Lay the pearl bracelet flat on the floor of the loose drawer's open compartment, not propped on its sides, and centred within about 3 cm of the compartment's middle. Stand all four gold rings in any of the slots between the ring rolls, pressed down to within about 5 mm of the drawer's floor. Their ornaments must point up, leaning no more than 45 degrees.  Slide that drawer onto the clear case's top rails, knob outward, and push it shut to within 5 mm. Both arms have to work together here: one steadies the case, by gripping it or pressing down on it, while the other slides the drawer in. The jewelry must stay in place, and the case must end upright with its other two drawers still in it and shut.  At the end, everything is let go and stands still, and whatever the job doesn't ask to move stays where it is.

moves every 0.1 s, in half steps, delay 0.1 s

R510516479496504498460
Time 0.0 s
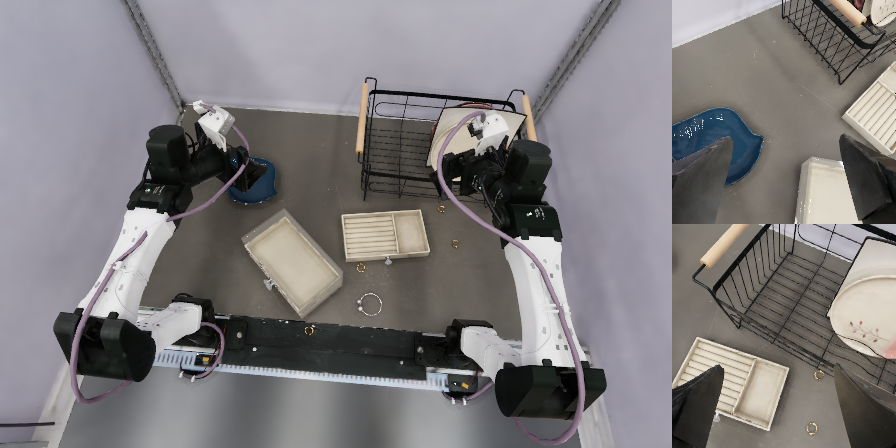C562 R563658369462534586591500540089 L456663378562529573578490438088

R523534458490508497460
R545578428477516494460
R563606409471522490483
R571638427463526489488
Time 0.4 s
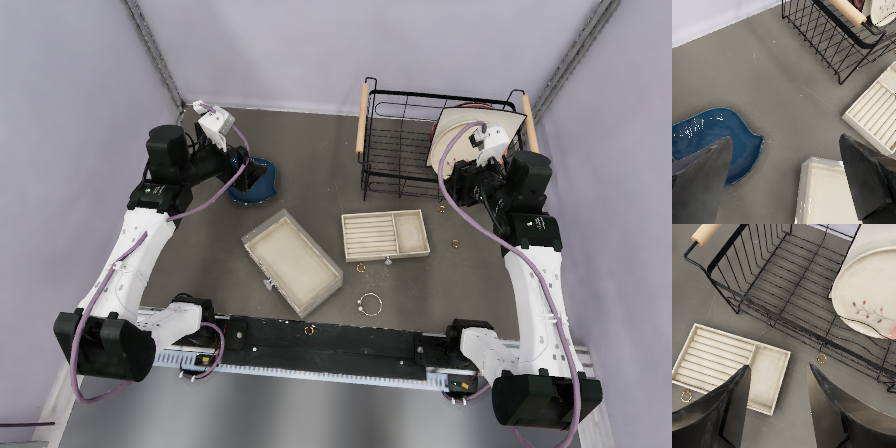C562 R567665362466540585593502536041 L456663378562529573578490438088

R569662453459526487500
R566672491459524487500
R565678517461524487500
R565666537469522486500
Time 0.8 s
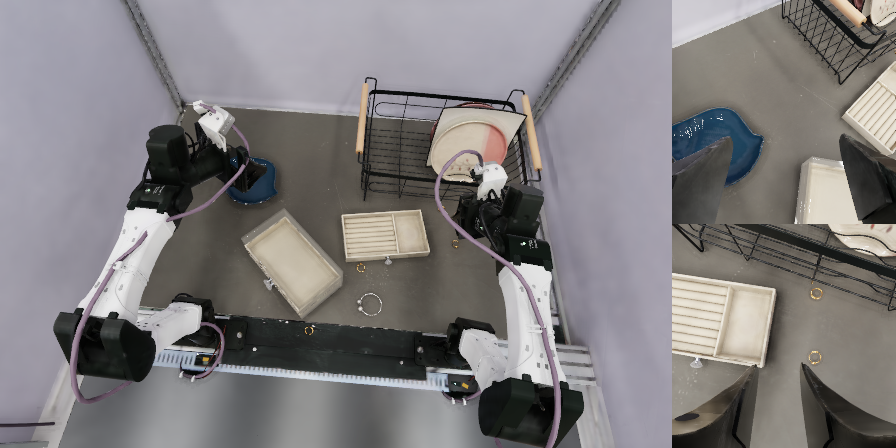C562 R576690354478560577597506523034 L456663378562529573578490438088

R562652550479520484500
R552624550491516485500
R546596551501512484500
R535560546509508485500
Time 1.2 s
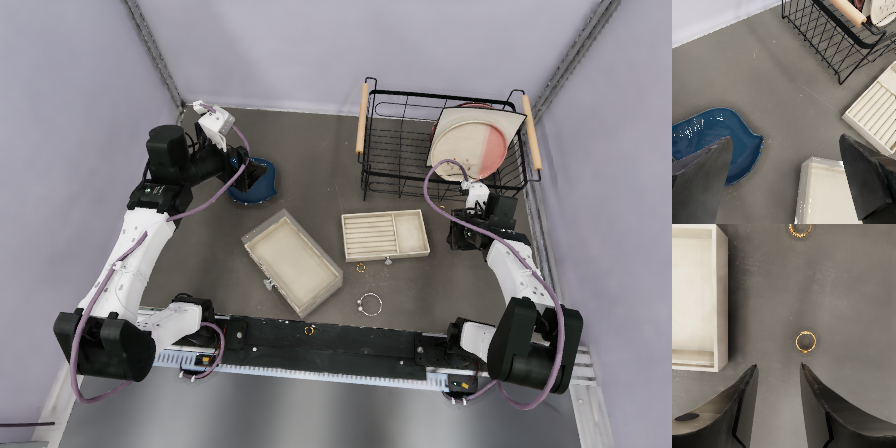C562 R582719355487577562599507513034 L456663378562529573578490438088

R527538538513506489500
R520512531515504491500
R516498525514502493500
R513492519512502495500
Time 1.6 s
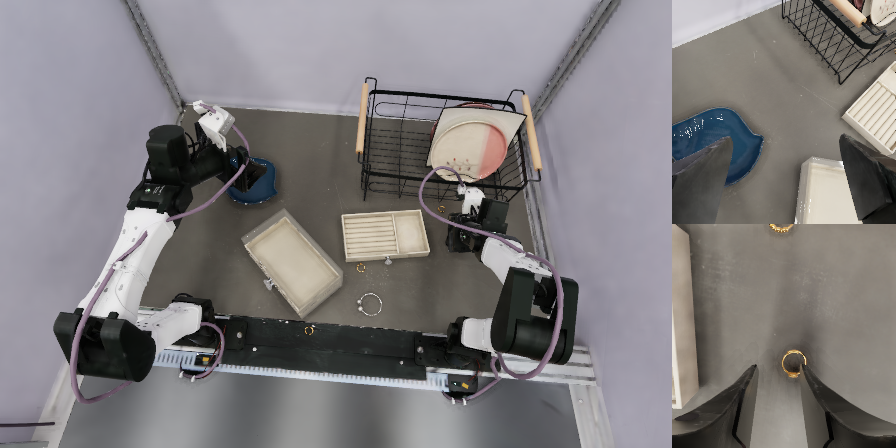C562 R584727359490577563599504511034 L456663378562529573578490438088

R511492515508500495500
R509496509506500496500
R509498507
R508498505
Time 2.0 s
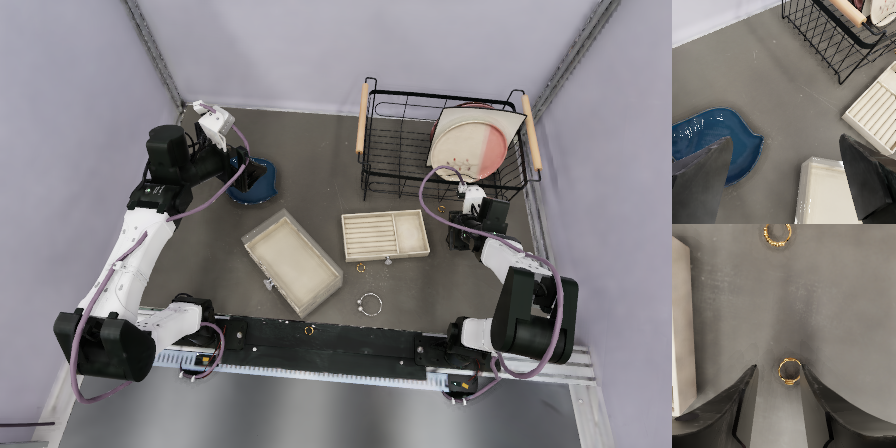C562 R585726360491575566599502511034 L456663378562529573578490438088

R506500502
hold
hold
hold
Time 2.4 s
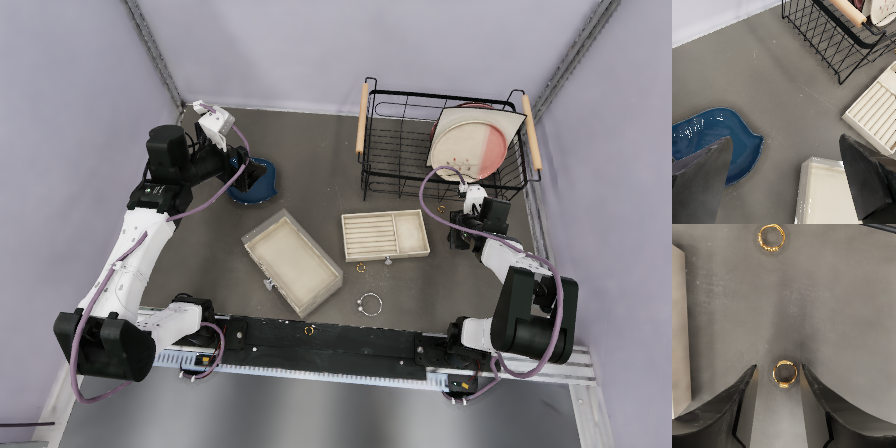C562 R586726361492574566599501511034 L456663378562529573578490438088

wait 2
R502504498
R506508496
R508512495
R508514495
R504516498
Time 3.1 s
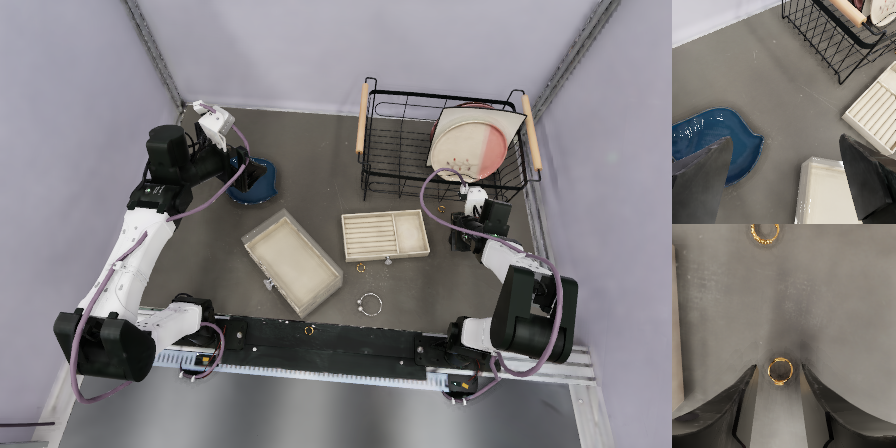C562 R587728360493575566599500510034 L456663378562529573578490438088

R500514500
R496514500500498502500
R496512498498500502500
R496510494496500502500
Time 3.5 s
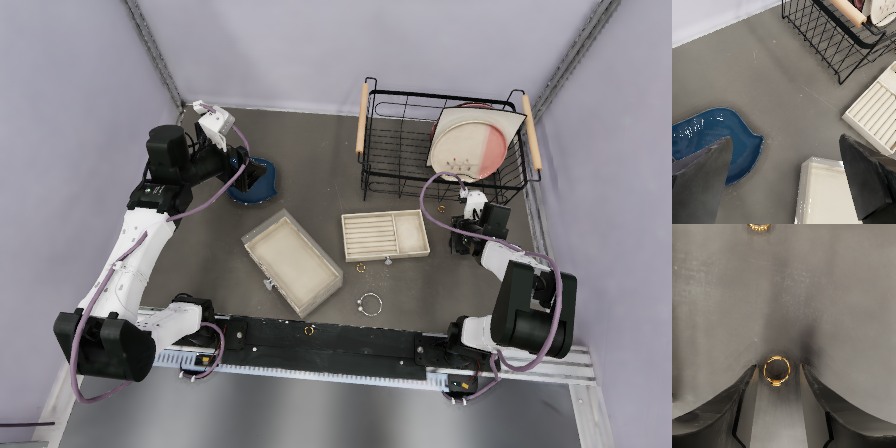C562 R587731359493576565600500510034 L456663378562529573578490438088

R495510490494500502500
R493514486492500505500
R493518482490500505500
R500500500500500500500
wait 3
R498498500
R498496502
R496492502502500502500
R496490502
R496488504
R496484504
R494490504
R496496504
R494504500500500502500
R494510494498500504500
R494510494
R494510494
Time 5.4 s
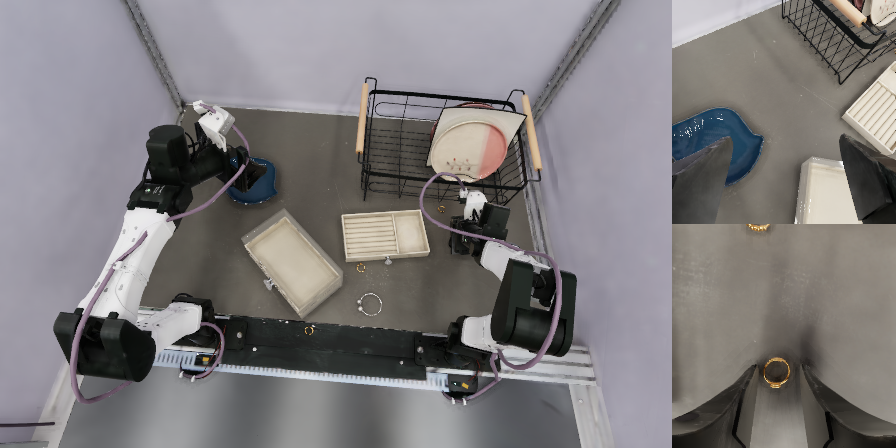C562 R588731359494575566600500510034 L456663378562529573578490438088

R493510492
R493510492
R493510492
R493510492
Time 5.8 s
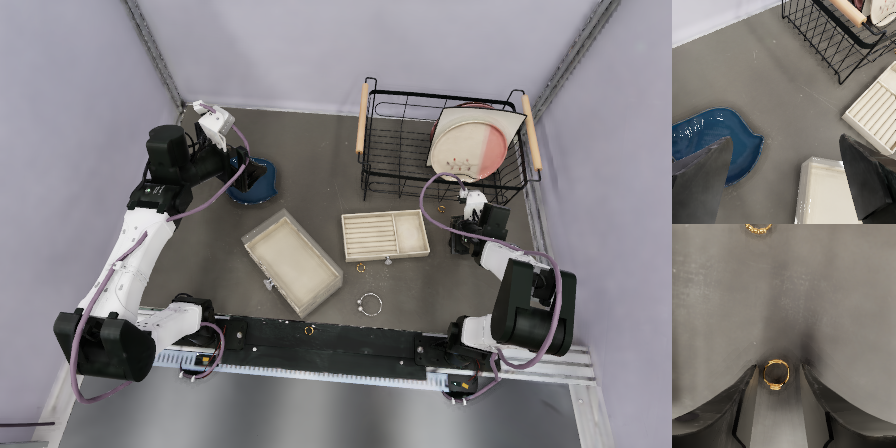C562 R588731360494575566600500510034 L456663378562529573578490438088

R493510490
R493510490494500502500
R493510490
R493512488494500502483
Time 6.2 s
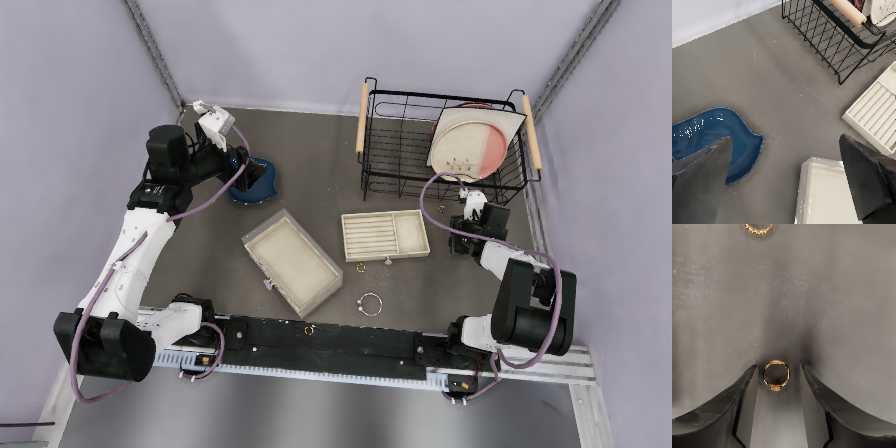C562 R588731360493575566599500510034 L456663378562529573578490438088

R493514486492500503483
R493514486492500503487
R493514484492500503500
R493514484492500503500
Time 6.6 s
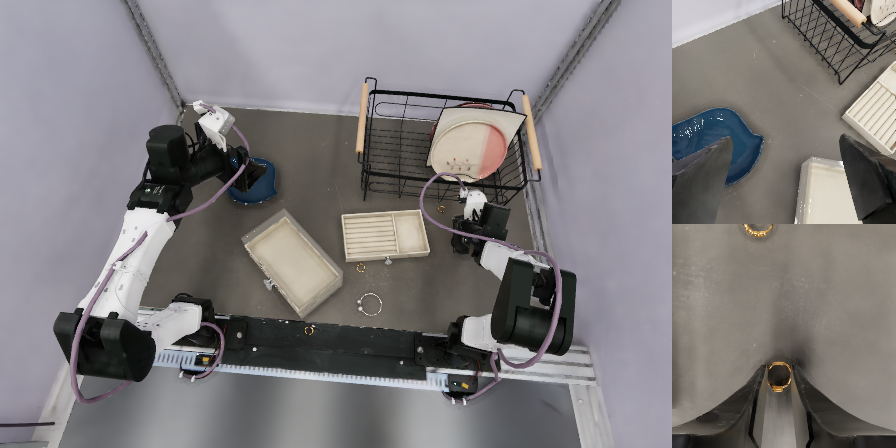C562 R588731360493574567599500510020 L456663378562529573578490438088

R493514484492500503500
R493514484492500503507
R493514484492500503500
R493514484492500503500
R493514484492500503500
R495494490496500502500
R498476494498500502500
R498474474
R499474456
R500474444
R497482438
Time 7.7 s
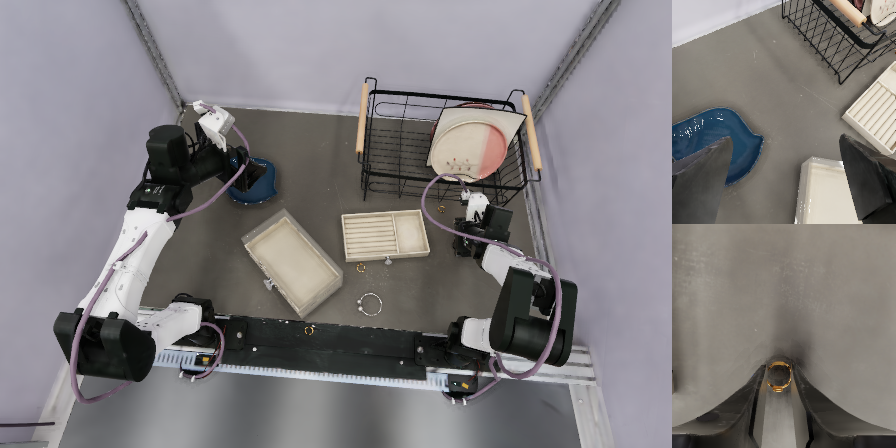C562 R588729355494575566600501508020 L456663378562529573578490438088

R495488434
R493492436500494500500
R494504446502494500500
R493518458502494500500
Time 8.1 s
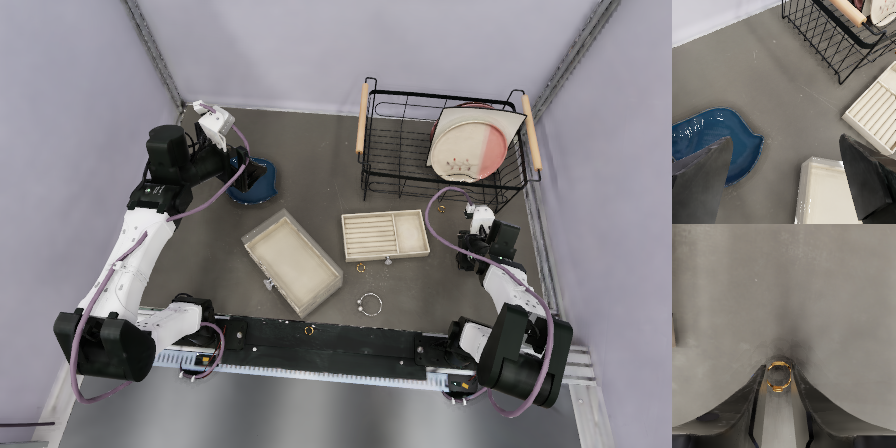C562 R588728345495575566600500507020 L456663378562529573578490438088

R492518475500494502500
R495506492502494500500
R496498500502494500500
R496498500
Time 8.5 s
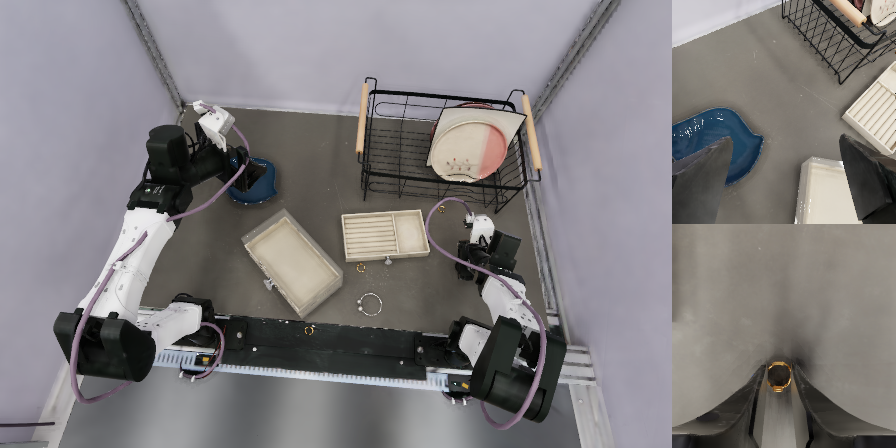C562 R588731342494575566600501509020 L456663378562529573578490438088

hold
hold
hold
hold
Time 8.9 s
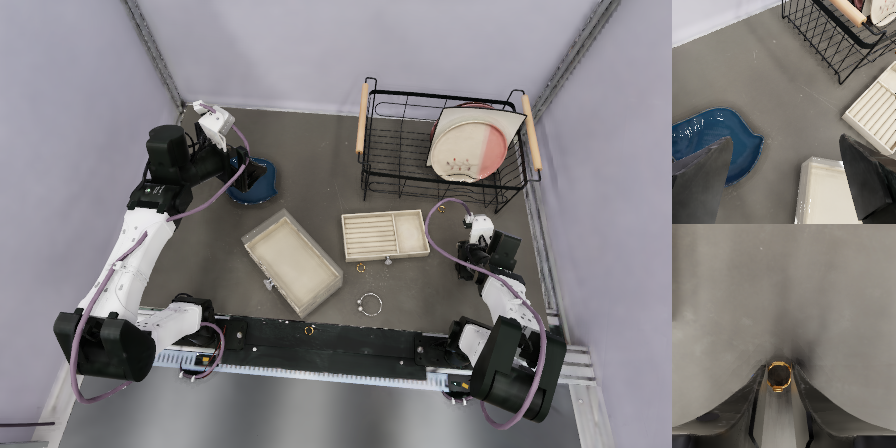C562 R588731342493575566600501510020 L456663378562529573578490438088

hold
R498498500500500502514
R498498500500500500514
R500498498500500500511
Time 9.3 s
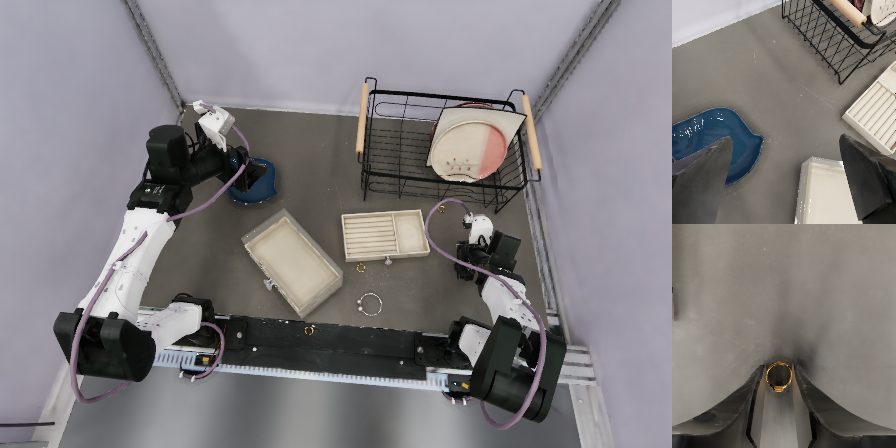C562 R587731342492575566599501511027 L456663378562529573578490438088

hold
hold
hold
hold
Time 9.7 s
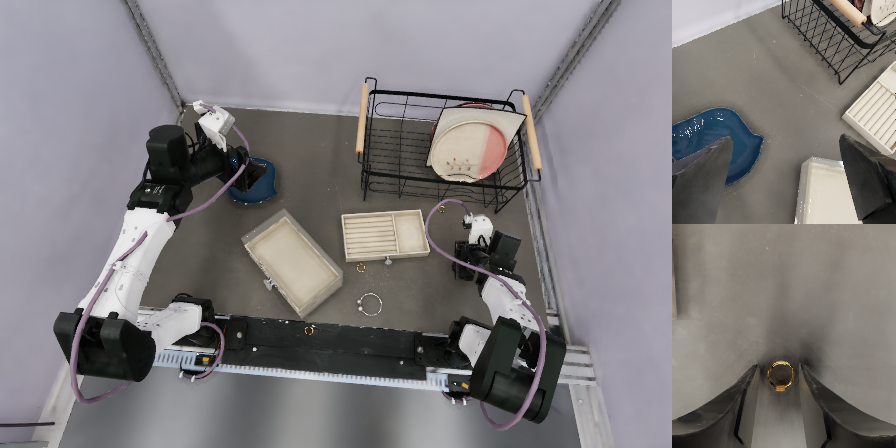C562 R587731342492575566599502511033 L456663378562529573578490438088

hold
R501478492496502500500
R499458482492502501500
R489442437468506500500
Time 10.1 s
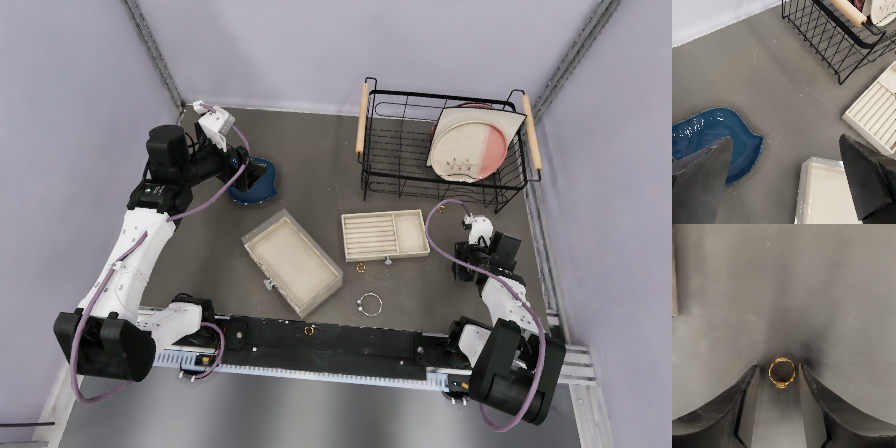C562 R586730340491576564599503511033 L456663378562529573578490438088

R483430401448508502500
R487434403422510500500
R490450413402510501500
R504492478400510497500
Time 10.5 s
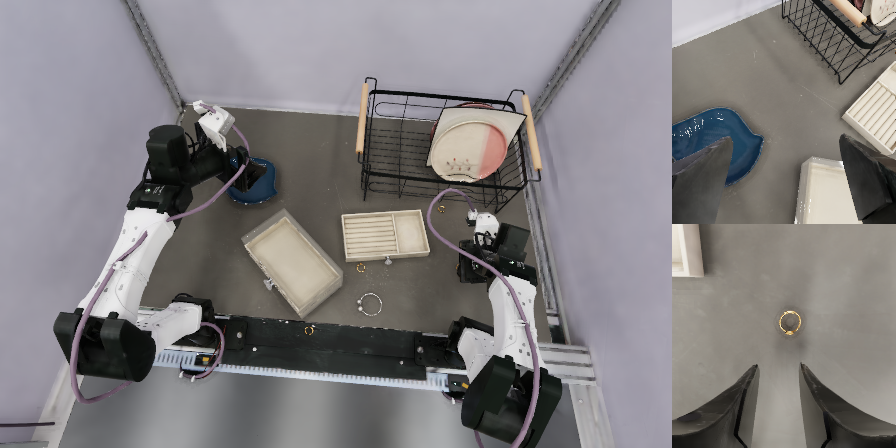C562 R585717332493588547600504509033 L456663378562529573578490438088

R518528531403512491500
R522552557431510485500
R521556567455508483500
R518540547483506483500
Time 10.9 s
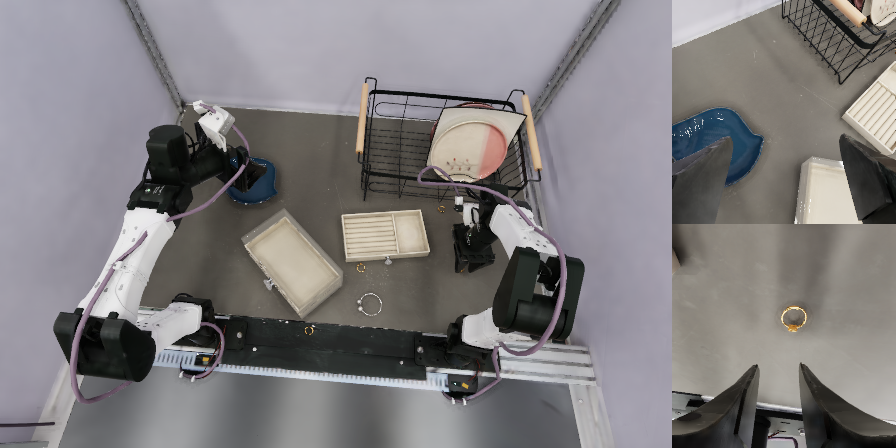C562 R586725337493600502600507505033 L456663378562529573578490438088

R515530535497506486500
R510516523503504490500
R507506518503502492500
R505504512500502494500
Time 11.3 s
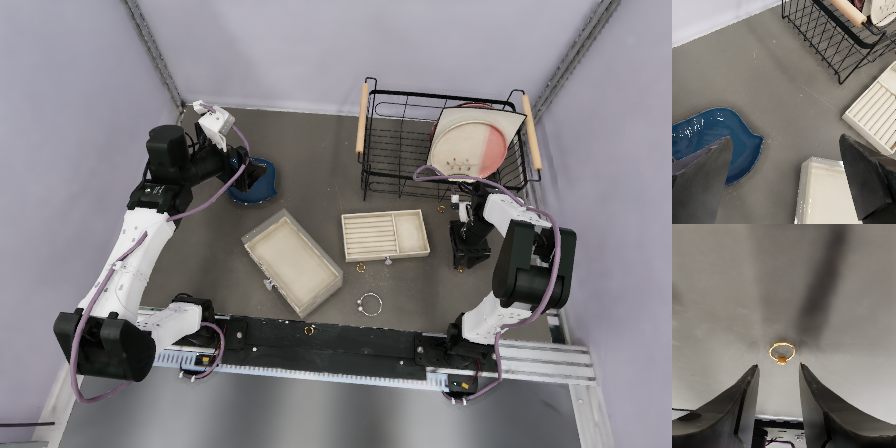C562 R587728340496600501600504504033 L456663378562529573578490438088

R504504506498502494500
R502504504498502494500
R502504504498502494500
R502502504
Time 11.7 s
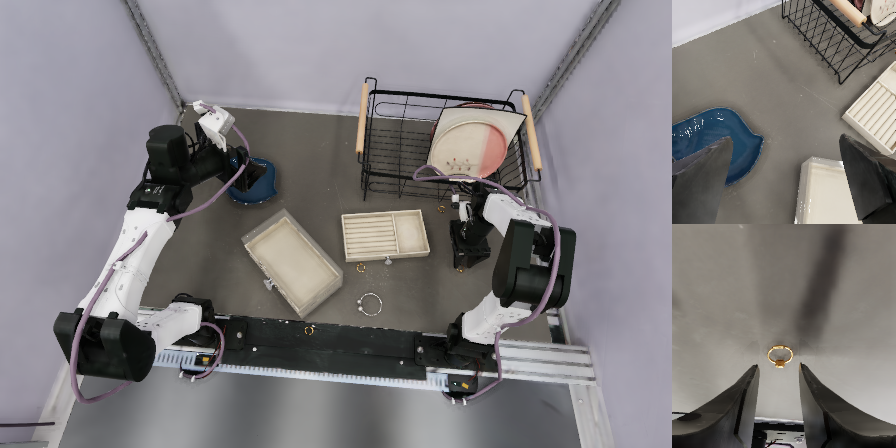C562 R588729340497600500600503503033 L456663378562529573578490438088

R502500504
R502498506
R503496508
R501496508
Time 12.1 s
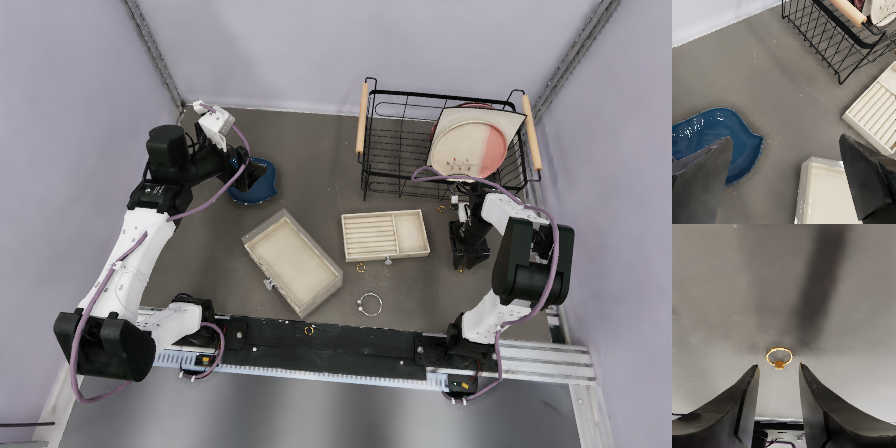C562 R588730340499600499600501503033 L456663378562529573578490438088

R501496508
R500498504
hold
hold
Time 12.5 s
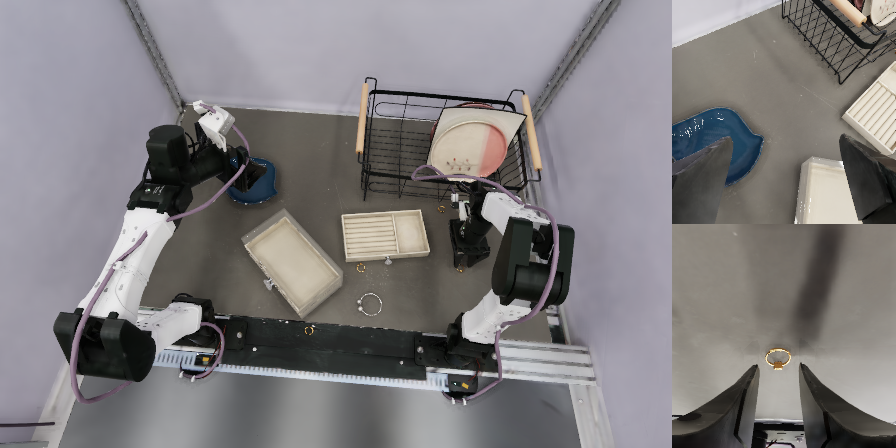C562 R588729341499600500600501503033 L456663378562529573578490438088

hold
R498504500
R496508498
R496514498
R496520496
R498524494
R497526490
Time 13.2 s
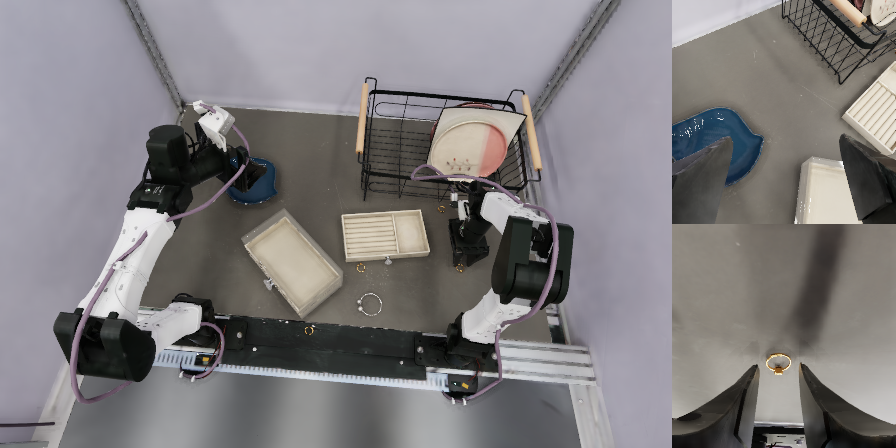C562 R588730342499600501600501503033 L456663378562529573578490438088

R497522486
R495518482
R495514480
R494514478494500502500
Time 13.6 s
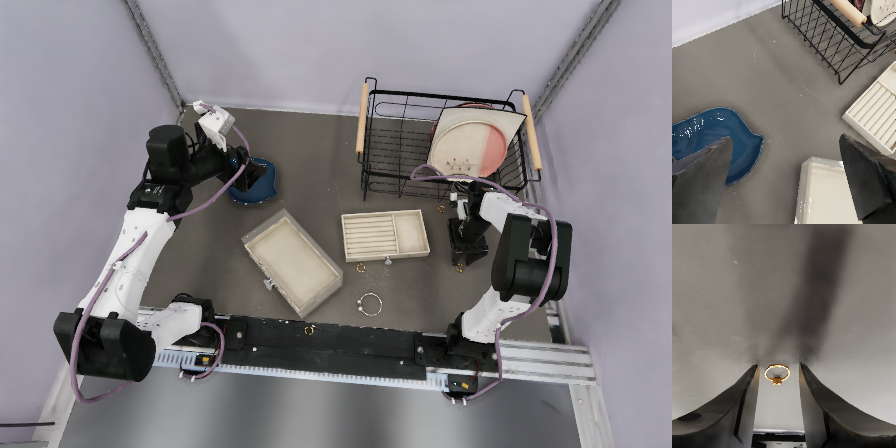C562 R588731343499600502600500503033 L456663378562529573578490438088

R494514478494500502500
R494514476494500502500
R497510480494500502500
R497508484
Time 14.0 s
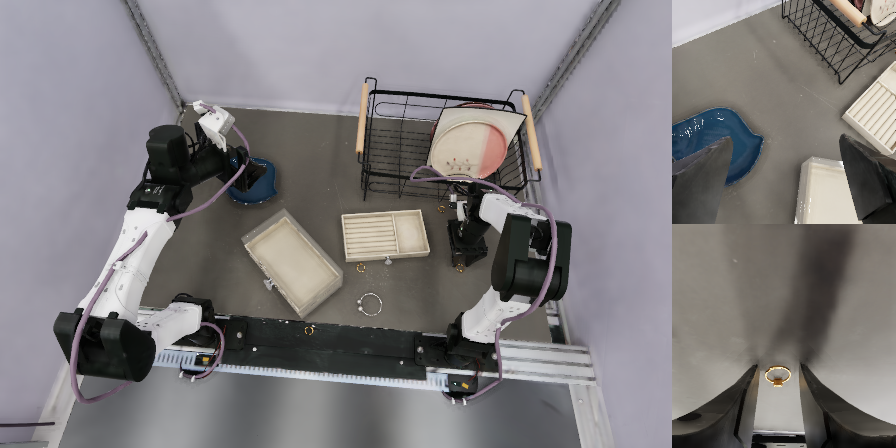C562 R588732343499600502600501503033 L456663378562529573578490438088

R497506484
R497504484
R497500486
R497496486
R497494488
R497490490
R497486490
R497492490
R497498490
R497504490
R497508490
R497508490
R497508490
R497508490
R497508488
R497508488
R497508488
R497508488
R497508488
R497510488494500502482
R495512488494500502482
R495512488496500502487
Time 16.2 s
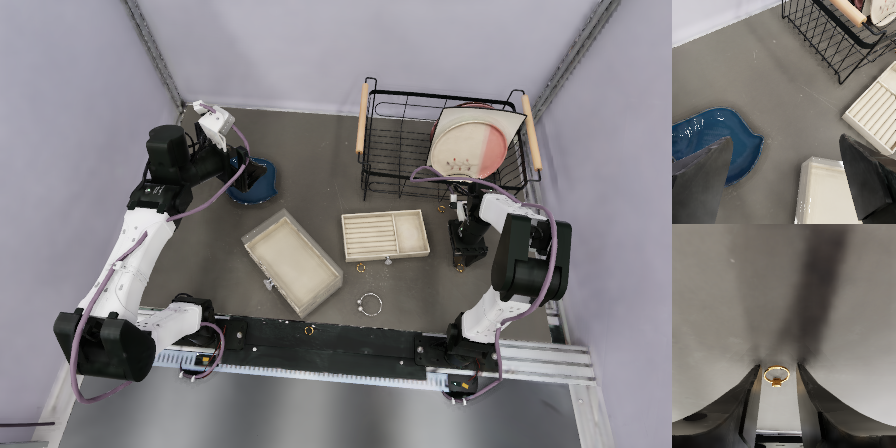C562 R588732343500600502600500503024 L456663378562529573578490438088

R495510488
R495510488
R495510488
R495512488
R495510488
R495510488
R495510488
R495482488 L522508496503510514460
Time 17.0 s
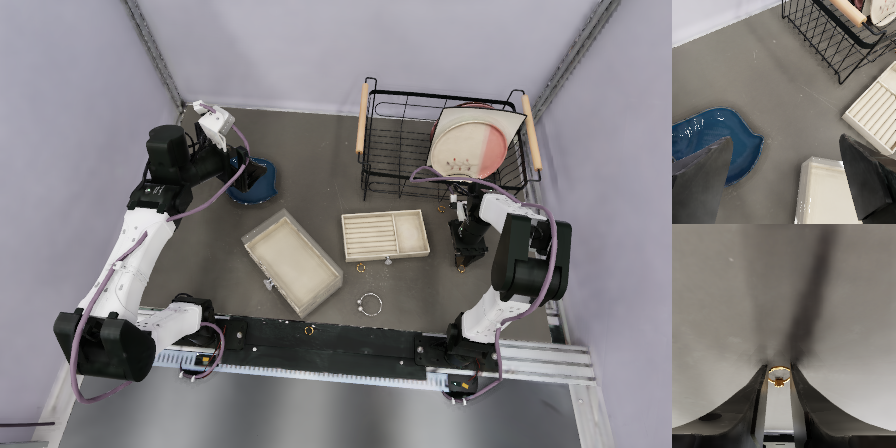C562 R588732342500600502600500503018 L456663378562529573578490438088

R495454488 L544518493506518526460
R458420469495514518500 L579532482512536549460
R422388454497528534500 L600538475519550567471
R378372455498546552500 L602532464528558578476
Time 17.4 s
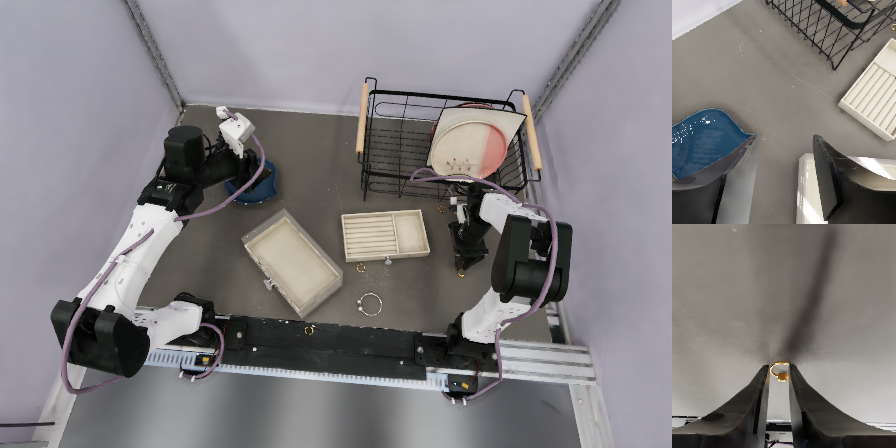C562 R585727338495600497600505499016 L468669375568539562566503425033

R346374455495556565500 L593534459534562584488
R323386471479564574500 L579534452540562583500
R312392486468566579500 L572532447542566581500
R311392518458566577500 L564528441544568579500
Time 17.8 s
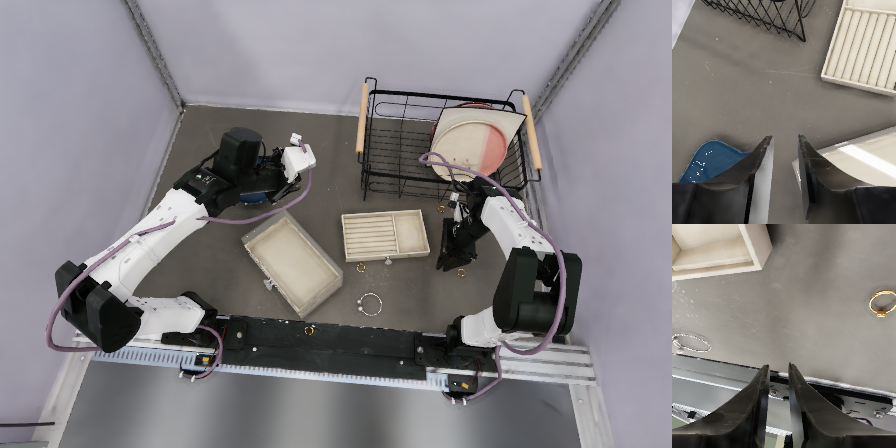C562 R563713333467594498591531474016 L486675365569557544528534410021

R313390542451564576500 L562522439546570575500
R316400560443558570500 L555516436549572573500
R318410568437552565500 L551514432549576569500
R339424568442542554500 L547508428551578566500
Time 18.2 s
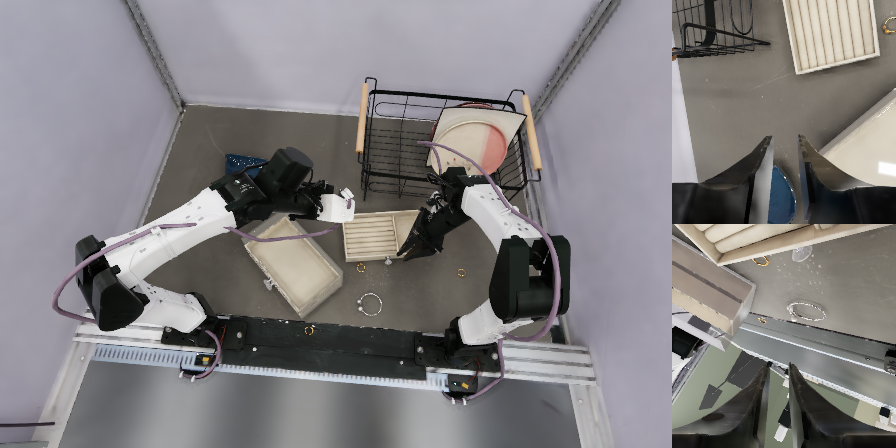C562 R539704337442581489572545447016 L497678355563571532484552416021

R359432567447534546500 L545504426551578564500
R394440556460526535500 L541500427553578560500
R421446546472518530500 L537500429552578558500
R452452534486514523500 L527516462544562547500
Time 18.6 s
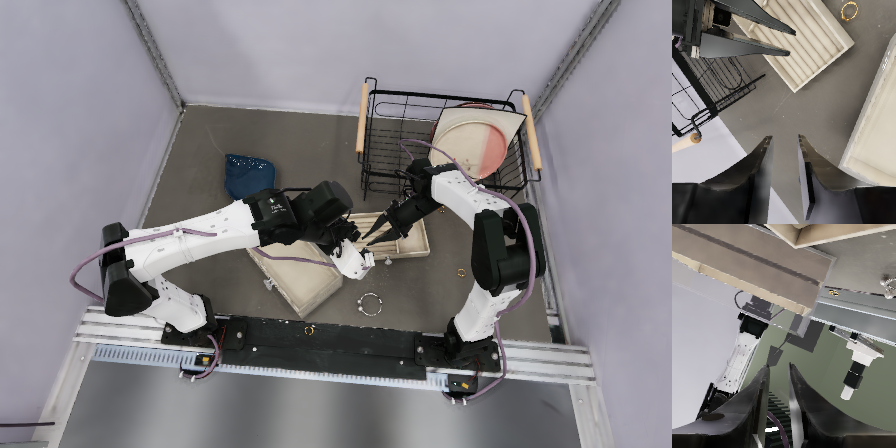C562 R520700344428566479556538426016 L507680341553581525438557446021

R472456524493508519500 L523530492533546536500
R483460519499506514500 L514536521522524522500
R485464515501502512500 L511536535513512513500
R487466513503502512500 L506524530508504505500
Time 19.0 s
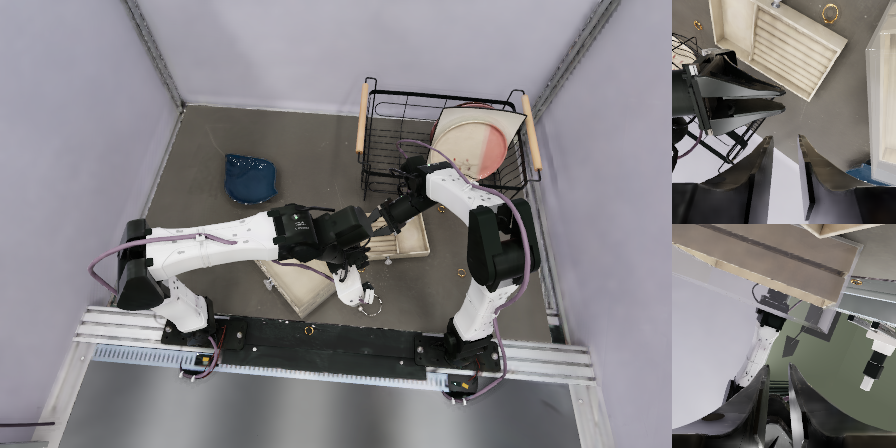C562 R517698346424562478551535422016 L512685336545586524419550472021

R489468513505500512500 L502514522
R491472509503500510500 L499508512
R494480504503500508500 L499504508
R498490500 L496506506
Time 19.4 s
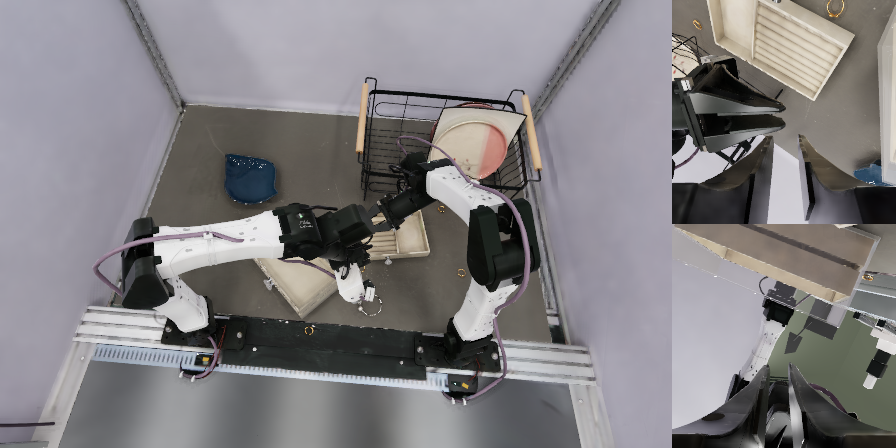C562 R515695348422559479549538422016 L513687339545586525418551474021

R500496498 L494506506
L494506506
L496506504
L496502504
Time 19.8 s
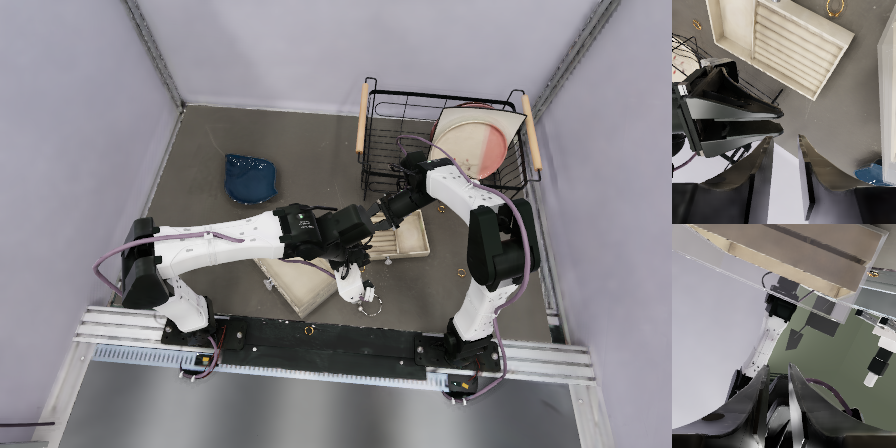C562 R515694348421557479549539422016 L513687339544586526418550474021

hold
hold
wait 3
R525504490510498493518
R551506480521496488518
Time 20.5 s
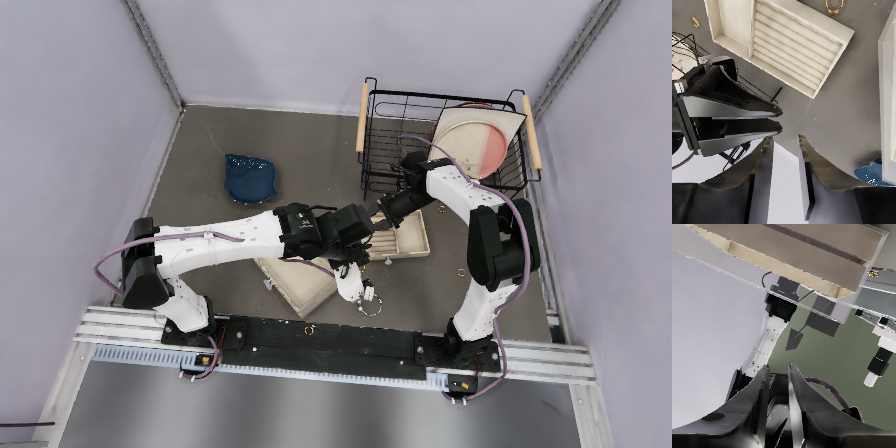C562 R515694348421557479549539422018 L513687339544586526418550474021

R599518459538490477513
R640530440554486466500
R661550428561476453500
R665568424560466445500
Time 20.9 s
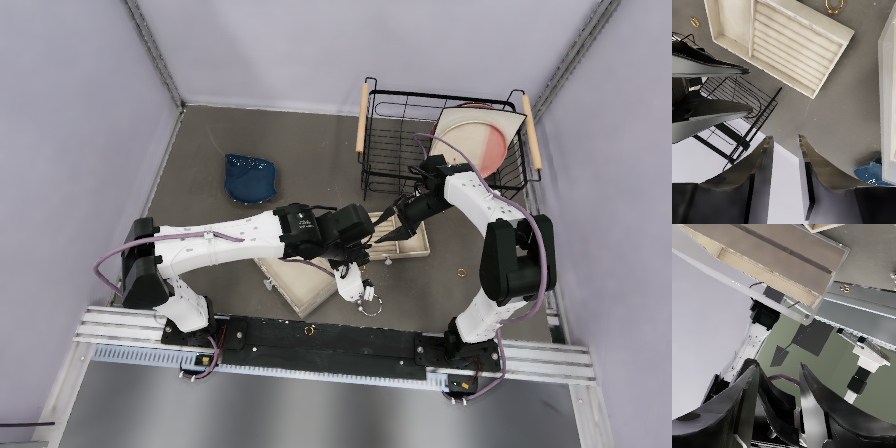C562 R531695342427568492554550432034 L513687339544586526418550474021

R665588430553452436500
R670600435547444428500
R677606455538436423500
R682606468532432419500
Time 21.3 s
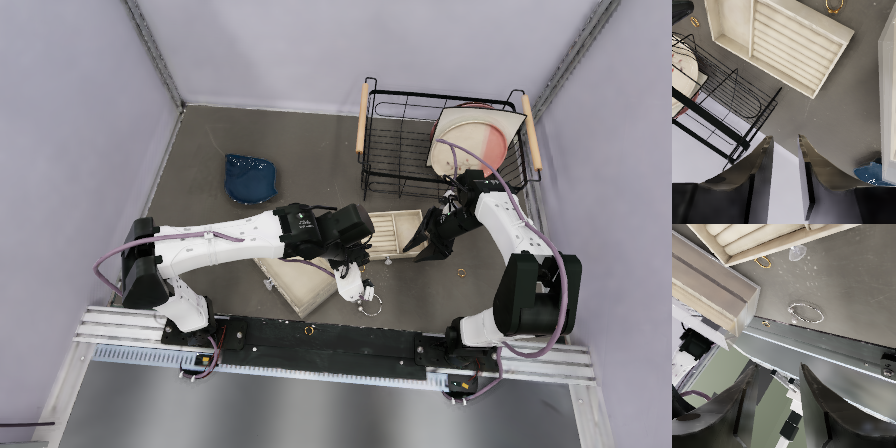C562 R553706334449586501578546457034 L513687339544586526418550474021

R682600497524428420500
R680598519516428419500
R655590537509436429500
R636584544505446437500
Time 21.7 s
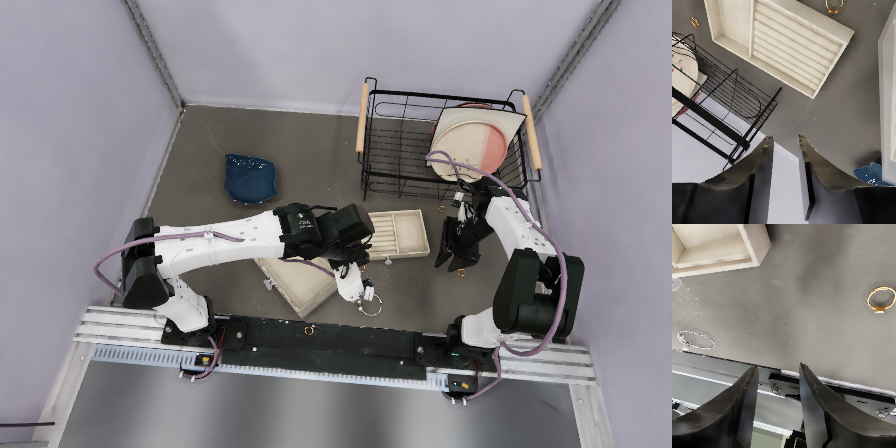C562 R573717334476597500596524483034 L513687339544586526418550474021

R597570535505464456500
R568558523506478467500
R545540513504488478500
R532530500499492484500
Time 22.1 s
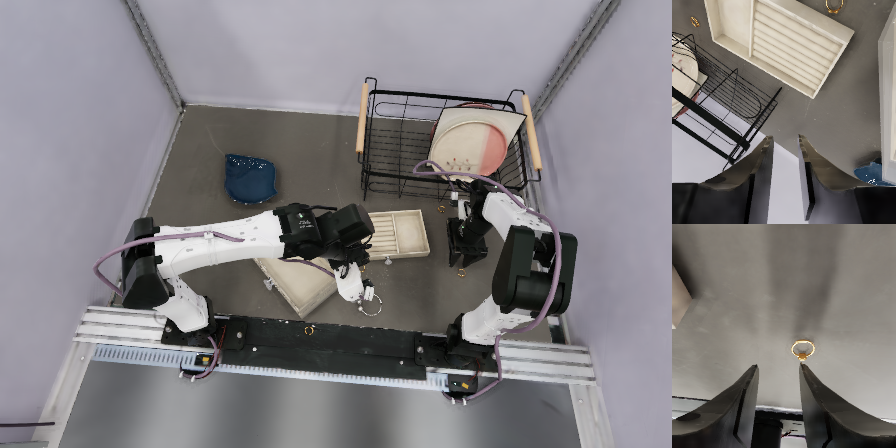C562 R584726340493600502600507501034 L513687339544586526418550474021

R528522496497496488500
R523520492495498488500
R521518490495498490500
R521518488493498490500
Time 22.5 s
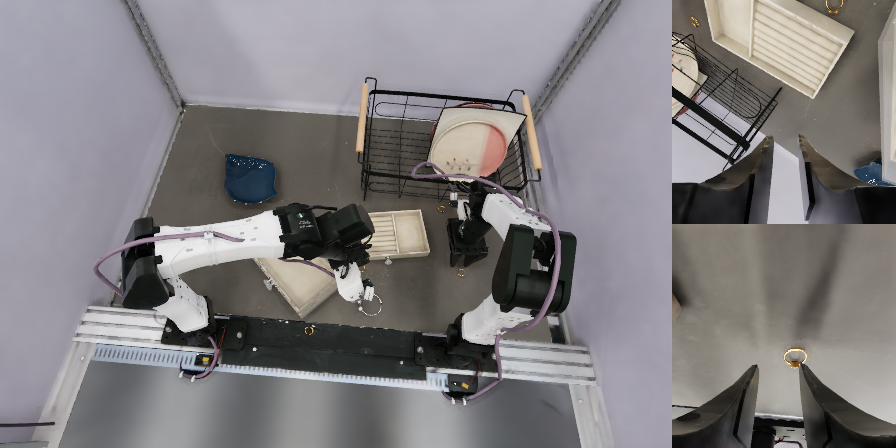C562 R585727340495600502600505502034 L513687339544586526418550474021

R517514489493498492500
R514508493496500494500
R506504498
R502500500
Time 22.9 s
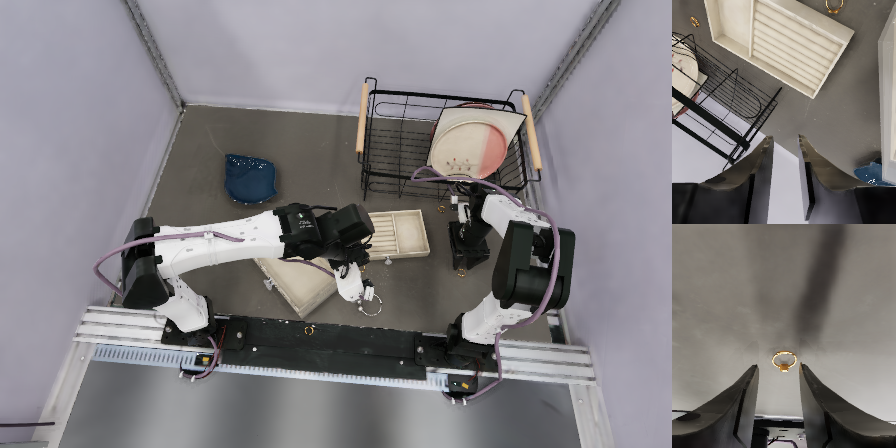C562 R587729339498600500600502503034 L513687339544586526418550474021

hold
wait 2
R499504492500498500500
R501508484500496500500
R501512484
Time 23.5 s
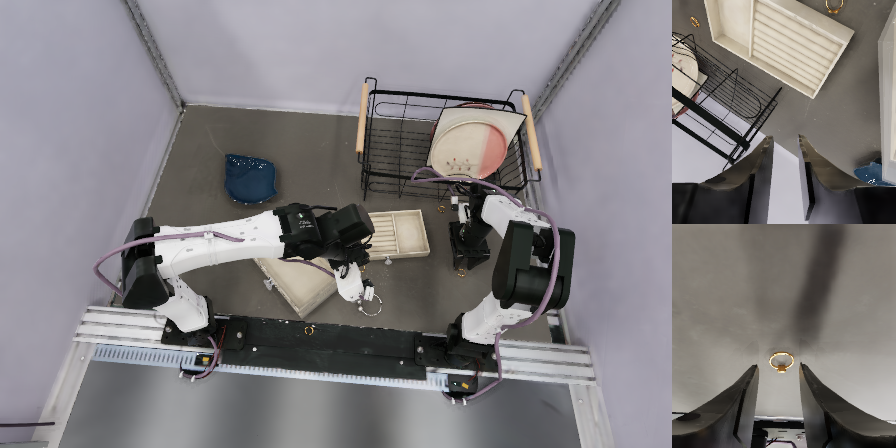C562 R587729339499600499600501503034 L513687339544586526417550474021

R501512492
R502508506506498500500
R503510510506498500500
R503506508
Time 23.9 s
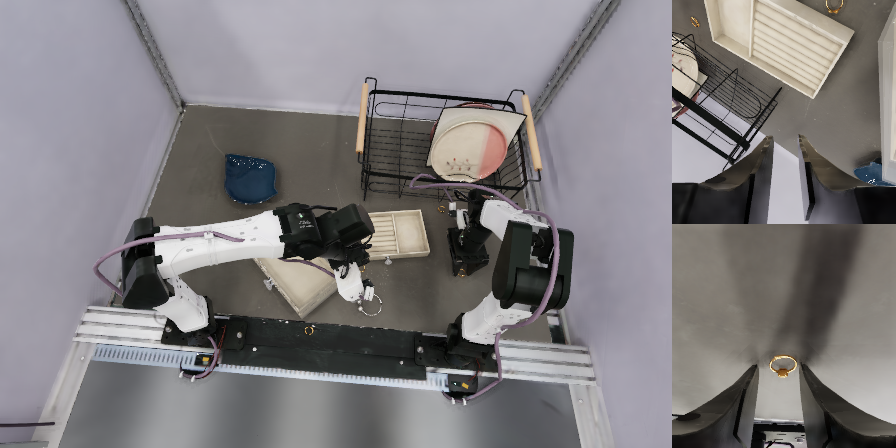C562 R587732336499600498600501505034 L513687339544586526417550474021

R500504506
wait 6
R502498504
R502494506
R503488508
R505484510
R505488512
R505494512
R503500512
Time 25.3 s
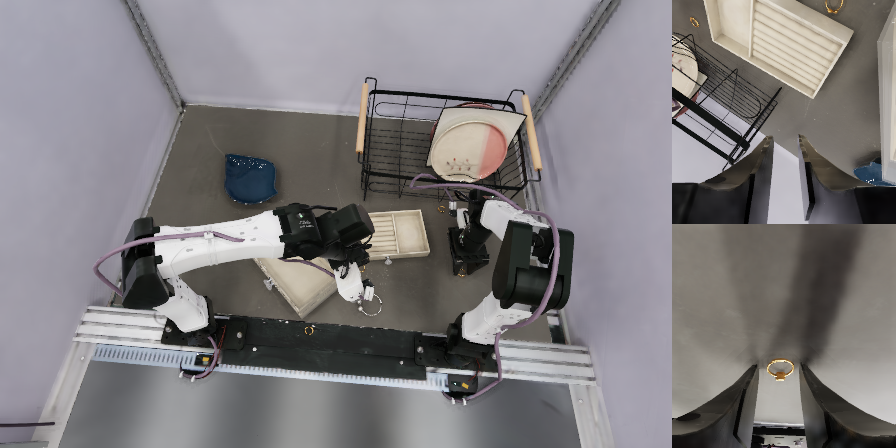C562 R588732337499600499600501505034 L513687339544586526417550474021

R501504514
R501504512
R501504510
R501504510
R501504510
R501504510
R501504510
R501504510
R501504510
R501498512
R501494512
R501488514
R501484516
R501490520
R501494518
R501502514
R501506516
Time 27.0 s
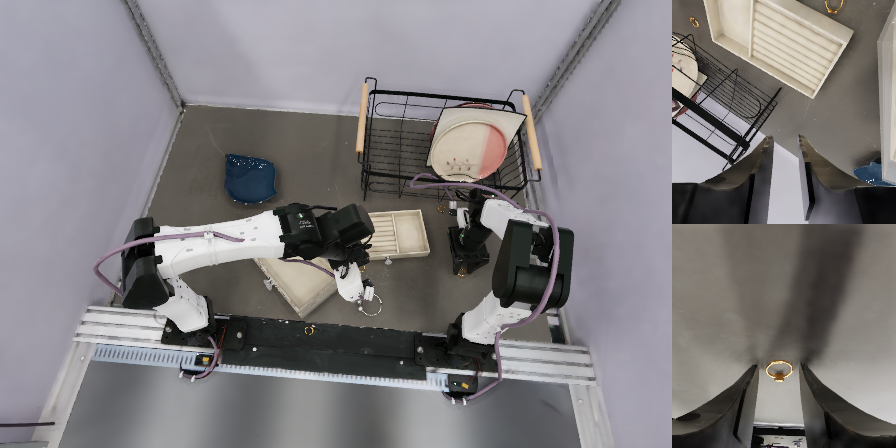C562 R588732337499600499600501505034 L513687339544586526417550474021

R501504516
R499504512
R499504512
R499504512
R499504512
R499504512
R499504512
R499504512
R499504512502500502482
R499506512502500502482
R499504510502500502486
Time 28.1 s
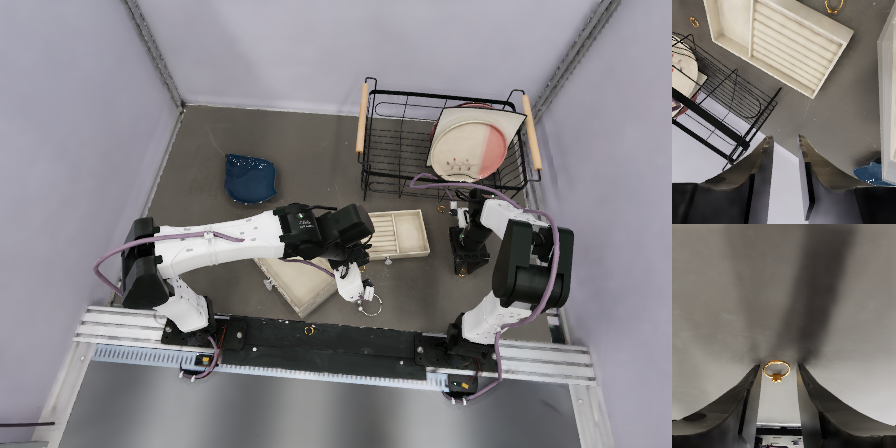C562 R589732337500600499600500505025 L513687339544586526417550474021

R495504510502500504495
R495504510502500504495
R495504510502500504495
R495504510502500504506
R495504510
R495504510
R495504510
R495476510 L503480482504498506500
R495446510 L503460464509494511500
R457414491501514520500 L508468473511492513500
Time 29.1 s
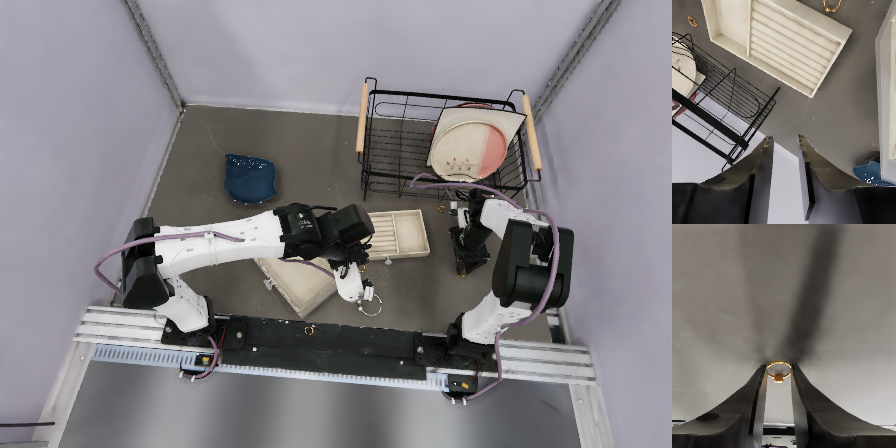C562 R589732337500600499600500505020 L512687339542587527416548474021

R422386470501526536500 L515480491513492509500
R372378453496542556500 L505506520508490505500
R338380446489554571500 L503520534506490504500
R315388466478558582500 L504508526504492498500
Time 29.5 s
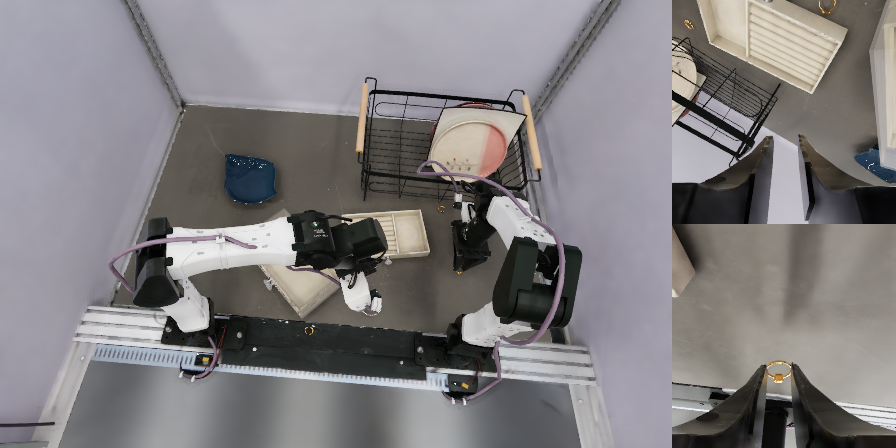C562 R577718334483598502598517492020 L514687336535588531413543475021

R302392485468562587500 L505498518504496496500
R303390515456560583500 L507496510504498496500
R304386539450560582500 L508494505
R310394556439552575500 L506496506
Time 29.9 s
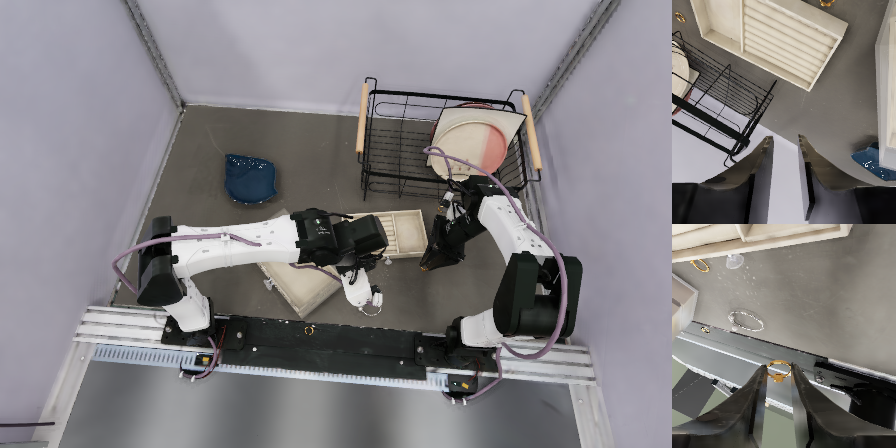C562 R554708333453588497584544469020 L514688338535588532414544474021

R314404562433546571500 L506496506
R334418562438536559500 L506496504
R354430559444528550500 L504498504
R389438548455522539500
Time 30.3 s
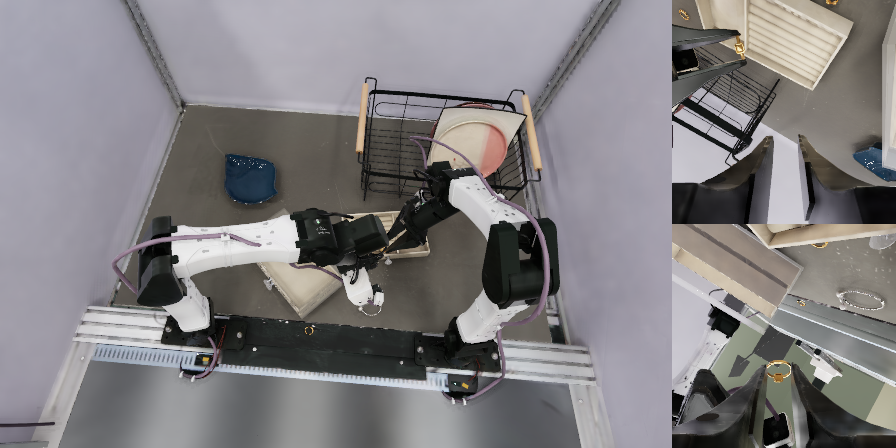C562 R527699342428567483561550438020 L515687339536587533415545474021

R415444538466516533500
R446450524478512524500
R465454515487508519500
R479460510493506515500
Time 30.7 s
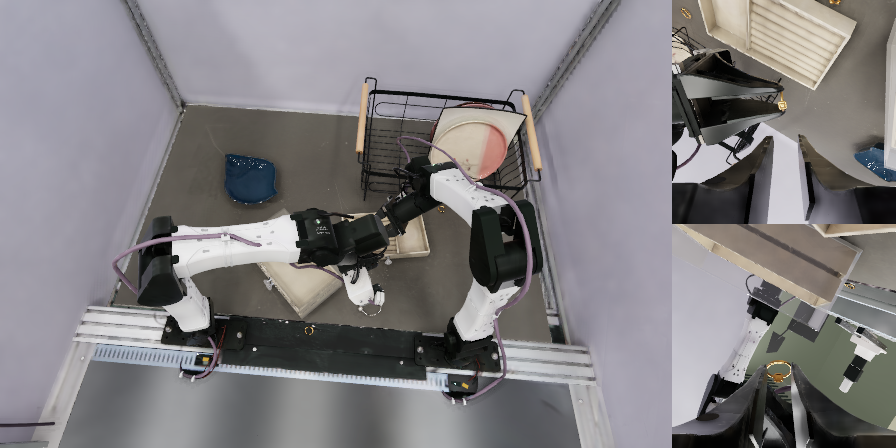C562 R518697346421558479553546428020 L515687339536587534415546474021

R482464507497504512500
R484466505499502512500
R484466505499500512500
R486470503501500510500
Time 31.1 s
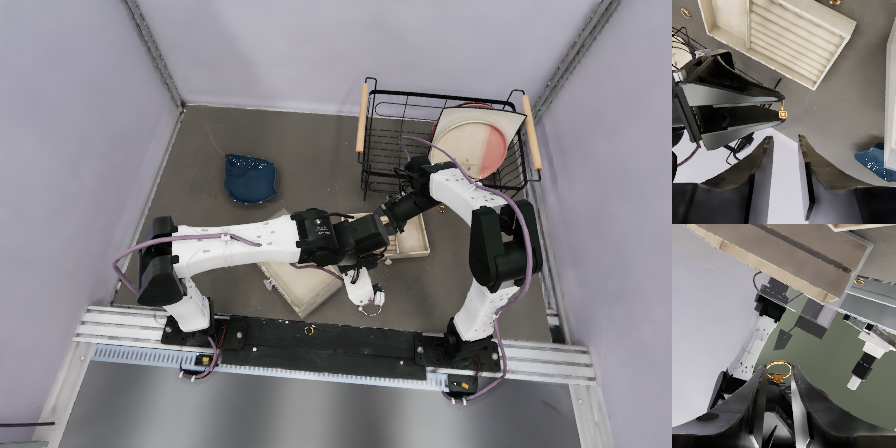C562 R517695346420556480550546427020 L515687339536587534415546474021

R490476501501500508500
R496488496
R500494498
R502496498
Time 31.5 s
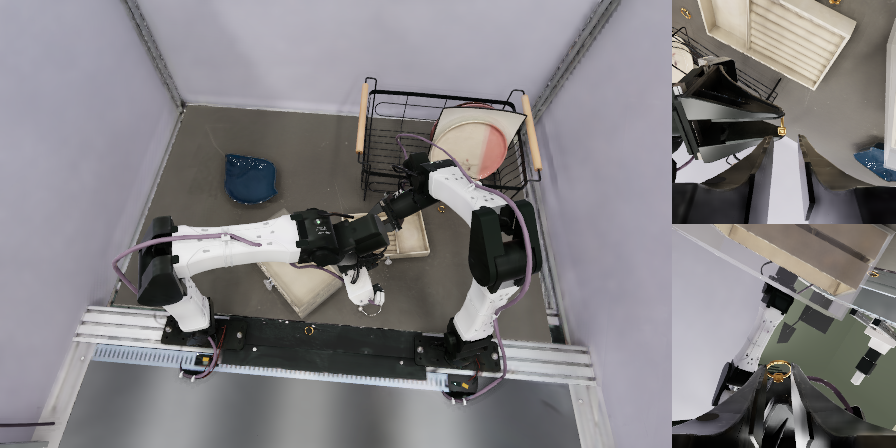C562 R516693347418553480549547426020 L515687339536587534415546474021

hold
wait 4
L505500508
L509502515
L509502515
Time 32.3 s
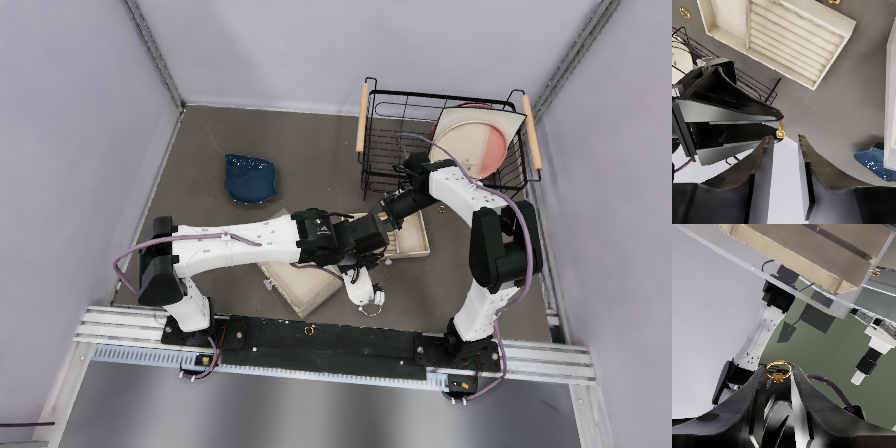C562 R516692347417553480548548427020 L515688339536587534415545474021

L511498511
L515492507500502494500
L515494507500502494500
L515498509500502494500
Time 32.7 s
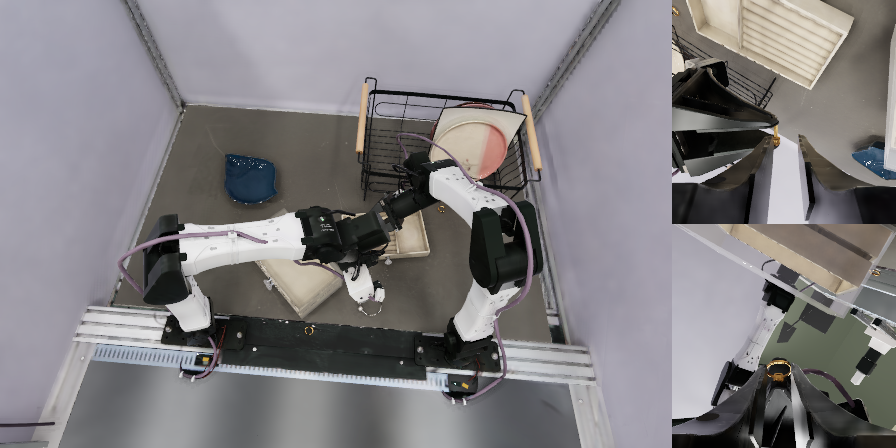C562 R516692347417553480548548427020 L515690342533588534414543473021

L517500509500502494500
L514498505500504494500
L512498501500504494500
L510498499
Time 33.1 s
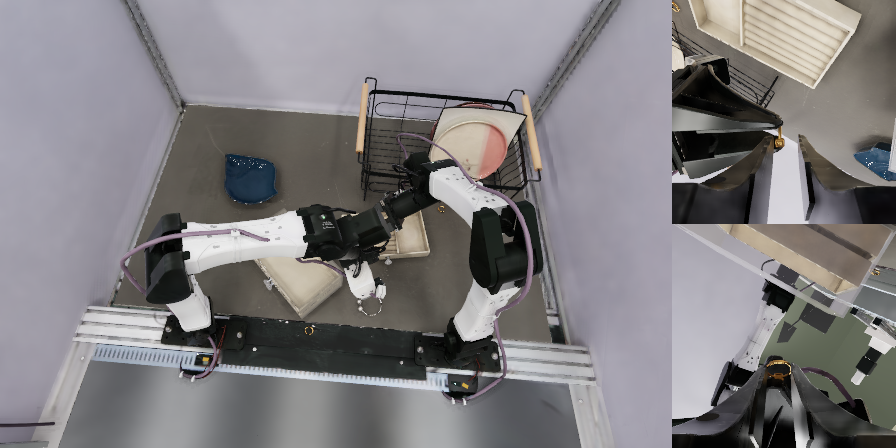C562 R516692347417553480548548426020 L516690343534587535414544473021

L510498497
L508496495
L508494495
L508496495
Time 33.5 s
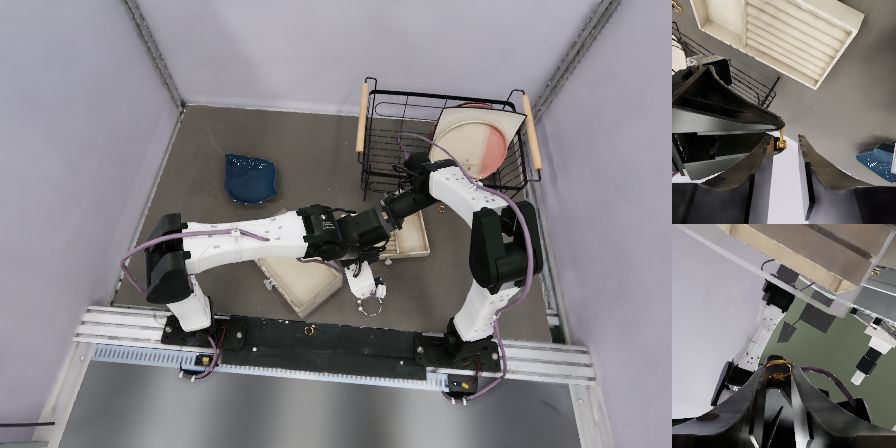C562 R516692347417553480548548426020 L516690344535587535415545474021

L506496496
L504496498
L502496498
L500496500
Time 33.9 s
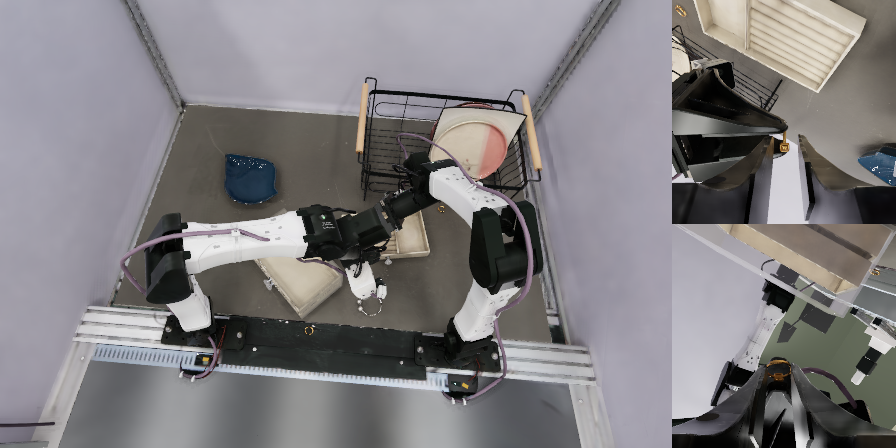C562 R516692347417553480548548427020 L517690343536587534415545474021

L500496500
L500496500
L500496500
L500496500
L500496500
L500496500
L500496500
L500496500
L500496500
L500496500
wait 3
L500496500
L500494500500500500478
L500492498500500500478
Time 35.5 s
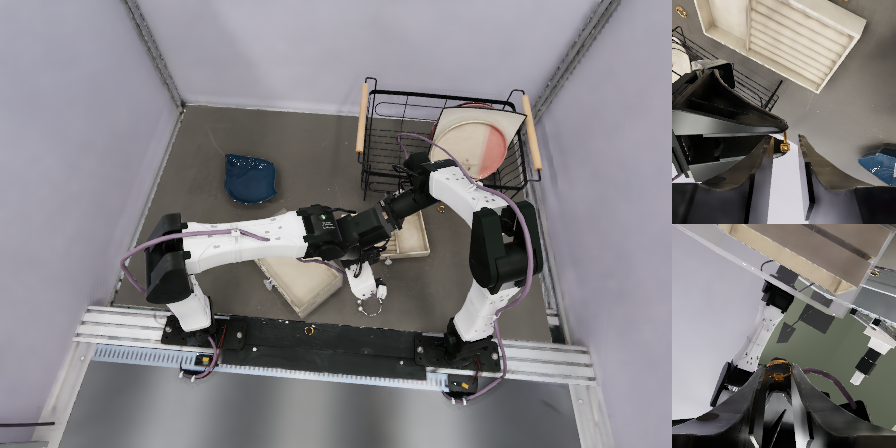C562 R516692347418553480549548427020 L517690343536587534415545474017

L500492498500500500487
L502492498500500500495
L502492498500500500495
L502492498502500500495
L502492500
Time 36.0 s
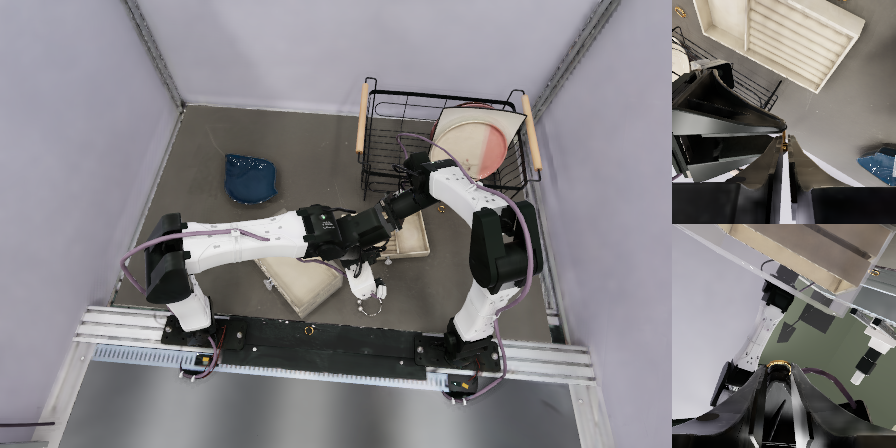C562 R516692346417553480548547426020 L517690343536587533415545474006

L502494502
L500494502
L502496502
R500504500 L502496502
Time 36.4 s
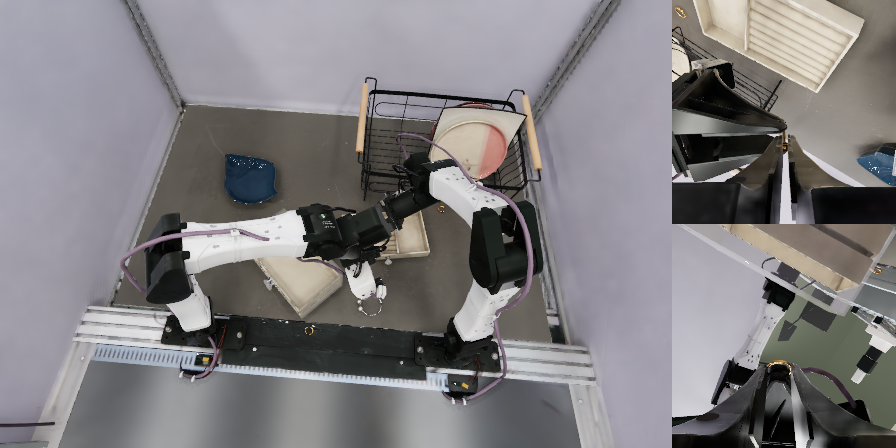C562 R516692346417552480548548426020 L516690343536587533415545474006

R500504502 L502496502
R502506502 L502496502
R502506502
R502506502
R500506500
R500504500
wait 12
R500502500500500498514
R500502502500500498514
R500502500500500498511
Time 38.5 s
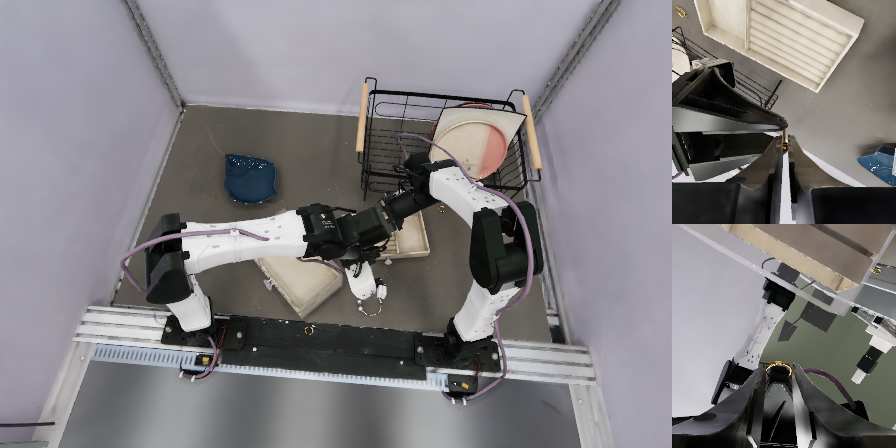C562 R516693347419555480549547427033 L517688343536587534415546474006

R498492500 L498508498
R496486498497498508500 L494514496
R496486498497498508500 L494514496
R496486498497498508500 L494514496
R496486498497498508500 L494514496
R496486498497498508500 L494514494
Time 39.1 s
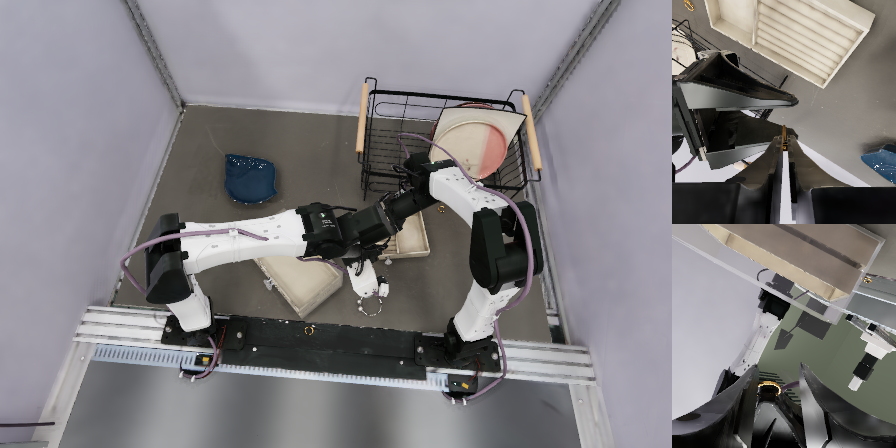C562 R517694347420556481550547427033 L518688343537586535416547474006

R521484510497500508500 L496514494
R548482523498500506500 L496514494
R579486514531500506500 L494512496
R600496501564500501500 L494510496
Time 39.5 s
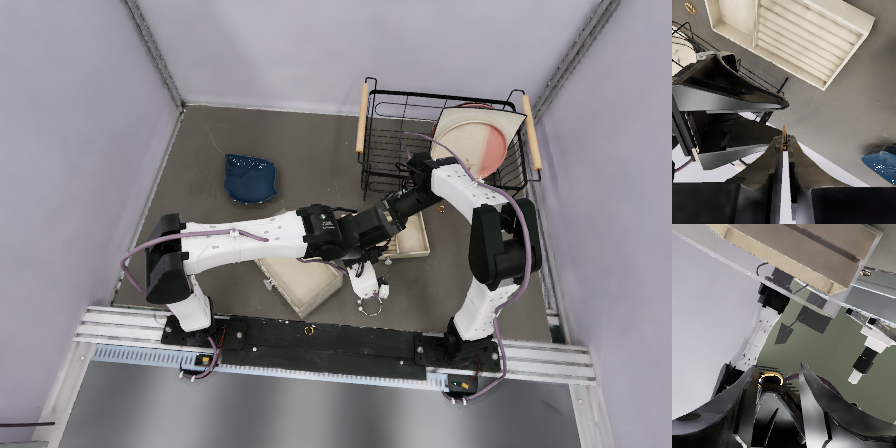C562 R522693349418554481549547427033 L518689343537586535415547474006

R605518482592496493500 L493492486494496500495
R605530476611494484500 L492476475490492499495
R600552499622492471500 L501494488473470492495
R600574521623492461500 L514512505461446485495
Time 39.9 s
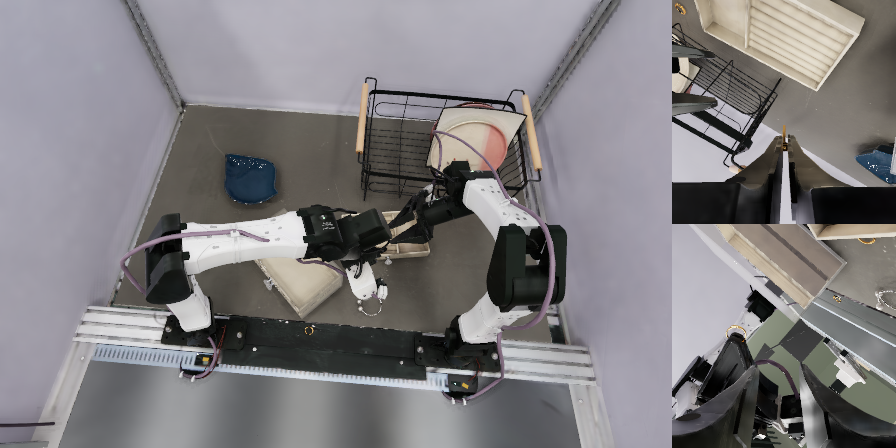C562 R535694343418557500548569445033 L516689342535587534415545471006

R600588547619494449500 L528536520448428480495
R603590567618496441500 L528570526439418482495
R609580588617498433500 L524582526435414485495
R614570602617502427500 L526576520435412483495
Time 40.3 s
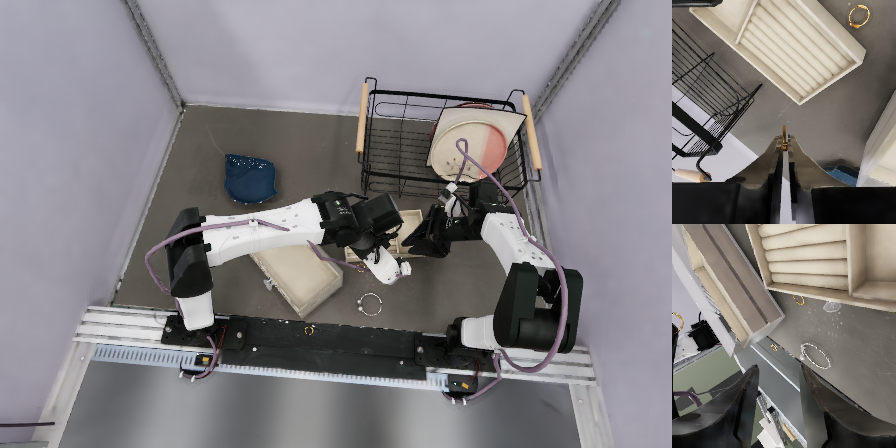C562 R549708344430564532563576488033 L520695348532591527437542434006

R619552620615506421500 L529566514434412481495
R624536629614510419500 L529564514434412481495
R628508637614516415500 L527564512435412483495
R633484641614522415500 L527564512435412485495
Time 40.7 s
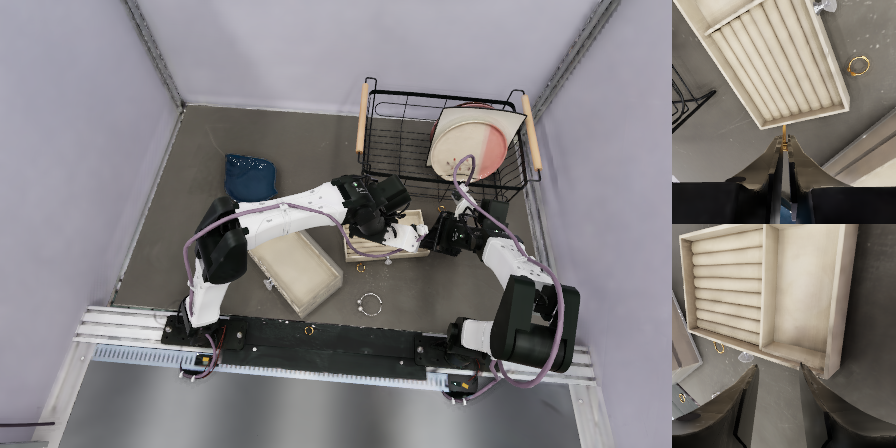C562 R561719353446563556581557514033 L523703353531593517470527409006

R627466643612528417500 L522572502447430490495
R621454645613532421500 L520578493457448491495
R592478636598530445500 L515570485471470494495
R568496629590526463500 L517562485481484493495
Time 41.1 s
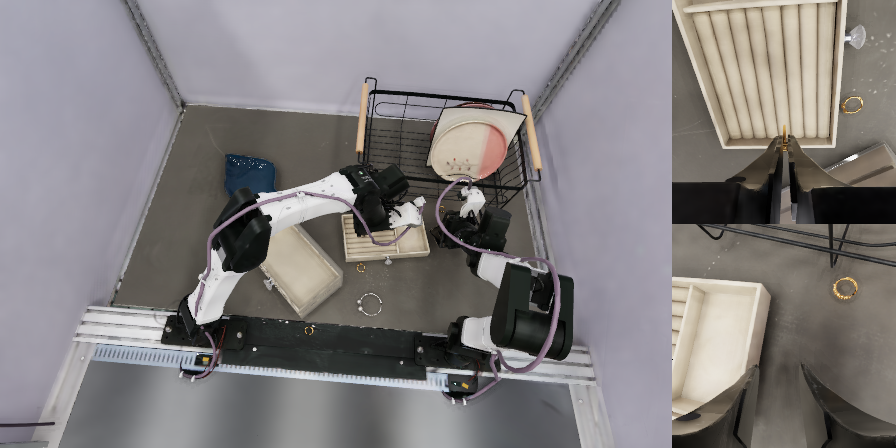C562 R574724367467549580594522525033 L525714356531595509503508400006

R549494615578522476500 L515546489488492495495
R535488600571518483500 L514532493490496497495
R528470576561516487500 L512520493492498497495
R522468549544516493500 L510518493492498499495
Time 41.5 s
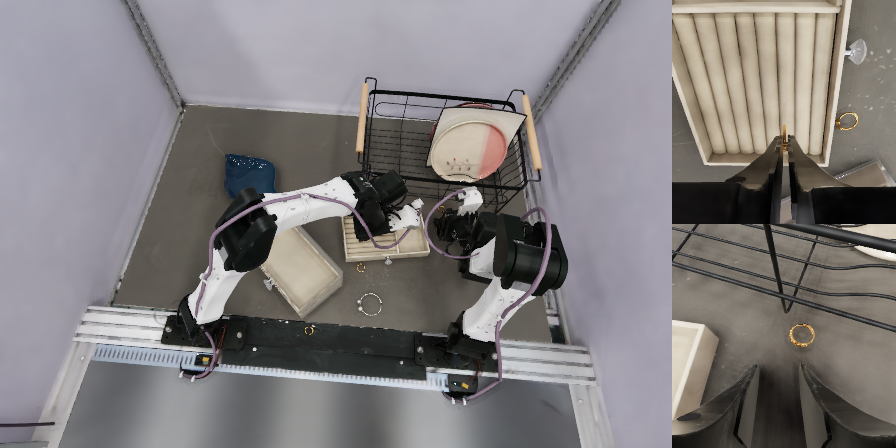C562 R579729381474527593596504526033 L525718355532595507508505400006

R520466525526516498500 L508516493492498499495
R519470517516516501500 L505518492490498499495
R519470515514514501500 L506516494492500499495
R519470515514514501500 L504510496
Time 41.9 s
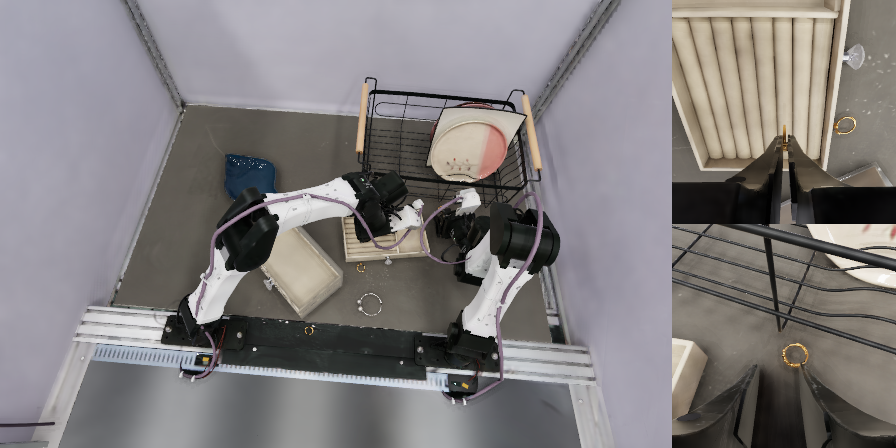C562 R579729382475524594597502525033 L526720355532595505508503400006

R517470513514512499500
R513472511512510499500
R507478508510506497500
R502484504508502497500
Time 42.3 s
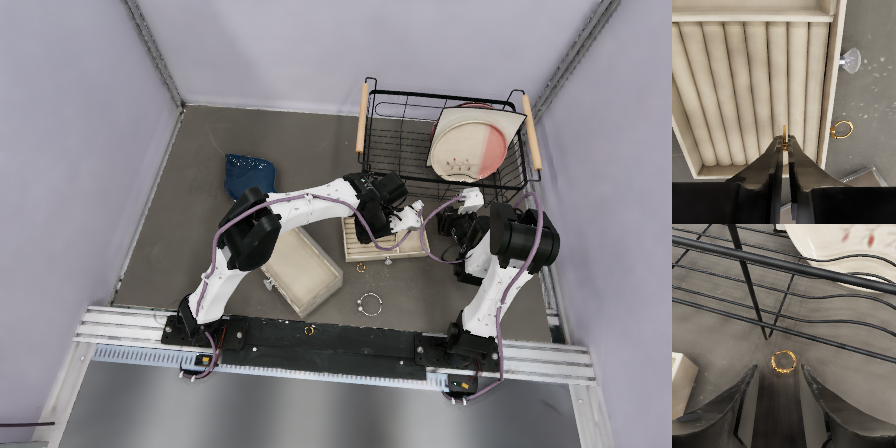C562 R581727383480520596598502520033 L526721354533594503508501400006

R500490502
R500494500
hold
R498504496
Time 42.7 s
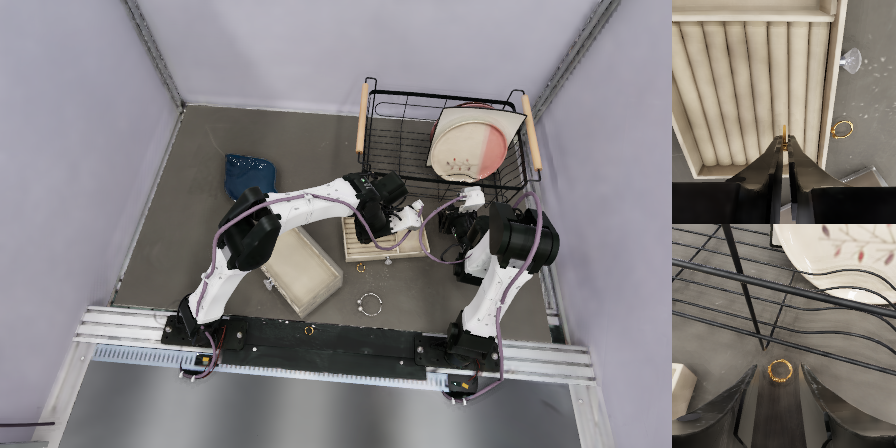C562 R581725384481517597598500519033 L526721354533594503508501400006

R498504496
R500504498
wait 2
L502498494
L501498488500498500495
L501498488
L501498490
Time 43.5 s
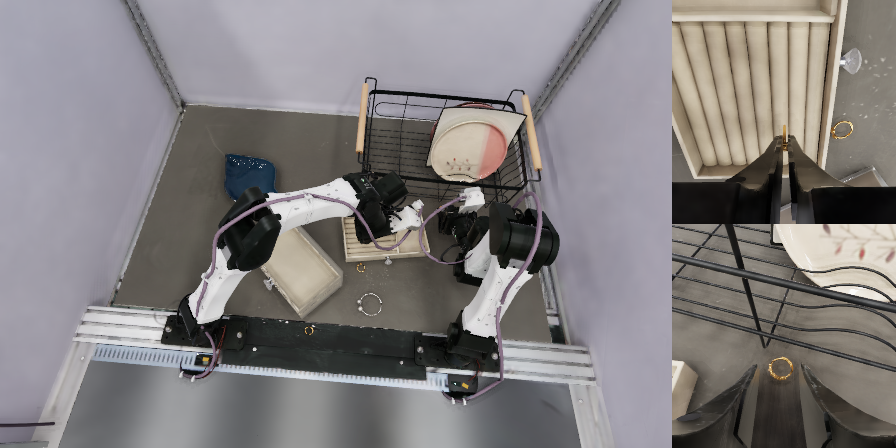C562 R581726384481517597598501519033 L526721354533594503509500400006

L499496492
L500494494
L500494494
L500494494
L500494494
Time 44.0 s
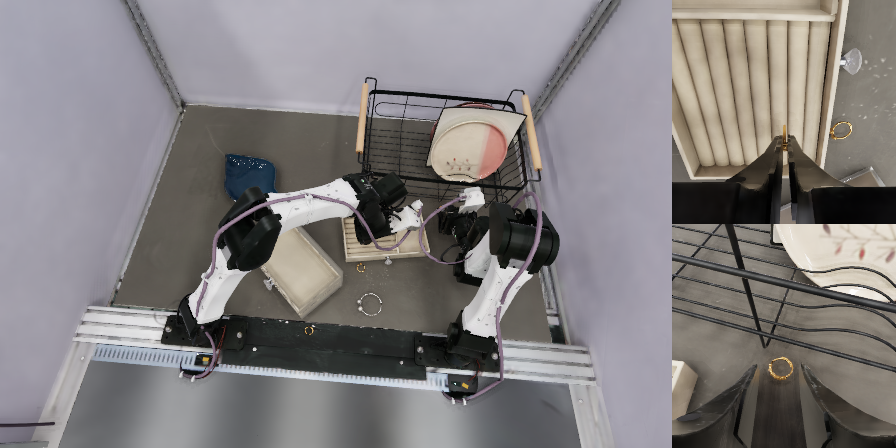C562 R581726384481517597598500519033 L526721354532595503510500400006

L502494496
L502492498
L504490498
L502490500
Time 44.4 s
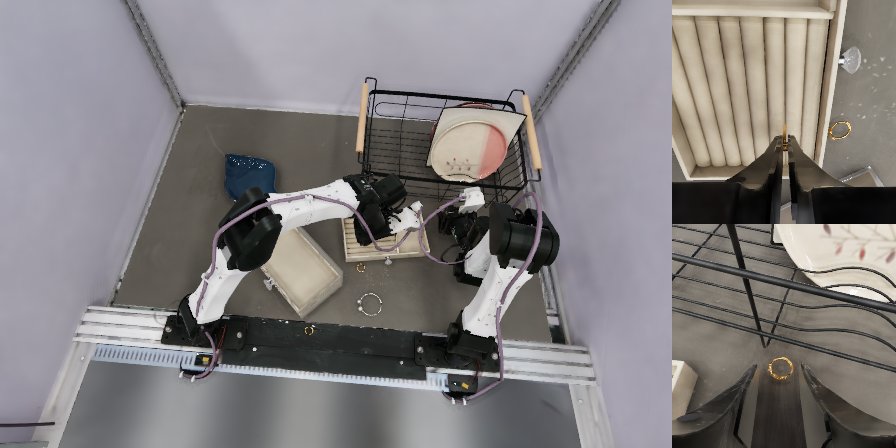C562 R581726384481517597598500519033 L526722353532595503510499401006

L502490502
L500490502
L500490504
L500492502
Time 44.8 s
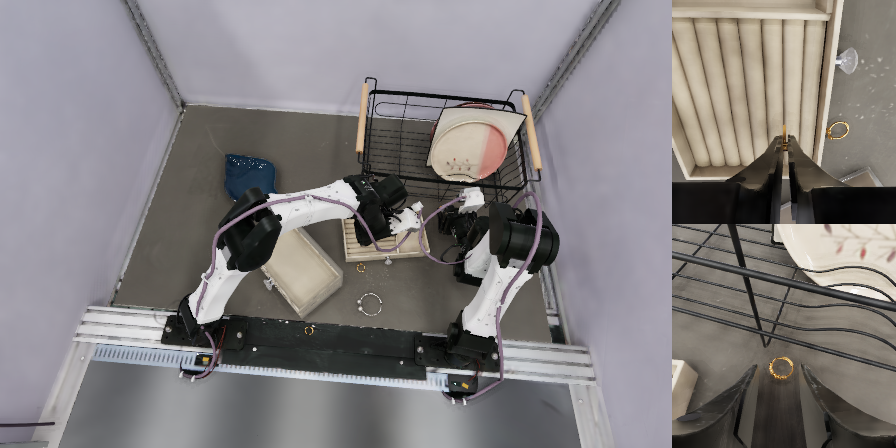C562 R581726384481518597598500519033 L526721353532595503510500400006

hold
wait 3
L500508500
L500512498
L500518498
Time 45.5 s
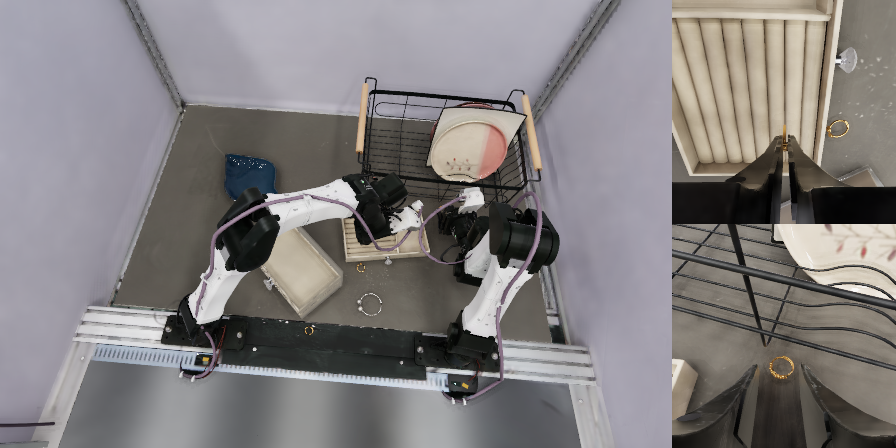C562 R581726384481518597598501519033 L526720353533594504510501400006

L500522498
L500522498
L502522500
L502524500
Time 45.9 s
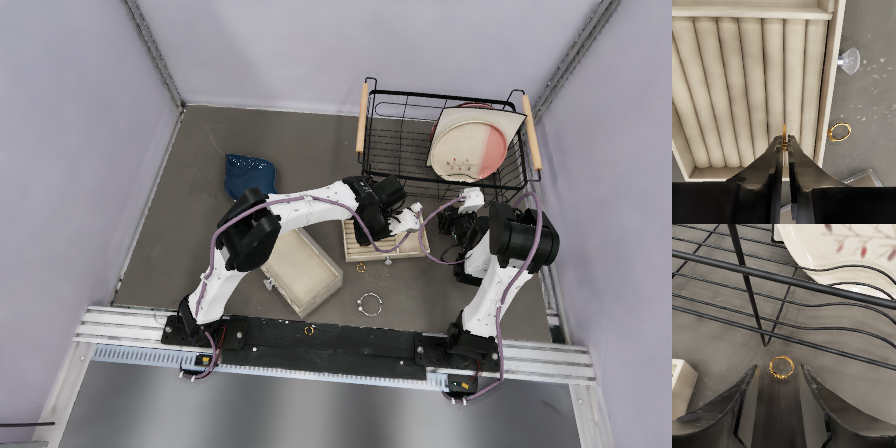C562 R581726384481518597598501519033 L526722353533594504510501400006

L502524500
L502528498
L500530498
L500532498
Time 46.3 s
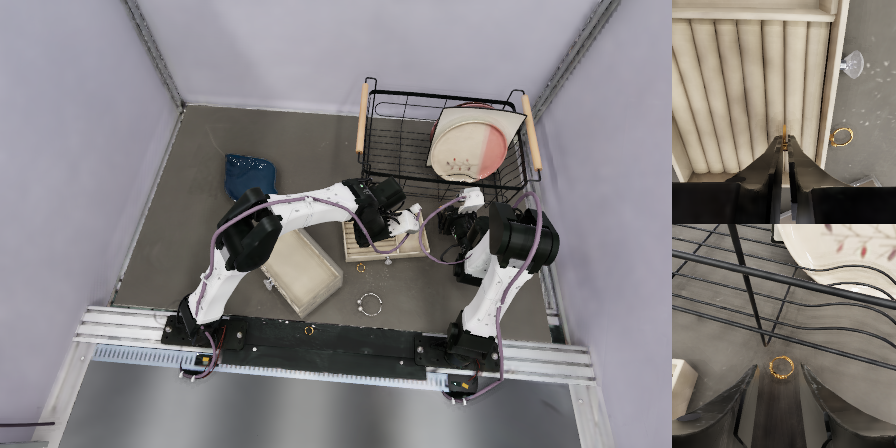C562 R581726384481518597598501519033 L526724353533594504510501400006

L502532498
L500534498
L500536498
L500538498
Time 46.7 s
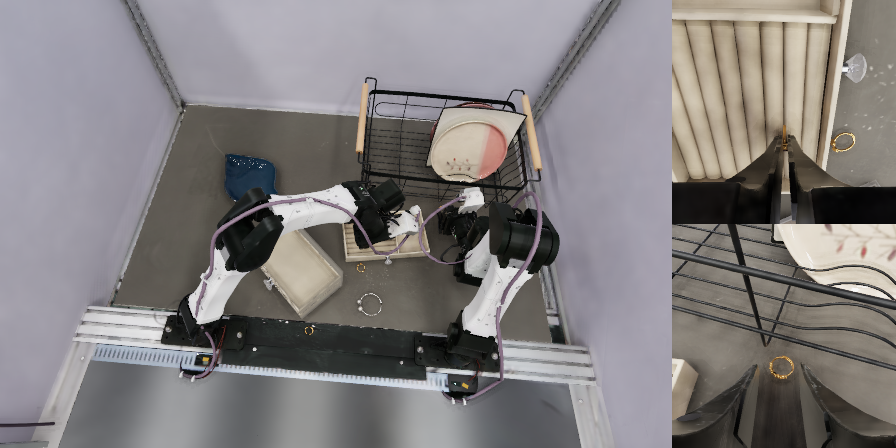C562 R581726384481518597598501519033 L526726353534594505510501401006

L500540498
L500536498
L500536498
L500536498
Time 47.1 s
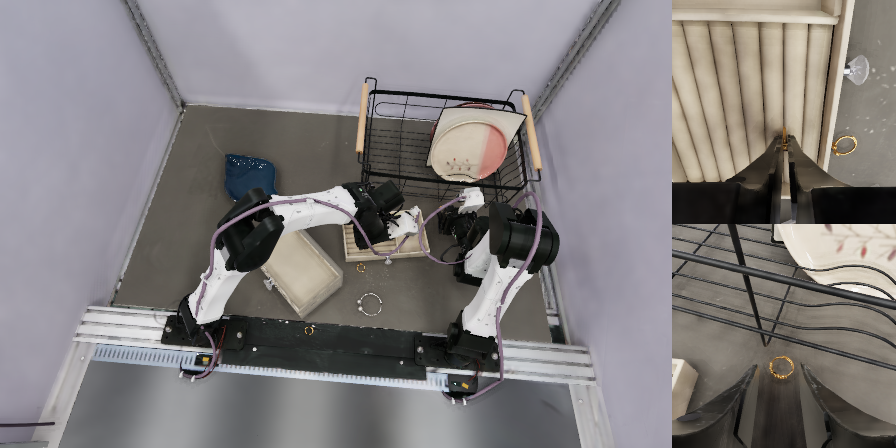C562 R581726384481518597598500519033 L526726353534594505510501401006

L500536498
L500536498
L500536498
L500500500500500500495
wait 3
R499502508
R499504514
R497506520
R498510522
R497514514
R498518506
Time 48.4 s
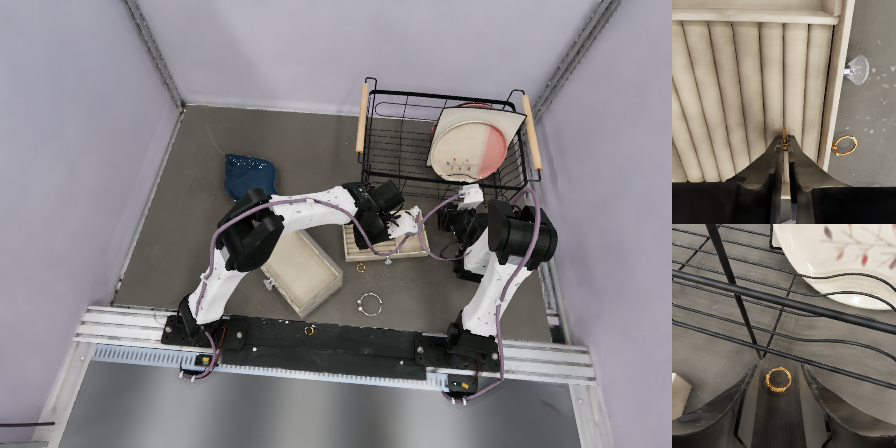C562 R581727388480517596598500520033 L526726353534594505510501401006

R500524496494502502500
R500524496494502502500
R500512498
R500512498
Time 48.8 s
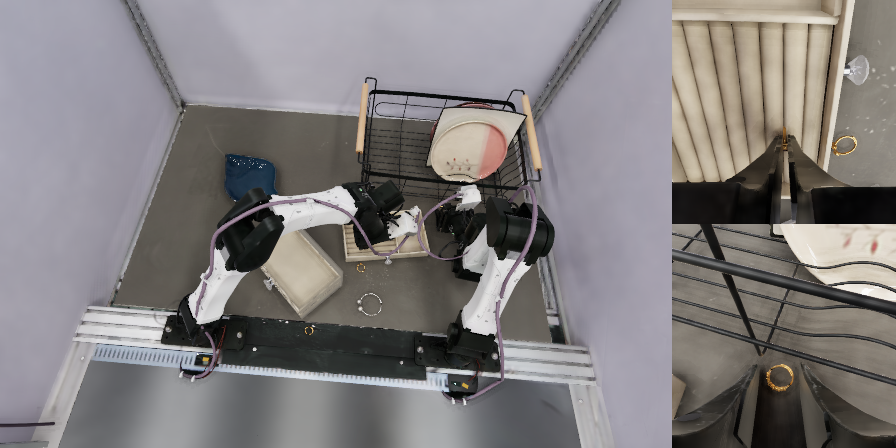C562 R581729387480519596598501520033 L526726353534594505510501401006

R500512494
R500512494
R500512494
R500512494
R500512494
R500512494
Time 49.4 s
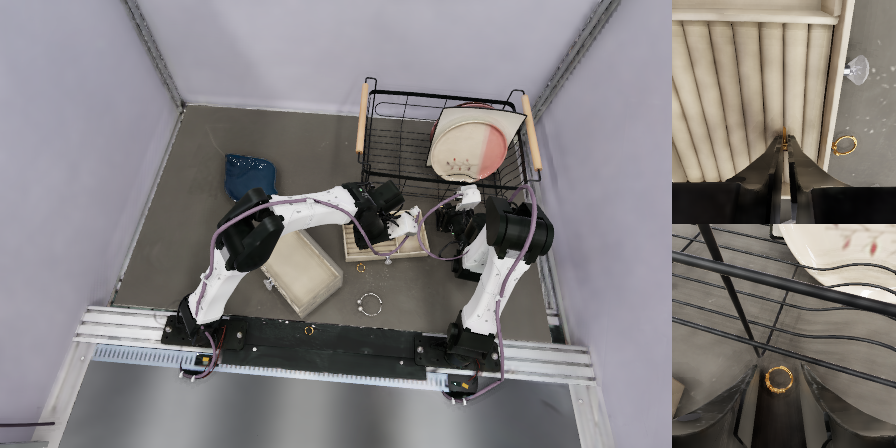C562 R581729388480518596598501520033 L526726353534594505510501401006

R500512494
R500512494
R500512494
R500510494
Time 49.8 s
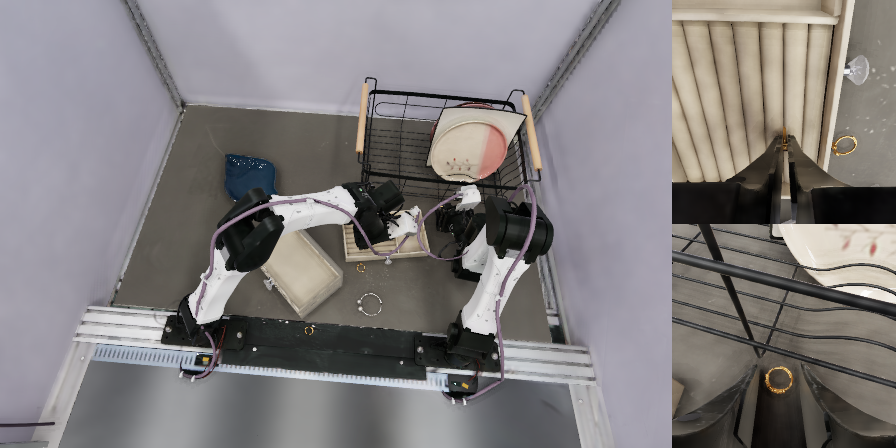C562 R581729388480518596598501520033 L526726353534594505510501401006

R500510494
R500510494
R500510494
R500510494
R499514492494500500482
R499518492494500500482
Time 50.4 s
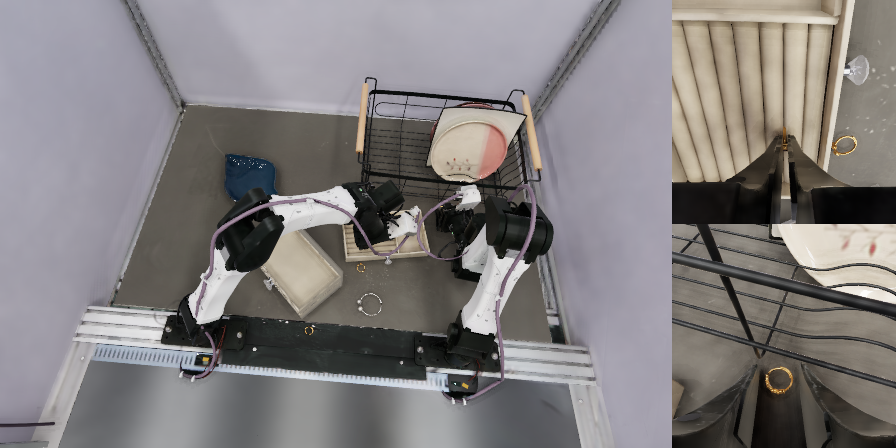C562 R581729388481518596598501519031 L526726353534594505510501401006

R497518490494500502487
R493516490494496502500
R491516491492496503500
R491516491492496503500
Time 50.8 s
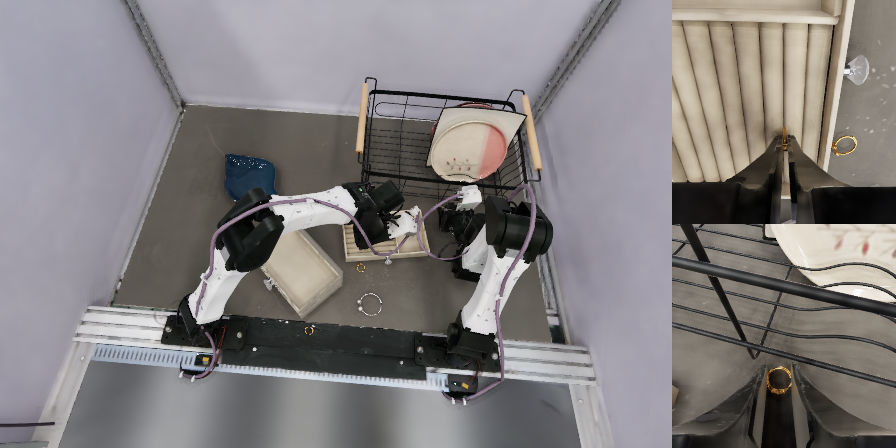C562 R582729388483518597598501518020 L526726353534594505510501401006

R493516490492496501506
R493516490494496500500
R493514490494496500500
R495514492494498500500
R499506482494498500500
R502498472492498499500
R505490464492496499500
R505484460492496497500
R522484444486496495500
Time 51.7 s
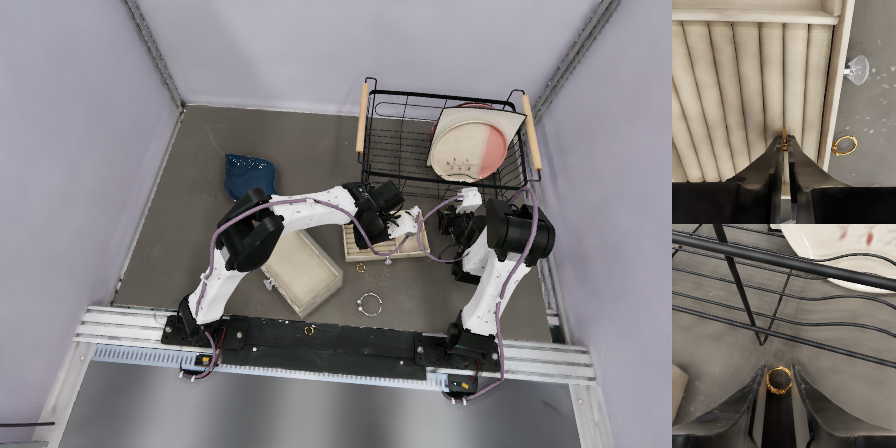C562 R581729383481522596598502519020 L526726353534594505510501401006

R535486425479498492500
R546486412475498490500
R548484410475496488500
R544484413477492488500
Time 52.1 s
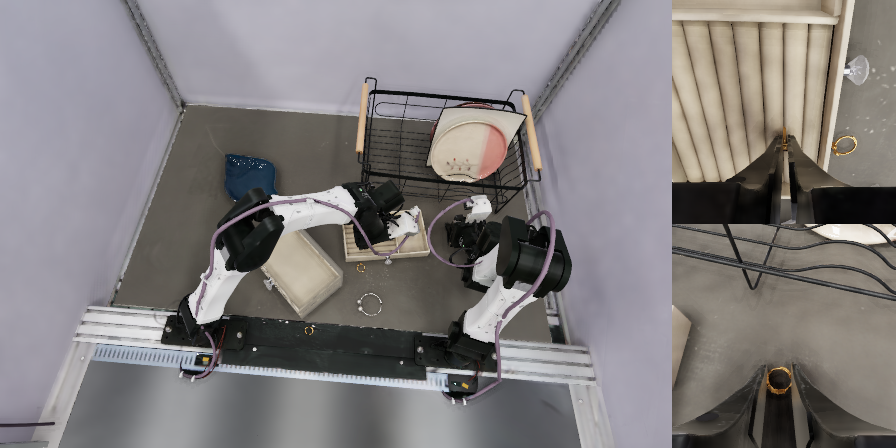C562 R587730370484537592599505515020 L526726353534594505510501401006

R542482413477490488500
R540482413479488488500
R536480413479486488500
R527486434489486487500
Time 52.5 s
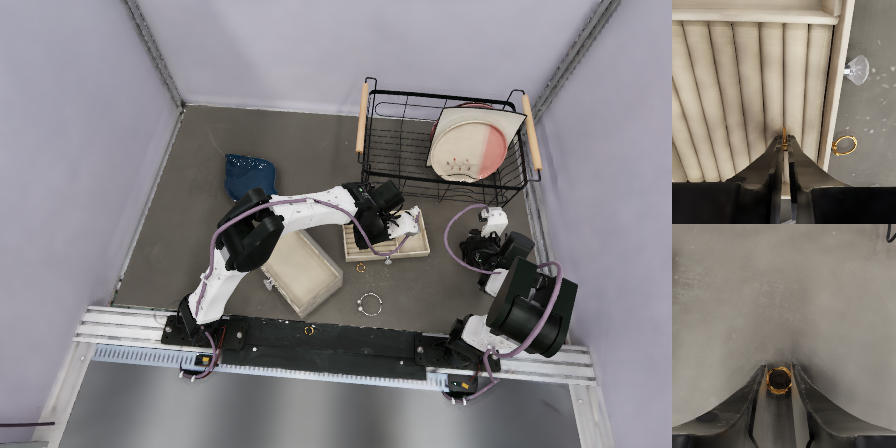C562 R594730354486552584599506513020 L526726353534594505510501401006

R519492456497486488500
R513496485505486490500
R510498499507488489500
R510498503507492489500
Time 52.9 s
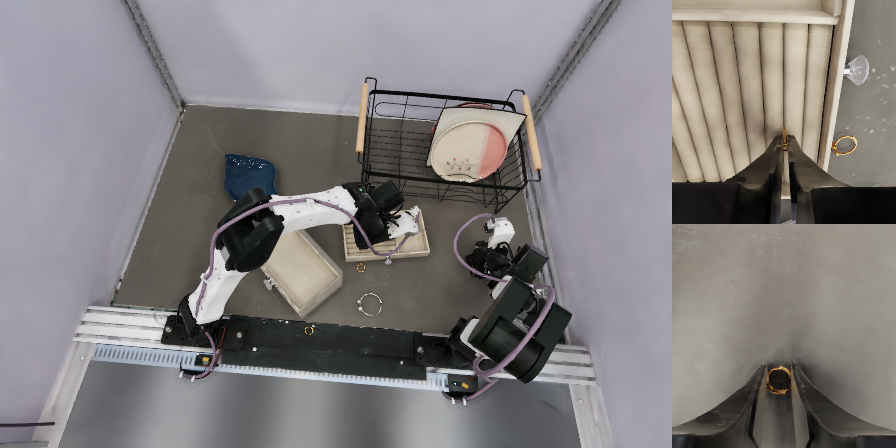C562 R596730348482554582598505517020 L526726353534594505510501401006

R512496505505496490500
R512494505505498490500
R512496503503500492500
R512496503503500492500
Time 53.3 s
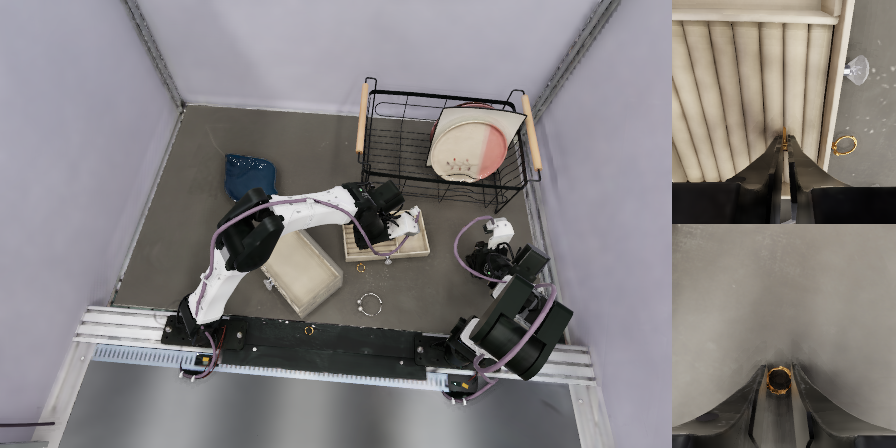C562 R596730348481553583598505519020 L526726353534594505510502401006

R512498503503500492500
R512498503503500492500
R512498503503500492500
R512498501503500492514 L500500500500500500514
R512498501503500492514 L500500500500500500512
R512498503503500492511 L500500500500500500510
R518498503501502490500 L496502496
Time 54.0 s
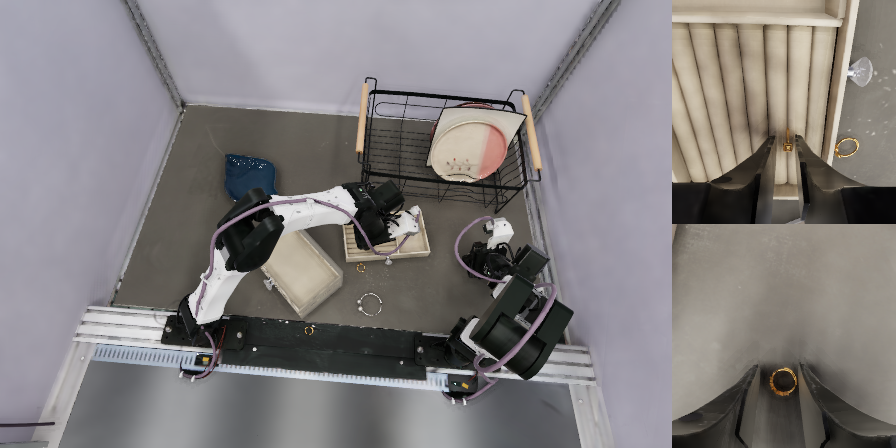C562 R595730348479553583598506521032 L527726354535594506510502401017

R518498503501502490500 L496502496
R518498503503502490500 L496502496
R518498503503502490500 L498502496
R518498503503502490500 L498502496
R518482503496508494500 L498480496
R518466505490512499500 L498458496
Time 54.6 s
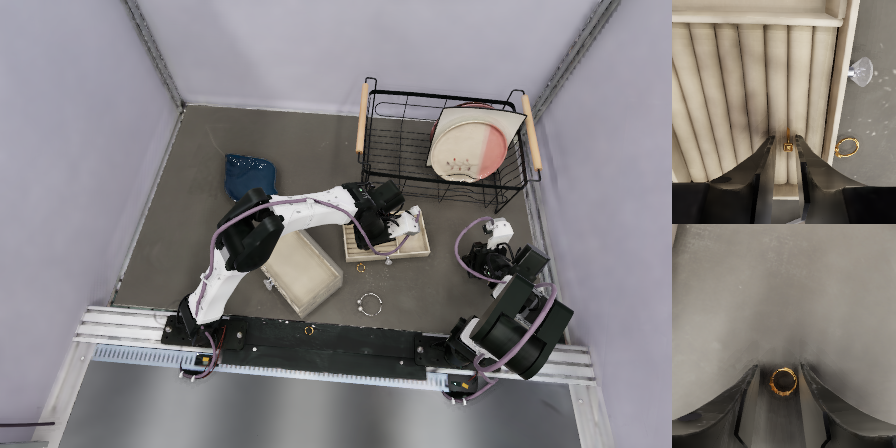C562 R595730348479552583598506521033 L527726354535594506510503401017

R523472508465528509500 L498434496
R523484512443544520500 L500410498
R525486518429558521500 L506406502
R527488514423568518500 L506414502
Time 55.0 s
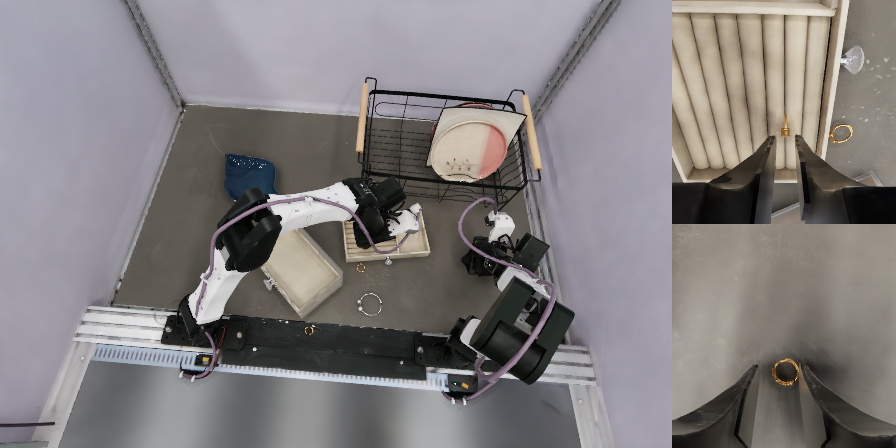C562 R594730347482568571598518508033 L526722353532594504510501401017

R524482504420576504500 L500434498
R524474496419578494500 L502446498
R524468494430572481500 L504454500502500494500
R530462498444566472500 L506454502503500492500
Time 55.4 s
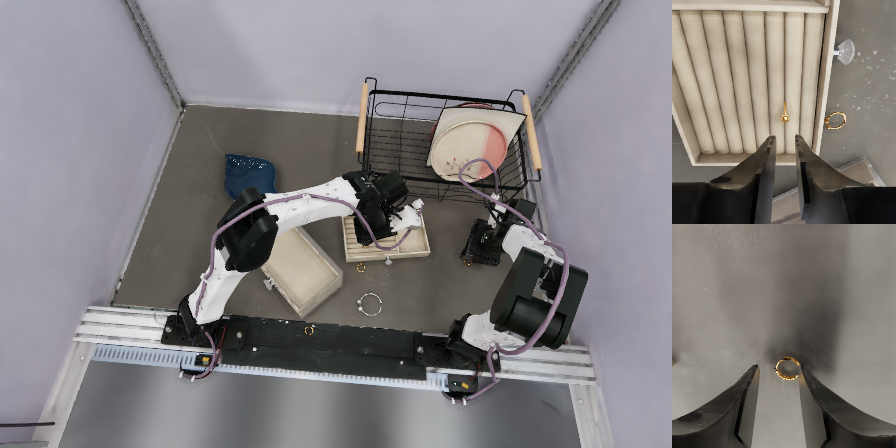C562 R593729346494595532592518466033 L525718353530595503510500401017

R530482502468548474500 L510454503503500492500
R531500510488532479500 L510454503503500490500
R530502520505518484500 L512456503503500490500
R526494532513510485500 L508464501503500492500
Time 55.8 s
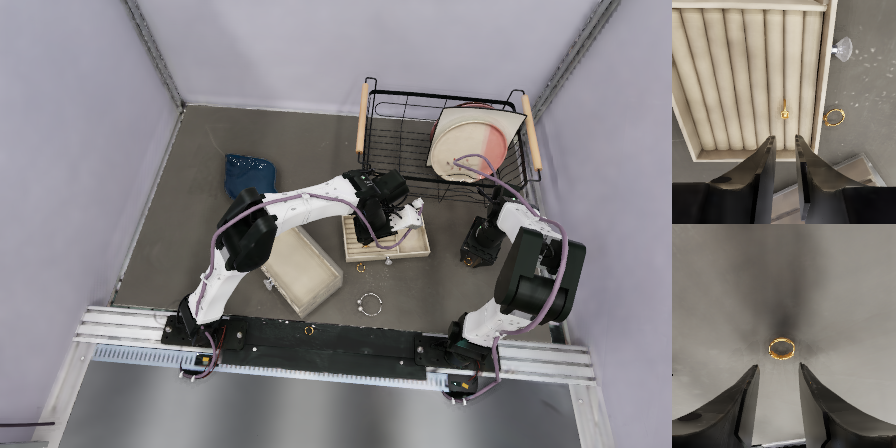C562 R593730343504599512586503450033 L526716353531595504510500401017

R525488536517506487500 L506476502
R523488536517504489500 L502492500
R523488536517502489500 L500504498
R523488536517502489500 L498508498
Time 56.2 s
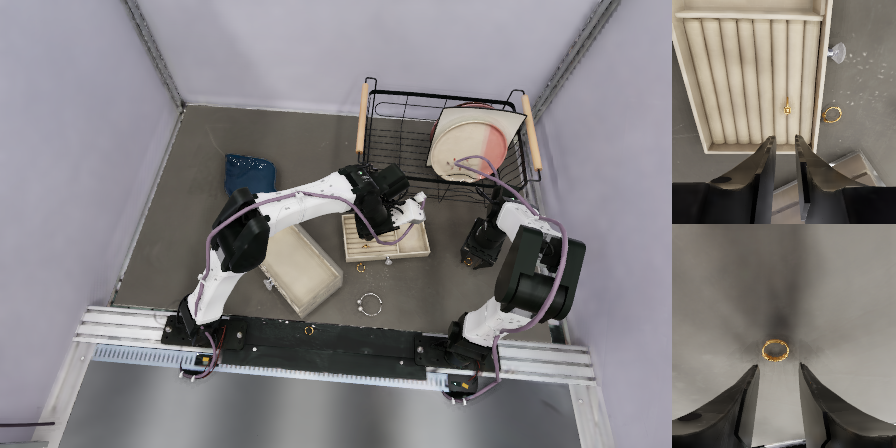C562 R594730342506599510585501447033 L527712353535594505510502401017

R521488537517500491500 L498508498
R516488533518500493500 L498508498
R512488527514500495500 L498508498
R507488520510500495500 L498508498
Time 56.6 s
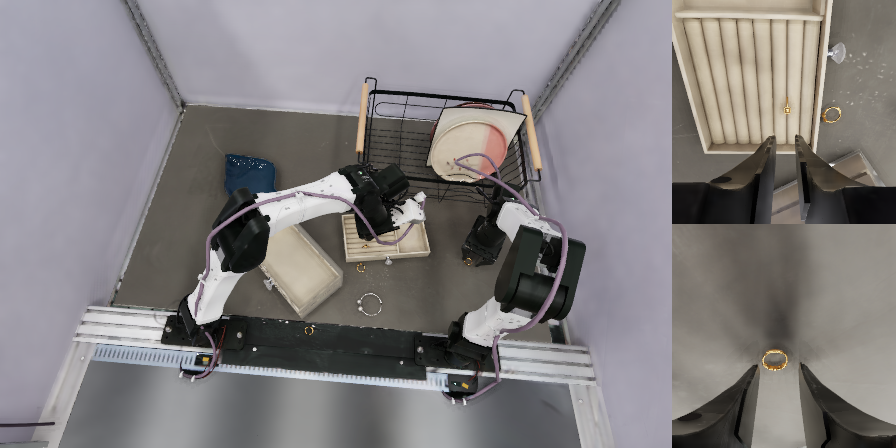C562 R595730345509599515585500447033 L527712353535594505510502401017

R505488512508500497500 L498508498
R503490508 L498508498
R500492504 L498508498
L498508498
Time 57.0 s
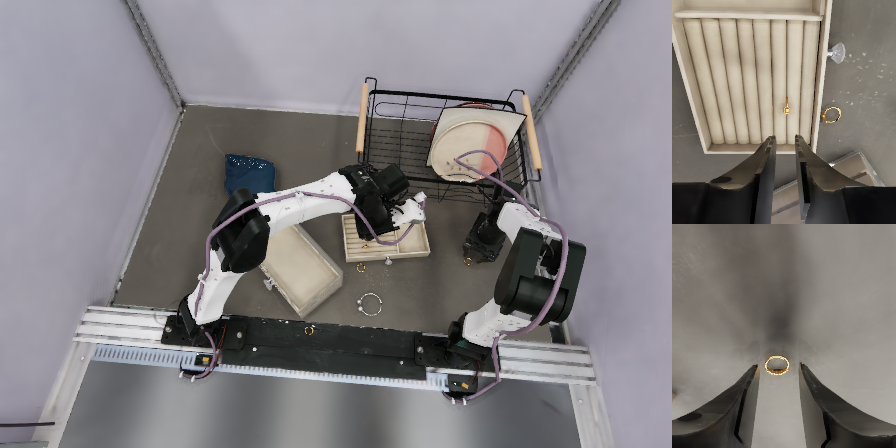C562 R596729347510598518585501447033 L527712353535594505510502401017

L498508498
L498506500
L500506500
hold
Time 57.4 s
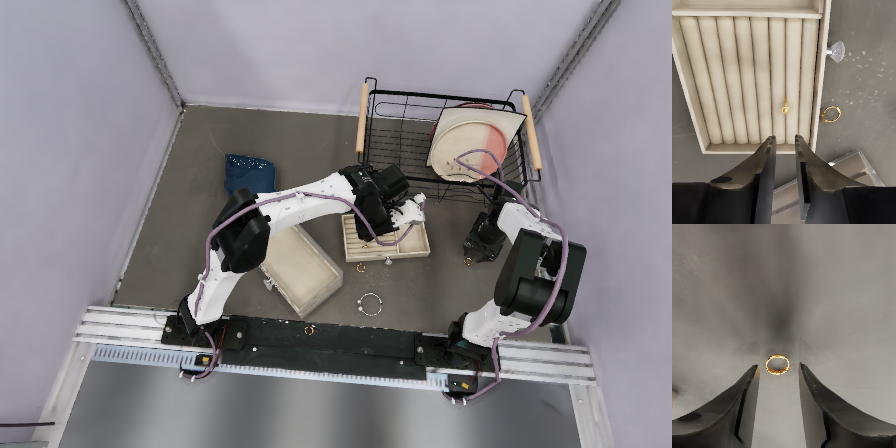C562 R596729347511598518585501447033 L526712353534594505510502401017

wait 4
R494506496498496500500
R489510493
R489516493
R491522491
R491528489496496502500
R491530487496496502500
R491526489
R491524491494496502500
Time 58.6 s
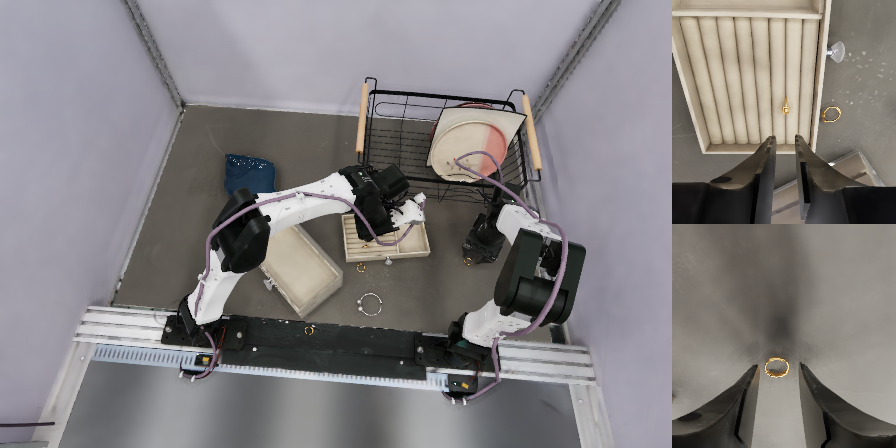C562 R596730346511598519585501447033 L526712353535594505510502401017

R491520491494496502500
R491518493494496502500
R493518492494496502500
R493518492494496502500
R493516492
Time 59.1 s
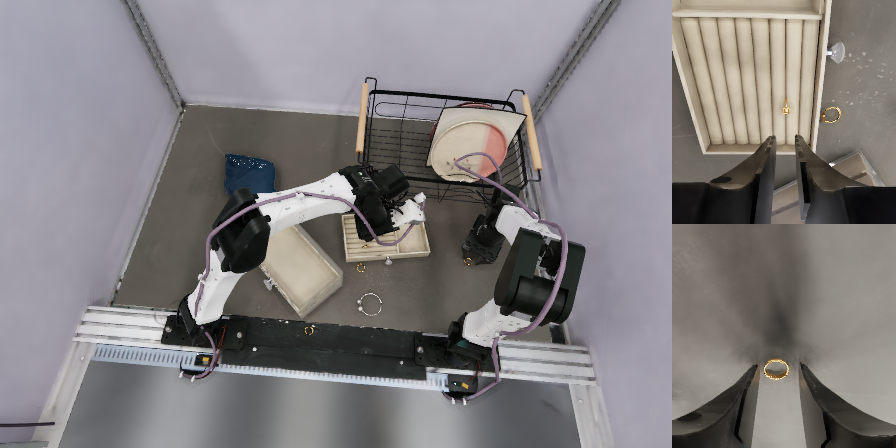C562 R596731346510598518585501447033 L527712353535594505510502401017

R493512492
R494508494
R494508494
R494508494
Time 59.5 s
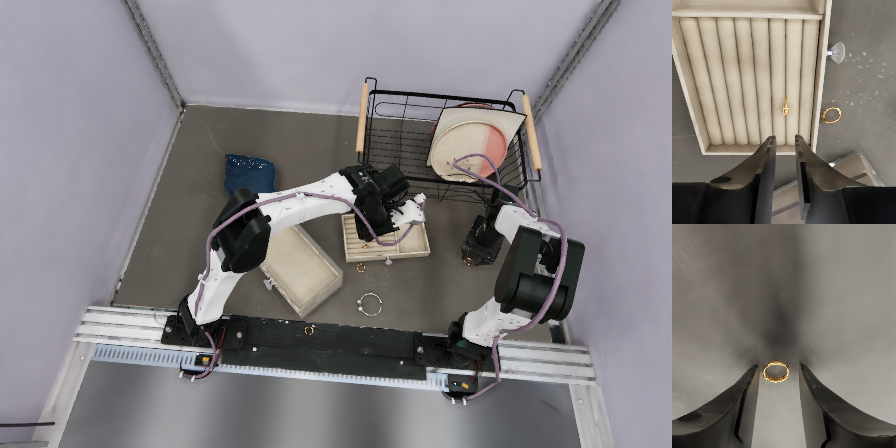C562 R596732346510598517585500448033 L527712353534594505510502401017

R496508494
R495510492498500502482
R493512490496500502482
R495508490496500502486
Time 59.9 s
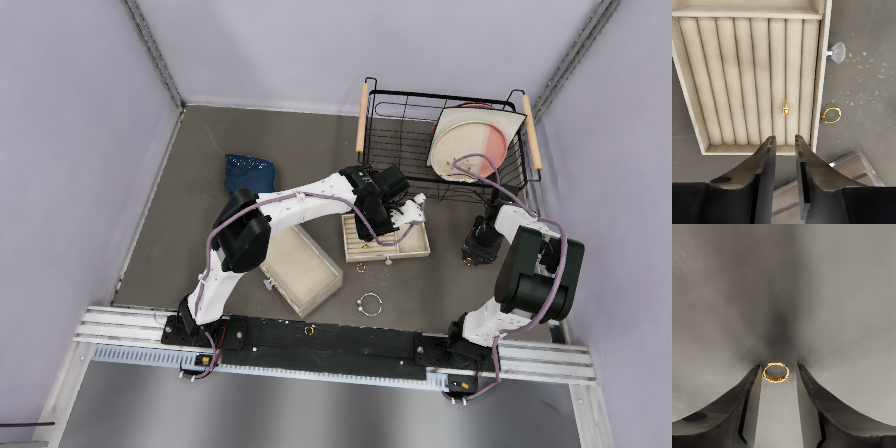C562 R596732346511598517586500448019 L527712353534594505510501401017

R493508488
R493508488
R493508488
R493508490496502502506
R493508490
R493508488
R493508490
R493478488 L495488490508514503500
R493448488 L491476481517528509500
R448418472498502522500 L479452463531556518500
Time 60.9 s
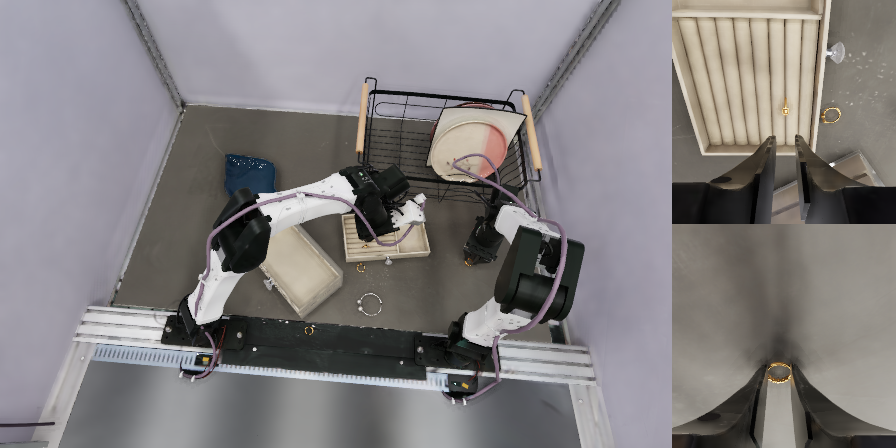C562 R596732345510598517586500448019 L527713353534594505509502400017

R405388463503502542500 L468426452546578525500
R359380464509506564500 L456400449554592528500
R329388461506510580500 L449376456558598528500
R309398470495512591500 L443366464560600530500
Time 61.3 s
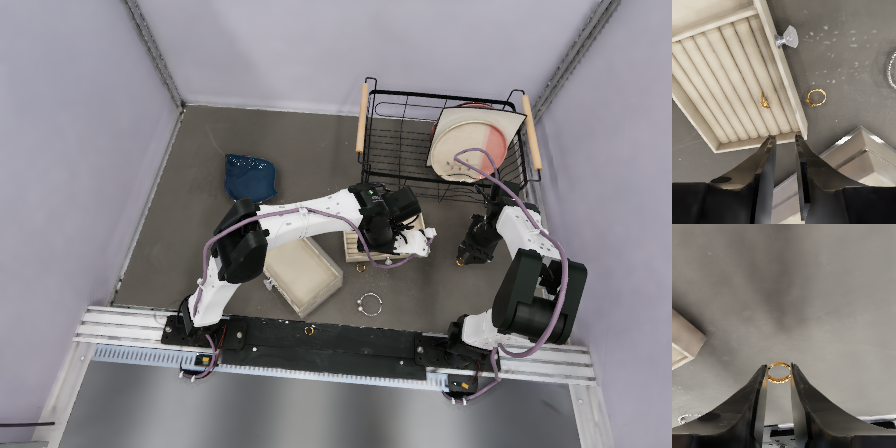C562 R580718340489597520585520450019 L526706341526596510466519408017

R302402481485514597500 L436372471561602534500
R300398501475514600500 L434384473561600538500
R303388521469514599500 L432390473559600542500
R306392538461510593500 L442424500551580536500
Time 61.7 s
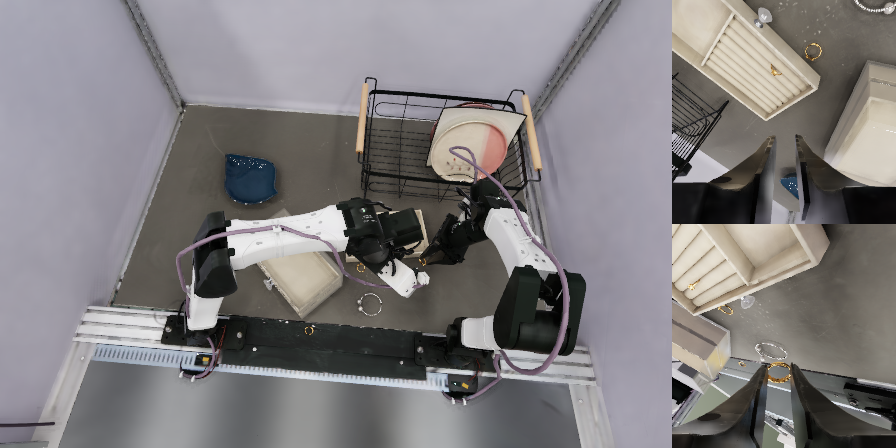C562 R551708338449585512569549447019 L521691333523595522425531442017

R311398544452508590500 L452458526540562529500
R333414544451504576500 L463492545528536520500
R355424545453504564500 L474508554521520512500
R393432540464504549500 L487494547514510503500
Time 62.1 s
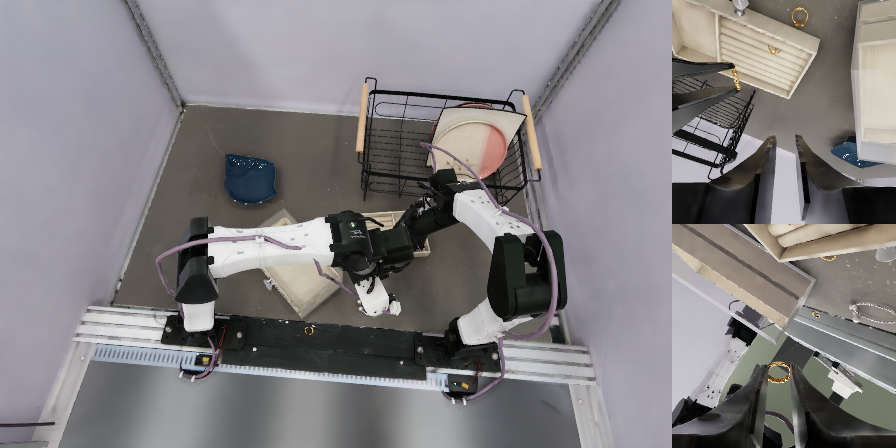C562 R528702341425566494554555436019 L516690333517594528410526466017

R420440532473504538500 L495480534512506497500
R454446525484504527500 L496470524512504495500
R473452520492504521500 L493470519510502495500
R487458517495504514500 L489470517510500497500
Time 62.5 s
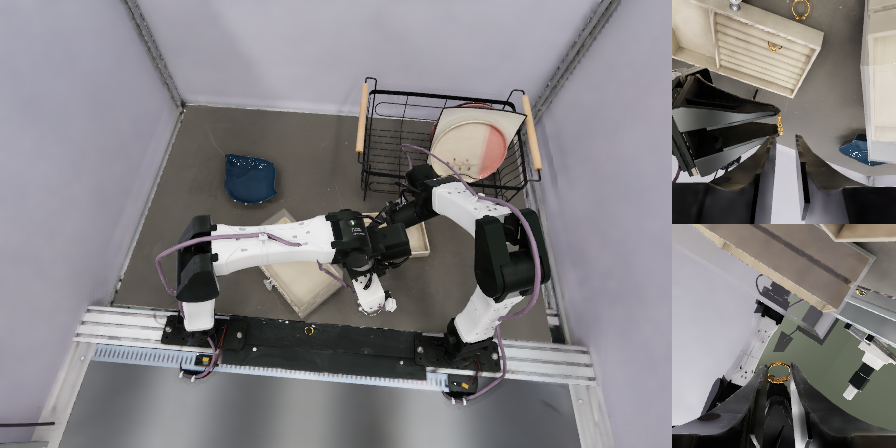C562 R517698344416553486546552428019 L517692336517594530409526470017

R491462515497504512500 L487472515508500497500
R493466513499502510500 L487474515508500497500
R493466513501502510500 L489478511
R495472510501502508500 L490486507
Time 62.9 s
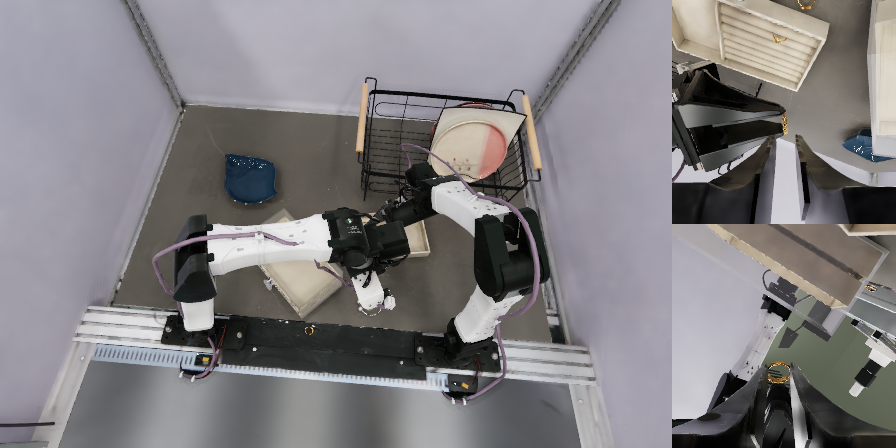C562 R516696345415551486544553428019 L516689338519593533409529471017

R496482504 L496500502
R500490502 L498508498
R500494500 L498508498
R502496500 L498508498
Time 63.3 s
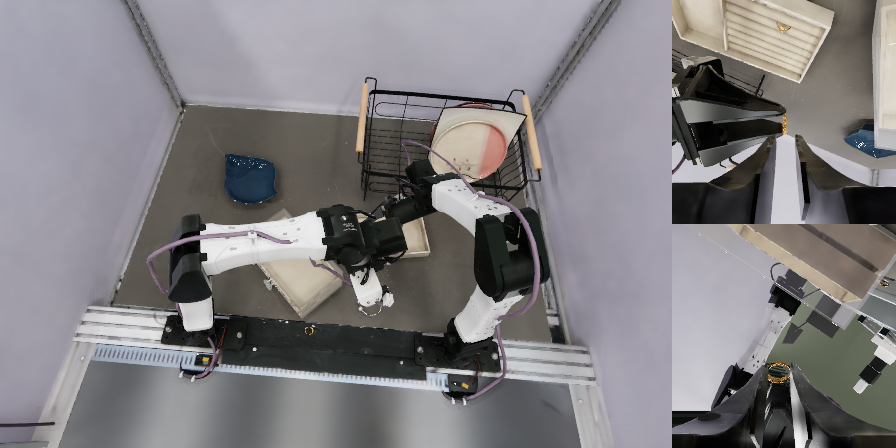C562 R515694346414548486542554427019 L516687338520592534409530471017

L498508498
L500508498
L500508498
L500506498
L502506498
L502506500
L502504500
L502504500
L502504500
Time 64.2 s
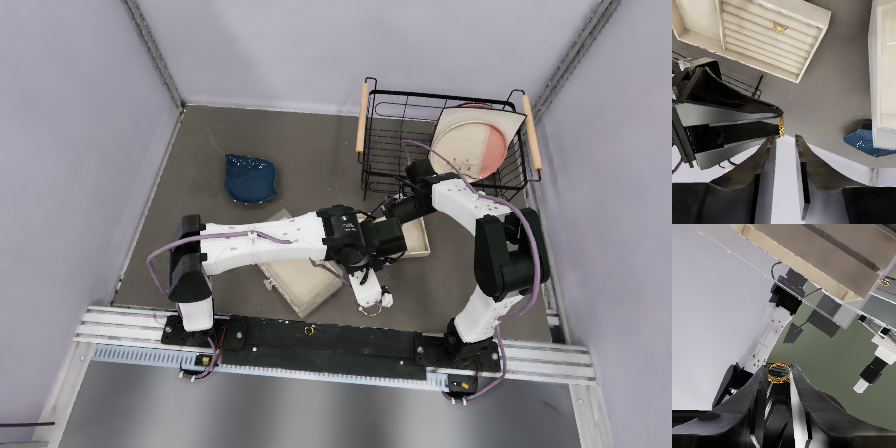C562 R515694346414548486542554427019 L515688338519592534409529471017

L502504500
L502504500
hold
hold
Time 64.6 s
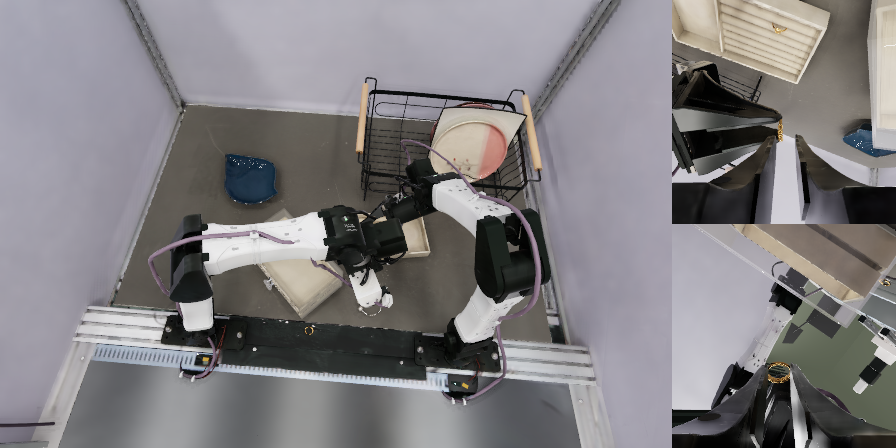C562 R515693346413548487542554427019 L515688338518592533409529471017

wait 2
L506498506
L511498513
L511500513
L511496513
L509492509
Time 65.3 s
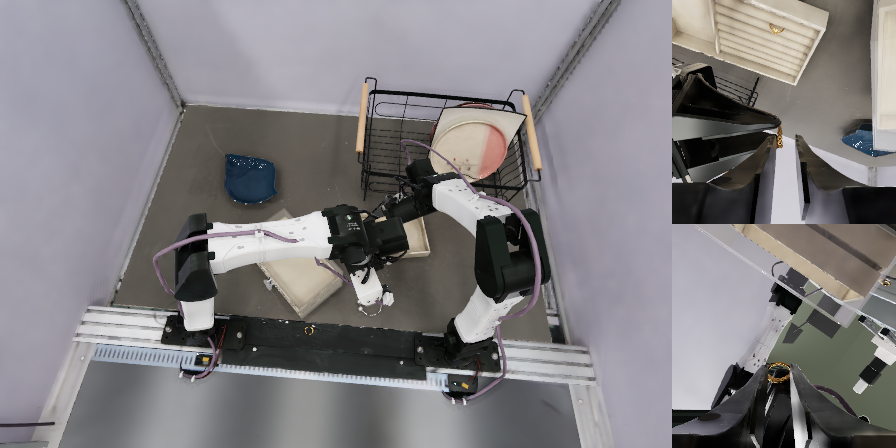C562 R515693346413548487542554427019 L515690340516593533408527470017

L511492509
L511494511
L511498511502502494500
L513498509500502494500
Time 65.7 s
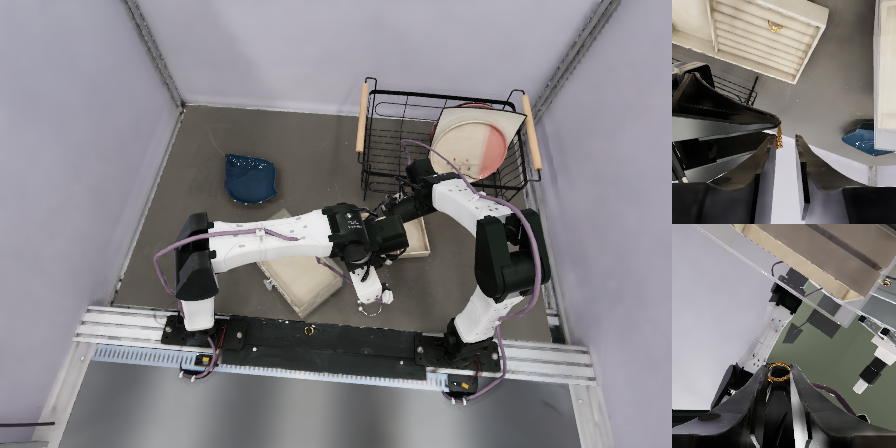C562 R515693346413548487542554427019 L515690341516593534408527470017

L512498505
L510498501
L510498499
L510498499
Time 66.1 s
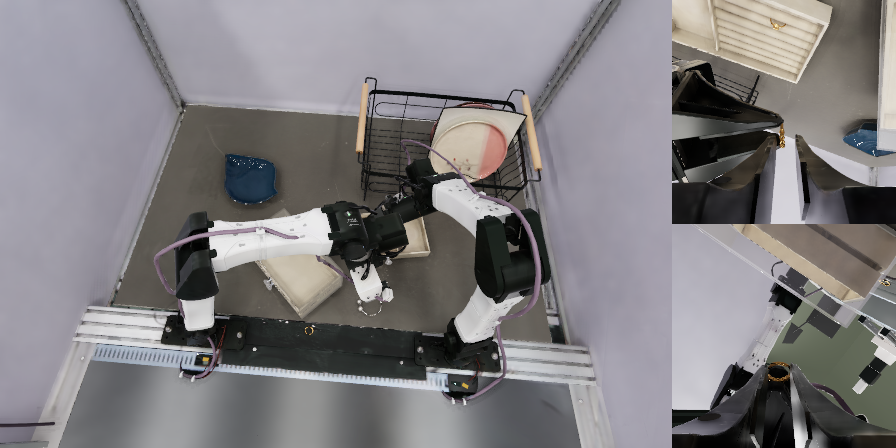C562 R515693346413548487542554427019 L515690342516593533408527470017

L510498499
L510498501
L506498502
L504498502
hold
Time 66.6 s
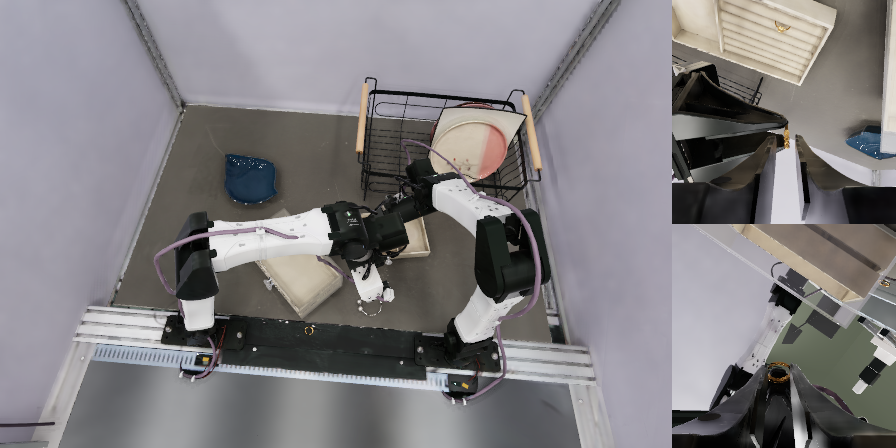C562 R515694346414548487542554427019 L516690342518593533409528471017

hold
hold
hold
L498502500502498500483
L498504502502498500483
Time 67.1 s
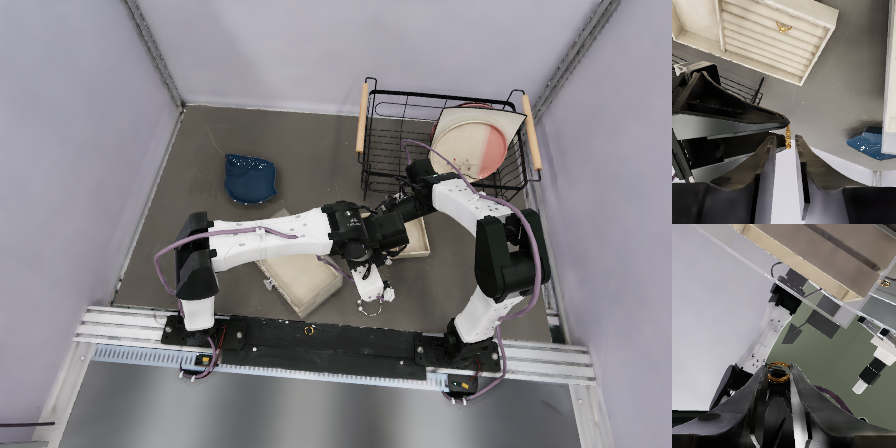C562 R515694346414548487542554427019 L516690342518593533409528471010

L498504502502500500491
L504502502
L502502502
hold
hold
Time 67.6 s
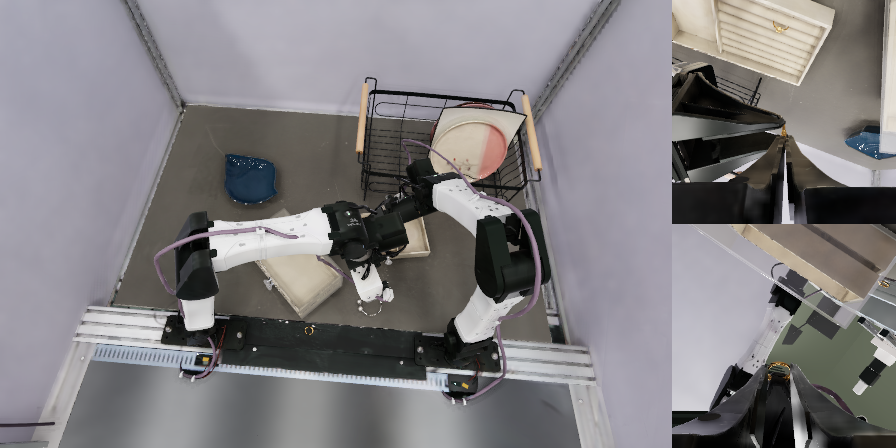C562 R515694346414549487542554427019 L516691342518593533408528471003

hold
hold
R498496498 L502496500
R498494498 L502496500
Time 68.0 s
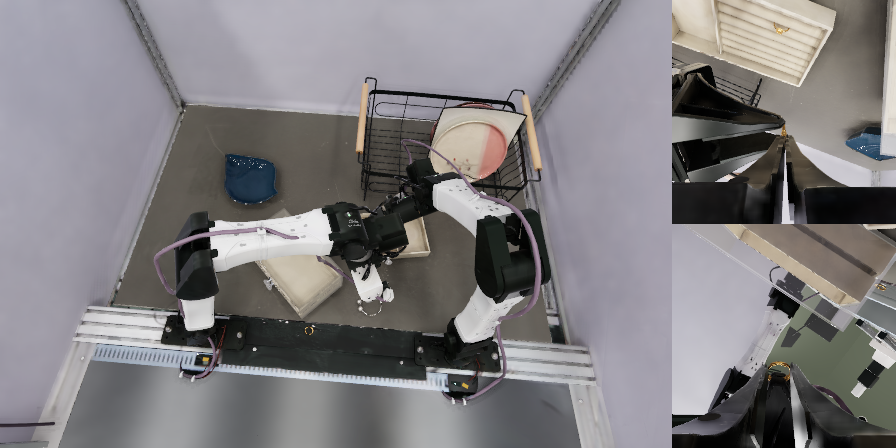C562 R516694346414550487542554427019 L516691342518593533409528471003

R498494498 L502496500
R498494498 L502496500
R498494498 L502496500
R498494498 L502496500
R498494498 L502496500
R498494498 L502496500
R498494498 L502496500
R498496498 L502496500
R498496498
R498496498
R498496498
R498496498
R498496498498498502515
R498498498498498502515
R500498500498500502512
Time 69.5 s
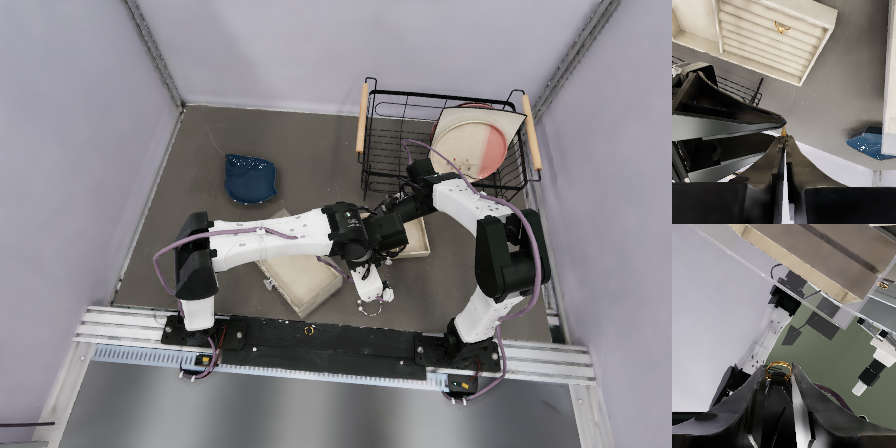C562 R515692346412546486540555427032 L517691342520592534409530472003

R502512504502500494500 L492502497
R504518506503502490500 L488502497
R504518506503502490500 L488502497498498504497
R504518506503502490500 L488502497
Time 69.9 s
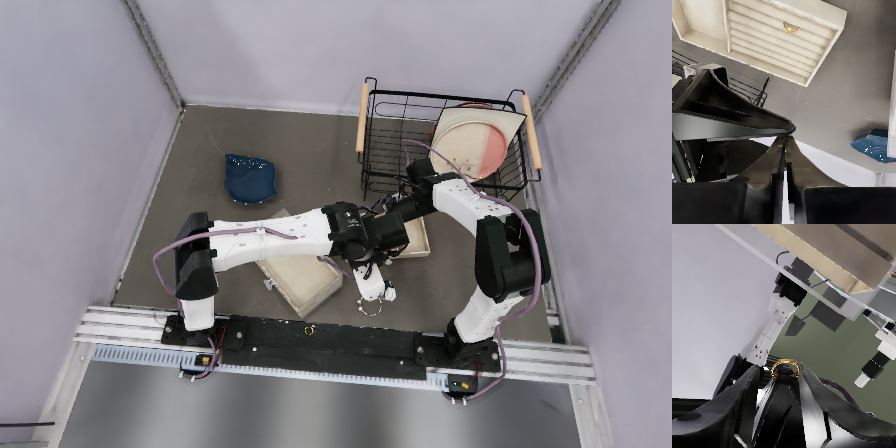C562 R515691346411544486540556427033 L518691342521592534409531472003

R504516506503502490500 L490502497
R531510514501502492500 L492502497
R556502524 L494502496
R605478508502508496500 L487484489496494500497
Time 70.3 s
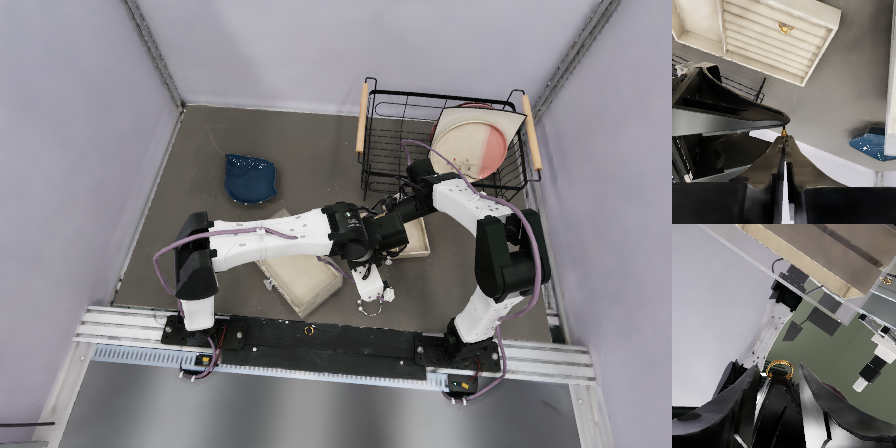C562 R517693346413548486541554427033 L517691342519592534409529472003

R644458489504516496500 L481468481494490496497
R663436454502522496500 L454472497481464485497
R663414428504524498500 L433476521470438474497
R654408446506532502500 L444492532461418465497
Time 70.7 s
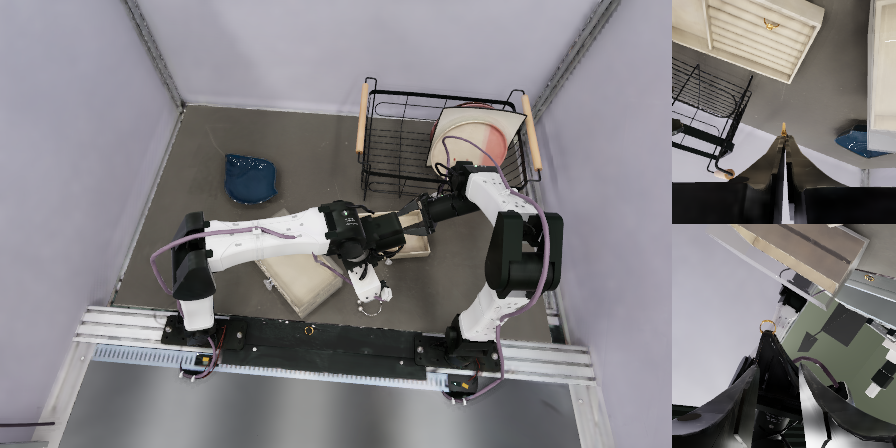C562 R538690348413550498532552421033 L512689341517594531411528463003

R647416475504538506500 L457514541453406463497
R616448520502532506500 L506540532449406466497
R586476550500524504500 L550552522447408464497
R552498554498514504500 L606572526445408466497
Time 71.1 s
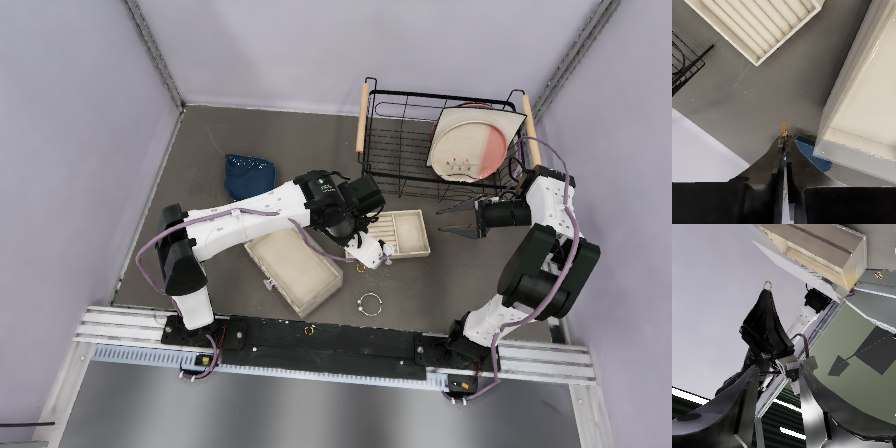C562 R563679349416549521512556418033 L505689349522595521447530421003

R534506550496510504500 L639590530445406466497
R522500530500508504500 L656606527448412470497
R516494521502508502500 L658614518450418472497
R511492515502506502500 L625610509460436477497
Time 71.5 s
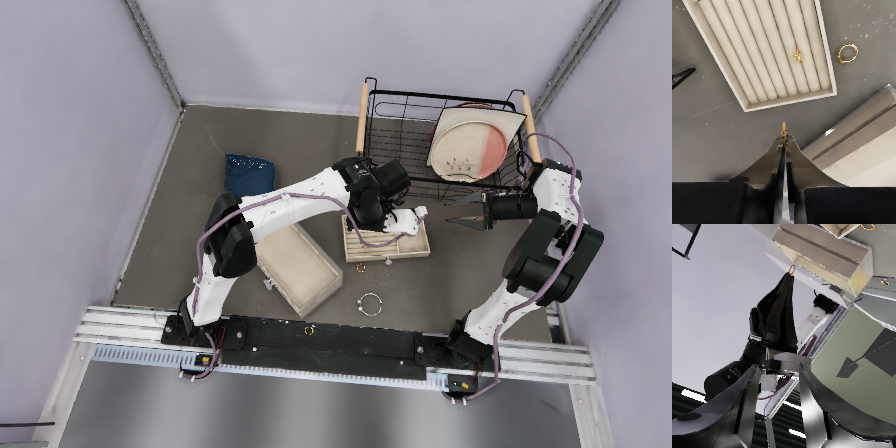C562 R566681353416549521510554416033 L525704354526596509488513402003

R509492513502506502500 L595606505471452482497
R509490511502506502500 L556584500481470487497
R509490511502504502500 L540566505491482487497
R507492510 L531546506495490488497
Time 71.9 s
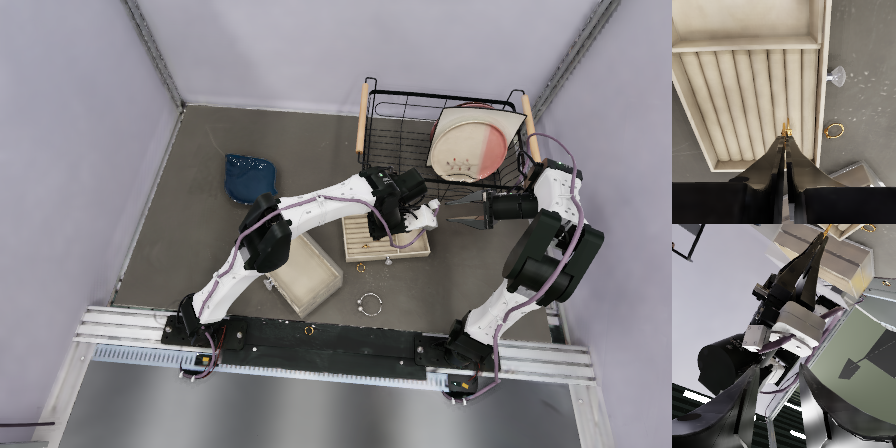C562 R567681354416549522510554416033 L534716354529596505507503400003

R505494508 L522538504495496492497
R500496504 L521520507497498492497
L521516507497498492497
R500496500 L519518507498498494497
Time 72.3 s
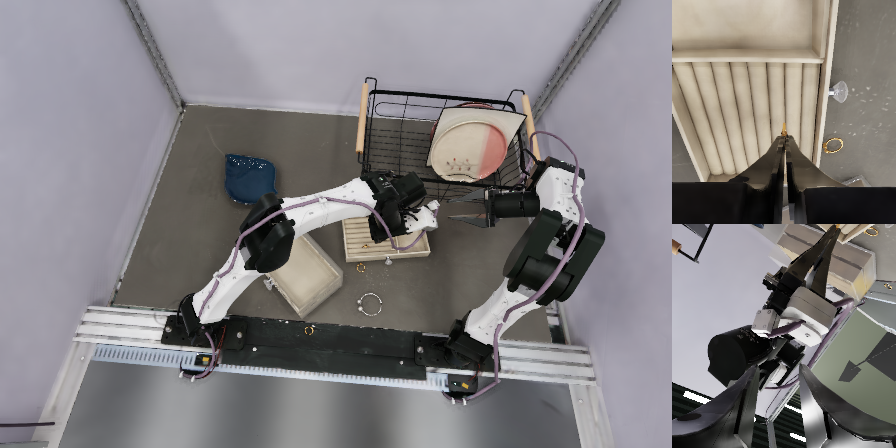C562 R567680355416549523509555417033 L534718354530595505508502400003

R498496500 L516518505498498494497
L514518505
L508518505
L502514504
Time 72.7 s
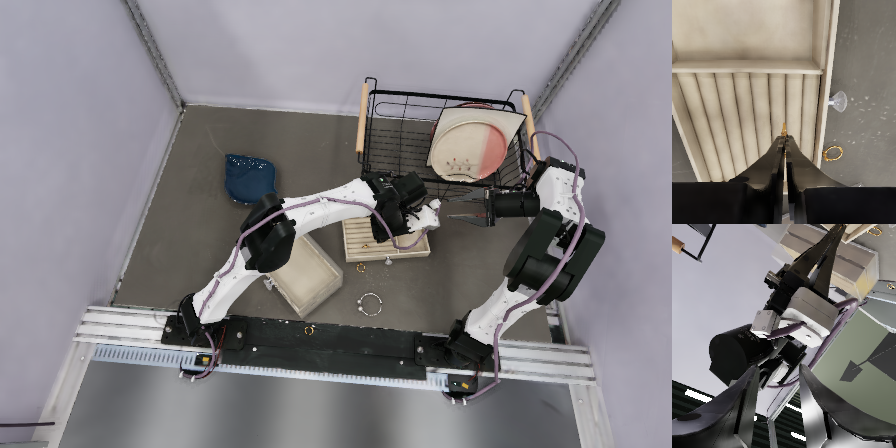C562 R567680355416549524508555417033 L537720354533594504509501400003

L498508502
hold
hold
hold
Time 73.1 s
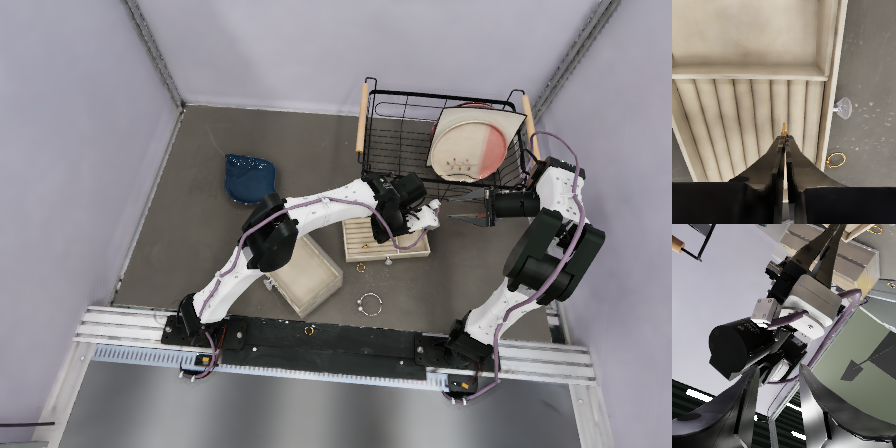C562 R567680355416548524508555417033 L537721355533594504510501400003

hold
L497500492
L497500486
L497498486
L501492490
L506482496
L506482498
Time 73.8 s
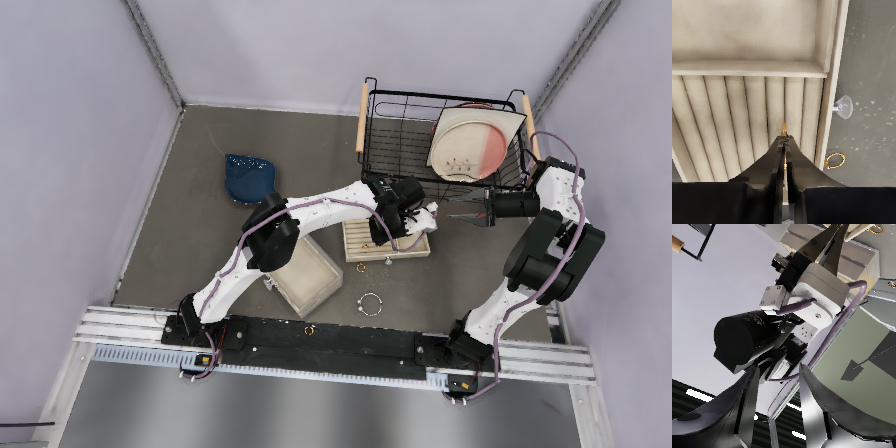C562 R567680355416548524508555417033 L535723354531595503510500401003

L504482496
L504482496
L504482498
L504480498
L504480500
L504480500
L504482500
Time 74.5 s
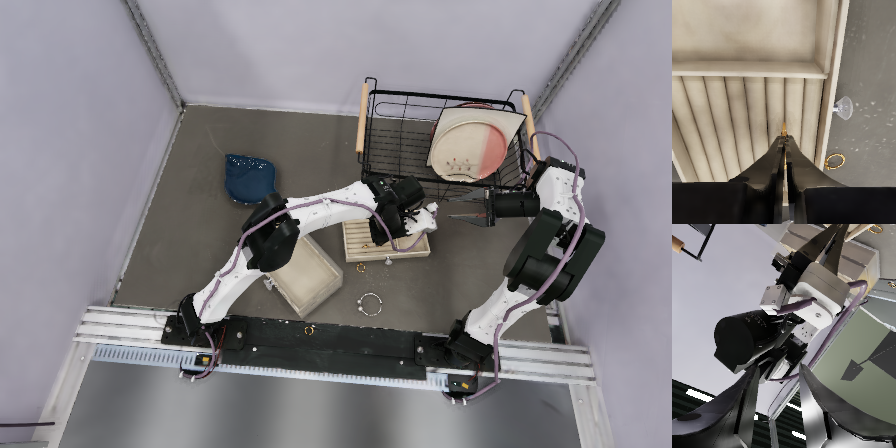C562 R567680355416548524508555417033 L536723354531595503510500401003

L502486500
L500494500
hold
L498504502
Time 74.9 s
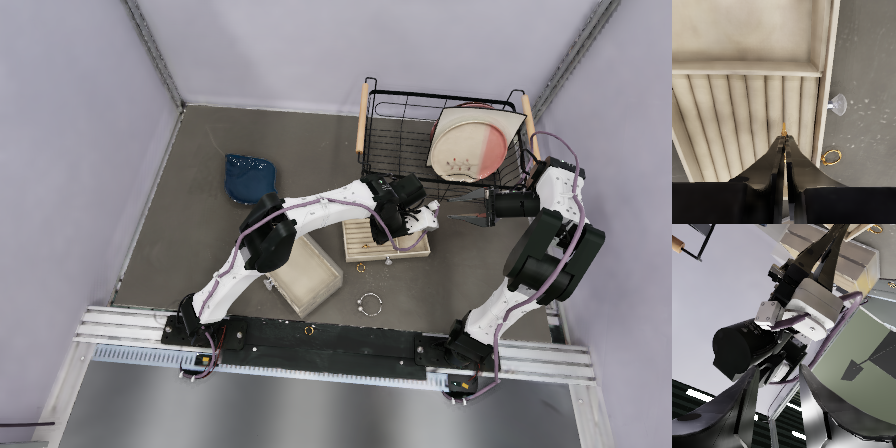C562 R567680355416548524508555417033 L536720354533594504510501400003

L498504502
L498504502
L498504502
L498504502
L498504502
L498504502
L498504502
L498504500
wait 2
L500508500
L500514500
L500518500
L500522500
L500526500
L500526500
L502528500
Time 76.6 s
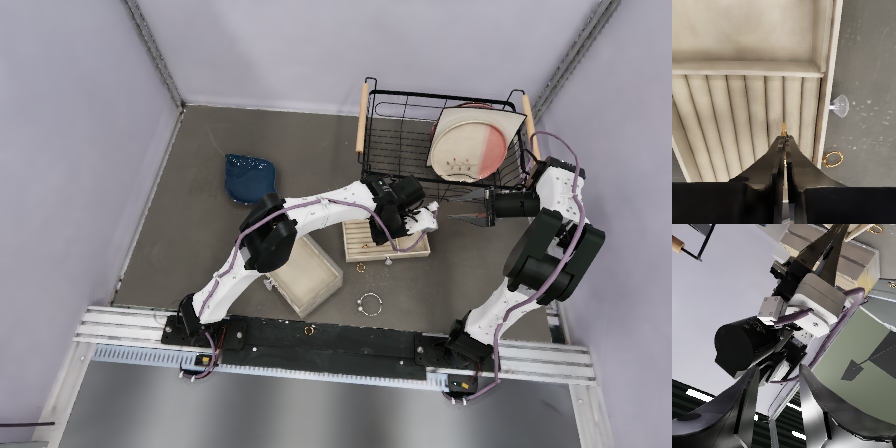C562 R567680355416548524508555417033 L536722354532595504510501401003

L502528502
L502528502
L502528502
L500530500
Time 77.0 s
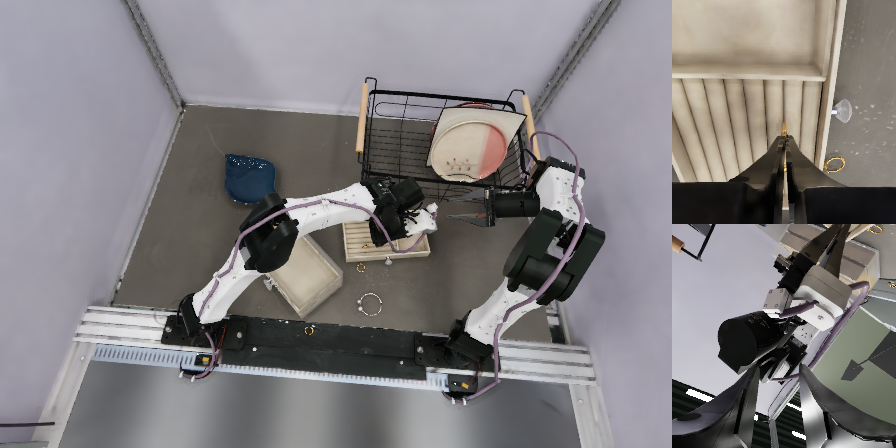C562 R567680355416548524508555417033 L536724354533594504510501401003

L500530500
L500532500
L500532500
L502534500
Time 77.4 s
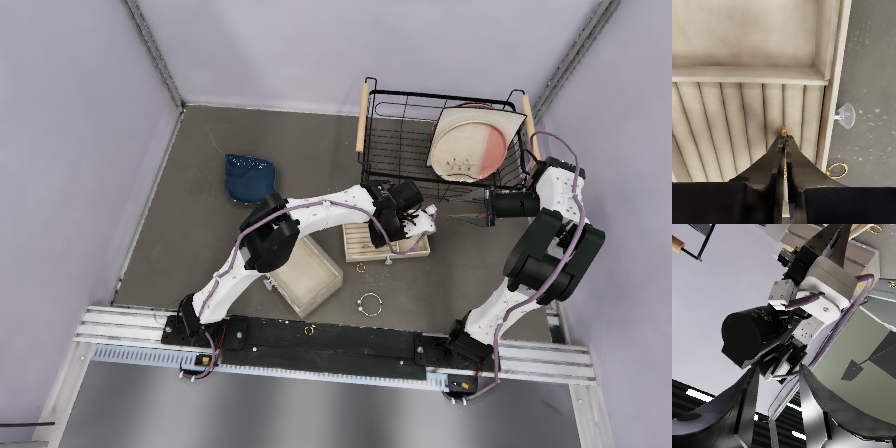C562 R567680355416548524508555417033 L536726354533594505510502401003

L502536500
L502536500
L500500500
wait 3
R501498480514494493496 L500502500500500500514
R501494462525486484500 L500502500500500500514
R499496428546468469500 L500502500500500500513
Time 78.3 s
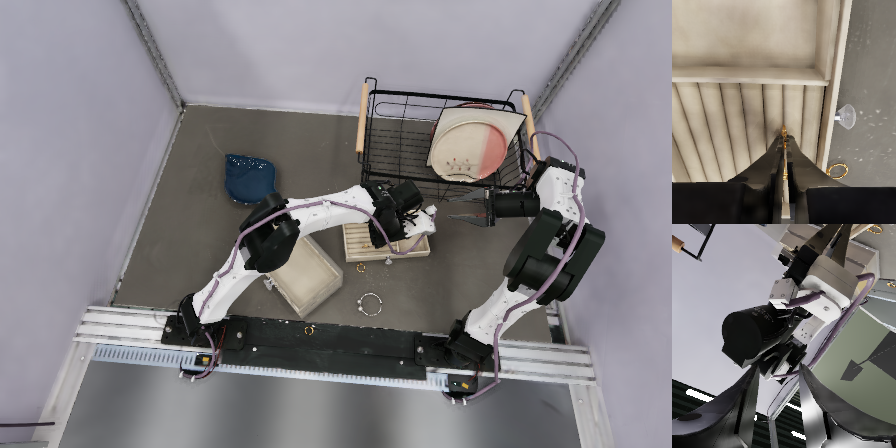C562 R567680354416549524510557418030 L536726354533594505510502401015

R496496396563454455500
R493514382570440445500 L500474500
R491532382572432441500 L500444500
R493560402568424439500 L470402506500496500500
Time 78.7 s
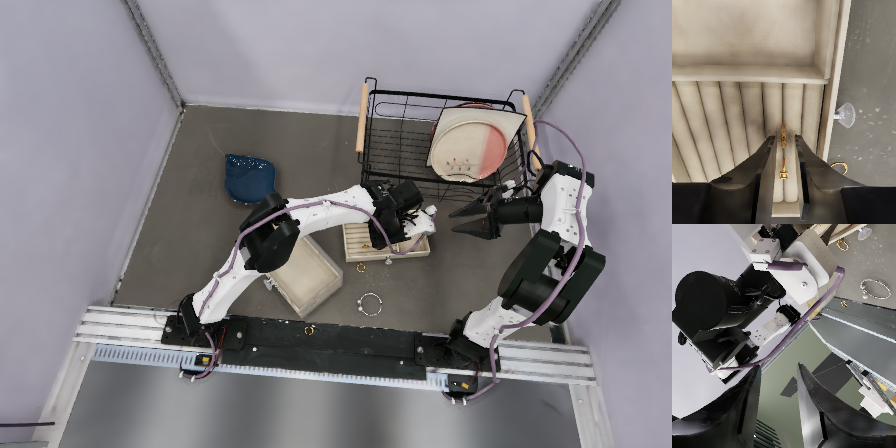C562 R567678343422557524535572440030 L536725354532595505510501401017

R496582420564420437500 L439372515500490500500
R498600448563416435500 L390366510500484502500
R504610474565418433500 L361356516500480500500
R502618506569420431500 L340366512502476498500
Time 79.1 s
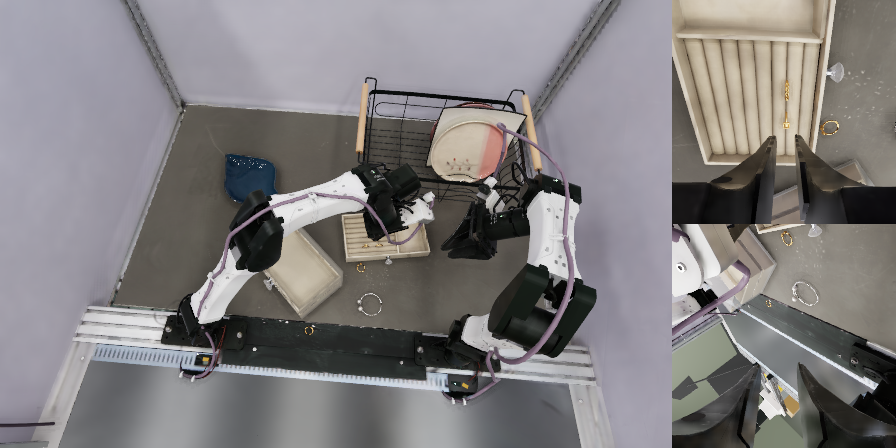C562 R563687331432571516569570481030 L529709355532594506513501401017

R498620532573422430500 L336388500500476502500
R477618562581428434500 L355426487496480504500
R458614587588432439500 L374452479496484506500
R419598600599442457500 L406476479494488506500
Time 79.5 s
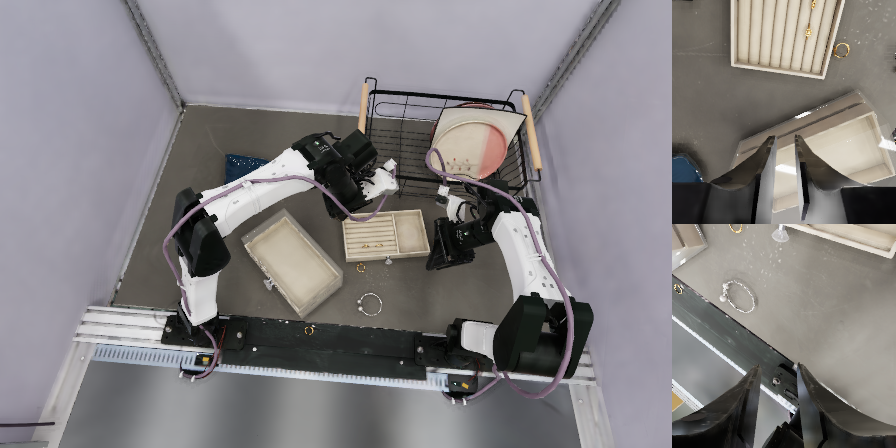C562 R557706330449585513582543537030 L504688356534593512526503404017

R388578611606452472500 L426488481494492506500
R361546595604466496500 L455498489496494504500
R341514580600478519500 L473506492496496504500
R352492565587490532500 L483508493
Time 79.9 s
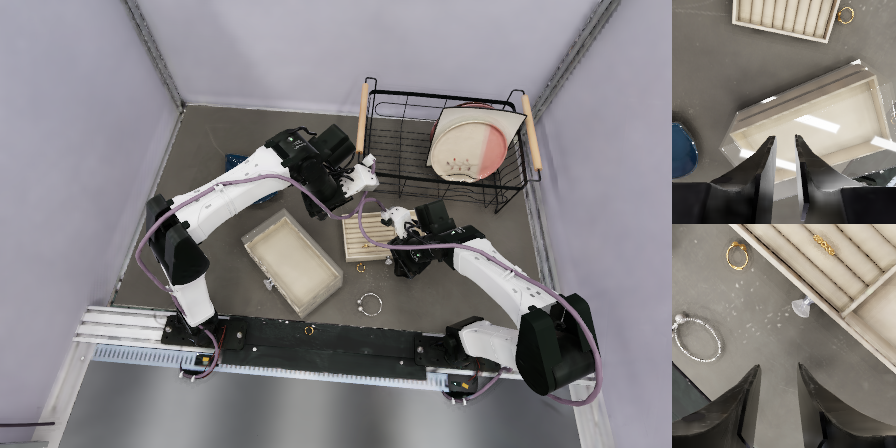C562 R540720334451584526568518571030 L497685354533594512530502404017

R366478556575496539500 L488508497
R410482555557506534500 L490508497
R444494552540512525500 L490508497
R473496546527514518500 L492506499
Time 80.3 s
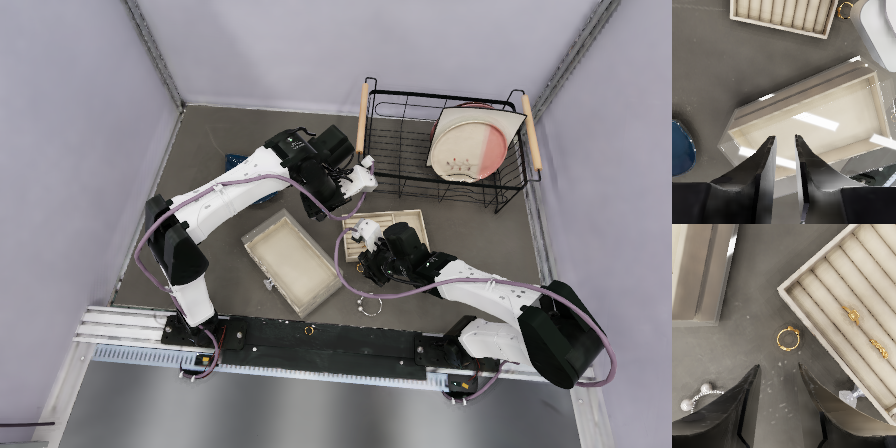C562 R521723336438567540559505581030 L496686353531594511530502404017

R487488539523512512500 L494502500
R490482531521510510500 L496496502
R494484525517508509500
R497488518515506507500
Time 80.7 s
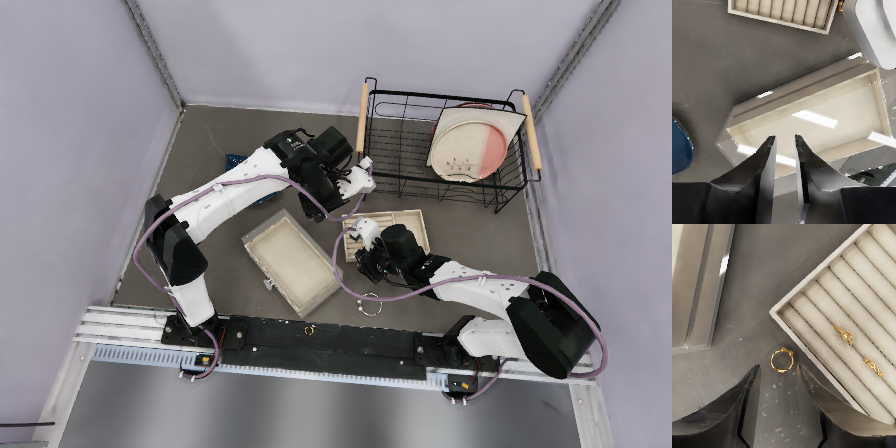C562 R520723339437564545561504579030 L495686353531594511530501405017

R499492516513506507500
R499492514510506505500
R497488514510504505500
R495486512508502505500
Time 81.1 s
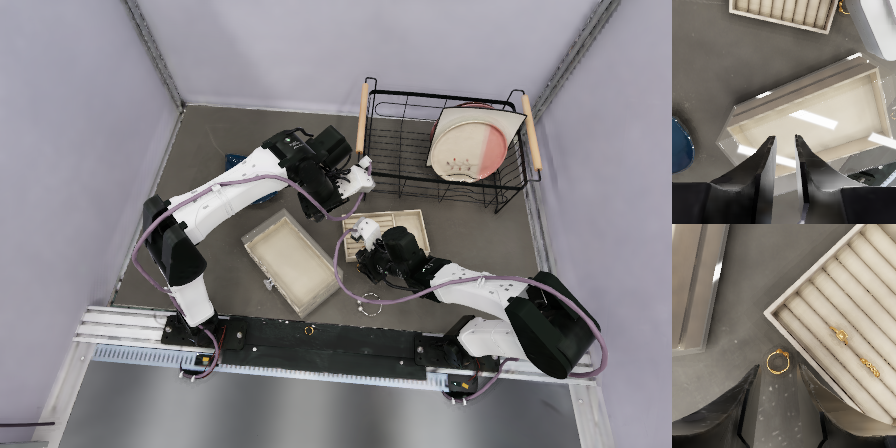C562 R520724340438561549563502578030 L495686353531594511530502405017

R495490508506500504500
R498494502
hold
hold
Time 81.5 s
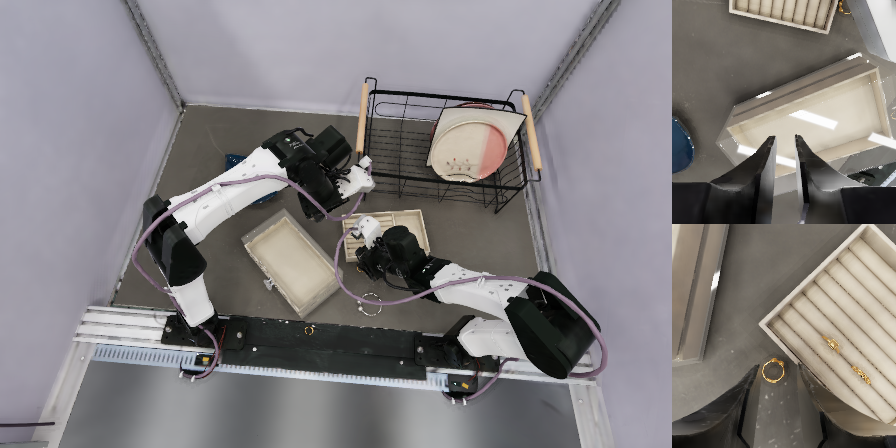C562 R520722341437559551563501577030 L495686353531594511530502405017

hold
R500498498498510498504
R498496498496522496500
R498488498496542496500
R502480502496562496500
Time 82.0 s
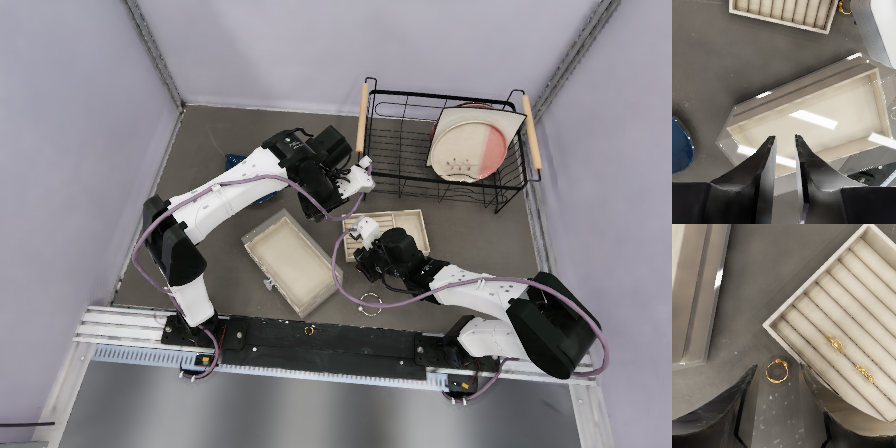C562 R519722340439559553566500575033 L495686353531594511530502405017

R507478510498566500500
R509476519504564504500
R514492523504548504500
R514508523502534502500
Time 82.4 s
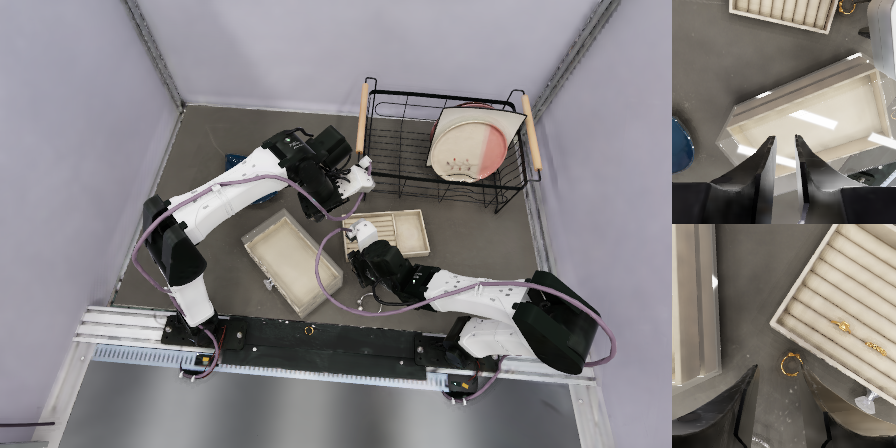C562 R518721338453560565581501559033 L495686353531594511530502405017

R509510517502520500500
R505508514500514500500
R505504512502510500500
R503502508500506500500
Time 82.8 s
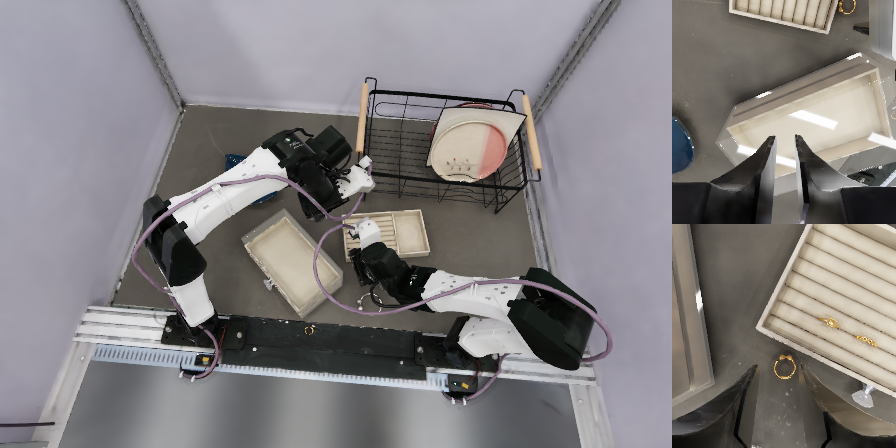C562 R519722340459559569586501551033 L495686353531594511530502405017

R503504508
R504506506
R504506506
R502502504
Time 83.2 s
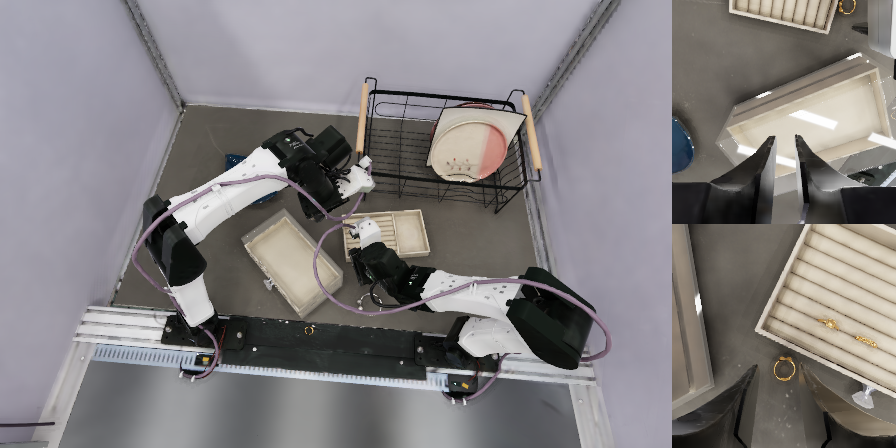C562 R519722340459559569586501550033 L495686353531594511530502405017

hold
R500498504
hold
hold
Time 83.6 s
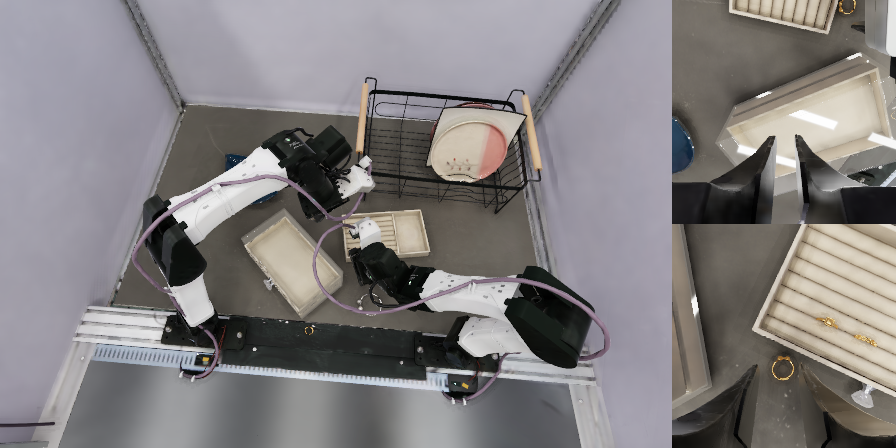C562 R519723340460559570587501549033 L495686353531594511530502405017

hold
R498496502
R498496502
R498496502
R498496502
R498496502
hold
R498496502
R498496500
R498498500
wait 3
R500502502
R500504506
R500516506
R498526504
R498534500
R500538496
R506536494
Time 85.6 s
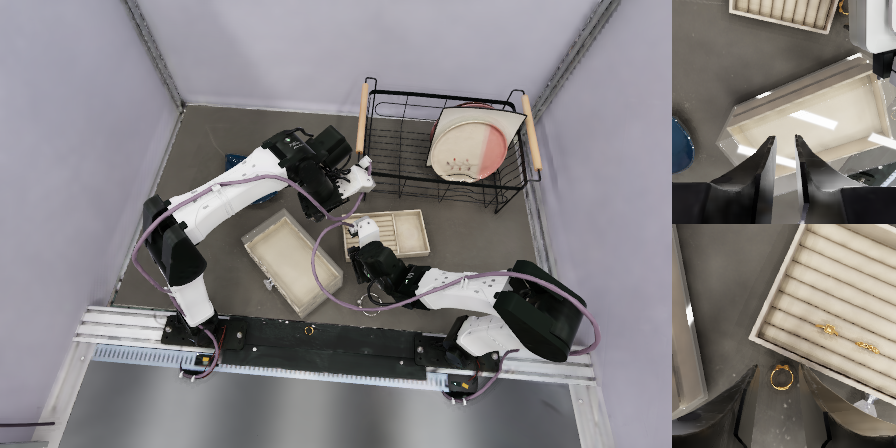C562 R518724342460559571588501548033 L495686353531594512530502405017

R509538489
R515540485498498494500
R517540483495498492500
R519536483495498492500
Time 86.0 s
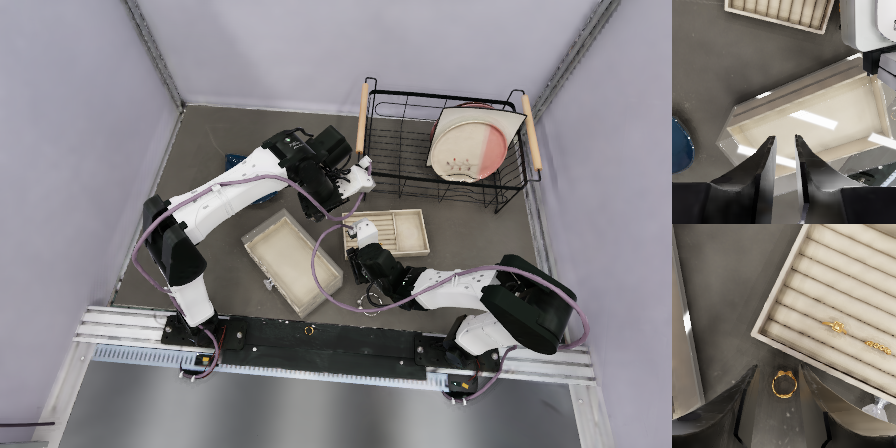C562 R517727342460558571588501548033 L495686353531594512530502405017

R517530485496498494500
R515524485498498494500
R515522485498498494500
R517524485496498494500
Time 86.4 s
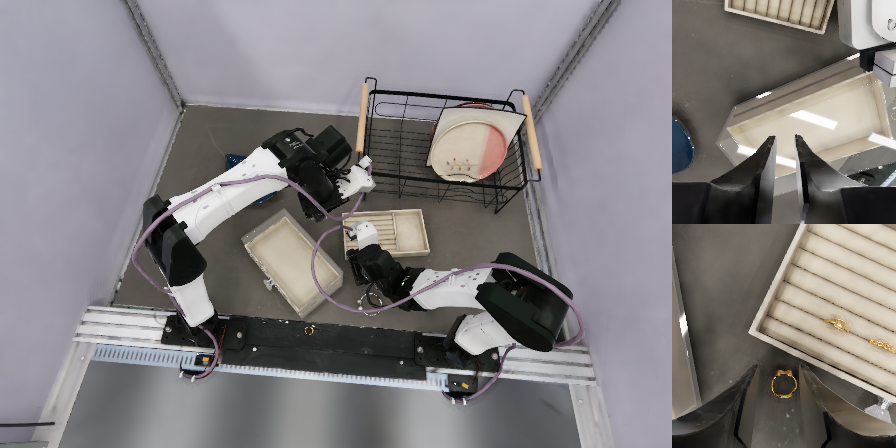C562 R518728342460559571588501548033 L495686353531594512530502405017

R517524485496498494500
R515520487498498494500
R507512491
R506508494
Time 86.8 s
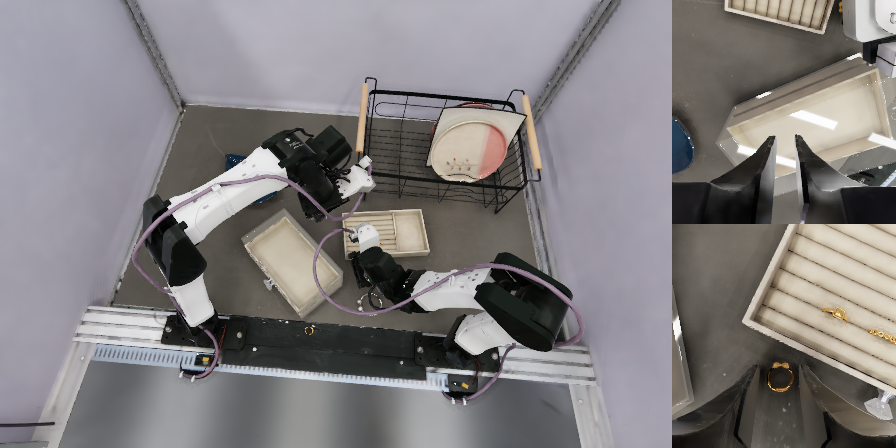C562 R519730341461559570588501548033 L495686353531594512530502405017

R506508496
R506508496
R506508496
R506508496
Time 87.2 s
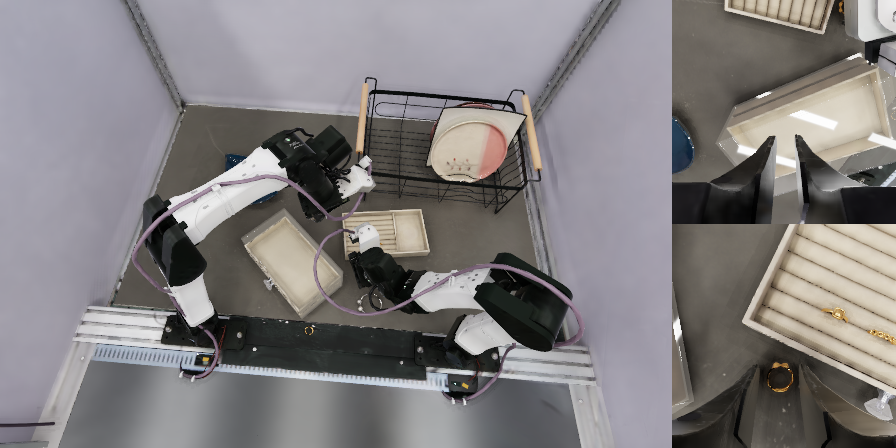C562 R519730341461559570587500548033 L495686353531594512530502405017

R506508496
R506508496
R506508496
R506508496
R506508496
R506508496
R504508496
R506510496496500496482
R508510493496500496482
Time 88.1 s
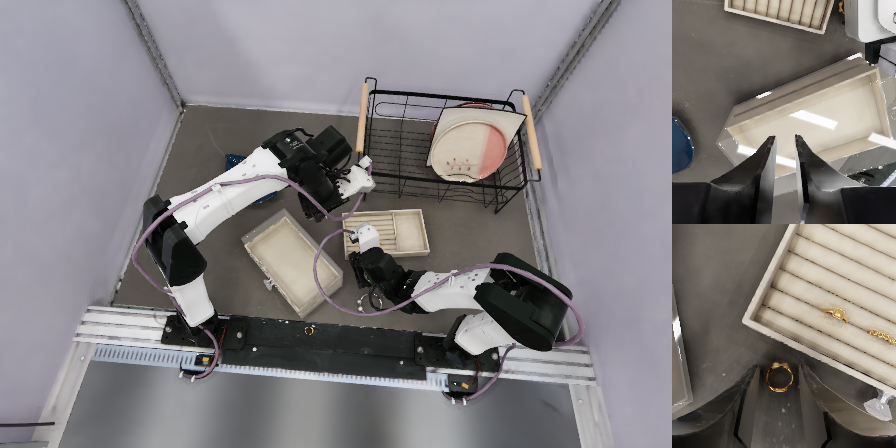C562 R519730341461559571587500549029 L495686353531594511530502405017

R506510494496500496486
R505510492494498496500
R505510492494498496500
R505510492494498496500
R503510492494498496506
R503510492496498496500
R503510492
R502508494
R504508494
R504478494 L498490502486494497500
R504448494 L496482504471488494500
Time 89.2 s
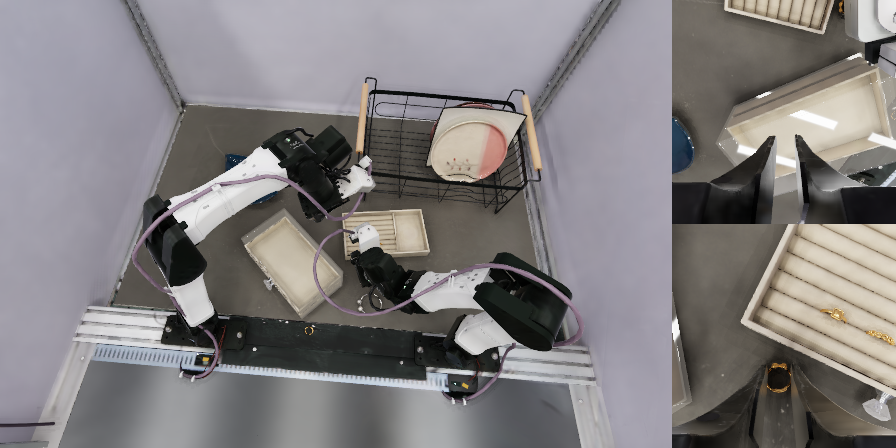C562 R519730341461559571587500549020 L495686354531594511530501405017

R511392481505494512500 L491470511443476486500
R510338475516490529500 L487460511422466480500
R464292505534484558500 L482468505408460471500
R426282530546480573500 L482480497397456466500
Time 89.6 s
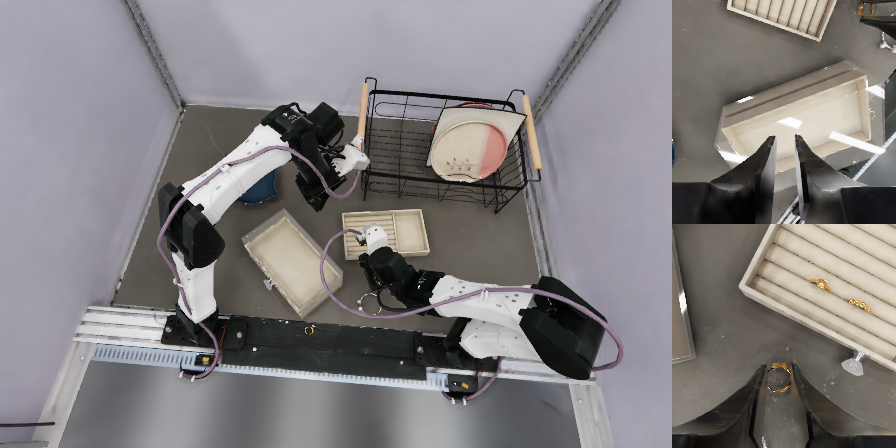C562 R524717335455557569585504553020 L493684363539592493545474415017

R387324569547478567500 L485498493397456460500
R357346601549478565500 L494504502400454453500
R350356619551482564500 L506508500418458454500
R355352623557484566500 L515512491433464459500
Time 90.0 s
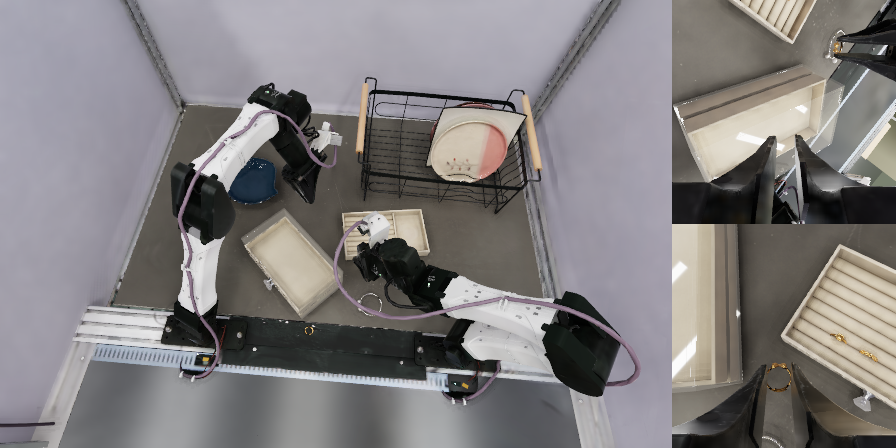C562 R512712342441547566578512561020 L488690368558575468556435449017

R379342605557488564500 L530508472456478469500
R400336592557492562500 L542502467476488476500
R429342569550496552500 L538490473489494481500
R450354552543500545500 L531474482497498484500
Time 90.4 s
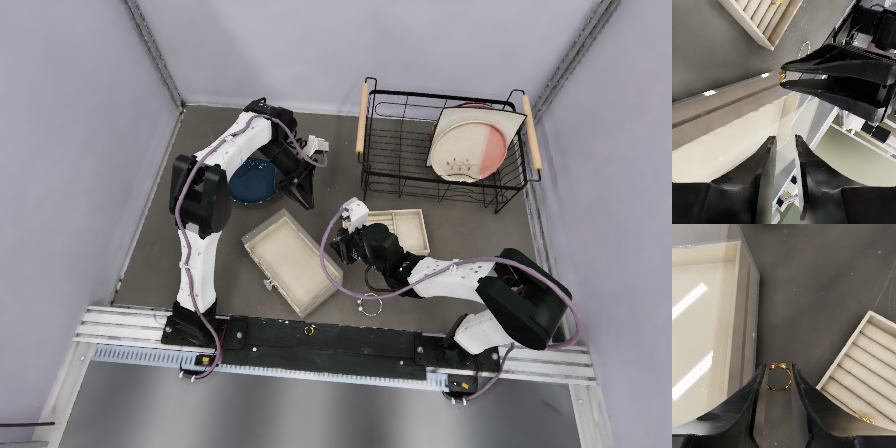C562 R500710352433533566573516566020 L490697365566564461556423469017

R463364541537502539500 L521458488503500484500
R469372538533502536500 L513454489503500486500
R471380536531502534500 L511456487501500488500
R472382534530502532500 L511456487501500488500
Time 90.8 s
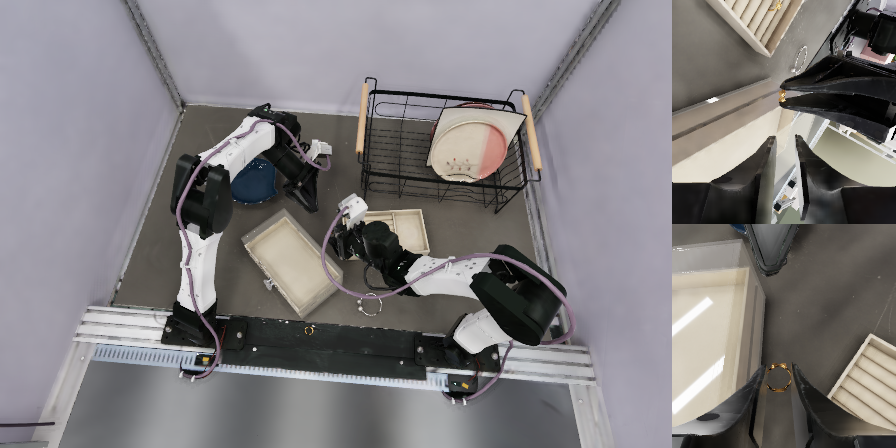C562 R499707353432529567572516567020 L491697365568562461554422469017

R476392532528504530500 L509458487501500490500
R486414521524502524500 L505468488501502492500
R493436513517502519500 L503482490
R497452508513502515500 L502496494
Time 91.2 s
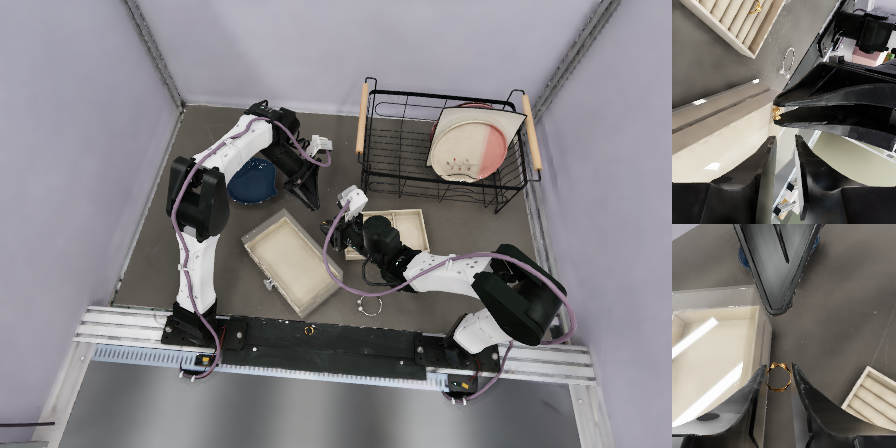C562 R495698356430517569571517568020 L493692363571559462550419468017

R496466506509502511500
R498480504507500508500 L498506502
R500494502 L498506502
L498506504
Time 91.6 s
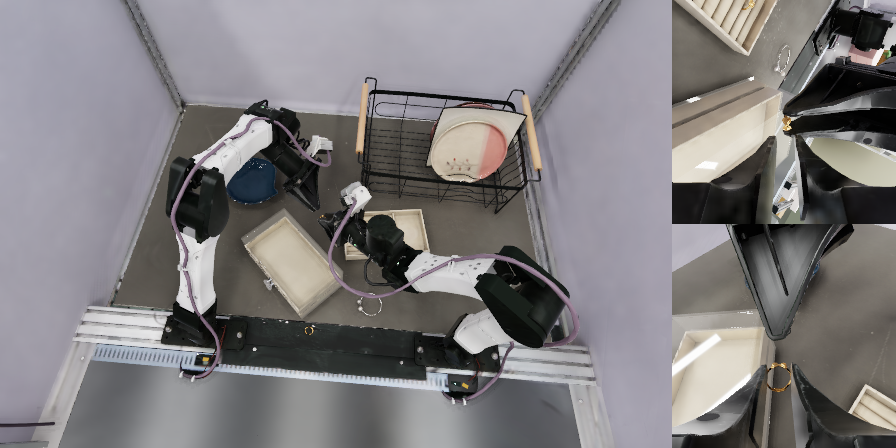C562 R495692357429509570570517569020 L493691363571559461550419469017

R500508498 L500506504
R500510496 L500506504
R500510496 L500506504
R500510498 L498508504
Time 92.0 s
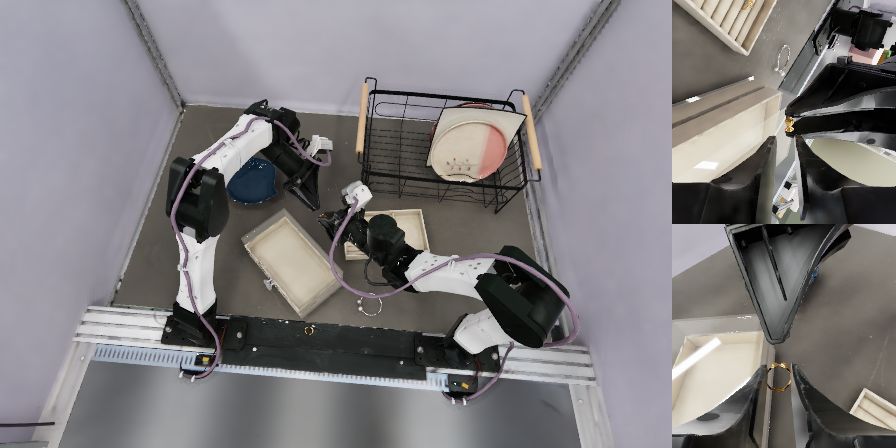C562 R495692357429509570570517569020 L493691363571559461550419468017

R500510498 L498508504
R500510498 L498508502
R502510498 L498508502
R502510498 L500508502
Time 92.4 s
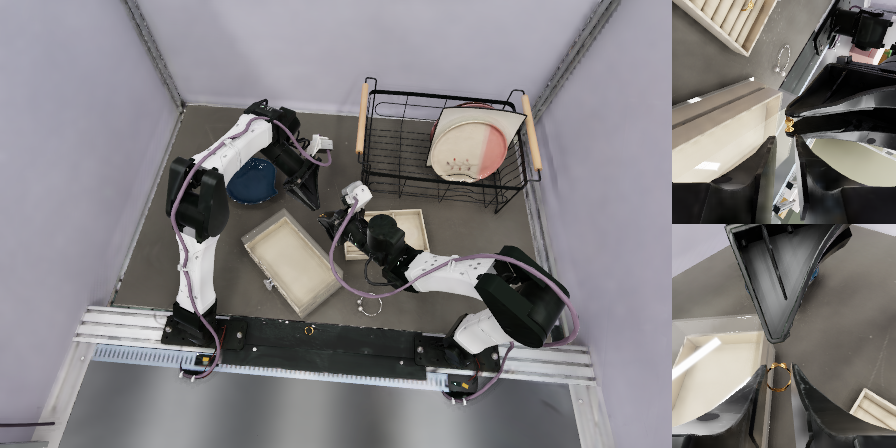C562 R495692357429509570570517569020 L493691363571559462549419468017

R502510498 L500508502
R502510498 L500506502
R502510498
R502510498
R502510498
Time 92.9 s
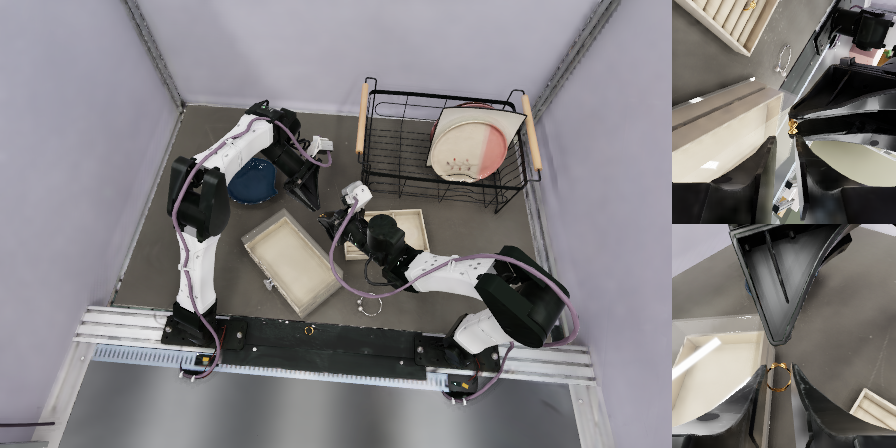C562 R495692357429509570570517569020 L493692363571559461549419468017

R502508498
R502508498 L503498492
R502508498 L509498485
R502508498 L509500483
R500506498 L509502481
R500506498 L507502481
R500504500 L507498483
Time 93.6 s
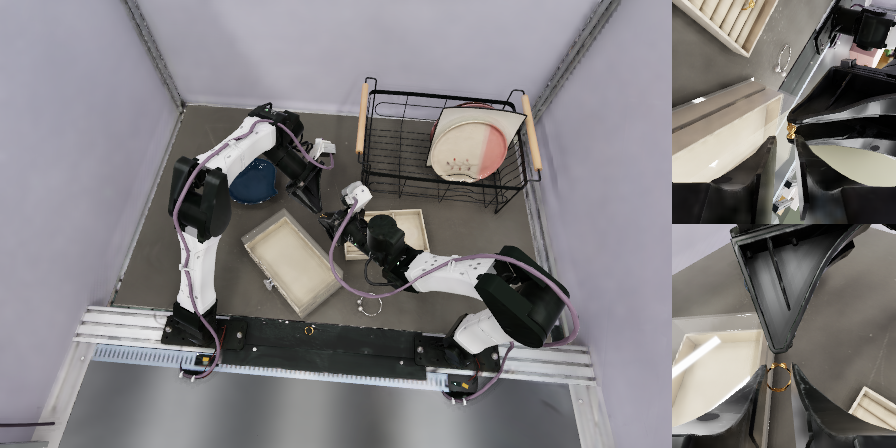C562 R495693357429509570570517569020 L494693362570559460550419469017

L507496481
L507494479
L505488482
L503484486
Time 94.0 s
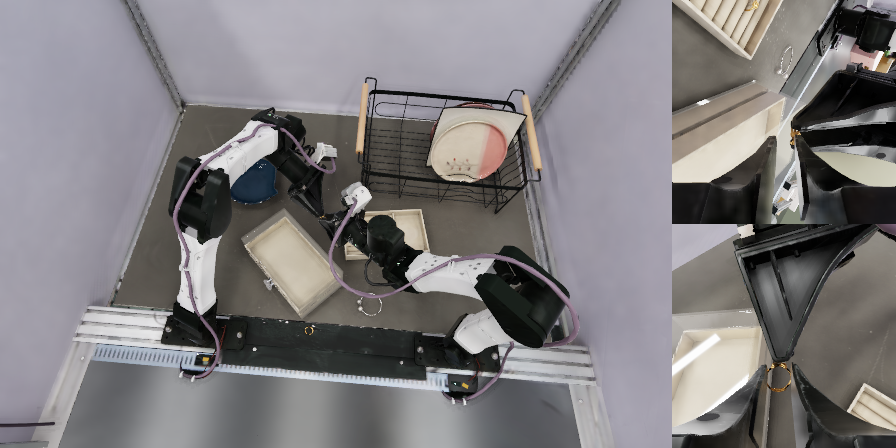C562 R495694357429511570571517569020 L495696361570559460550419470017

R498494502 L503482486
R498494502 L501482486
R498494502 L499482486
R498494502 L499482488
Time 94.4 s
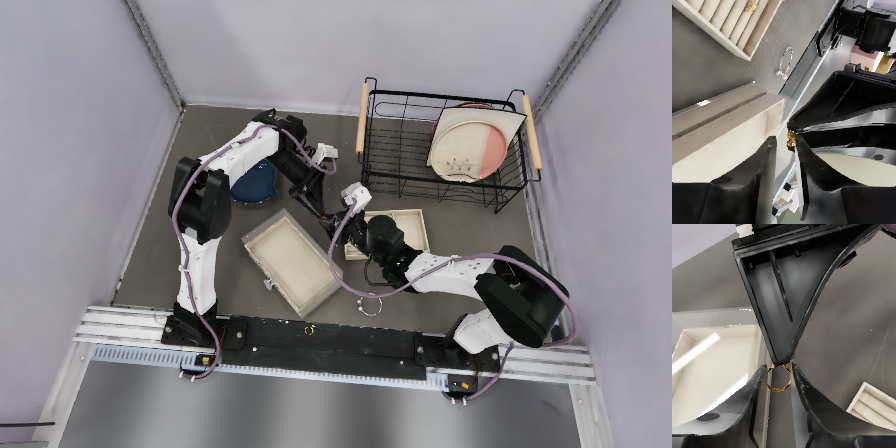C562 R495694357429511570571517569020 L496696360570559460550419470017

R498492502 L497484490
R498492502 L500490496
R498494500
R500494500 L500506500
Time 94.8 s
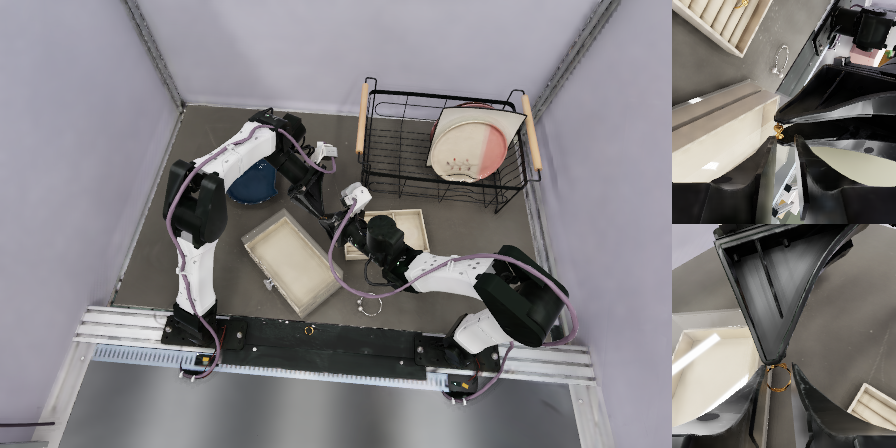C562 R495694357429511570571517569020 L495693359571559461550419468017

R500496500 L500506500
R500496500 L500506500
R500496500 L500506500
R500496500 L500506500
R500496500 L500506500
R500496500 L500504500
R500496500 L500504500
R500496500 L500504500
R500496500 L500504500
R500496500
R500496500
R500496500
R500496500
R500496500
R500496500
R500496500 L502514498
R500496500 L504524496
R500496500 L504522496
L504514498
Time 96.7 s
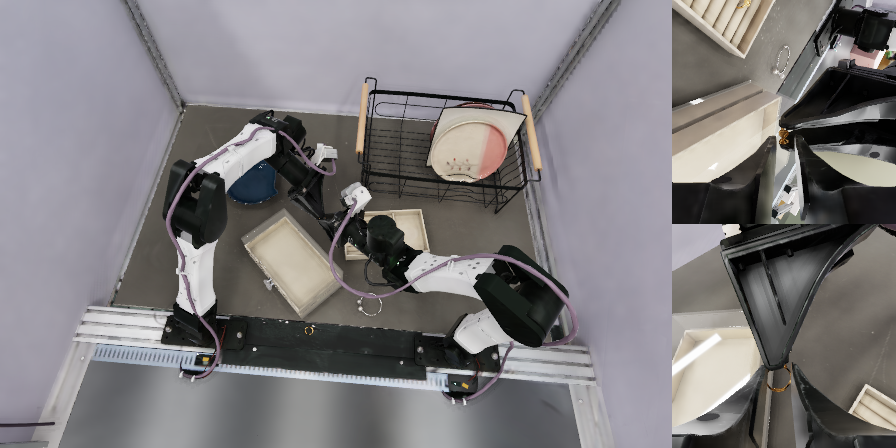C562 R495693357428510569570517570020 L496695358571559461550419469017

L502504502
hold
hold
L502502500500498500483
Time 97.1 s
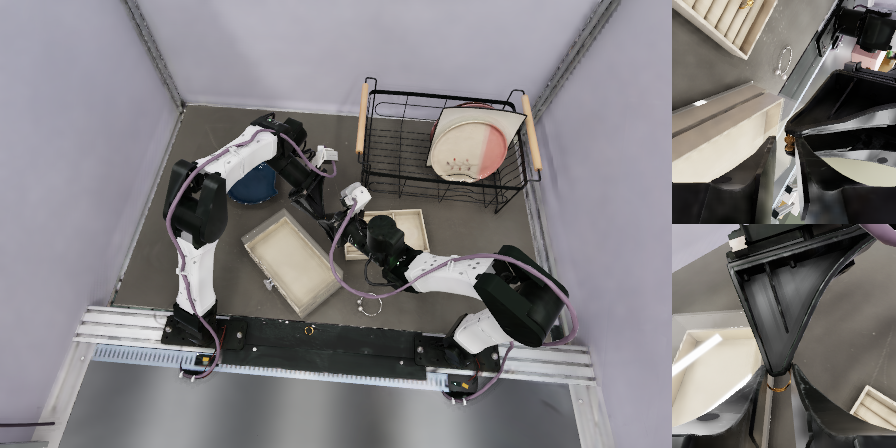C562 R495693357428510569570517570020 L496696358571559461550419468017

L502502500500498502483
L498502502500500502490
R500494502 L496500504502500502494
R500494502 L496500504502500502494
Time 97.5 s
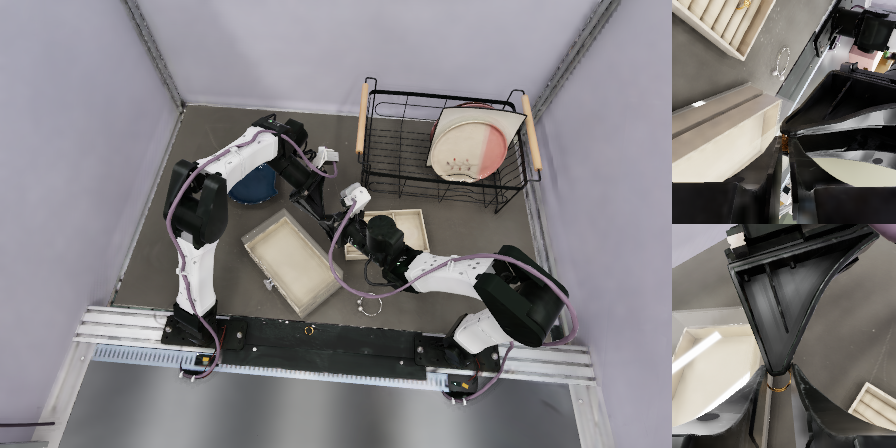C562 R495694357429511569570517570020 L496696358571558461550419469007

R500494502 L496500504502500502494
R500494502 L496500502
R500494502 L496500502
R500494504 L498500502
R500494502
R500494502
R500494502 L498500504
R500494502 L498500504
R500494502
R500496502
R500496502
R500496502
R500496502
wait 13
R500498500500500500514
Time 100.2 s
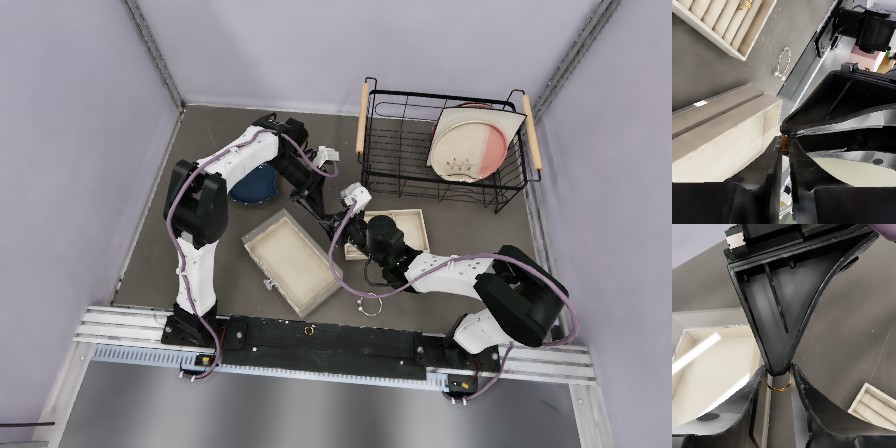C562 R495694357429511569570517569020 L497696358571559461550419469007

R500498500500500500514
R500498500500500500511
R498514496496498494500 L506492496494498496494
R496530494491496491500 L508490495494496494494
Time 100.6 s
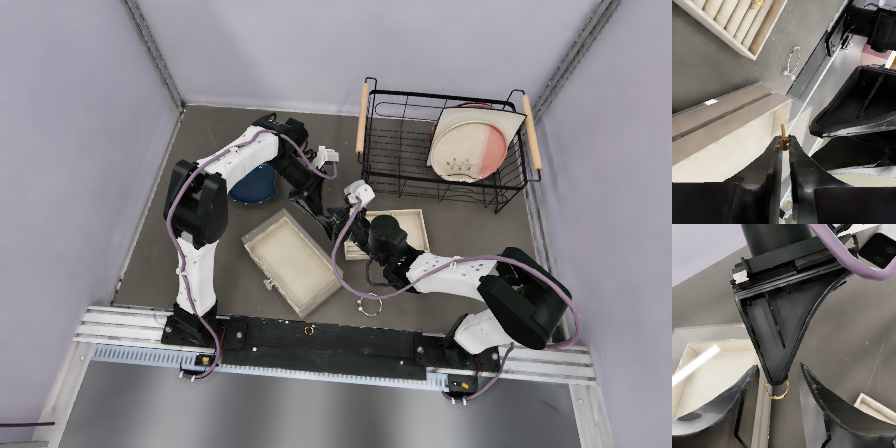C562 R495689358430505571571517568033 L495697359569562462551422465007

R495534492491496491500 L508490495494496494494
R495534492491496491500 L508490495494496494494
R497532492491496491500 L506490494492498495494
R514532473493496492500 L506490494494498494494
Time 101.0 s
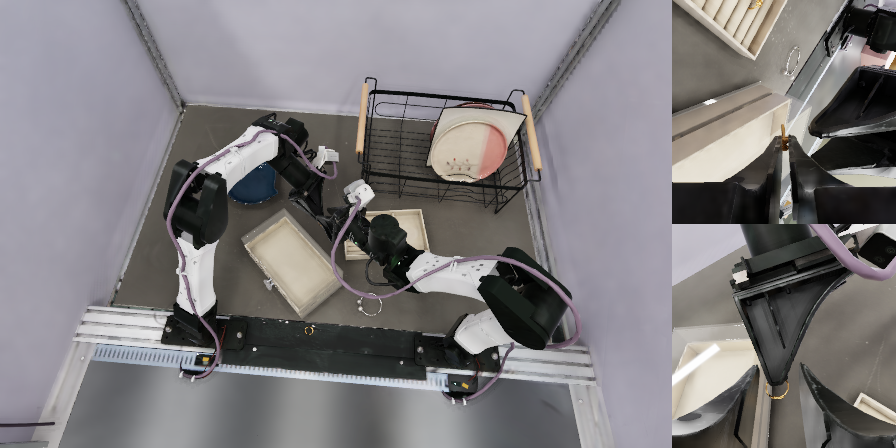C562 R495690358430507571571517568033 L496697359569561462551421466007

R531528452494496494500 L504492496496498496494
R539524399491484485500 L484480503
R543520354486472475500 L465466511
R531526325485458465500 L440460478510510503494
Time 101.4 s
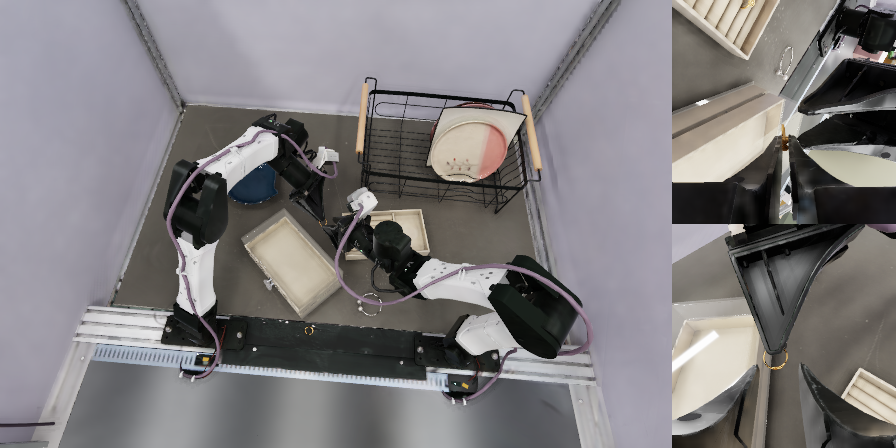C562 R499692348427513567568517571033 L495696358570559461551420470007

R531556319480452451500 L424458443523518506494
R521616322477446430500 L447478432545538515494
R513654325476440416500 L471494438566554525494
R486662345482440413500 L519516489584566530494
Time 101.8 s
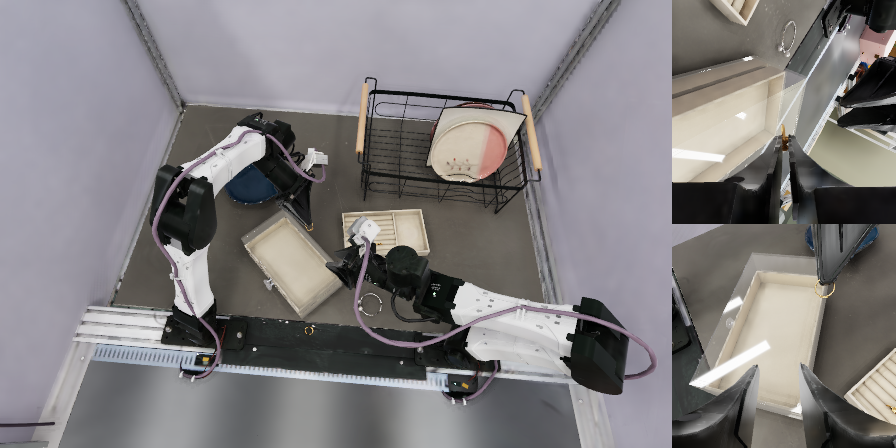C562 R500691324416525549552512584033 L488692352566563460550423461007

R464642364488440423500 L550538526591570533494
R448612400496450442500 L586546572592564529494
R446594424499460458500 L610556602592556527494
R460558451502472476500 L628568607584546524494
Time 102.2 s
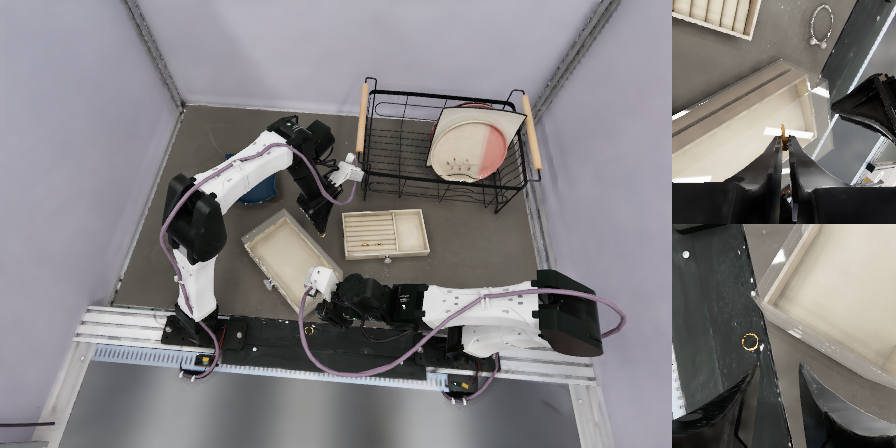C562 R494716302426564518526503596033 L502695351545584470533453418007

R461530467503480490500 L636572600578540520494
R472508480502486498500 L637570584571532515494
R483500487502490502500 L636568574569528509494
R487494493502494506500 L605572560557520508494
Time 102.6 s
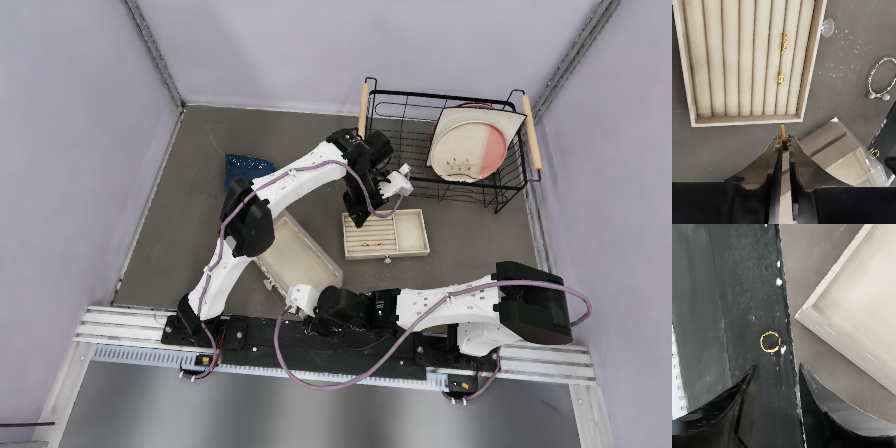C562 R491721299429569514520501598033 L526708360535593487517480403007

R490492495502494506500 L576574553546514505494
R490494495502494506500 L538564547534506503494
R490494495502494506500 L518548547528502502494
R492494495502496504500 L505528544524498500494
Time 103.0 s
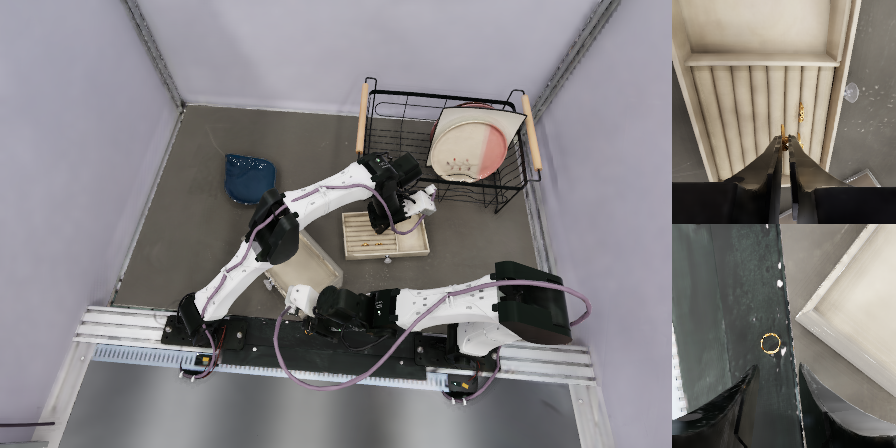C562 R490720299428568513519501598033 L535719360532594495510492401007

R494496494 L505512540520498501494
R498500496 L505500536520500499494
L505492534518500499494
L503492534518500499494
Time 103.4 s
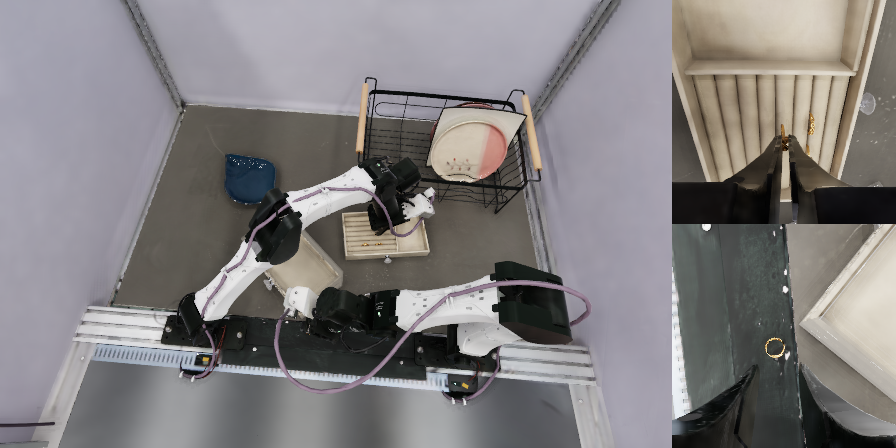C562 R489720298427567513518501598033 L535722361533594497510493401007

L500492530516500501494
L498494528514498501494
L498494522512498501494
L499494516508498499494
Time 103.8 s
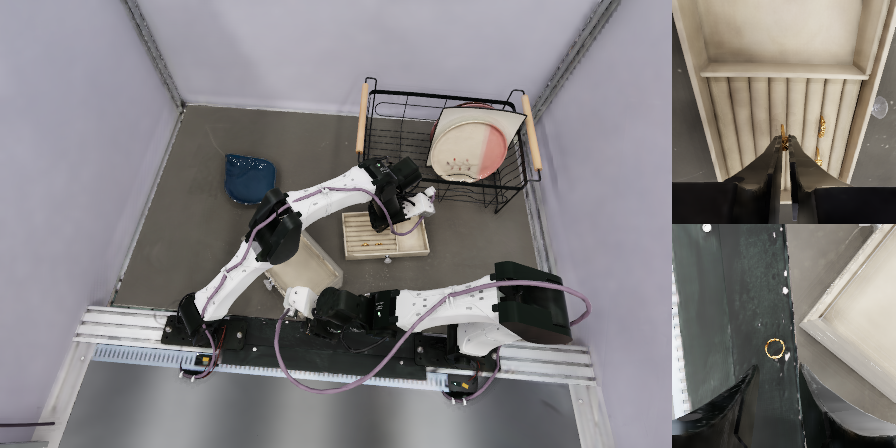C562 R489720298427567513518501598033 L535722364532595502510499400007

L499494508
L500494504
L498494500
L498494498
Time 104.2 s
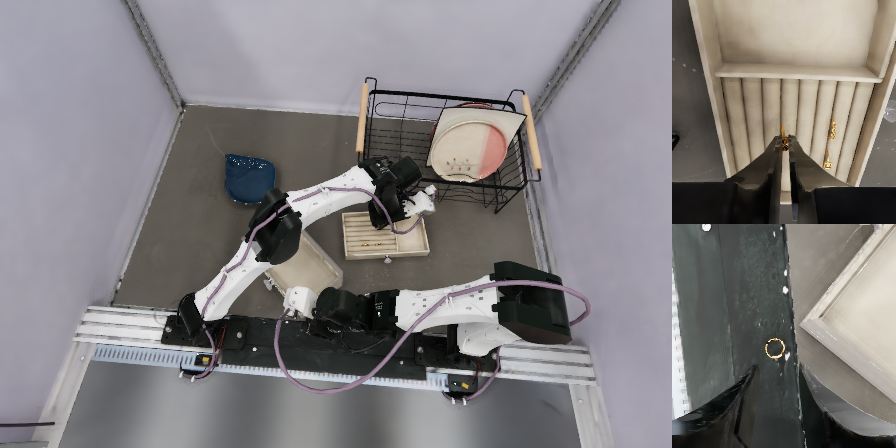C562 R489720298427567513518501598033 L536722365532595504510501401007

L500496496
L500494496
L500496496
L500496496
L500496496
L500494496
L500494498
L502494498
L502492498
L502492498
L502494498
L502494498
L502494498
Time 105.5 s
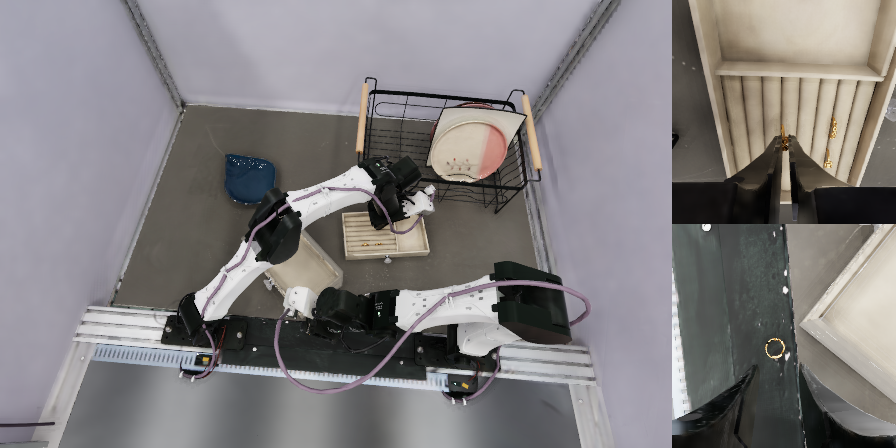C562 R489720298427567513518501598033 L535722366532595504510501401007

L502496498
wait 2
L500506498
L500510498
L500516500
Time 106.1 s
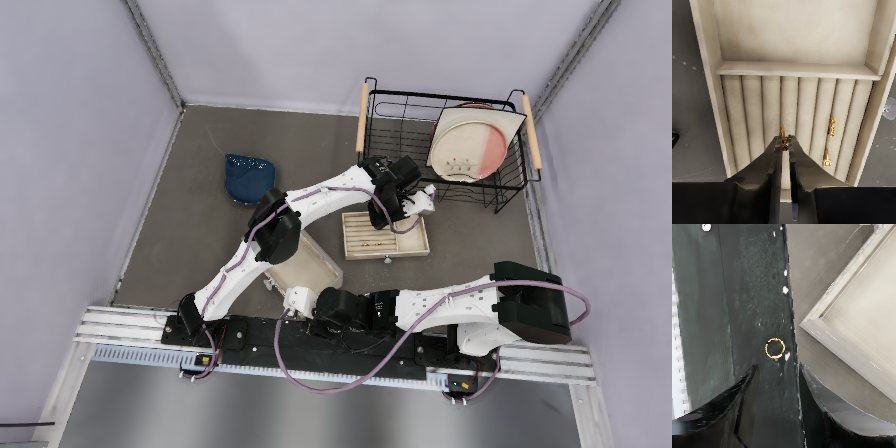C562 R489720298427567513518501598033 L535721365532595504510501401007

L502518500
L504520502
L506520504
L506522504
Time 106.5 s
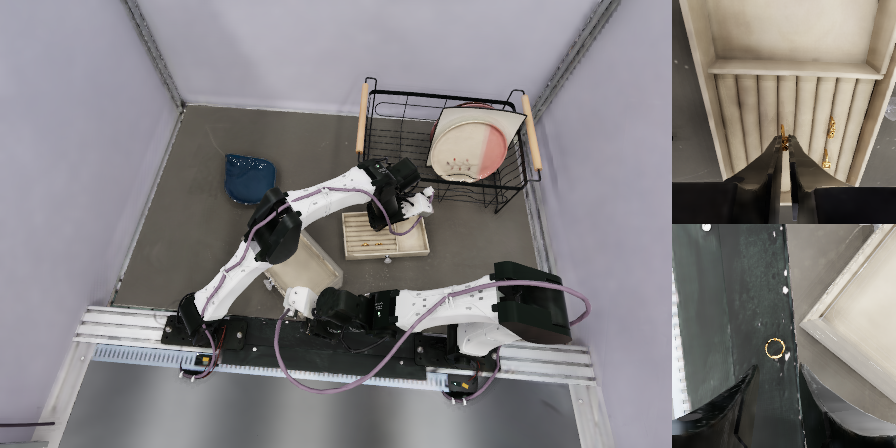C562 R489720298427567513518501598033 L535723365531595503510500401007

L506522504
L504526504
L504532504
L504536504
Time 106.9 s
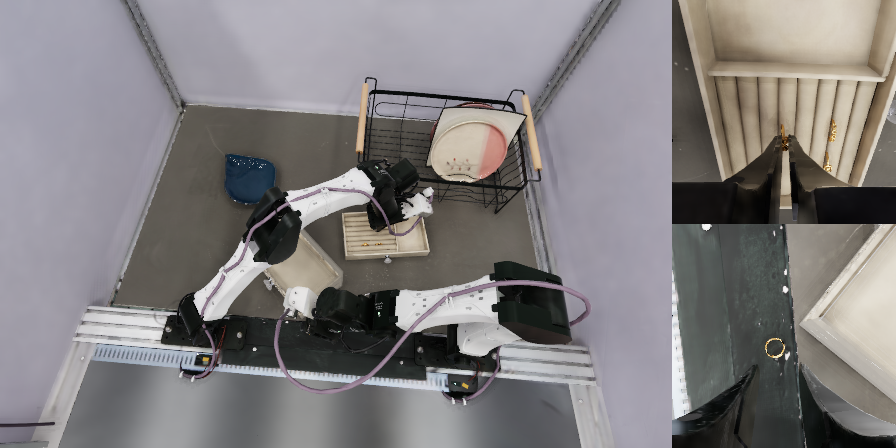C562 R489720298427568513518500598033 L535724365533594504510501401007

L504540502
L502546502
L500546500
L500540500
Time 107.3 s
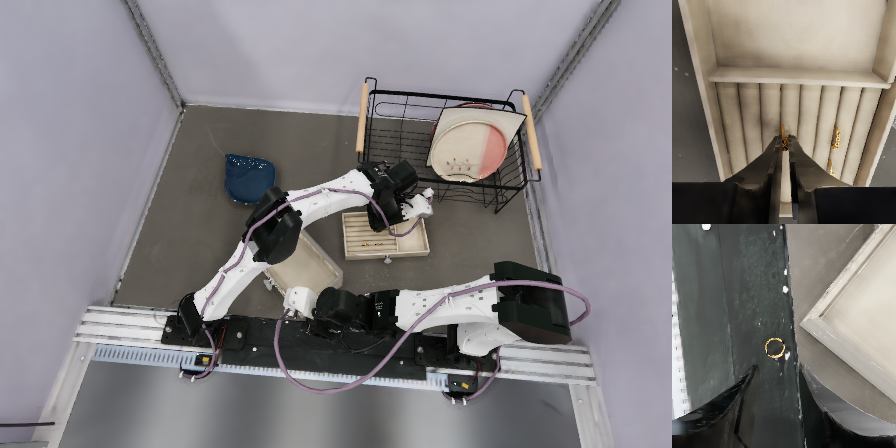C562 R489720298427568513518500598033 L535725365534594505510501401007

L500534500
L500530500
L500530500
L500530500
L500530500
L500528500
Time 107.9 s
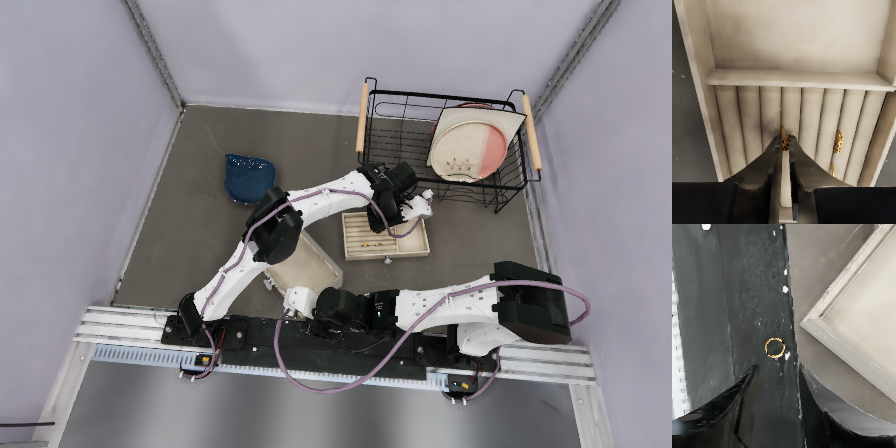C562 R489720298427568513518500598033 L535726365534594505510501401007

L500528500
L500526500
L500500500500500500494
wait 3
R488516499501494508500 L500500500500500500514
R474534496501490516500 L500502500500500500511
R470540496503488520500 L500502500500500500509
R477542494503486520500
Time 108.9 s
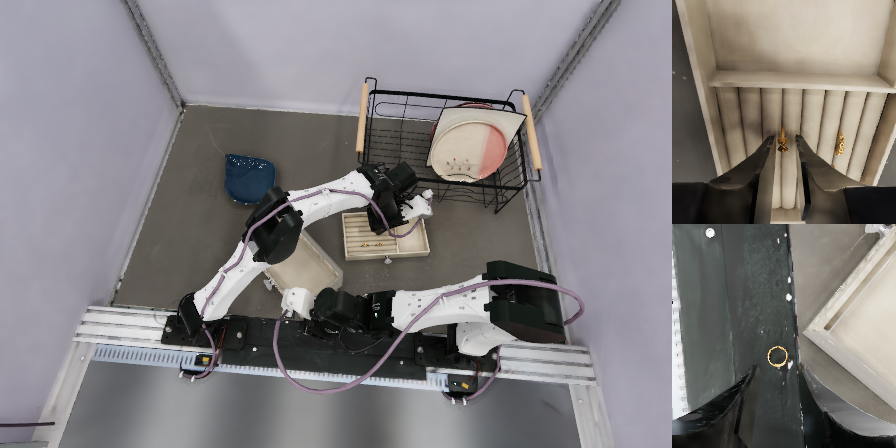C562 R486724297425566510515501599033 L536726365534594505510502401018

R486520499505490518500 L498480498
R488500501505494518500 L498458498
R494494502503496514500 L498434498
R502500502503498508500 L500410500
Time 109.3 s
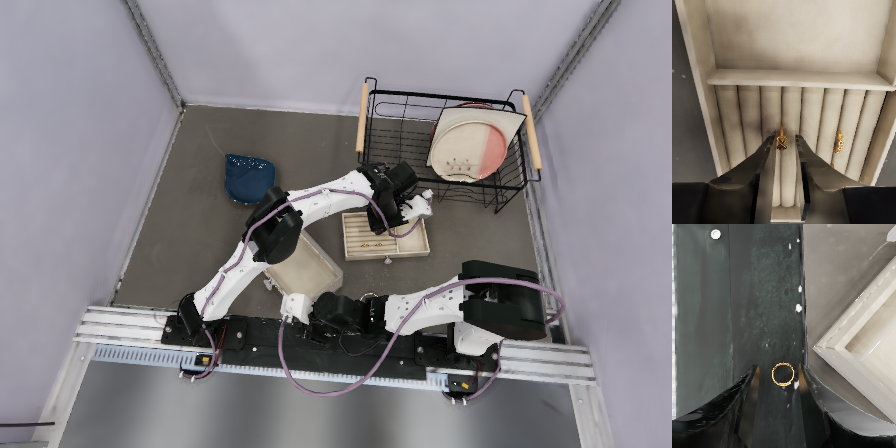C562 R484726297421561508512501599033 L535725365534594505510501401017

R508506501 L500418498
R512510503 L491442493
R510508503 L483482487495500510500
R506504502 L483506487493500513500
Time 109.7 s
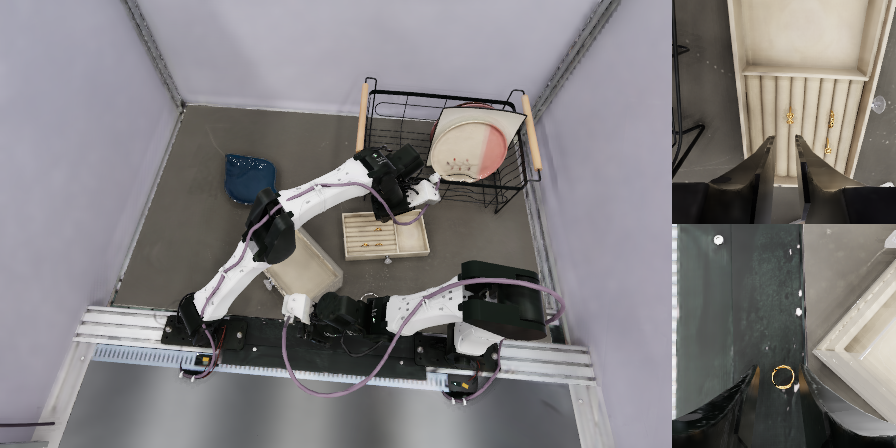C562 R485727297420560508511501599033 L537711367538592507510504401017

L487514489493500511500
L491510493496500506500
L496502494
L498498496
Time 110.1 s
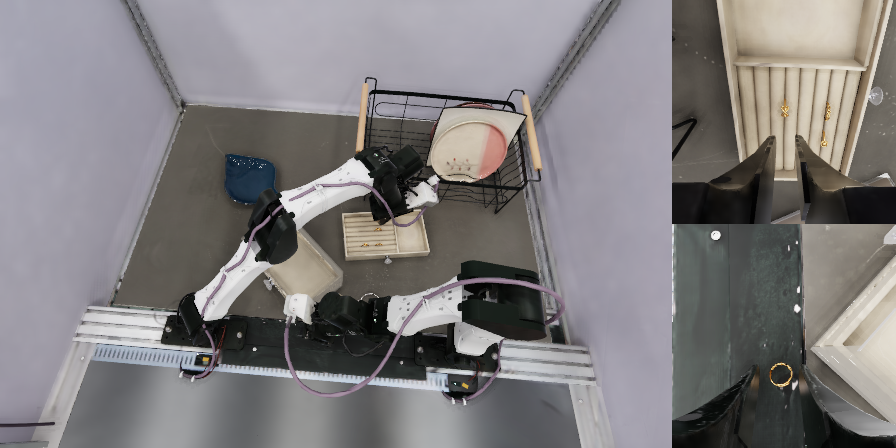C562 R484727297420559508511501599033 L536712366535594505510502401017

L498498496
hold
hold
hold
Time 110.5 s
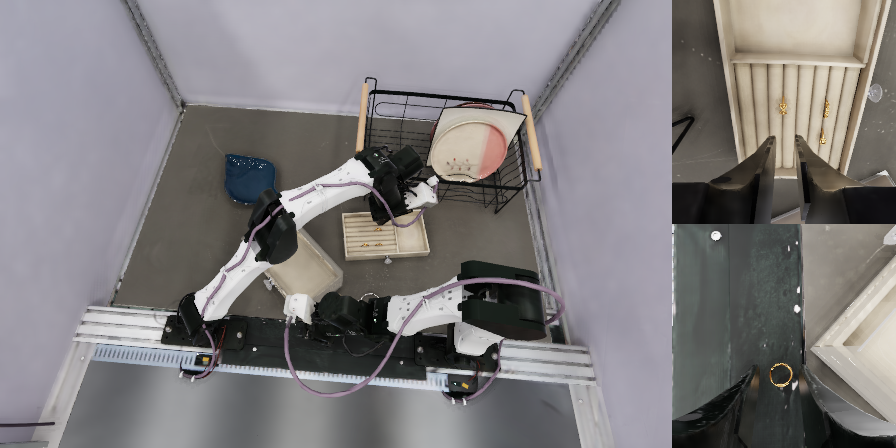C562 R484727297420559508511501599033 L535713365534594505510501401017

hold
hold
hold
hold
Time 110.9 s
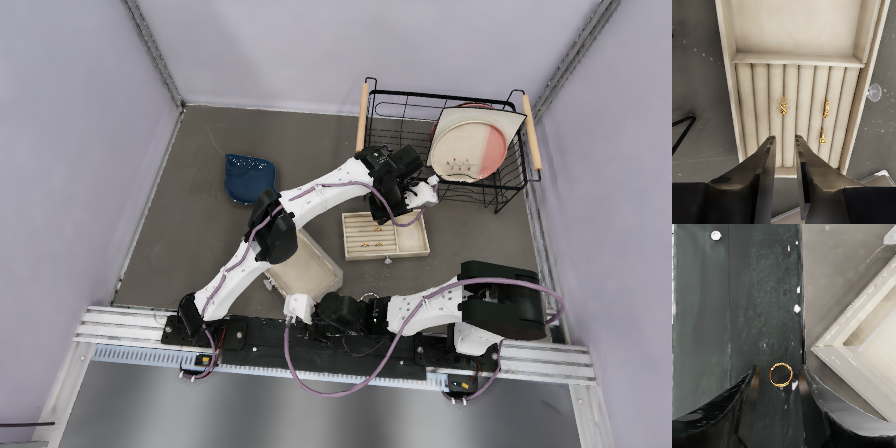C562 R485727297420559508511501599033 L535712365534594505510502401017

hold
R502504500
R504510502
R504514502
R500516502
R500522502500500498500
R504530502500500496500
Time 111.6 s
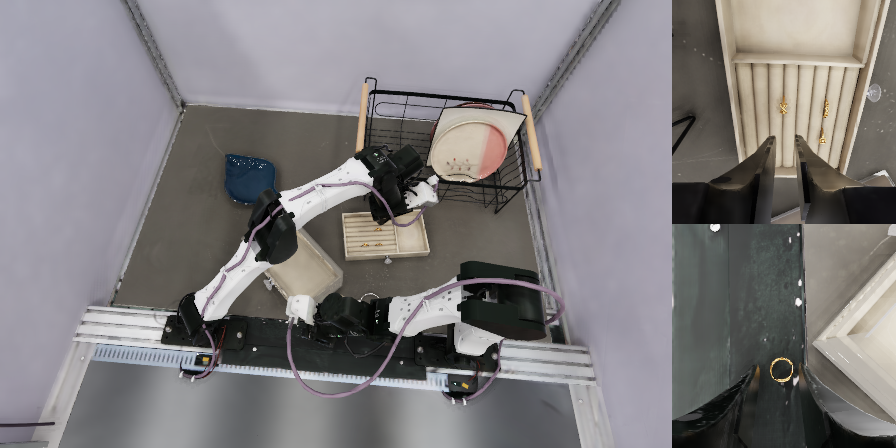C562 R486728297420559508511501599033 L535712365534594505510502401017

R504528502
R504520502
R500512504
R500512504
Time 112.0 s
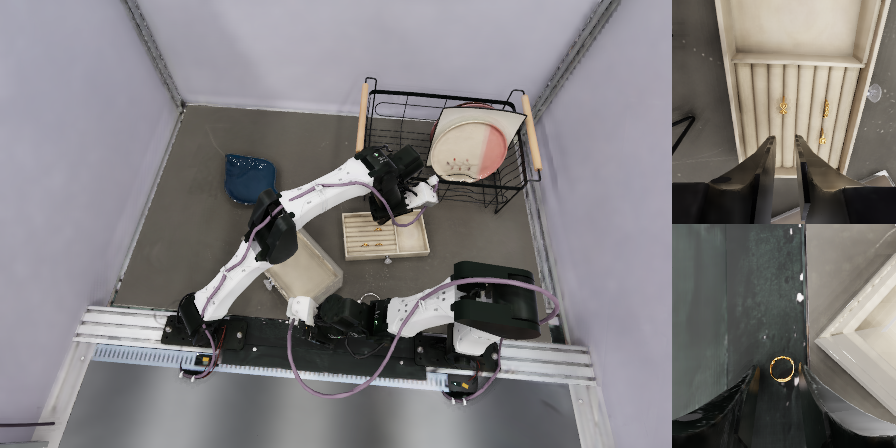C562 R486730297420560508510501599033 L535712365534594505510501401017

R500512504
R500512504
R502512502
R504512502
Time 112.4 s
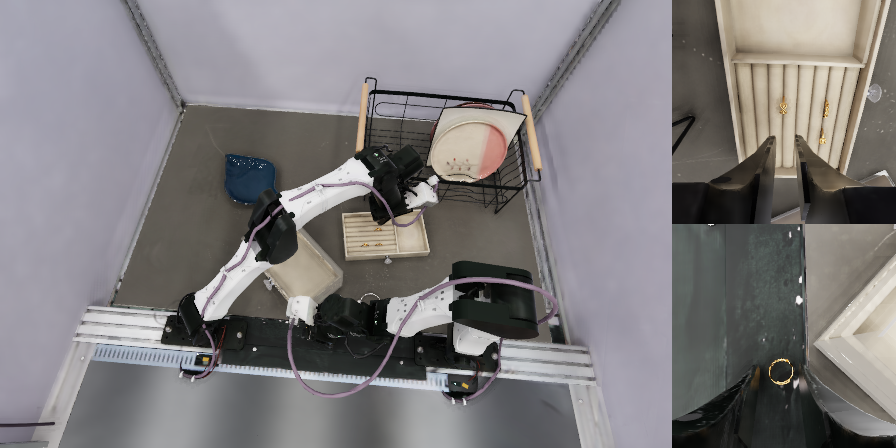C562 R485730297420559508510501599033 L535712365534594505510501401017

R506512500
R508512499500500494500
R508512499500500494500
R510512499499500492500
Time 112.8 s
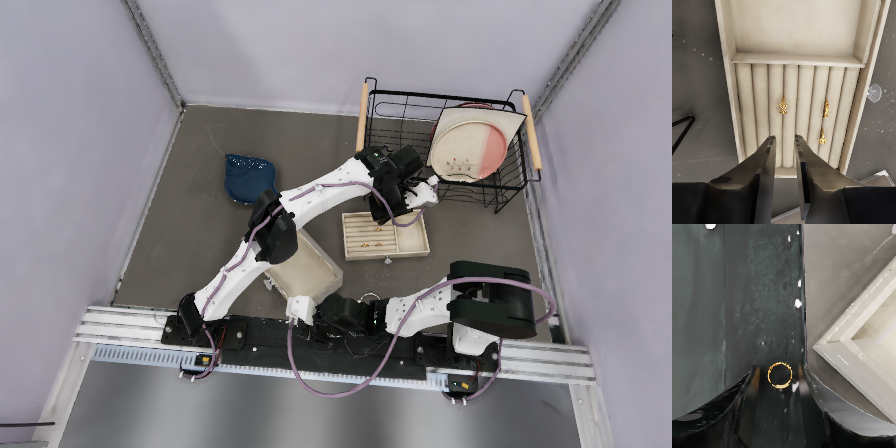C562 R485730297419559508510500599033 L535712365534594505510501401017

R510514499499500492482
R512516499497500492482
R512514497497500492487
R511514491497498492500
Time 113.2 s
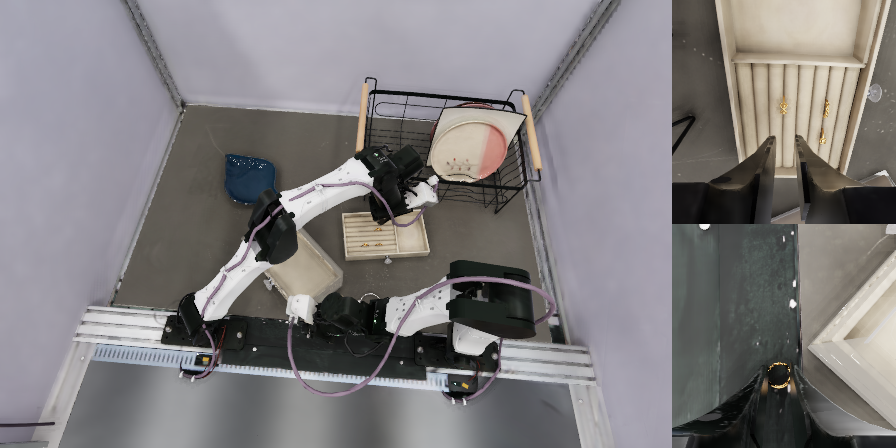C562 R485730298419558509511500599019 L535712366534594505510502401017

R511514491497498492500
R511514491497498492500
R511514491497498492507
R511514491497498492500
R511514491497498492500
R511514491497498492500
R511484491497498492500 L477492486
R513454491497498492500 L454482473
R539404513496508498500 L403462457488494501500
R559354536495518508500 L372416457483486493500
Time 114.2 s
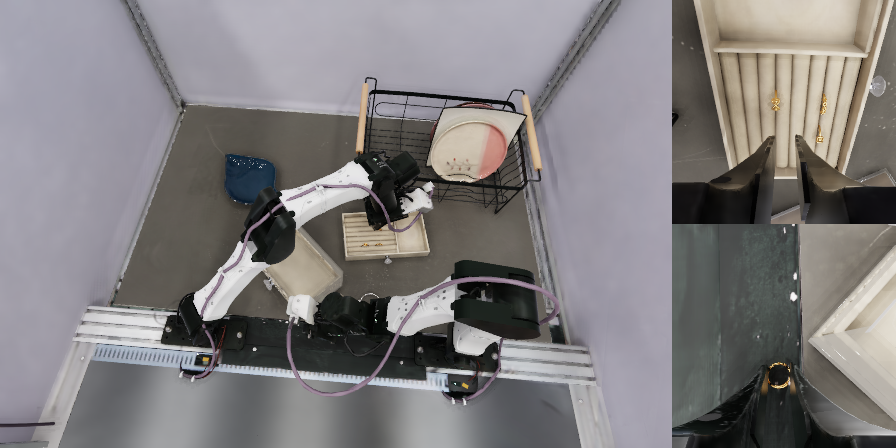C562 R488730298422562509511500599019 L530717362529596502510499401017

R575324565496532526500 L357386464473474482500
R592324579496540532500 L343386469458464479500
R603354591497552536500 L349404463440452478500
R606378598495560538500 L356424445422448480500
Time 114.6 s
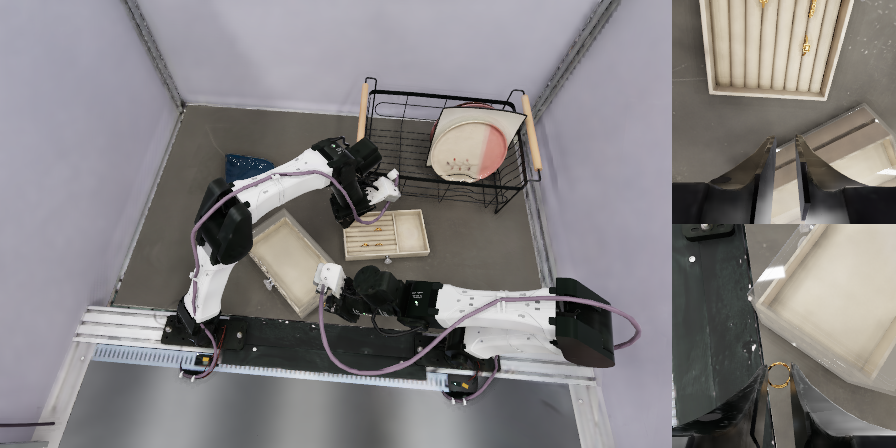C562 R501702311416548526531502595019 L505702360535594495527485405017

R565402624497566546500 L390436444410444479500
R525420645500568550500 L422432452406444473500
R472452659504562552500 L463428487407442467500
R436472667508558554500 L491428517409440463500
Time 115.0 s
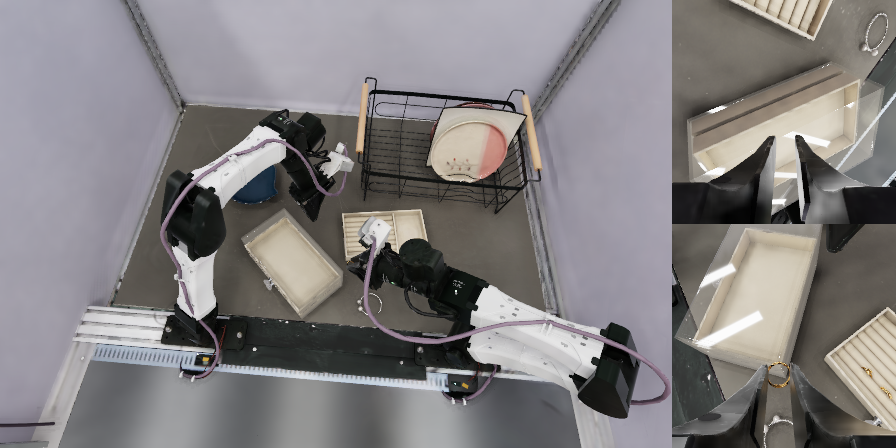C562 R510692332422533554560511580019 L489695360548584475551450430017

R427476652514548555500 L516450529419448464500
R432464635520542559500 L528472522426458469500
R450432604526534558500 L533484484444474478500
R458414583528528556500 L538486465463486483500
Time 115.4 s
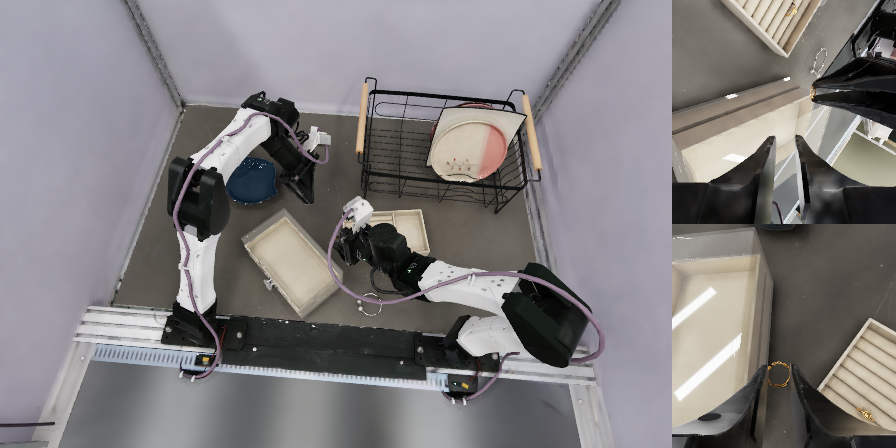C562 R500705350432530567573518566019 L490694369565569467557428462017

R472406556525520546500 L529480460477494486500
R481408540523514538500 L521478464485498487500
R486414529518510531500 L514470473491498487500
R490424523516508525500 L508468477493498486500
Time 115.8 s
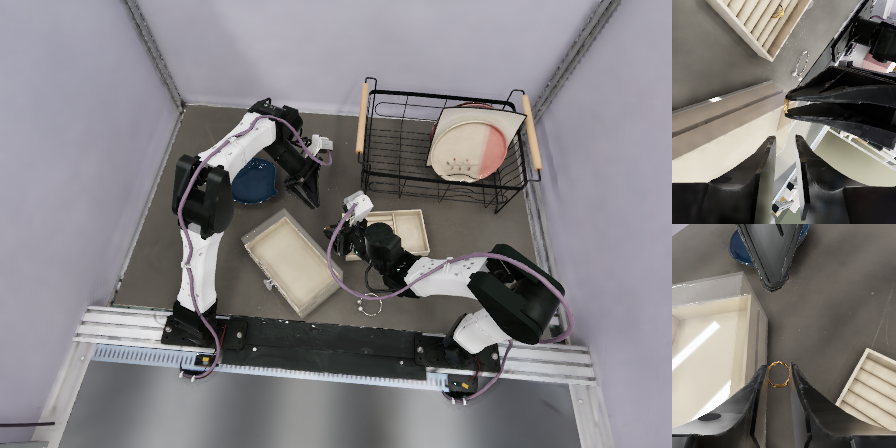C562 R498702355433518572574522563019 L492696367567565464557424469017

R491434519512508521500 L506468475493500488500
R491440517511506519500 L504466476493500488500
R491444515509506517500 L505468480495500490500
R493456511509504513500 L503474484497500492500
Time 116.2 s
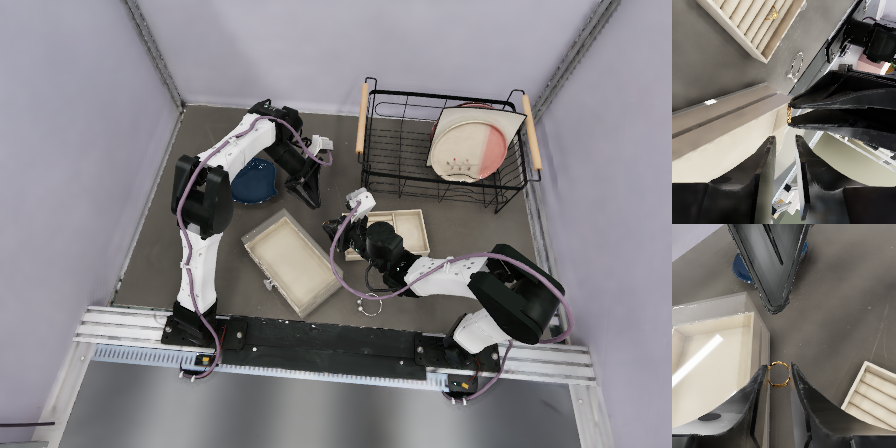C562 R497698357434513574575524562019 L493695366568563464556422470017

R496472504505502508500 L501484488
R500488498 L501496492
R500494496 L500504496
R500496496 L500506498
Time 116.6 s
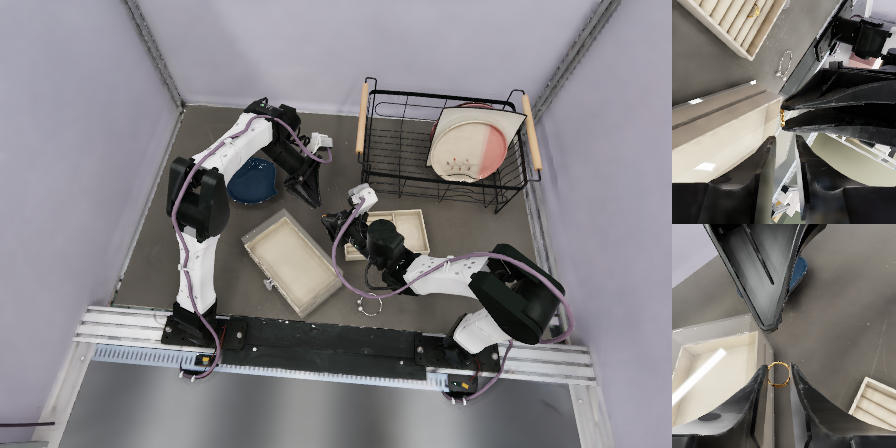C562 R497694358435508576575526561019 L493691365571560464553420470017

L500508500
R500504498 L498508502
R500506498 L498508502
R500506498 L498508502
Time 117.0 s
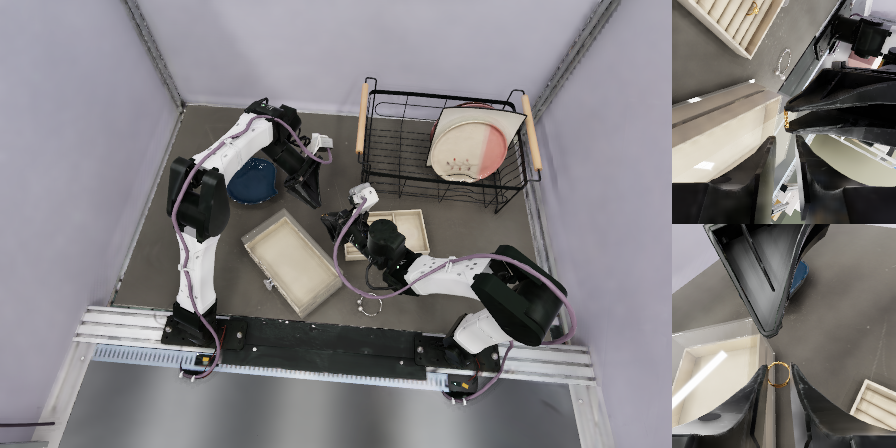C562 R497693358435507576574526561019 L493691364571560463553420470017

R500506498 L500506502
R500506498 L500506502
R500506498 L498506502
L500506502
L500506502
L500506502
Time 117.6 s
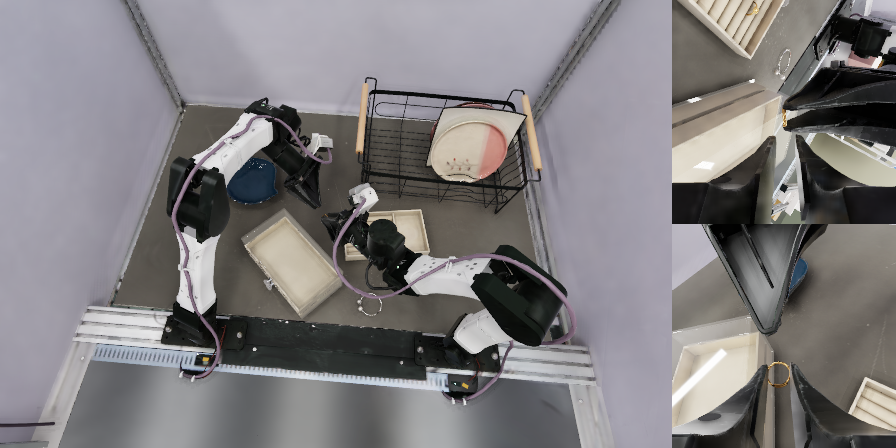C562 R497694358435508576575526561019 L493691364571560463553420470017

L498506502
L500506502
L500506502
L506516494
L511526487
L511524485
L511512491
L510498499510500497500
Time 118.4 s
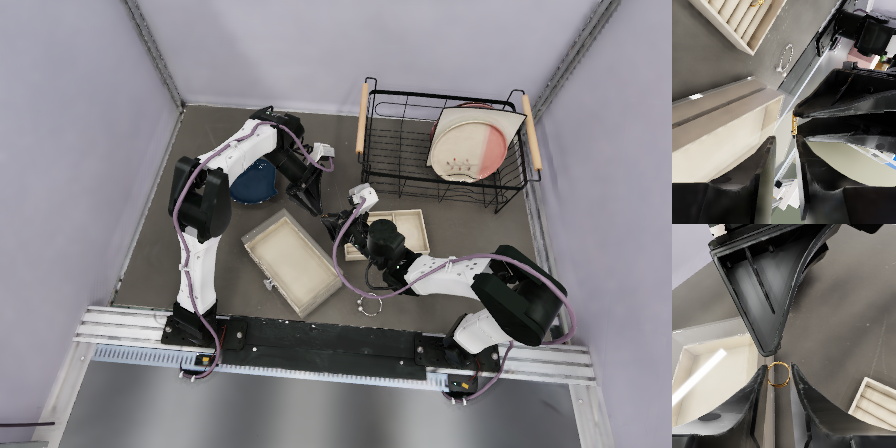C562 R497694358435508576575526561019 L494696361569560459555420475017

L510496501510500495500
L510496497510500495500
L512494493510500495500
R498494500 L510490495510500495500
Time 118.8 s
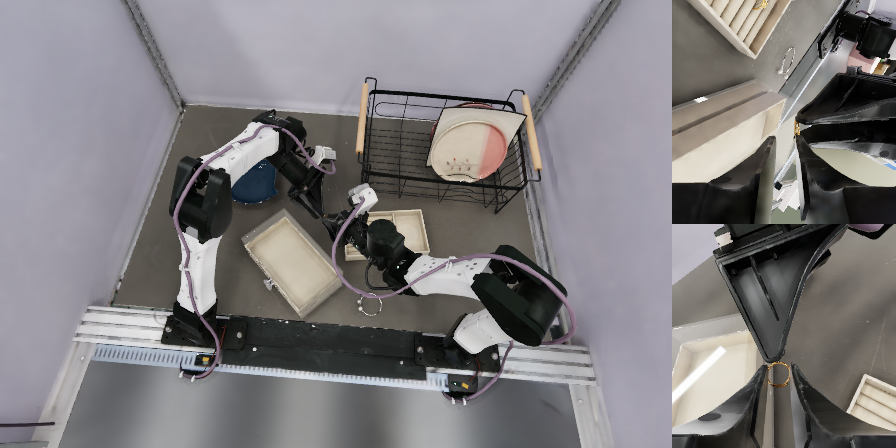C562 R497695358435511575575526561019 L495698361569560460555420476017

R498488502 L508484497512500495500
R496484502504500506500 L508480497512502495500
R498484502504500506500 L508480497512502495500
R496484502504500506500 L508480497512502495500
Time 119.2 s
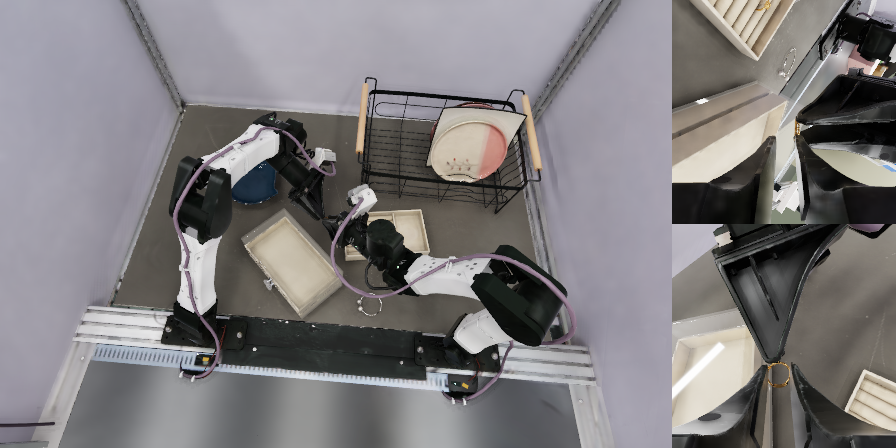C562 R497696358435512575575526561019 L495699361569560460556420476017

R498484502504500506500 L508480497512502495500
R498486502504500504500 L508482497512502495500
R498490502 L508486495508502495500
R498496500 L508494493
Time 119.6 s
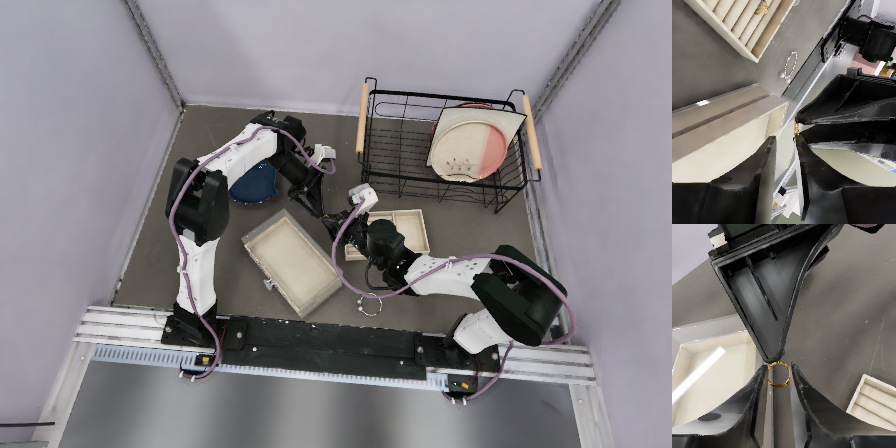C562 R497694358436509576575526561019 L495696361570562464555422471016

L508498493
L506498494
L506498494
L517498485
L526498478
L525498480
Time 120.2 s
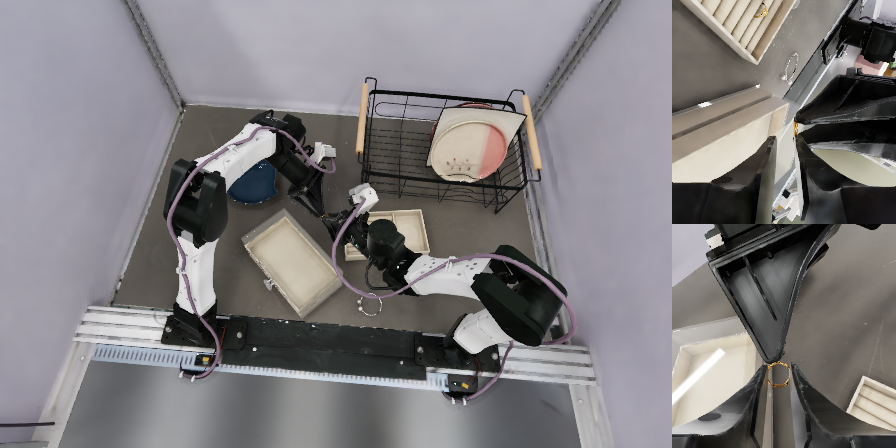C562 R497694358436509576575526561019 L495696361570562465555422470016

R498498498 L522496478494502498505
R496494498 L520494478492504497505
R496494496 L518492477490504497500
R494494496 L520490474488504495500
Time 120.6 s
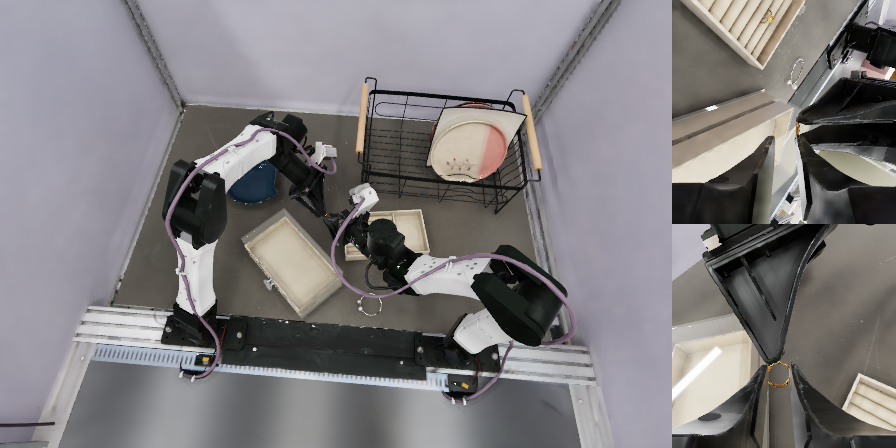C562 R498695359436510577576525560019 L496697362569564467556423468019

R494494496 L518490475488504495500
R494492496 L518490475488504495500
R494492496 L518490475488504495500
R494492496 L518490475488504495480
R494494496 L518490475488504495480
R494490496 L516492477490504497488
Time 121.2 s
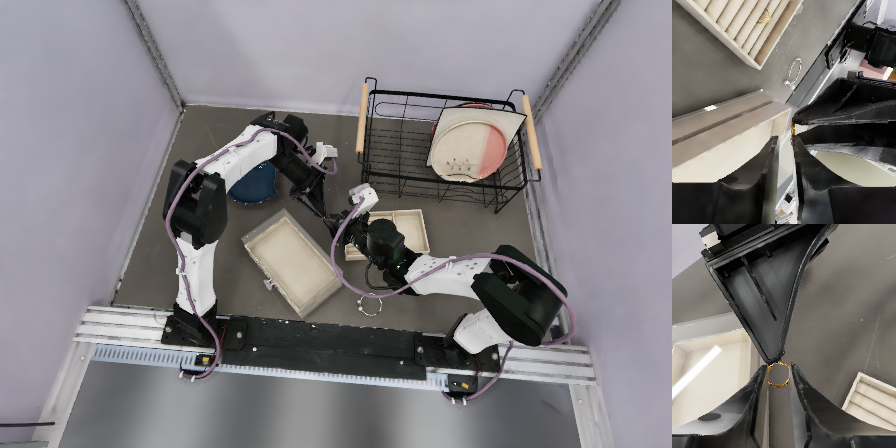C562 R498696358436512576576524560019 L497697361570563466555423468000

R494484498502498506500 L509496483490502497500
R494484500502498506500 L509496483490502497500
R494484500502498506500 L509496483490502497500
R494484498502498506500 L509496483490502497500
R494484498502498506500 L509496483490502497500
R494484498502498506500 L509496483490502497500
R494484500502498506500 L509496483490502497500
R494484498502498506500 L509496483490502497500
R494484498502498506500 L509496483490502497500
R494484498502498506500 L509496483490502497500
R494484500502498506500 L509496483490502497500
R494484500502498506500 L509496483490502497500
R494484498502498506500 L509496483490502497500
R494484498502498506500 L511496481490502497514
R494484498502498506500 L512498479490502497508
R494484498502498506500 L512498479490502497507
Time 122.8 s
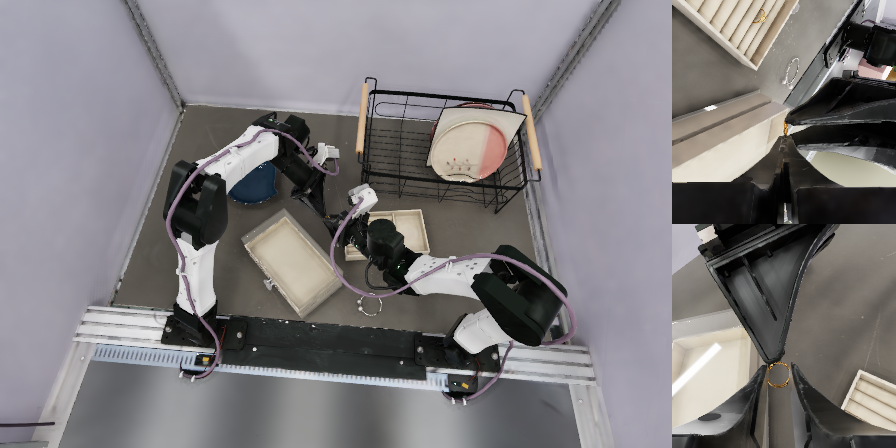C562 R498696358436512576576524560019 L497697361569564466555423468005

R494484498505498508500 L514492477488502495500
R492482499505498508500 L512492477488502495500
R494482498505498508500 L512492477488502495500
R492482499505498508500 L512492479488502495500
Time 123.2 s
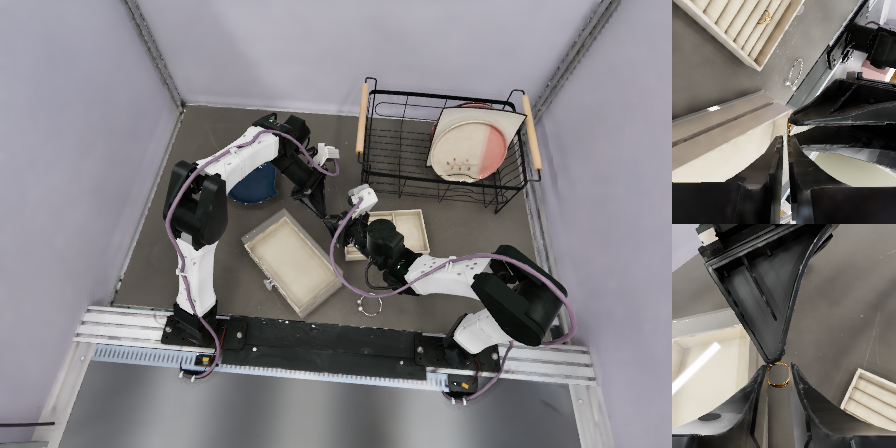C562 R498696358436512576576524560019 L497697361569565467556424468006

R492482499505498508500 L512492479488504495500
R492482499505498508500 L512492477488504495500
R494482500505498508500 L512492479488504495500
R492480499505498508500 L512492477488504495494
R492482499505498508500 L514492477488504495494
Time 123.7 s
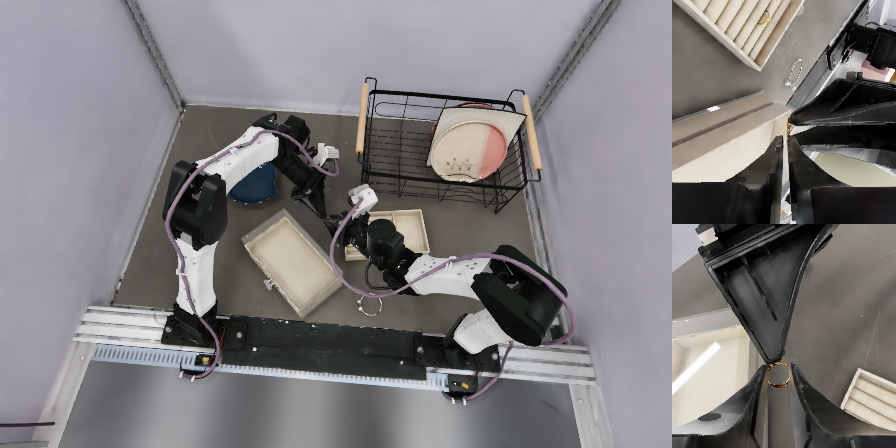C562 R498696358436512576576524560019 L497697361569564467556423468004

R494480500505498508500 L512494479490504495500
R494480500505498508500 L510494479490502497500
R494480500505498508500 L510494479490502497500
R492480501505498508500 L510494479490502497500
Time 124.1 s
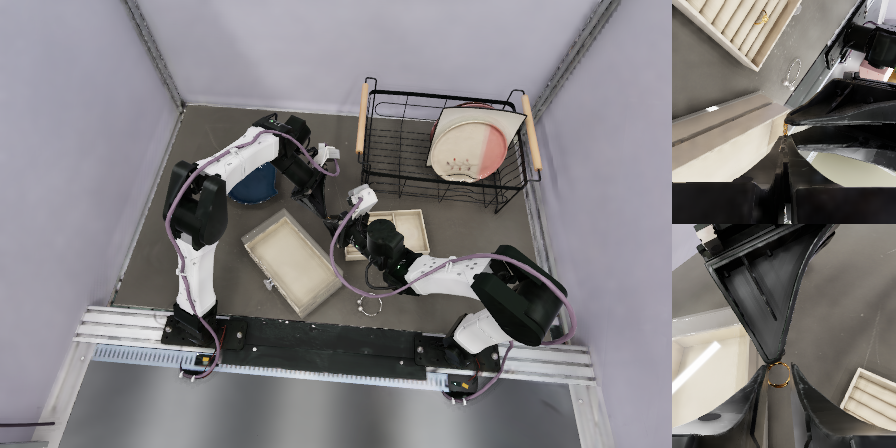C562 R498697358436513576576524560019 L498697361569564467556423468000

R492480501505498508500 L510494479490504497500
R492480501505498508500 L510494479488504497500
R492480501505498508500 L510494479488504497500
R492480501505498508500 L510494479488504497500
R492480501505498508500 L511494481490504497500
R492480501505498508500 L511494481490502497500
R492480501505498508500 L502488494490504495523
R492480501505498508500 L493482509490504497523
R492480501505498508500 L493478511490502495520
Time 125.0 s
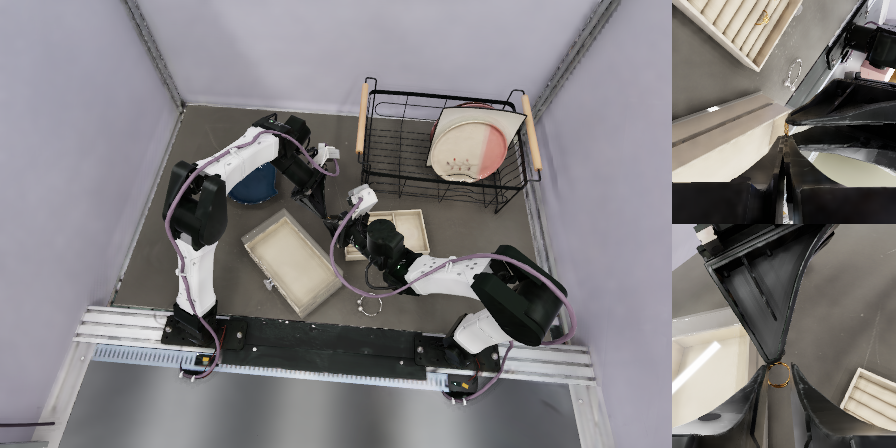C562 R498695358436511576576525560019 L496698362568566468557425466019

R494488498 L502476506485502493500
R496502496 L502490502485502493500
R500516496494500496500 L494502506488500497500
R502518498494500494500 L493508511490500499500
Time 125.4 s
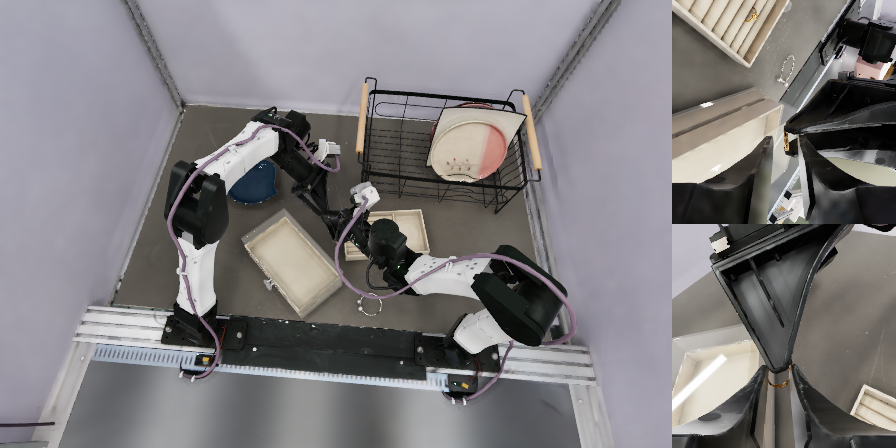C562 R497692359435505576574526562019 L498693361569563465554422468022

R502518498494500494500 L493508513492498499500
R502518498494500494500 L493508513492498499500
R502516498496500494500 L493508515494498498500
R502512498 L495508512494498498500
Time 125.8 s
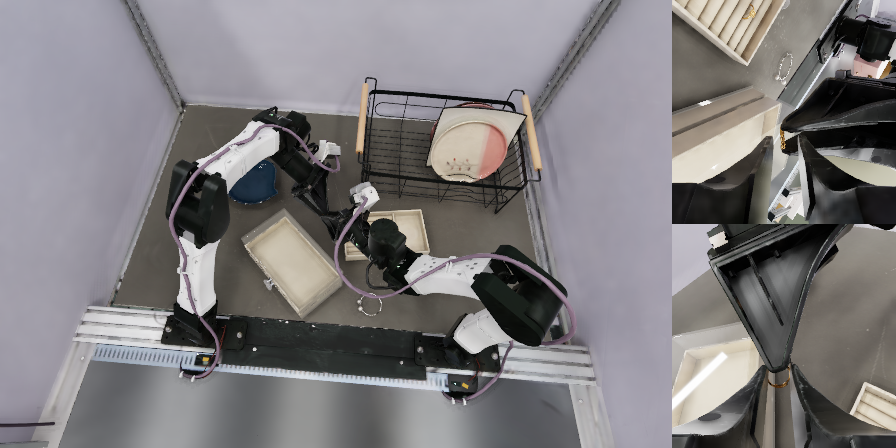C562 R497693358435507576574526562019 L498694361569562463554422469022

R502506500 L495504510
L493498509
L494496506
L498498502
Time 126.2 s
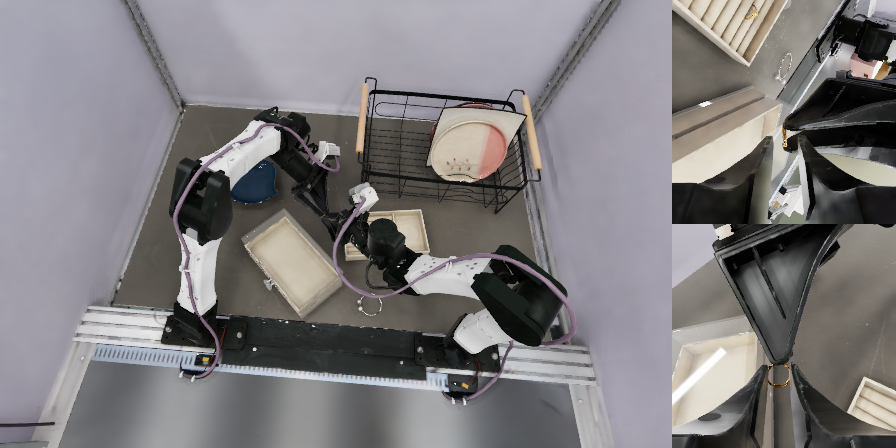C562 R497694358435509575575526561019 L497695362570561462553421471022

L500500500
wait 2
L502502496
L504506494
L505508492
L505512488
L505510488
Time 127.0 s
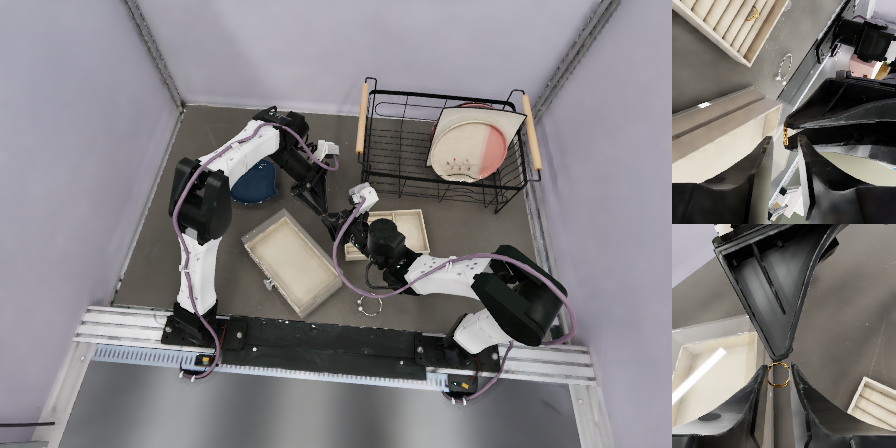C562 R497694358435509575575526561019 L497695362570561463553421471022

L503506490
L503500492
L503498492
L503498492
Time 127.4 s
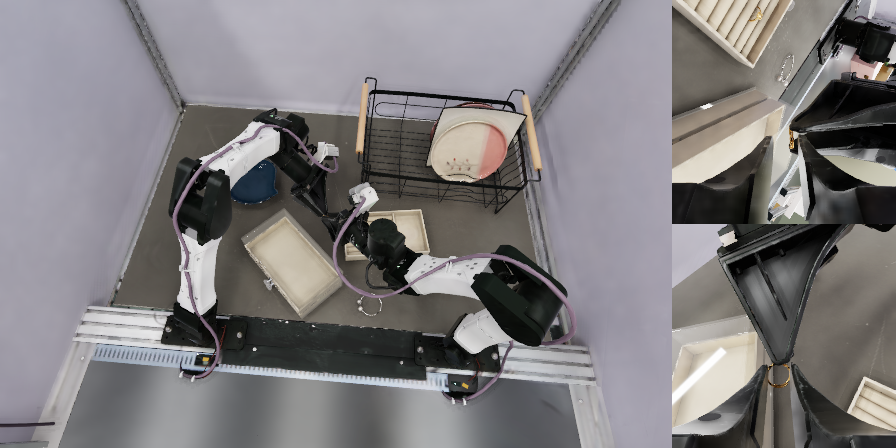C562 R497694358435509575575526561019 L497696362570561463553421471022

L503498492
L501496492
L501494492
L502492494
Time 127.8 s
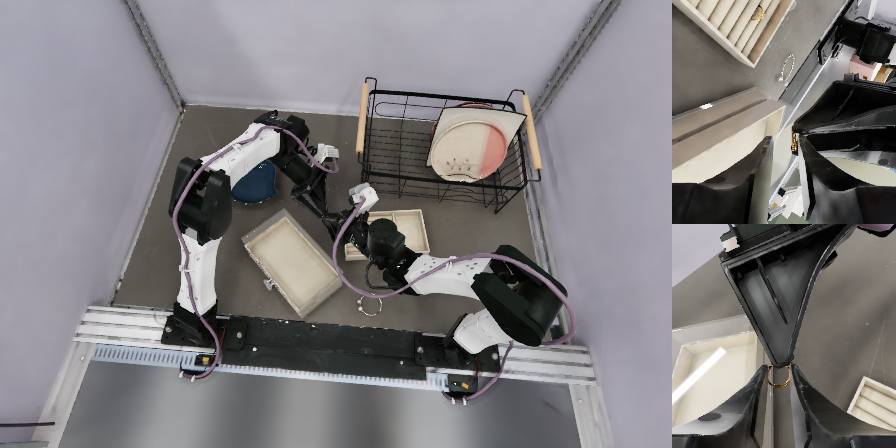C562 R497694358435509575575526561019 L497697362570561462554421473022

L502492496
L502494500
L498496502
L498500504
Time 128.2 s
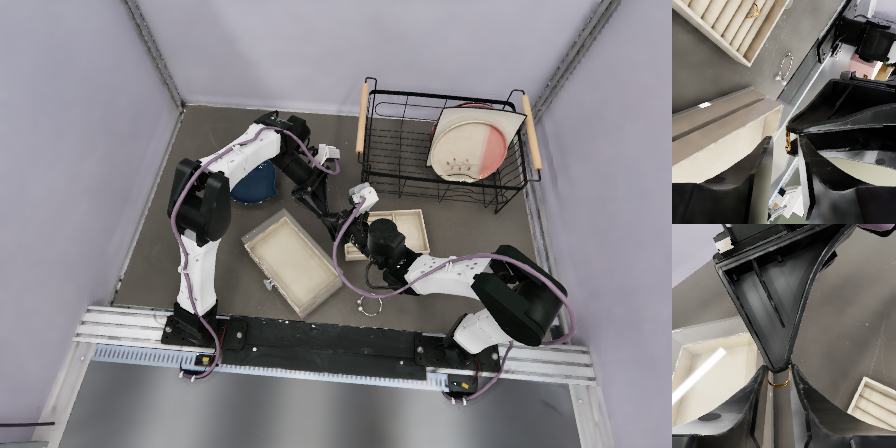C562 R497694358435508575575526561019 L498696361570561462554421472022

L498500504
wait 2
L498498502500500500478
L500496502500500500478
L500496500500500500487
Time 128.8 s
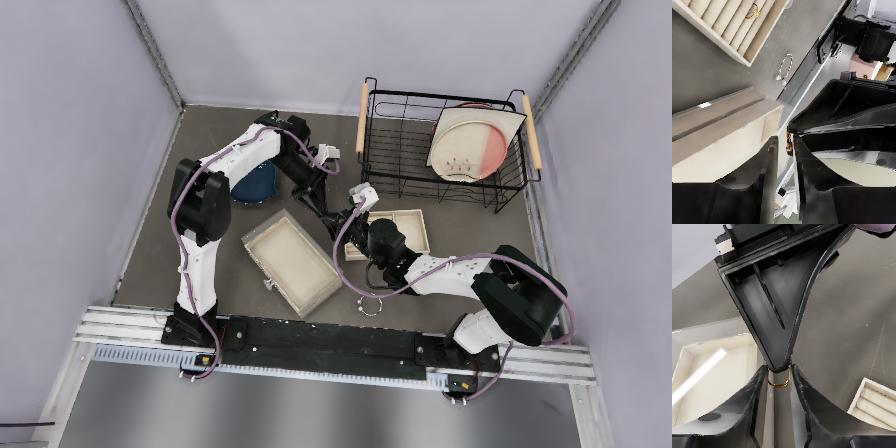C562 R497694358435508575574526562019 L498696360570560462553420472002

hold
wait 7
L498500504
hold
hold
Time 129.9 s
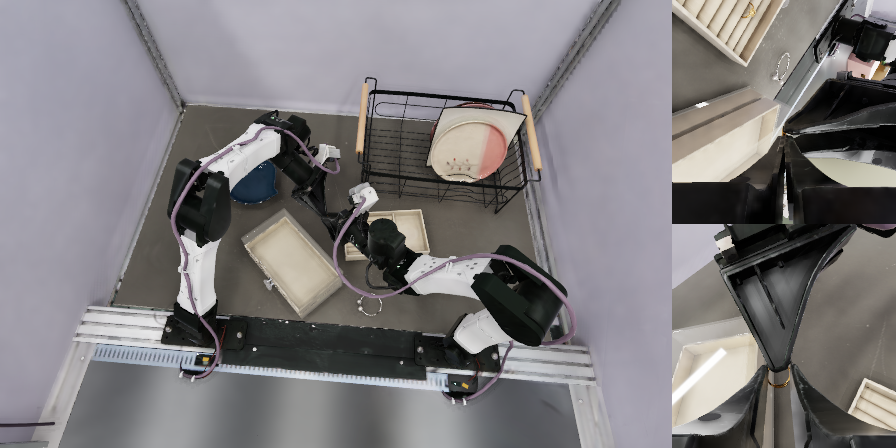C562 R497693358435508575574526562019 L498695360570560462553420472002

hold
R500504498 L500504502
R500504500 L500504502
R500504500
R500504500 L500504502
R500504498
R500504498
R500504500
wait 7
R500504500498500500540
R500502500498502500540
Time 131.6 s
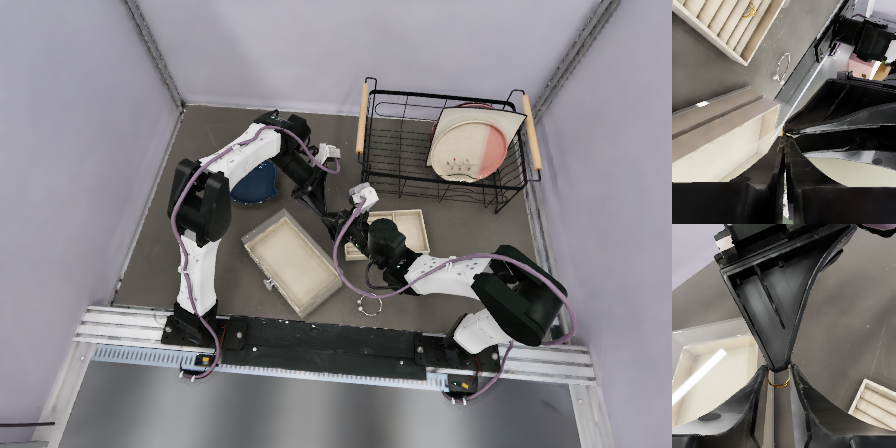C562 R497693358435508575574526562023 L498695360570561462554421472002

R500502500498502500540
R500502500500500500519 L500498496
R500502500500500500515 L500496496
R500502500500500500506 L502496496
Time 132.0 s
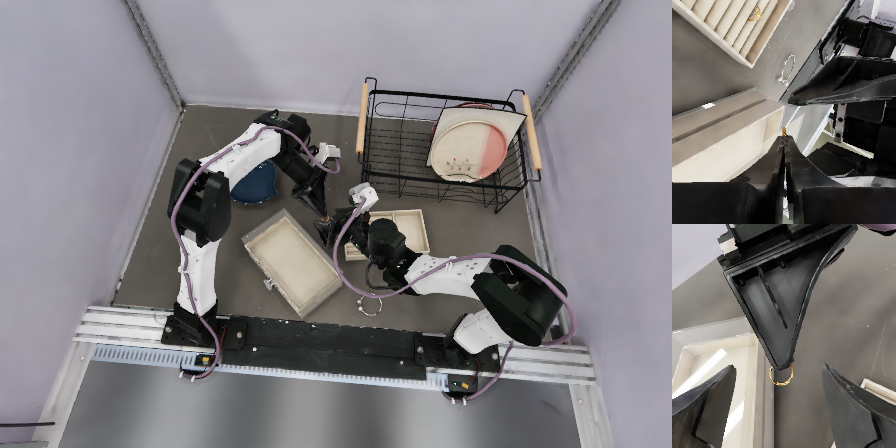C562 R497693358435508575574526562074 L498696361569562463554421470002

L500496496
L502496496
L500496496
L502496496
L502496496
R518506477 L502498498
R537512455
R555528426498488470500 L488486505502504500498
R562530413498478446500 L475474512506508502498
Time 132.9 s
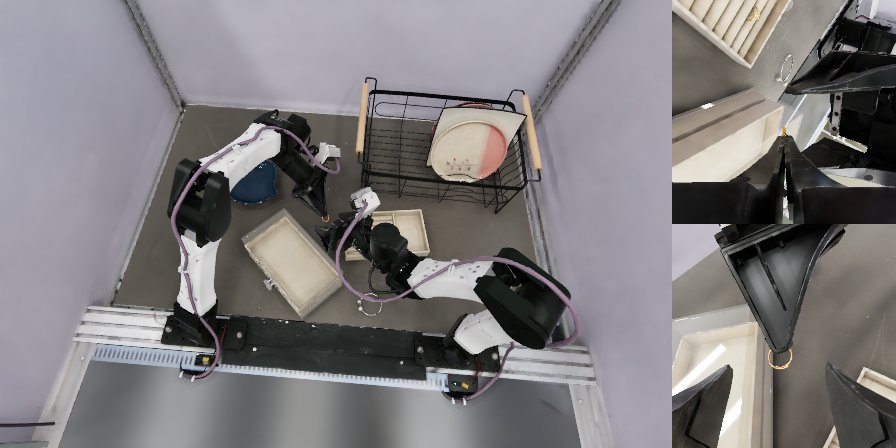C562 R499696354434510574574525562075 L498696361570561463554421470002

R565540407498464422500 L467480482531526510498
R571578397495454402500 L464500449552542520498
R576614390488442389500 L475528438568558529498
R580618388485436385500 L490528447583566532498
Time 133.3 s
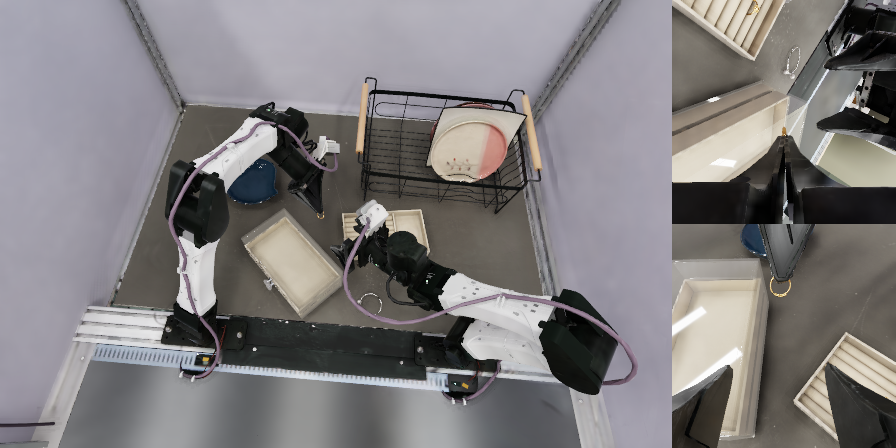C562 R508696342430526566569504572075 L495692359565567464551426456002

R582602390484428393500 L528530496592570529498
R580588390482422399500 L551546538594566529498
R573574396479416407500 L590556578594562527498
R565564401475412412500 L624566599594556523498
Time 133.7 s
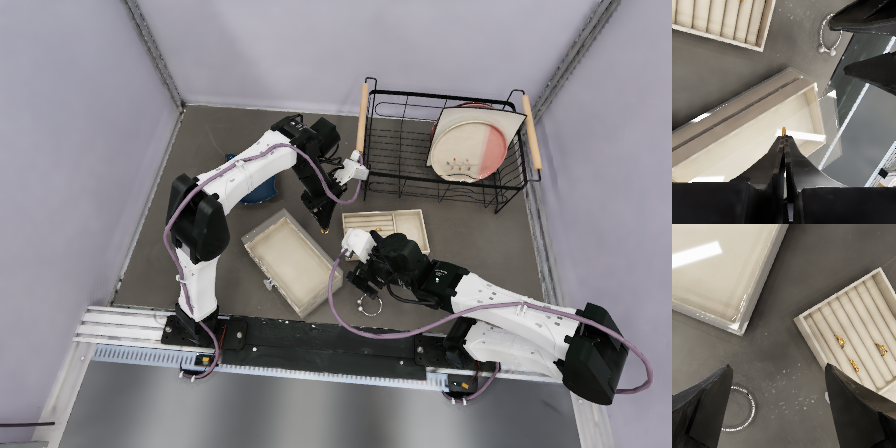C562 R519709327437567539536481591075 L503693353545586475530460413002

R548560414470408420500 L631592595582546520498
R536558421464406426500 L624610583572536519498
R523556438466418442500 L577616566551522514498
R512552449469430456500 L544614559539510509498
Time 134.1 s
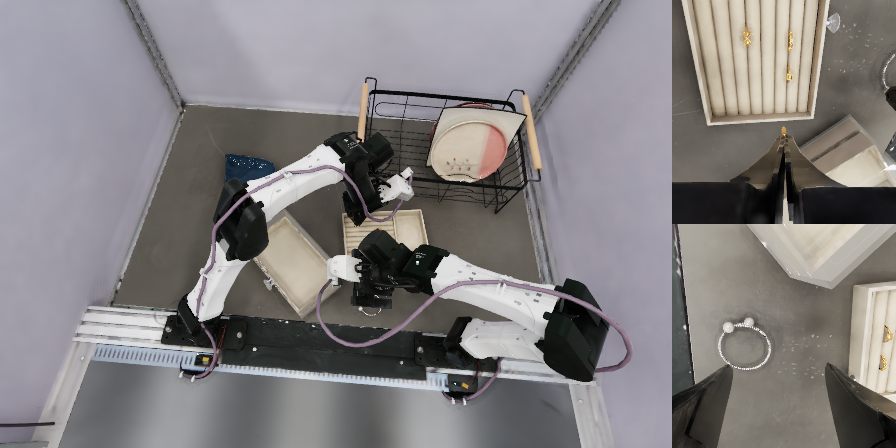C562 R523716320454588510496487599075 L522706359535593491510486402002

R511548461478452476500 L516592549528500504498
R510542471485468487500 L505578542522498502498
R508524477490482497500 L507550536518496501498
R508516479492488499500 L507530534516496499498
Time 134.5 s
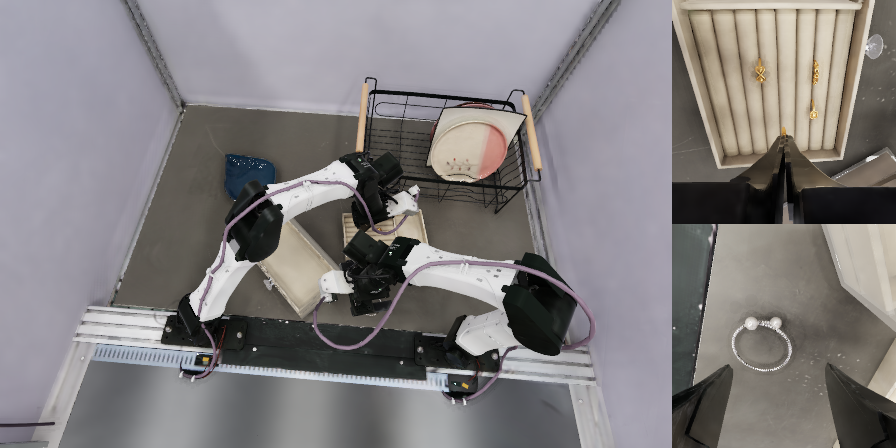C562 R523723317467594494474497597075 L525718361533594496506494400002

R510514479492492497500 L504520530514496501498
R512514479492492495500 L498520526512496503498
R514514479492494495500 L494522523510496505498
R514514479490494495500 L494522523510496505498
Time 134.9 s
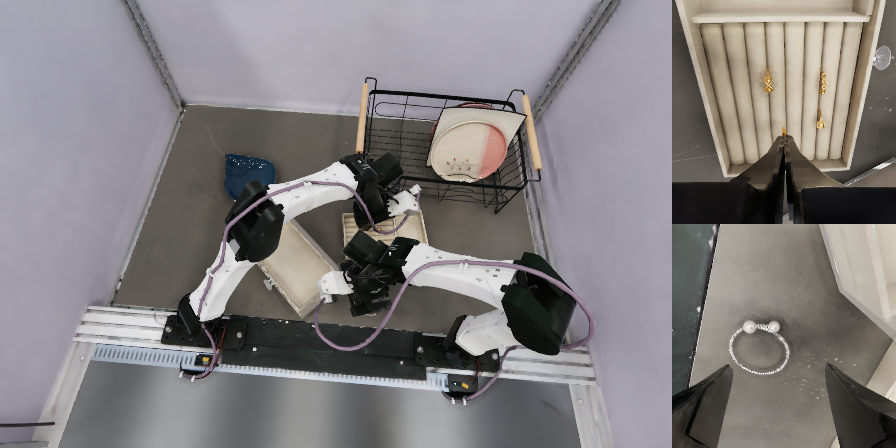C562 R522723317466594493472497596075 L526719363535594498506496400002

R514512479492494495500 L493520519508496505498
R511508485494496494500 L495516514506498506498
R509504489496498496500 L497512510
R508502493 L496508504
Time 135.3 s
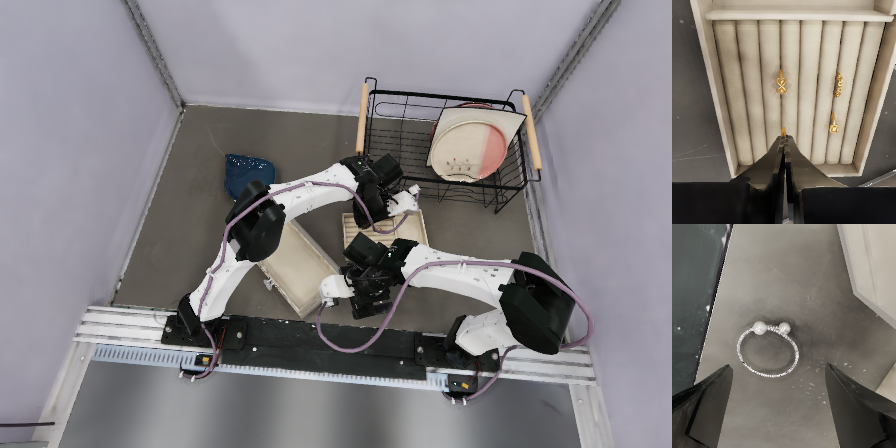C562 R523724315467594490470500595075 L526721365533594503508500400002

R506502496
R504500498 L500496500
L502494498
L502494498
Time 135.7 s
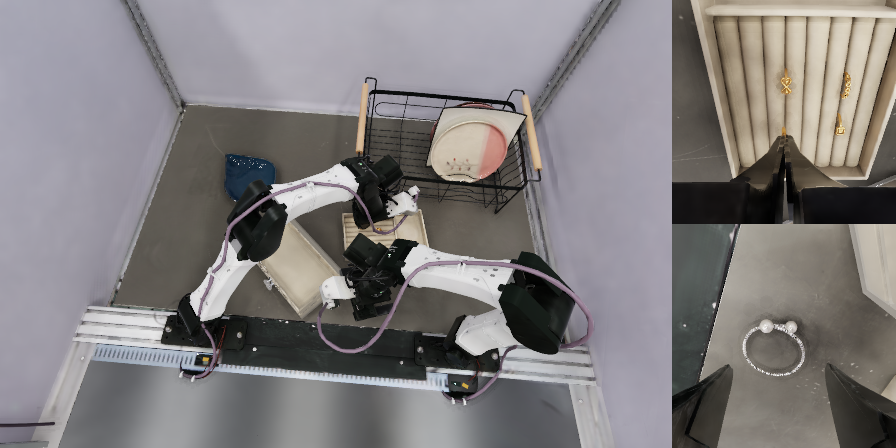C562 R524725315468594488470501595075 L525722366532595503508501400002

L502494498
L502496498
L502496498
L502496498
L502496498
L502496498
L502496498
L502496498
L502496498
L502496498
L502496498
L502490494
L501484492
L501484492
L504484494
L506484496
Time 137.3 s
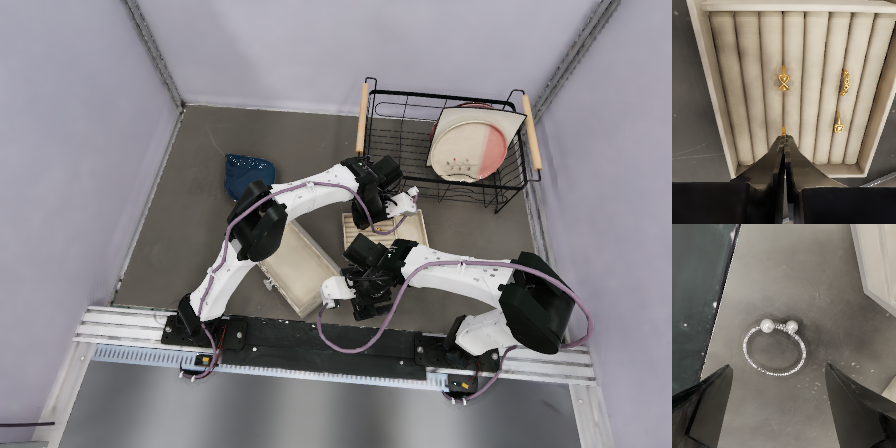C562 R524725315468594488470501595075 L524722365531595502508500400002

L506484496
L506484496
L506486496
L504486498
L504486500
L504486500
L504486500
L502488500
L502488500
L502492500
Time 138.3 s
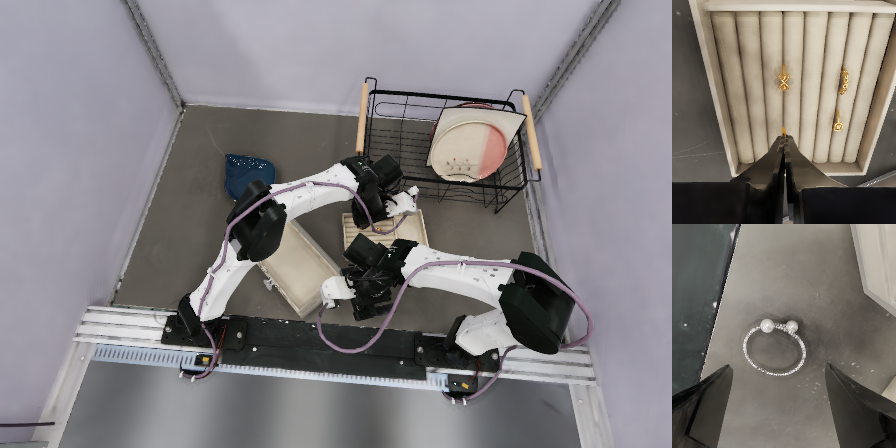C562 R524725315468594488470501595075 L525721365532595503508501400002

hold
hold
L500504498
L500504498
L500504498
L500504500
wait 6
L500508500
L500514500
L500518500
L500524498
L500530498
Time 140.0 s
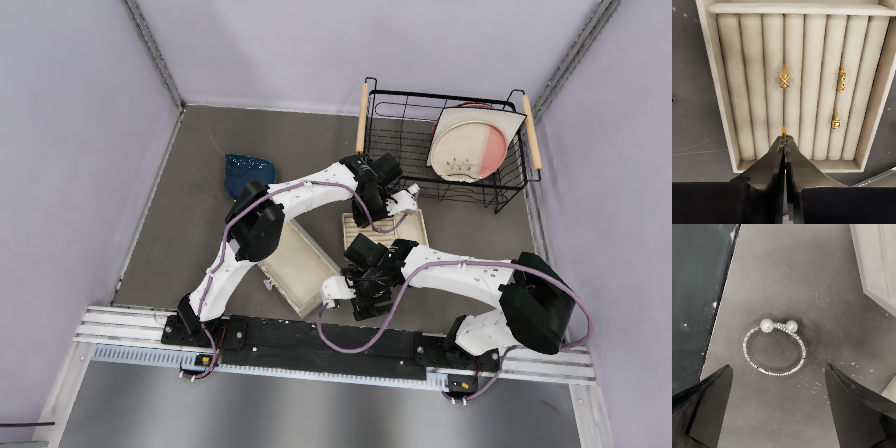C562 R524725315468594489470501595075 L525720365533594503508501400002

L498534498
L498536496
L498536498
L496540496
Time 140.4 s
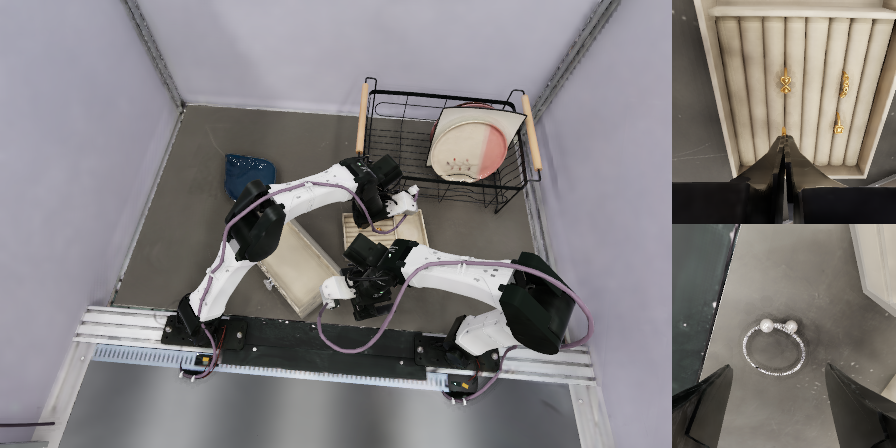C562 R524725315468594489470501595075 L525722365533594504508501400002

L496540496
L498540498
L498540498
L498542498
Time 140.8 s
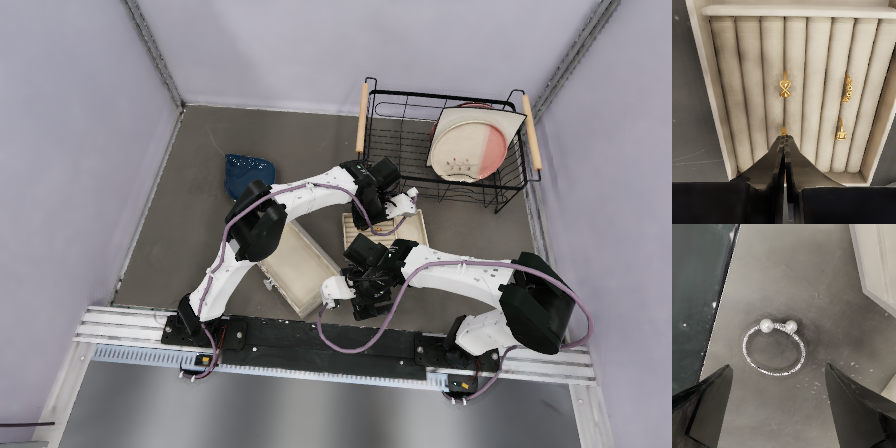C562 R524725315468594489470501595075 L525724365534594504508501400002

L496546496
L494548496
L494550498
L494546498
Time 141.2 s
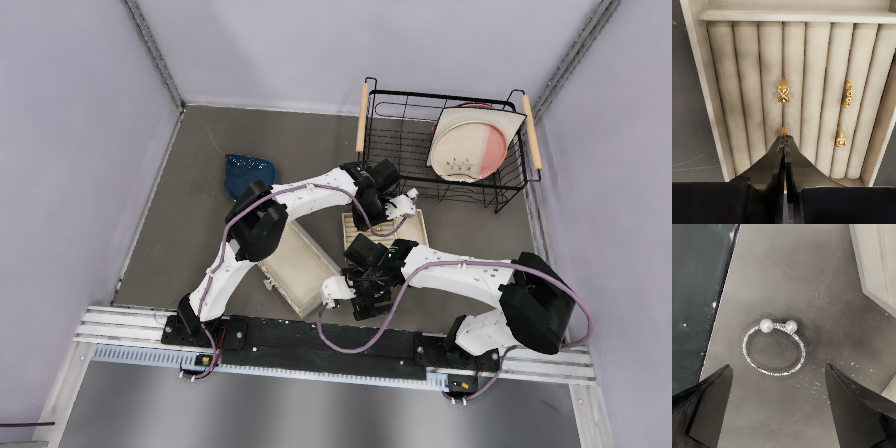C562 R524725315468594489470501595075 L526725365535594504508501400002

L492544499
L492542499
L492540499
L492540499
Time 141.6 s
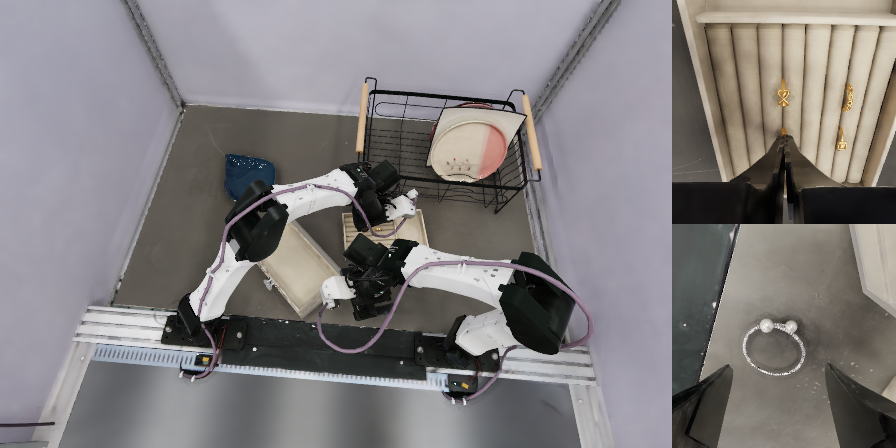C562 R524725315468594489470501595075 L526726365535594504508501400002

L490540499498500506498
L492538497498500506498
L490532497498500506498
L500500500500500500498
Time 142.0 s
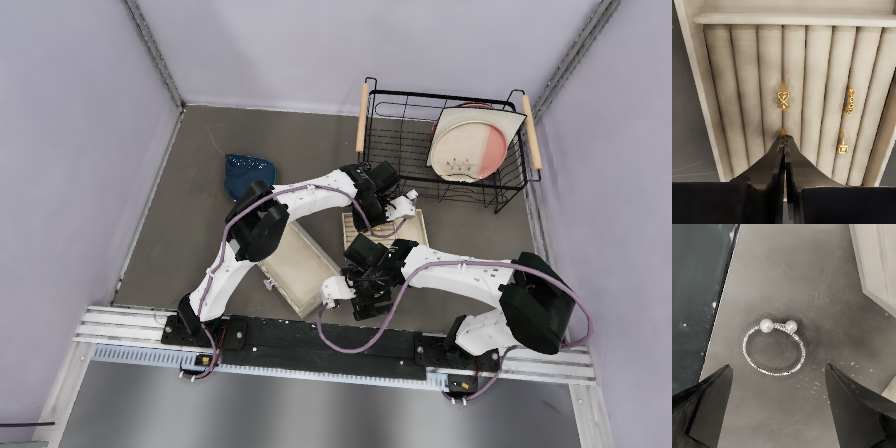C562 R524725315468594489470501595075 L526727365535593504508501400002

hold
L500500500
L498498500
L498496500
L498494500
L498492500
L498492500
R500506494500494500500 L498492500
R499512488500488500500 L498492500
R499520488500488500500 L498492500
R501526490498490498500 L498492500
R502528494498492498500 L498492500
R500528496498494498500 L498492500
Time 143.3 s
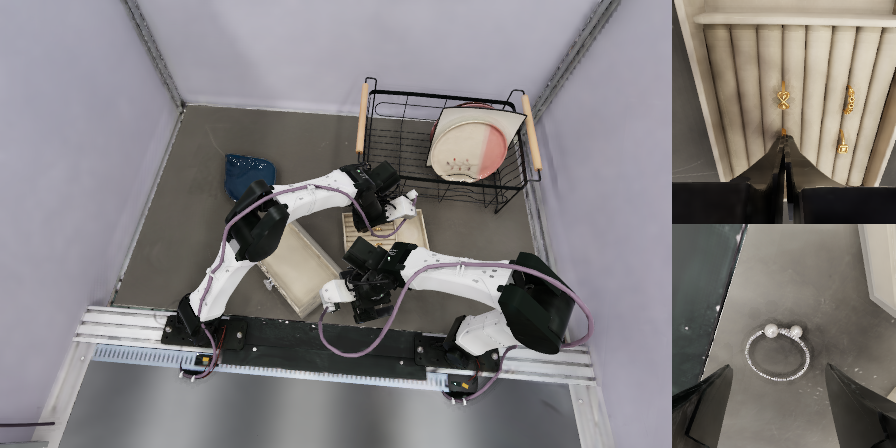C562 R524726314468594488467500595075 L526727365535593504508501400002

R502532496498494498500 L498492500
R502534494498494498500 L498492500
R508534493498494496500 L498492500
R509532491496494494500 L498492500
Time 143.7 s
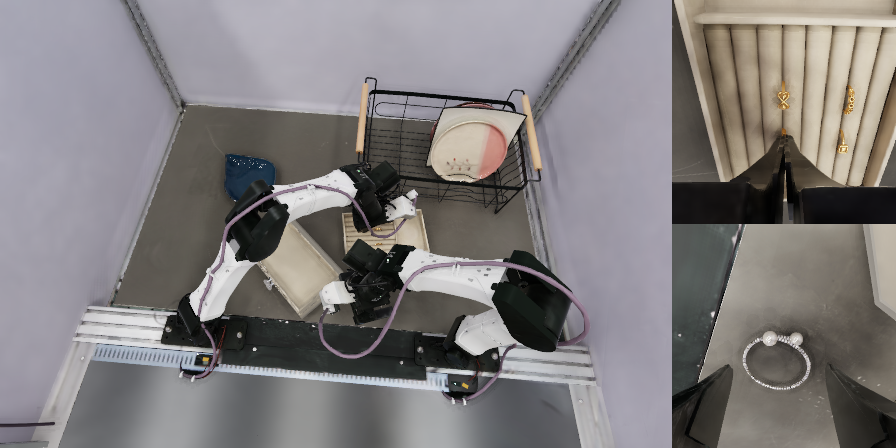C562 R524729314468594488467500594075 L526727365535593504508501400002

R509526491496494494500 L498492500
R508520493496494496500 L498492500
R506514494498494496500 L498492500
R506514494498494496500 L498492500
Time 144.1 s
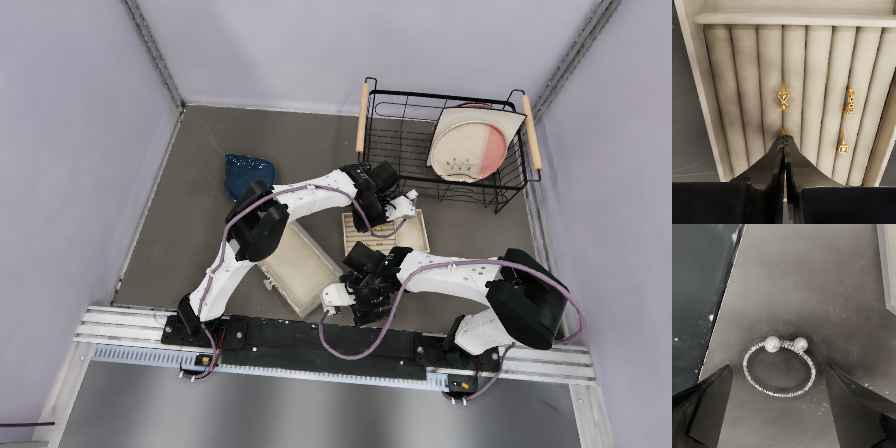C562 R524731313469594488467501594075 L526727365535593504508501400002

R506512494498496496500 L498492500
R506512494498496496500 L498492500
R506512494498496496500 L498492500
R506510496 L498492500
R506510496 L498492500
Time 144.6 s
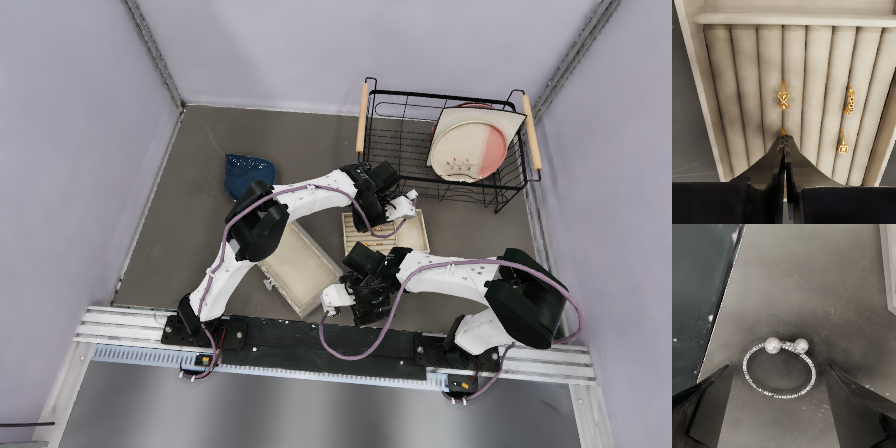C562 R524731313469594488466501594075 L526727365535593504508501400002

R508510493496496496475 L496492500
R510512493496498496475 L498492500
R509512491496498494481 L498492500
R513512489494500494494 L498492500
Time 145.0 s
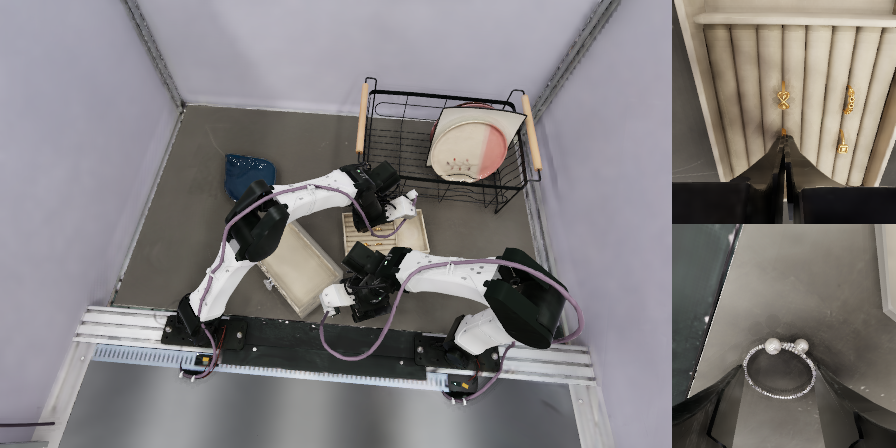C562 R524731314469594488465500594056 L526727365535593504508501400002

R513512489494500494494 L498492500
R513512489494500494494 L498492500
R513512489494500494504 L498492500
R513512489494500494500 L498492500
R513512489494500494500 L498492500
R513512489494500494500 L498492500
R513512489494500494500 L496492500
R513512489494500494500 L496492500
R513484489494500494500 L498492500500500500515
R513458489494500494500 L498492500500500500515
R516406493494500494500 L498492500500500500513
R512354499 L496494498
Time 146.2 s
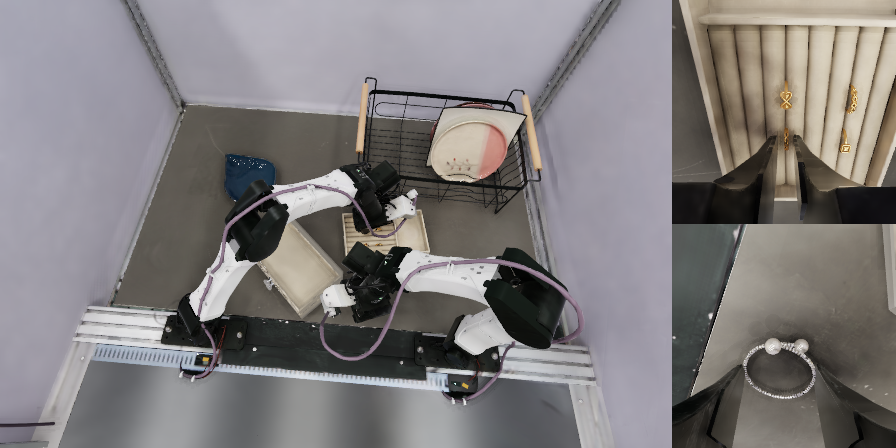C562 R525731313471595487465503594056 L526726365535593504508502400015

R533344540500504504500 L496466498
R569366567500508502500 L496438498
R617414586496512494500 L460398499500496500500
R635440586493510490500 L430366503502490498500
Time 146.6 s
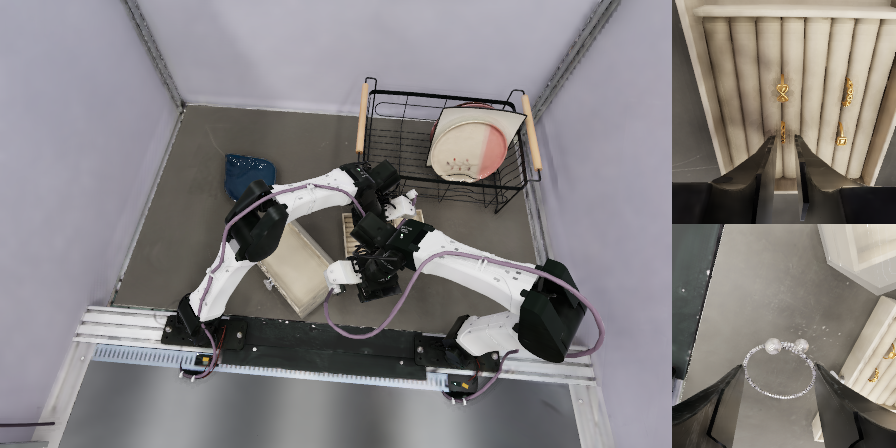C562 R532710324469595492472499596056 L525723365534594503508501400016

R625450591494506496500 L382362499502484498500
R614456600494504502500 L348364501504476496500
R589478616496506506500 L326392503502470498500
R565496626499506508500 L324418505500468500500
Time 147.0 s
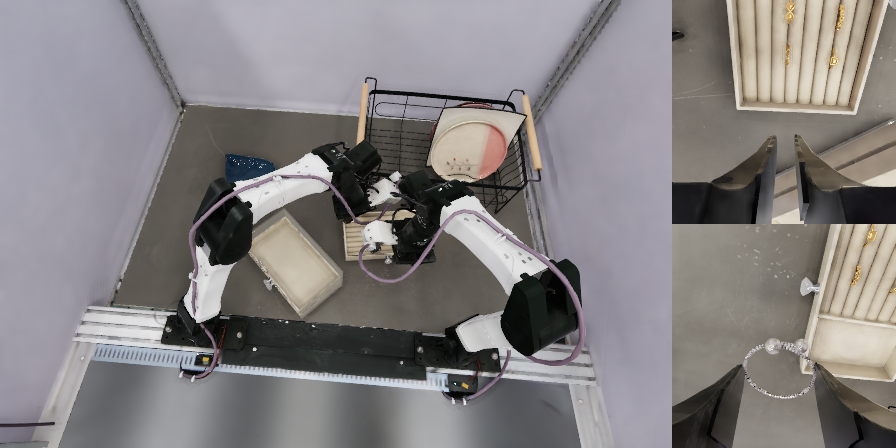C562 R552706342470595493484502599056 L506704365535593508518502402016

R524522631501506510500 L338448530500462500500
R494538635503508510500 L347468551500458500500
R476552612505508510500 L387486575500462500500
R473556590509510509500 L420498584500468500500
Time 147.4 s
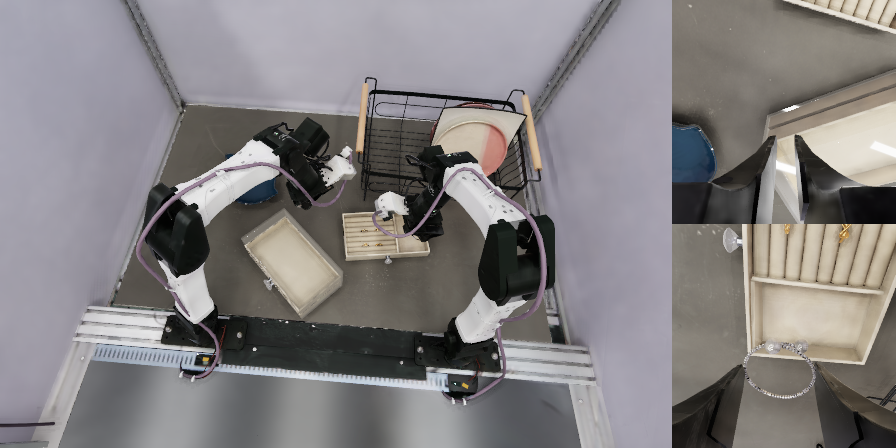C562 R556713358470595491487506599056 L484698371532594515537502407016

R480542556511508507500 L459502569500480500500
R487528537511508507500 L484504561500488498500
R492510521507506508500 L497504538
R495506508502506506500 L498500522
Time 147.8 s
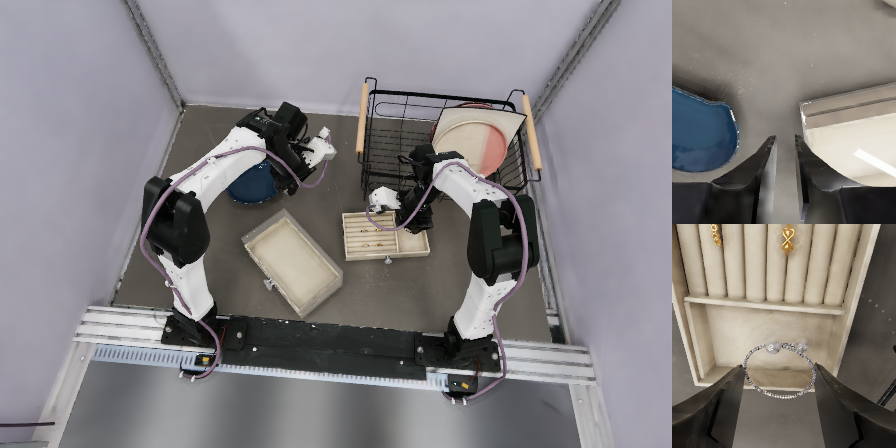C562 R554722367468595495488501599056 L476699381530594518549501413016

R494500502498506504500 L499494512
R496498498498506504500 L501492510
R498496496496506504500 L501492510
R498496496496506504500 L501492510
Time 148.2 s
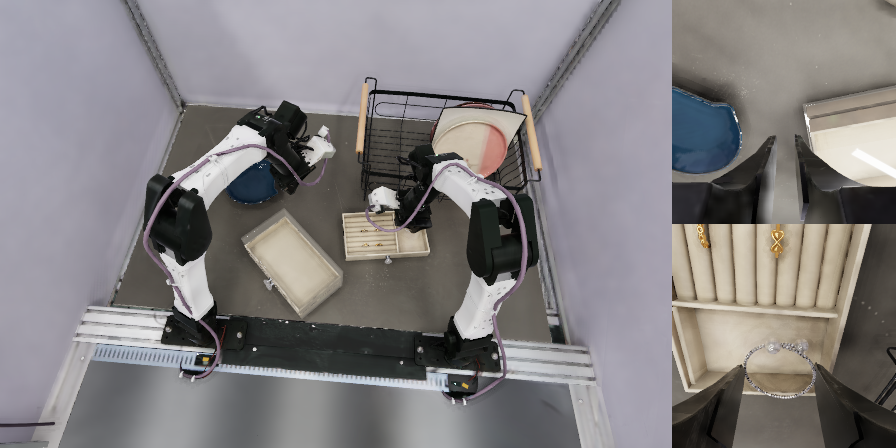C562 R553722368468595496488500599056 L476699381530594518549501413016

R498496494496506504500 L501494510
R500496496 L498500506
R500496496
R502498498
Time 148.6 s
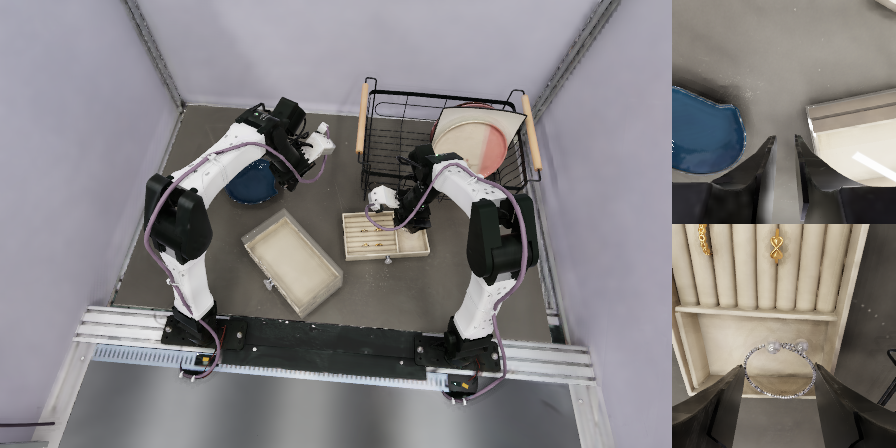C562 R553722368466594496490501600056 L476698383531593519549501413016

R504498498
R504498498
R502498498
hold
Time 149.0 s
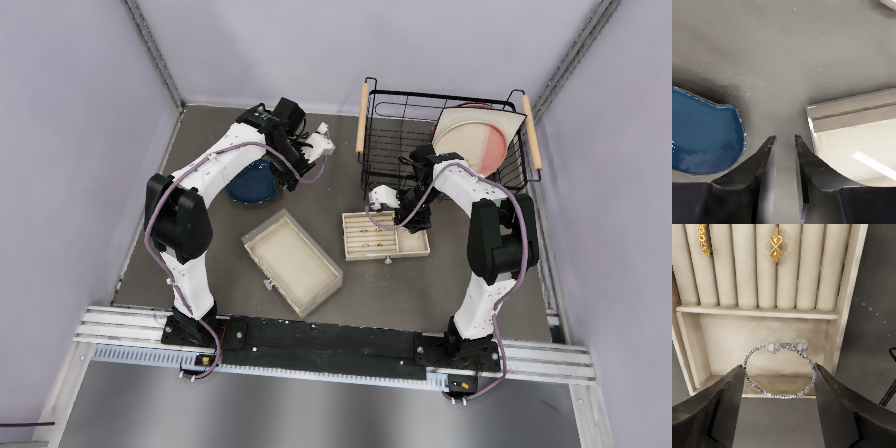C562 R553722368465594496491501600056 L476698383531593518549501413016

hold
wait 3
R504504494
R507510487502502500500
R505520488
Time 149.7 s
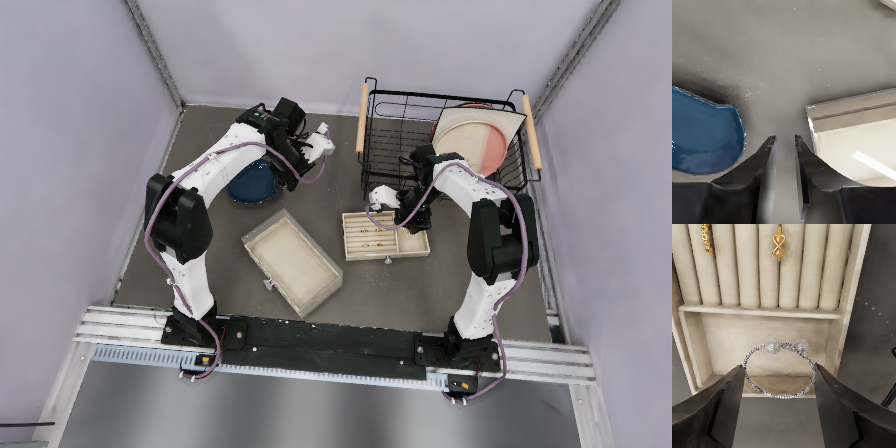C562 R553723366466594494491503600056 L476698383531593518549501413016

R504524496
R501520512508502501500
R499524518510502501500
R499524516508502501500
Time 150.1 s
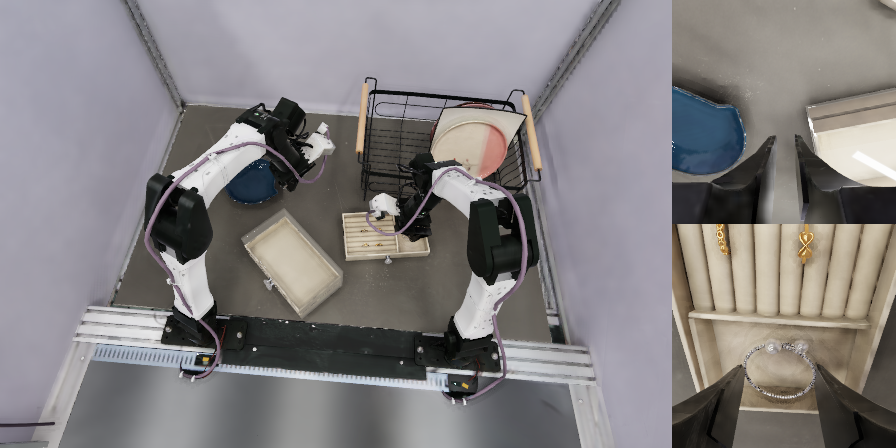C562 R554727364466594493491504599056 L476698383531593518549501413016

R501526512506502500500
R501520510
R501516510
R503514508
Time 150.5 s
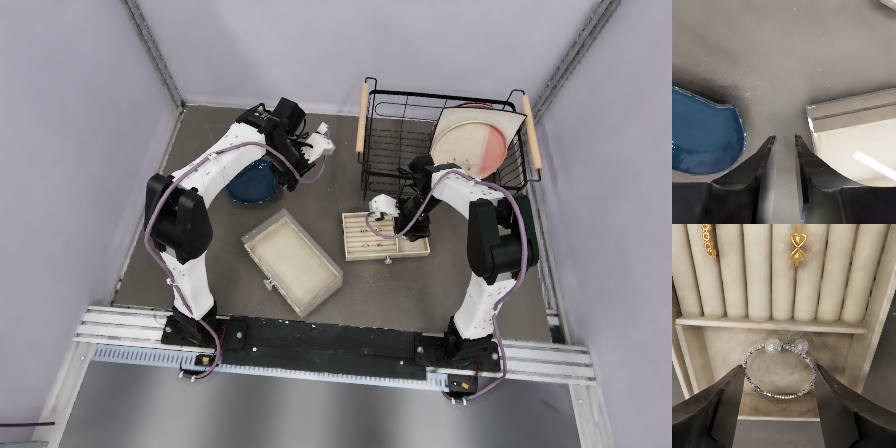C562 R553728365466594495491502600056 L476698383531593518549501413016

R502514506
R502514506
R502514504
R502512502
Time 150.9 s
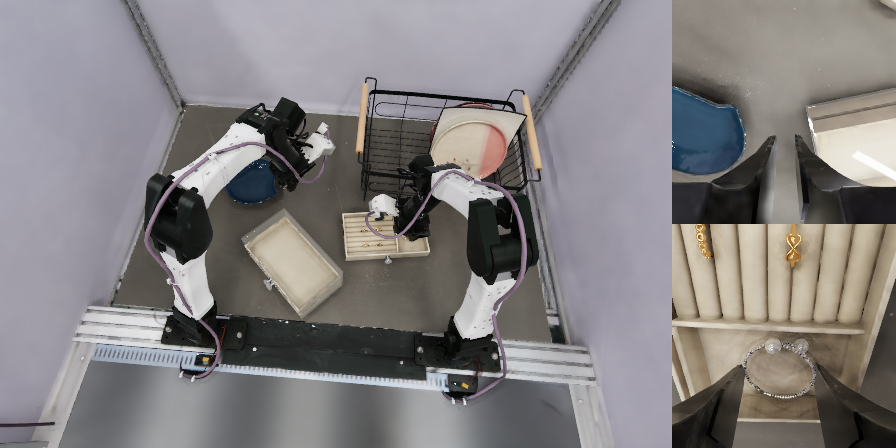C562 R553729365465594496491502600056 L476698383531593518549501413016

R502506502
R502502504
R502500504
hold
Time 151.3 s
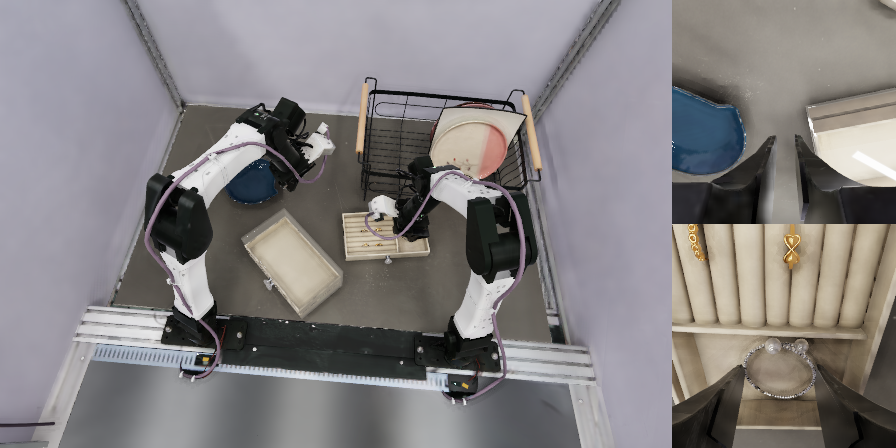C562 R553730366465594496492502600056 L476698383531593518549501413016

hold
hold
hold
R502500500500500500514 L484488479496490502500
R502498500500500500514 L469476458492480503500
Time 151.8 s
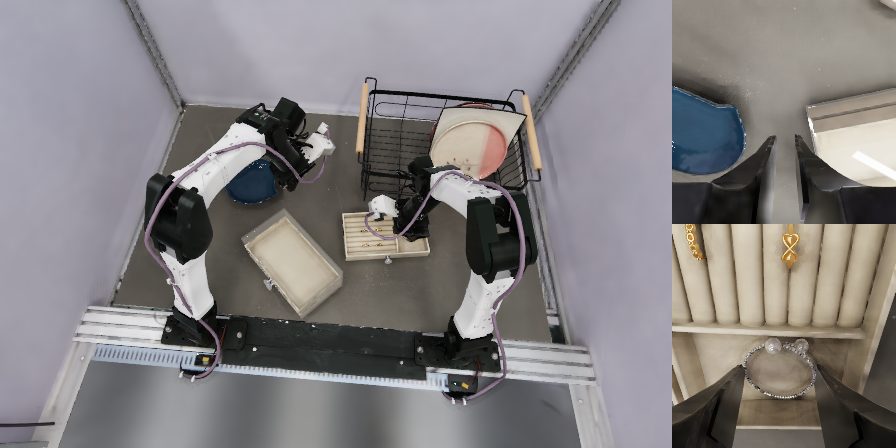C562 R553730366466594496492501600057 L476699383531593518549501413016

R502498500500500500512 L443456412484456505500
L425430377480436507500
R500474500 L446430370479414512500
R500450500 L475448378477400516500
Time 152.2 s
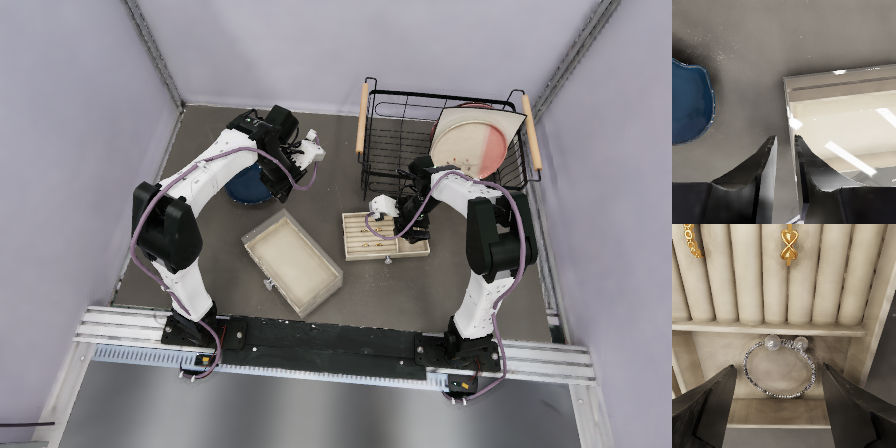C562 R554730366466594496492501600069 L468693369525596515567494426016

R503406488 L540502411475394520500
R505366480 L589548433476394522500
R521350454506502502500 L622578463484400521500
R533350429506504502500 L637590486495408518500
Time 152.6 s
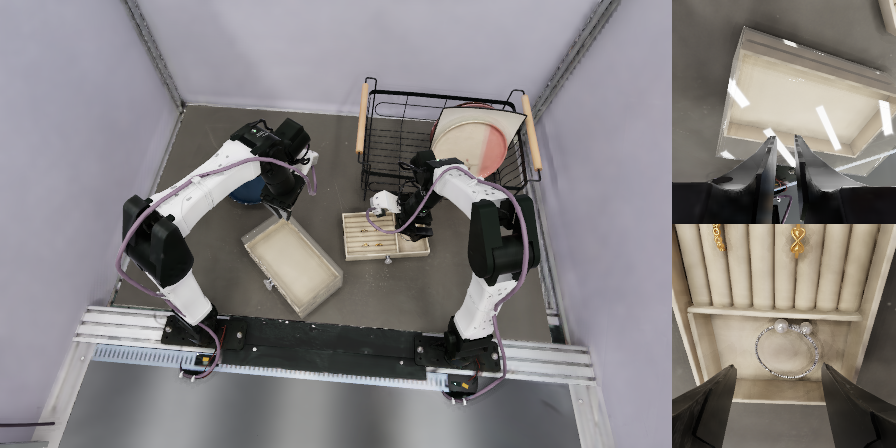C562 R554719364466594495492502600069 L479697355510599508592494461016

R560364443502516500500 L642588501509418513500
R576378468498526500500 L647580509519428507500
R578438492496528500500 L633574512522440502500
R570490501496526500500 L629596507518450499500
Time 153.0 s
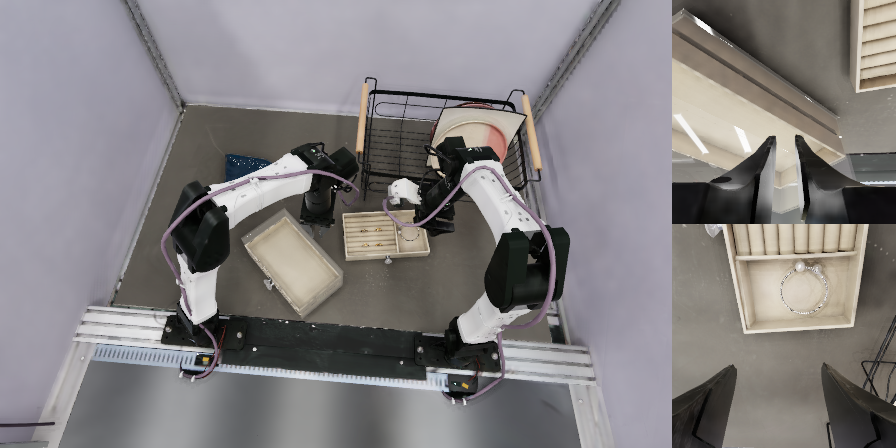C562 R566701360466594503505499600069 L498710352499599510600502491017

R544526493496516500500 L581576508514464501500
R525536492496508500500 L550538520518474497500
R508524497 L532504528518482493500
R502510506 L518496527516488495500
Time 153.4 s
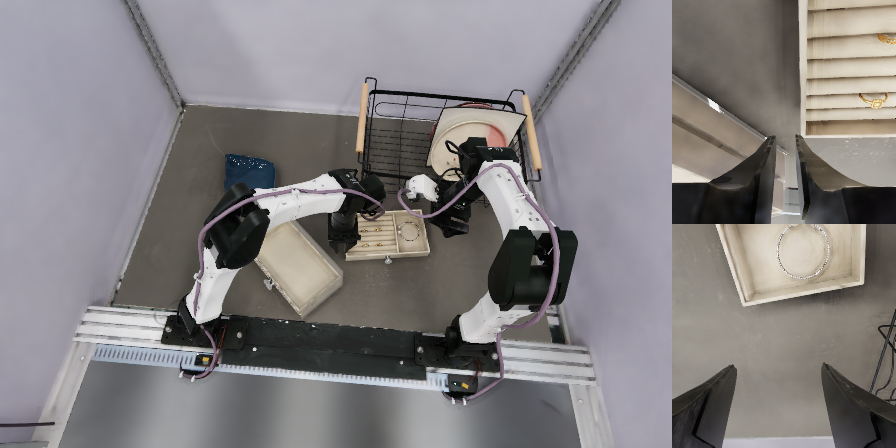C562 R572705358466594502514503599069 L508722350496599511600503504017

R500502506 L509494519512492499500
R500502504 L503494516510496501500
L501496514510496503500
L501496514510498503500
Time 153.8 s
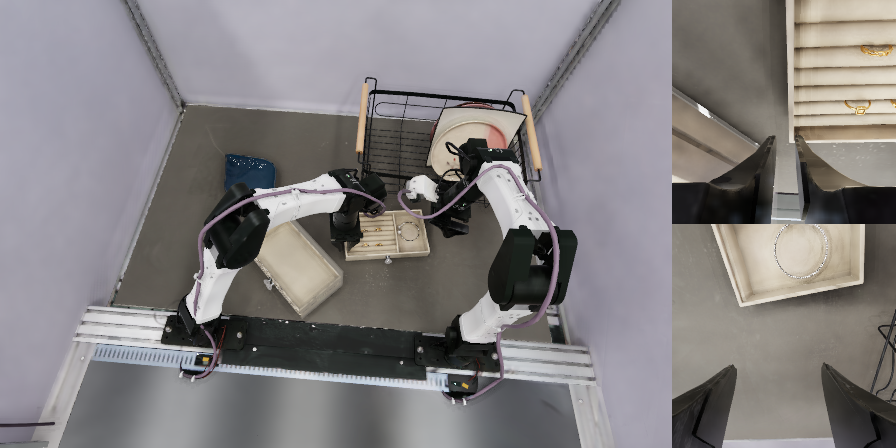C562 R572705359466594503514502599069 L509722351498599512600502506017

L501494512508498503500
L503494510506498502500
L503494508
hold
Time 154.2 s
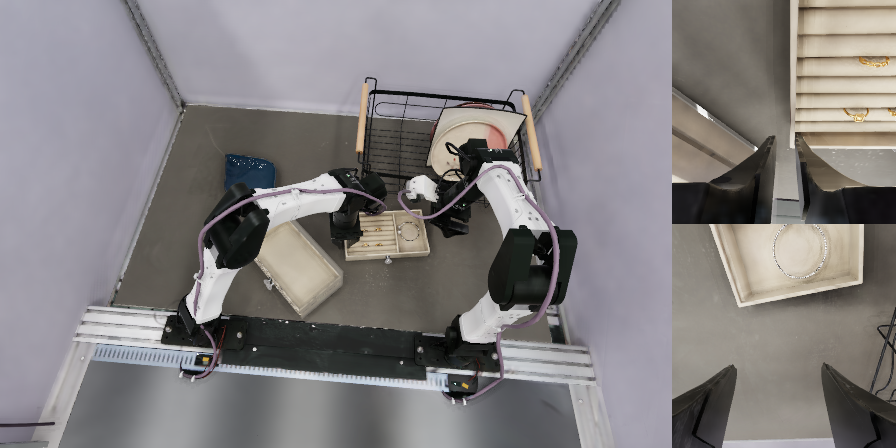C562 R572705359466594503514501599069 L509721353497599516600502508017

hold
hold
hold
hold
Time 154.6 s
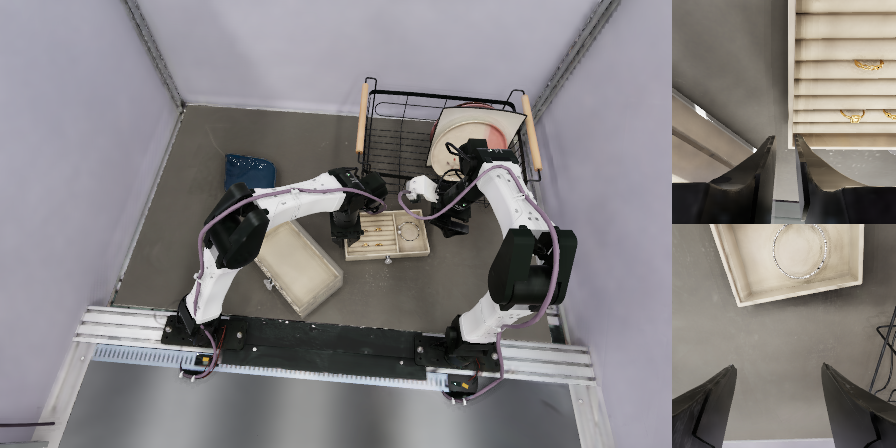C562 R572705359466594503513501599069 L509721353497599517600502508017

L498502496
L498502496
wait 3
L501506492
L505510488
L507512481
L506516477
L505530480
L501542486
L497544492
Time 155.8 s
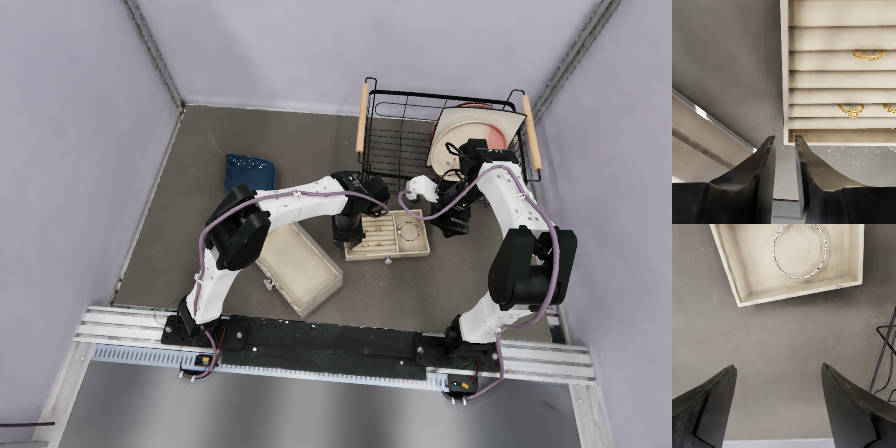C562 R572705359466594503513501599069 L510723351496599516600503507017

L500538496
L502524496
L504516498
L502512496
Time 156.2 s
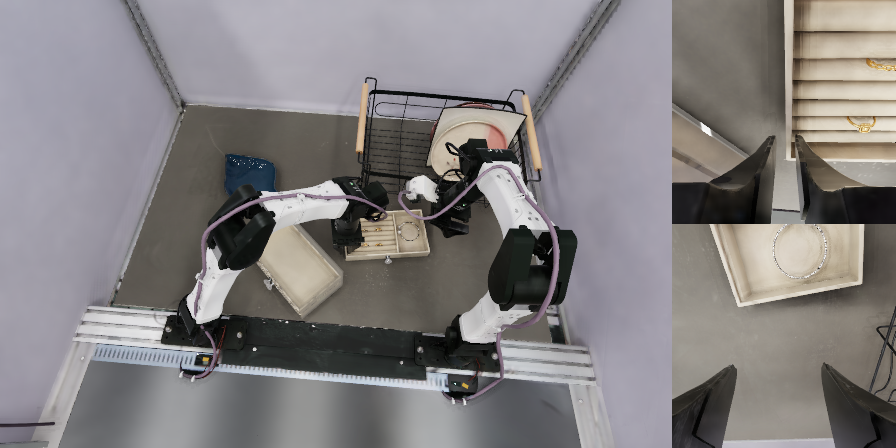C562 R572705359466594503513501599069 L510726351496599516600503508017

L500512496
L498512494
L498512494
L498510494
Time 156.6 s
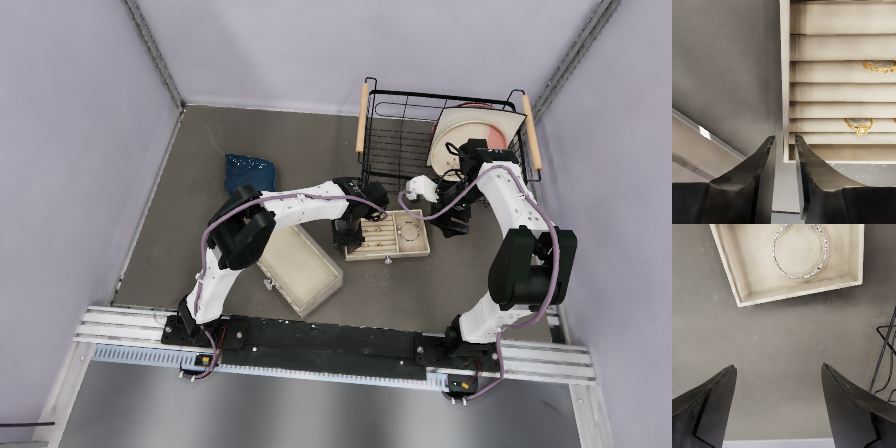C562 R572705359466594503513501599069 L510727350496599516600503508017

L500504496
L500504496
L500504498500502500483
L500504498500502500483
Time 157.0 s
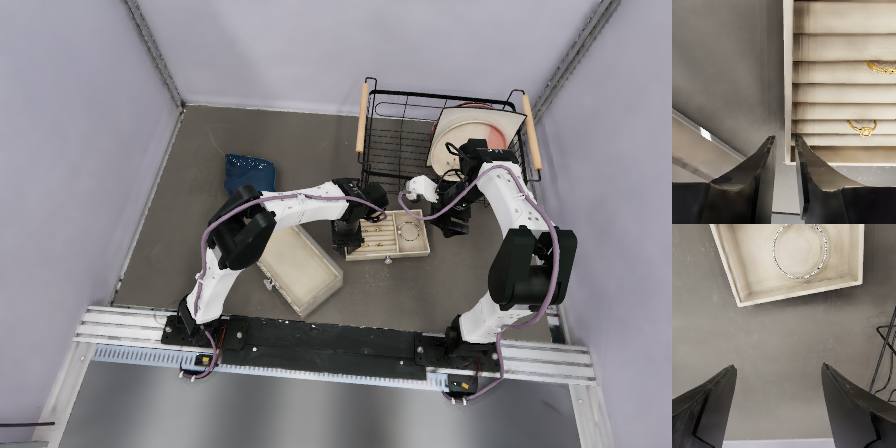C562 R572705359466594503513501599069 L511727351497599516600502508010

L496504496500502502490
L492504497
L492504497
L492504497
L492504497
L492504497
L492504497
L492504497
L492504497
L492504497
L492504497
L492504497
R500500500500500500460 L491480491
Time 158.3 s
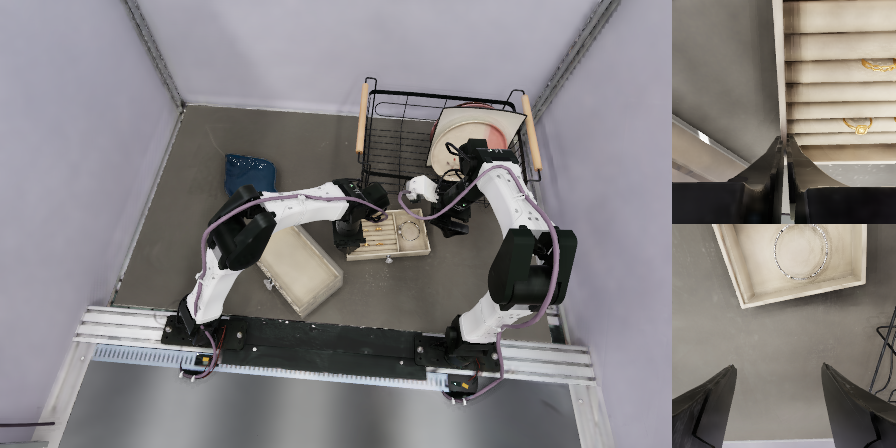C562 R572705359466594503513501599069 L511727351498599517600501508004

R500500500500500500460 L491454485
R503476492500500500460 L488406477
R509454483500500500469 L486356469
R513408465502500500473 L480312473500506500496
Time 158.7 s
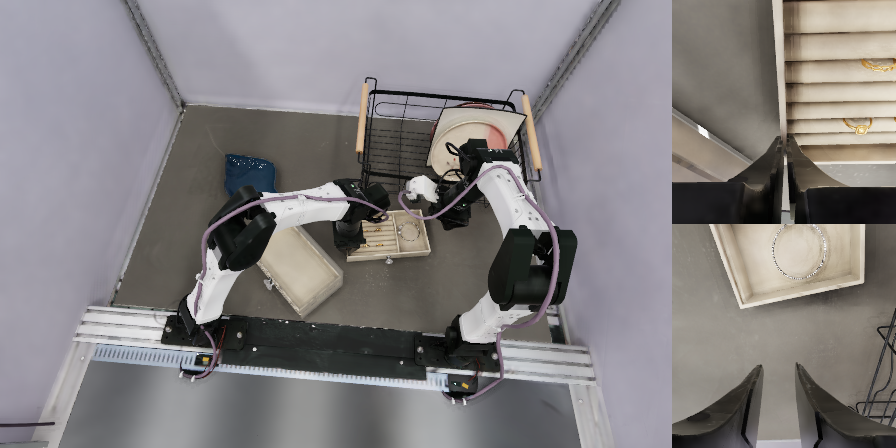C562 R572705358466594502513502599019 L510725349495599515600504508004

R515364455506500500489 L481284483504506496496
R490338443519508489500 L454288497507510489496
R462340427526516478500 L418310500507518491496
R423368430536530475500 L366366504504528498496
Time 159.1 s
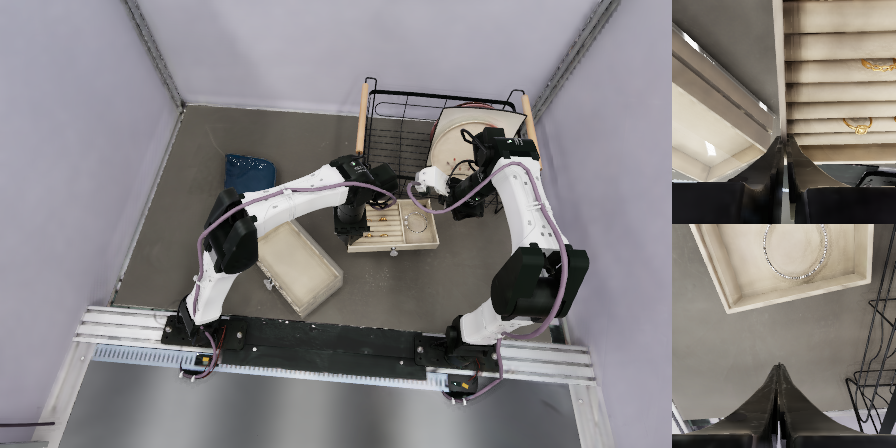C562 R573689354467594508516497599000 L510702347496599516600503504004

R400390451545544479500 L337408516504534498497
R387420490548556492500 L326444527504538496496
R382440525549564506500 L332460529504544494496
R371456546548564521500 L352464533507550487496
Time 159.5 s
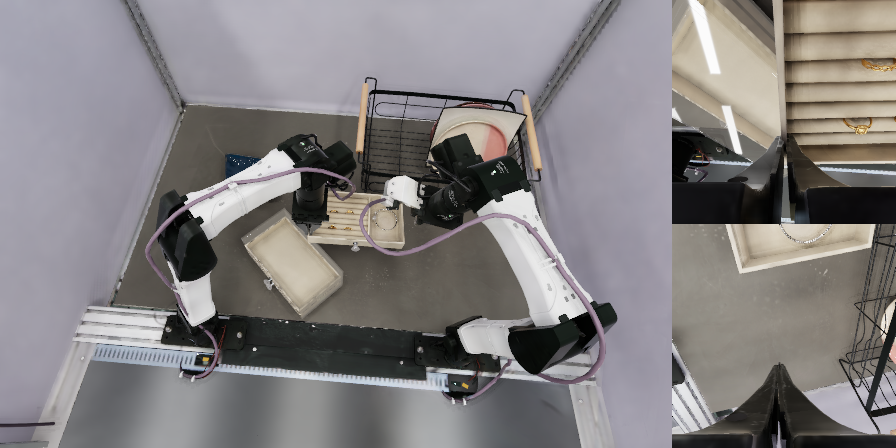C562 R552674342476593528523478595000 L480691348493599514599509492004

R359460553548562531500 L362466534511554483496
R351466547543556541500 L364472528511556483496
R344472540539552545500 L361478524511556483496
R341476526534546550500 L363488516511558483496
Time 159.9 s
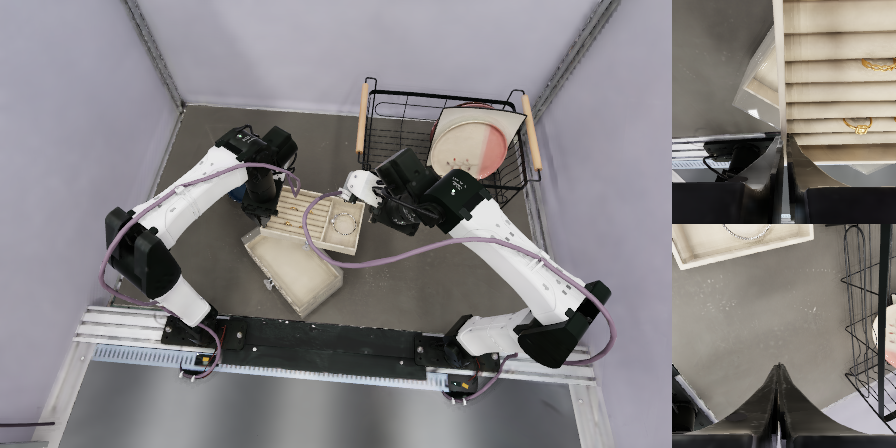C562 R530672343471584545542468585000 L455690352497599514597506475004

R338480512530542552500 L364496510511560483496
R339484498524538554500 L364502506511562485496
R339484488522536557500 L366504506513564485496
R342486474518534559500 L370504508515564485496
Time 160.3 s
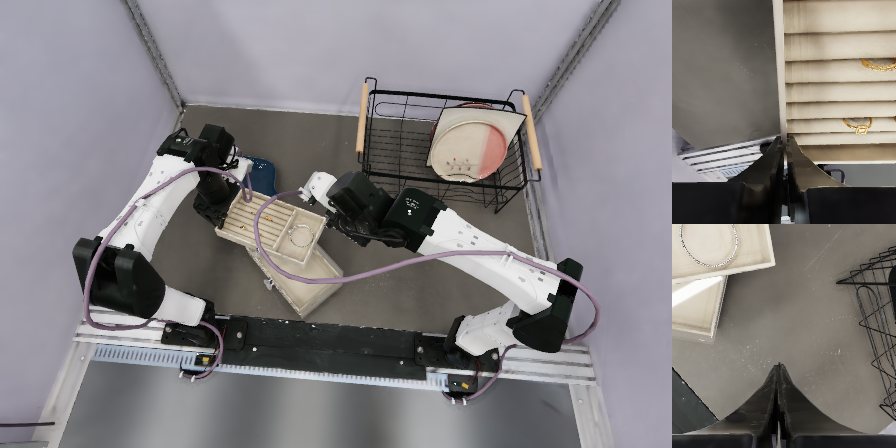C562 R506674338461575554556472578000 L429693351502599512591503458004

R345486463514532559500 L374506507515564485496
R352488453510530559500 L396506500515562487496
R358488446508528560500 L417506492515558487496
R376486453506526556500 L457506485513550487496
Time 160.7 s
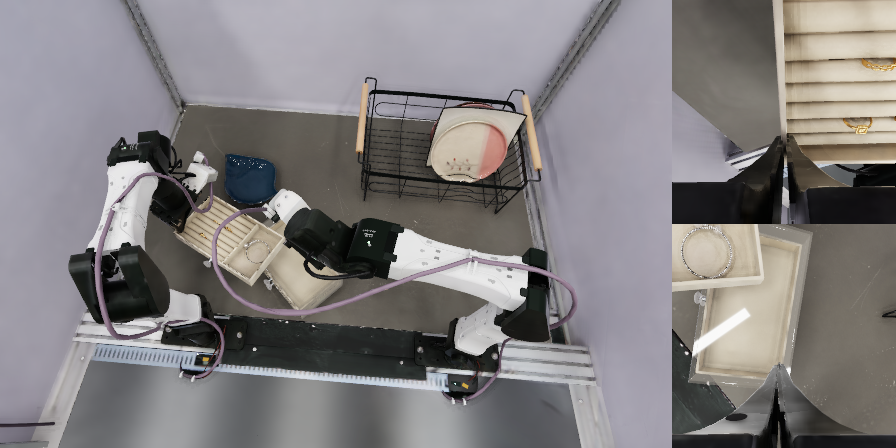C562 R485677327450565557565484575000 L408697350507599512581501442004

R391484458506524552500 L481502481513540487496
R416478478507524544500 L503496490513528489496
R435474489507522538500 L512488497513520489497
R458474501508520527500 L516482505513512489496
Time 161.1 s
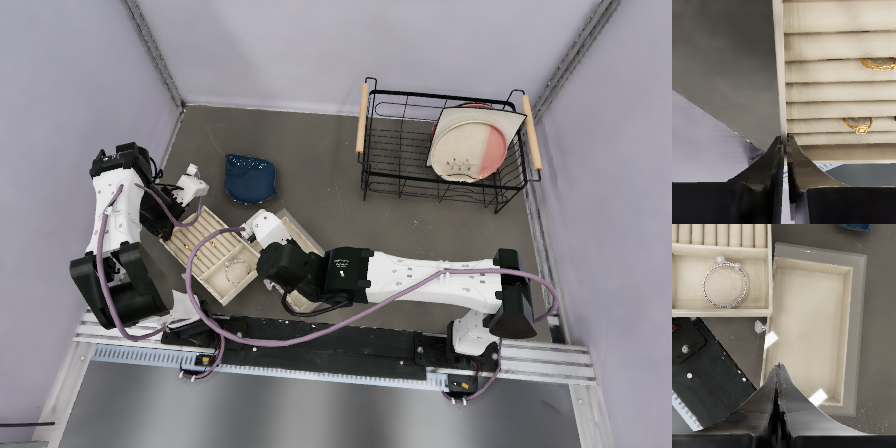C562 R473679320444559558569494572000 L404699347510599510573500432004

R473472510508516521500 L515484507511508489496
R481474511509514517500 L514484505511504489496
R485474513509512515500 L514484505511504489496
R485476511509512513500 L512484503509502491496
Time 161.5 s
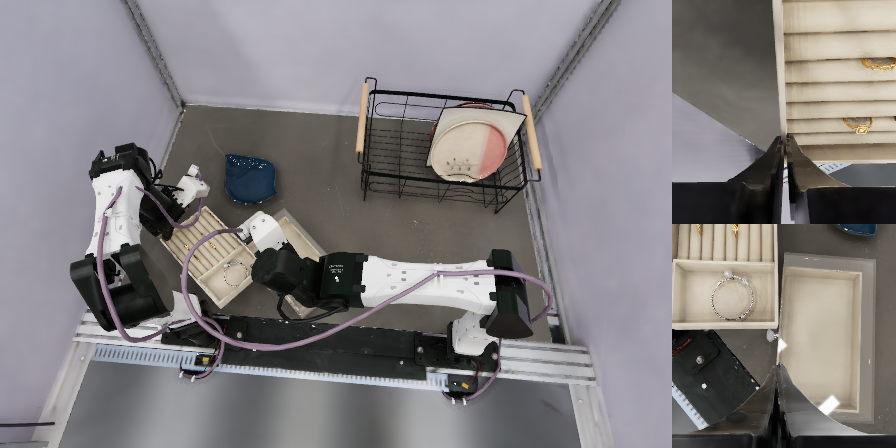C562 R470678319442556560571498570000 L404699347512598512571500429004

R487478511509512511500 L510486503508502493496
R489480509507510510500 L506490504
R493484509505508508500 L502494502
R494486506504504506500 L500494502
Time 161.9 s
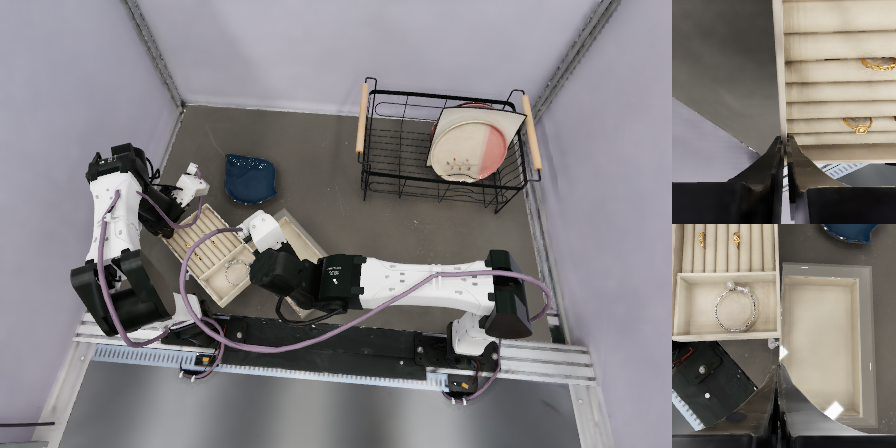C562 R469677320443553563573499568000 L406698347515598516570501428004

R496486504 L498494500
R498490502 L498496500
R500494500
R500496498
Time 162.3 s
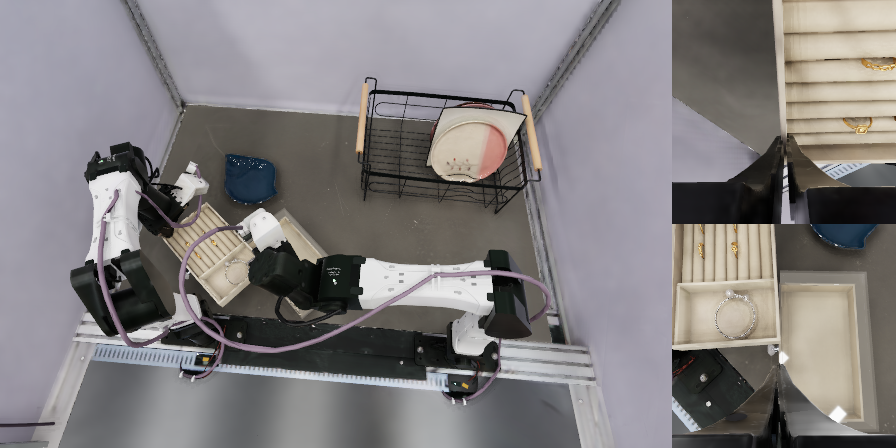C562 R468676321443550565575499566000 L406697348516597516570501428004

R500496498
R500496498
R500496498
R500496498
hold
R500496498
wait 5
L481506513500500498497
L464512527500502496496
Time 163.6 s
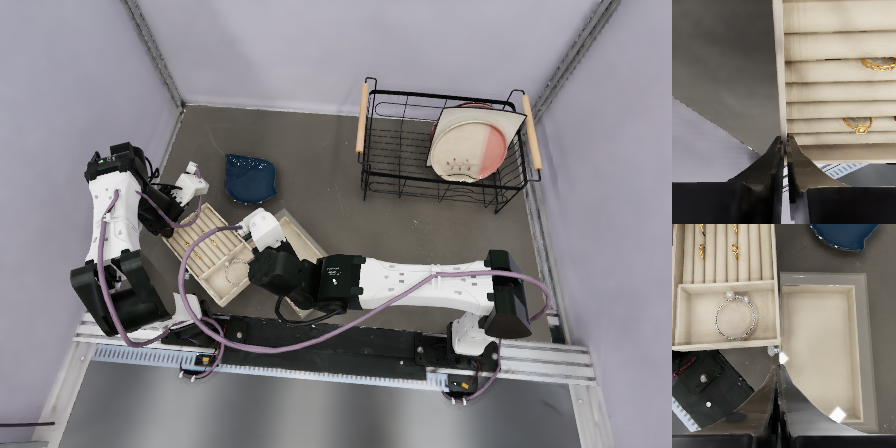C562 R468676321443550565575499566000 L406697347516597516570501429004

L449518540500502494496
L449524548499506490496
L444540558505508488497
L439550569513508485496
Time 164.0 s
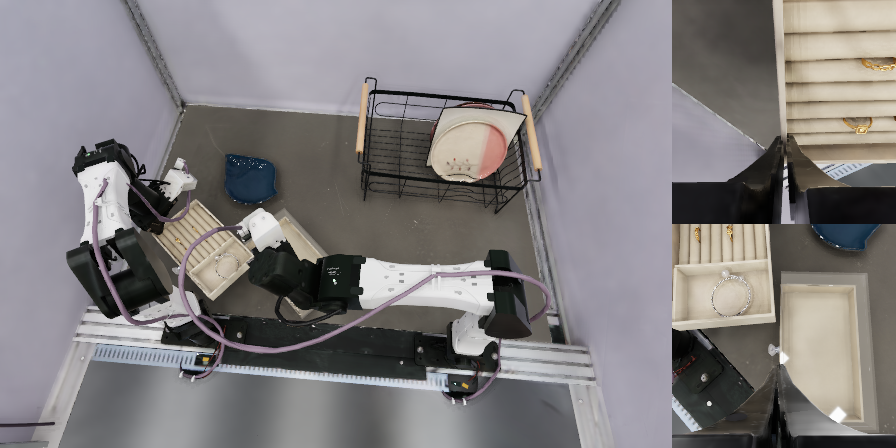C562 R468676321443550565575499567000 L397699351517598514572498430004

L454562558517508483497
L475568544519508485496
L517562511519508485496
L549564480517506483496
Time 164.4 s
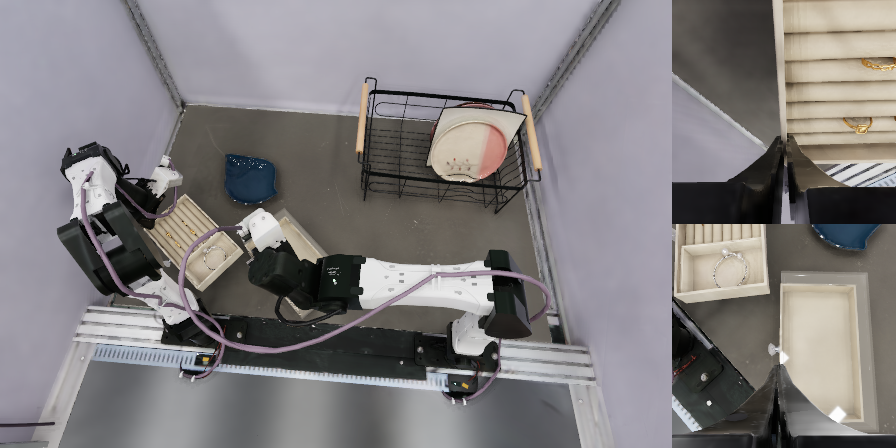C562 R468676320443550565574499567000 L389708358522595521571499430004

L567550457511504485497
L567522455513502489496
L563504459514502493496
L567506457511502491496
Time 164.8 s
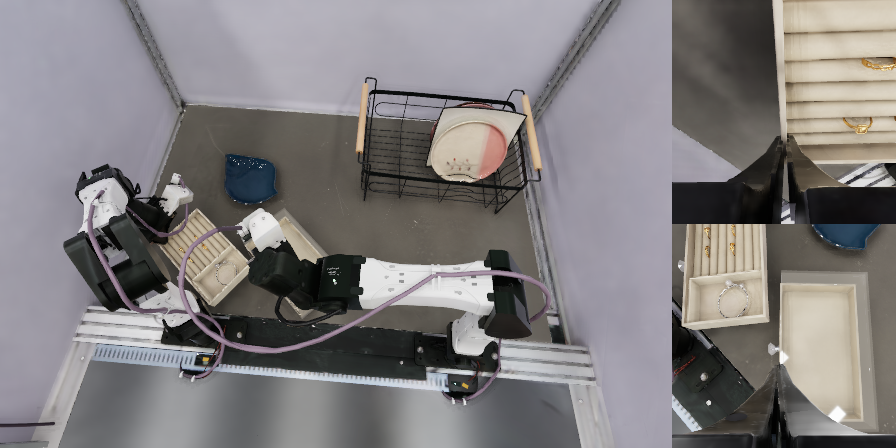C562 R468676320443551565574499567000 L396713351526594522570497429004

L569514453505500490497
L568516449501500490496
L567514451501500490496
L566514449499498488497
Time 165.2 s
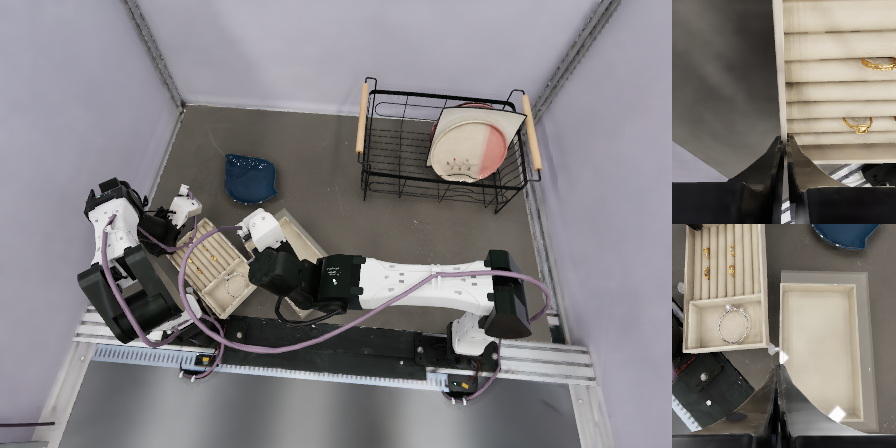C562 R468676320443551565574499567000 L404713343525593527570502429004

L553514462497498488497
L542514475495498486496
L531514488495500486496
L525516490495500488497
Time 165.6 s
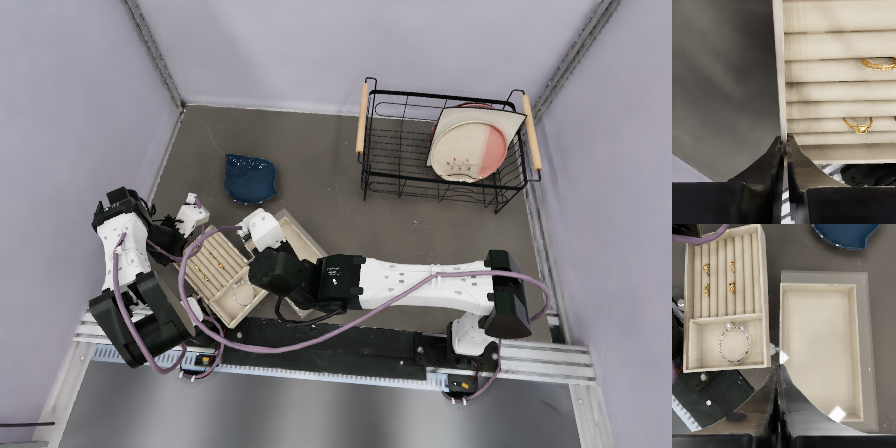C562 R468676320443551565574499567000 L408713339525593528571502429004

L523516492495500488497
L523516492495500488496
L520512495497500490496
L514508497497500492496
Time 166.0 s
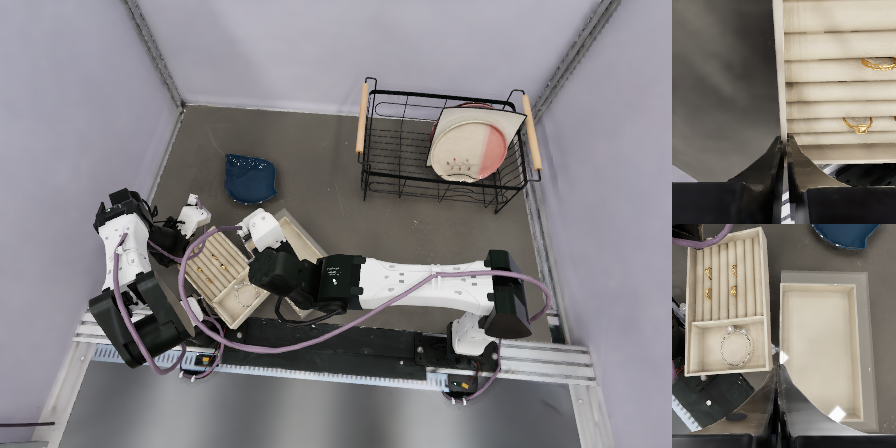C562 R468676320443551565574499567000 L410714338528592527571499429004

L506504500
L502502500
L500502500
hold
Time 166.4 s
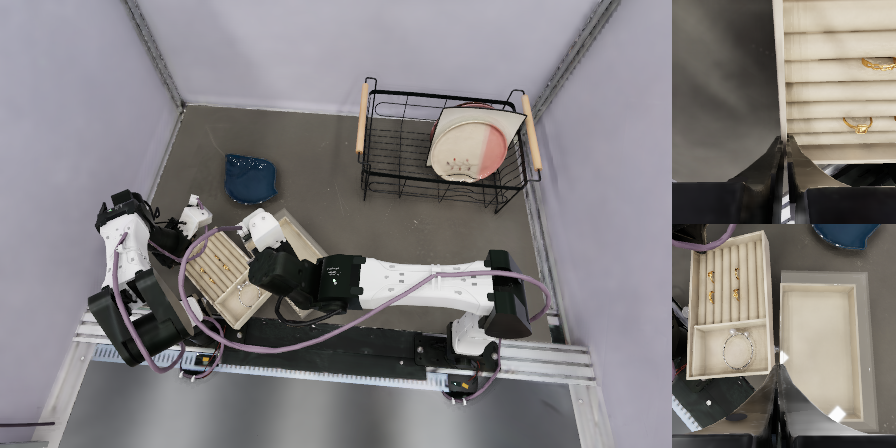C562 R468676320443551565574499567000 L411715338530592526571497429004

hold
R523526516502500504500
R549554533507500508500
R572582547511500509500
R575594559513500511500
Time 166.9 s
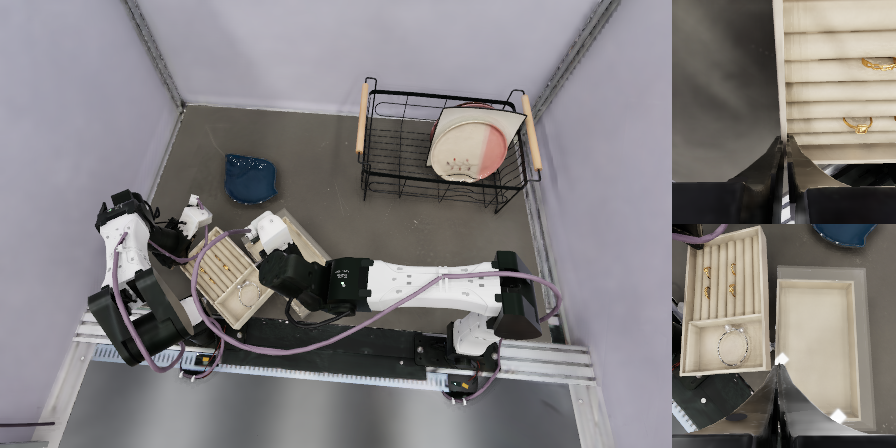C562 R473680321442549565574499567000 L411715338531592526571497429004

R561588560515500517500
R554584556518498521500
R529566538513496517500 L506500496
R506546524509496515500 L511500491
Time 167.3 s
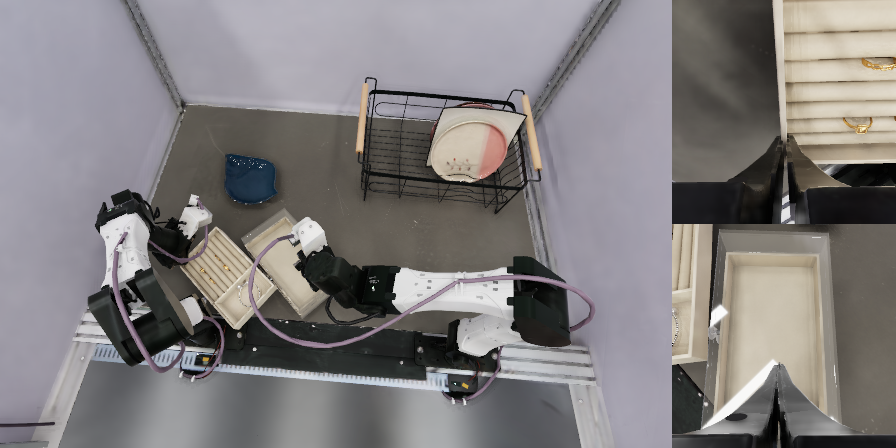C562 R488697330442544569575497566000 L411715338531592526571497429004

R485528511507496514500 L517500489
R486538507505496510500 L521498484500498502496
R516576497497496488500 L521496484
R539608489490496471500 L519496483
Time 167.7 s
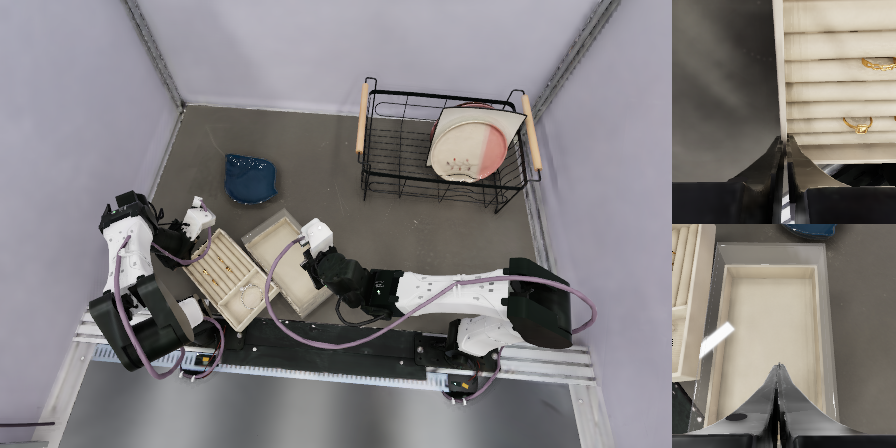C562 R486697331437537569574501567000 L413715337531591527570497429004

R557622482485496459500 L522500478
R568634477482496451500 L528502474
R576644474482496445500 L532502472
R584650472480496441500 L532502472496496502497
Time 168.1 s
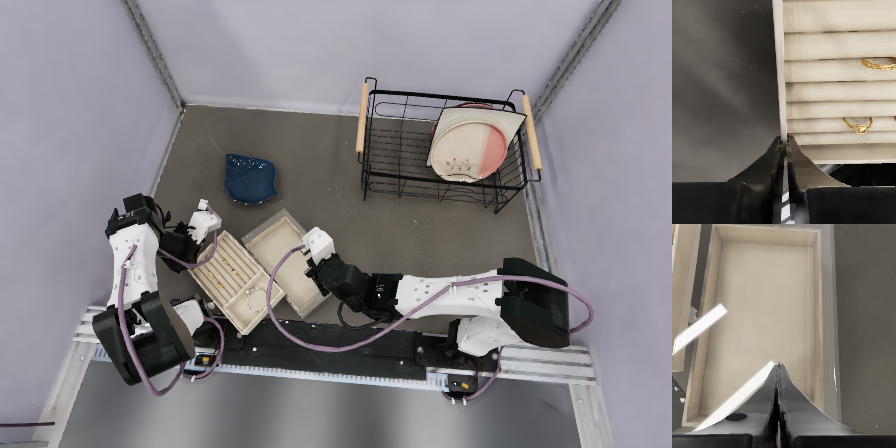C562 R489704329439544566573497569000 L417715335531591527570497428004

R602676464475494430500 L524502472494494504496
R617702457472492418500 L518504473494492504496
R617698459472494420500 L514504475494492502496
R617690459472494422500 L512504475496490502496
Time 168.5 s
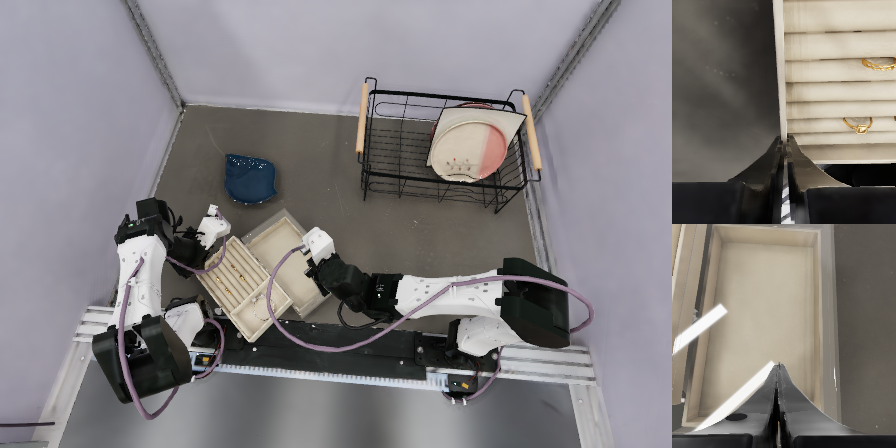C562 R489704329439544566573497569000 L422715332532591526568498427004

R619690459472494422500 L510502477496492502496
R619690459472494422500 L510502477496492502497
R619690459472494422500 L508500479496492502497
R619690459472494422500 L508502479496492502496
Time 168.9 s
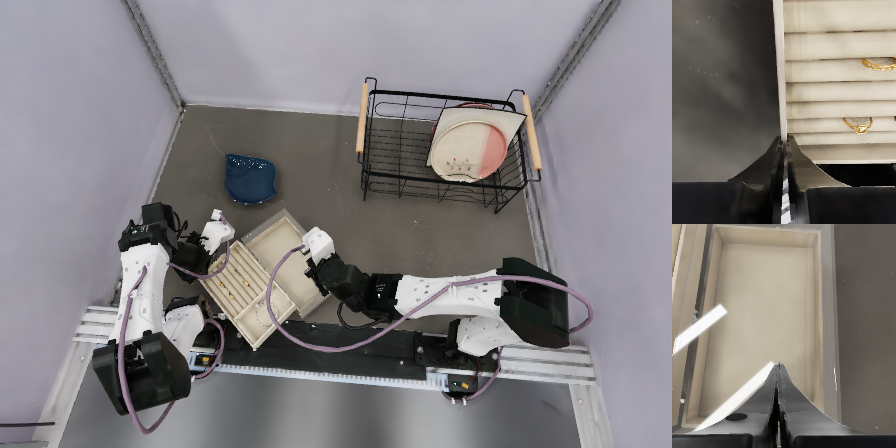C562 R489704330439544566573497569000 L425715329532591526568497427004

R619690459472494422500 L508502479496490502496
R619690459472494422500 L508502479496492502497
R619690459472494422500 L507504483494492502496
R619690459472494422500 L507506485492492499496
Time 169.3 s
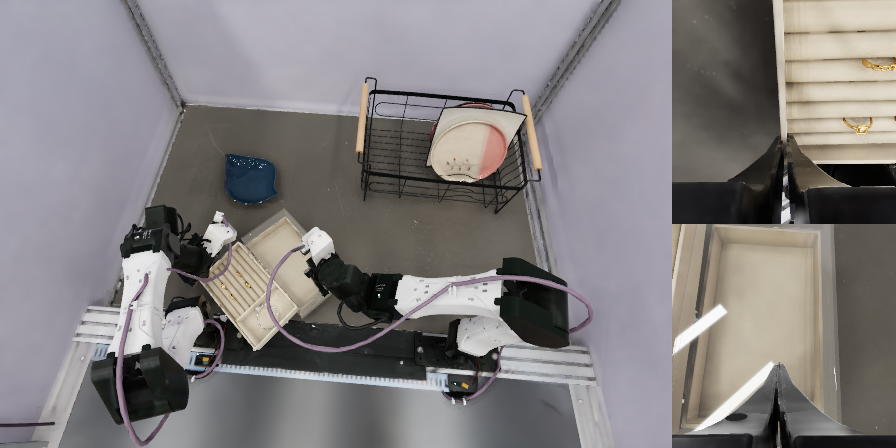C562 R489704330439544566573497569000 L425714328530591528568500427004

R619690459472494422500 L507508489492494499496
R619690459472494422500 L510508493492496497496
R619690459472494422500 L512506497494498496496
R619690459472494422500 L512506499494498496496
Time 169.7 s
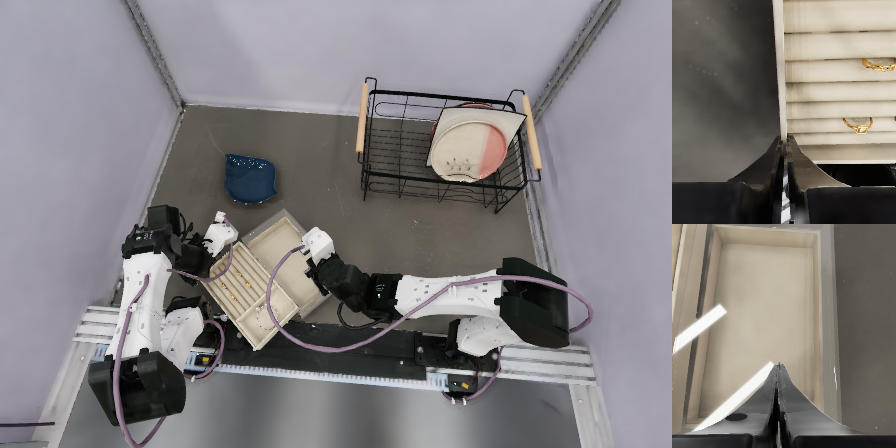C562 R489704330439544567573496569000 L426714329529592528568501427004

R619690459472494422500 L512504501494500496496
R619690459472494422500 L512502503494500496496
R619690459472494422500 L508502503
R619690459472496422500 L504500504496498498496
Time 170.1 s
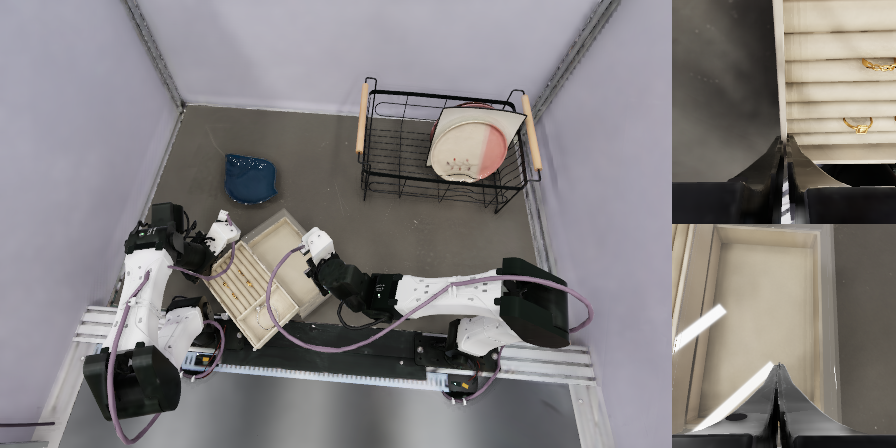C562 R489704330439543567573496569000 L426715330529592526566500425004

R619690457472496422500 L504496502
R619690459472494422500 L504494502
R619690459472496422500 L504494500
R619690459472496422500 L504494500
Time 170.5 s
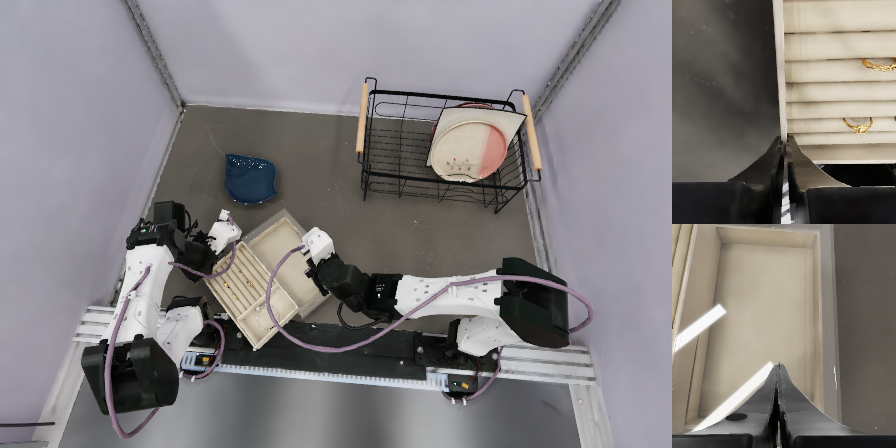C562 R489704330439543567573496569000 L426716330529592524566499425004

R619690459472496422500 L504494500
R619690459472494422500 L504494500
R619690459472496422500 L504494500
R619690459472496422500 L504494500
R619690459472496422500 L500498500
R619690459472494422500 L498500500500498498497
R619690459472496422500 L496504500502498500497
R619690457472496422500 L496508500
R619690459472496422500 L494510500
R619690459472496422500 L492514499502500502496
R619690459472496422500 L494504500497500508497
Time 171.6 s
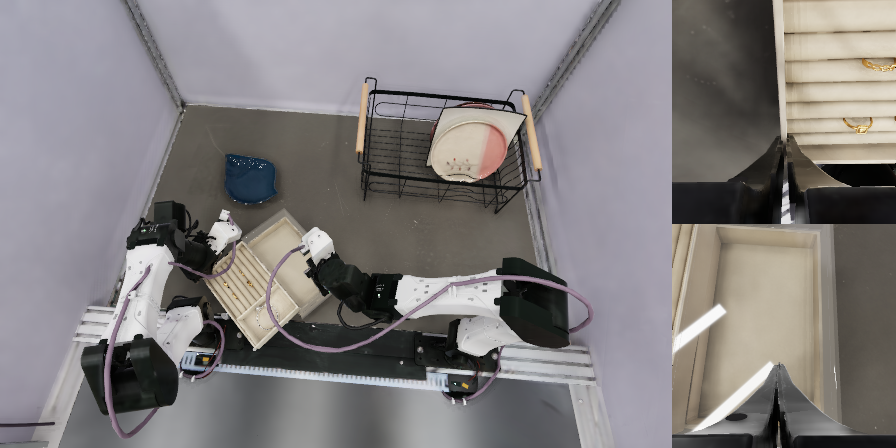C562 R489704330439543567573496569000 L426716330529593524566499425004

R619690459472496422500 L494494502491500515496
R619690459472496422500 L494486504484498521496
R619690459472494422500 L492478505482498523497
R619690459472496422500 L490478501485496517496
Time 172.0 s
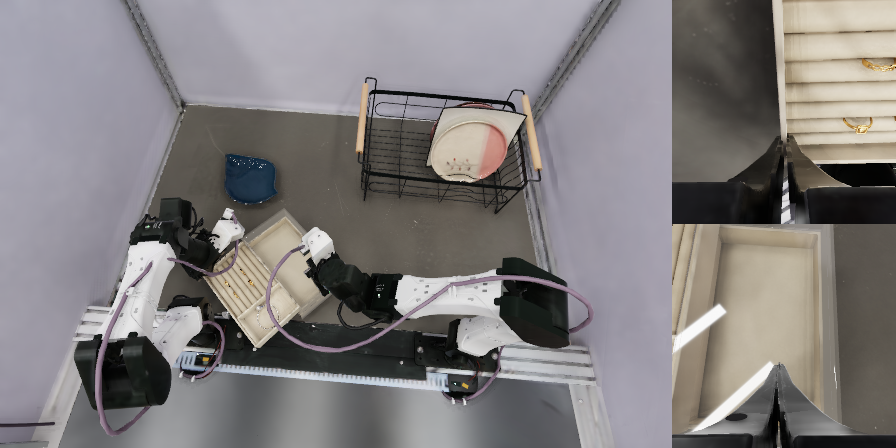C562 R489704330439543567573496569000 L427715331525595521565499424004

R619690457472494422500 L490484499492496507496
R619690459472494422500 L490486497
R619690459472496422500 L490484501500496498496
R619690457470494422500 L492484503
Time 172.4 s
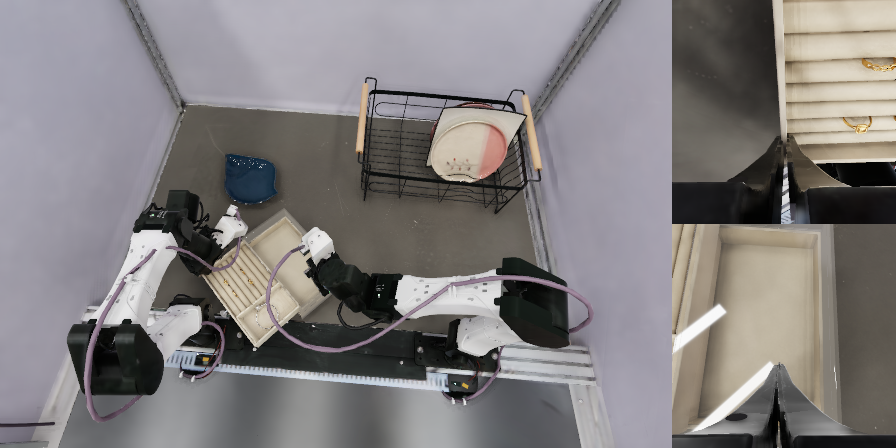C562 R489704330439543567573496569000 L427713330522596515566497425004

R619690457470494422500 L494486506
R619690457472494422500 L503486516
R619690457472494422500 L509486519504502500496
R619690457472494422500 L516486525502500502496
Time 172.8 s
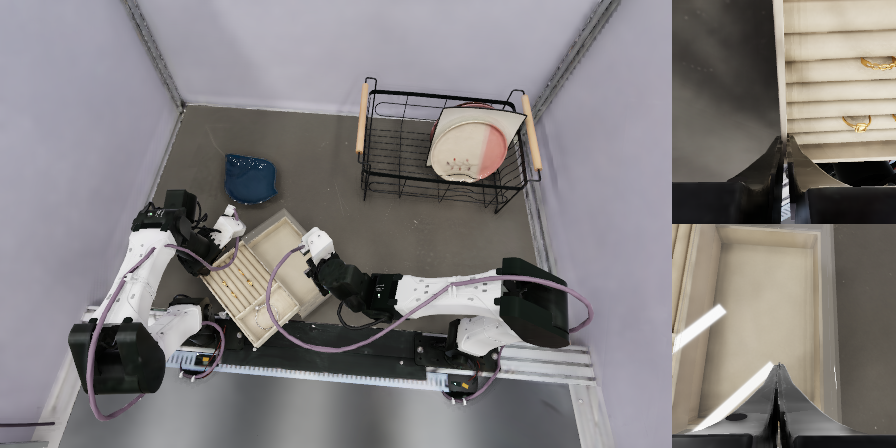C562 R489704330439543567573496569000 L426713330521597513567495426005

R619690457470494422500 L518486527
R619690457470494422500 L512488523
R619690457470494422500 L507490518
R619690457470494422500 L507492520508500497496
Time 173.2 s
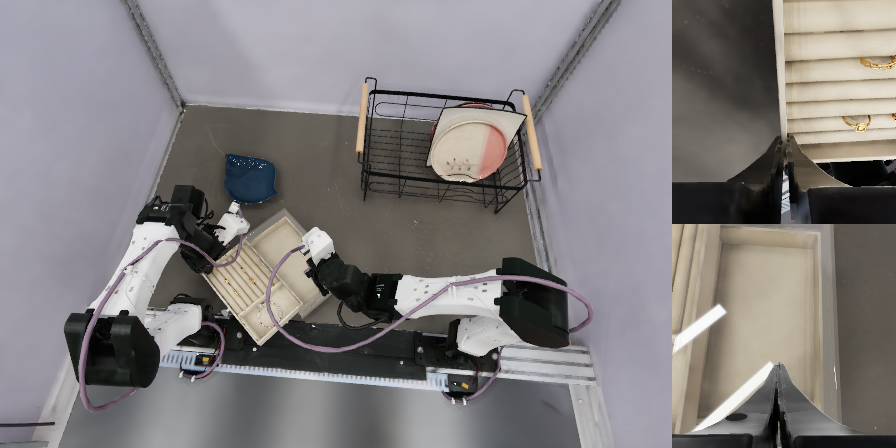C562 R489704330439543567573496569000 L428712331519598511567495426005

R619690457470494422500 L505494520508500497496
R619690457470494422500 L505494520508500497496
R619690457470494422500 L505494520508502497496
R619690457470494422500 L505494520508502497496
R619690457470494422500 L505494520508500497496
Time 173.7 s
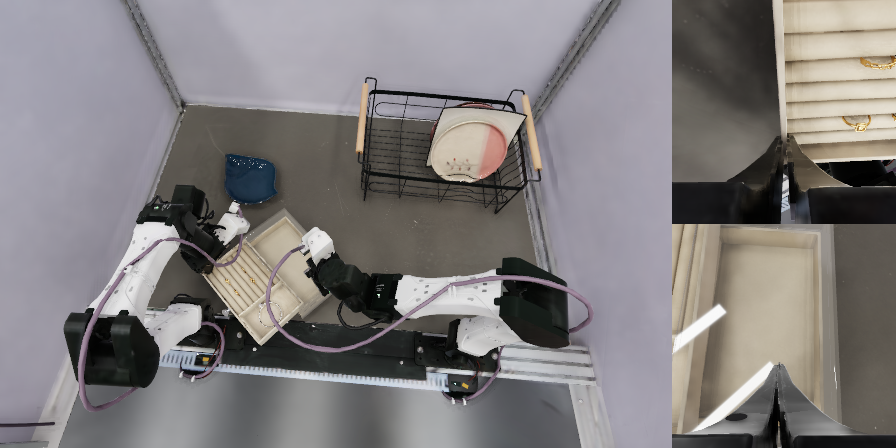C562 R489704330439543567573496569000 L428712331519598511567495426005

R619690457470494422500 L505494518508500497496
R619690457470494422500 L505494518508500497496
R619690457470494422500 L505494518508500497496
R619690457470494422500 L505494516508500497496
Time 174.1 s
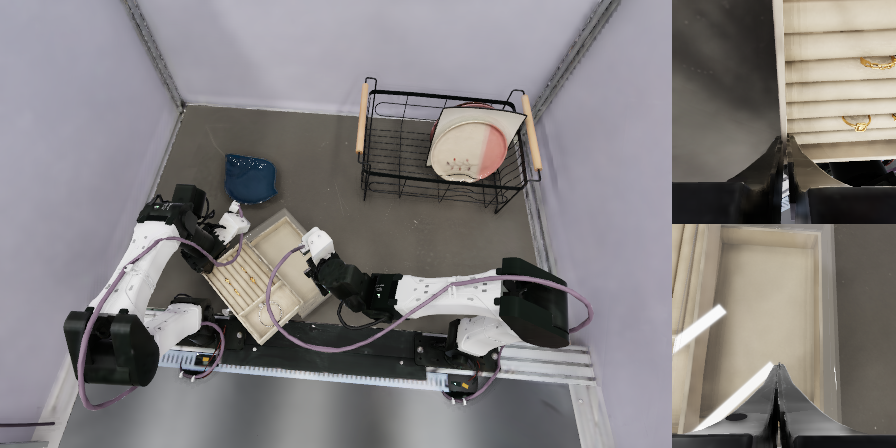C562 R489704330440543567573496568000 L428712331519598511568495426005

R619690457470494422500 L503496514508502497496
R619690455470494422500 L503496510506502498496
R619690455470494422500 L503496508
R619690455470494422500
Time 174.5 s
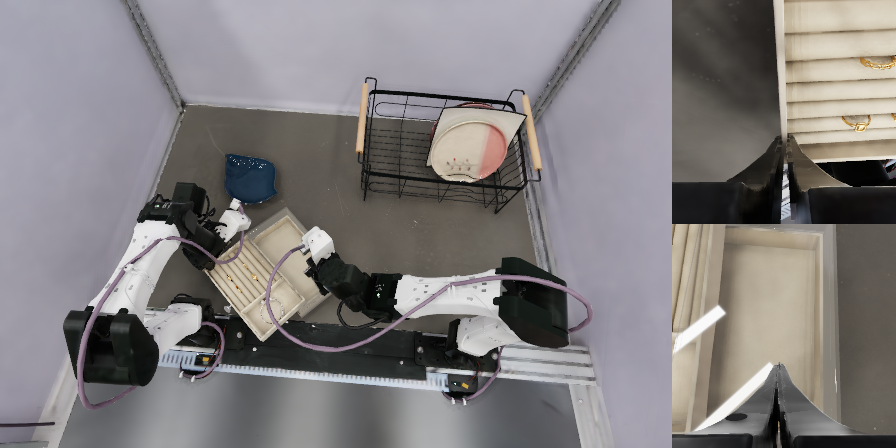C562 R489704330440543567573496568000 L429712333521597514567496426005

R619690455470494422500 L496498496
R619690455470494422500 L496498496
R619690455470494422500 L496500494
R619690455470494422500 L491498491
R619690455470494422500 L487498487
R619690453470494422500 L485498483500500504496
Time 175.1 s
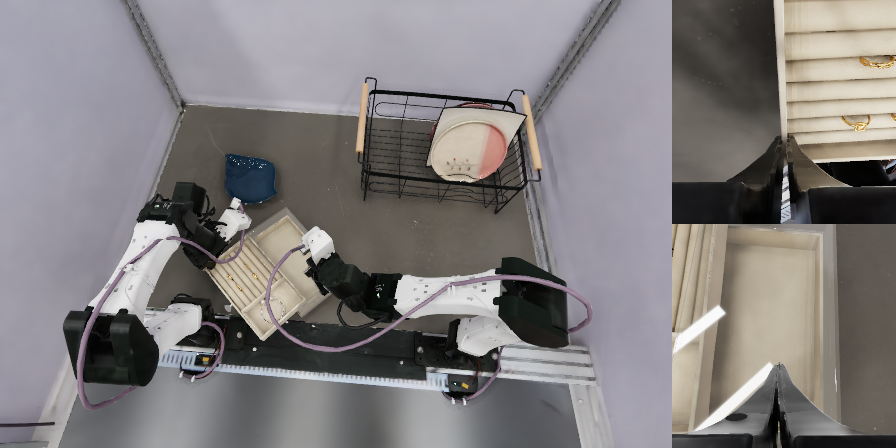C562 R489704330440543567573496568000 L429711333521597515567497425005

R619690455470494422500 L480498479500500504496
R619690455470494422500 L482500479
R619690455470494422500 L482502479496498504496
R619690453470494422500 L484504479494498504496
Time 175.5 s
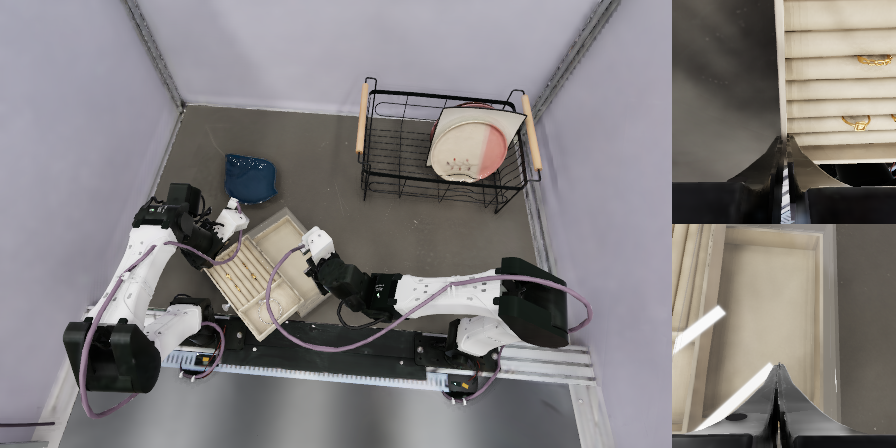C562 R489704330440543567573496568000 L428710334523596519566499425004

R619690455470494422500 L484502477492498505496
R619690455470494422500 L489504481492498505496
R619690455470494422500 L495504486490498507496
R619690455470494422500 L499504490490498507496
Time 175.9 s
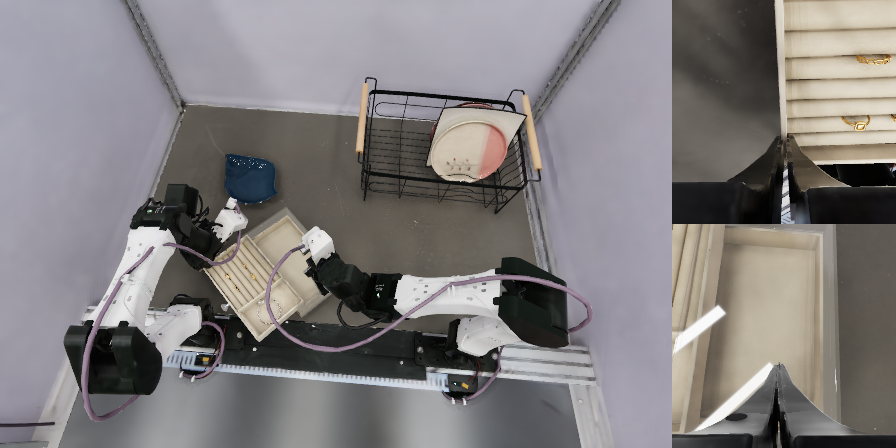C562 R489704330440543567573496568000 L428709334523595519566499425004

R619690453470494422500 L501504492488496507496
R619690455470494422500 L504506496489494509496
R619690455470494422500 L504510498487494511496
R619690455470494422500 L500510494487492511496
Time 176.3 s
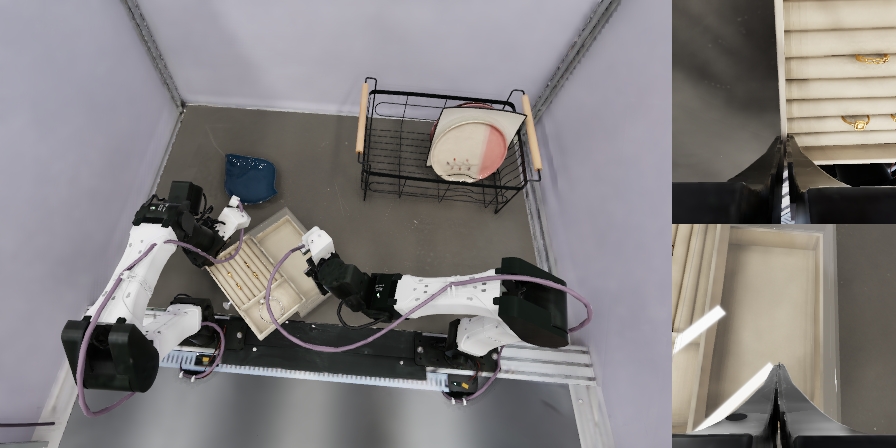C562 R489704330440543567573496568000 L430709335523595519565499424004

R619690453470494422500 L493512486487492509496
R619690455470494422500 L487512481487492509496
R619690455470494422500 L484512479487492511496
R619690455470494422500 L484512479487494511496
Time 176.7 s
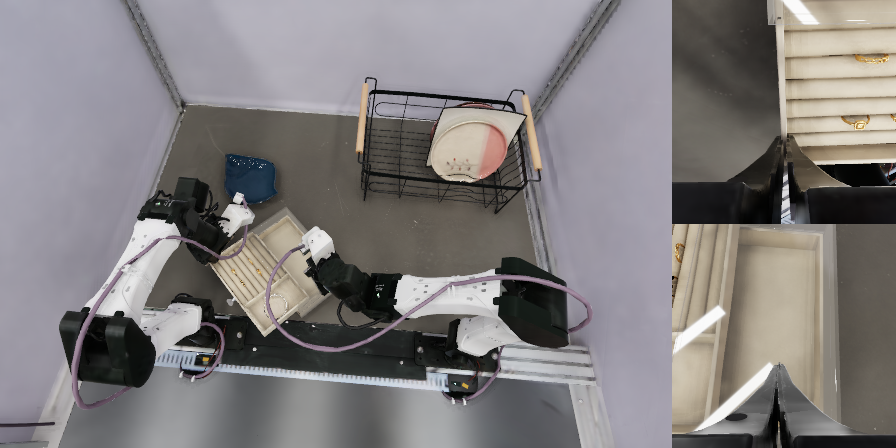C562 R489704330440543567573496568000 L432709336523596519565499424004

R619690455470494422500 L484512479487494511496
R619690453470494422500 L484512479489496509496
R619690455470494422500 L482510479491496509496
R619690455470494422500 L484512479491496509496
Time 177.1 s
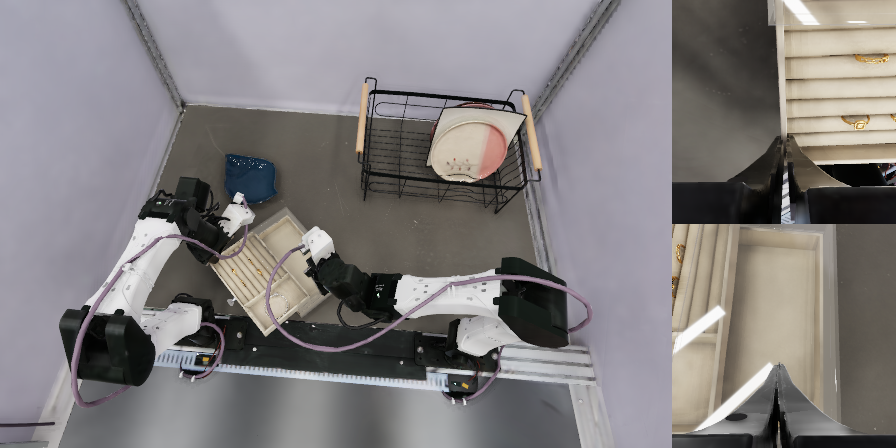C562 R489704330440543567573496568000 L432709336523596518566498425004

R619690455470494422500 L487510481491498509496
R619690455470494422500 L487510483491498509496
R619690455470494422500 L487510483492498507496
R619690455470494422500 L489510483492498507496
R619690455470494422500 L489510485492498507496
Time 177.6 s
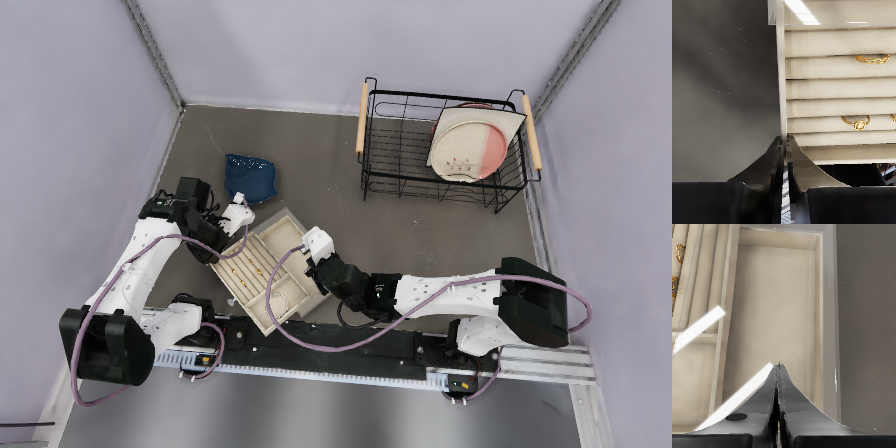C562 R489704330440543567573496568000 L432709336522596517566498425004

R619690455470494422500 L491508487492500505496
R619690455470494422500 L495508492
R619690455470494422500 L498506494
R619690453470494422500 L498504496
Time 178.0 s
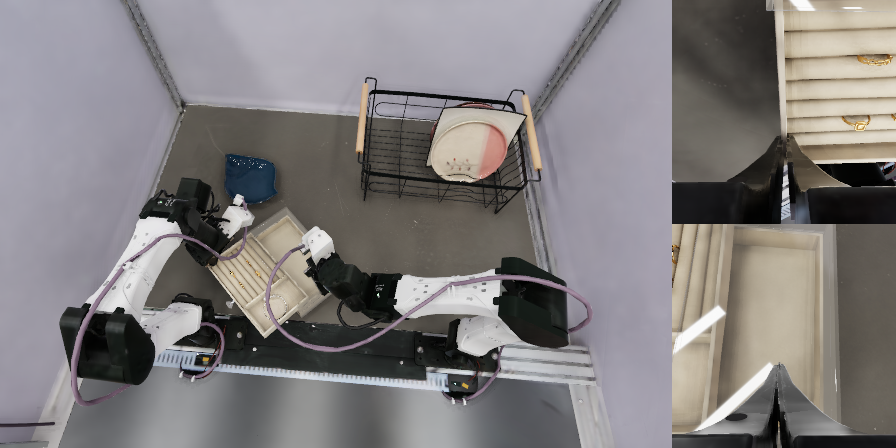C562 R489704330440543567573496568000 L430709335520597515567498426004

R619690455470494422500 L500502496
R619690455470494422500
R619690453470494422500
R619690455470494422500
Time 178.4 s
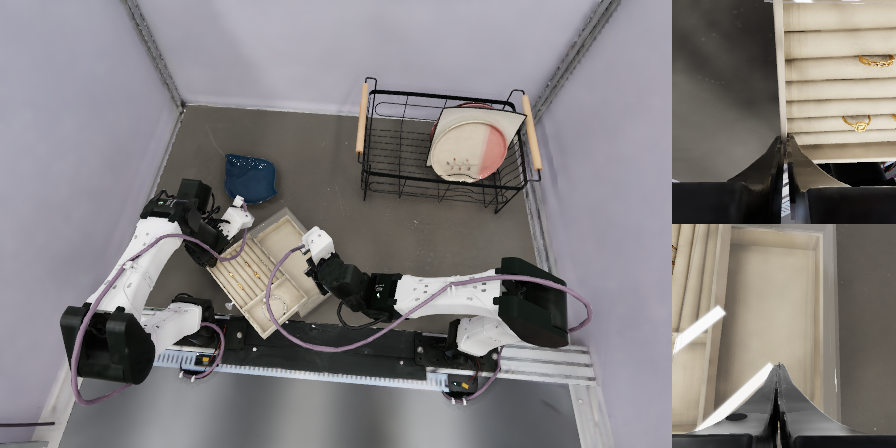C562 R489704330440543567573496568000 L430710334518597514567498426004

R619690455470494422500 L504498502
R619690455470494422500 L504498504
R619690453470494422500 L504498504
R619690453470494422500 L504498504
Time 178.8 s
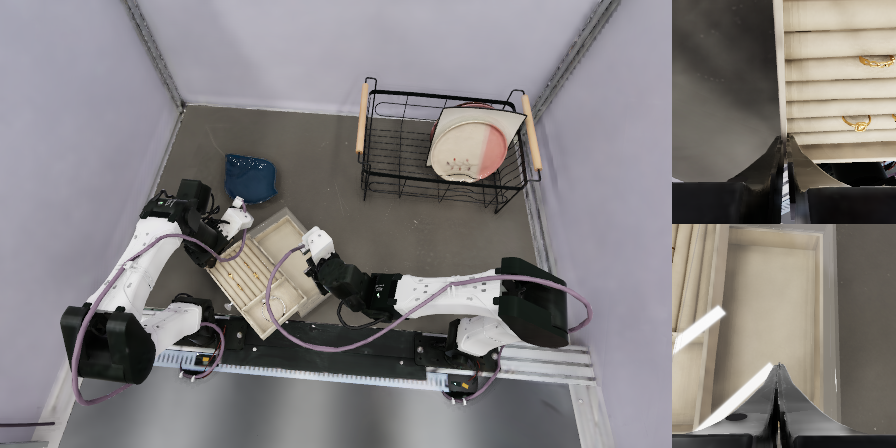C562 R489704330440543567573496568000 L429710334518598513567498426004

R619690455470494422500 L504498504
R619690455470494422500 L511498509
R619690455470494422500 L515496515502502500496
R619690455470494422500 L519494519
R619690455470494422500 L524492524502502504496
R619690453470494422500 L528488530
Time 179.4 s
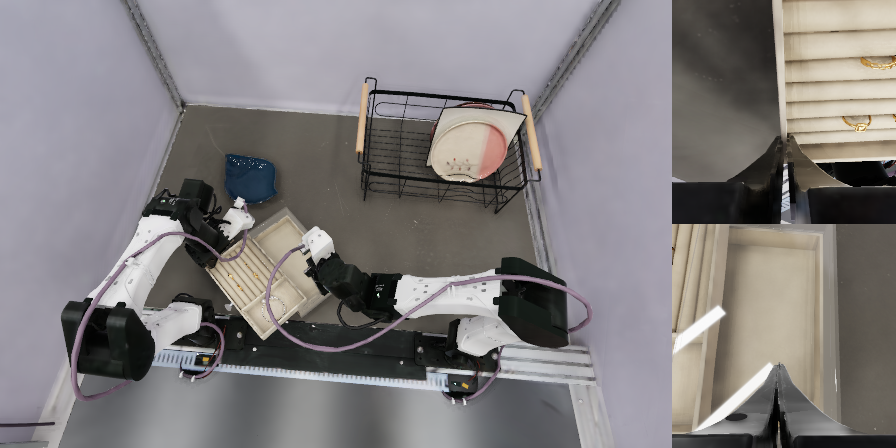C562 R489704330440543567573496568000 L429711334515598511567498426005

R619690455470494422500 L533486534506502500496
R619690455470494422500 L535486536508500495496
R619690453470494422500 L539486537510500493496
R619690455470494422500 L543486541511500491496
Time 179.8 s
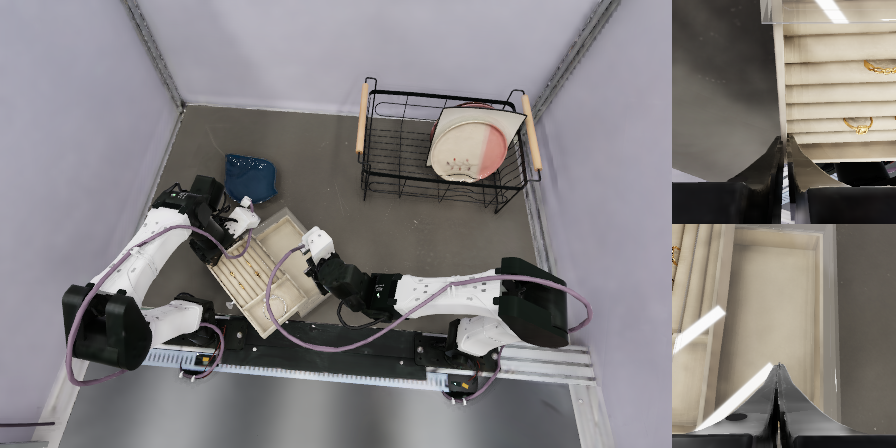C562 R489704330440543567573496568000 L431711335510599508566499425004

R619690455470494422500 L545486543511500489496
R619690453470494422500 L549484544511500487496
R619690453470494422500 L549484544511500487496
R619690455470494422500 L552484546513500485496
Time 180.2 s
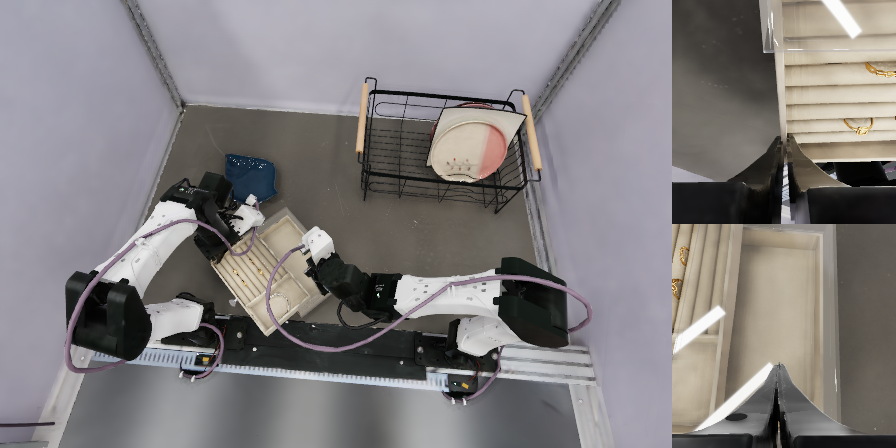C562 R489704330440543567573496568000 L433711337508599506565499424004

R619690455470494422500 L554484548513498485496
R619690455470494422500 L549484544515498485496
R619690453470494422500 L545484541515498485496
R619690455470494422500 L541484537515498483496
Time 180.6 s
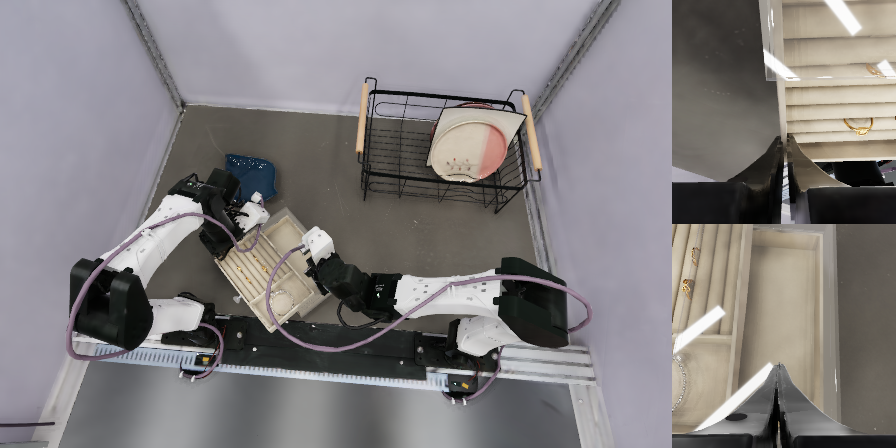C562 R489704330440543567573496568000 L434711339507600505565499424004

R619690455470494422500 L539484535515498483496
R619690455470494422500 L539484535515498483496
R619690455470494422500 L539484535515498483496
R619690453470494422500 L537484533515498483496
R619690453470494422500 L534484532515498483496
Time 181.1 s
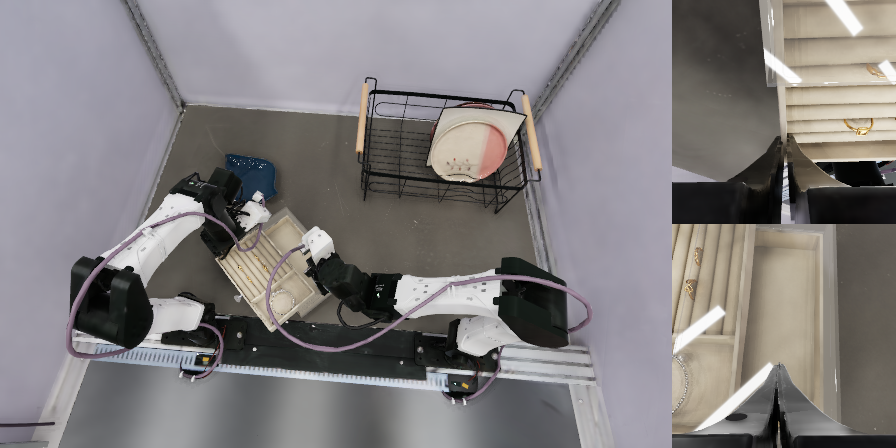C562 R489704330440543567573496568000 L435711339507600506565500424004

R619690455470494422500 L528486526513498485497
R619690455470494422500 L519490519509500489496
R619690453470494422500 L513492513507500491496
R619690453470494422500 L511492511506500494496
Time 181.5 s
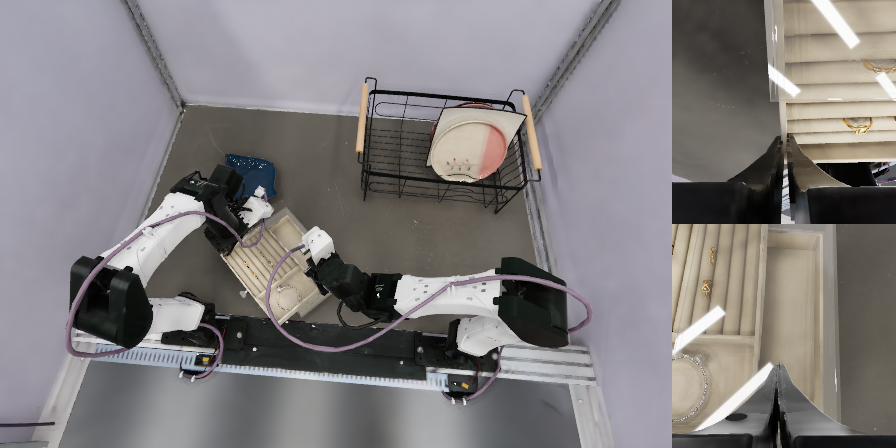C562 R489704330440543567573496568000 L438710342512599510566500424004

R619690453470494422500 L507494508506500496496
R619690453470494422500 L504494506
R619690453470494422500 L502496504
R619690453470494422500 L500496502
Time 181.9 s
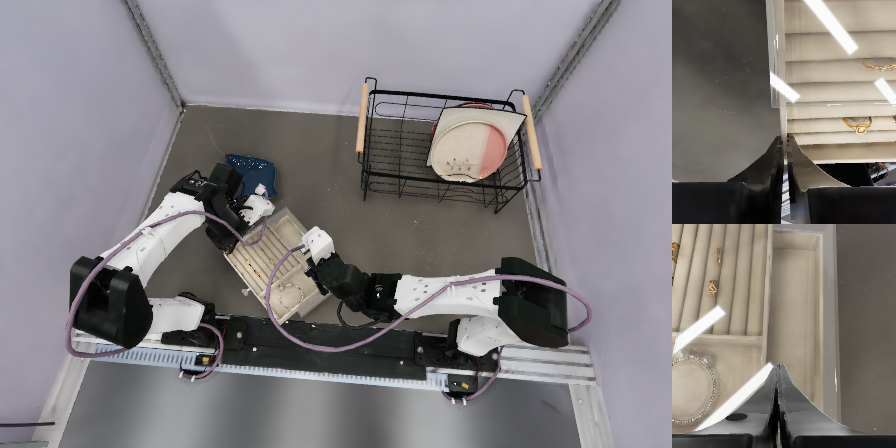C562 R489704330440543567573496568000 L439710343514598511566499425004

R619690453470494422500
R619690453470494422500
R619690453470494422500
R619690455470494422500
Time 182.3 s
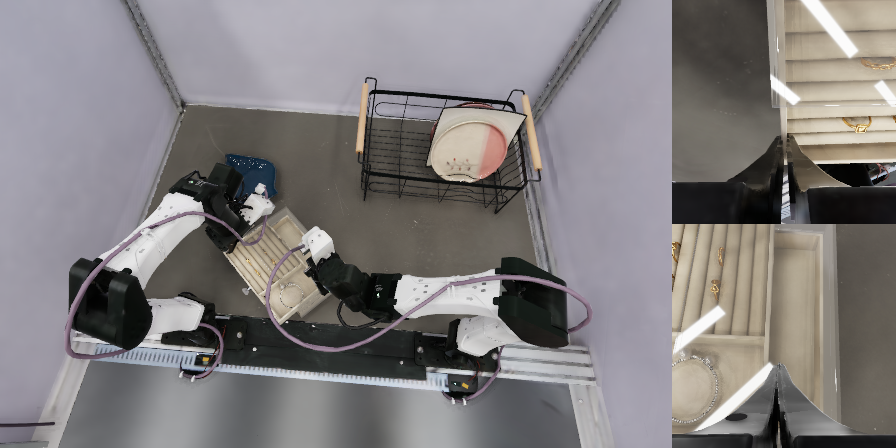C562 R489704330440543567573496568000 L440709343515598512566499425004

R619690455470494422500
R619690453470494422500 L496500498
R619690453470494422500 L496502498
R619690453470494422500 L496502498498502502536
R619690453470494422500 L496502498498502502536
R619690453470494422500 L494502496498502504531
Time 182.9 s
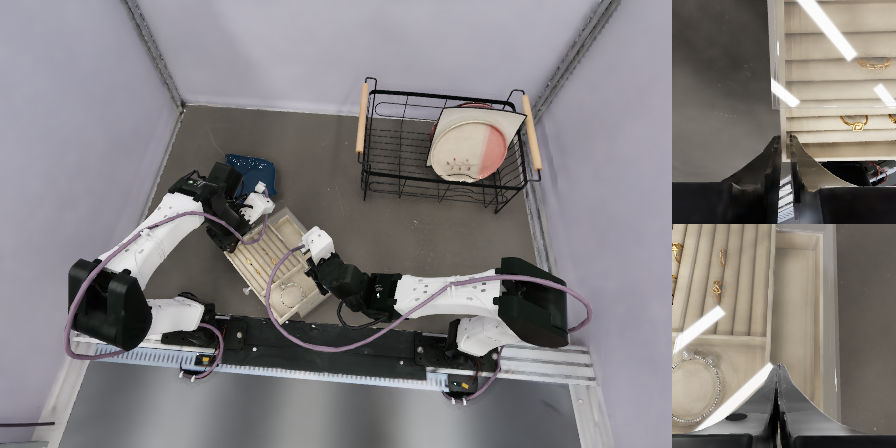C562 R489704330440543567573496568000 L442707345519597515566499425037

R619690453470494422500 L481514485493502511500
R619690453470494422500 L476518480491502513500
R619690453470494422500 L476518480491502513500
R619690453470494422500 L477518482491500513500
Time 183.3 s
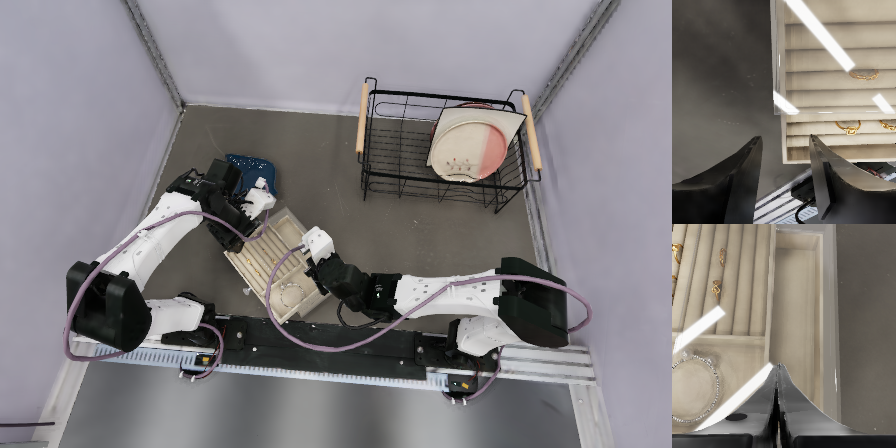C562 R489704330440543567573496568000 L442707345520597516566499425040

R619690453470494422500 L478496472493500511500
R619690455470494422500 L482470467495502508500
R619690455470494422500 L502468424502502500500
R619690453470494422500 L524470388511504491500
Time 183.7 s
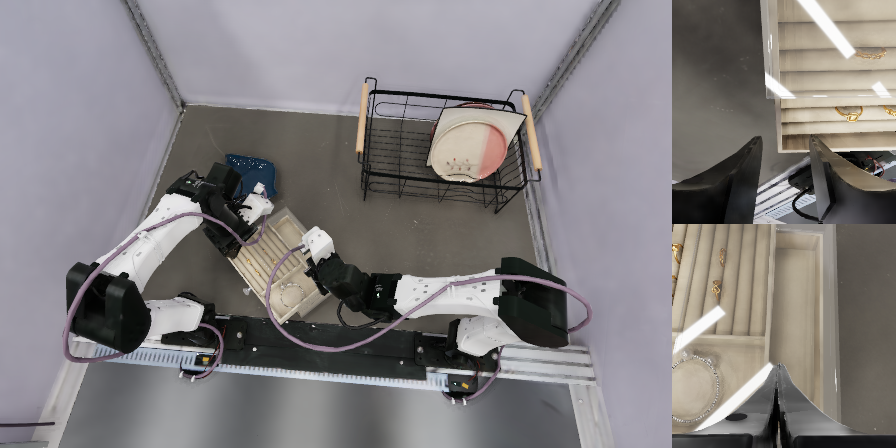C562 R489704330440543567573496568000 L439707340515598512565499424040

R619690453470494422500 L540486359517504485500
R619690453470494422500 L541504345513498485500
R619690453470494422500 L528540392503488492500
R619690453470494422500 L520568440498478498500
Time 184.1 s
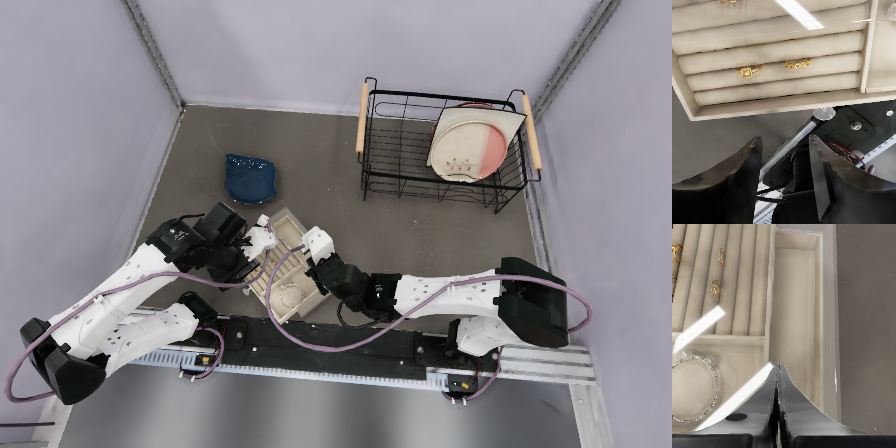C562 R489704330440543567573496568000 L446704320526594520554503416040

R619690455470494422500 L507572487496468502500
R619690455470494422500 L513558509502474498500
R619690453470494422500 L523524518507484491500
R619690453470494422500 L523508518507490489500
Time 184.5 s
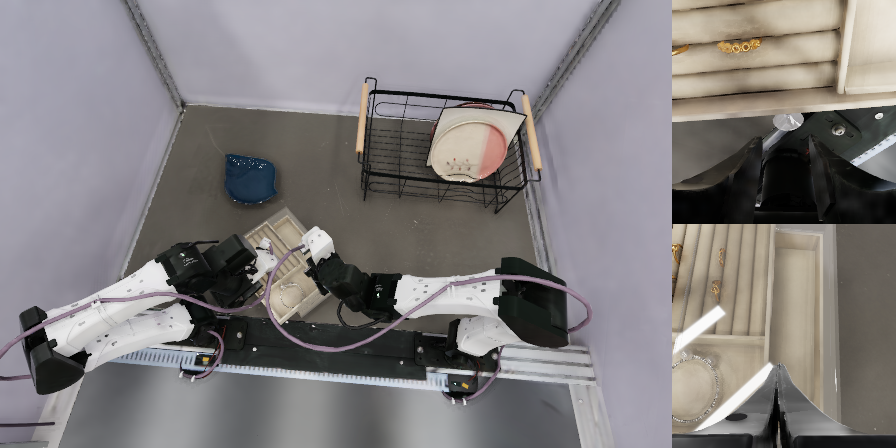C562 R489704330440543567573496568000 L445715313521596518561501421040

R619690453470494422500 L521498516507492491500
R619690453470494422500 L517498513506494494500
R619690453470494422500 L513498511504496496500
R619690453470494422500 L511498511504496496500
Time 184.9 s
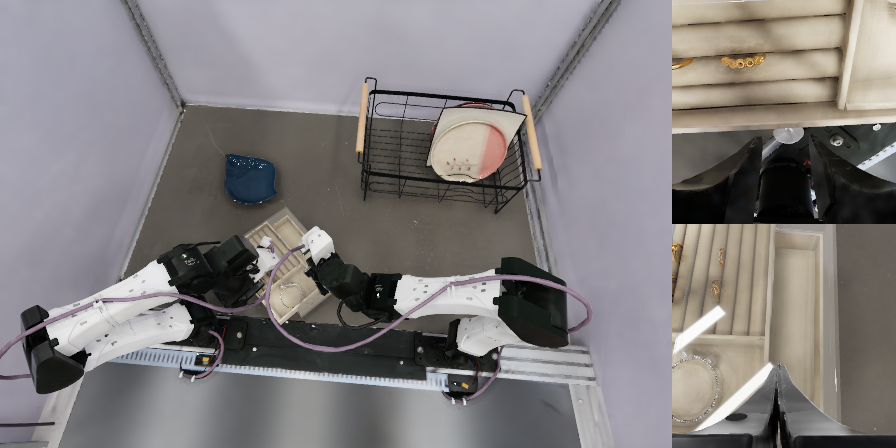C562 R489704330440543567573496568000 L447715314523595520562501422040

R619690455470494422500 L509500509
R619690453470494422500 L507500508
R619690453470494422500 L504500504
R619690453470494422500
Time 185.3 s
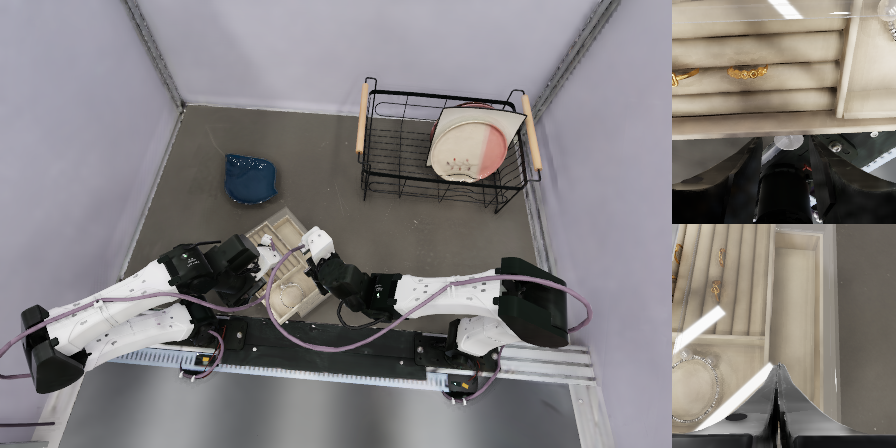C562 R489704330440543567573496568000 L448715315524595521563501423040

R619690455470494422500
R619690453470494422500
R619690453470494422500 L502498502
R619690453470494422500 L508498505
R619690453470494422500 L511496507
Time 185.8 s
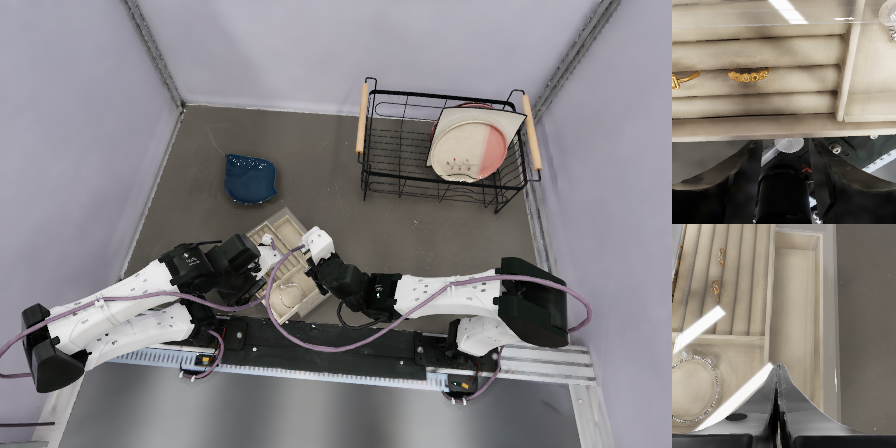C562 R489704330440543567573496568000 L448716315524595521564501423040

R619690455470494422500 L515494511
R619690453470494422500 L517490515
R619690453470494422500 L519488515
R619690453470494422500 L521484516504502496500
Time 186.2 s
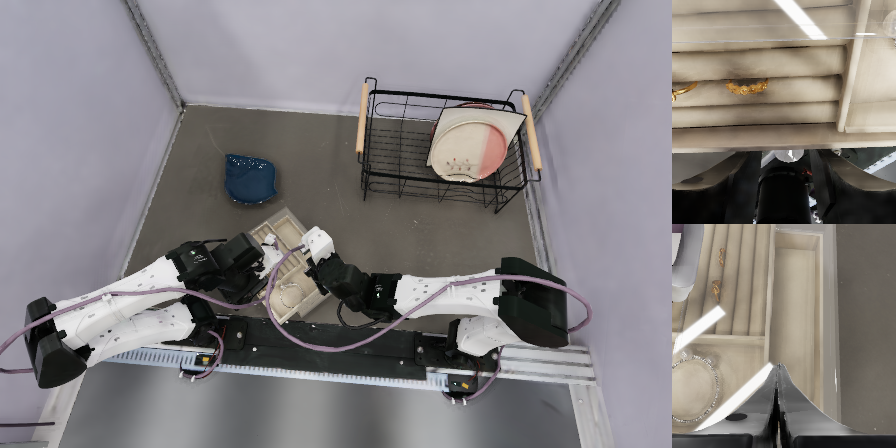C562 R489704330440543567573496568000 L449717316521596519564501423040

R619690453470494422500 L526480520506502494500
R619690453470494422500 L528478520505502492500
R619690453470494422500 L530478522505502492500
R619690453470494422500 L532480524505502492500
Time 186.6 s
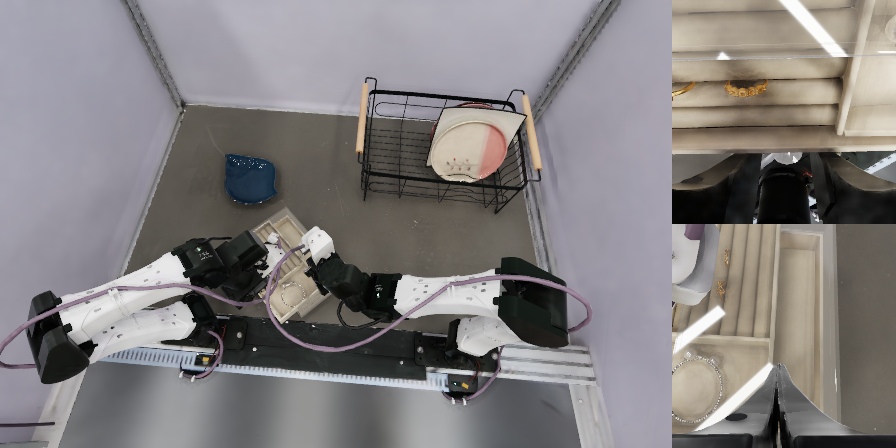C562 R489704330440543567573496568000 L450717317520596519564502423040

R619690453470494422500 L530480524505502492500
R619690455470494422500 L532480524505502492500
R619690453470494422500 L532480524505502490500
R619690453470494422500 L530480524505502490500
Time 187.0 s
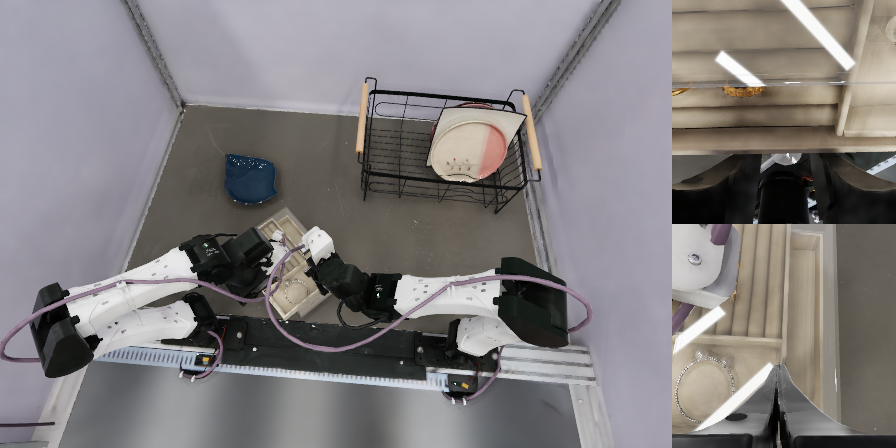C562 R489704330440543567573496568000 L452717318519596518564502423040

R619690453470494422500 L530482524505502490500
R619690453470494422500 L528482524505502492500
R619690453470494422500 L528482524505502492500
R619690453470494422500 L530480524505502492500
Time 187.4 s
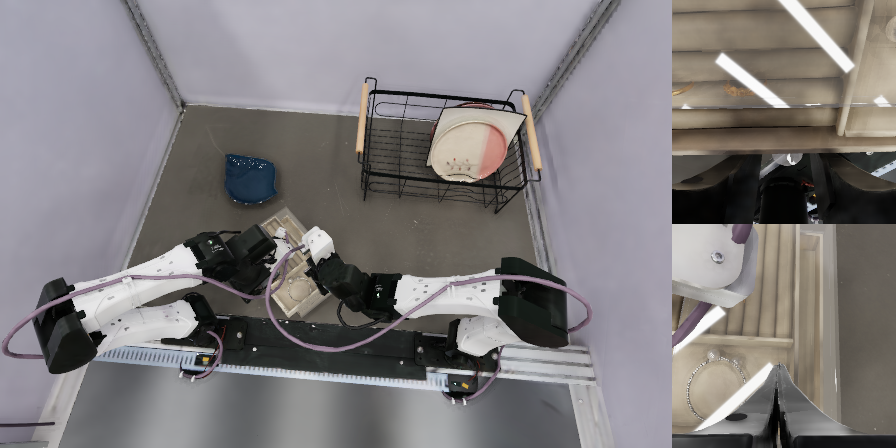C562 R489704330440543567573496568000 L454717320520596519564502423040

R619690455470494422500 L530480526505502492500
R619690455470494422500 L528482524505502492500
R619690453470494422500 L528482524505502492500
R619690453470494422500 L530482524505502492500
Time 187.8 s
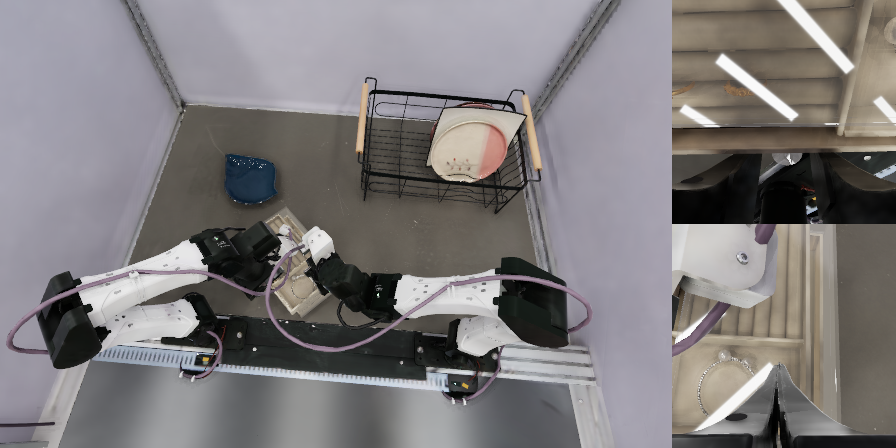C562 R489704330440543567573496568000 L456716321520596519564502423040

R619690453470494422500 L528482524505502492500
R619690455470494422500 L530482526505502492500
R619690453470494422500 L530482526505502492500
R619690453470494422500 L530480526505502492500
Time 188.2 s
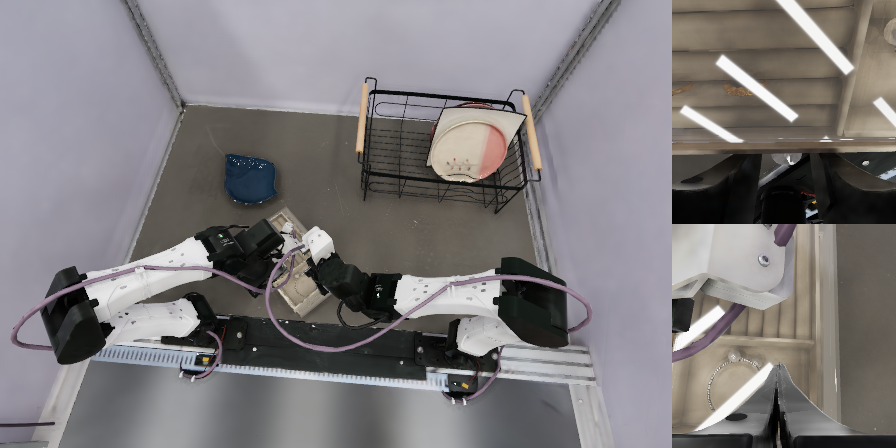C562 R489704330440543567573496568000 L458717323520596519564502423040

R619690455470494422500 L530480526505502492500
R619690453470494422500 L530480526505502492500
R619690453470494422500 L528482524505502492500
R619690453470494422500 L528482526505502492500
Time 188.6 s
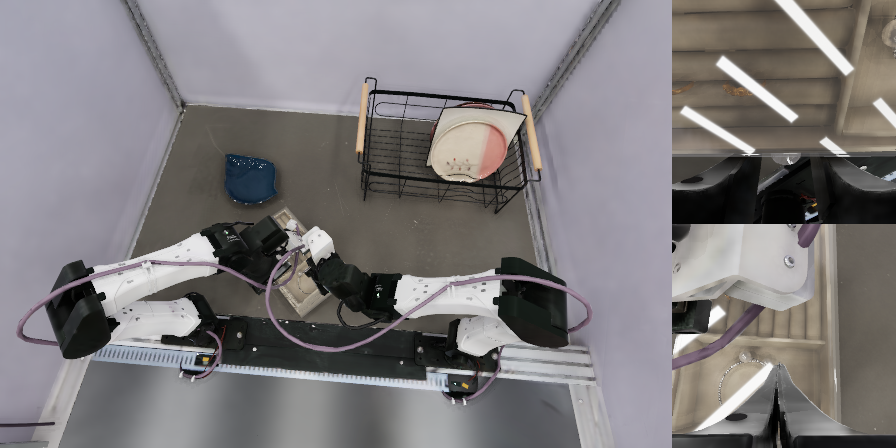C562 R489704330440543567573496568000 L460716324519596519564502423040

R619690453470494422500 L532482530507502491500
R619690453470494422500 L536482531507502489500
R619690453470494422500 L500500500500500500500
R619690453470494422500 L500500500500500500500
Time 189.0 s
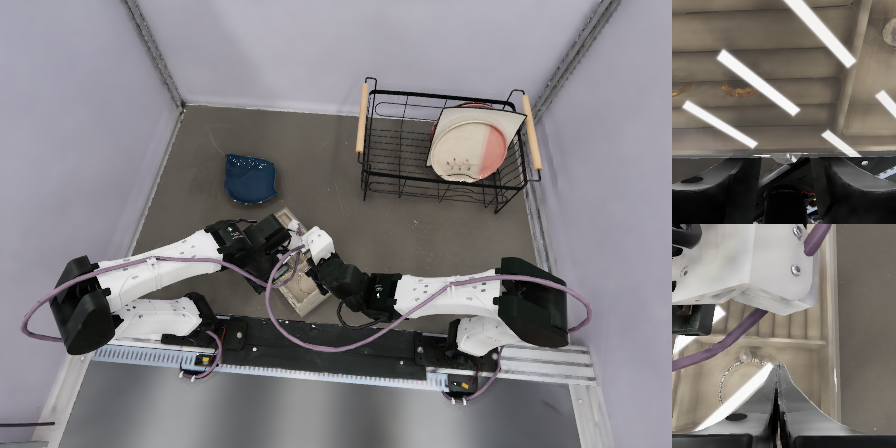C562 R489704330440543567573496568000 L459716324517597517563502423040

R619690453470494422500
R619690455470494422500
R619690453470494422500
R619690453470494422500 L504496502507502489500
R619690453470494422500 L504492504513504481500
R619690455470494422500 L506490504518506473500
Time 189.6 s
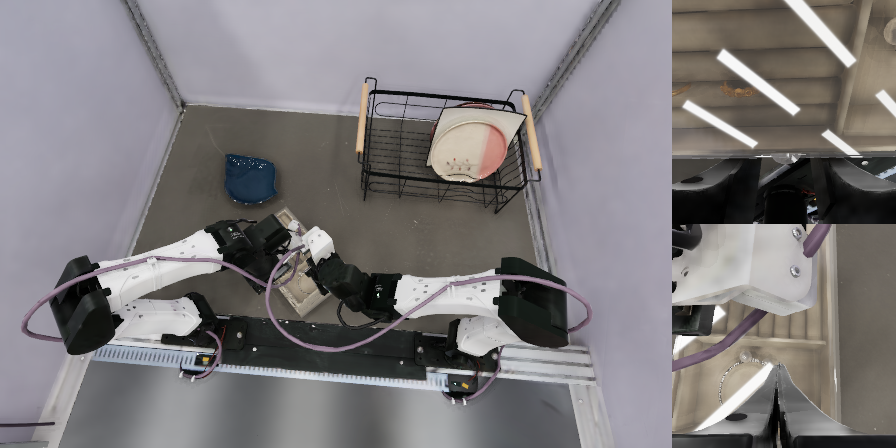C562 R489704330440543567573496568000 L459716324518597517563502423040

R619690453470494422500 L508484505522508468500
R619690453470494422500 L511486509516508477500
R619690453470494422500 L515488513509506487500
R619690453470494422500 L517492513502506496500
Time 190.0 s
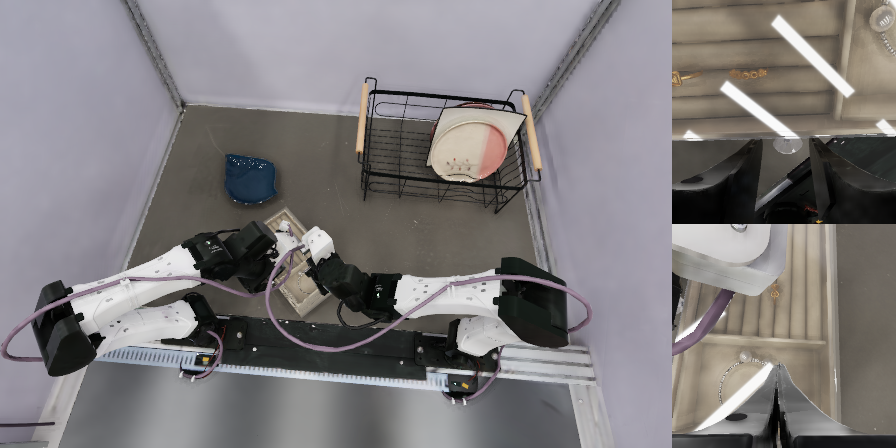C562 R489704330440543567573496568000 L460715325531591527563502422040

R619690455470494422500 L517492513
R619690453470494422500 L519486515
R619690453470494422500 L523480514502504494500
R619690453470494422500 L523478514503504492500
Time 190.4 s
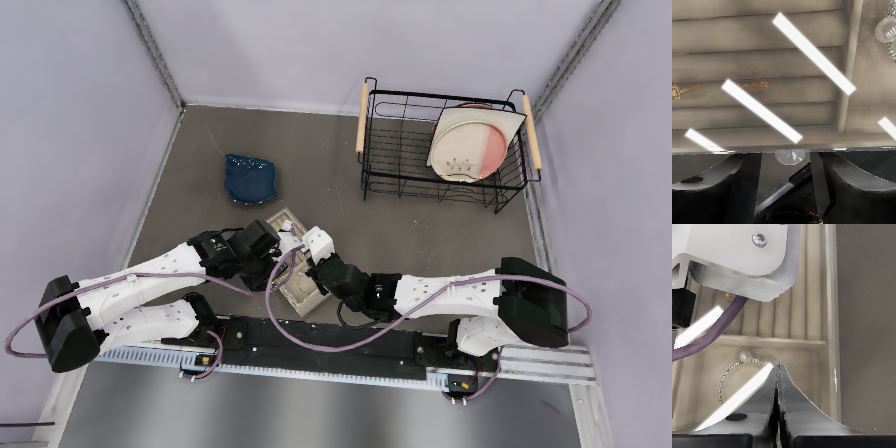C562 R489704330440543567573496568000 L460716326528592526562503422040

R619690455470494422500 L521478510503504492500
R619690453470494422500 L519478511503504492500
R619690453470494422500 L519478511503504492500
R619690453470494422500 L519478511503504492500
R619690453470494422500 L519478511503504492500
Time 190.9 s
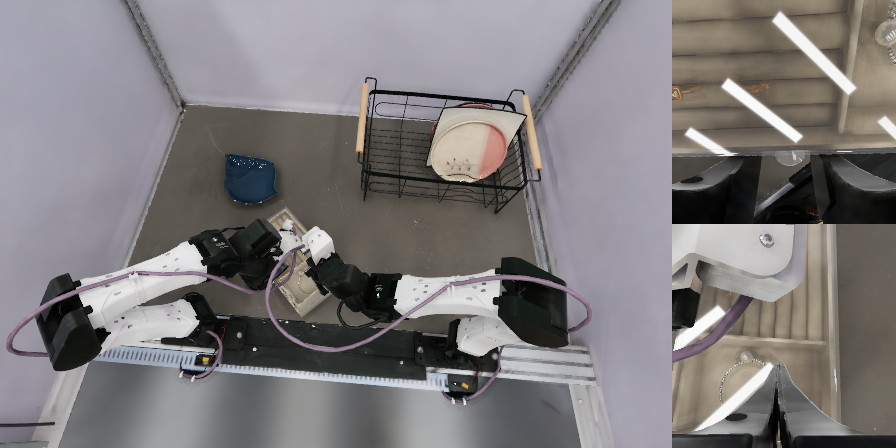C562 R489704330440543567573496568000 L461716326528592526562503422040

R619690453470494422500 L519480511503504492500
R619690453470494422500 L517486509503504492500
R619690453470494422500 L515490507503504492500
R619690453470494422500 L515492507504502494500
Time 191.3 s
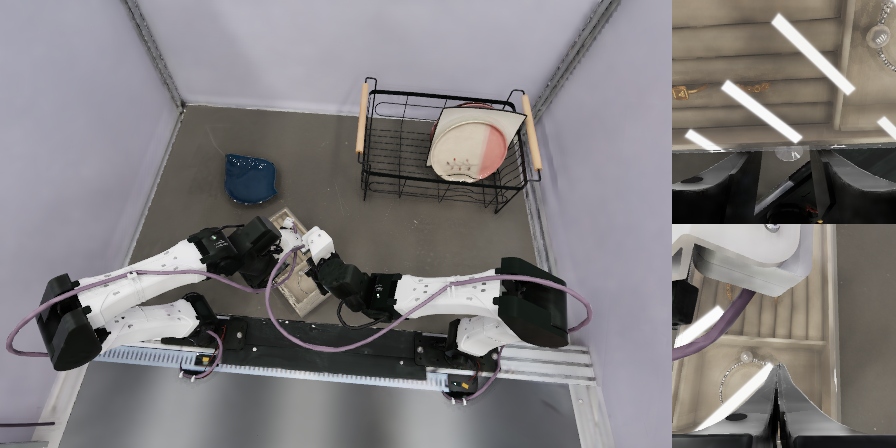C562 R489704330440543567573496568000 L461714326529592525562502421040

R619690453470494422500 L513492507504502494500
R619690453470494422500 L493482492504502494500
R619690453470494422500 L474470476504502494500
R603662460475494434500 L463442467504500494500
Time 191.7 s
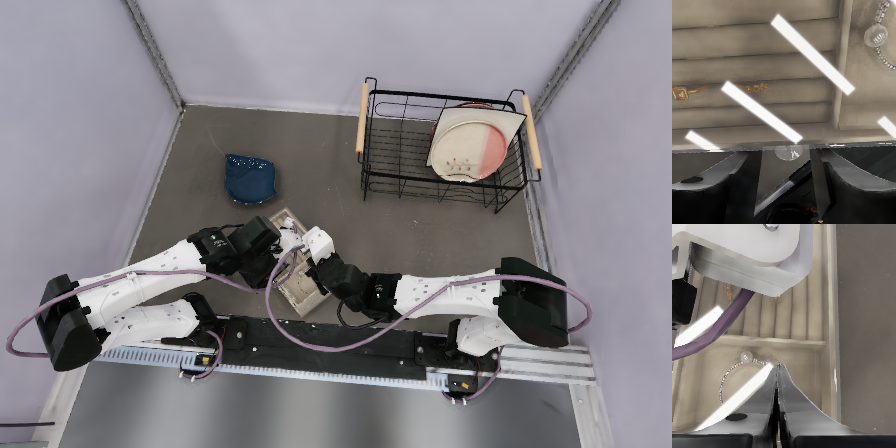C562 R489704330440543567573496568000 L462713326531591526561502421040

R590636465478496447500 L447428456
R574608470483498459500 L432430445491498513500
R558588476488498469500 L421440438484498521500
R545562483490500479500 L427476441482498525500
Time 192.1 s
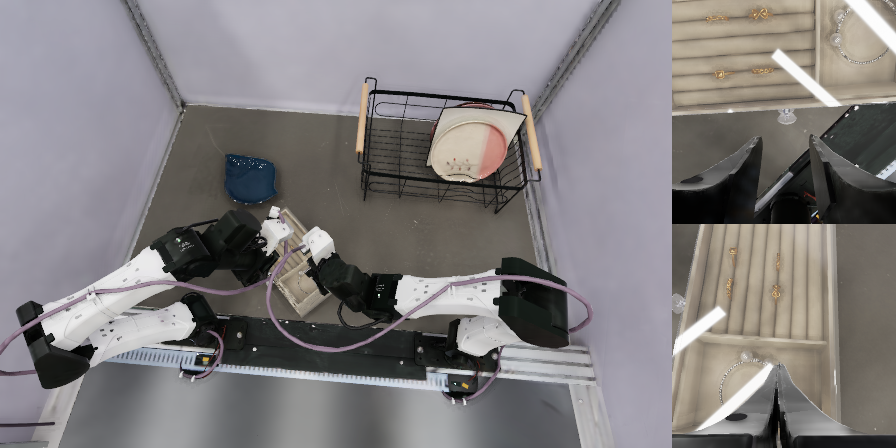C562 R489704330439543567573496568000 L460695325542584534561501421040

R527536490495502492500 L436506449482498525500
R510512497500502502500 L447530458482498525500
R492486505505504516500 L453534465484496523500
R513460483503504516500 L460530471486494521500
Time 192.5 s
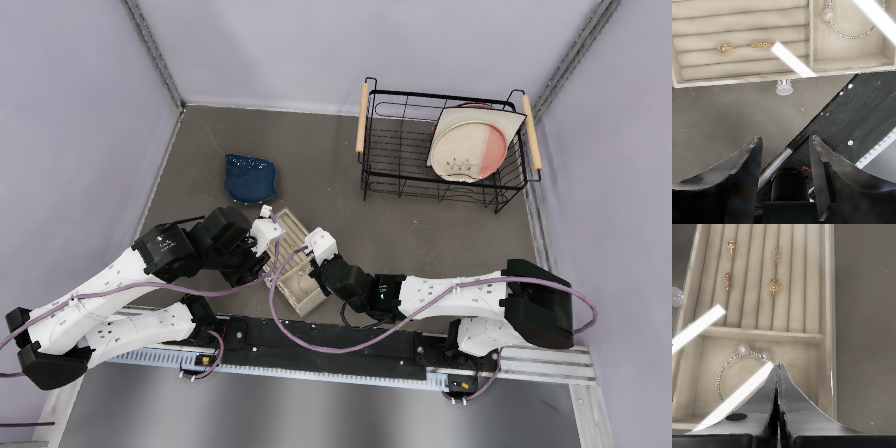C562 R490703329439542567573497568000 L457692322540586531560501420040

R535436459503504512500 L462528475487494519500
R560424439500506506500 L466526478489496517500
R575432436500508498500 L471522484491496515500
R561476463497510490500 L479518488495498510500
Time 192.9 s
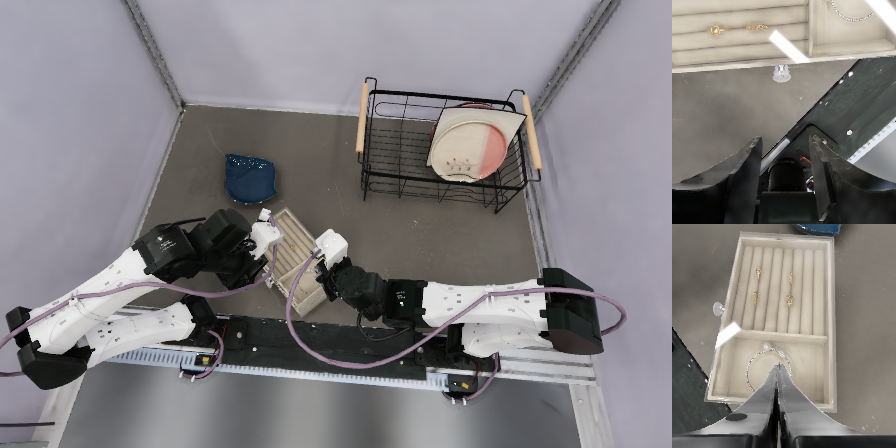C562 R493689322433533566571503571000 L455694320537589528560500420040

R541514489497512484500 L485512493496498506500
R525538508497512482500 L494506498
R515542511497510484500
R509532509497508488500
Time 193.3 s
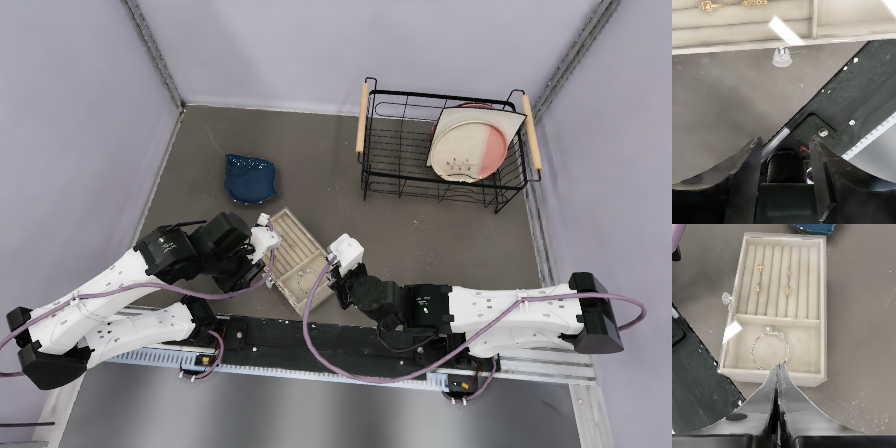C562 R498685317434534566571502570000 L452696318533591526561501421040

R505528508499508490500
R505524508499508492500
R502514506500506496500
R502504504
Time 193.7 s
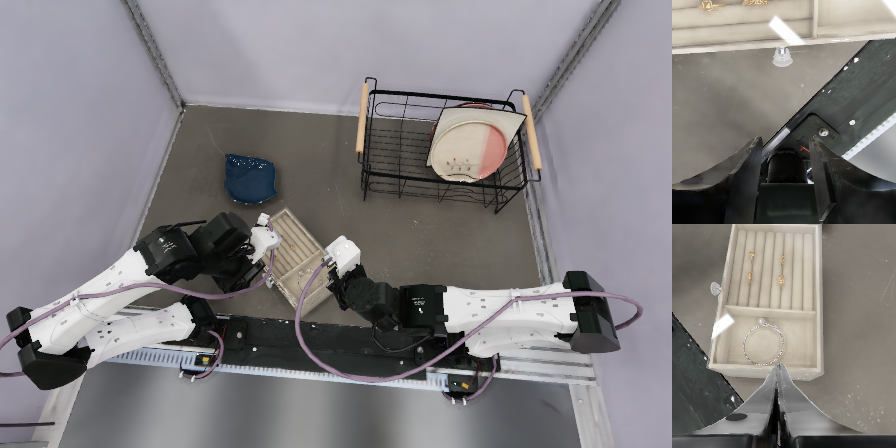C562 R499688318438538568574499568000 L452696318533591526561501421040

hold
hold
hold
hold
R500500500500498500540
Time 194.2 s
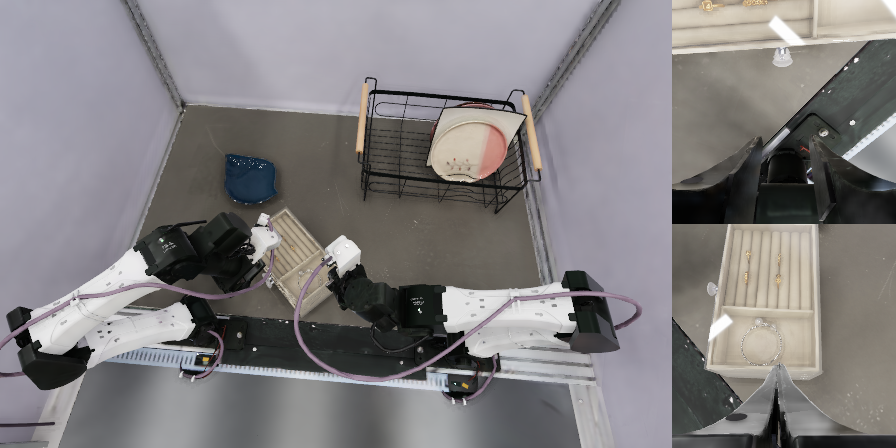C562 R499688318438538569574499567000 L452696318533591526561501421040

R500500500500500500540
R500500500500498500537
R500500500500498500507
hold
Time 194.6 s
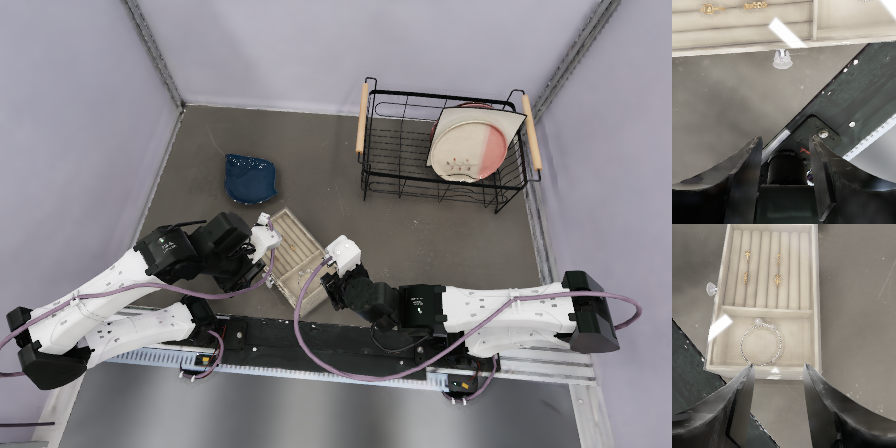C562 R499688319438538569574499567042 L453696319533591526561501421040

hold
hold
hold
hold
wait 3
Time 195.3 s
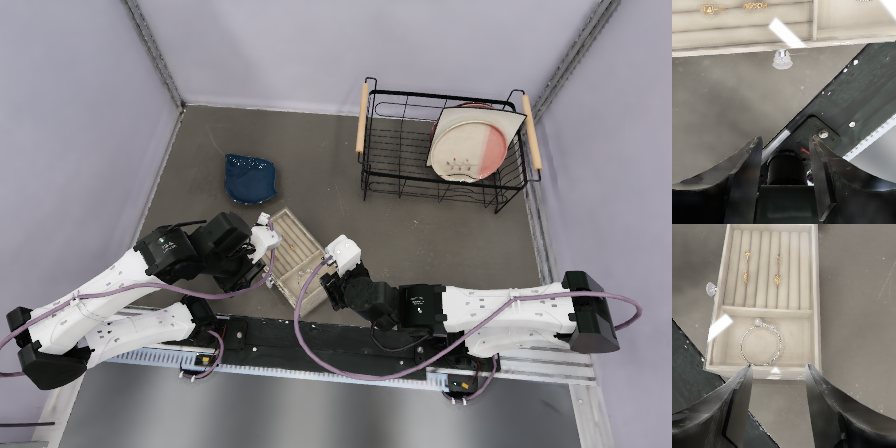C562 R499688319438538569574500567043 L453696319533591526561501421040

hold
hold
hold
hold
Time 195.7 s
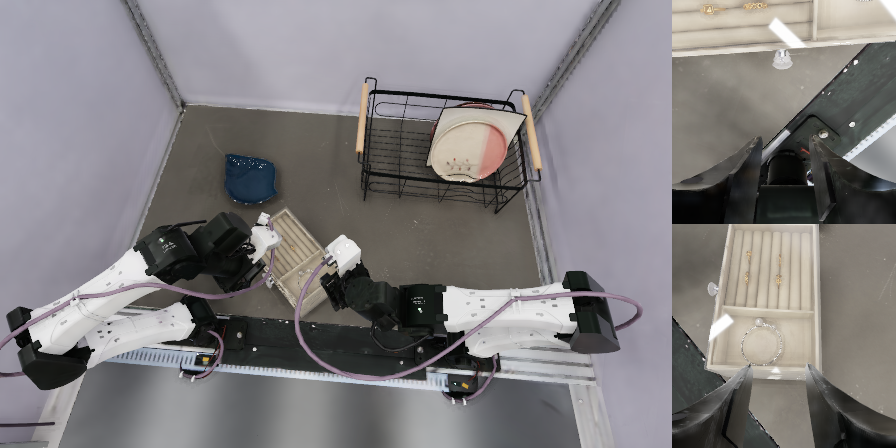C562 R499688318438538568574500568043 L453696319533591526561501421040

hold
hold
hold
hold
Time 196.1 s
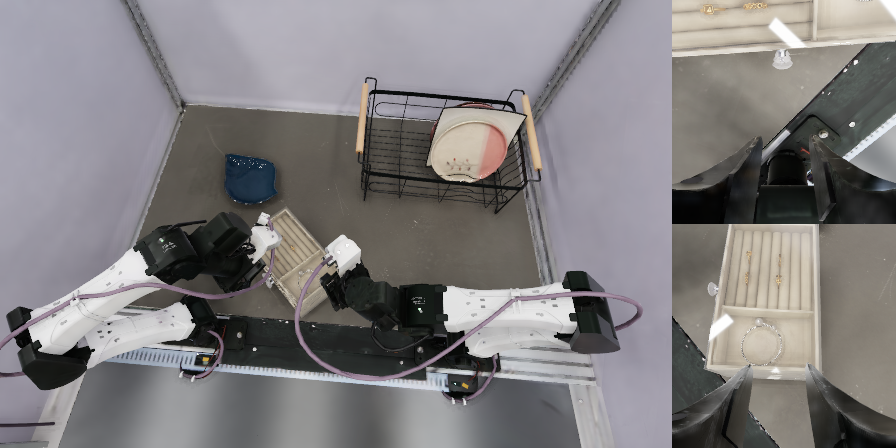C562 R499688318438538568574500568043 L453696319533591526561501421040

hold
hold
hold
hold
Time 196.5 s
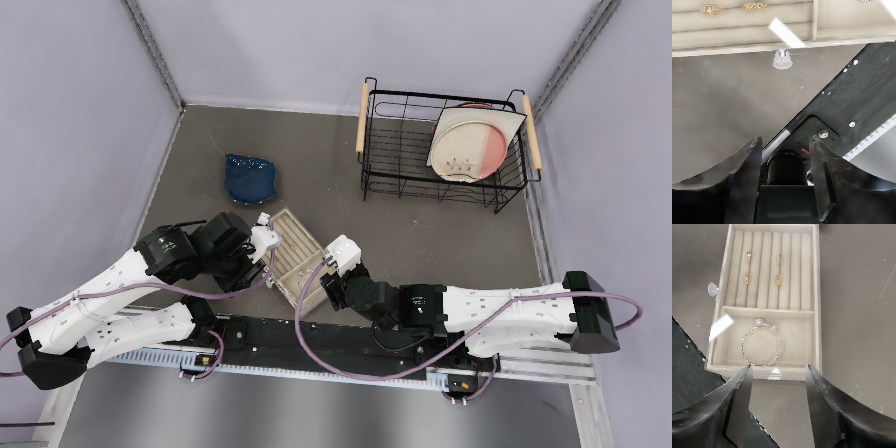C562 R499688318438538568574500568043 L453696319533591526561501421040

done
